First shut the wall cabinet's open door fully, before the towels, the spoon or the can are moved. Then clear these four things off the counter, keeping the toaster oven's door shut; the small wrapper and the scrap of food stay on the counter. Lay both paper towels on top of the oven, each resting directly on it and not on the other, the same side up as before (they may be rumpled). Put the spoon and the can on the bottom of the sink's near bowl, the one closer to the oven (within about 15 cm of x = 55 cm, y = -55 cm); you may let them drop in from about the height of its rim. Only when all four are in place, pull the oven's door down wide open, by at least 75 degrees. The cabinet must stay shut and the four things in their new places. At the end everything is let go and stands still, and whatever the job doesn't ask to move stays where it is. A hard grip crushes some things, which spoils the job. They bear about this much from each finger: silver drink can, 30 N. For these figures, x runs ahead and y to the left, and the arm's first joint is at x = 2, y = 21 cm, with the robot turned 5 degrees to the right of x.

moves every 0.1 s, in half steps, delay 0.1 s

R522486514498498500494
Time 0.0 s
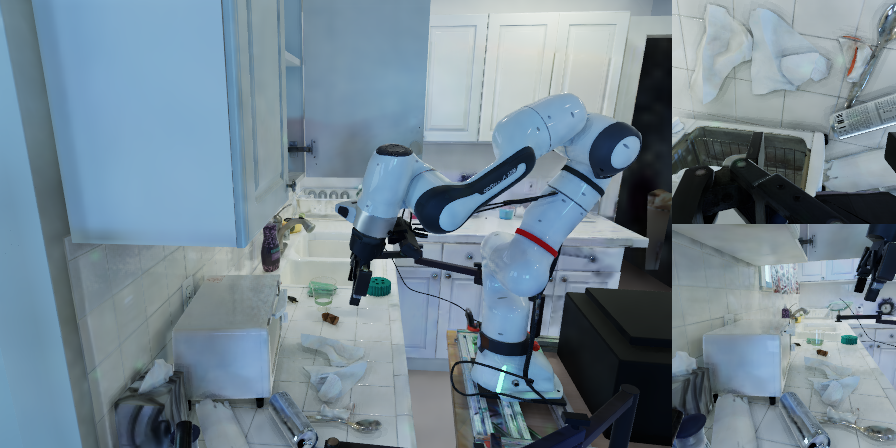C515 R510608478479596520501521402088e640520493

R544470530496498499494
R582444555492496499484
R617424575488494500488
R645408586484492501478
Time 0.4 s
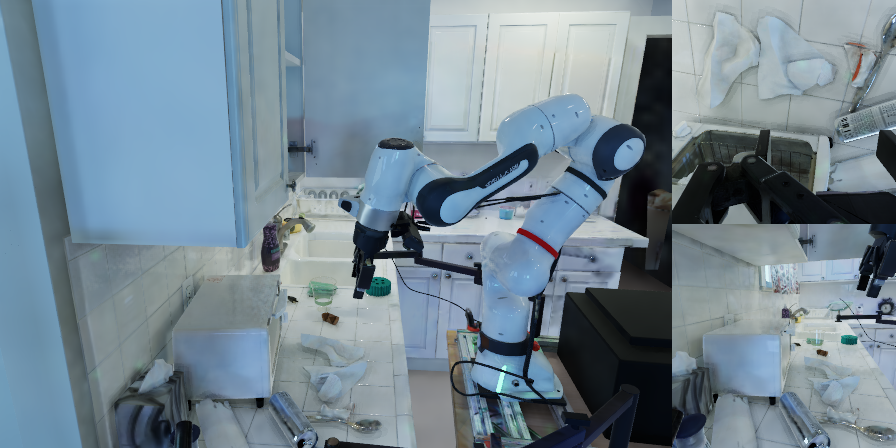C515 R516603484481596519501519402070e647525496

R663402591483490503487
R669402590483488505475
R667406590483488507485
R663410591486488510475
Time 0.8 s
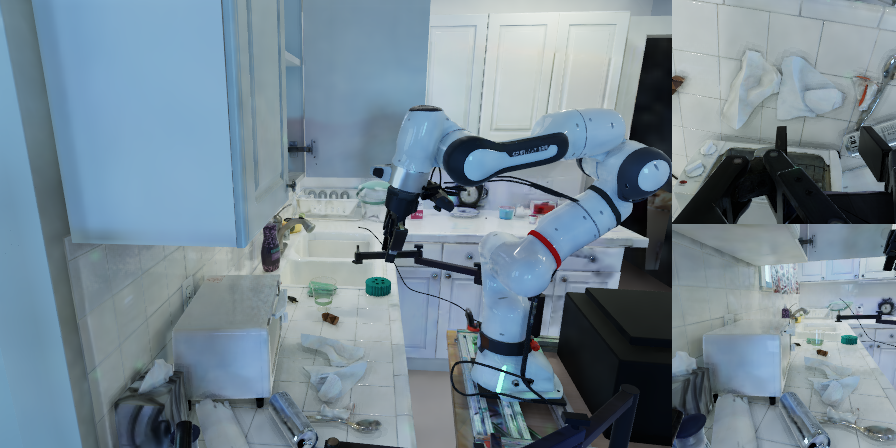C515 R538587499482598510504511401050e668540501

R658414594490488508482
R651412601494488509479
R646408608498490510487
R633406625500488510479
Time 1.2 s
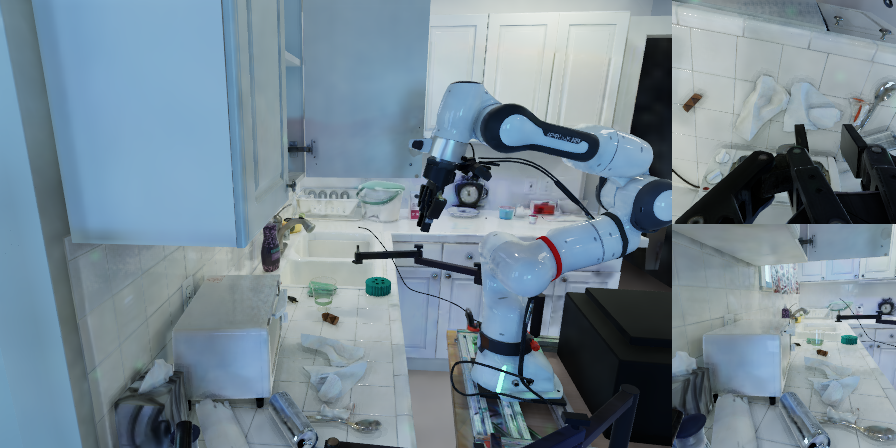C515 R560574513478597505509507401023e682559505

R623408635501488508488
R604412650500484512484
R588416659500482514491
R566422670497480520490e498502536
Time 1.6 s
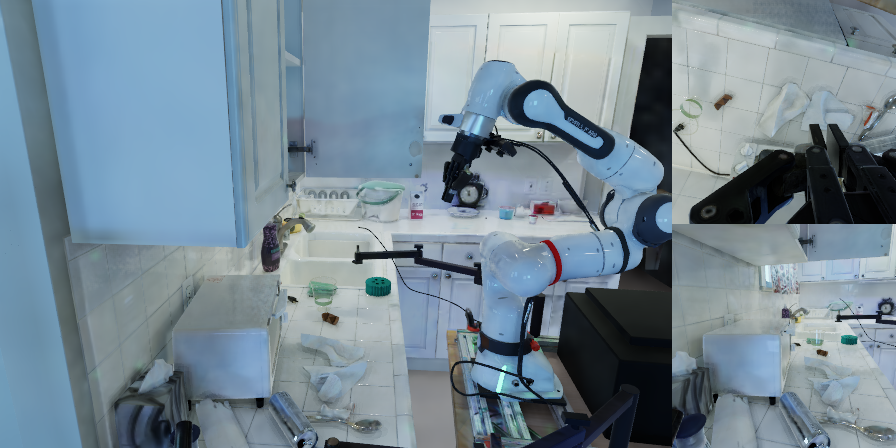C515 R576560534470595504514508401004e686568507

R548426677494476525500e493494550
R529434684491474531500
R512436689488472536500
R493436694487472542500
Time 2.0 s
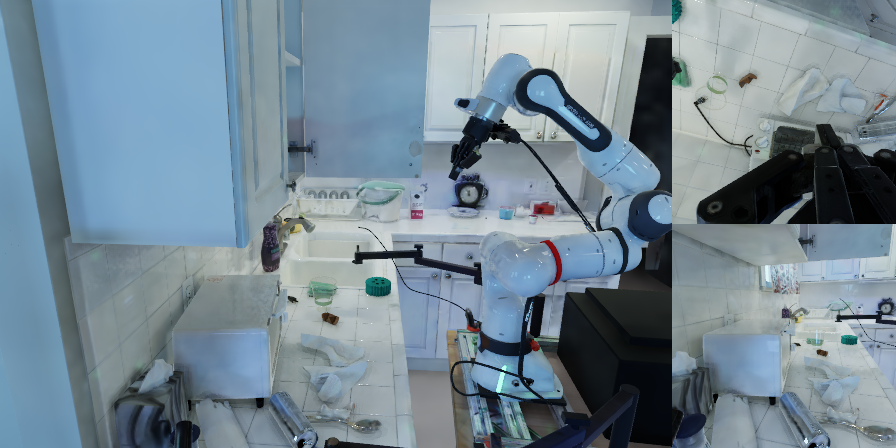C515 R584551560455589496523507403000e685570515

R480436697486470544500e463482619
R476436699490472547500e454482622
R477436701491474549500
R463440688490478545500
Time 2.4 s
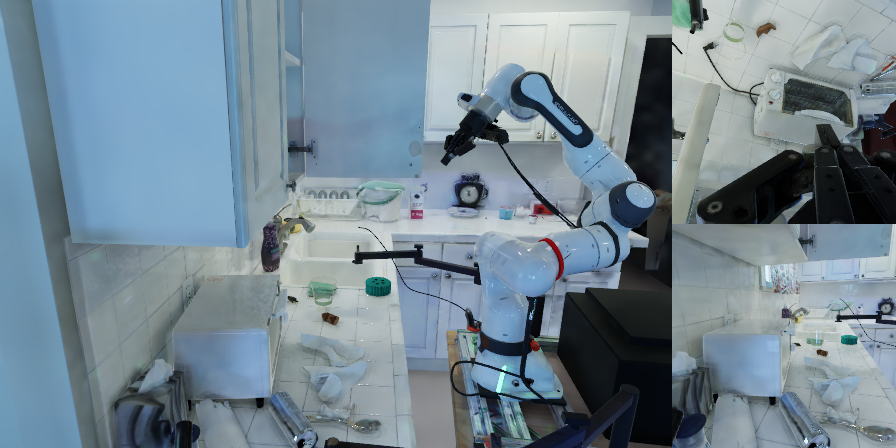C515 R582544588436575481535507407000e681571532

R449444676489478543500
R411458637485480530500
R383470601482480519500e400454609
R375478564484484507500e406444583
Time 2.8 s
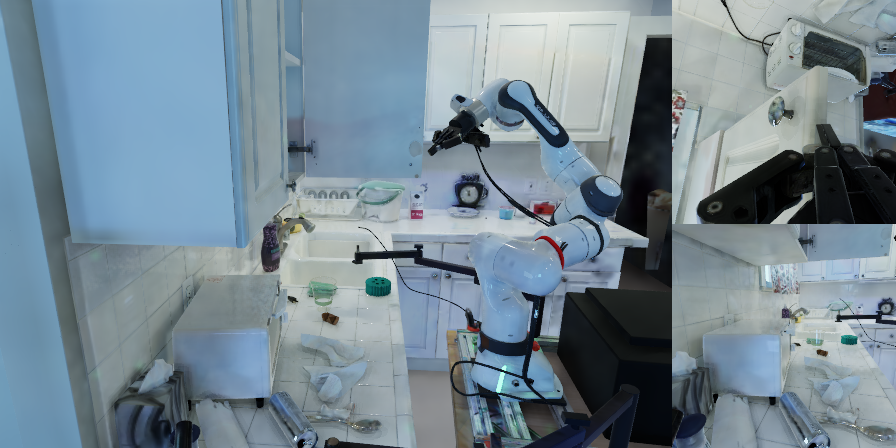C515 R572540610426559468544506410000e671572550

R381484542488486500500
R410484527493492495500
R437486522495496495500
R467486517
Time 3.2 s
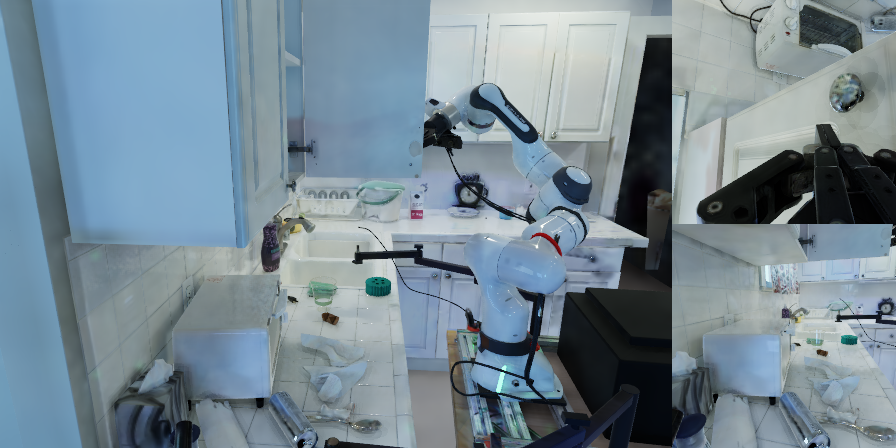C515 R556540614429557459550500414000e661568560

R487486514
R498488512
R501490508
R499492506
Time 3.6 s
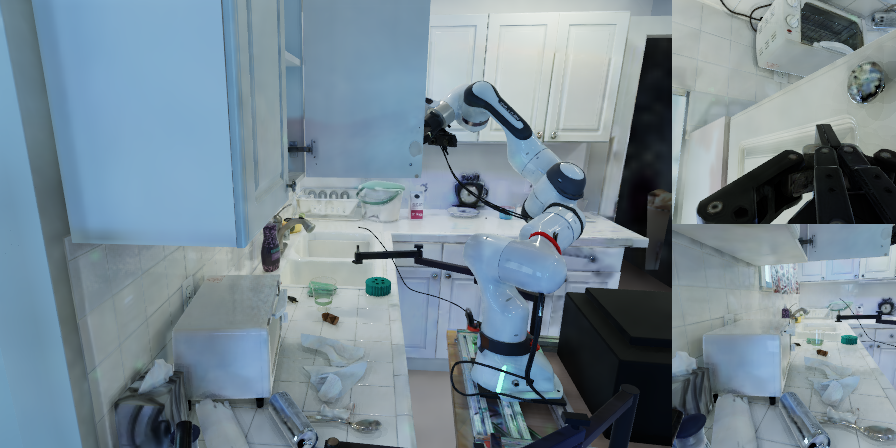C515 R555539615429557459550499413000e658566561

R497494504
R497496504
R497498504
hold
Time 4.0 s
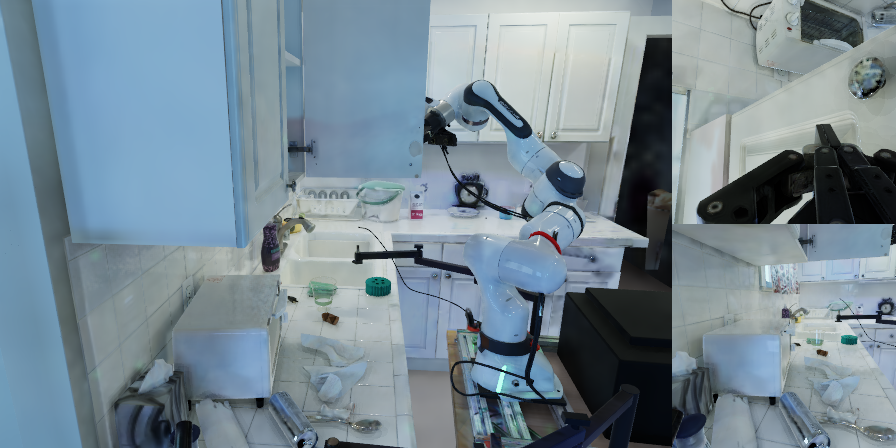C515 R554539615429557459550499413000e658565561

hold
hold
hold
hold
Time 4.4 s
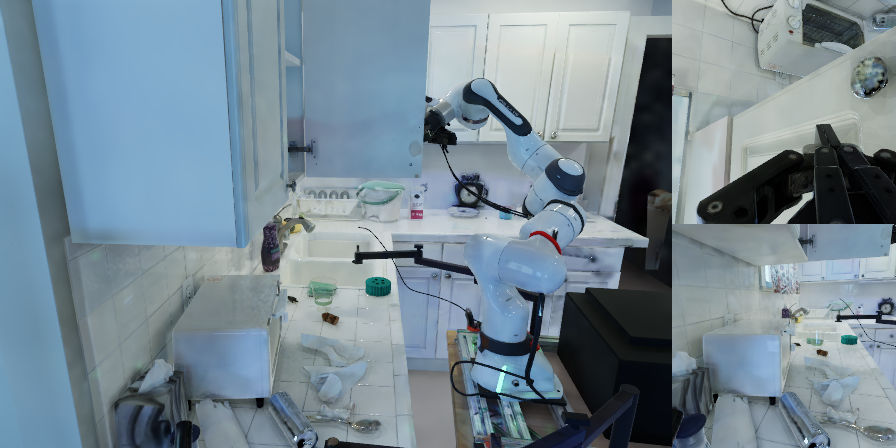C515 R554539616429558459549499413000e658564560

hold
R497500481
R496500465500498502500
R496500453
R495500444
R496498430502504502500
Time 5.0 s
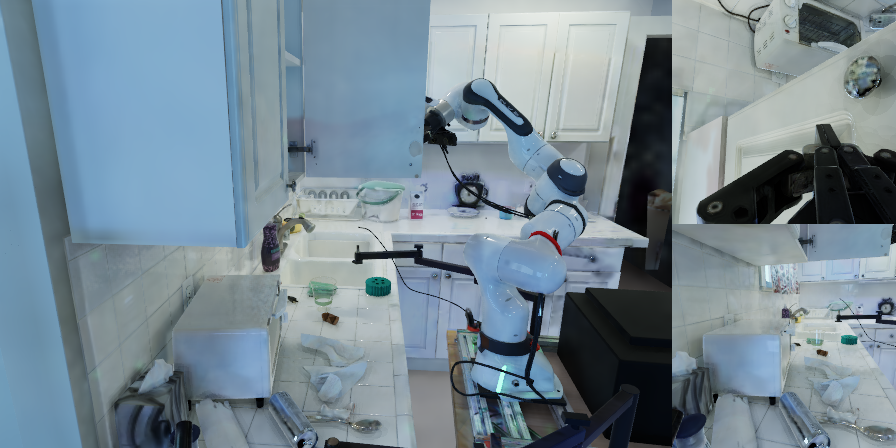C515 R554539612430558458551499414000e660564558

R496498418500508502500
R490498385500516502500
R483498353498520502500
R468500322497524504500
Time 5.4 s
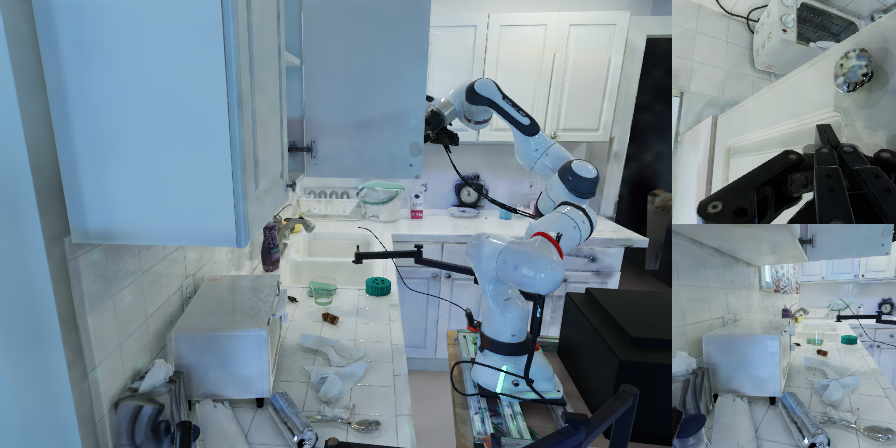C515 R552538602428559463546500411000e667564551

R457502304497526504500
R443504303497526504500e575528393
R434504310499526504500e560516401
R423506324499524504500
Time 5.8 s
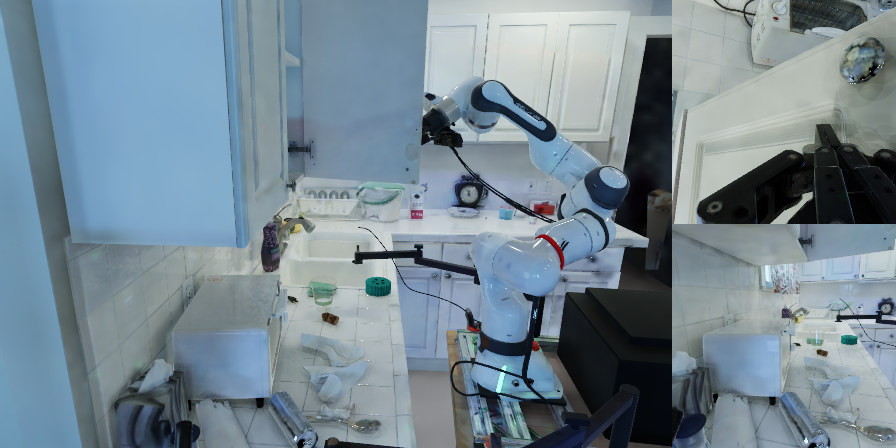C515 R544538578424559472534500406000e676564538

R414504339499524504500
R404504351497524504500
R396502362497524504500
R382500372500526502500
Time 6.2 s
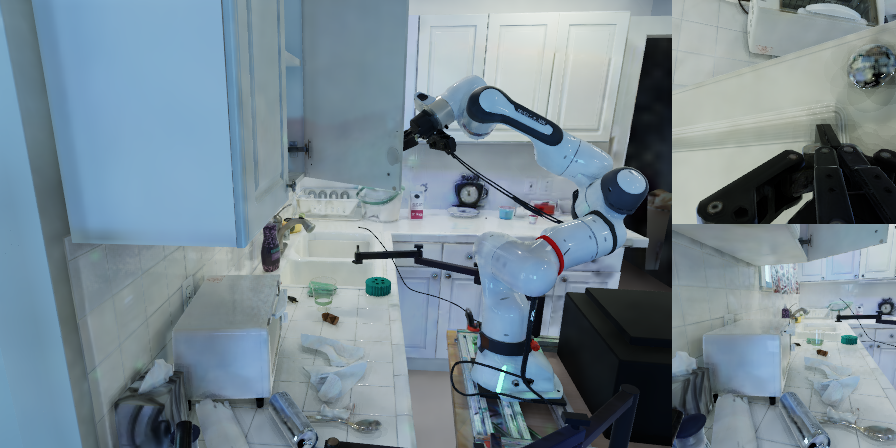C515 R530538557421558481523500403000e678560529

R371500378500526502500
R354500392500528500500
R342498402502530500500
R335496419502528500500
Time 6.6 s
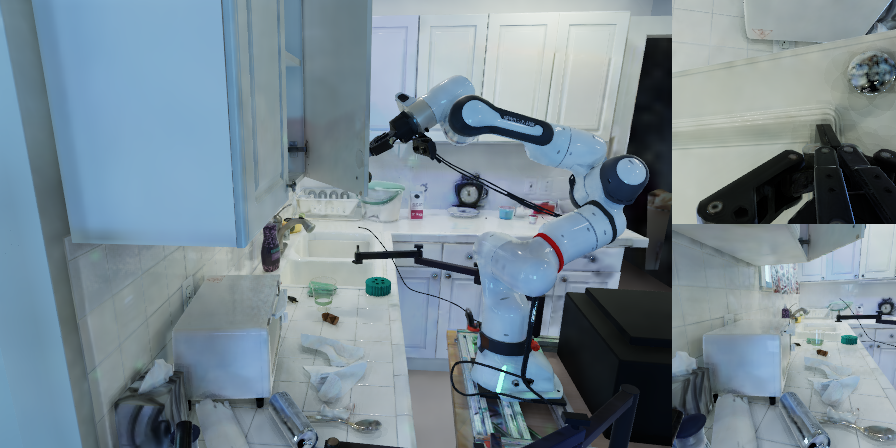C515 R510539542419557491511499401000e671548525

R333494431502526498500
R345494445502522500500
R357490457502520500500
R390482469502516500500
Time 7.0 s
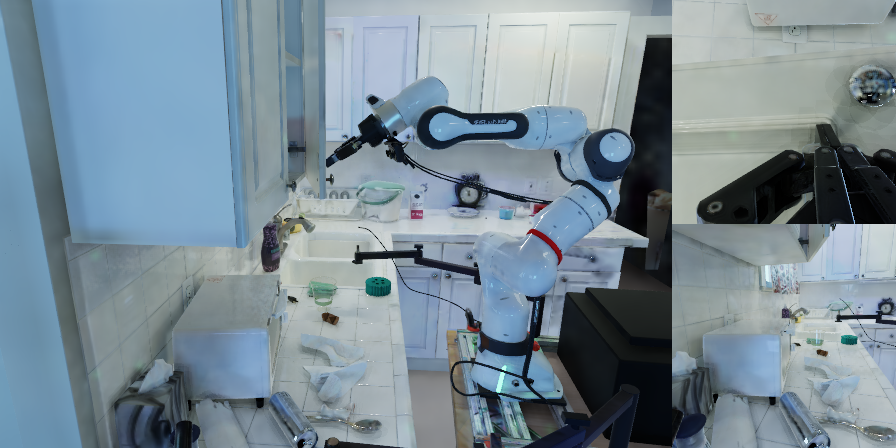C515 R488542536419558501498499400000e656532520

R417472475502512502500
R443466480501508504500
R457462478501506506500
R476464476501504506500e481488480
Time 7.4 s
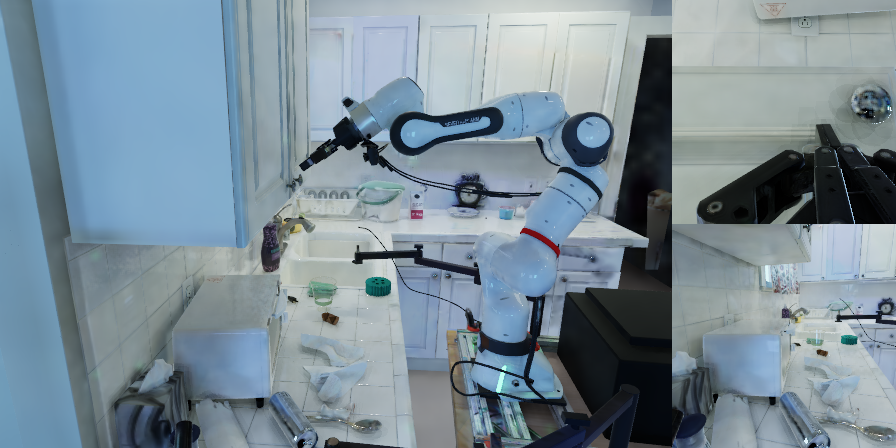C515 R476543536420559505493499400000e644523517

R489466472
R495466471
R495466471503500507500
R517466471502498502500
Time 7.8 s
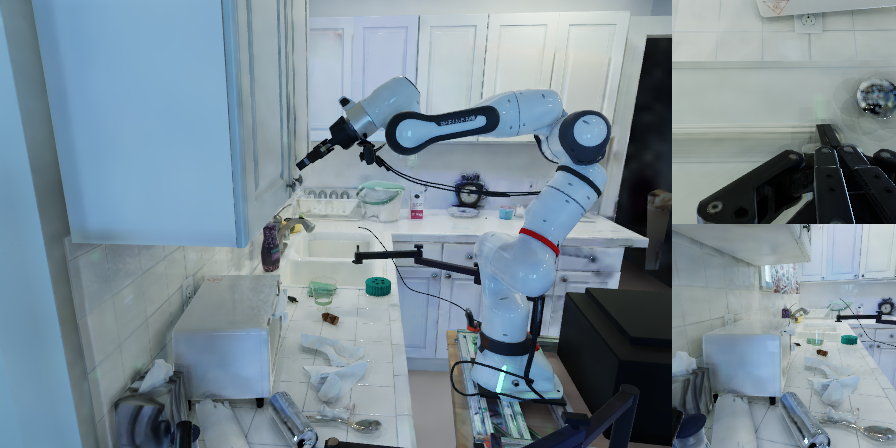C515 R476543536420560507491499400000e643522515

R540466468500498498500
R563468466501498494500
R582470461500498490500
R582470459499498492500
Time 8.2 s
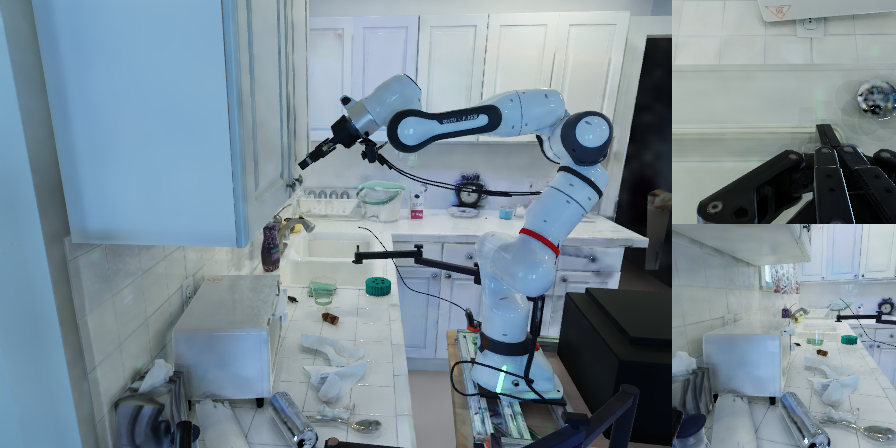C515 R479542537422562507491500400000e645523515

R576472460499498494500
R555476463
R541482464
R529486464
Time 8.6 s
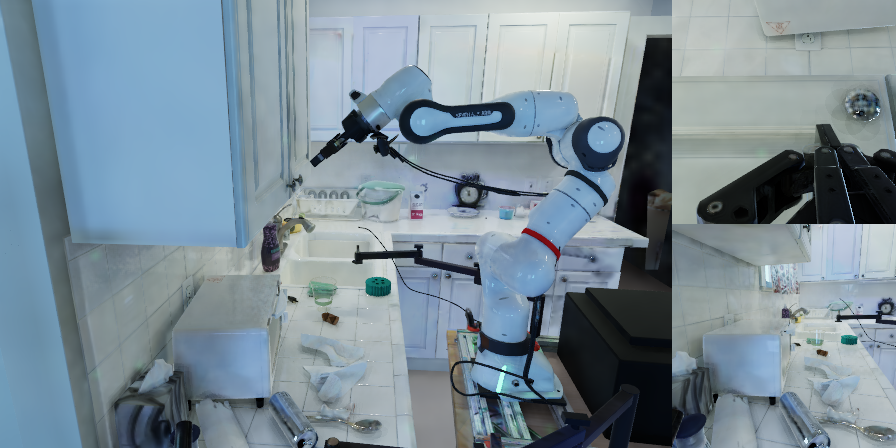C515 R486540536424565507491499400000e650525514

R525488464
R522488465
R522486465
R521488471
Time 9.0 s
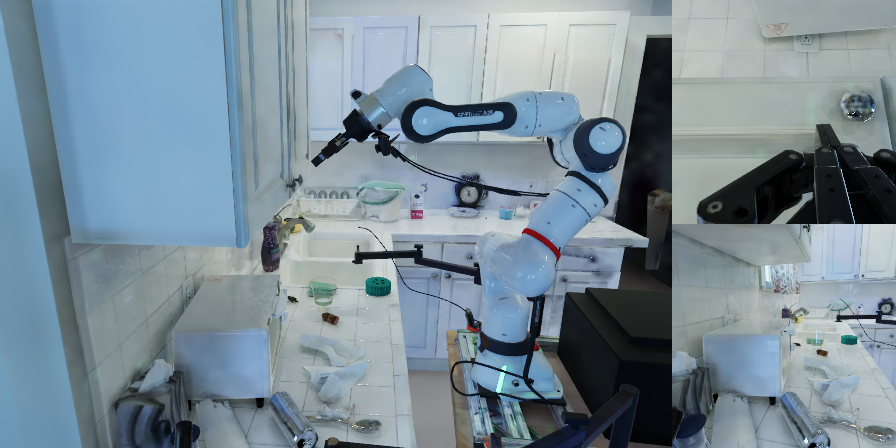C515 R487540534424565506491499400000e651526514

R520490481
R513496494
R506500503
R499502506
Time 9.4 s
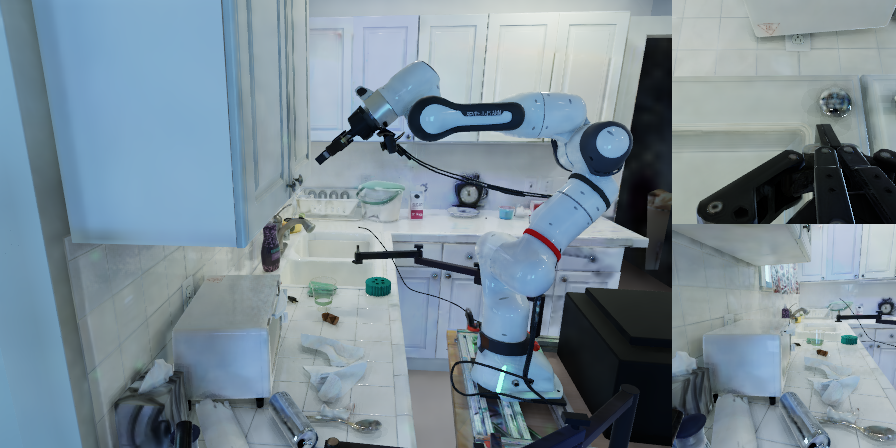C515 R489538531424564505492499400000e653528514

R495504505
R493502505
R493500503
R493498503
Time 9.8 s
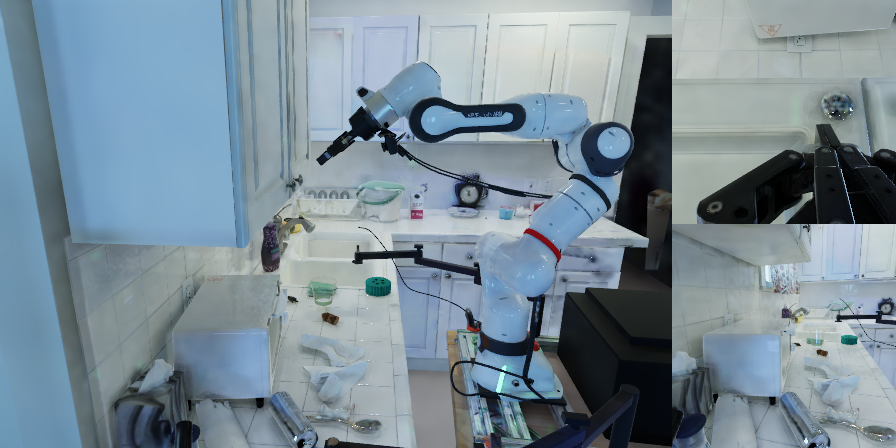C515 R490539531424564506492500400000e654528514

R493498503
R493498503
R495496503
R495496503
R495494503
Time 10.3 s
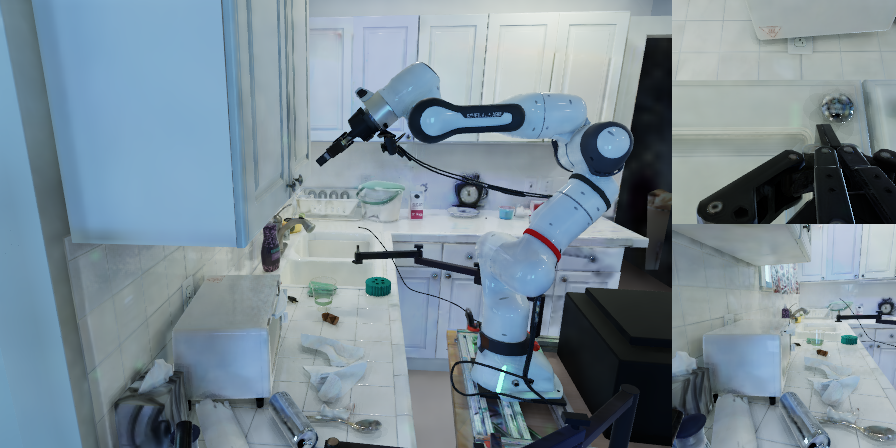C515 R489539531424565506492500400000e653528514

R496494501
R496494501
R496496499
hold
hold
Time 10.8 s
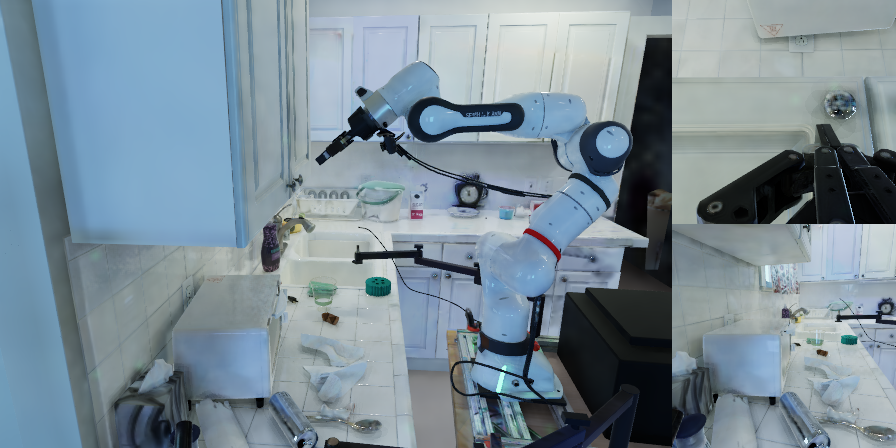C515 R489539532424565506491500400000e653527514

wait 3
R501524482494498497500
R502548468489500492500
R502592440479500482500
R506626418470502474500
R510652398465504468500
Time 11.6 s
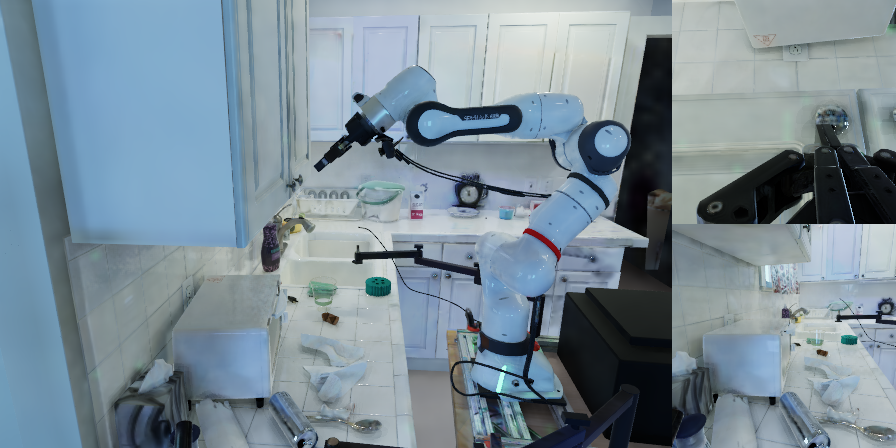C515 R488547527428569502490493401000e651526514

R513664389464506463500
R514668385464510461514
R514668385464514459505
R510666384466518460510
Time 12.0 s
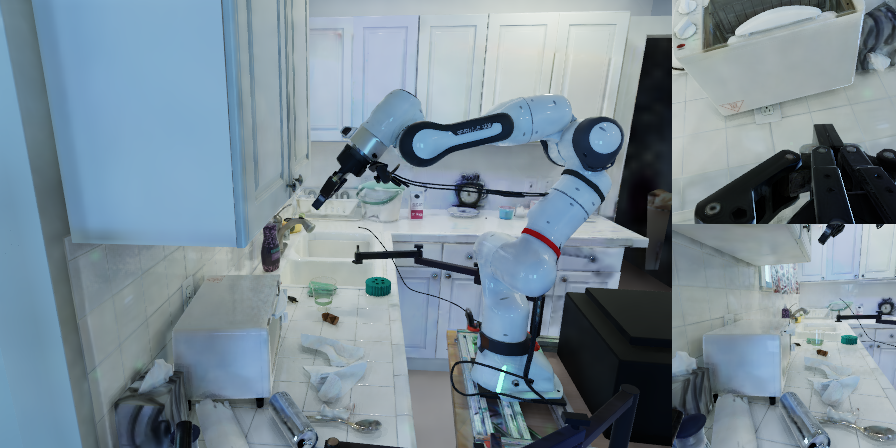C515 R488571511441580492484479404011e645524515

R506664385468524460500
R501660387470528460518
R495660386474534463511
R489660386478538466522
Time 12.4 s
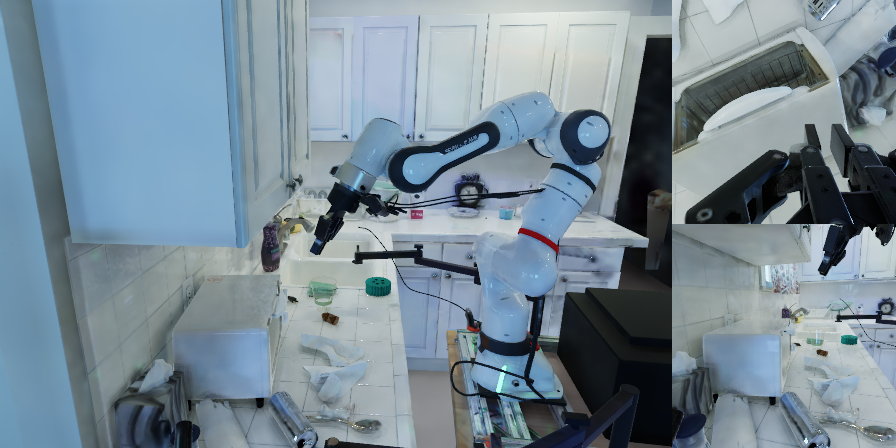C515 R488595494456589486467470410025e634519512

R485660386480540466513
R483662387481544466527
R483660387486546465518
R479658389490548466529
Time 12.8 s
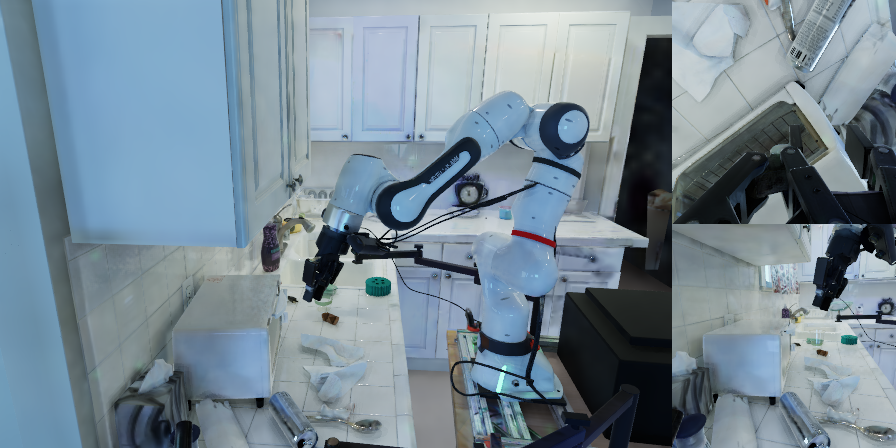C515 R487619477469594487446471421044e616515505

R475654386491548468523
R472646394493546470525
R472638402497544473516
R473616420500538478515
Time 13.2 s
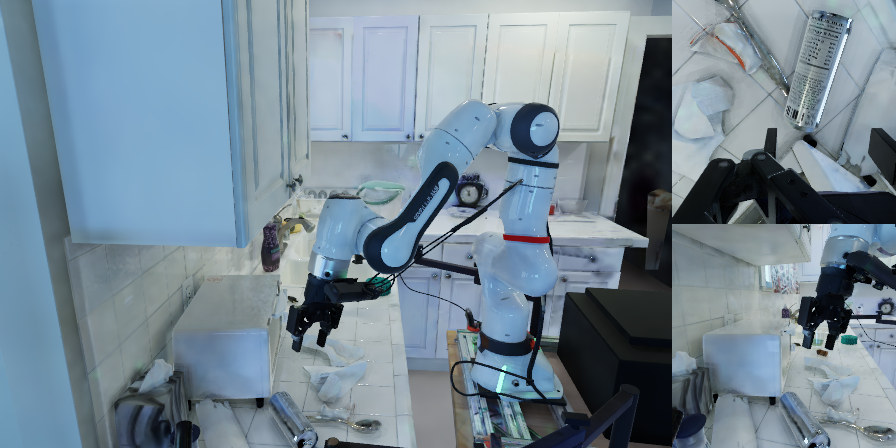C515 R485640461481598489426478437078e595516497

R477598433501534482507
R482572450500526488509
R486552463500520490500
R492528478501514494500
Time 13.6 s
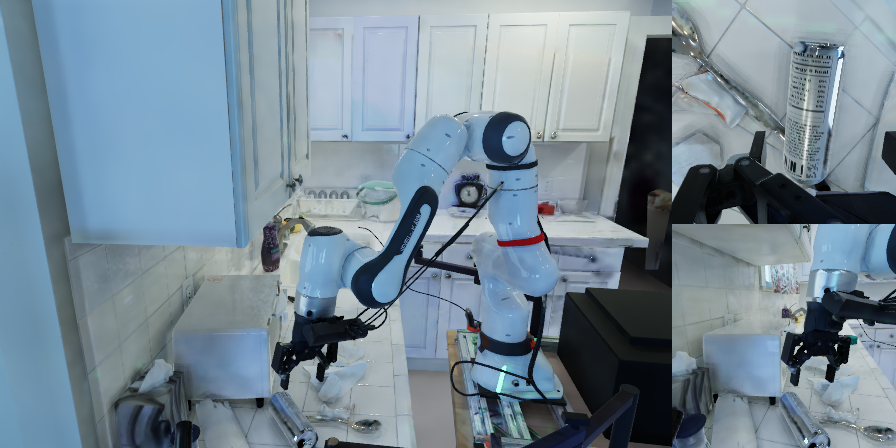C515 R482654452487599492417485447088e580520492

R496512489501510496500
R501502496500506498500
R504498501
R508498501
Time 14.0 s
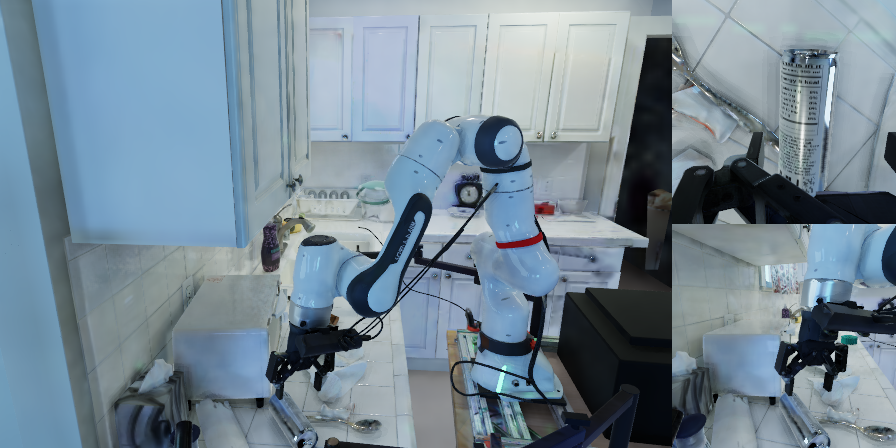C515 R481655451487599493415485449088e577522491

R508498503
R508498503
R508498503
R508498503
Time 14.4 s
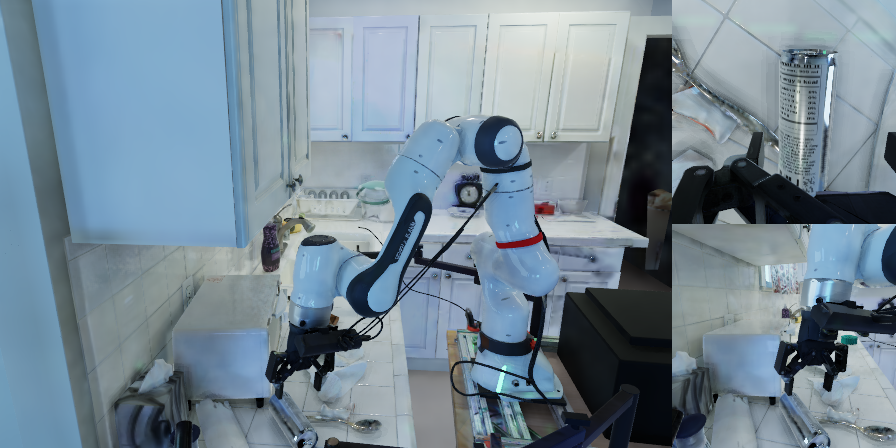C515 R481655451487599493415485450088e577522491

R508498503
R508498503
R508498503
R506498503
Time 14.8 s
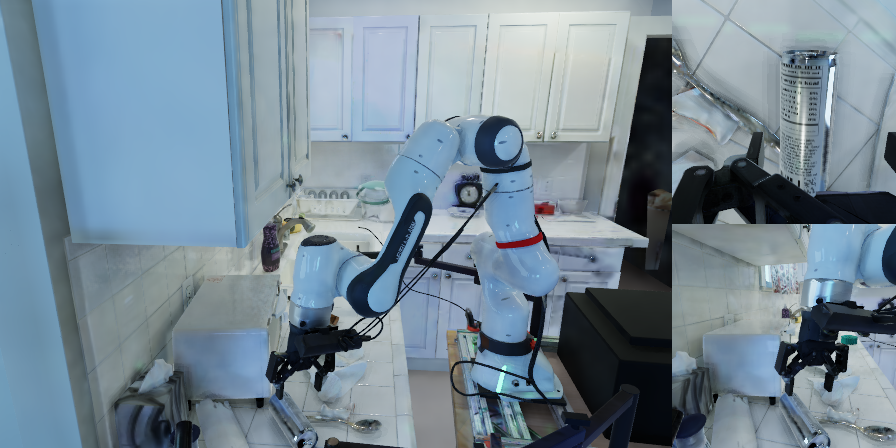C515 R481656450488599493414486450088e577522491

R504496503
R504496503
R504496503
R502498502
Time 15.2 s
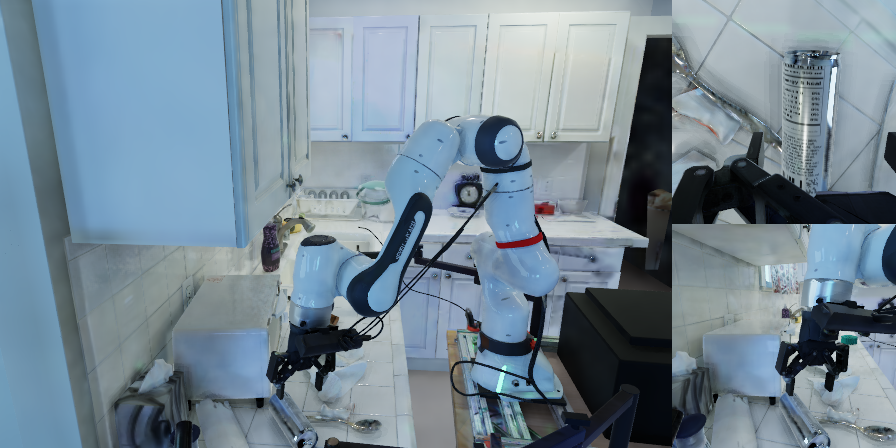C515 R482655451488599493414486450088e577521491

R504498501
R502500500
hold
hold
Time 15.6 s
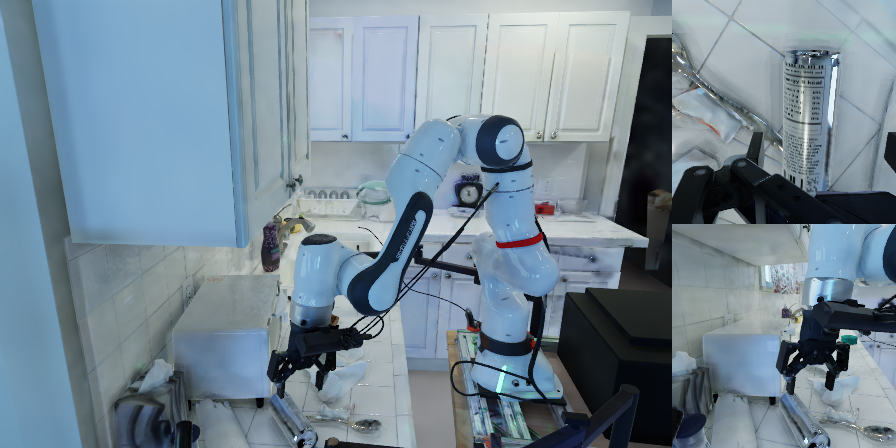C515 R482655451488599493414486450088e577522491

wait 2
R497528495
R493556493
R490590488
R481614482
R477616482
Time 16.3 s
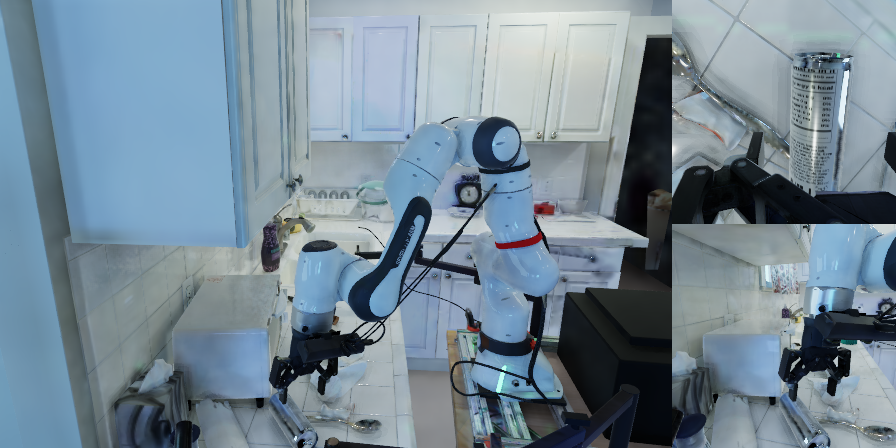C515 R483662451489599494414487450088e573524490

R473608481
R469582482
R466560486
R468538488
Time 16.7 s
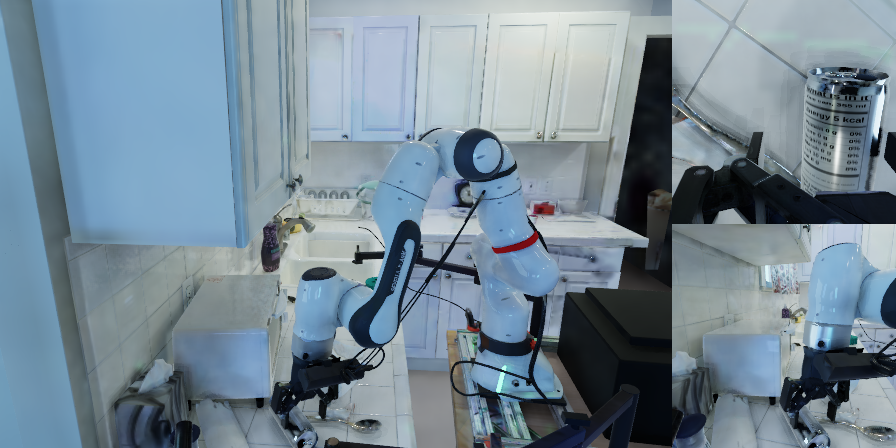C515 R483675450490599493414488450088e565528487

R471524491
R473516491499500504469
R475512492499500504469
R481512495499500504472
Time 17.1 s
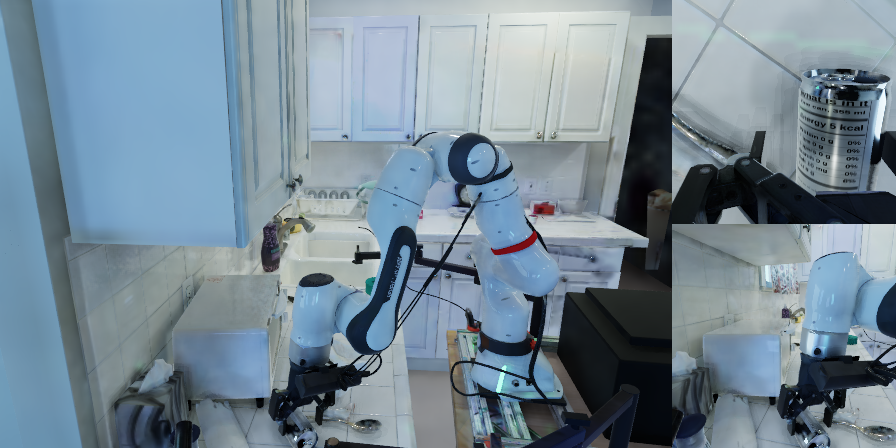C515 R481676449489599493414487450075e563530486

R487512496500500502481
R494508499500500502491
hold
hold
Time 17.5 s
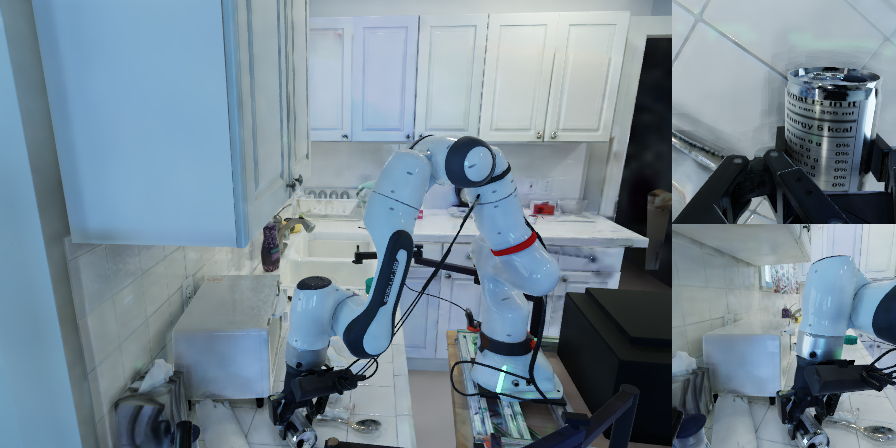C515 R479677448488599492414485450057e562532486

R504502501
R504478501
R506454501
R516422499
R529390499
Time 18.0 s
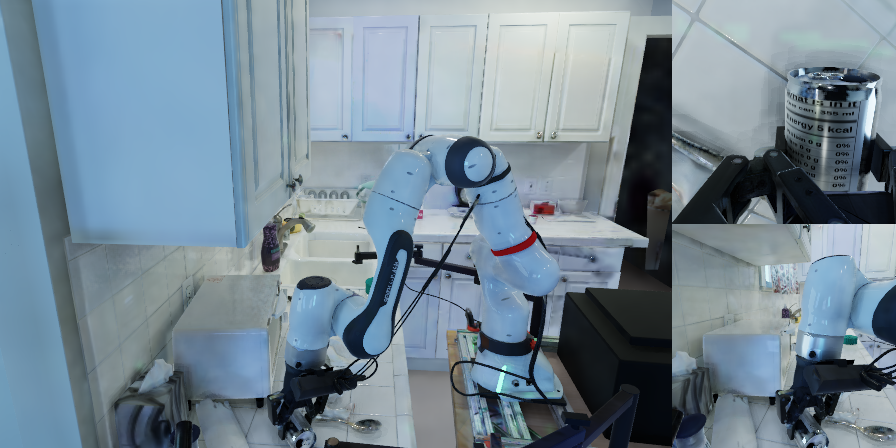C515 R478676448487599492415484450057e564530486

R543378497
R555380497
R561402500
R559424502
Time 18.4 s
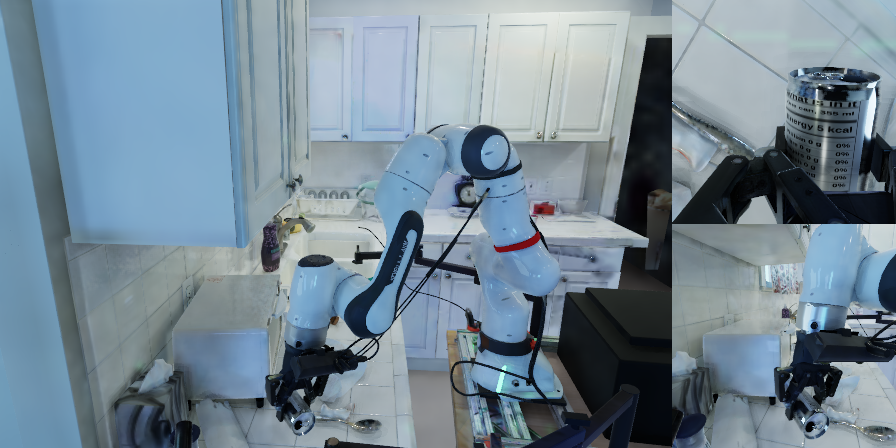C515 R479661447485599493415484450057e571525488

R550452505499502494500
R542470505499502494500
R534482504499502494500
R530486503499502494500
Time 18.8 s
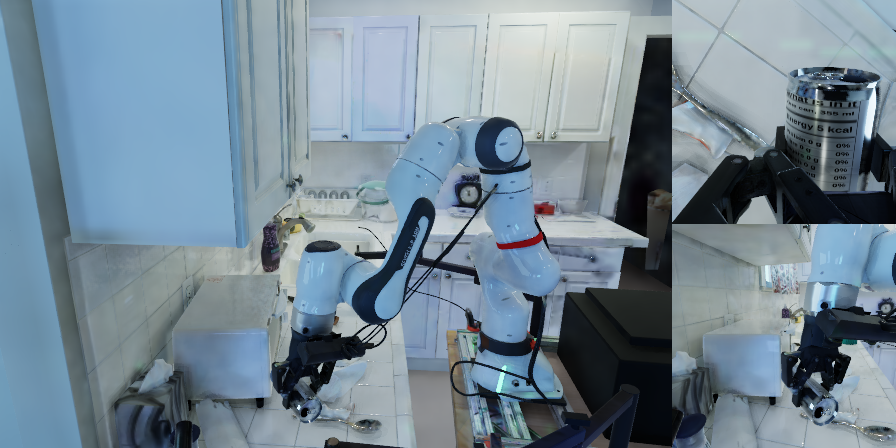C515 R482657447486599493415484450057e576522489

R528486503
R528484503
R524484502
R518484501
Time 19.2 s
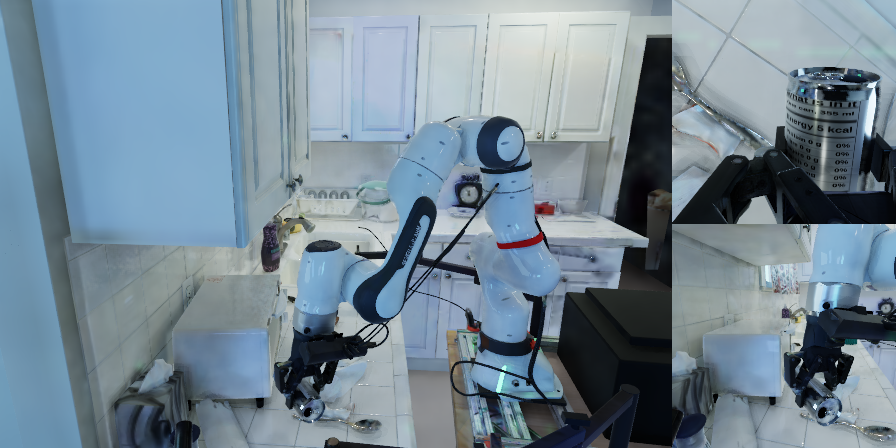C515 R484656447488599493414486451057e578521490

R510490504
R503496505
R497502504
R495504503
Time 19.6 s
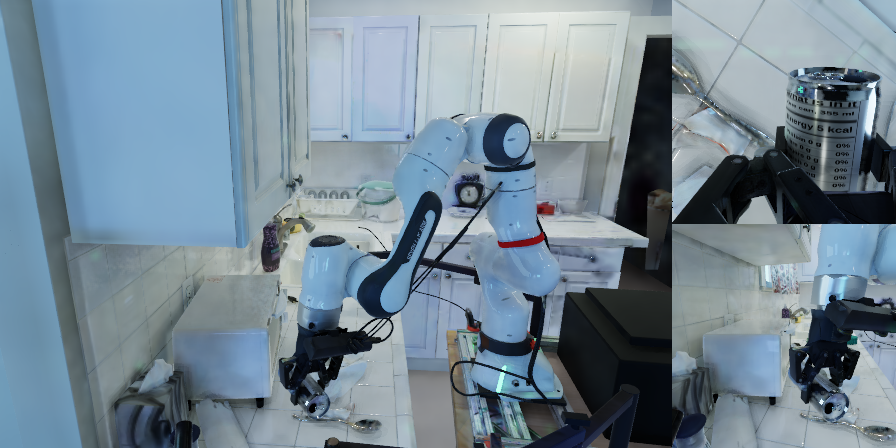C515 R486655447488599493414486451057e580520491

R494504501
R494504497
R496504497
R497504495
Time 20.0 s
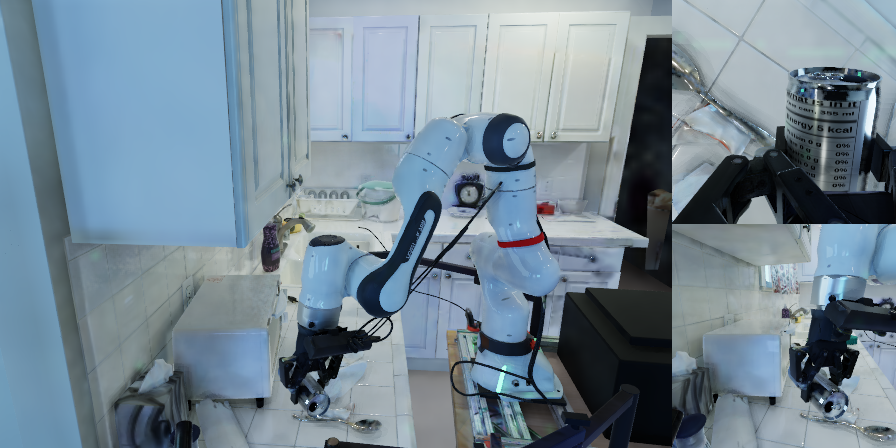C515 R486655448488599493414486451057e580520491

R496504497
R496504497
R494504497
R494504497
R494502497
R494500497
R494500497
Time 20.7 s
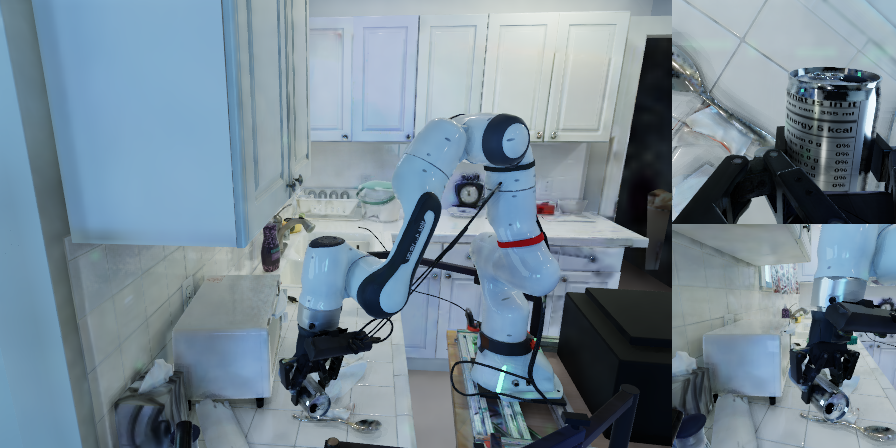C515 R486655448489599493414487451057e580521491

R494500497
R496500499
hold
hold
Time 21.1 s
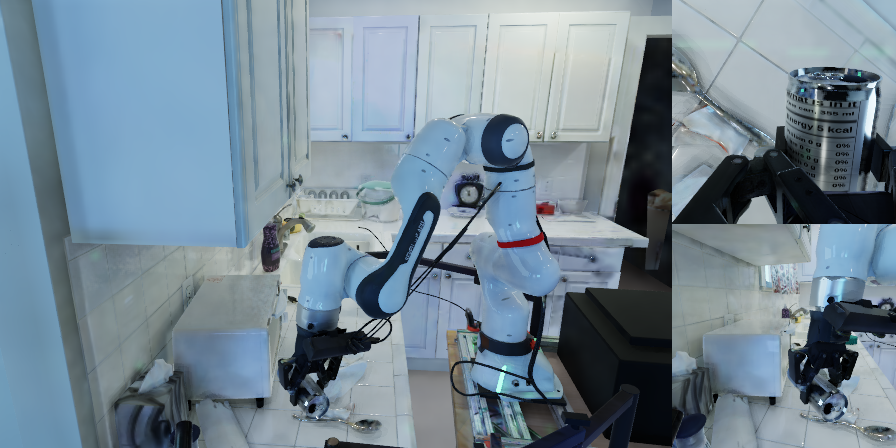C515 R486655447488599493414486451057e579521491

hold
R507494530
R514490557500502498500
R530482611499504496500
R546472654499506494500
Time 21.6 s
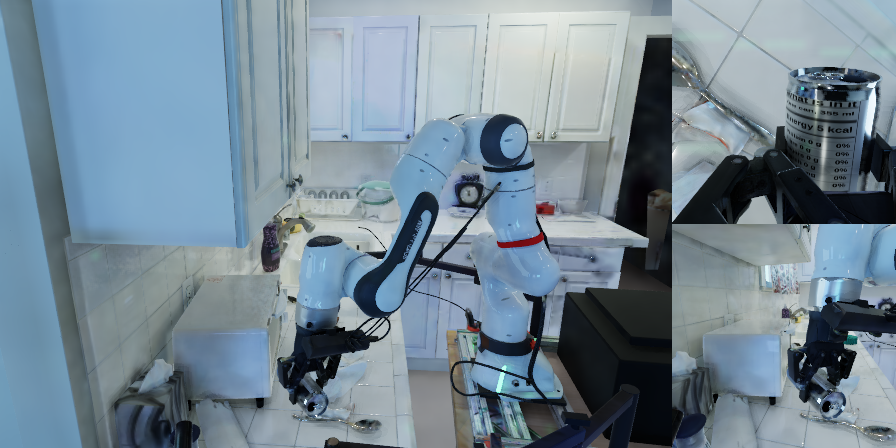C515 R485656452489599492414487451057e581520492

R557454686499508494500
R565440698499510494500
R563426696499510496500
R561418689498510498500
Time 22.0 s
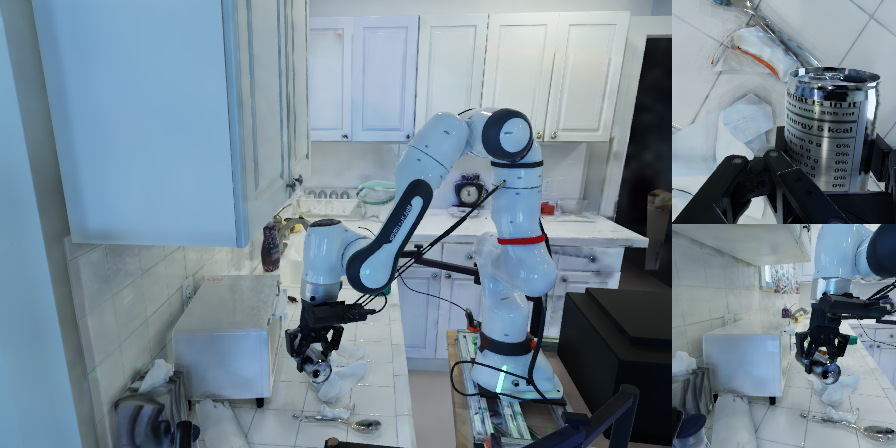C515 R488651481491599492411489456057e589517499

R554410680498510500500
R547406675498512500500
R539406671498512502500
R535406673500512502500
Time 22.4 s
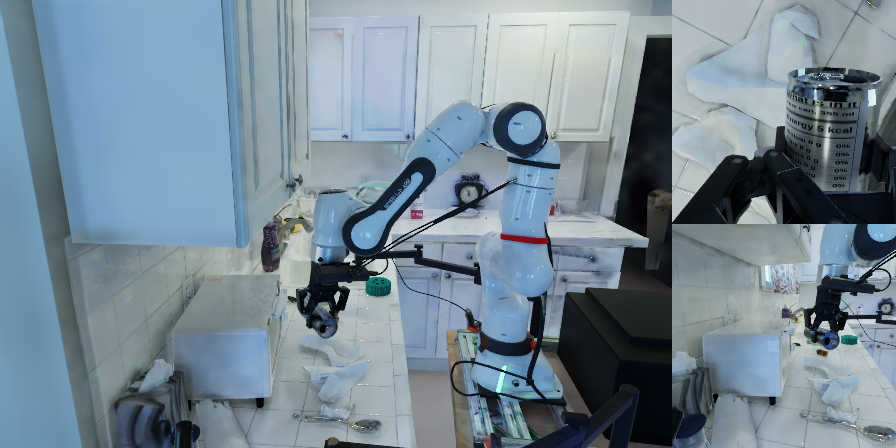C515 R492638509490599491408487463057e601515505

R528406675502510502500
R524404677502510502500
R520406676504510501500
R520408678504510501500
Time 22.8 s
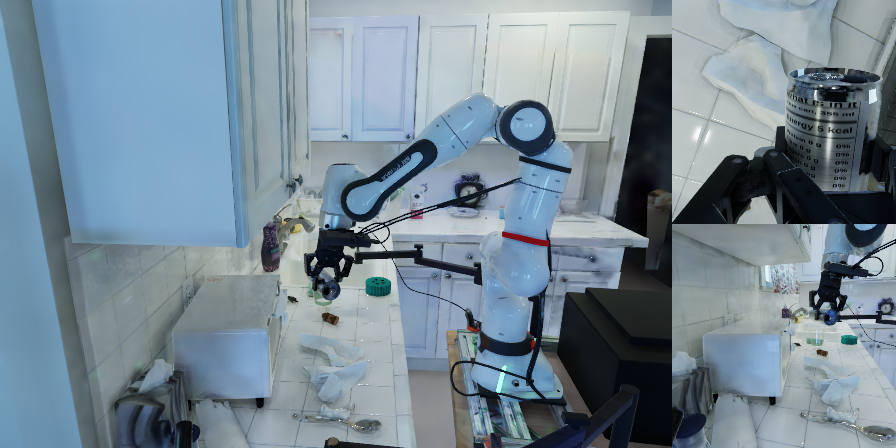C515 R494625536486599492406484469057e609514508

R520410678506510499500
R520412680506510499500
R519418682508510499500
R519422686509510497500
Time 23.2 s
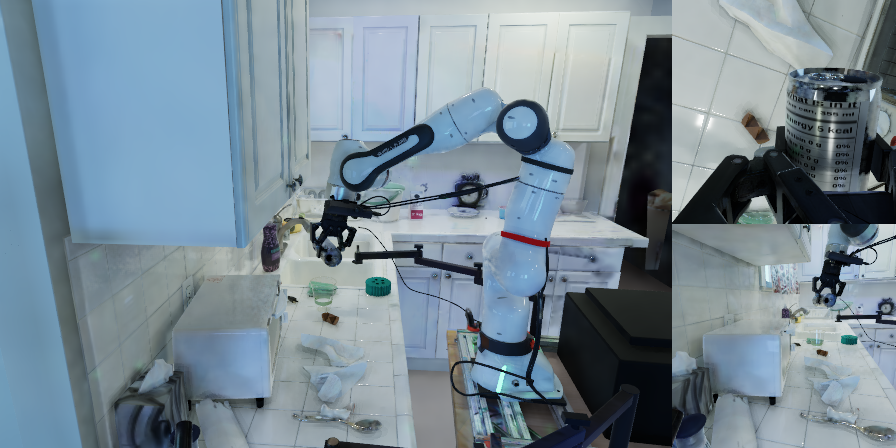C515 R495610563481598494405481475057e609514510

R520428688511508496500
R520432688511508494500
R520434690513508494500
R520436690513506494500
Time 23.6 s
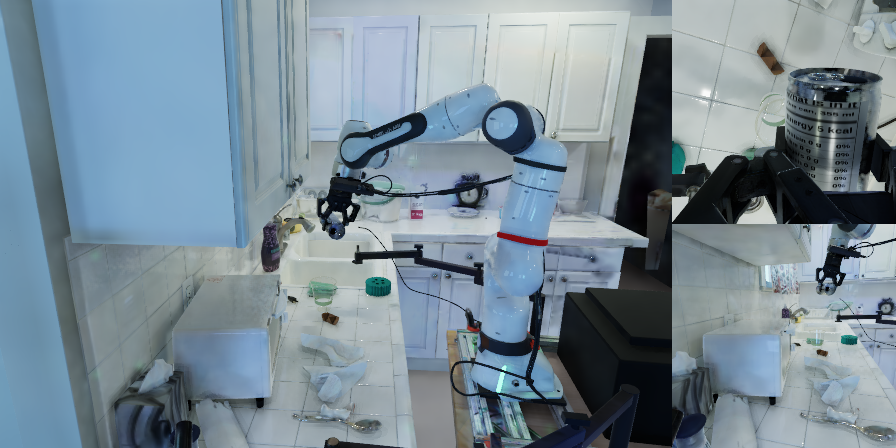C515 R499599591480598501404480478057e604515514

R522442691513506494500
R523448693513506494500
R523474697511506494500
R522496701509506495500
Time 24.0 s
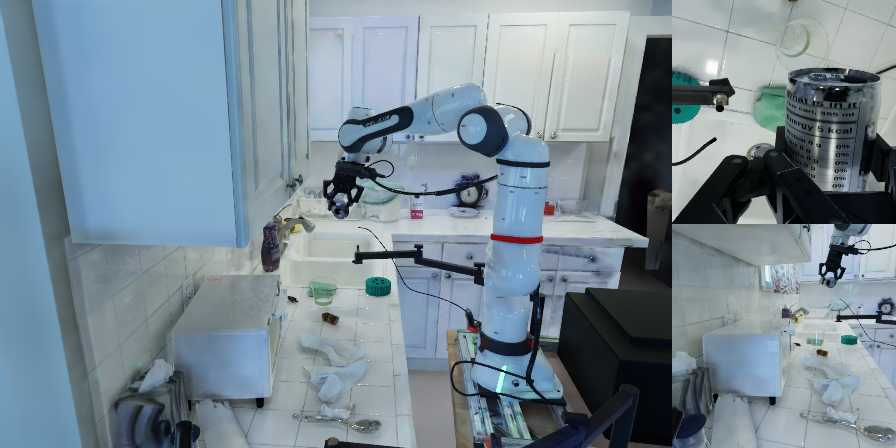C515 R503590619478597508404480480057e593518520

R518538698502504498500
R517570696498504502500e386582616
R511608681493504505500e402594629
R508634666488504510500
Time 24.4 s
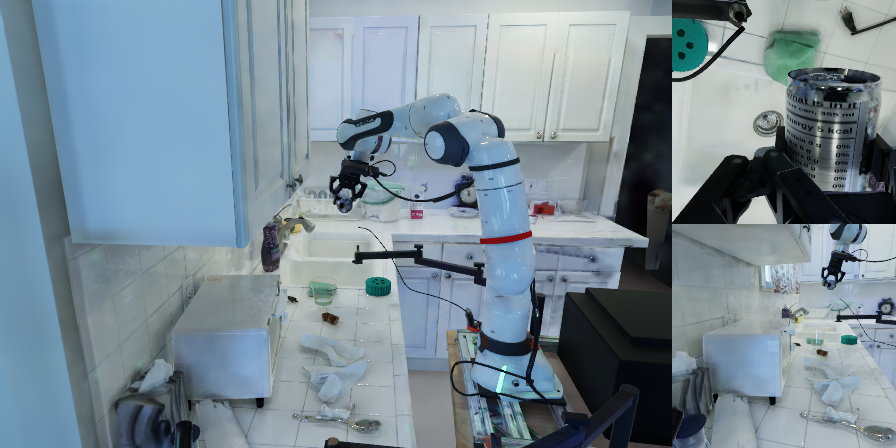C515 R507596646474596510405476483057e579526532

R503652647485502514500
R499658636485502518500
R493662621482504523500
R489666610481504527500
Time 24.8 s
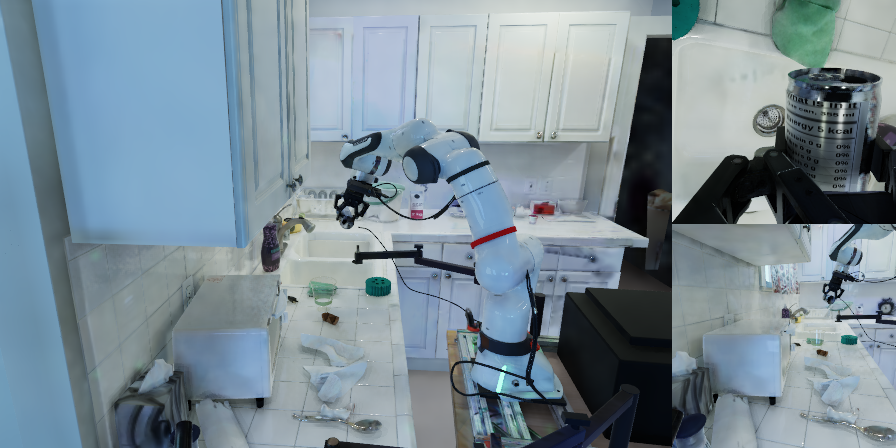C515 R508620666464593503407465487057e572542551

R482672590480506533500
R477678575479508539500
R469672549477510541500
R466664533476512543500
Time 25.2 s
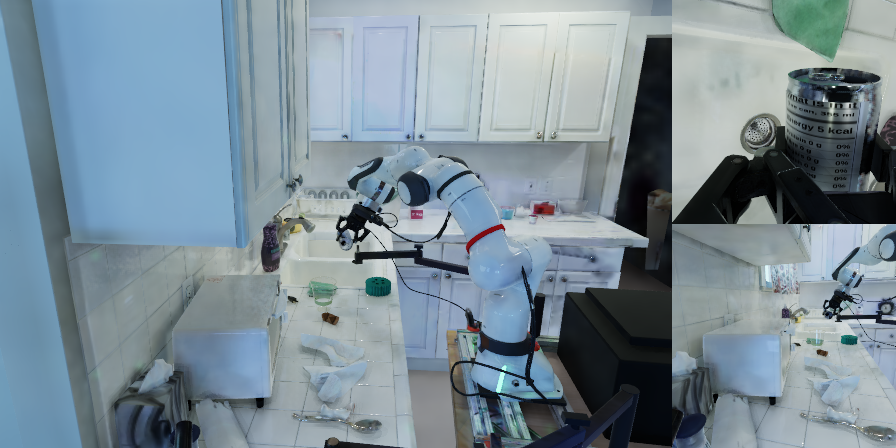C515 R507648677447585495416447496057e573561567

R466638522479510537500
R469616517484510534500
R473580514488508524500
R480556513491506519500
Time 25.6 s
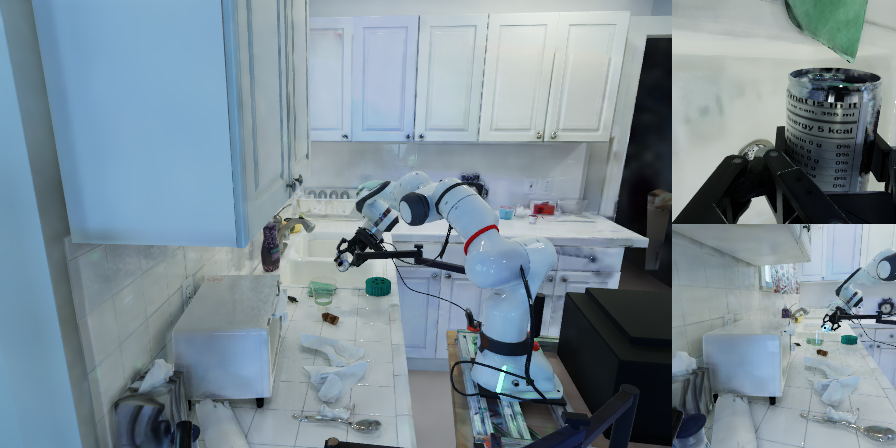C515 R503669678432572490427432507057e576577575

R484526511494504509500
R488508508
R493498505498500502531
R496494501498500502531
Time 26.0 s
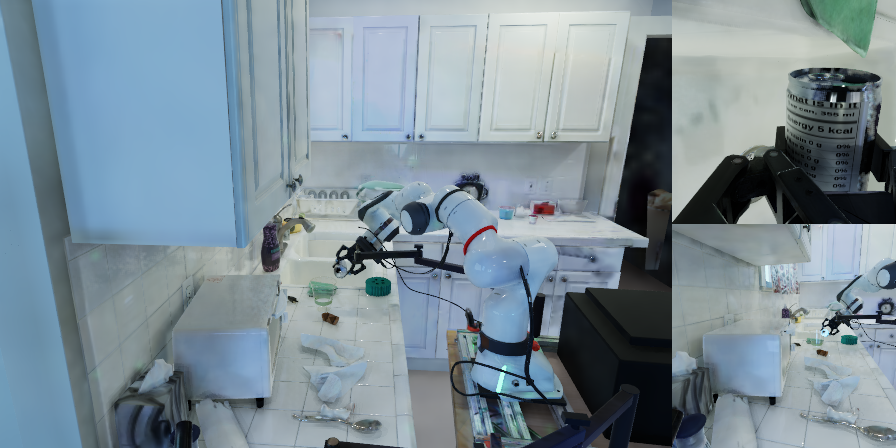C515 R501673679429569490430429508060e578583577

R498496500498500500528
R500500498496500499519
R503502496496500499510
R503502496
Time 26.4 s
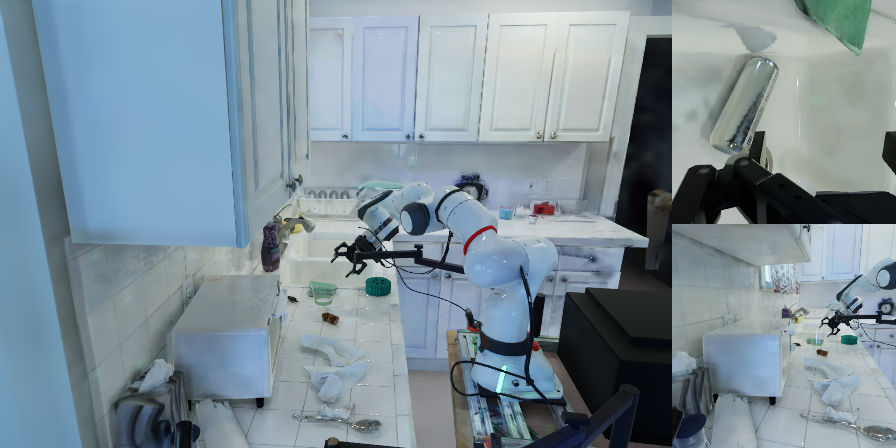C515 R501672680428569490430429508088e578584577

R503502496
hold
hold
hold
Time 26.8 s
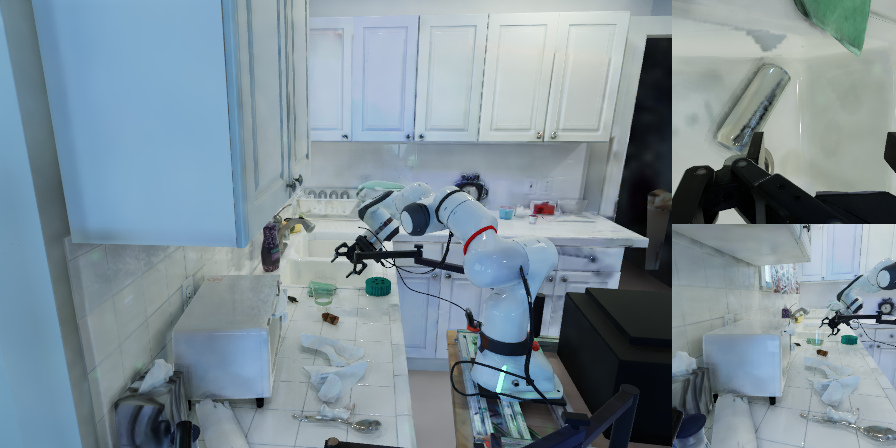C515 R501672679428568489431429509088e578584577

hold
hold
hold
hold
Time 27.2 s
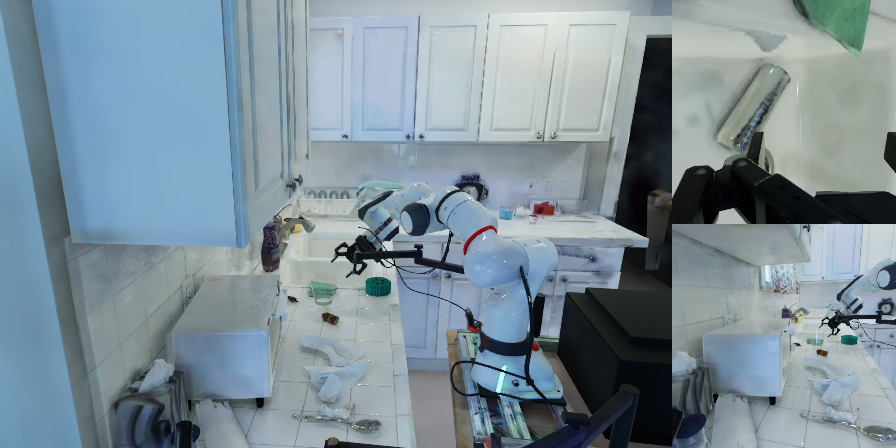C515 R501672679428569489430429509088e578584577

hold
hold
R500470498505496495500
R501440496510492490500
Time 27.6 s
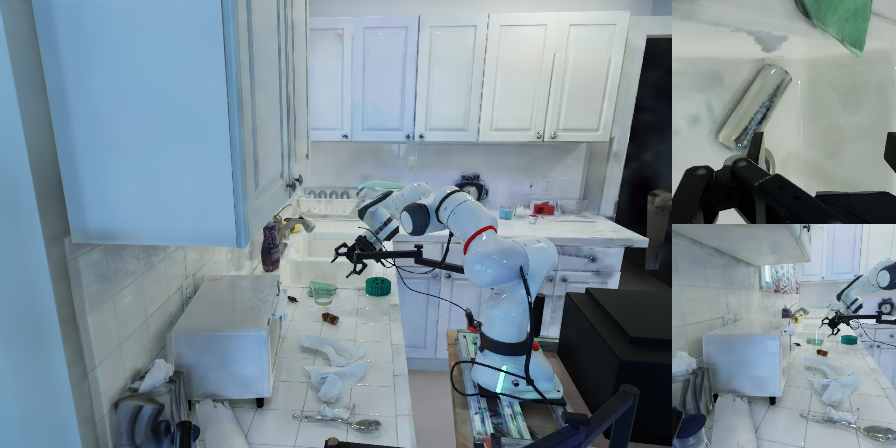C515 R501672679429569489430429509088e578583577

R500386490516484478500
R501342482521480471500
R503312460525476464500
R505302438525474462500
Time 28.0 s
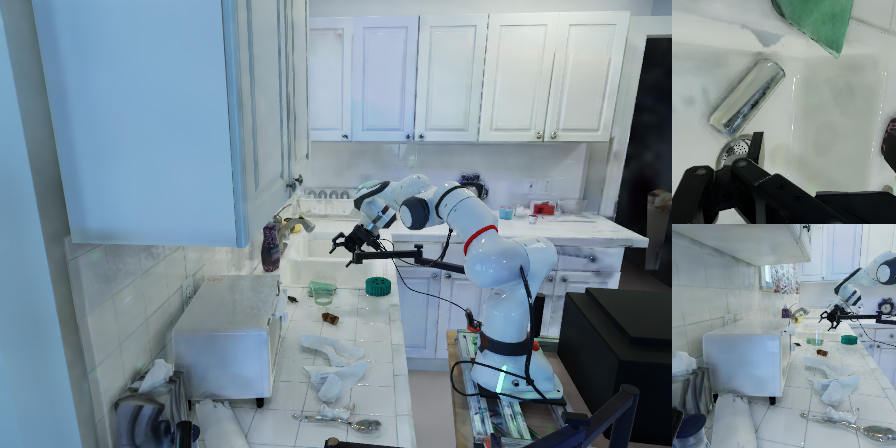C515 R500655680438578490422437494088e575574573

R510310406523474461500
R516324385523474463500
R520340363520476465500
R520352347520476467500
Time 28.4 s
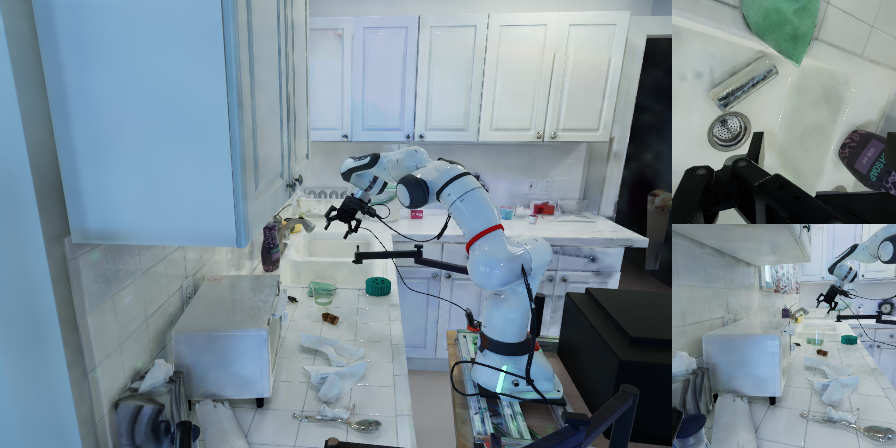C515 R498626670456590495414457474088e571554561

R523360333517478471500
R523366323517476472500e551350346
R523382311515476474500
R522398301514476476500
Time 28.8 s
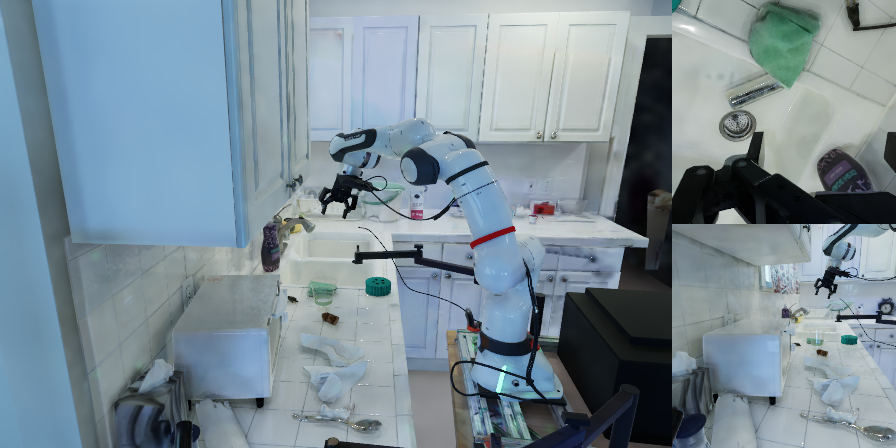C515 R497603650474596501412476460088e573535542

R519436286507476481500
R519468276503476482500
R519514272498478487500
R521548276493480491500
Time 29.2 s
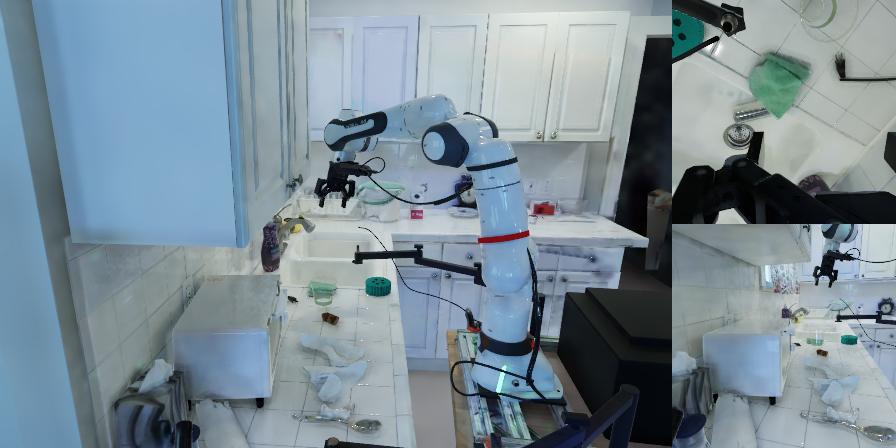C515 R497594621486599503414490449088e582522526

R519574284491482494500
R519590294490484498500
R518596300490486498500
R518596302492486499500
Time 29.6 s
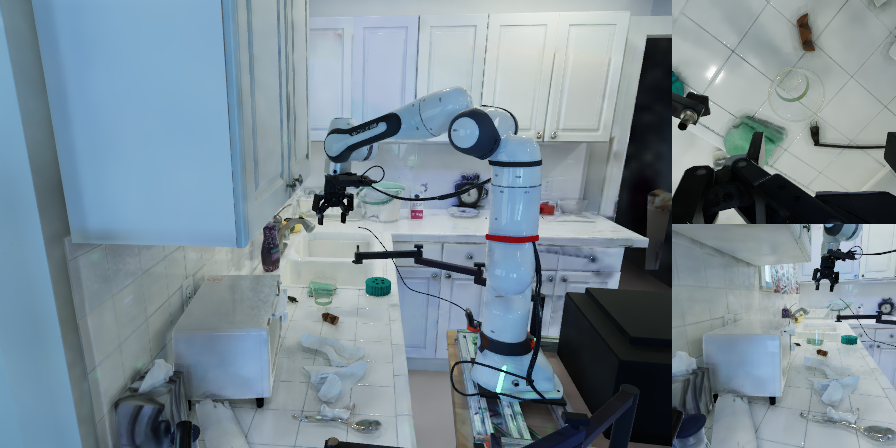C515 R497605592493600496418492443088e592517516

R518592304492486499500
R518588304494486499500
R521584307496484499500
R525580309496482499500
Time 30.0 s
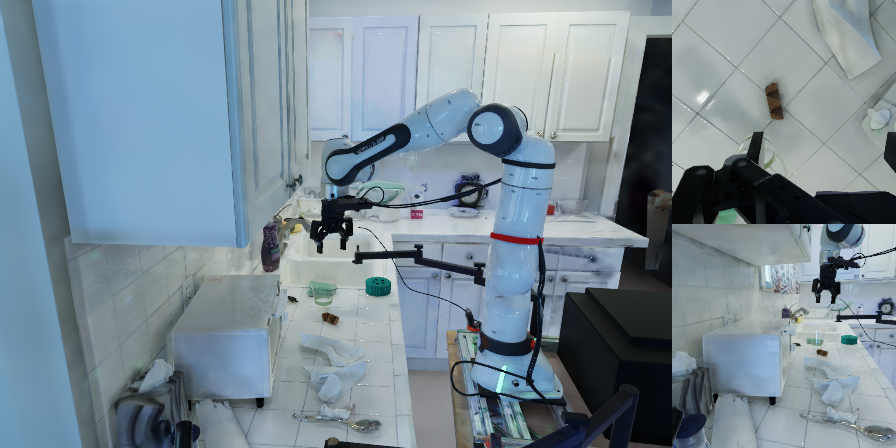C515 R498619563498600491422493438088e598515511

R529578310498480500500
R531576310500480500500
R535572311502478502500
R539570312502474502500
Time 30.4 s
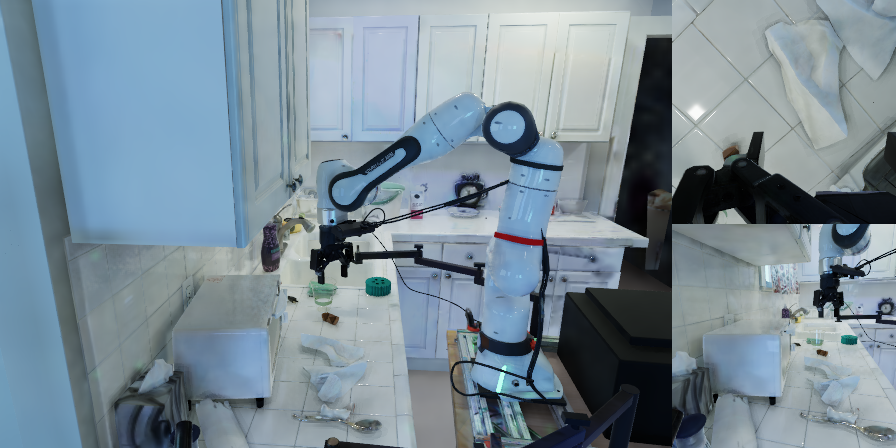C515 R500631535504599490429496429088e601514506

R545566313503472505500
R548562316503470505500
R553558314503468509500
R554554317503466509500
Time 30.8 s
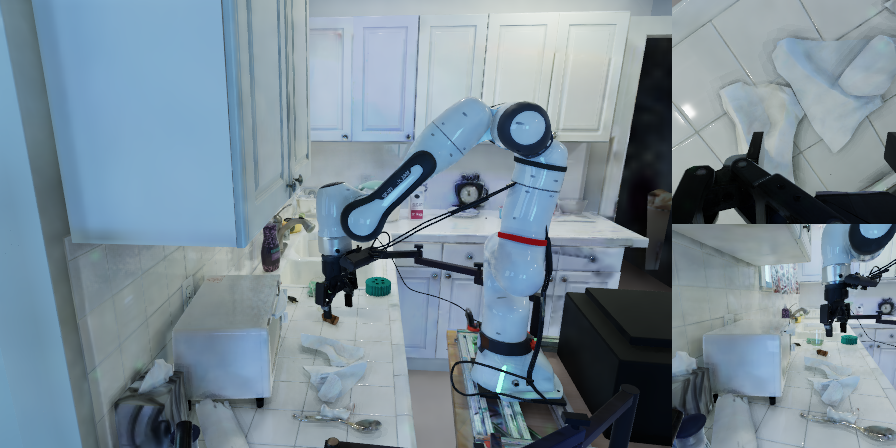C515 R505642507507600494442499418088e603514502

R558552317502464511500
R560550318502462513500
R558548327502464513500
R554546339500466512500
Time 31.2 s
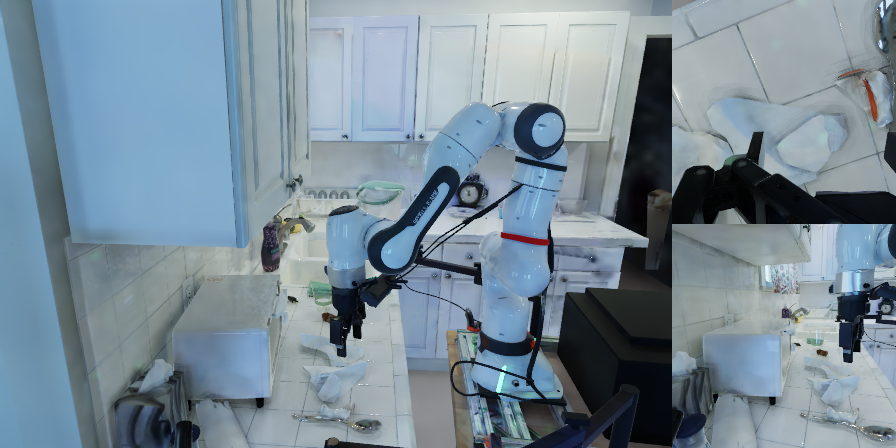C515 R512650478505600499461501408088e604514498

R546542366500472510500
R536538388499476508500
R524532421499482506500
R515526446499486506500
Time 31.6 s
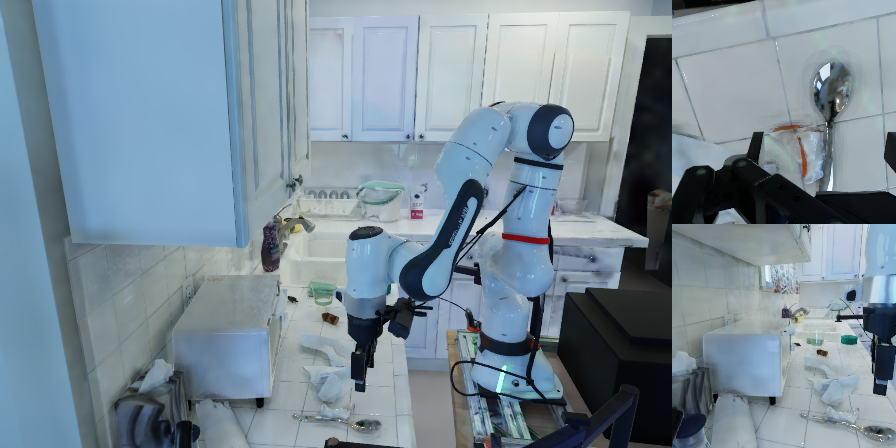C515 R519655459502600501474501403088e603515495

R507518471499492506500
R500510486
R497504493
R497502495
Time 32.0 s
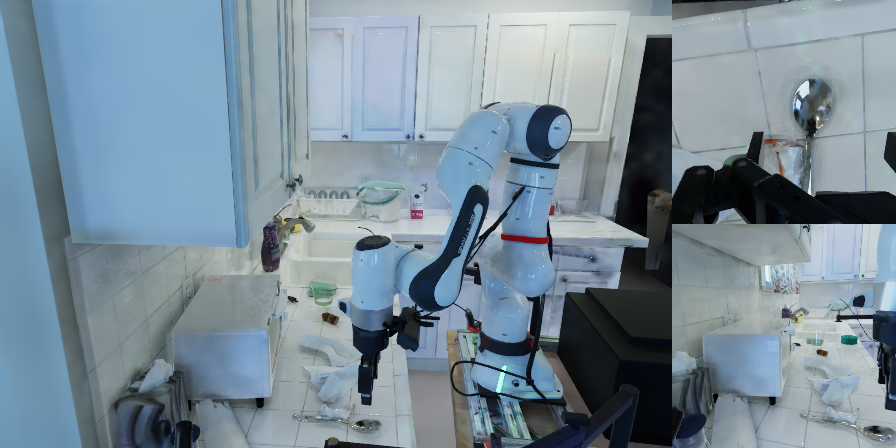C515 R520657455502600501478501403088e601515494

R498502498
R498502498
hold
R504502501
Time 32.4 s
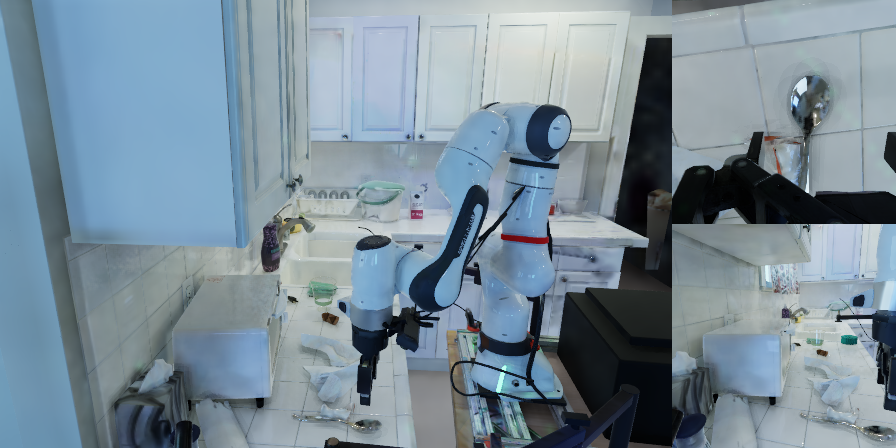C515 R519657455500600500478500403088e601515494

R504502501
R504502503
hold
hold
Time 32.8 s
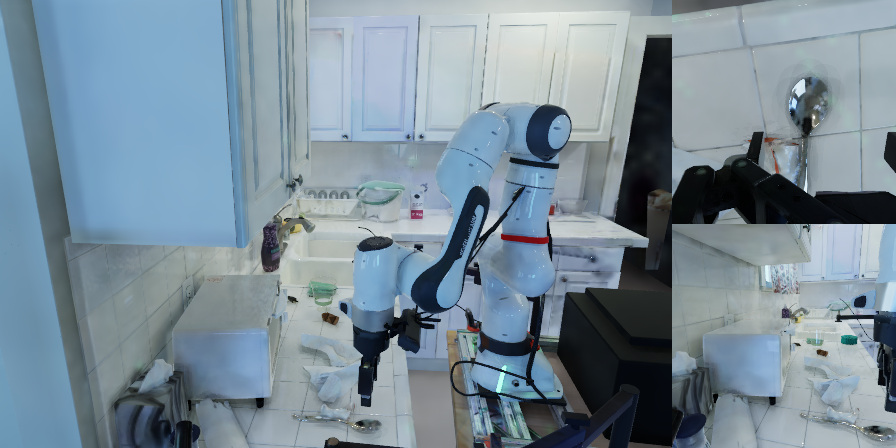C515 R520657455500600500478500402088e601515494

hold
hold
hold
hold
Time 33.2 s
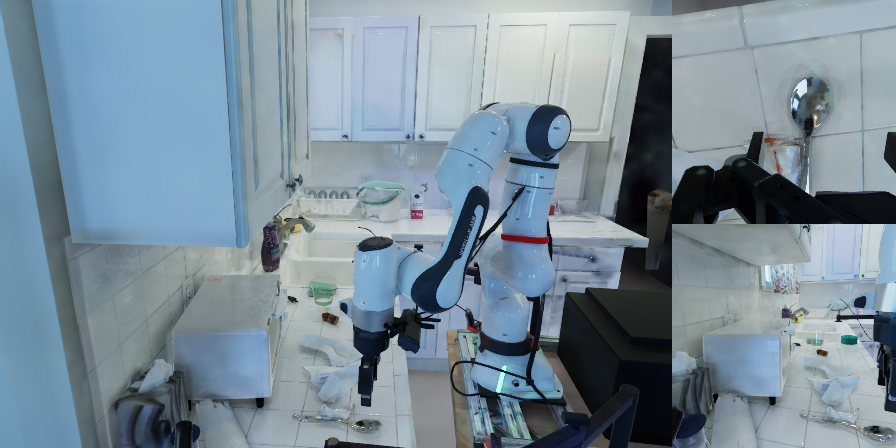C515 R520657455500600500477500403088e600515494

R500522500500500500488
R500548500500502500488
R500582500500502498477
R500610500500502498486
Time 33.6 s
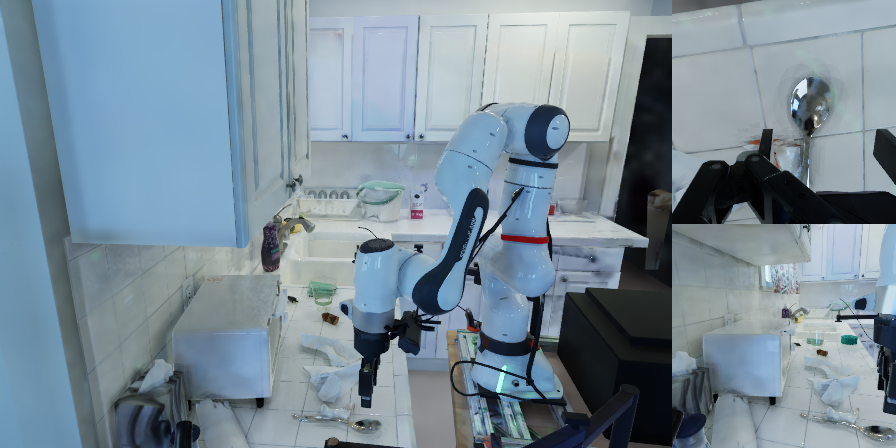C515 R520661455498600500477500403075e596516493

R498612500499502496485
R496604499497502495494
R494576499
R490552498
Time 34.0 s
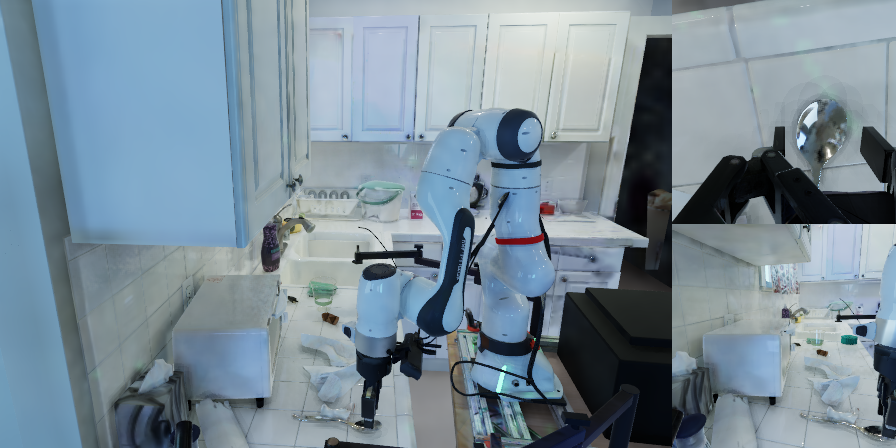C515 R522675456499600500477500403060e584519492

R487530496
R485518493
R485512493500500498466
R487510494500500498466
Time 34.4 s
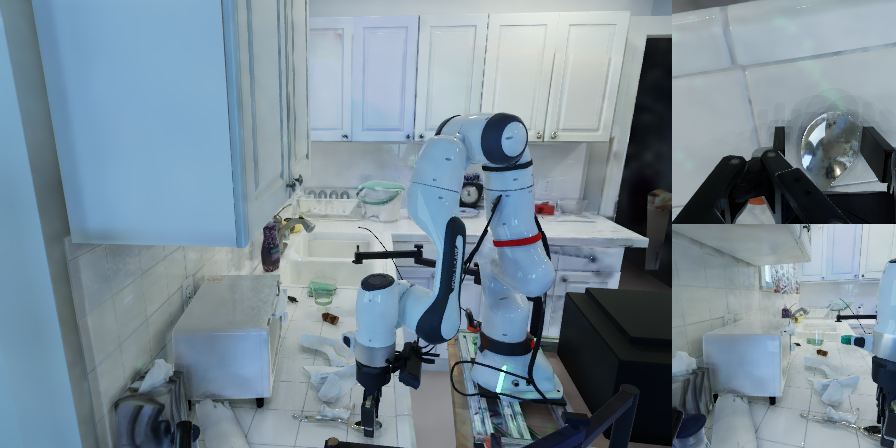C515 R521678456500600499477499403057e579521492

R489508496500500498470
R490506496500500498479
R490506498500500498485
R490508498502500498486
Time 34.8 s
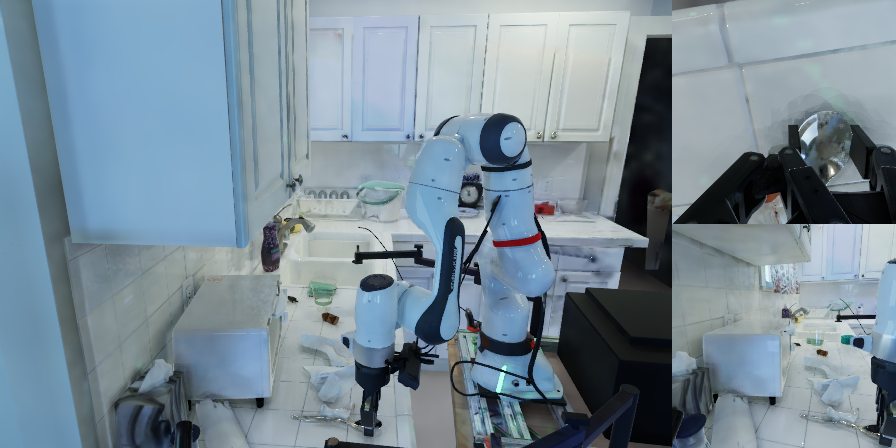C515 R521678455500600499477499403041e578521492

R492506499502500498486
R496506499
R500484500
R504462503
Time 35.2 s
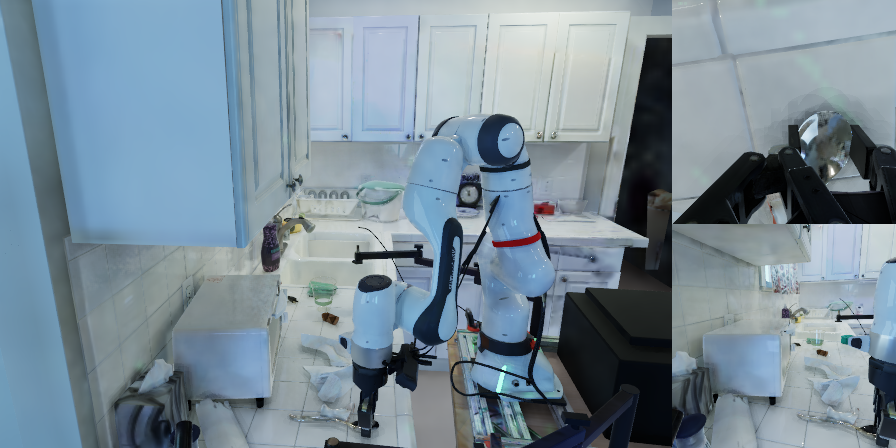C515 R519678455499600500477499403041e578521492

R505430495
R504400489
R502386486
R506386489
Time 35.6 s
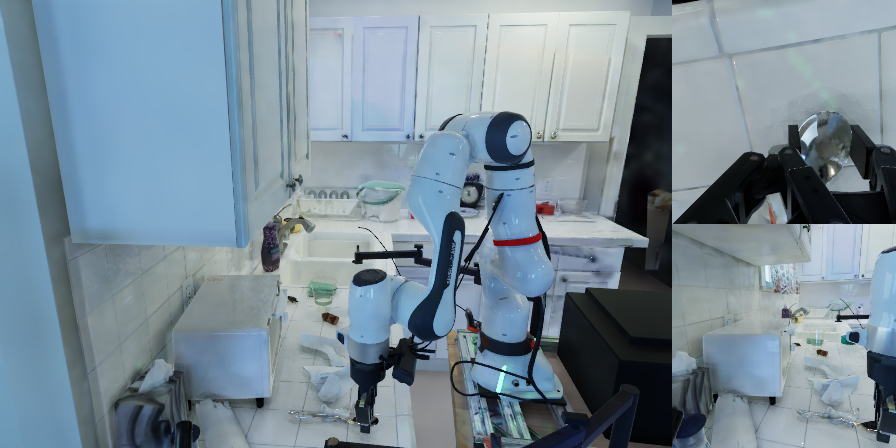C515 R518671452502600500475500403041e584519492

R509406493
R513426496
R514452498
R514470500
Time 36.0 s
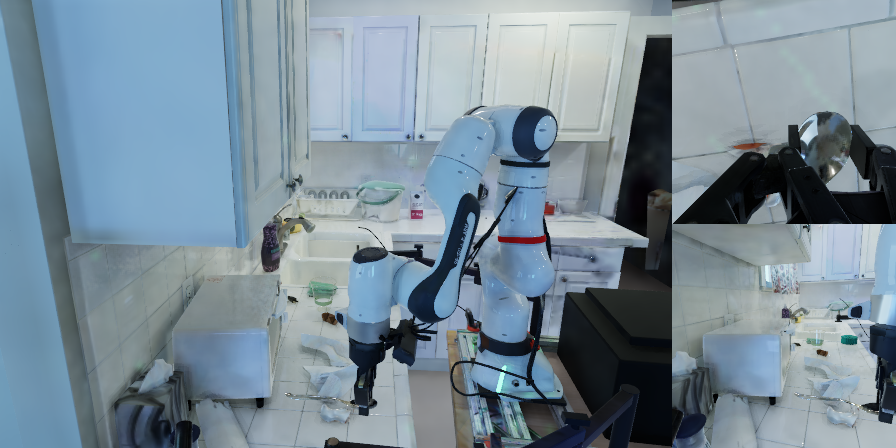C515 R518660451500600501475501403041e594516492

R514480500
R514484500
R514486500
R514486500
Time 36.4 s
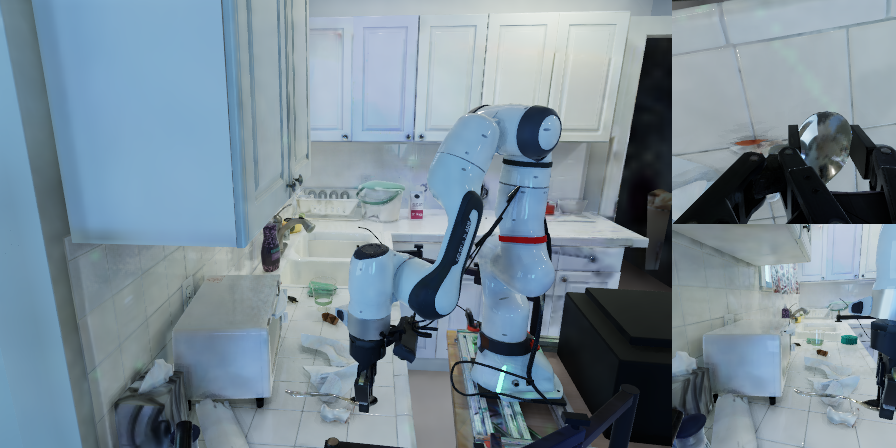C515 R518660451501600501475501403041e596516493

R512486500
R510488502
R507492505
R505498505
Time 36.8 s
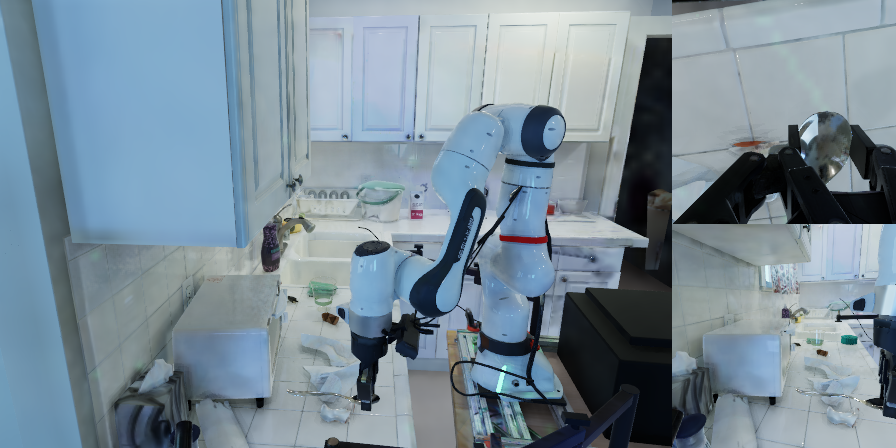C515 R519658451501600500477500403041e598515493

R501502504
hold
R498504500
R496502499
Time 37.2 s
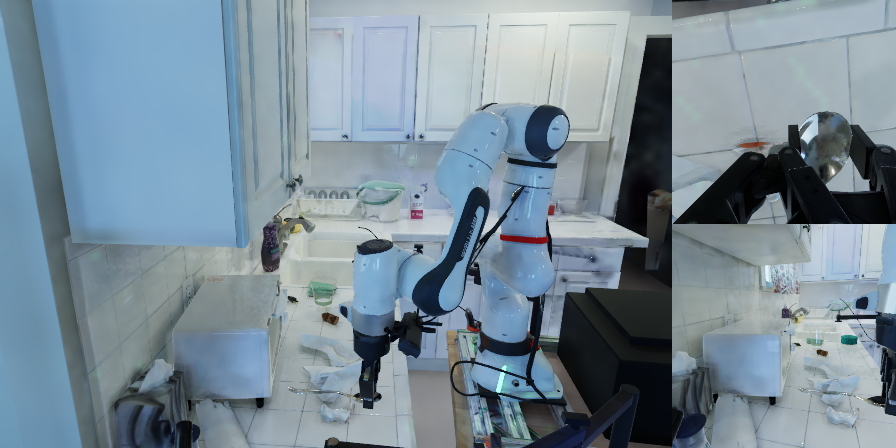C515 R520658452500600501476501403041e599515493

R496502499
R496502499
R496502499
R496502499
R496502497
R496502497
R496502497
R494488523498510502490
R489474551500518502490
R485448599499534504490
R486424640501544504490
R489404669503554505490
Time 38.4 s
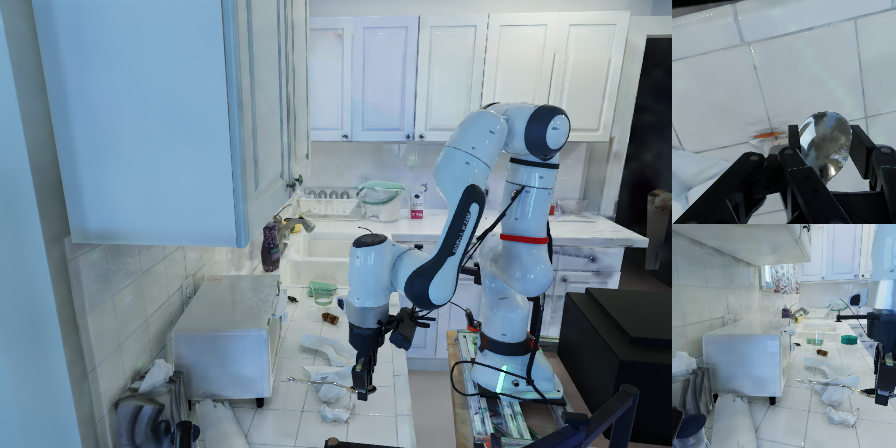C515 R516654461500600499463499407041e604515494

R495394680503558505490
R499390681503560505490
R502392677503562505490
R500396675505564505490
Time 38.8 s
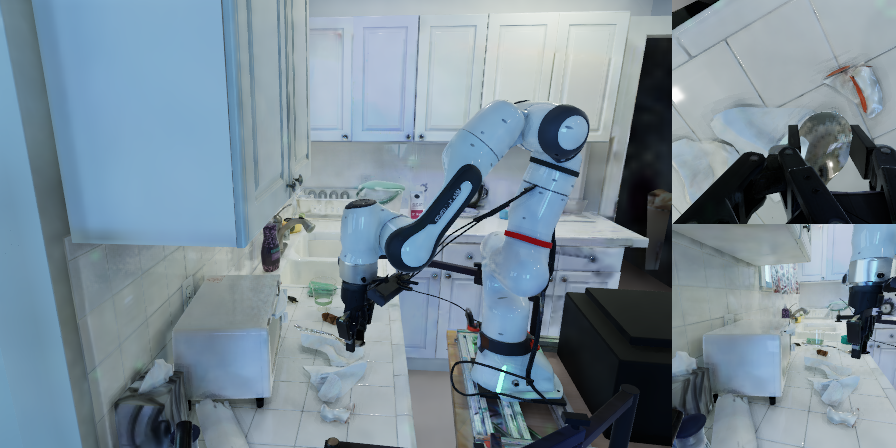C515 R512639489498600500438499421041e617515496

R498398674506564503490
R494400678506562503490
R489400679506560501490
R487404682506556501490
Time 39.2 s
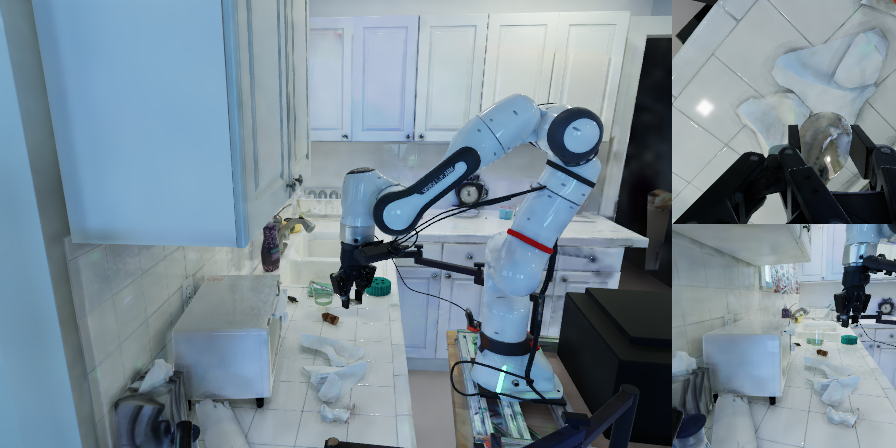C515 R511625515495600502417497444041e625516495

R487408682506554501490
R486414684506548501490
R486420686506544499490
R485428690504538499490
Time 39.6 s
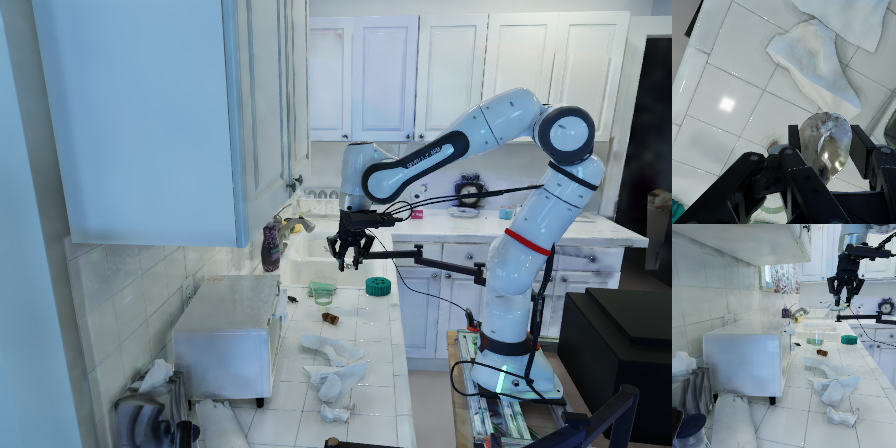C515 R510611542492600505406494465041e623516495

R483432692505534497490
R482438696505528497490
R484442700505522497490
R485446702507514497490
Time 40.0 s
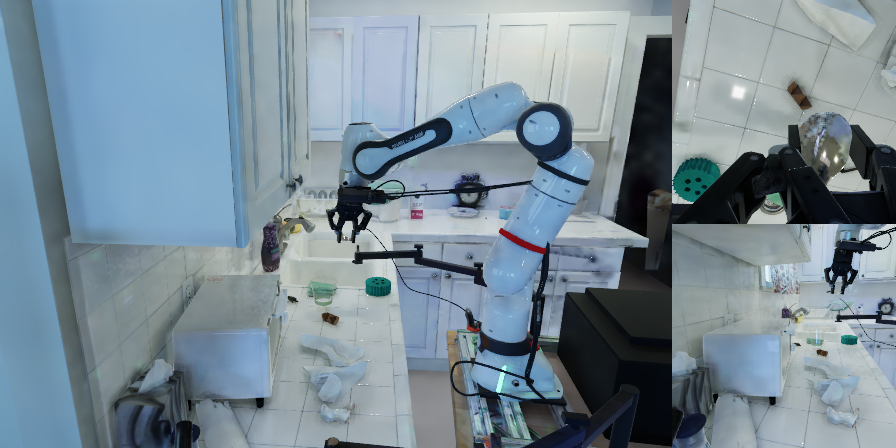C515 R508600570490599508402491480041e615514500

R487450705507508497490
R488454707507504497490
R488456707507500497490
R488468707504500501490
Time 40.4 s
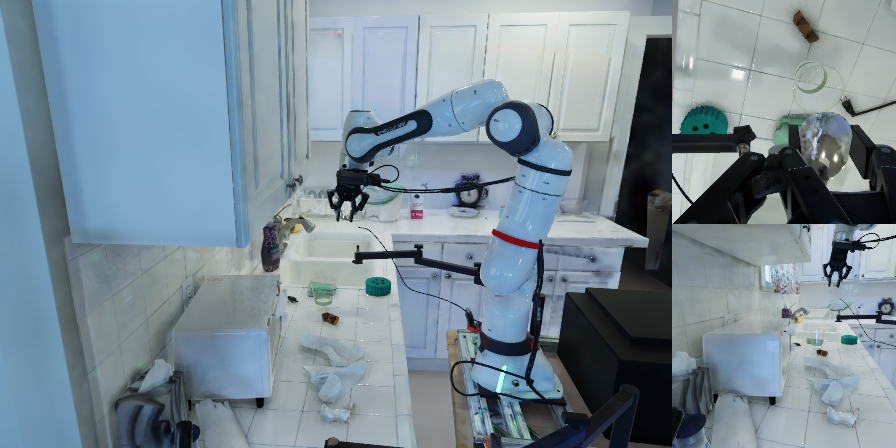C515 R508592599487598513402490483041e605515509

R486478707502500502490
R486508707499502508490
R488532707494502509490
R490568699489502514490
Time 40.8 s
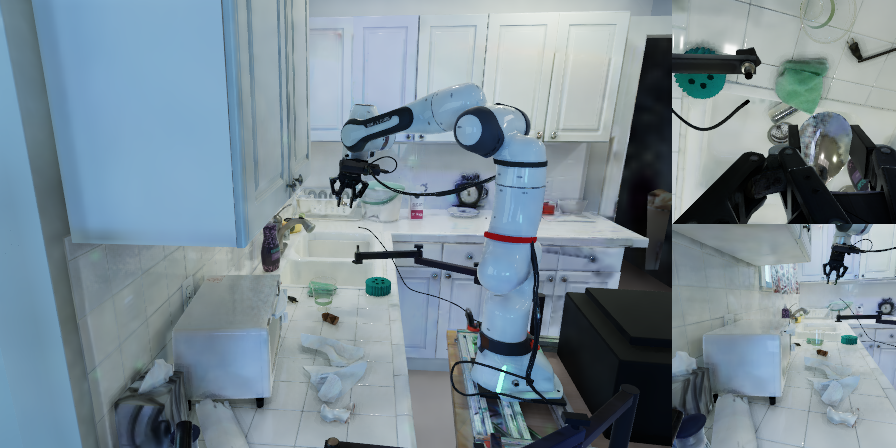C515 R508590628481597513403483484041e593519522

R493594694487502518490
R495624680484504524490
R497640670481504525490
R495654655483504528490
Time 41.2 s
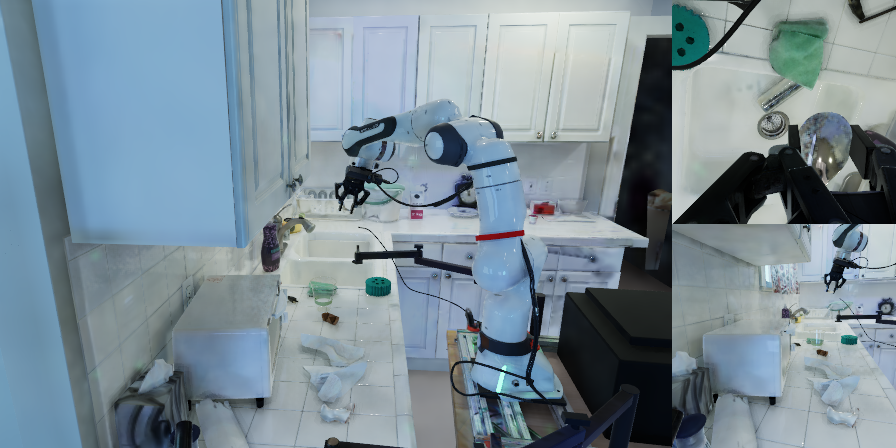C515 R510605653469595505406469488041e583529541

R493660645483504529490
R488668630483506529490
R487674620485506530490
R485682601485506530490
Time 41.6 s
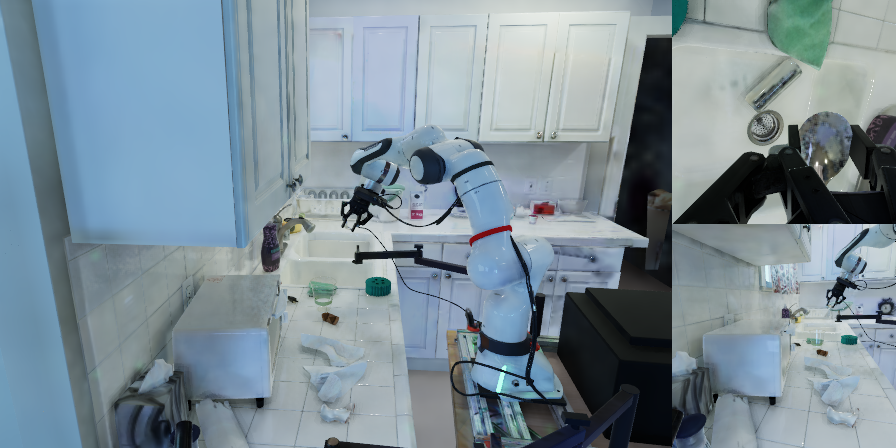C515 R512629672453588498412453495041e579546560

R481690586487506528490
R480686568489508527490
R478678555494508523490
R478654545497508520490
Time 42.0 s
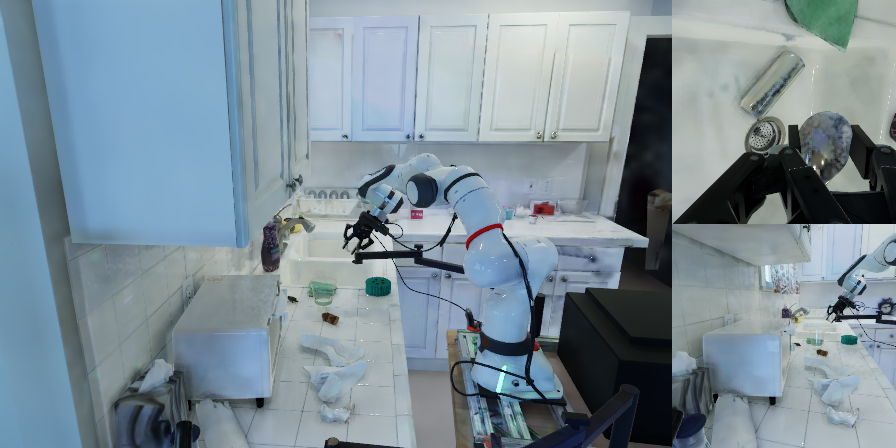C515 R512656681441580494419441503041e581566573

R477630539497506516490
R480596531498506512490
R483572528501504508490
R486544522
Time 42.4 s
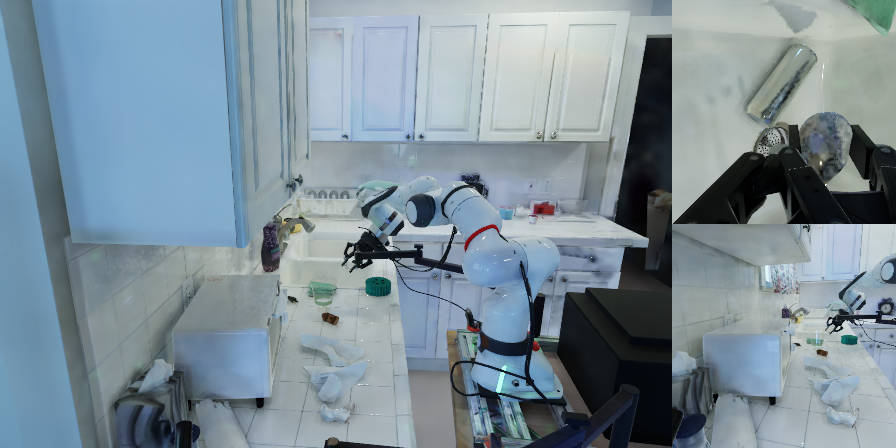C515 R511673684435575494424435506041e582581578

R487524516
R488514510502502500530
R489510504500502500530
R492512501500502498529
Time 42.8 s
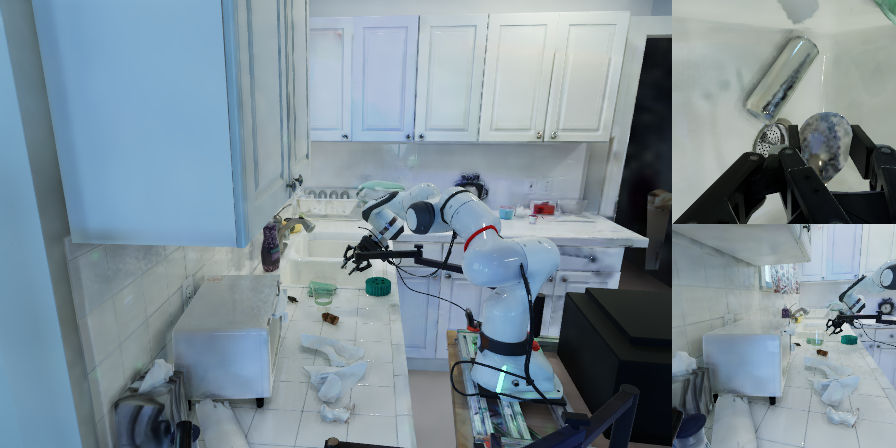C515 R510674686433574495425434506050e583586579

R494516499498502498520
R496516499498502498512
R498512500
R498506500
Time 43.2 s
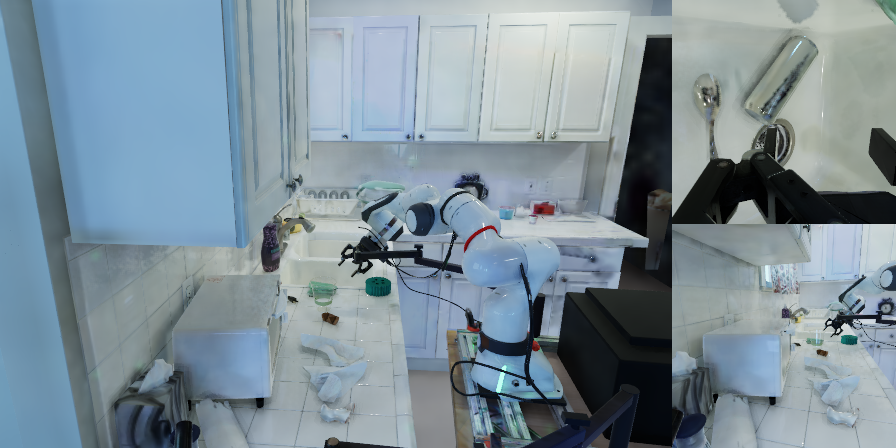C515 R509676686433574495425434506070e582587580

hold
hold
hold
R504500499
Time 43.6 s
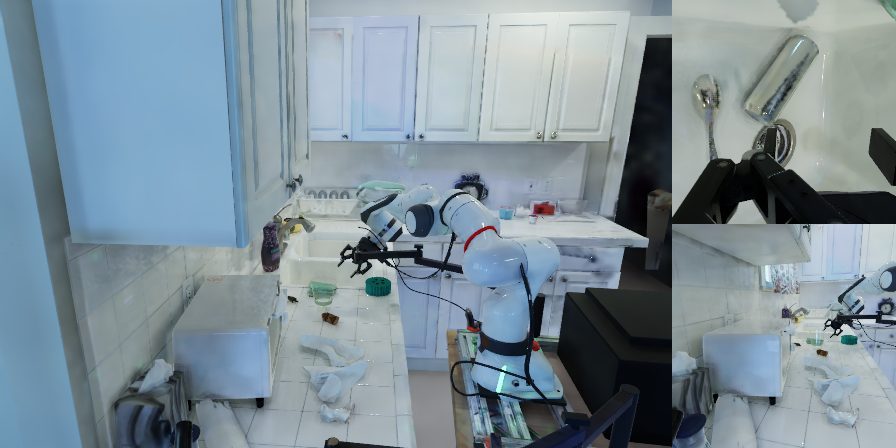C515 R508676687433574495425434507070e582588579

R506500499
R506500499
R506500499
R504500499
R502500498
hold
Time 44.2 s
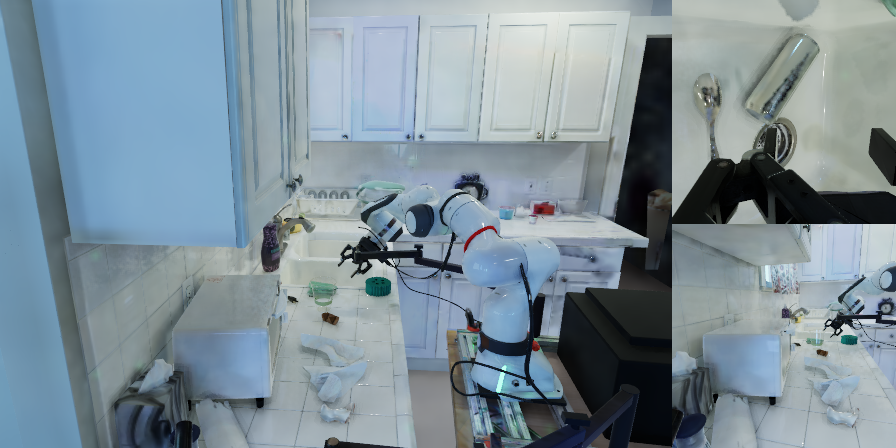C515 R509676687434575495425434507070e582587579

hold
R501472492503496496500
R502442486505492495500
R502392476509486493500
R505352462512482492500
R504324440514476488500
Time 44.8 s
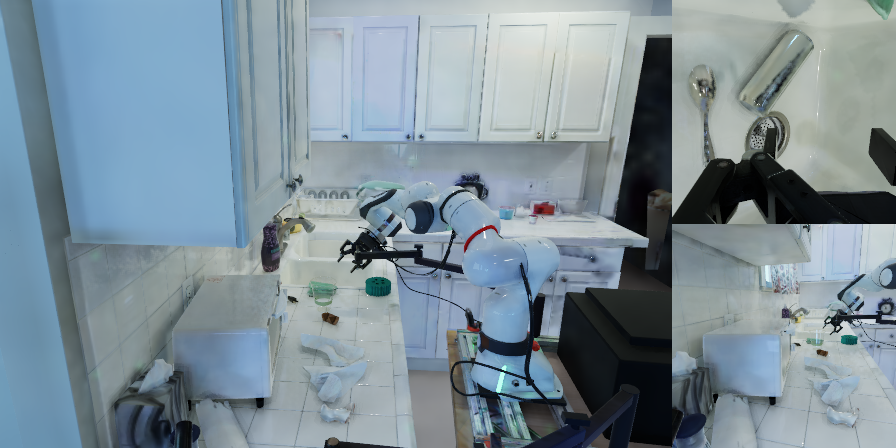C515 R508666688436577497423436501070e581580577

R508310420515470486500
R506314395515466482500
R503326377516464478500
R496342357518464477500
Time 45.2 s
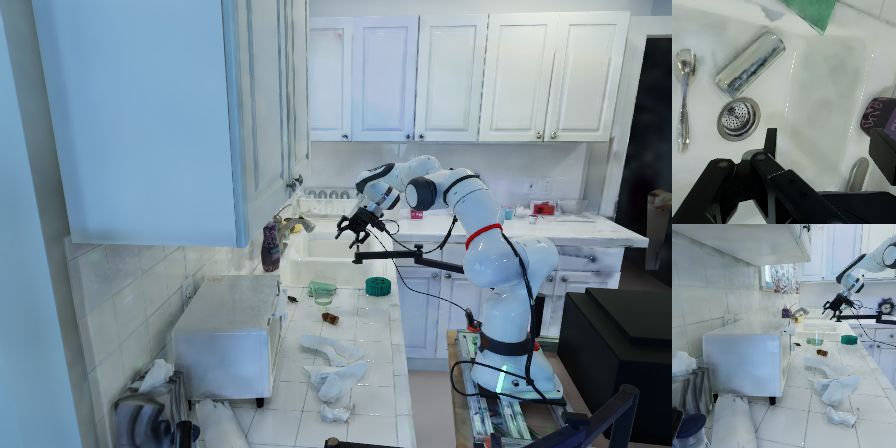C515 R506636681443582498419443485070e580560569

R491356344521462475500
R487368331521460473500
R486376325523460472500
R486382321523460472500
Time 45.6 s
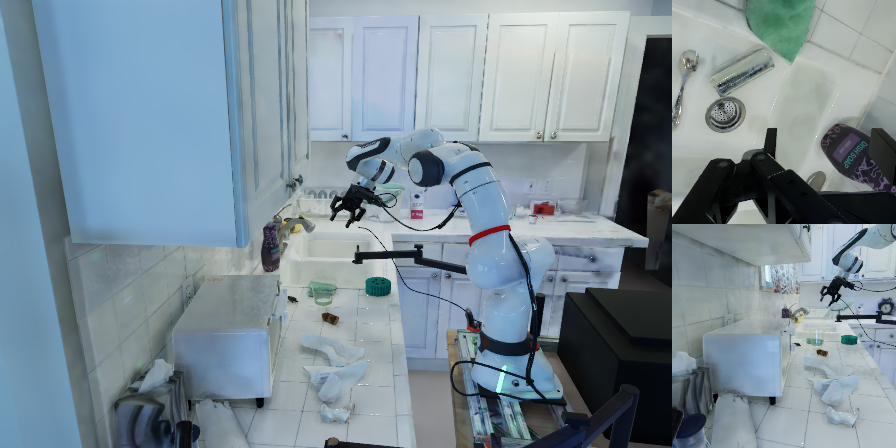C515 R501613663455589500417458464070e579540553

R484388321523460472500
R486406313521462473500
R487426305521462473500
R493472296514464476500
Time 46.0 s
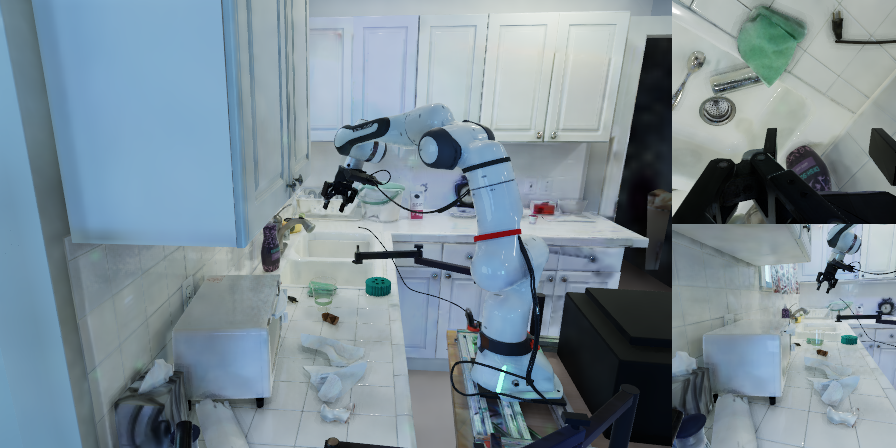C515 R496596640469595505420476444070e582526536

R498510291512466480500
R506560300505472485500
R510596313502476490500
R516620326499480492500
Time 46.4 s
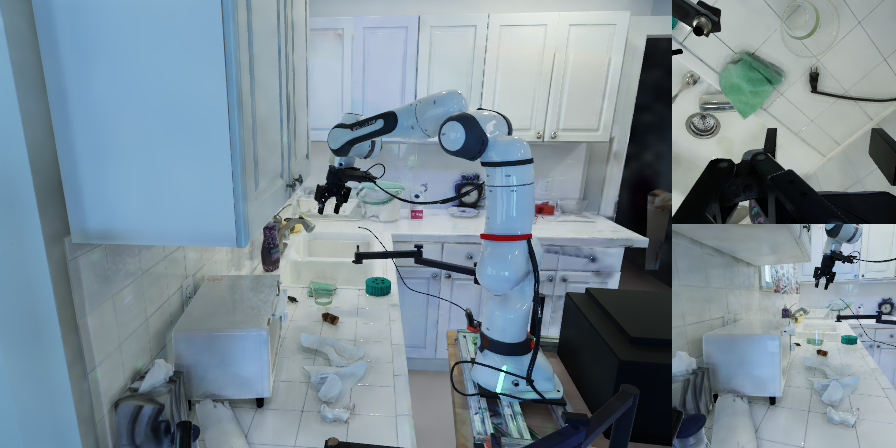C515 R493599612478597504428486433070e589519522

R519632335499484494500
R516632340499484494500
R512628340499484494500
R505622341499482492500
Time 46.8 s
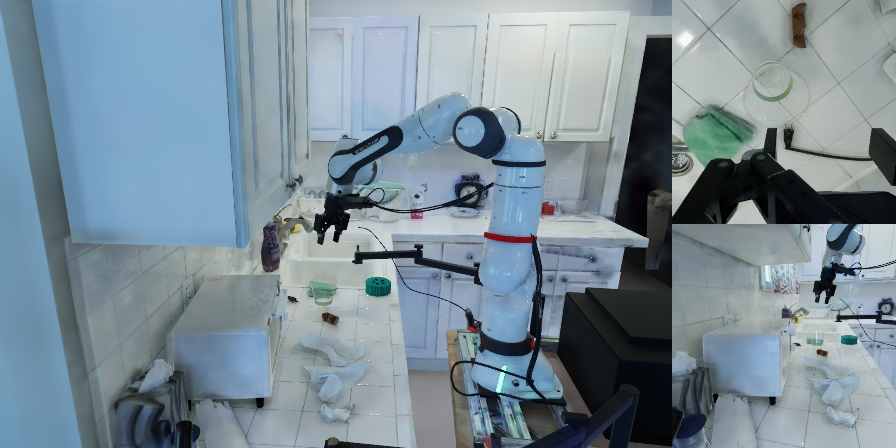C515 R494620589482598499432487428070e592517516

R501618342499482492500
R493612342502478488509
R486610345504476487509
R476602356505476485511
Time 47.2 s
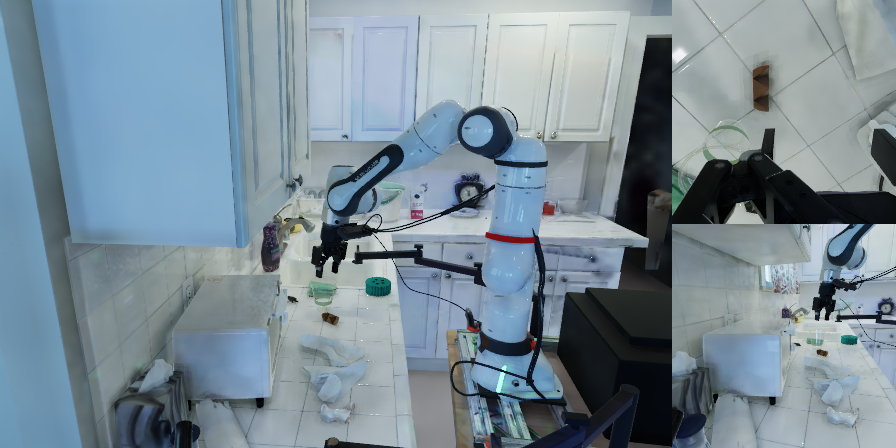C515 R493638565489599497439491422080e590517513

R470598367505476485500
R470586391504480487508
R471574412506482489500
R476556437503486492500
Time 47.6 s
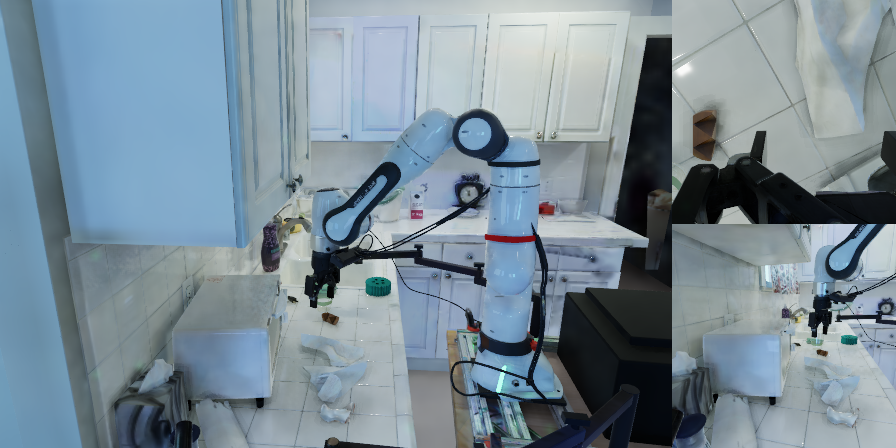C515 R490651546498600498447497416087e584519512

R480542454503490494500
R482522475502492498500
R484510489
R485502495
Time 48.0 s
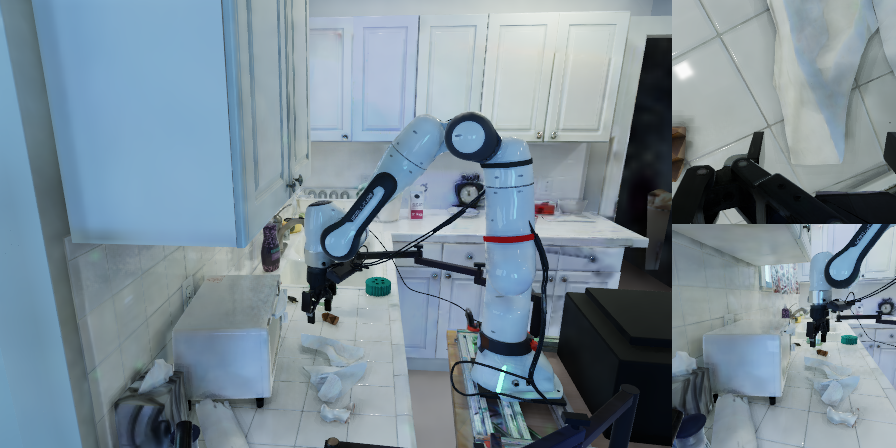C515 R489657540501600499450500414087e580520512

R486500498
R486500498
R486500498
R489500496
R490502498
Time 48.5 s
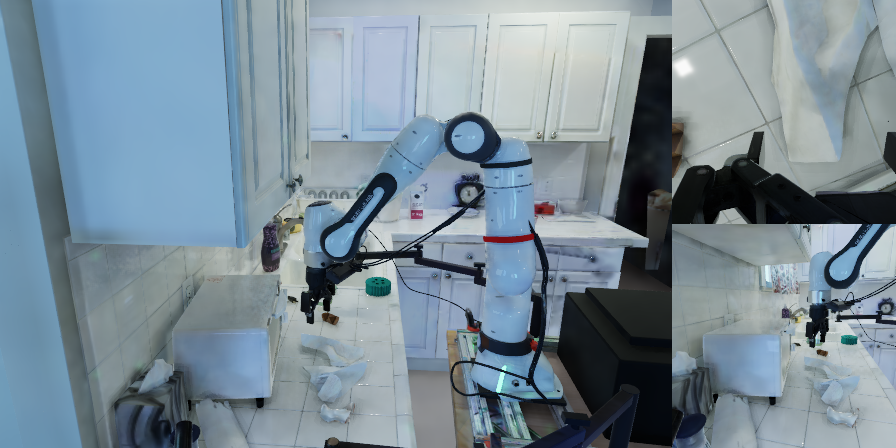C515 R488656540500600500450500413087e580520512

R494502499
hold
hold
hold
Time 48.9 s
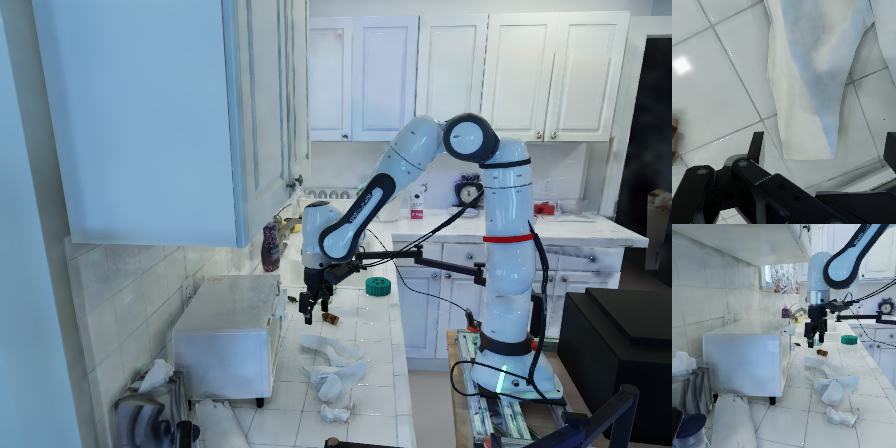C515 R487657540500600500451500413087e579520512

hold
hold
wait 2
R502528500
R502554502
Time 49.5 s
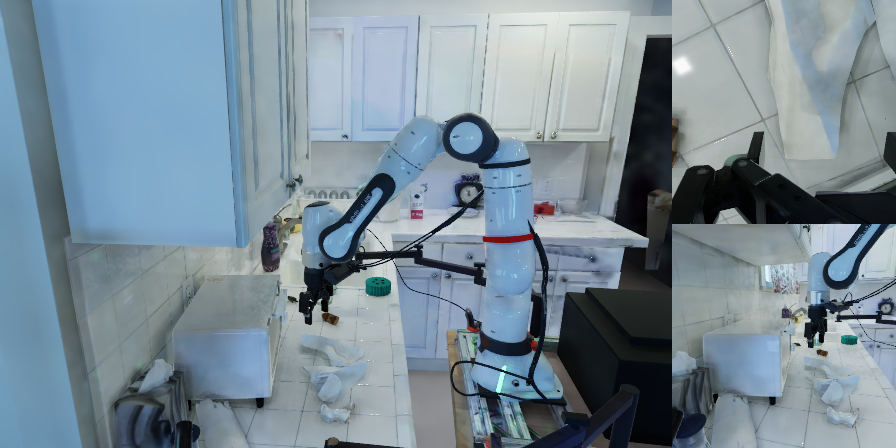C515 R487657540500600500451500413087e577521513

R502588502
R506612503
R506608503
R508594503
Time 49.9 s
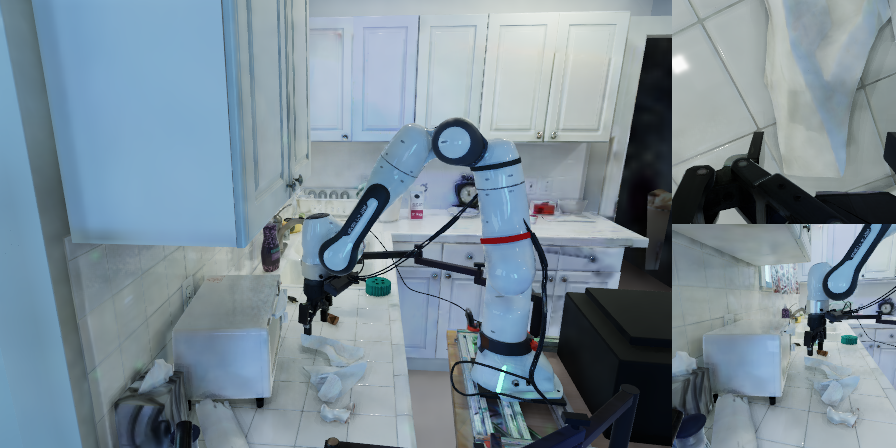C515 R487670540499600500452499413087e571525516

R505568505
R503544507
R501522508502500498460
R499508508502500498460
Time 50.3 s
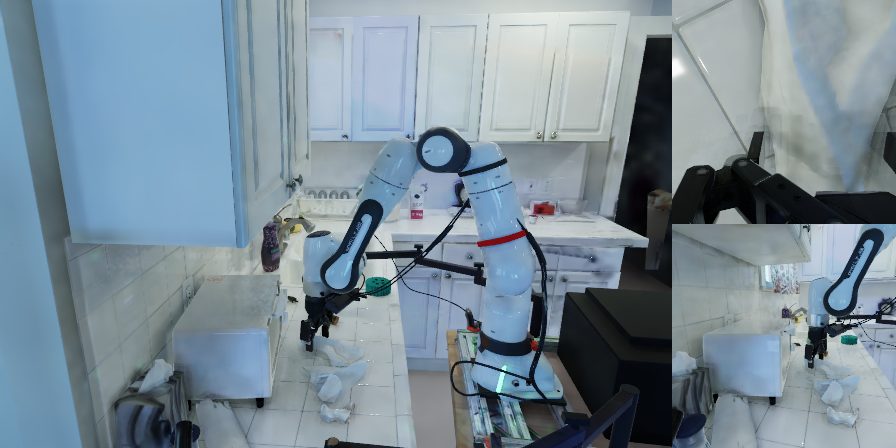C515 R488679539500600499452499412084e565529518

R499502508502500500460
R501500506502502500468
R503500507502502500478
R503502507502502498487
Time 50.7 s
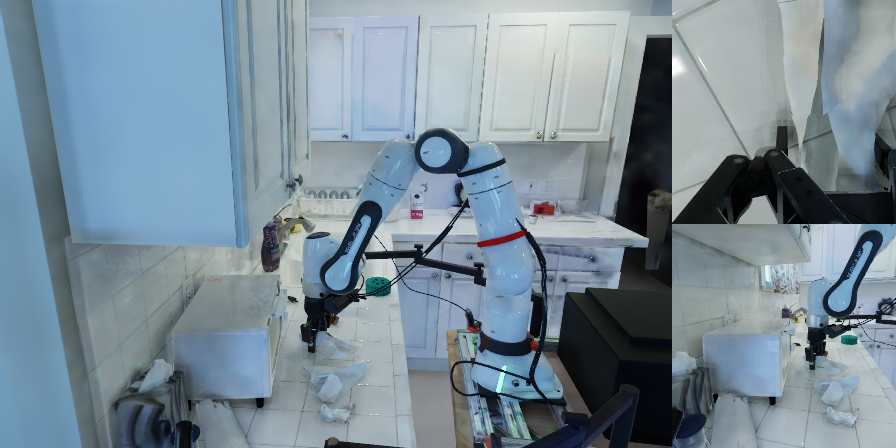C515 R487679540500600499452499412047e565529519

R503476505
R502448500
R511406498
R525368494
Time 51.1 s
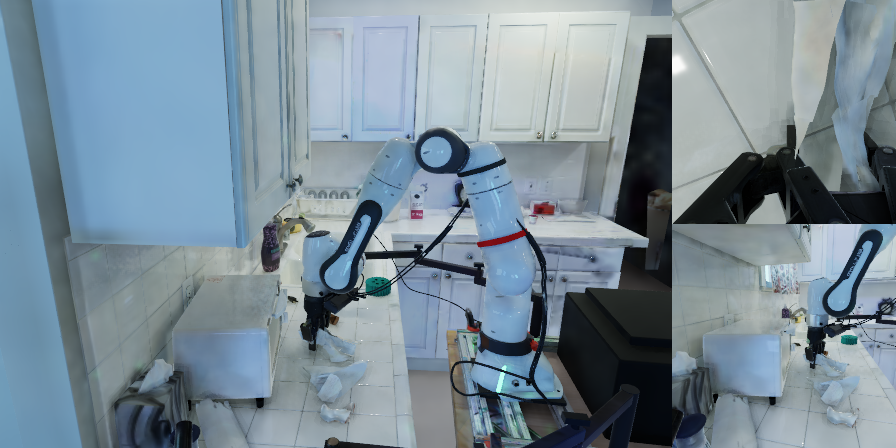C515 R486676541499600500451500413043e568527517

R538338492498498500500
R546322490498498502500
R549314488502488511500
R544312491505478519500
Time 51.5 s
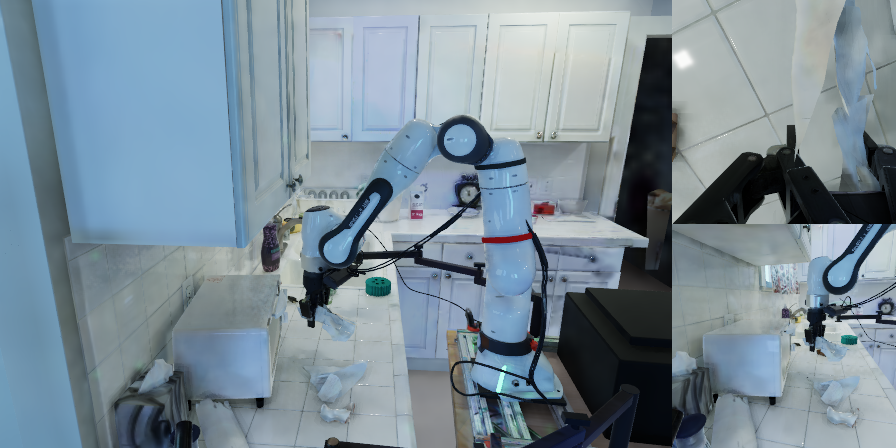C515 R486653542497600502452501412043e581520512

R533316496511466530500
R523320498517458540500
R516338499521456540500
R511354498523456543500
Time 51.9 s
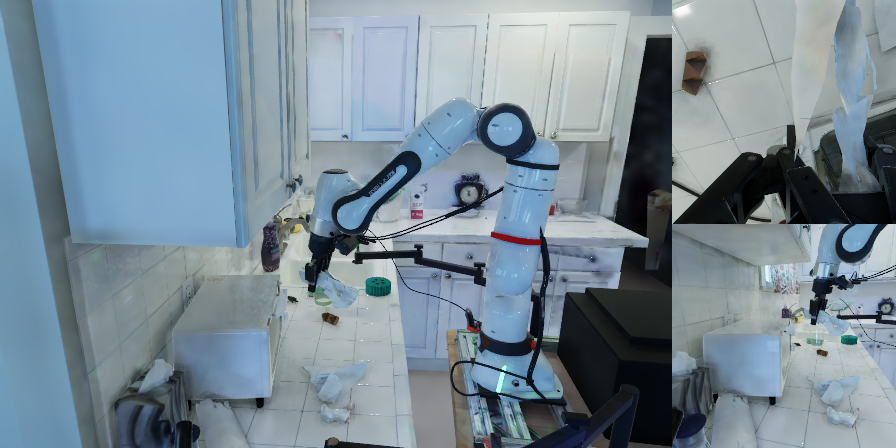C515 R485626544478597510468502405043e601515504

R509382495522462536500
R507404495519466532500
R507432493516474523500
R507452493511478518500
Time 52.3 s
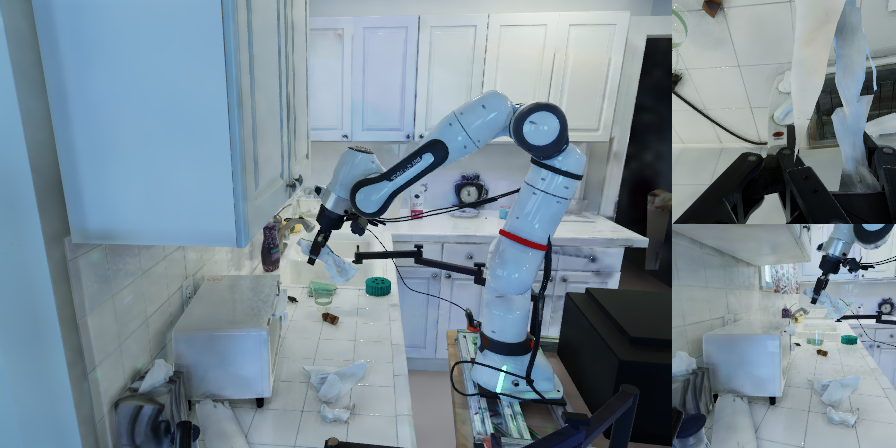C515 R484609546460590516482509402043e615514499

R510474492506486511500
R512488492503490507500
R512496492502492502500
R510500492500494502500
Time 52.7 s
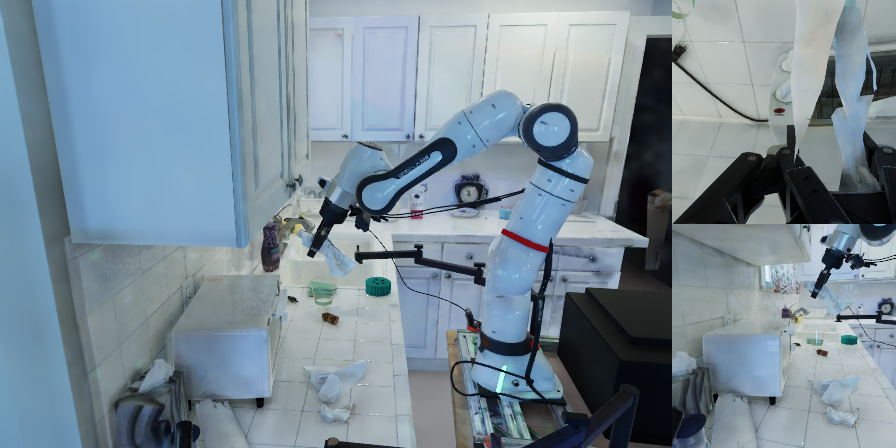C515 R484605546456588517486512402043e618515498

R510500492
R510500492
R510498492
R507498493
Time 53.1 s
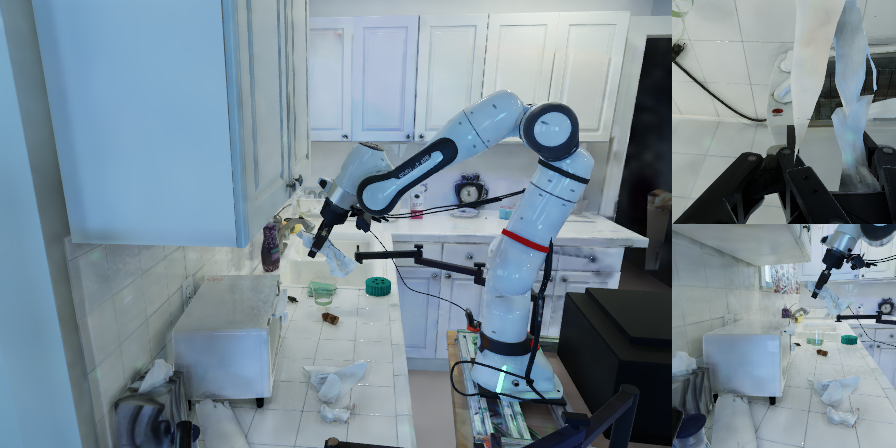C515 R484606545456588516488512401043e619515498

R505496497
hold
hold
hold
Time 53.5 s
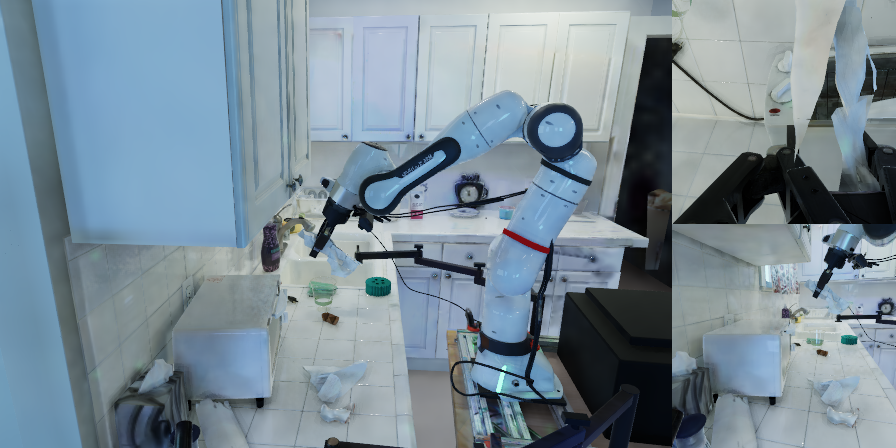C515 R485605544455588516488511401043e620515498

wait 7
R478500500505498509500
R458496499507496519500
R427494498512494535500
R407496496516492545500
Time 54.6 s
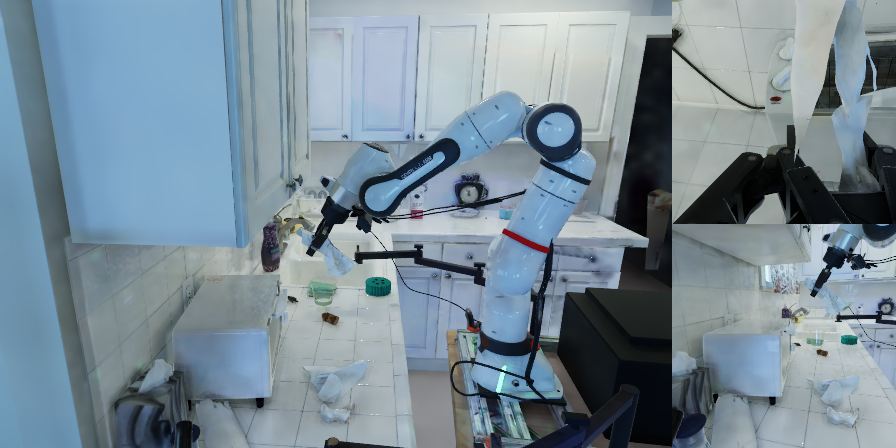C515 R480603545447583518488513402043e617515499

R389500495517492552500
R379504495519492556500
R365526495514492547500
R352550497510492538500
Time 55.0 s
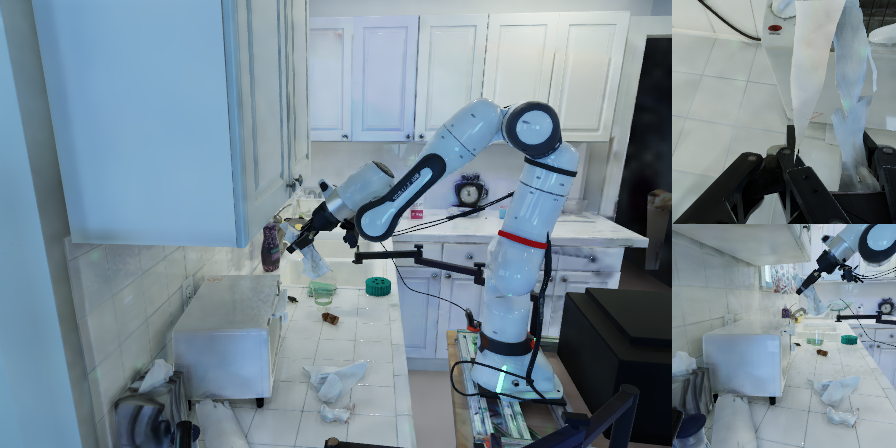C515 R464601543425562522487519403043e603515503

R346572498504494523500
R340584501498494512500
R340578501495496505500
R344566499493496503500
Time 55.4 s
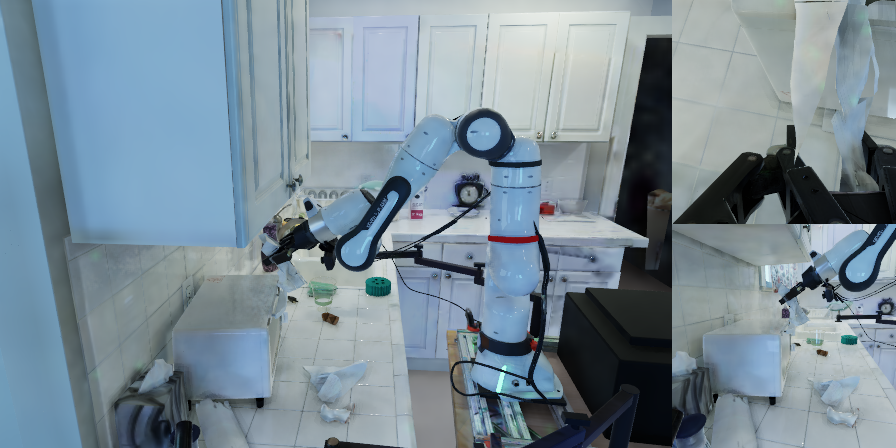C515 R446612543420556521488520403043e581520509

R348552496491496503500
R353542493491496503500
R362538490490496500500
R370536490490496498500
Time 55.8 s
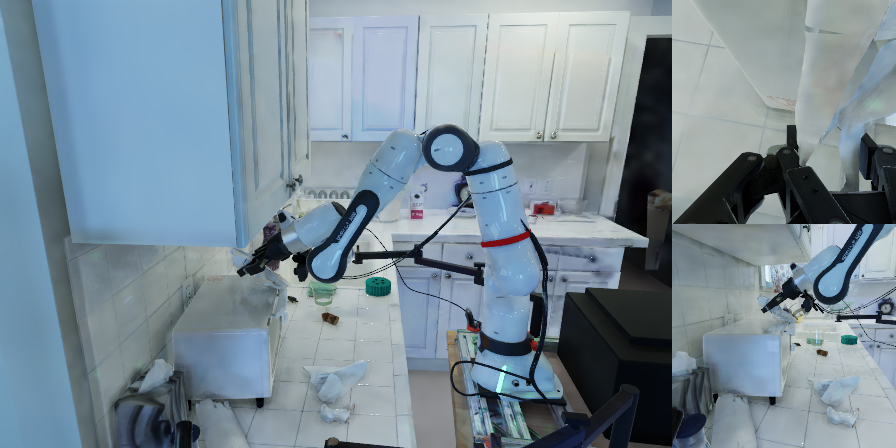C515 R428619543419555519489518402043e564528513

R392530491490498498500
R412526493492498499500
R440520494494498499500
R461516493494498497500
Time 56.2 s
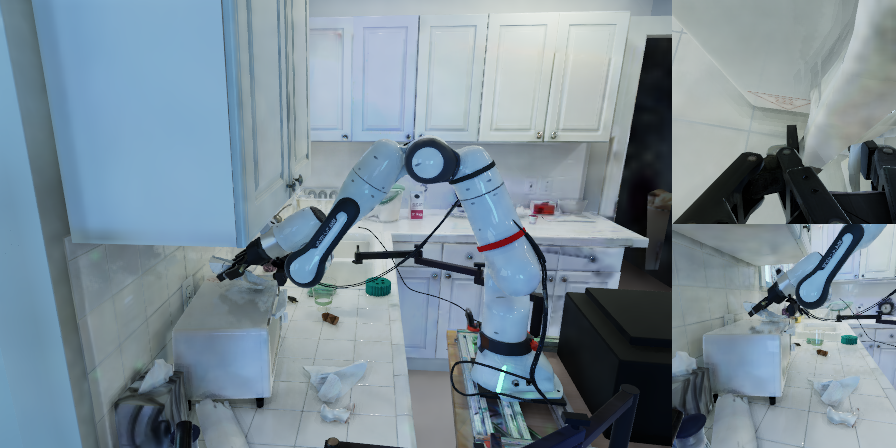C515 R416622543418555517490517402043e556535514

R477510492494498497540
R483508491494498497540
R487508492494500497540
R489508492495500495533
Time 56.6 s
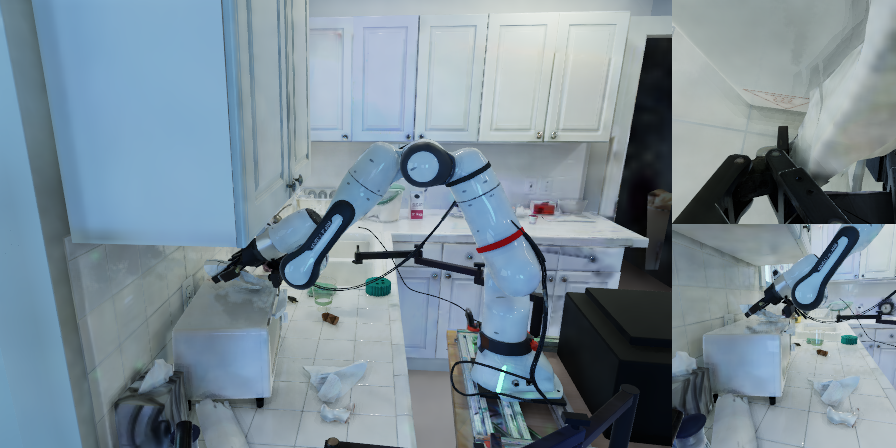C515 R414622543418555517490516402063e554536514

R491508494494500497524
R493504495496500497516
R531490499502498498507
R568478504506498499500
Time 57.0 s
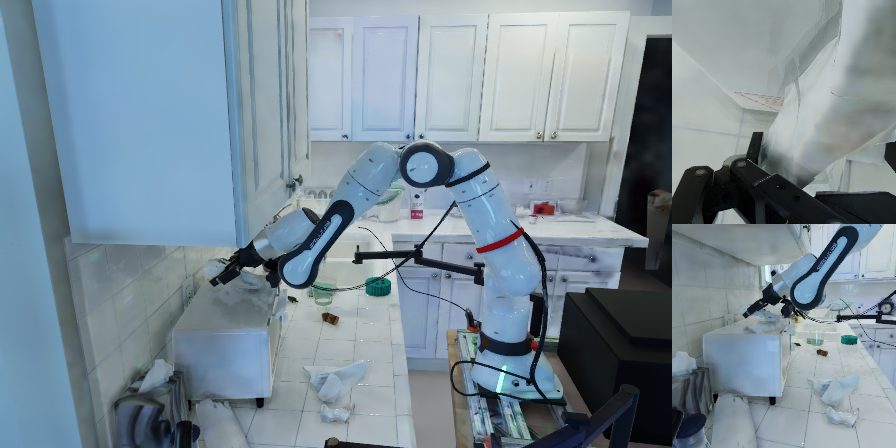C515 R413623542419556516491515401088e555536514

R614462508511498498500
R655446507513498498500
R700438506514500490500
R732436506513500484500
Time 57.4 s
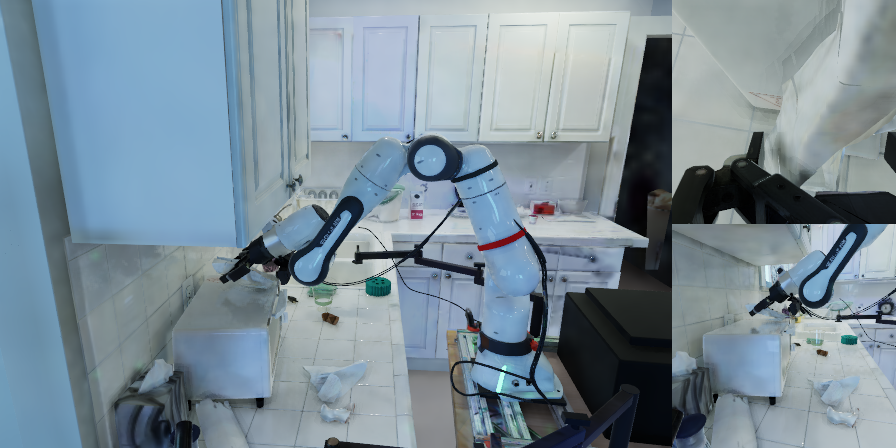C515 R425619543419556517491518402088e564529513

R753448491515496470500
R764464475516490456500
R741490444518474442500
R713508419522460433500
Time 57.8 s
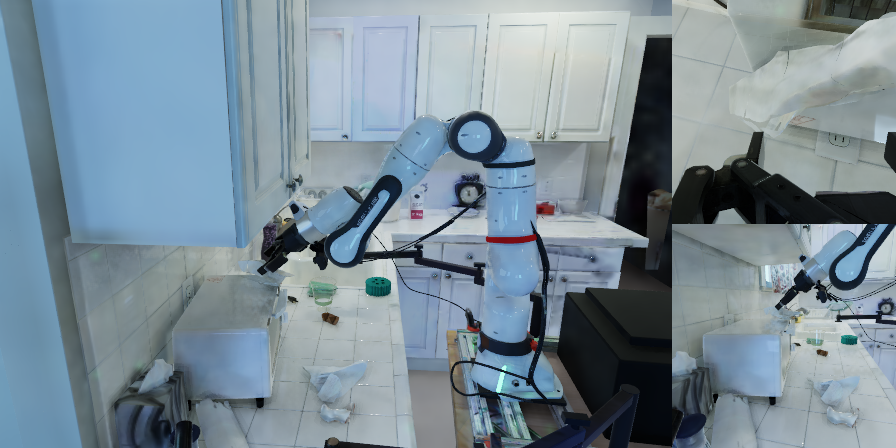C515 R454614542430569519500526403088e587518508

R674528398522446431500
R641540388522436431500
R616558382521426437500
R599570383519420438500
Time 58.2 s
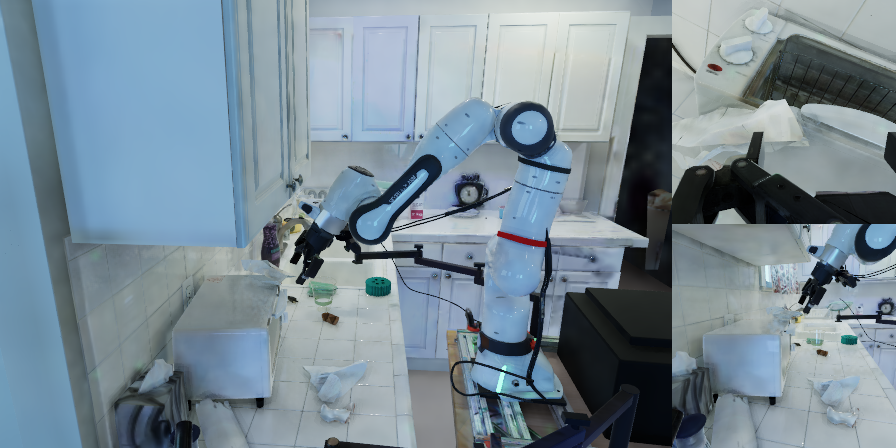C515 R476620526456589511537529412088e606514502

R590586382516412444500
R579596382513406447500
R567608382508402455500
R557618380505400460500
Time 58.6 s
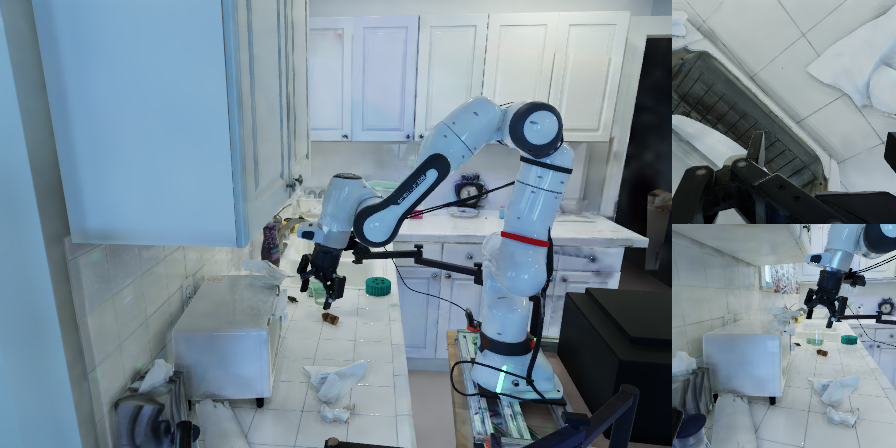C515 R489633508481598505578518441088e605514502

R545612390500410465500
R537602403497422471500
R525576425496440479500
R516554444495454485500
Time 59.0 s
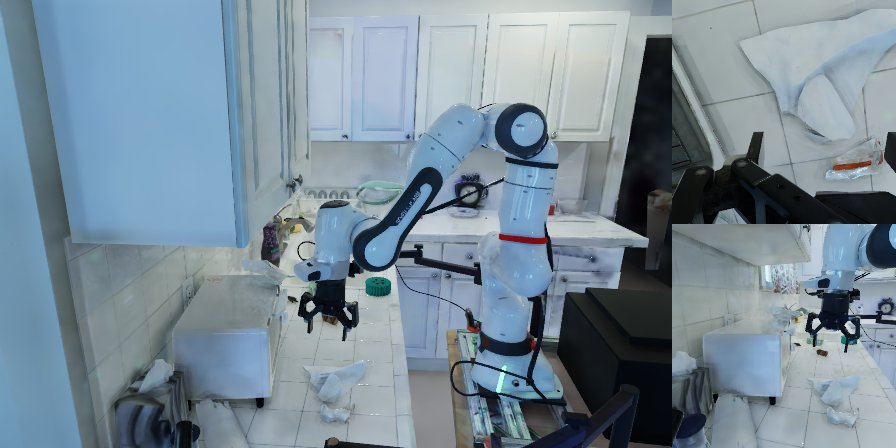C515 R497650493497600503597504478088e595515501

R506530463495472491500
R502510478494484497500
R500500486494492499500
R502496488494494499500
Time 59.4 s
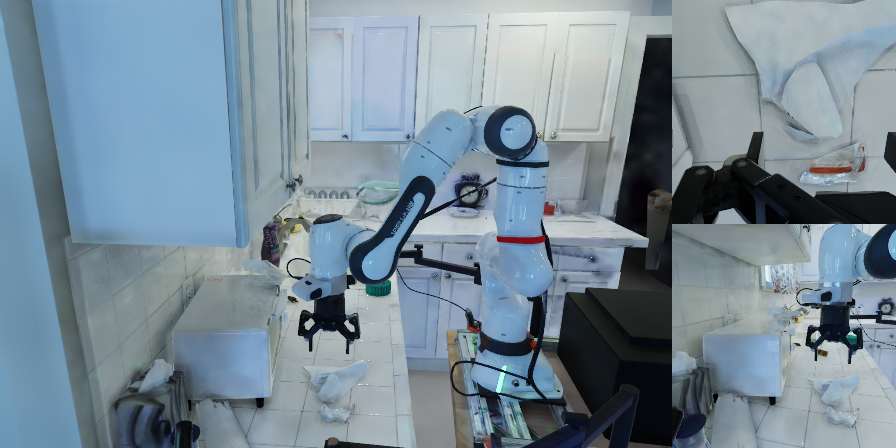C515 R497654490500600503599500489088e590516500

R502496488494496499500
R502496488494498501500
R502496490
R503496492
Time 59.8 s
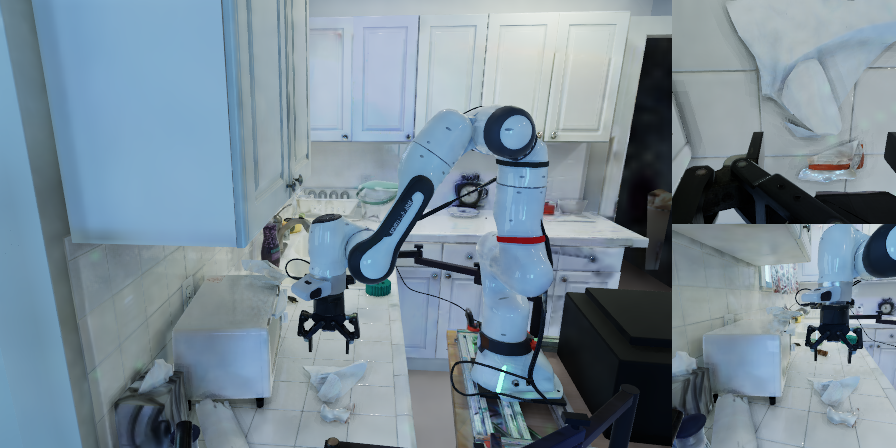C515 R497654489501600501599499490088e590516500

R503496496
hold
R502496502
R502496502
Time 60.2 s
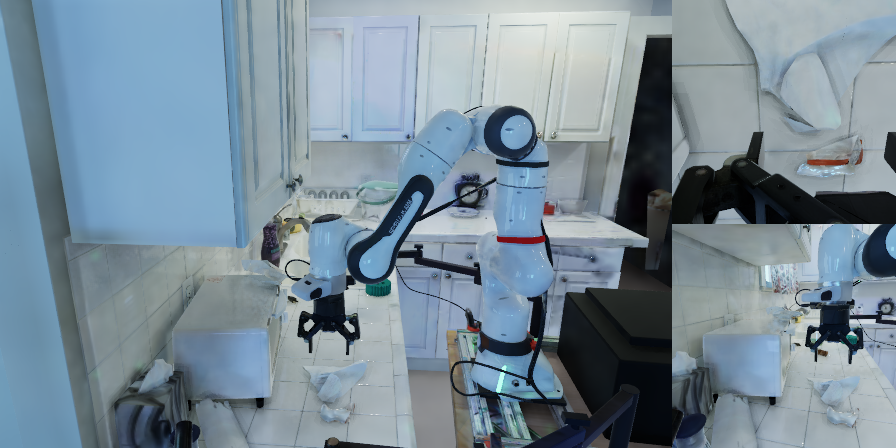C515 R497653488501600500599499490088e590516500

R502498502
R504498503
R504500503
R504502503
R504502501
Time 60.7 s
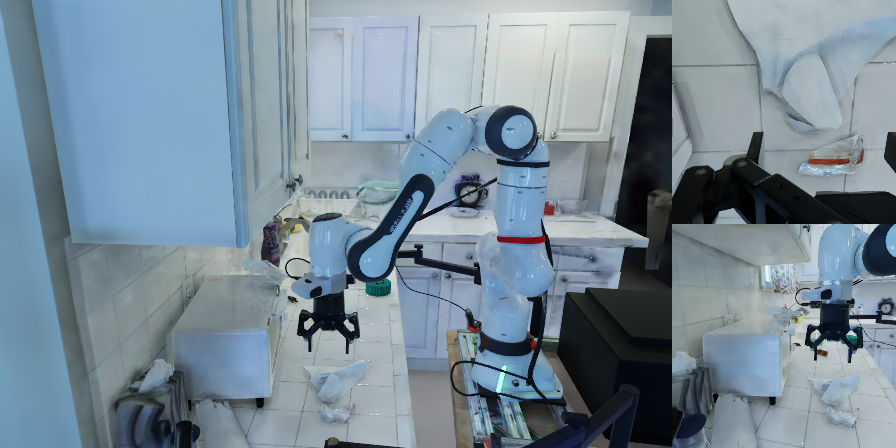C515 R497653489500600500599500490088e590516500

hold
hold
hold
hold
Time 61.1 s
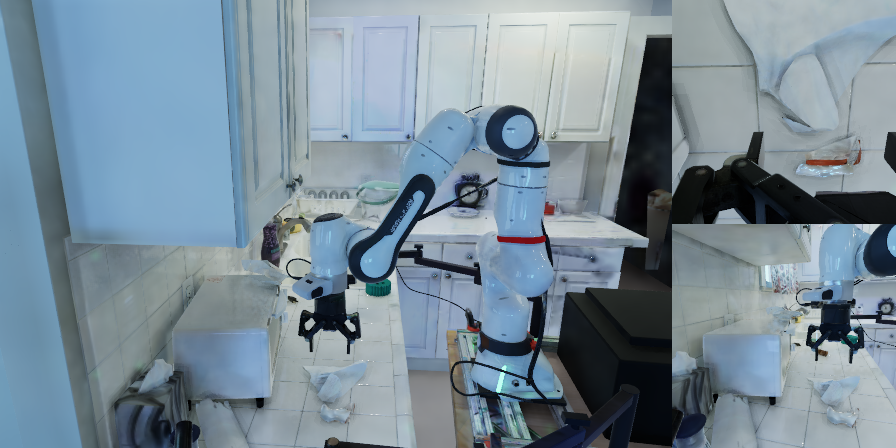C515 R498653489500600500599500490088e590516500

hold
R498530502500500500495
R500558502500498500495
R500590502500498500493
R498616500
R494614499
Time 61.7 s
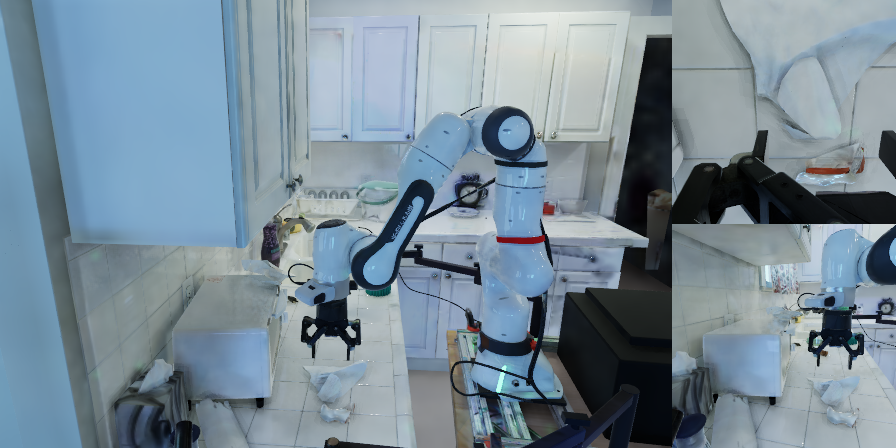C515 R499661489499600500600501490079e586518500

R492604499
R490580496
R489560496
R485538495500500498460
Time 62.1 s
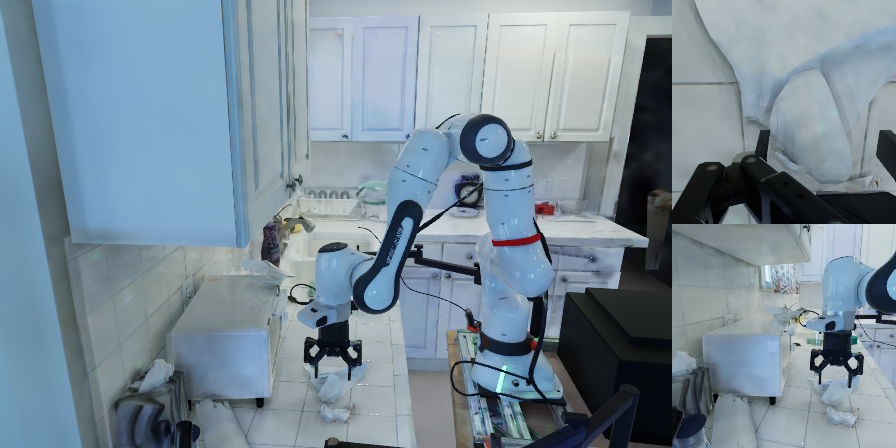C515 R500673489499600500600501491079e576521499

R485522495500500498460
R483514495500500498463
R485510495500500498473
R485510495500500498483
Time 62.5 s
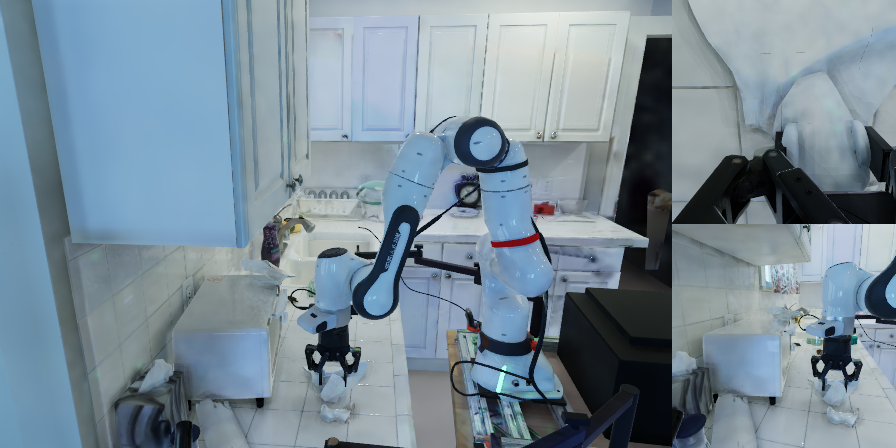C515 R499675489499600500600501491056e574522498

R487512496500500498484
R490486496500500498486
R494458497500500498486
R502414498500500498486
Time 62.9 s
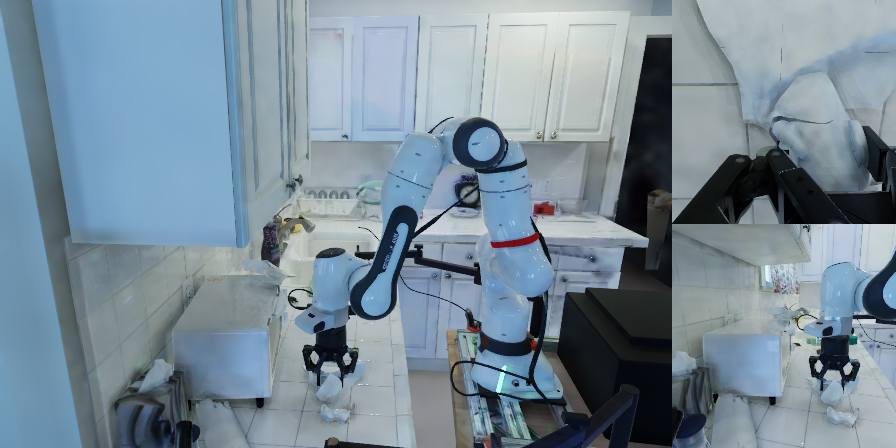C515 R497674489499600500600501491055e575522499

R510374500
R518338501500504500490
R524318504500508502490
R522314512498530510490
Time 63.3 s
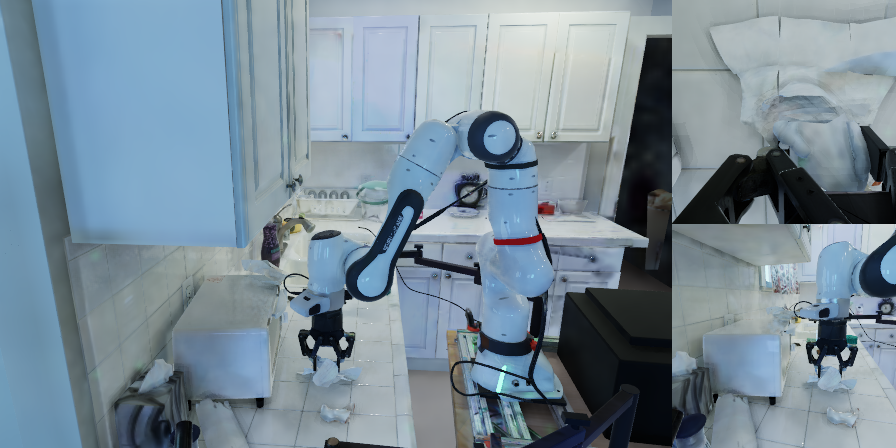C515 R496657488499600500600501491054e586518500

R517318519495550517490
R509342530492568523490
R506368536489578527490
R506394538485584528490
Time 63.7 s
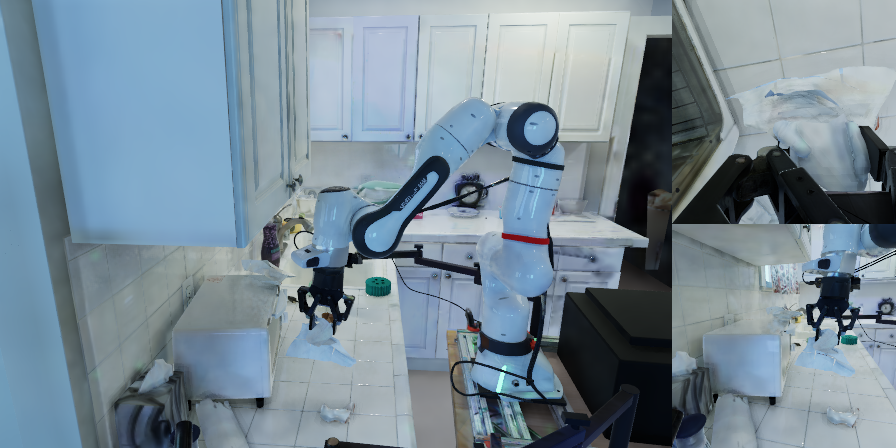C515 R492632490487599498592512464054e606514501

R504410537481586529490
R496418534478588531490
R492420533476588532490
R493426531474582532490
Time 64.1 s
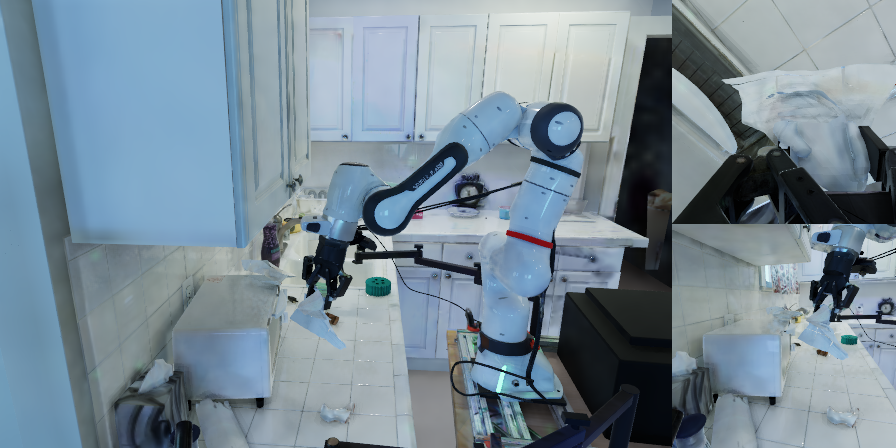C515 R489618495471596496566517427054e618515501

R493430529474576530490
R498442526477564526490
R500452524480554523490
R505466519485542518490
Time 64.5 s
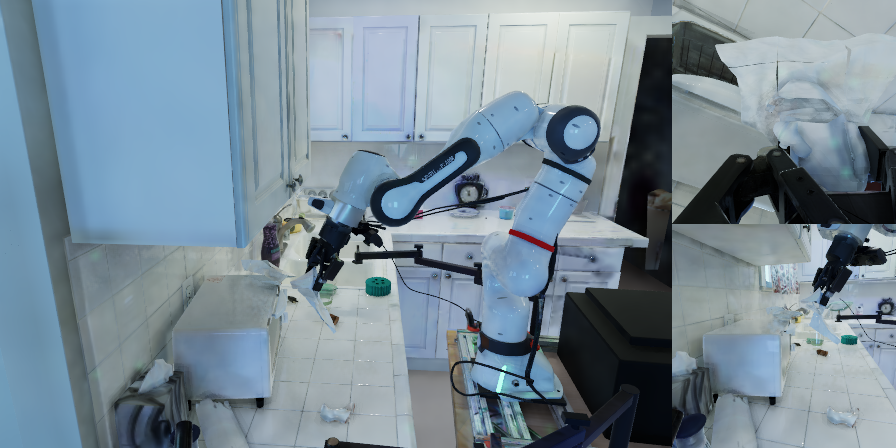C515 R485608499457590496536513408054e625516499

R507476516490532512490
R512488512495522507490
R513494508497514506490
R513498506499508504490
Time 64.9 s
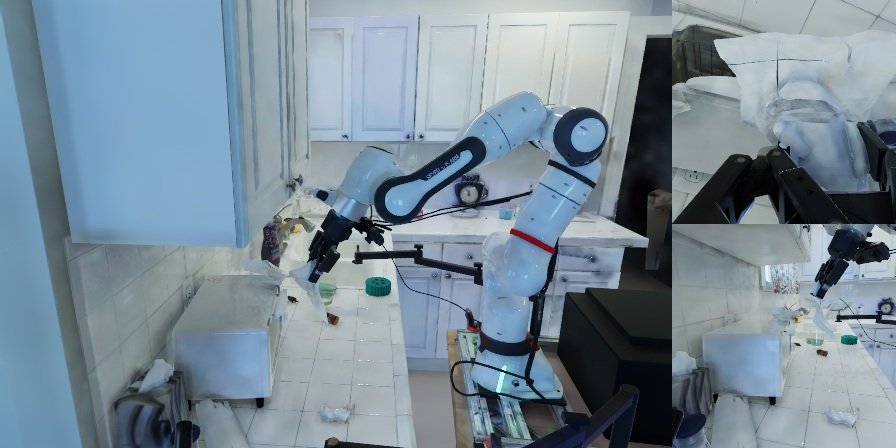C515 R484605500453588496525509404054e628516498

R513500506502506502490
R513502506
R513502506
R513502506
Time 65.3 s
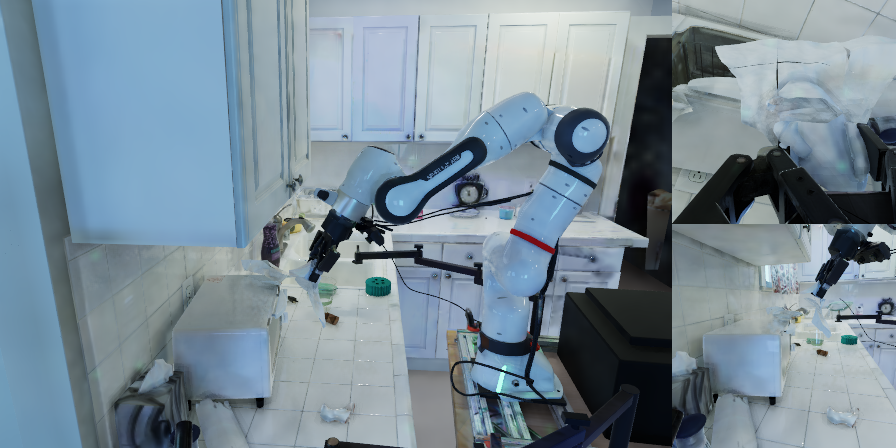C515 R485605500452588497524509403054e629517497

R510500504
R506498503
hold
hold
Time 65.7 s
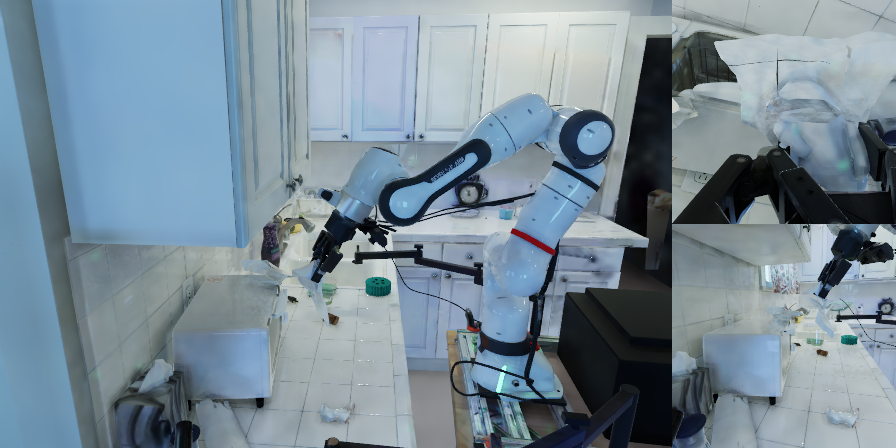C515 R486605501452588498522510403054e630517496

hold
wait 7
R474498498496504510490
R450494497497510520490
R414492495492518537490
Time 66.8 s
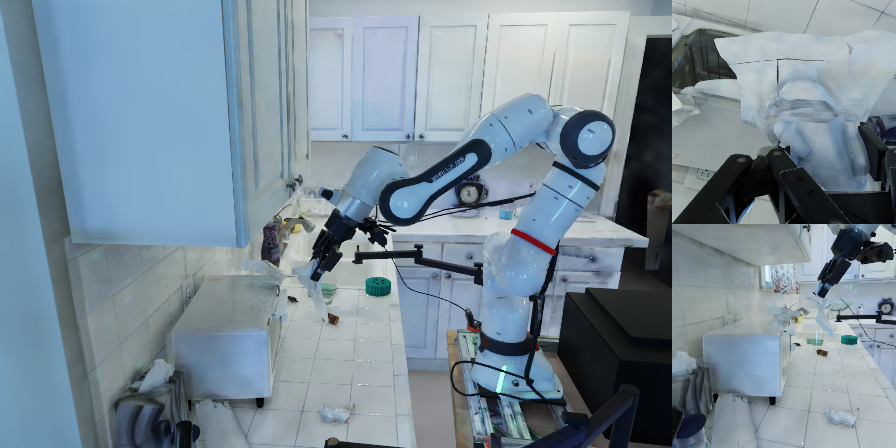C515 R484604501448585498520511403053e628517496

R388494493490522547490
R365506493487522553490
R349516494485522552490
R343544493487516542490
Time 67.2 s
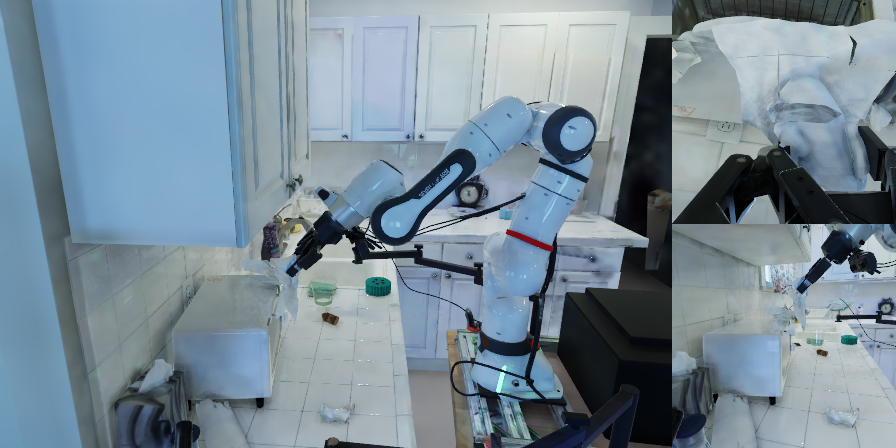C515 R467601501426568502506509401053e613515498

R336568488489508531490
R335580490493504519490
R335582492496500511490
R341570493497498508490
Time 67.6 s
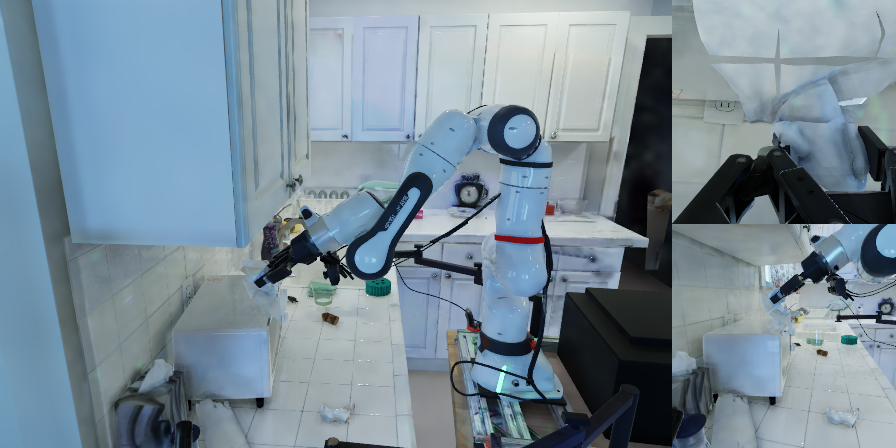C515 R448610500418557503500505400053e587518501

R348562488497496504490
R360550486498494502490
R368540489
R392530491
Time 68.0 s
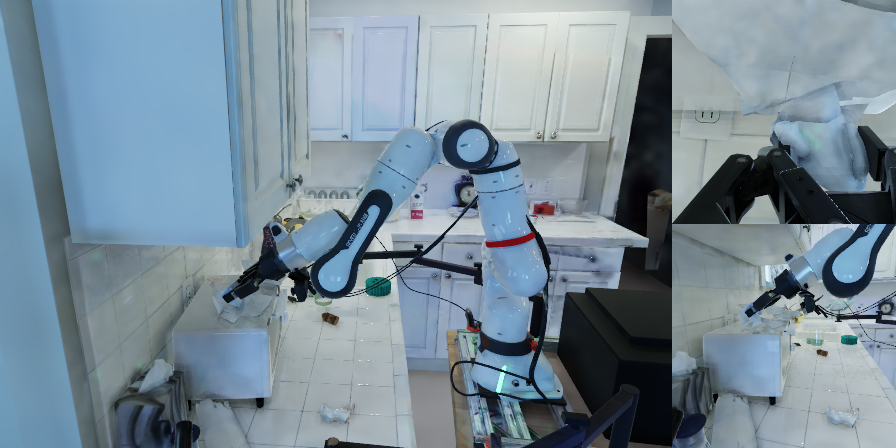C515 R429618499417556501500502400052e567526502

R412526493500496500488
R443520492500496498489
R465514492503494496490
R481512493503494494538
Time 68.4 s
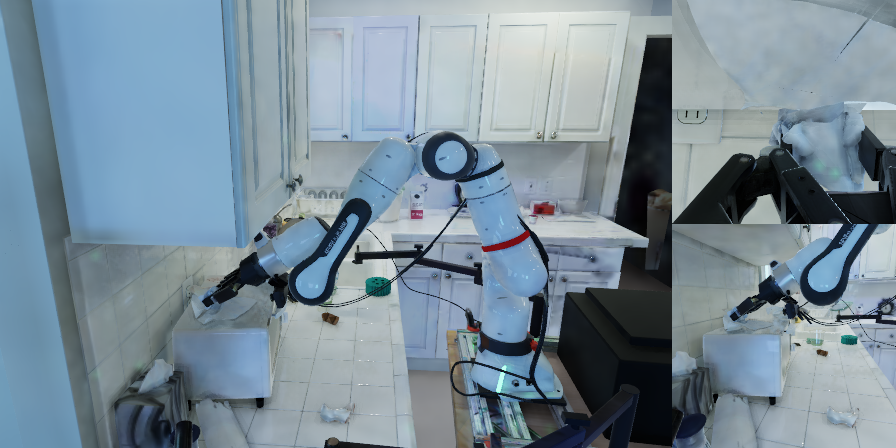C515 R419620499416555501500501400051e559531503

R489510492503494494538
R493510495503496494536
R495510495503496494527
R494506497503496496519
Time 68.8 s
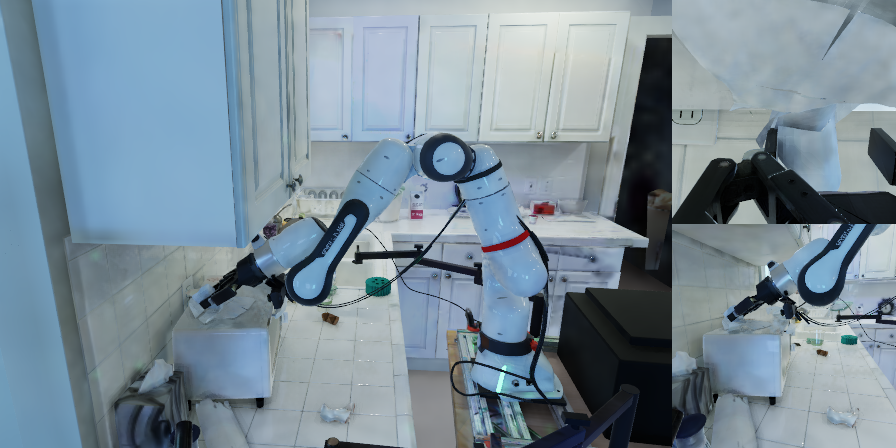C515 R419621499417556500501502400078e559532503

R495504495500498498510
R525492498
R555480501500500498500
R595468502
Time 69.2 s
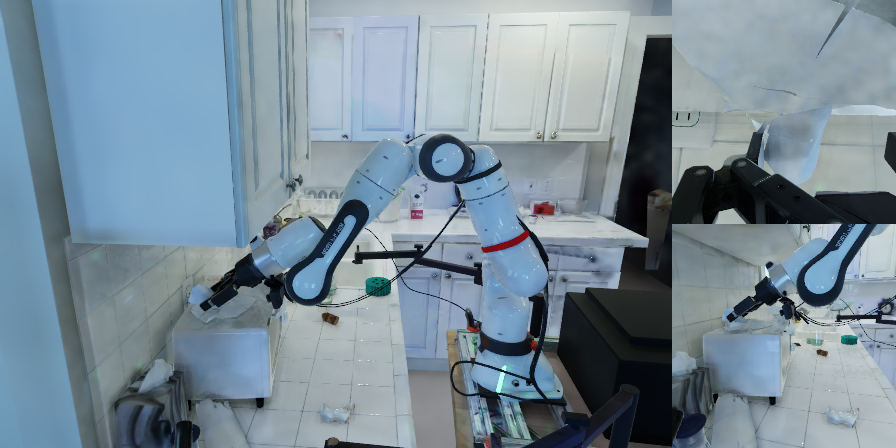C515 R419622498418557499502502400088e560530503

R633454507503502496500
R673444512503502492500
R702440517504502490500
R724444529503504484500
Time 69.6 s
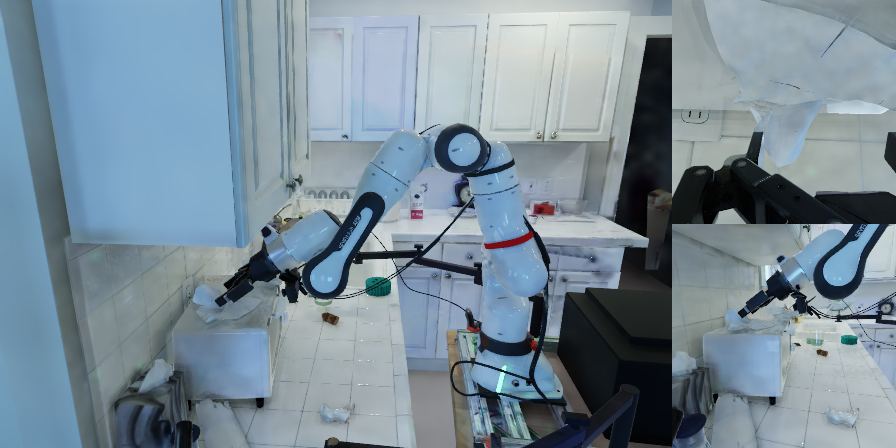C515 R433616498419558500502503400088e573524502

R737452537502506478500
R728460564499514473500
R716464586493524470500
R686472611489532472500
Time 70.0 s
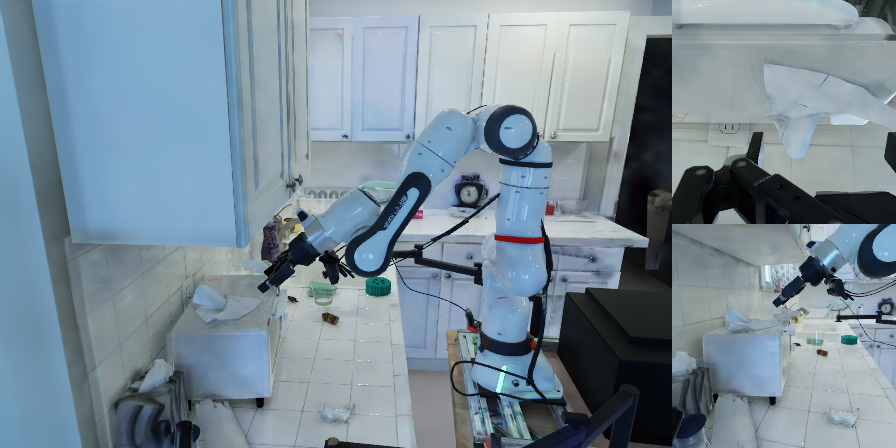C515 R460611505427568503497501400088e598515501

R657478627484540473500
R624484619484540477500
R599490607485538481500
R572494575488528488500
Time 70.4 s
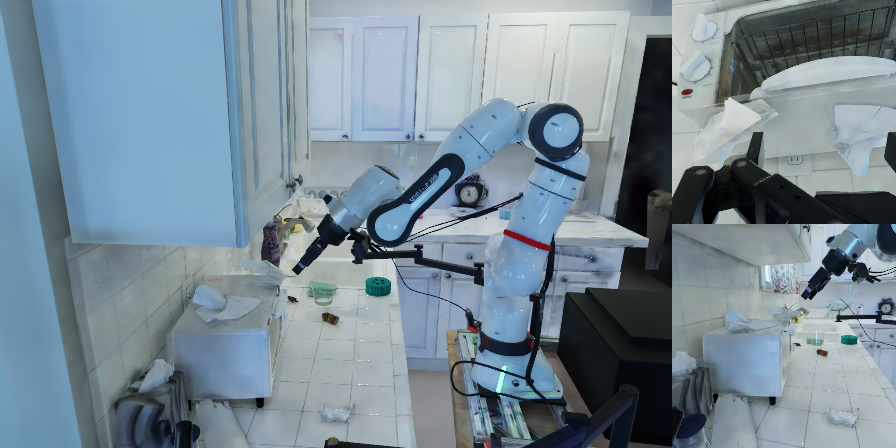C515 R478608524439578510478495403088e619515498

R556498554492522490500
R538502529495514495500e527508472
R526502513496508497500
R520500501
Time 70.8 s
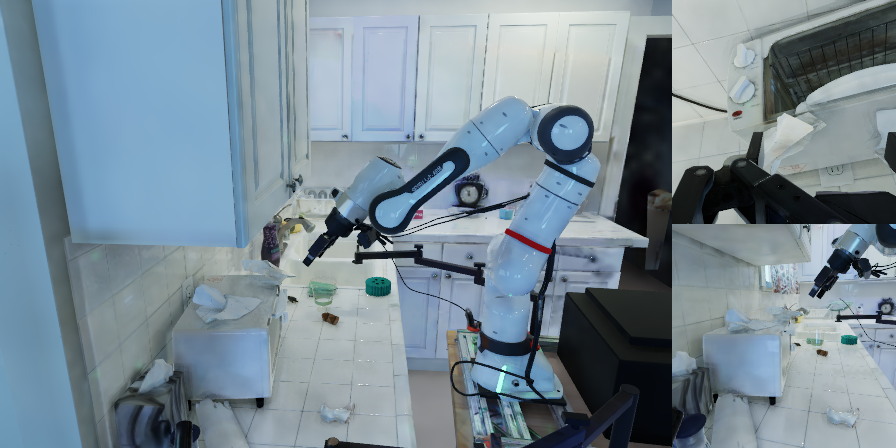C515 R483608531443581512469492405088e623515496

R517498497
R515496496
R514496498
R514498498
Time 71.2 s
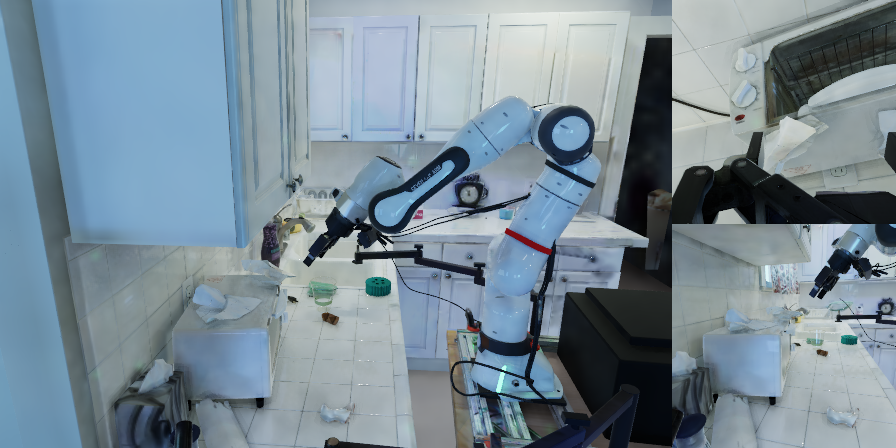C515 R483608531443581512468491406088e624516495

R512500500
R510500502
R504500501
hold
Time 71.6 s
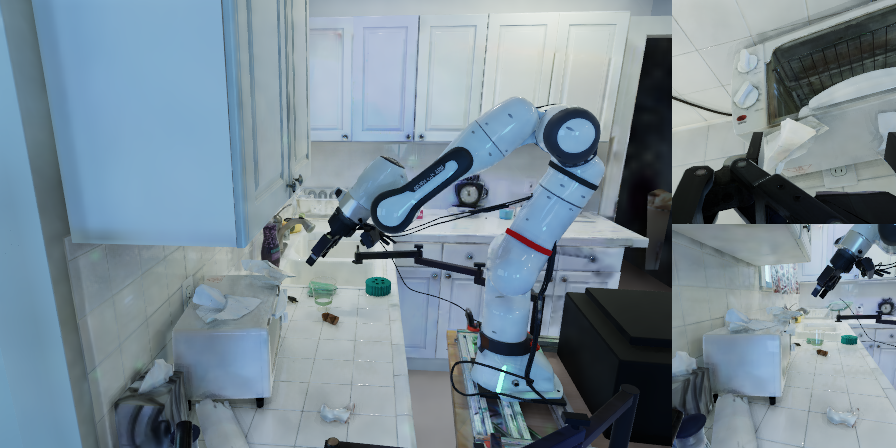C515 R485608531443581513468492406088e625516494

hold
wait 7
R487504502501506504500
R479506504503512509500
R468506509504520513500
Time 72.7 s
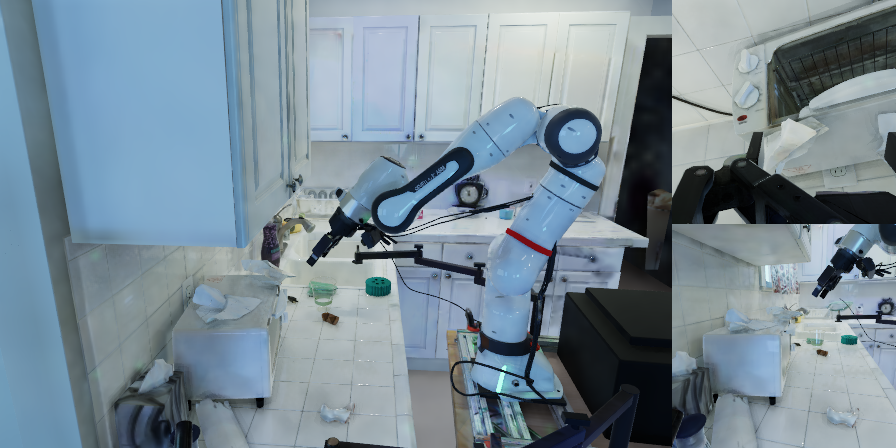C515 R485608531443581514467493406088e624516492

R463508512504524515500
R461510512503526517500
R459510513505526517500
R459508513505524519500
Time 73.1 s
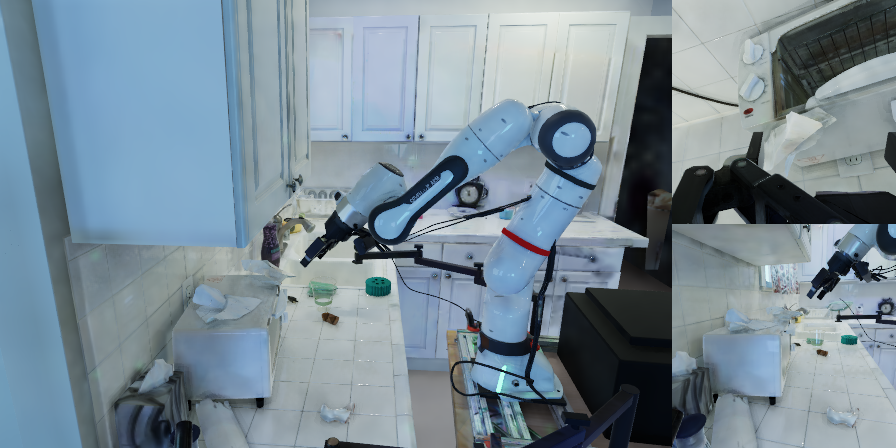C515 R481609532440577522457492410088e618516487

R458506511505524519500
R458504511502522521500
R456500509502522521500
R454498508502520523500
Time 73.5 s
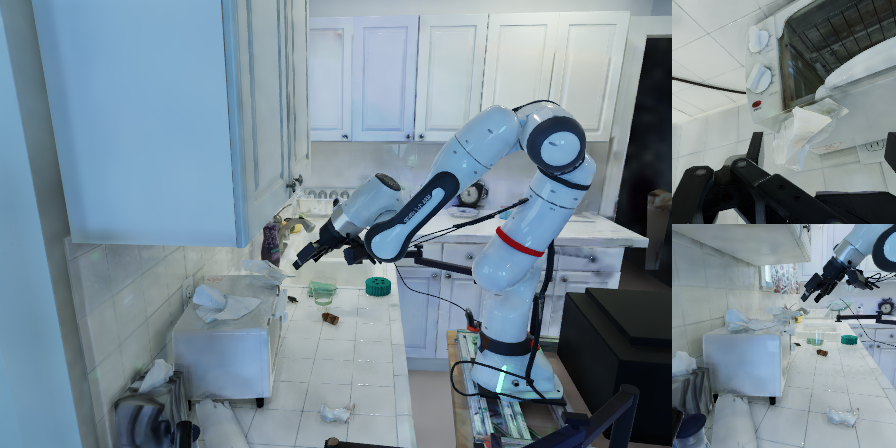C515 R476611534438572532447491416088e609517480

R454496506502520523500
R461492505500518522500
R467488504501516520500
R475482504501510516500
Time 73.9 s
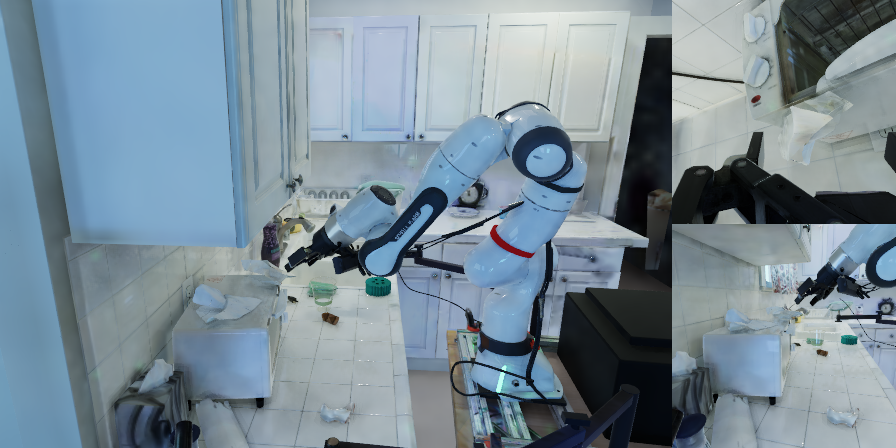C515 R472614535436567537441488420088e601520474

R482480501502506513500
R486478498502504511500
R489476496500504510500
R489476496500502510500
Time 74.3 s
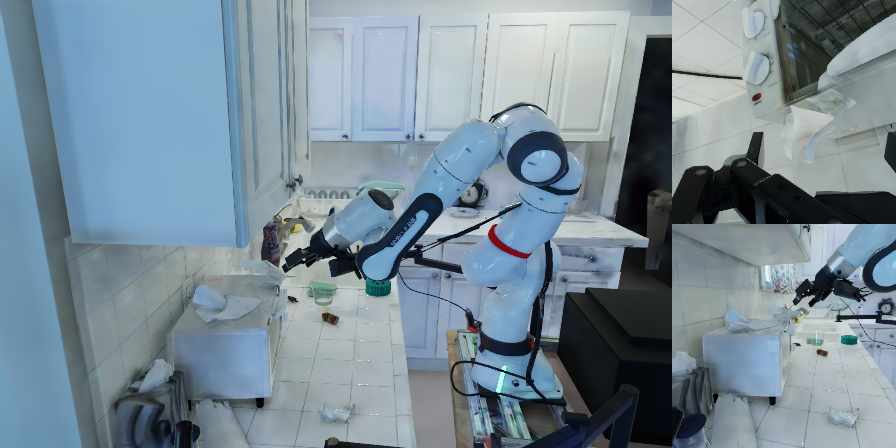C515 R471614536436566539440487421088e598521472

R489478496500502510500
R492482497501502508500
R496490497
R498494498
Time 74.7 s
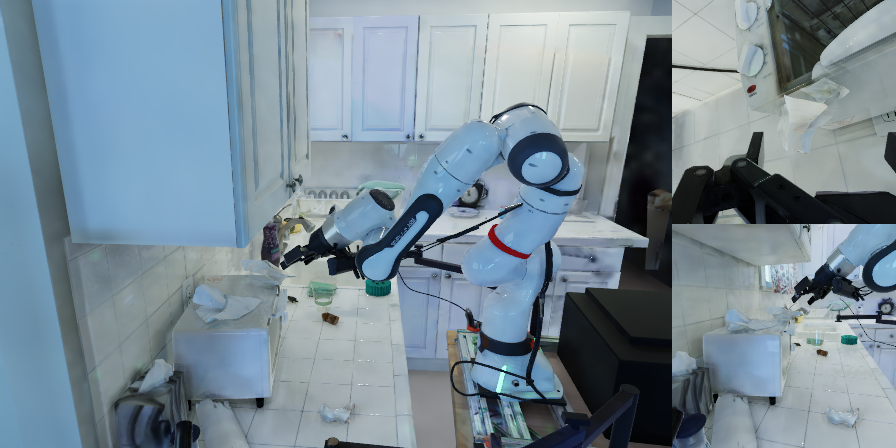C515 R469611535433563540439485422088e598521471

hold
hold
hold
hold
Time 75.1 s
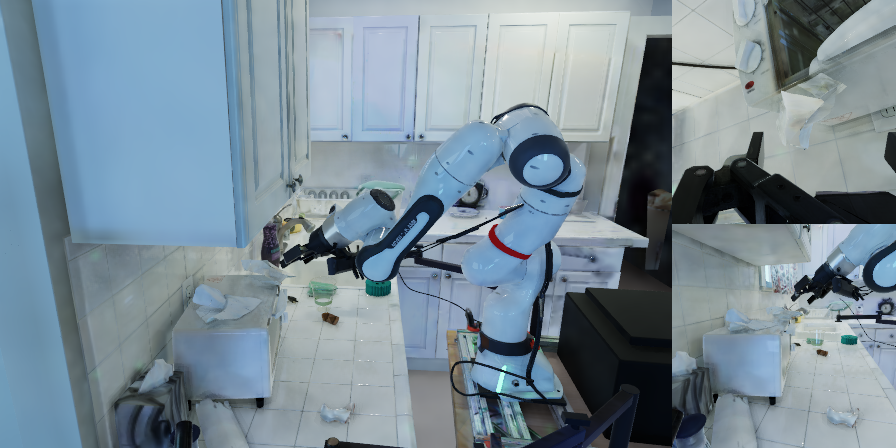C515 R469611535433563540439485422088e598522470

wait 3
R489512506
R480522513
R468530519500500498492
R460532521498500500492
R454530520496498499491
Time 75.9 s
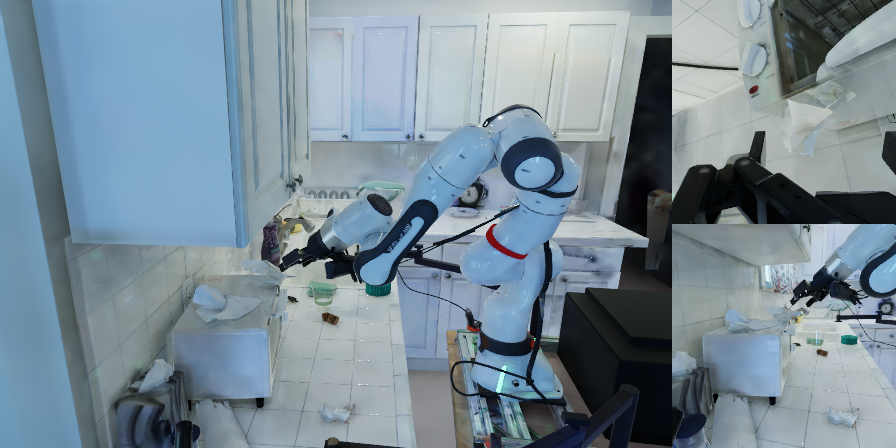C515 R467615538434563542438487422080e592523471

R452528520
R453522516
R455518513495496503500
R458514509497496504500
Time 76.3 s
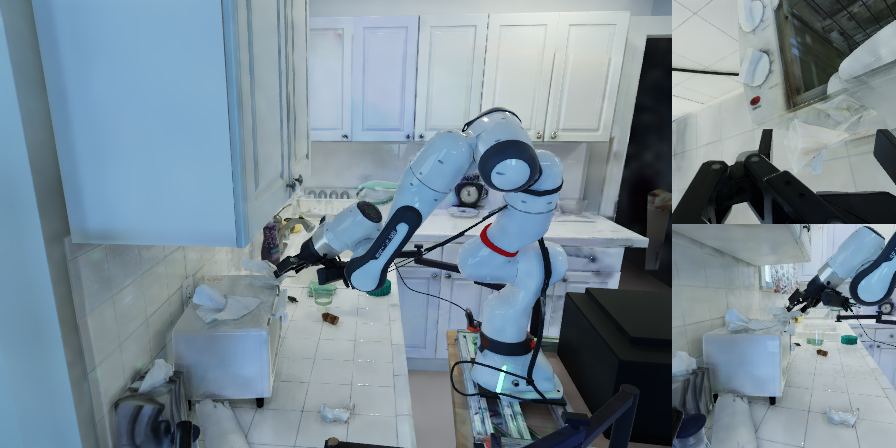C515 R463621541435564542438487423076e583524473

R460512507
R462508506
R462504508
R469496505499498504470
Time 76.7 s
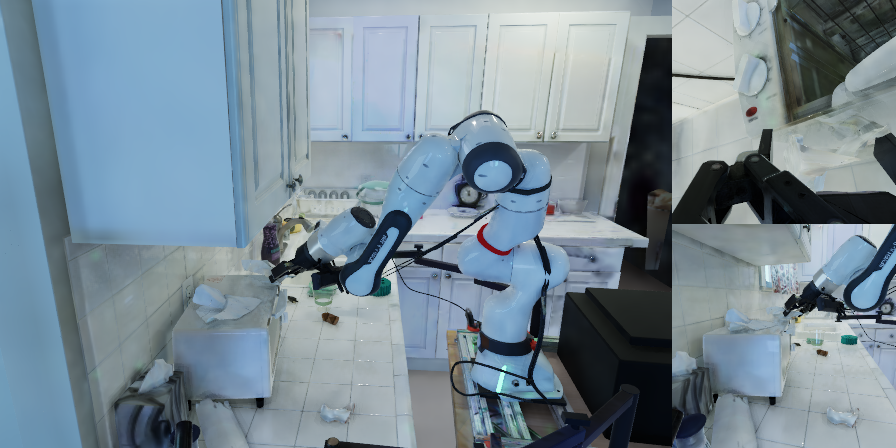C515 R459625543435564541438486422076e578525476

R475490502499498504470
R480486499499498504474
R483484495499498504483
R483484495501496504493
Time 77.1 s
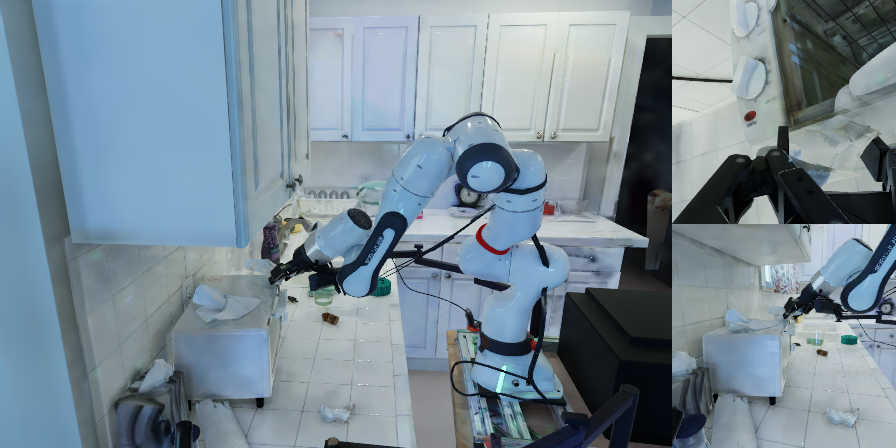C515 R458626544435564540438486423046e576526477

R483484495
R480478497
R480474497
R471480491
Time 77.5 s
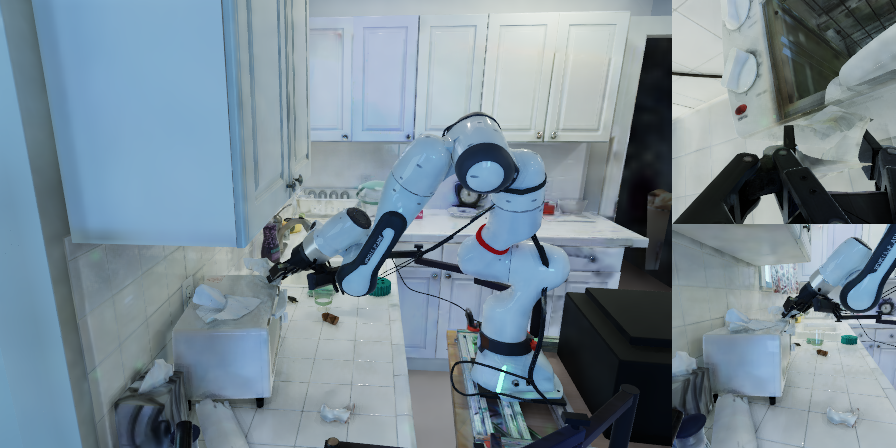C515 R456623543433563540440485422047e575526477

R462486487
R456496484
R450502483
R448506485
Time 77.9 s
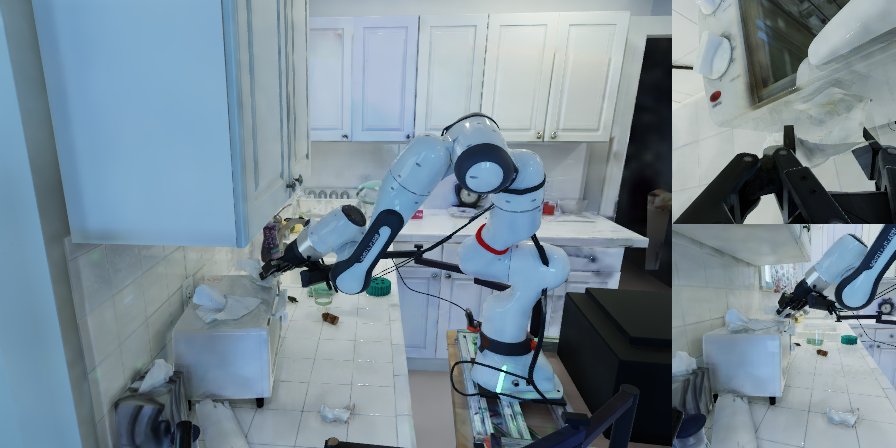C515 R450621540431562538441484421047e574527477

R447506487501504496500
R449506489501504496500
R453504492
R466502498
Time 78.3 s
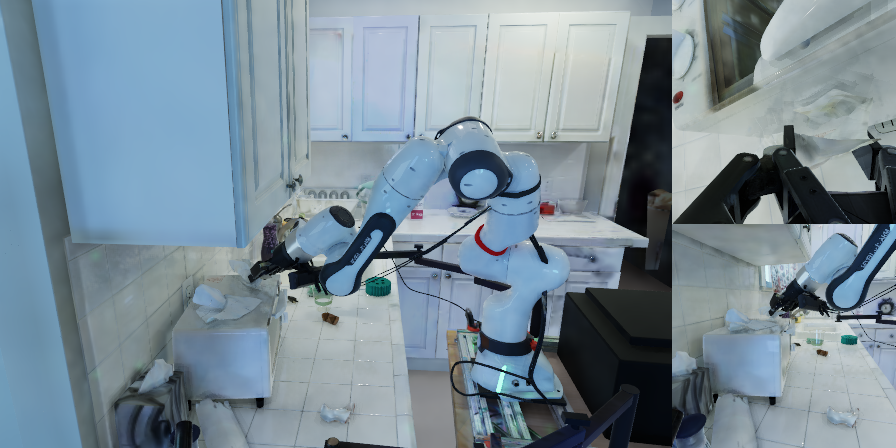C515 R443622537432562538441483421047e571529475

R479502502
R489502504
R493502503
R495500503
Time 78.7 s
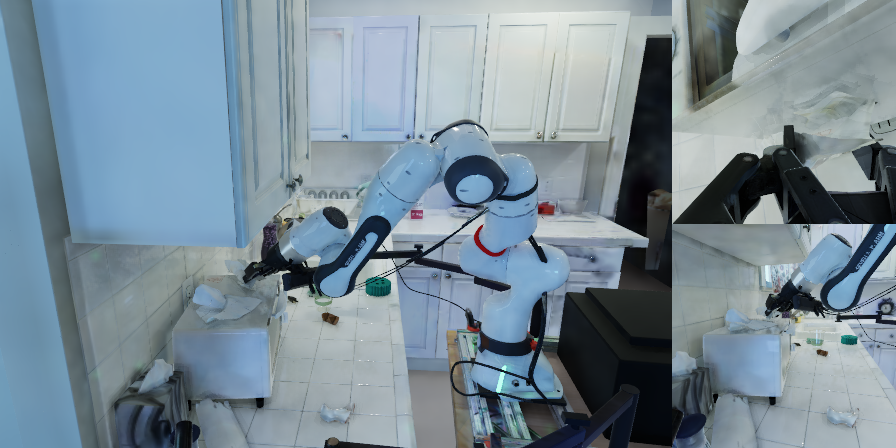C515 R441622537432562539440484421047e569531474

R495500503
R496498501
hold
hold
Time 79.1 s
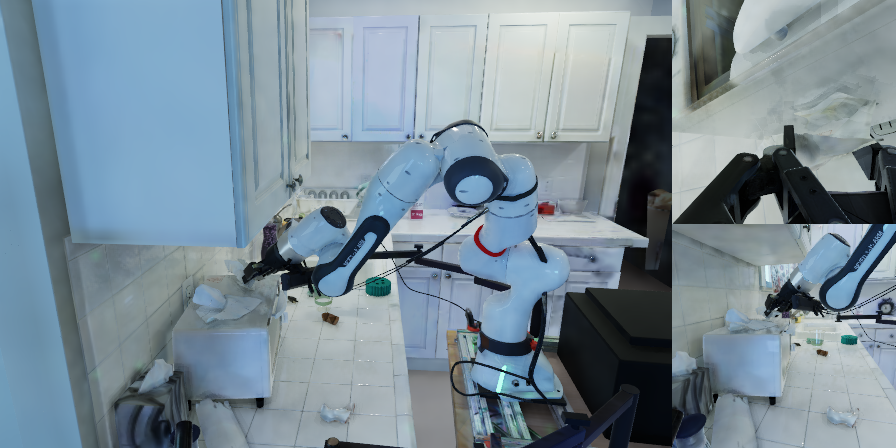C515 R440622537433563539440485422047e569531474

hold
hold
hold
hold
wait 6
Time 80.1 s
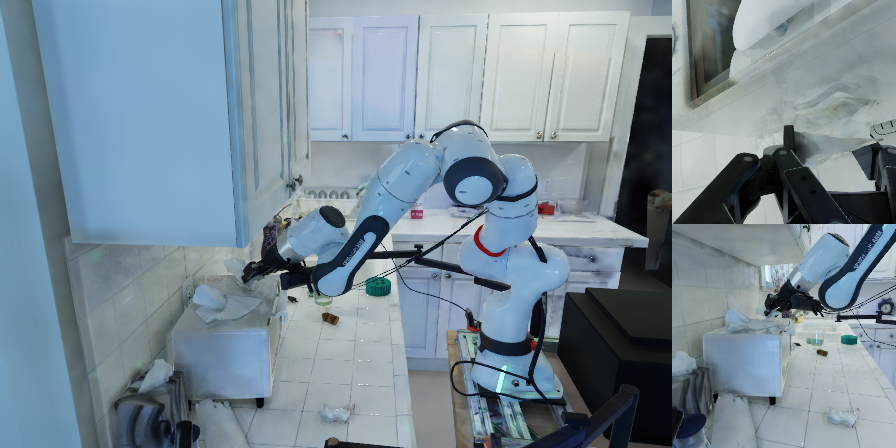C515 R440622537433563539440485422047e569531474

hold
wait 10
R502502500500500500533
R502502500500500500533
R502502500500500500529
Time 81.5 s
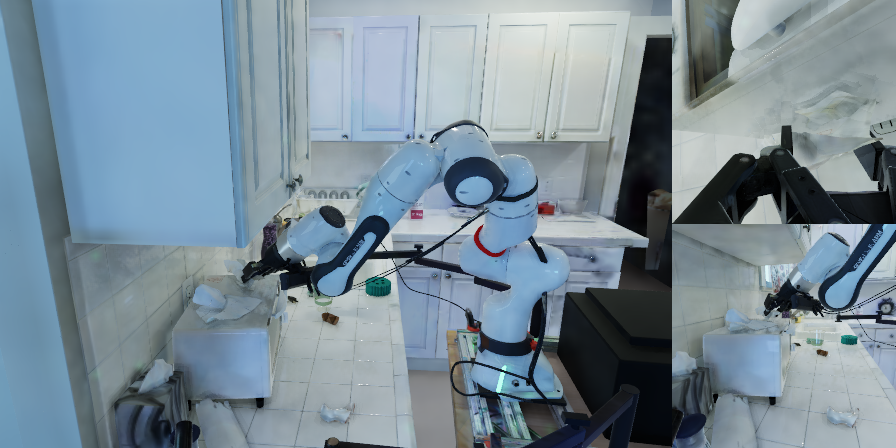C515 R440622537433563540439485422059e569531474

R502500500500500500521
R500500500500500500512
hold
R514488492
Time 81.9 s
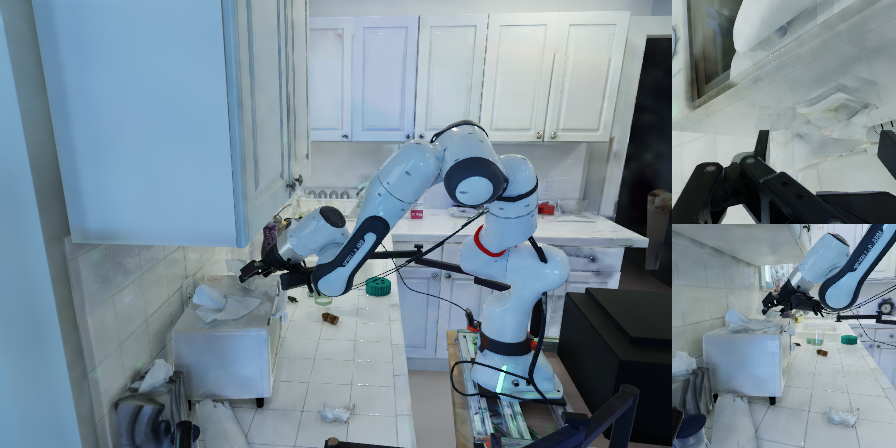C515 R440622537433563540439485422080e570531473

R525476486
R536466478
R542464471
R551462466498498498506
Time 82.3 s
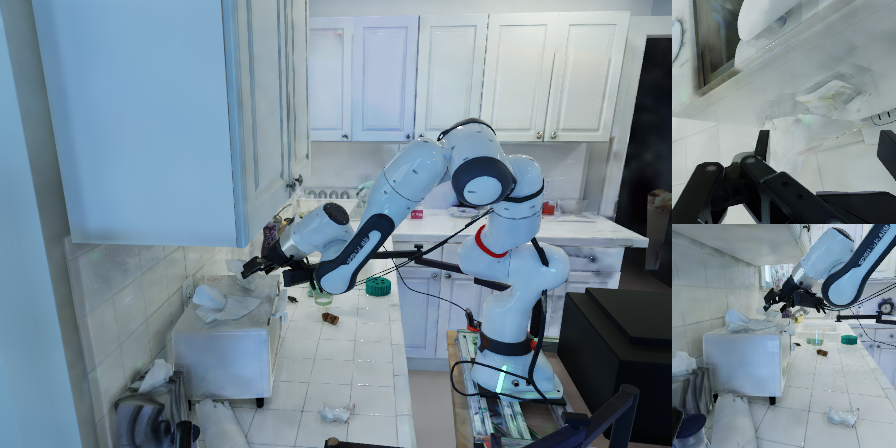C515 R443617535433562541438485423080e575529470

R559462464499496496506
R565462465499496496506
R567466465497496493500
R558478469497496493500
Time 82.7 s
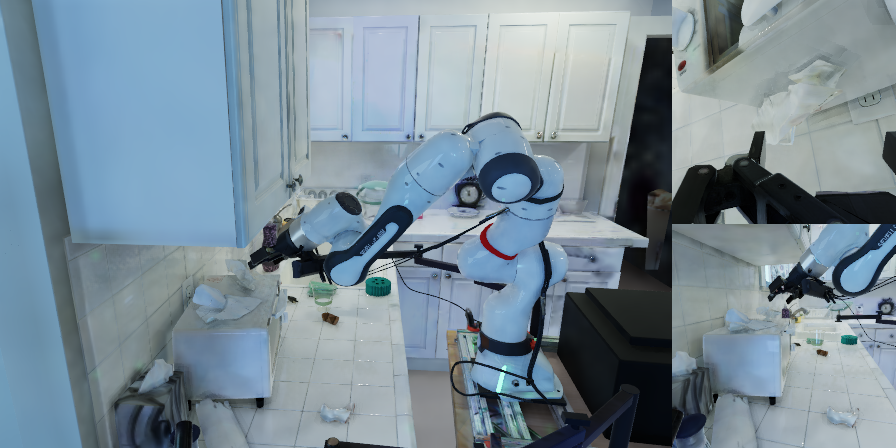C515 R451608530432561541439484423087e586527466

R549488476497496493500
R534504490499498494500
R524514500499498492500
R517520507501498492500
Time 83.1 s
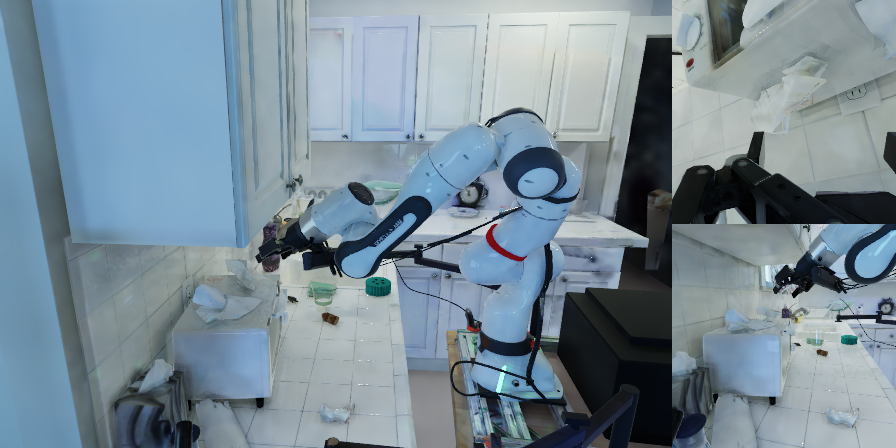C515 R455604526432561540439482422087e594525465

R513520508501498492500
R509520506501498492500
R510520504501498492500
R508516503
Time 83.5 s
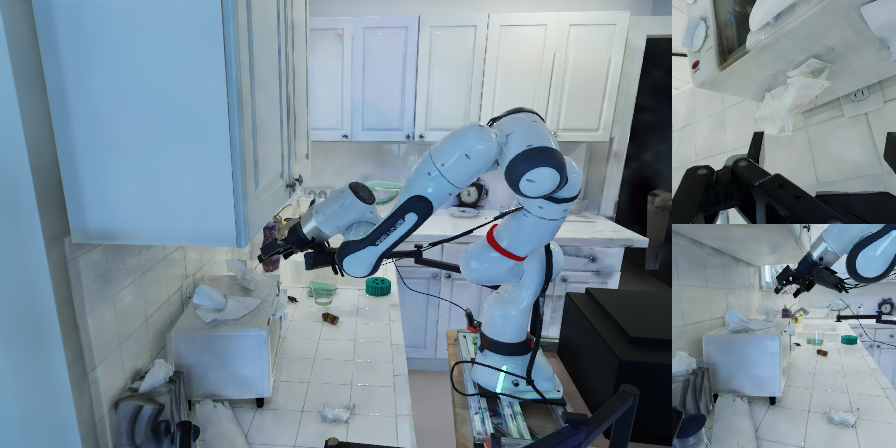C515 R456605527433562540439484422087e595525465

R504512501
R500506498
R498504498
hold
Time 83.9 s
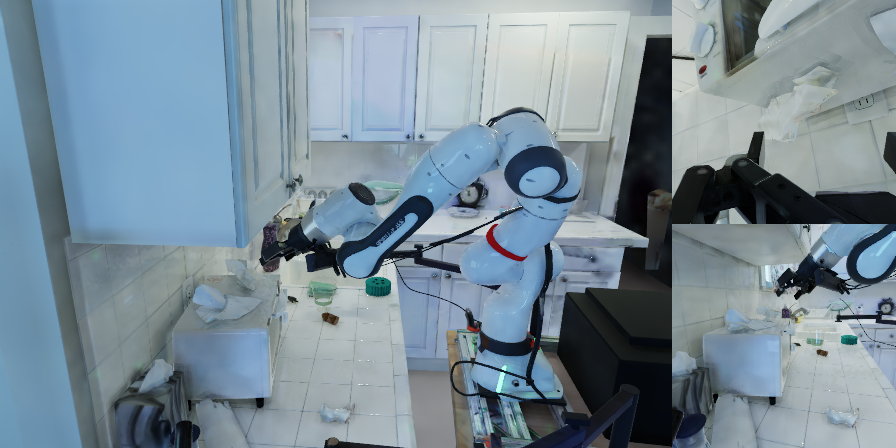C515 R457606527434563540439486422087e594525466

hold
hold
hold
hold
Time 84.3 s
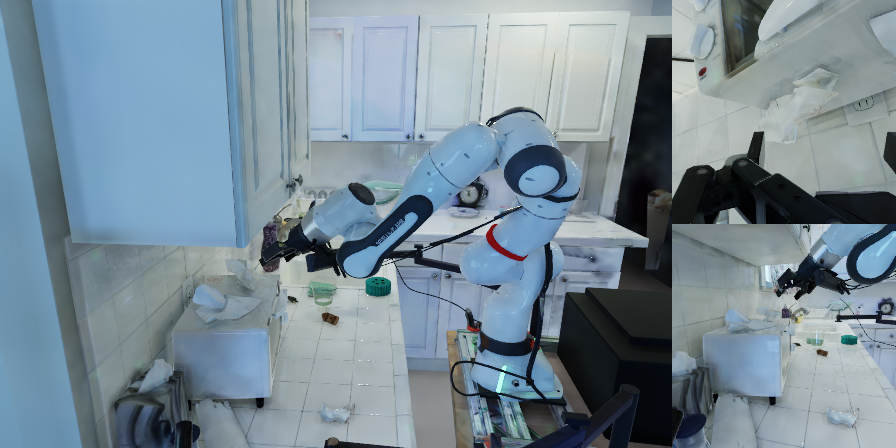C515 R457607527434564540439485422087e594524466

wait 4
R498496500
R498496502
R490500508506496503486
R483504515511494506486
R476506522515490509474
R473506528519488509483
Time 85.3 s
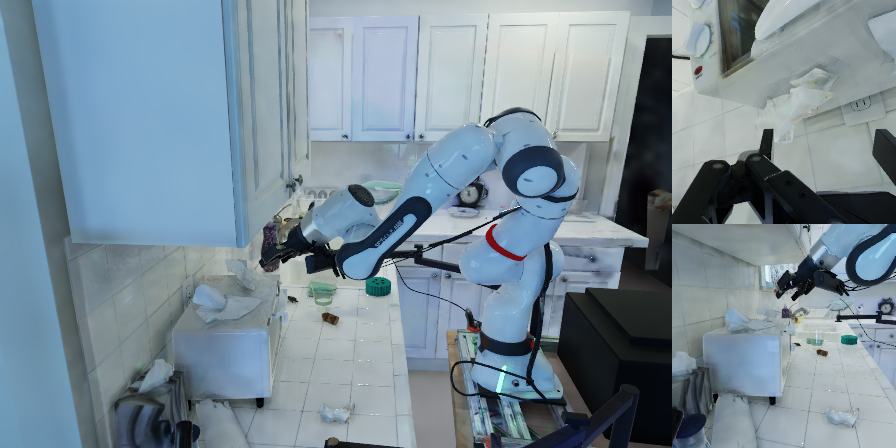C515 R455607527432562540441487420073e592525466

R473506530521488510470
R471504529523486510478
R467504529523486510471
R462504530523488508480
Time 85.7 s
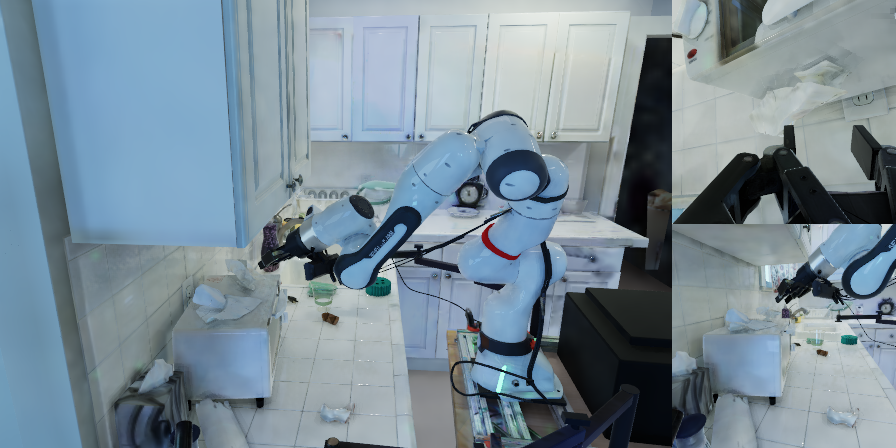C515 R452609531427555541446491416039e584527467

R458504531519490507477
R452502530515492505486
R450502530510494502481
R449500528506496501487
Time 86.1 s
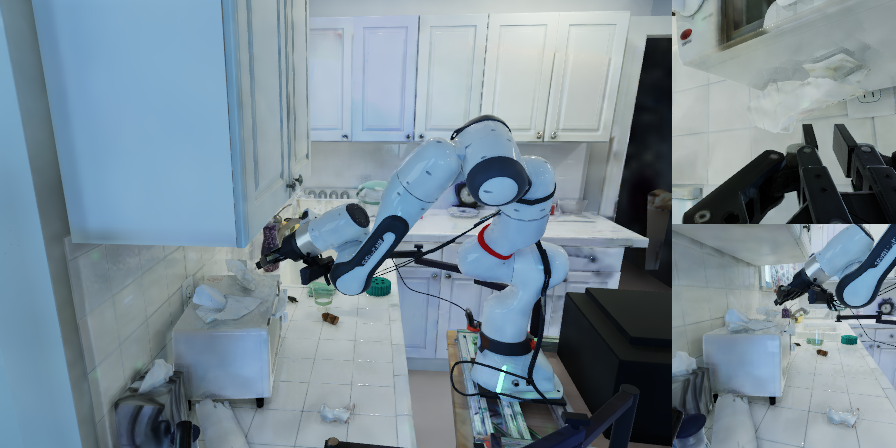C515 R447611536426552542449496414013e577529469

R449500526504496501487
R451504524502498500494
R462512518502498500495
R474516512
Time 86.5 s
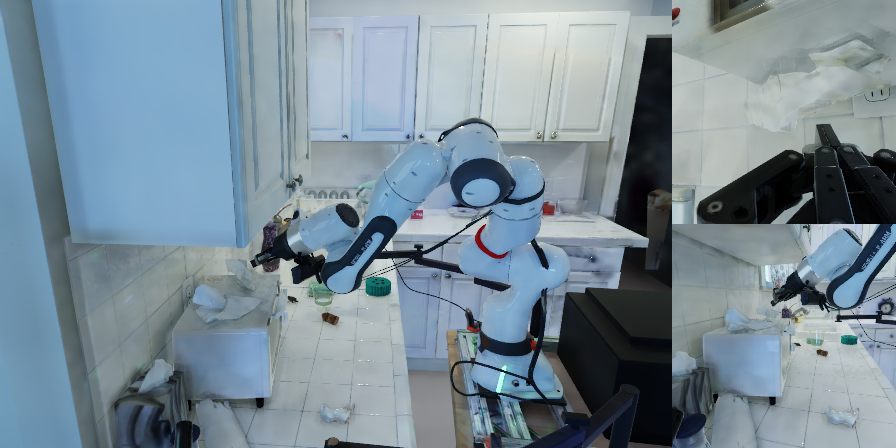C515 R441612540425552541450497414000e571531471

R485520505
R489522502
R492522501
R492520501
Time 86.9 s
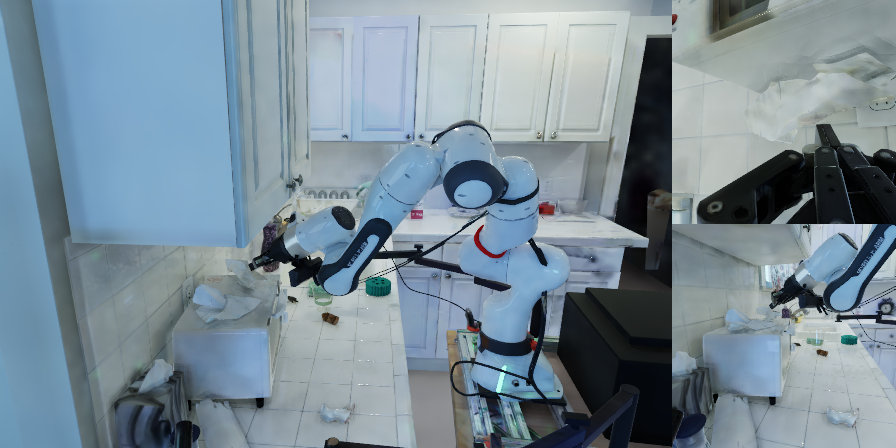C515 R440616540426554541450498414000e568532472

R491518503
R491516503501498506500
R491516503501498506500
R493516503501498506500
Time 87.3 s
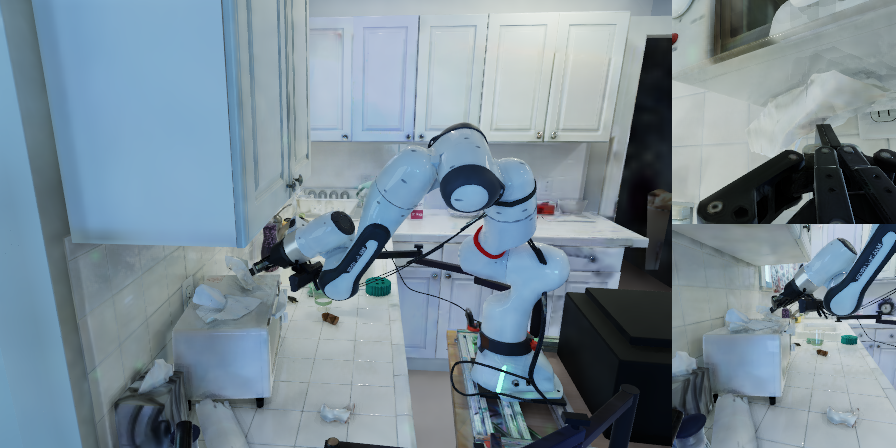C515 R441619540427554542449498414000e567533472

R492510501501498506500
R492504501501498506500
R492498499501498506500
R492496499501498506500
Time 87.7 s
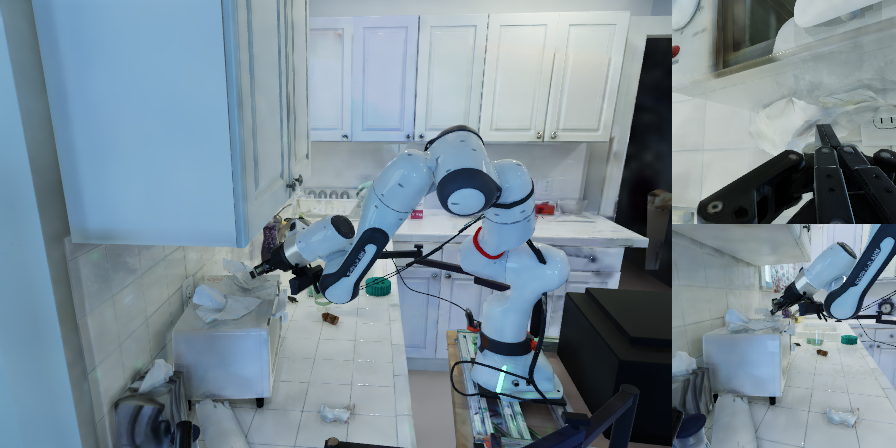C515 R441621541427554542449498414000e565535471

R492496499501498506500
R494496501
R496498501
R496498501
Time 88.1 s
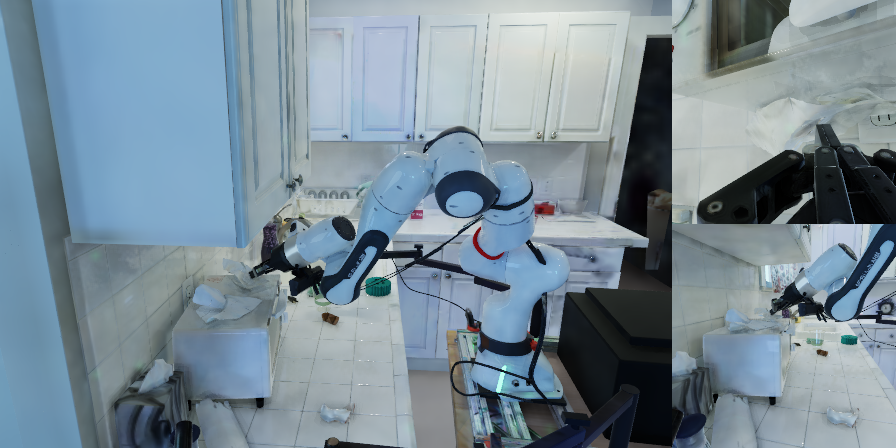C515 R440620540425552541450497414000e564535471

R496496501
R498496500
hold
hold
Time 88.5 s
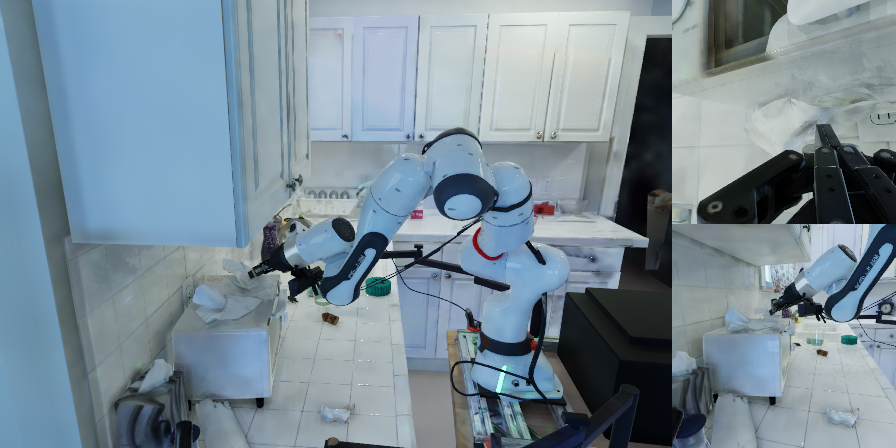C515 R439620540425551542450497414000e564536470

hold
hold
hold
hold
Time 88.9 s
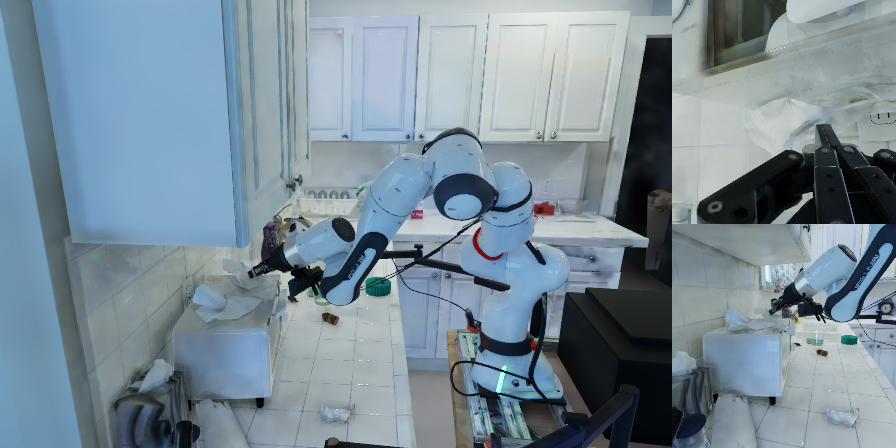C515 R439620540425551542450497414000e564536470

hold
hold
hold
hold
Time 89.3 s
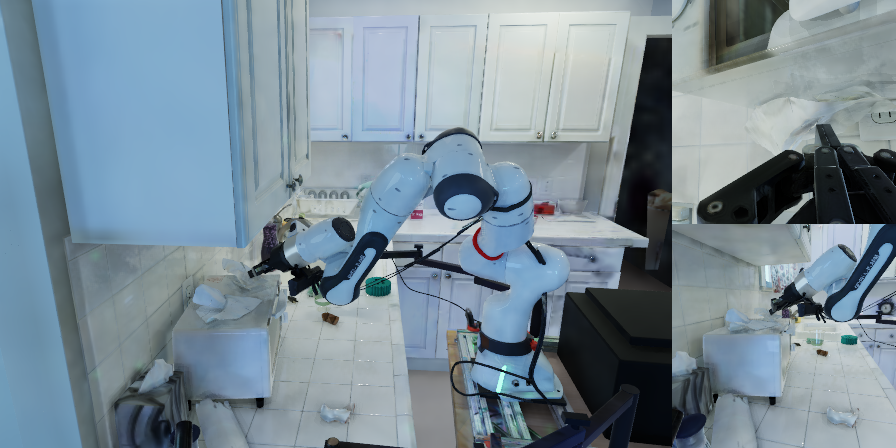C515 R439620541425551542450497414000e564536470

hold
hold
hold
hold
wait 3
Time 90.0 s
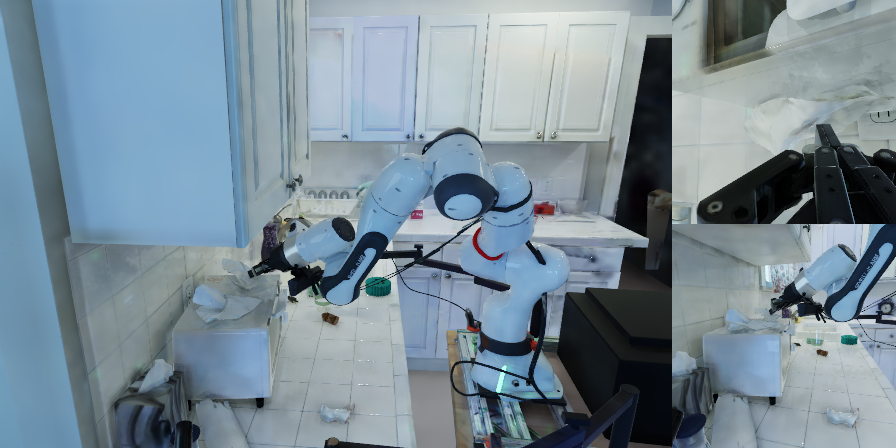C515 R439620540425551542450497413000e564536470

hold
hold
hold
hold
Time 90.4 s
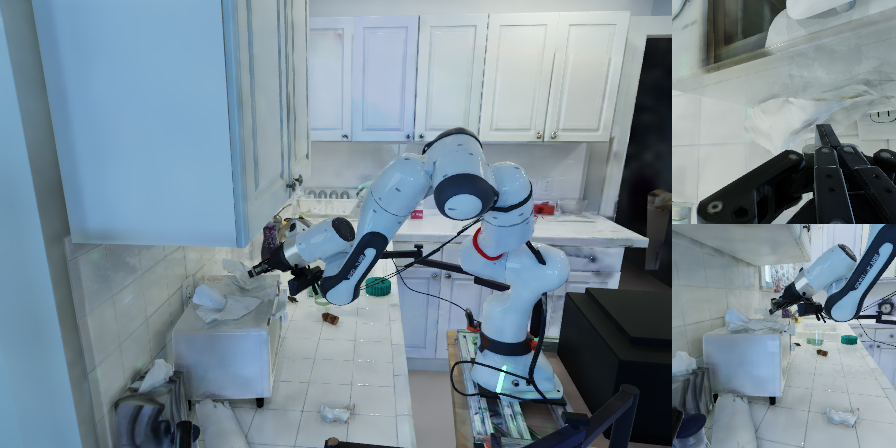C515 R439620540425551542450497414000e564536470

hold
hold
hold
hold
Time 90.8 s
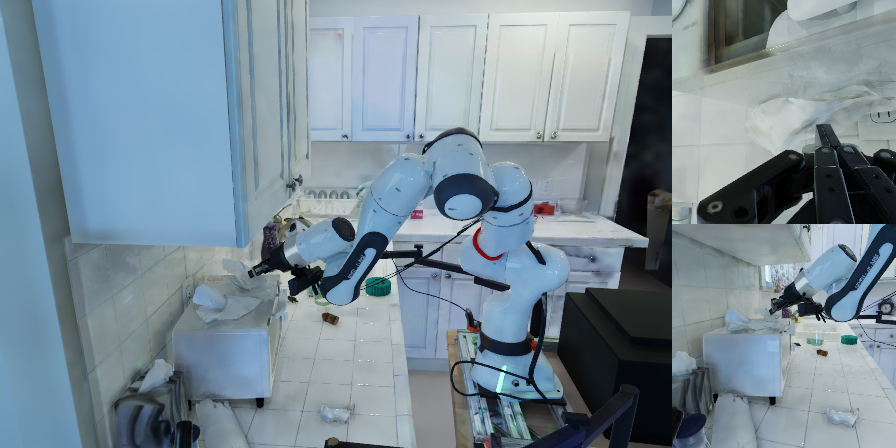C515 R440620541425551542450497414000e564536470

hold
hold
hold
hold
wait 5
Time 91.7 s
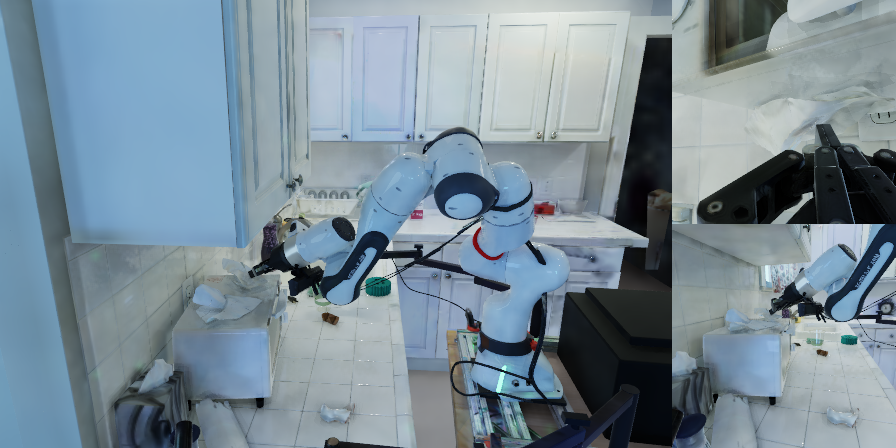C515 R440620540425552542450497414000e565535470

R504478499
R509456495
R527444484503494494500
R546442471506488491500
R580464451511476482500
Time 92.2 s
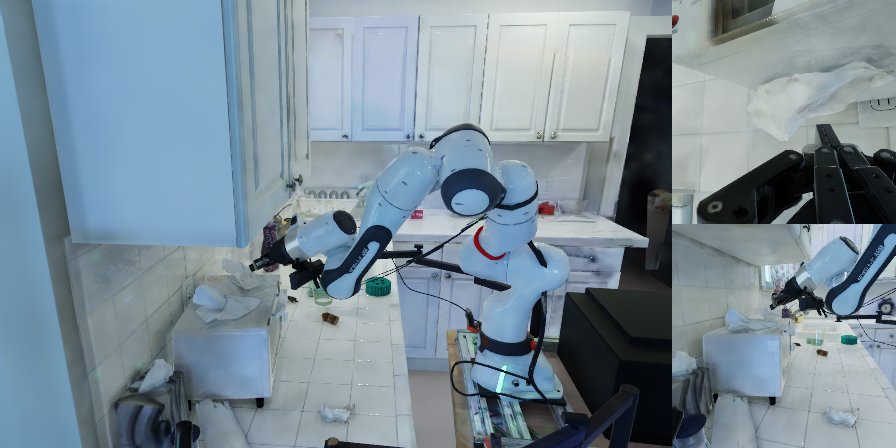C515 R442612540425551542451500413000e571532470

R605486435515468474500
R609510421516462464500
R604524413516460456500
R578532412515462450500
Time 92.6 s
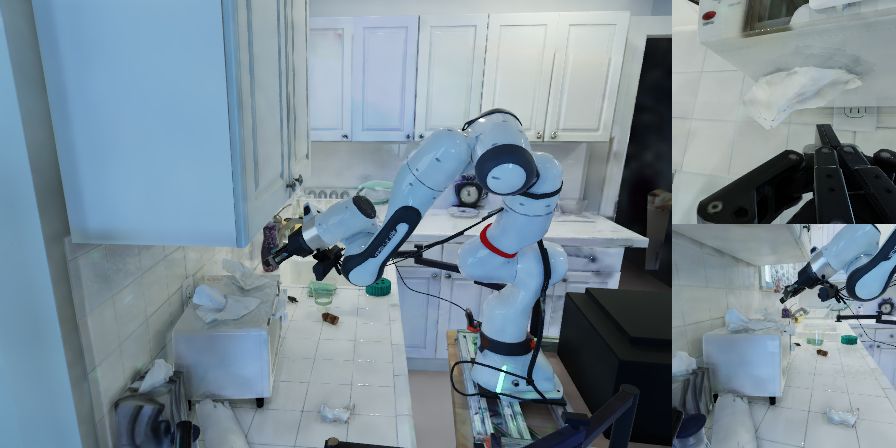C515 R457610530428559535467515407000e588523473

R555532416514464446500
R528530432506468452500
R507524446499470461500
R485518467488476474500
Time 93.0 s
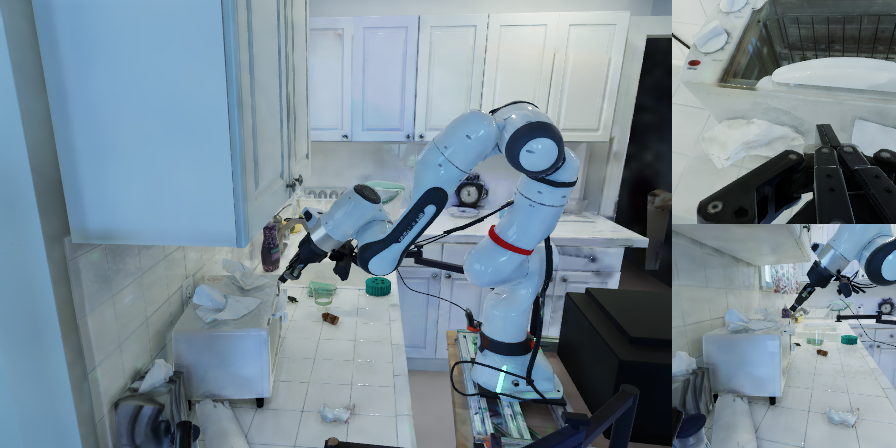C515 R466618518442577527489525404000e599517482

R469516480481480482500
R459514491473486491500
R454512494470488495500
R456506494474492498500
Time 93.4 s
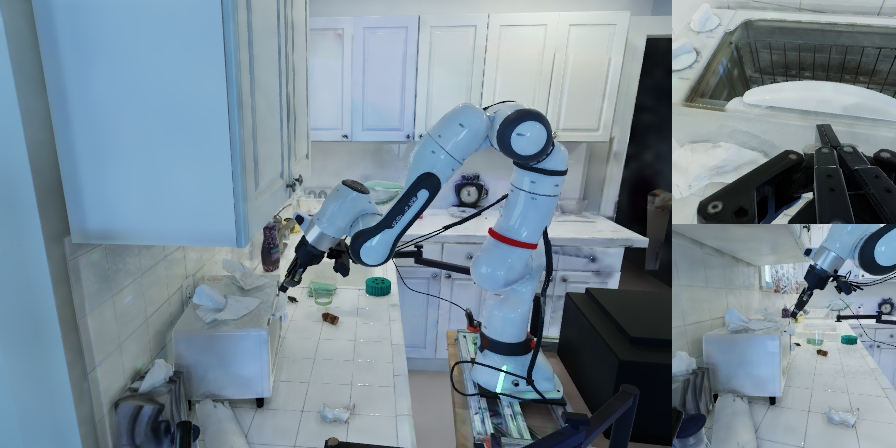C515 R464623516448584513499515401000e597516494

R458498495480494501500
R465484494487496504500
R470472497493498505500
R476466498497500506500
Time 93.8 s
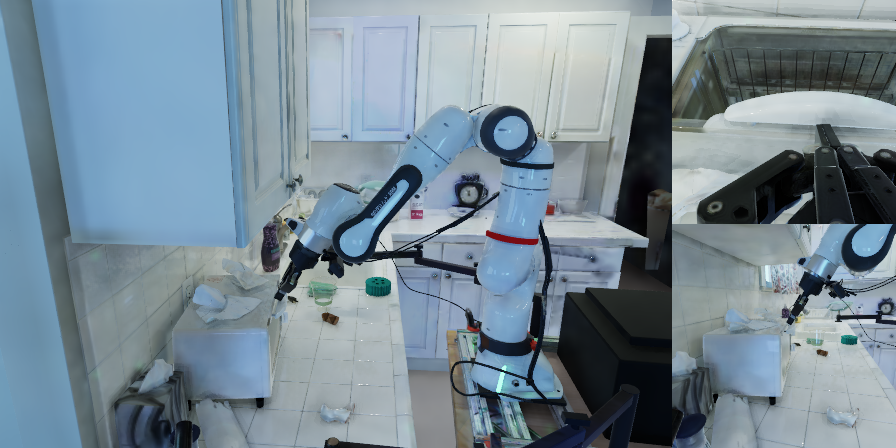C515 R462628516450586504503506400000e592516501

R480462501499502506500
R481462503501502506500
R483462503501504506500
R487466504501504506500
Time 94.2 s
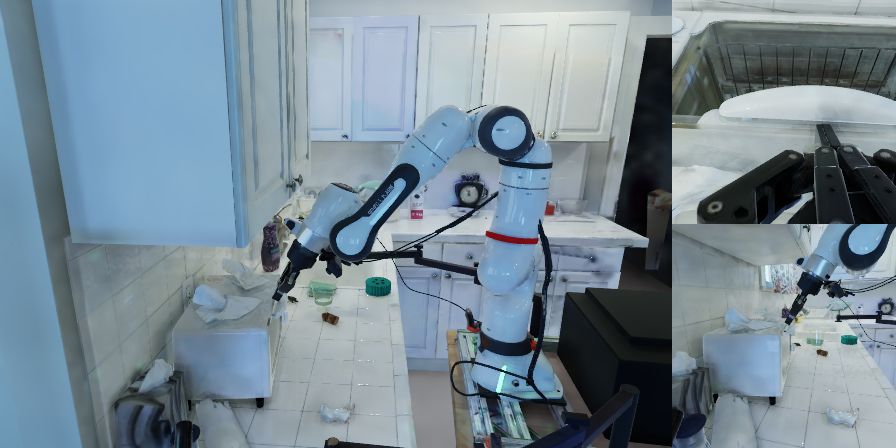C515 R460626515449586503503506400000e591516501

R495476503
R501484504
R506492503
R506498503
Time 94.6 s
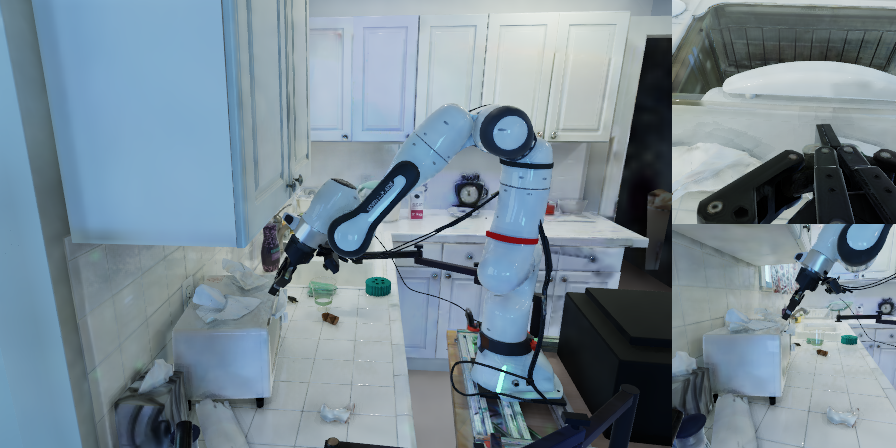C515 R459623515447585504502506400000e592516501

R506502503
R506504503
R506506501
R504504499
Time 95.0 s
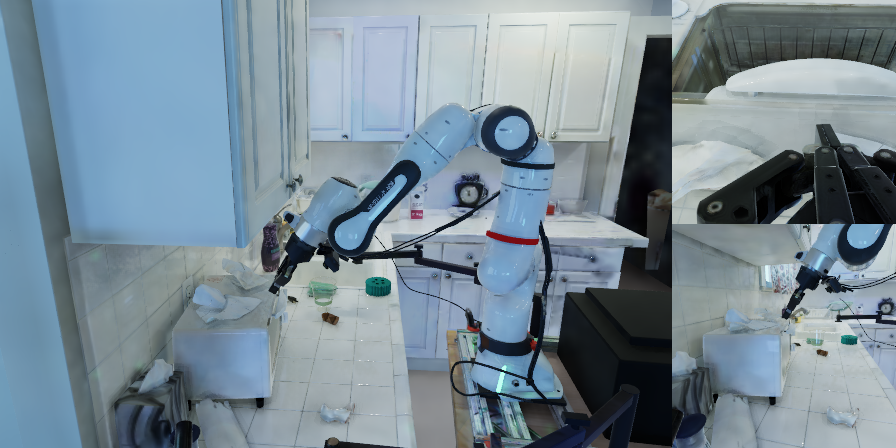C515 R459623516447585505501506400000e592516500

R504504499
hold
hold
hold
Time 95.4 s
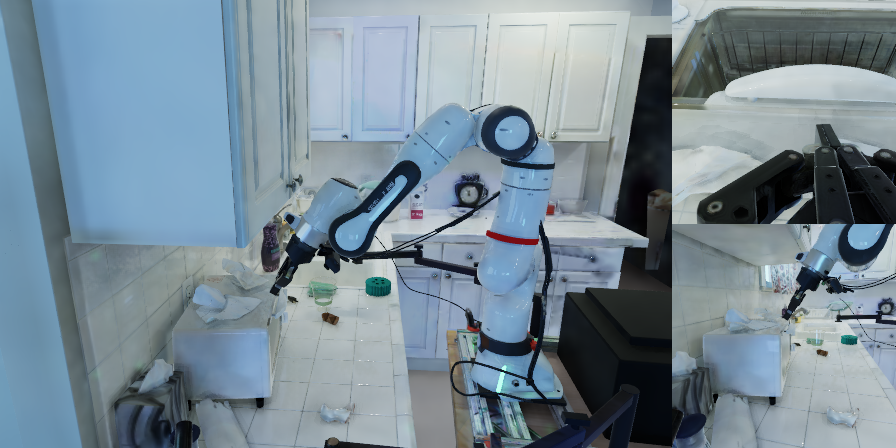C515 R459623516448585504501506400000e592516500

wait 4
R498512500501498496500
R498526502499498492500
R498530502499498494500
R496532501499498494500
R494530499
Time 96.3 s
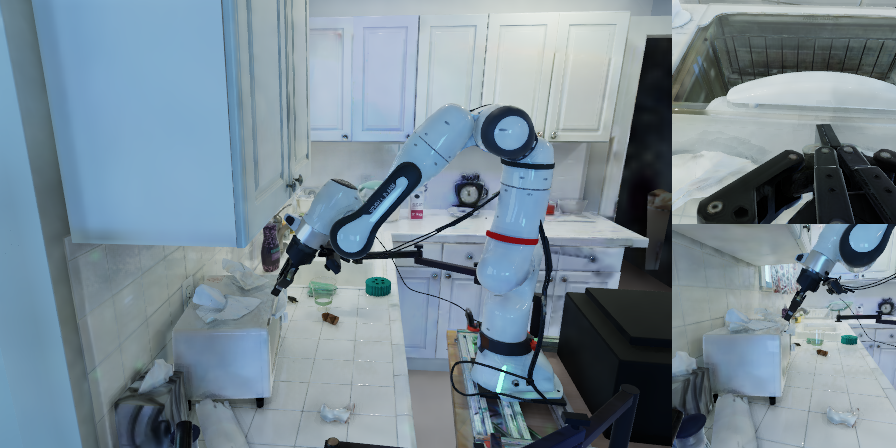C515 R460625516449586505502507400000e592516501

R492526497
R490520496
R490514498
R504512499
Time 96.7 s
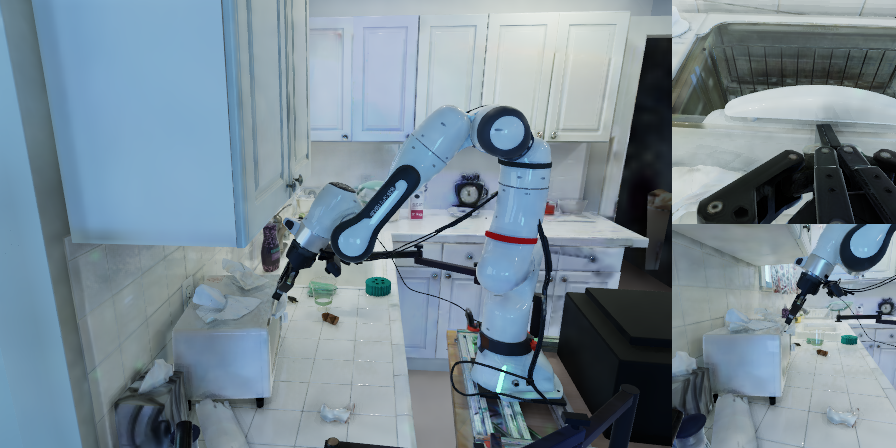C515 R461628516451587505502507400000e591516502

R520510499
R545514500499500504500
R569516502
R589526501503498505500
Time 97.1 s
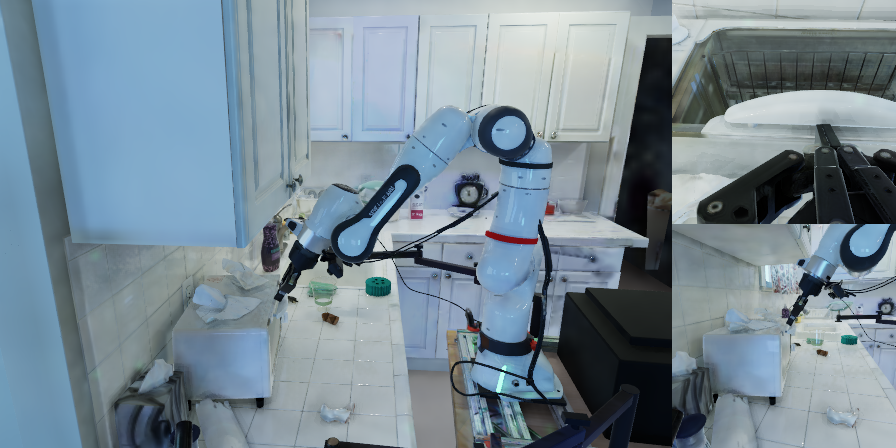C515 R464628516449586504501505400000e593516500

R603534502504498503500
R593536500506496503500
R579536500504496501500
R551526499
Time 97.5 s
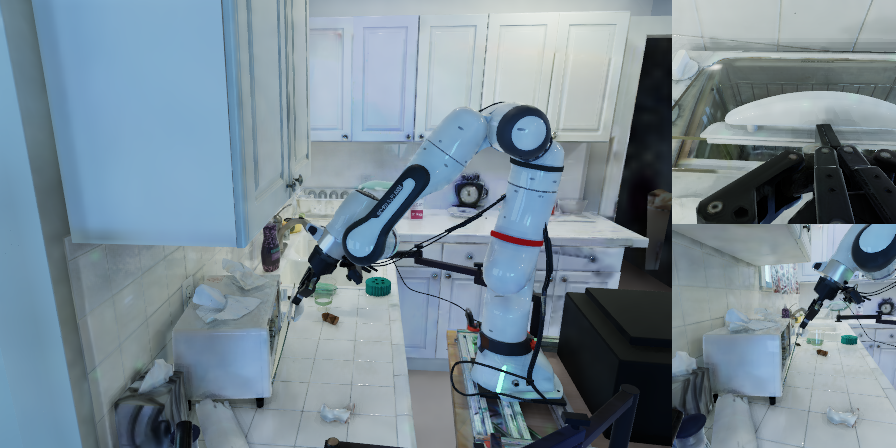C515 R477632517448585506500506400000e599515497

R527516499
R511484498503496496500
R502454498501496492500
R480442499500496488500
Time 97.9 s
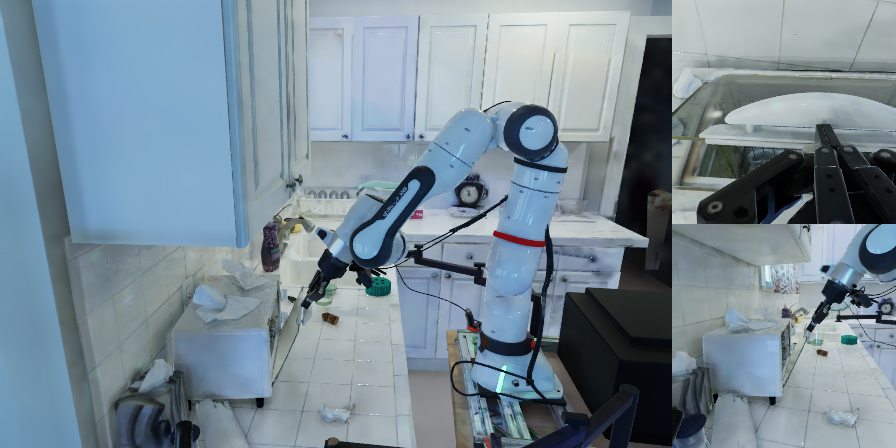C515 R480633517448585506501507400000e602515496

R456438498499498484500
R445448499496500485500
R441466498496500485500
R456484498496500489500
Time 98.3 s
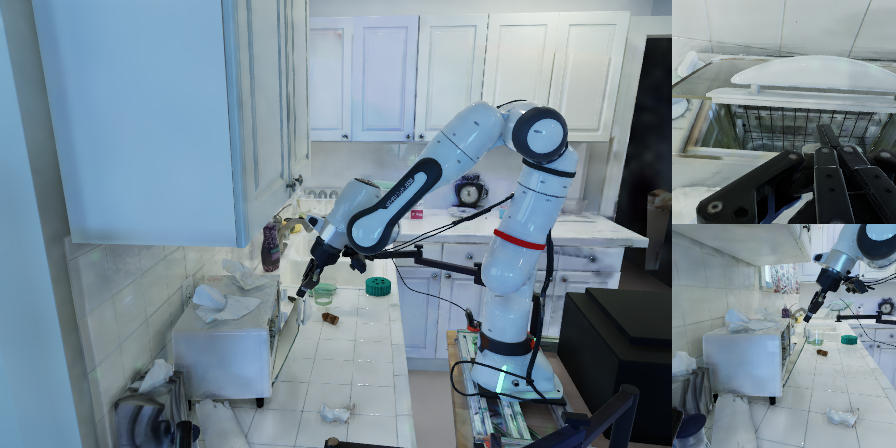C515 R475624517453588506503508400000e605515493

R468496497495500491500
R478504496495500493500
R482506497497500495500
R484506497
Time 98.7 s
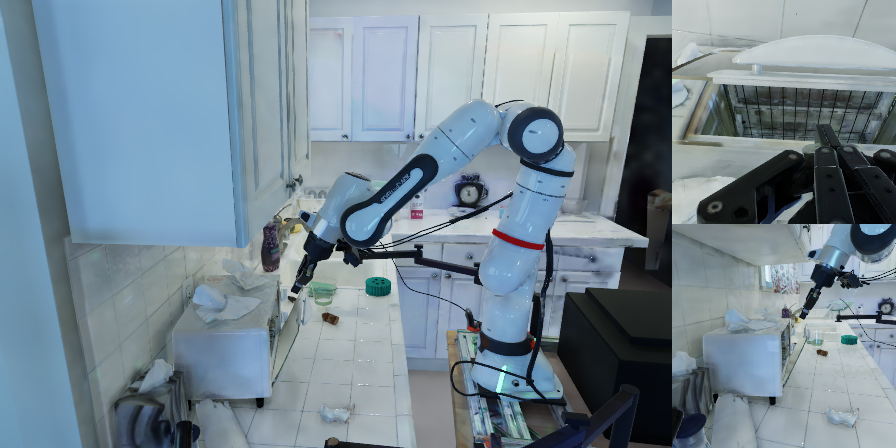C515 R473623517455589505503507400000e603515493

R484504497
R486504498
R488502498
R494500501
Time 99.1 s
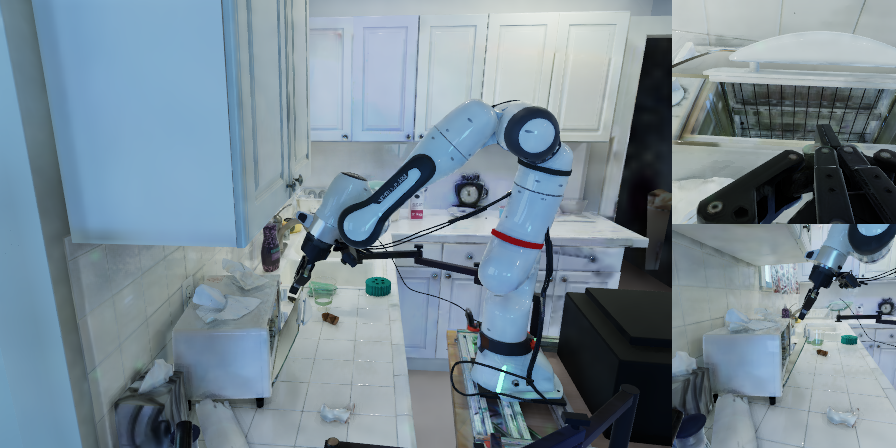C515 R472624516456590504503506400000e602515494

R498500500
hold
hold
hold
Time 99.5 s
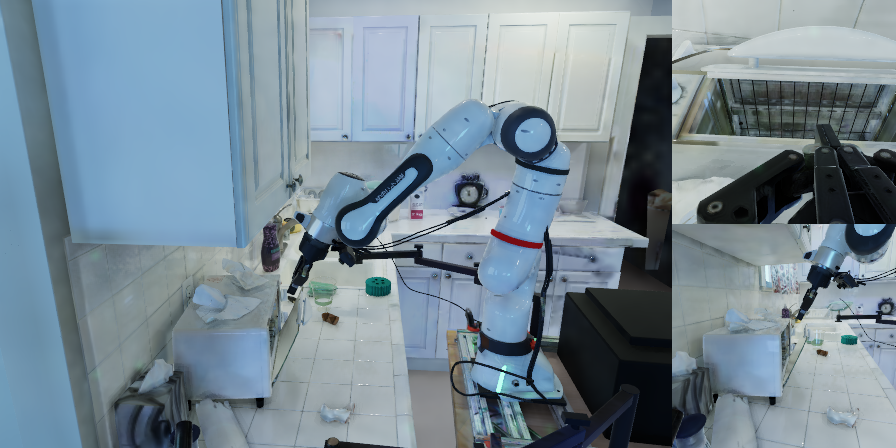C515 R471624516457590504503506400000e600515495

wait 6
R498524500501500496500
R492550499499500494500
R496572499498500489500
R498586502498502487500
R515578505496502489500
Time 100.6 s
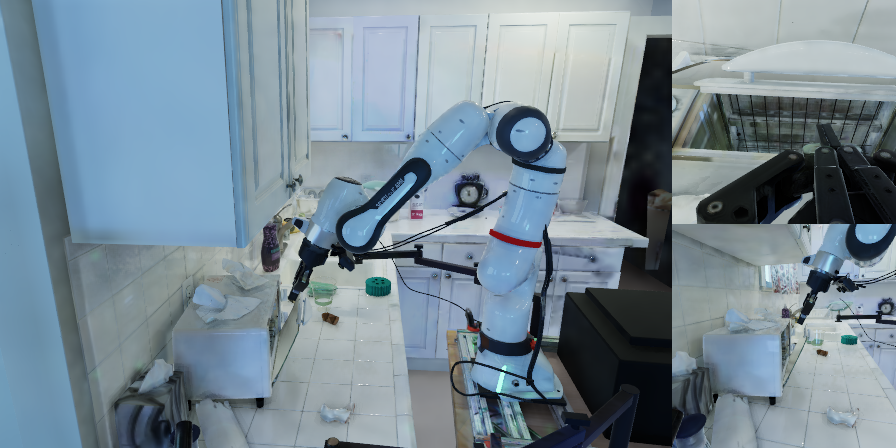C515 R473631516462592505503506400000e597515497

R530566503495502491500
R550562503496500489500
R570568504498500487500
R583582504499500484500
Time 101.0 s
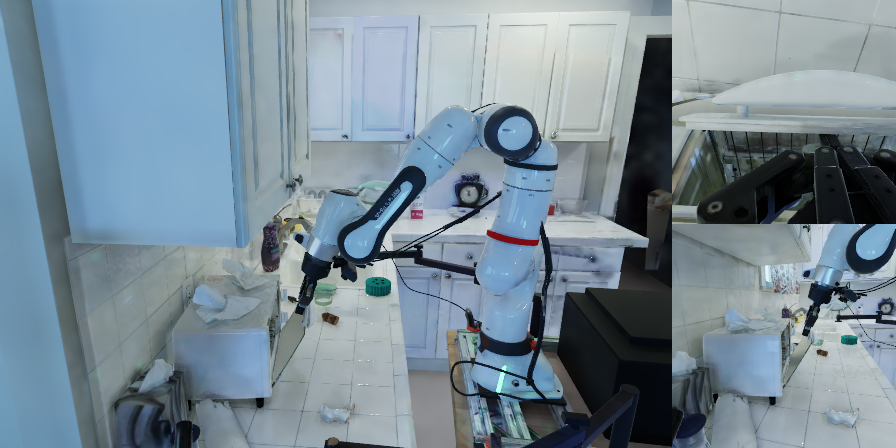C515 R479640516469595503503504400000e594516499

R586594507498498479500
R572596506497498481500
R556594506497498481500
R536590504496500485500
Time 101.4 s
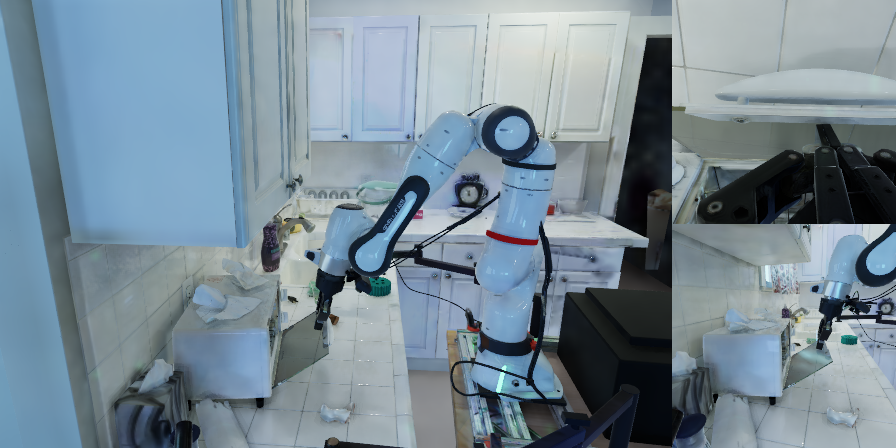C515 R491653517480598503504504400000e591516502

R520586501496500487500
R508576499495502491500
R498564500495502495500
R488542498
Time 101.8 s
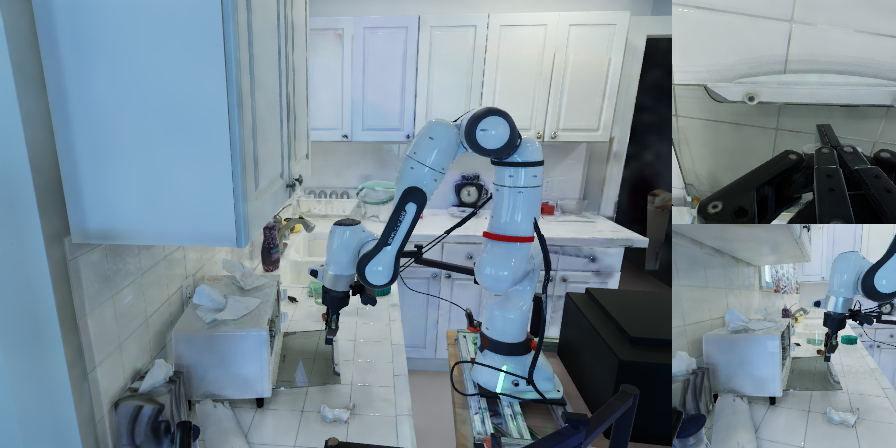C515 R497664518489599503504504400000e586518508

R482526497
R481482495
R481446495497500506500
R491416494499498508517
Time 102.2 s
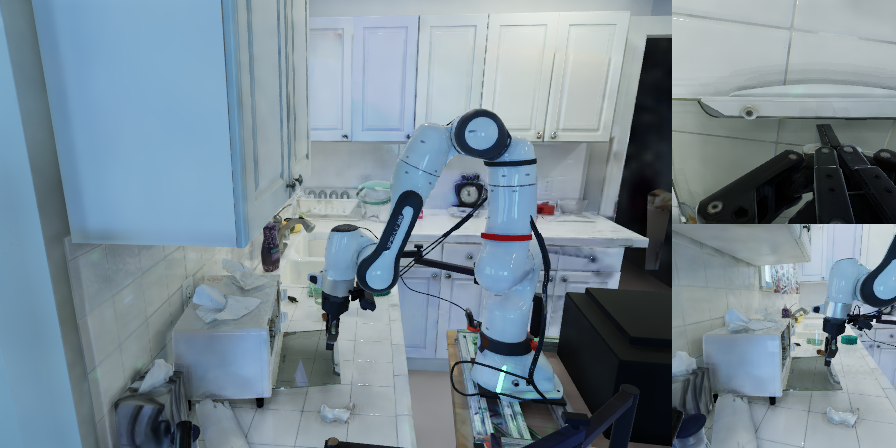C515 R496665518489599501503502400000e585518508

R507394497501498508517
R520390499504496511534
R533392498506496513525
R543400495506496513537
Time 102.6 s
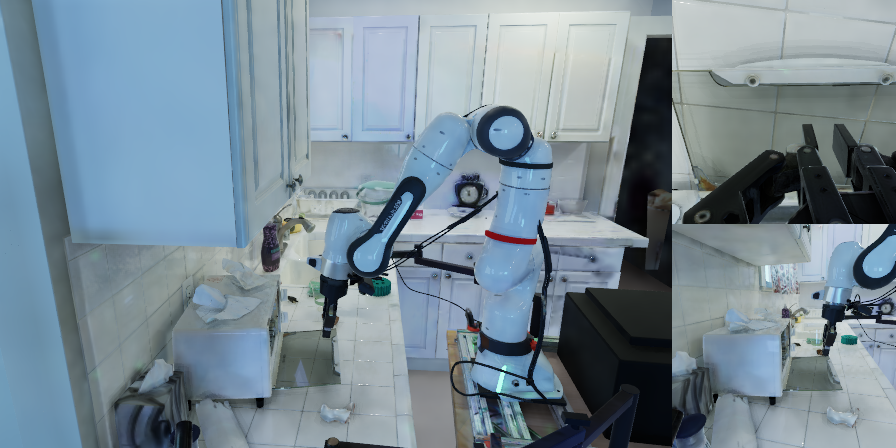C515 R495651517485599501502501400029e595516499

R547406496504496513528
R545412498504496513536
R541416499502496514527
R535428498502498513529
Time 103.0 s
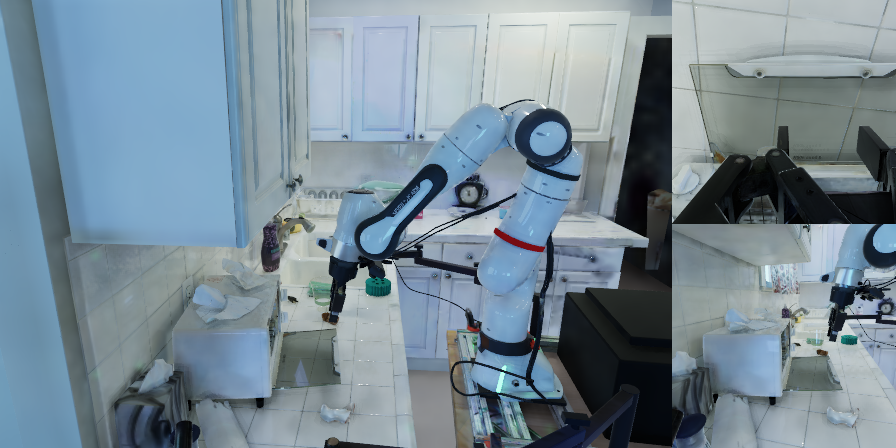C515 R500639517480598503502504400063e610516488

R531440495500498512520
R525456494500496510516
R519468493499496508507
R513480494497496506500
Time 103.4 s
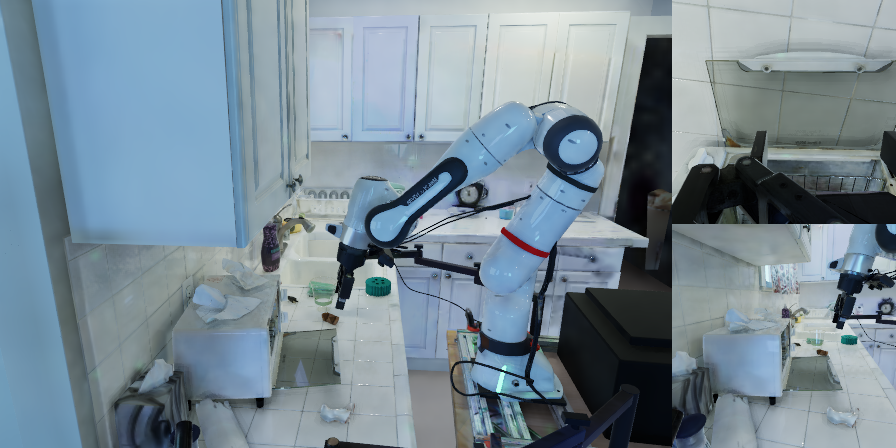C515 R503631517476597505502506400089e620517483

R509490493497496504500
R505494493495496503500
R503498492495496503500
R501498492495496503500
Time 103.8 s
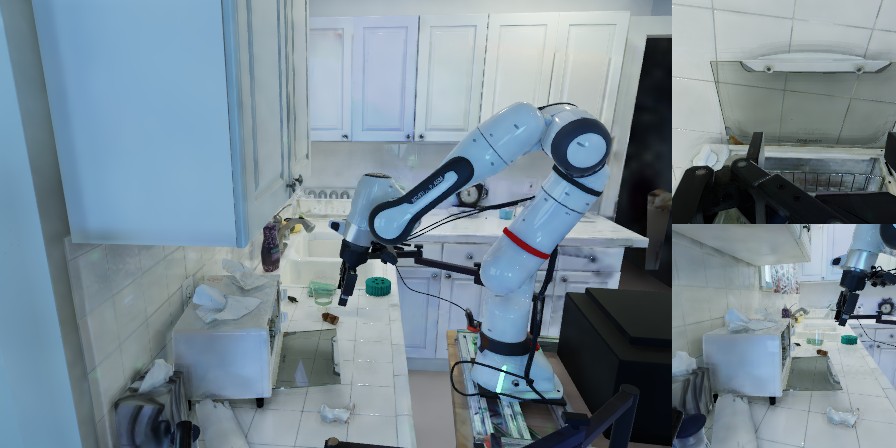C515 R504630517476597506502506400088e623518482

R501498492495496503500
R501498494497496504500
hold
hold
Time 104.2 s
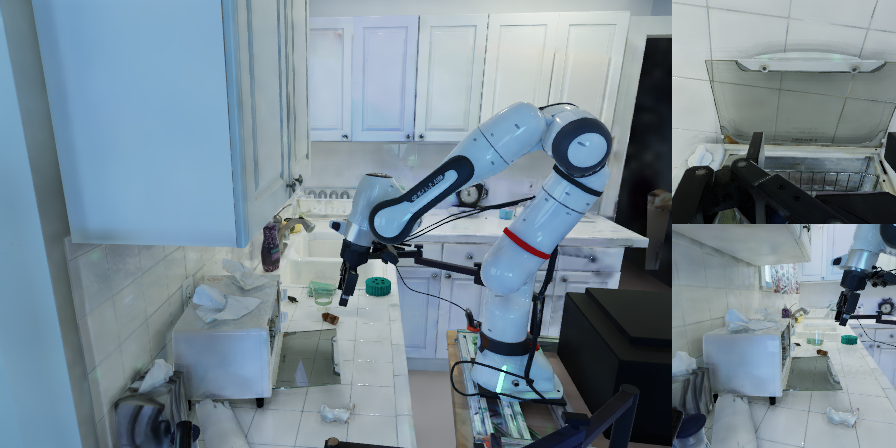C515 R504630516475597503503504400088e623518482

hold
hold
hold
hold
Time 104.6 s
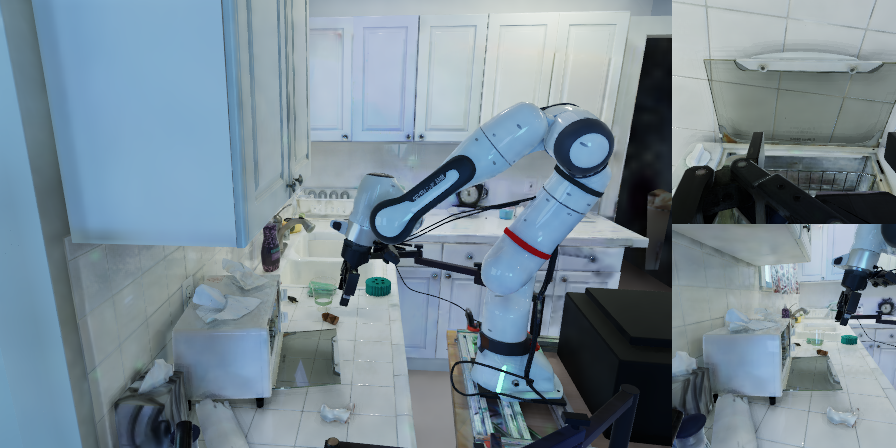C515 R505629516474597503504504400088e624518482

hold
hold
hold
hold
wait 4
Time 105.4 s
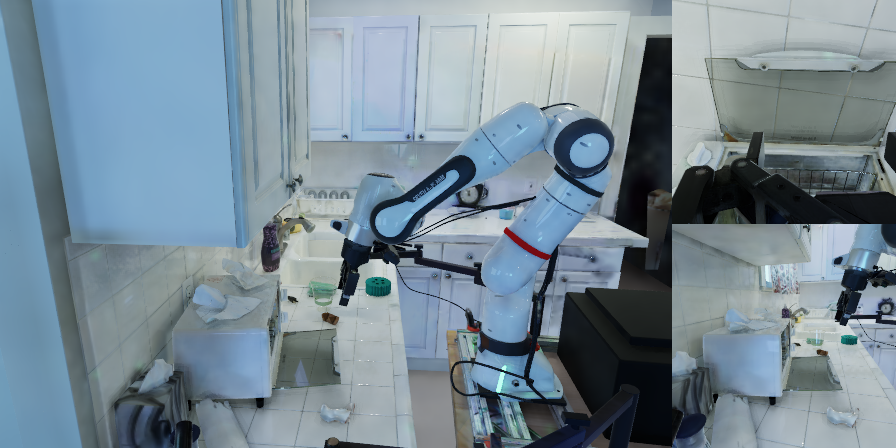C515 R504629517474597504503505400088e624518482

hold
hold
hold
hold
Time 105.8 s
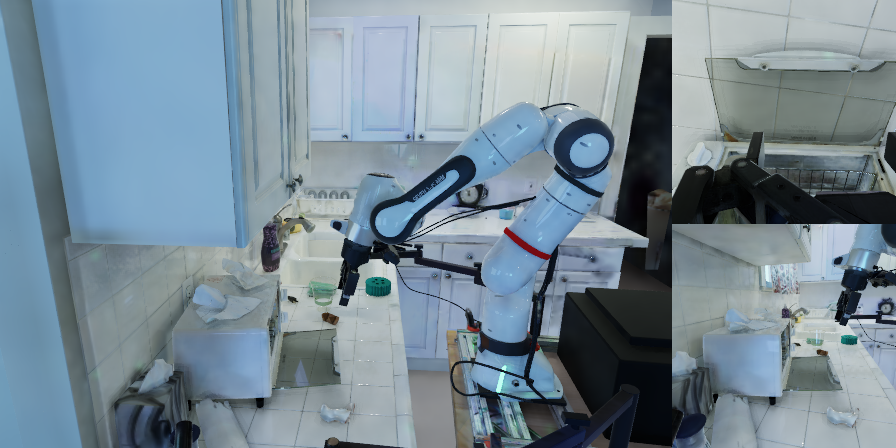C515 R504629517474596504503505400088e624518482

hold
hold
hold
hold
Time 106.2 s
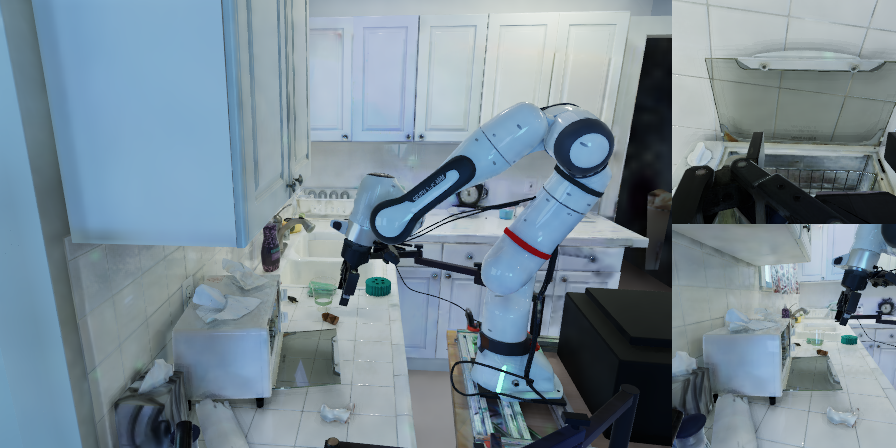C515 R504629517474596504503505400088e624518482

done
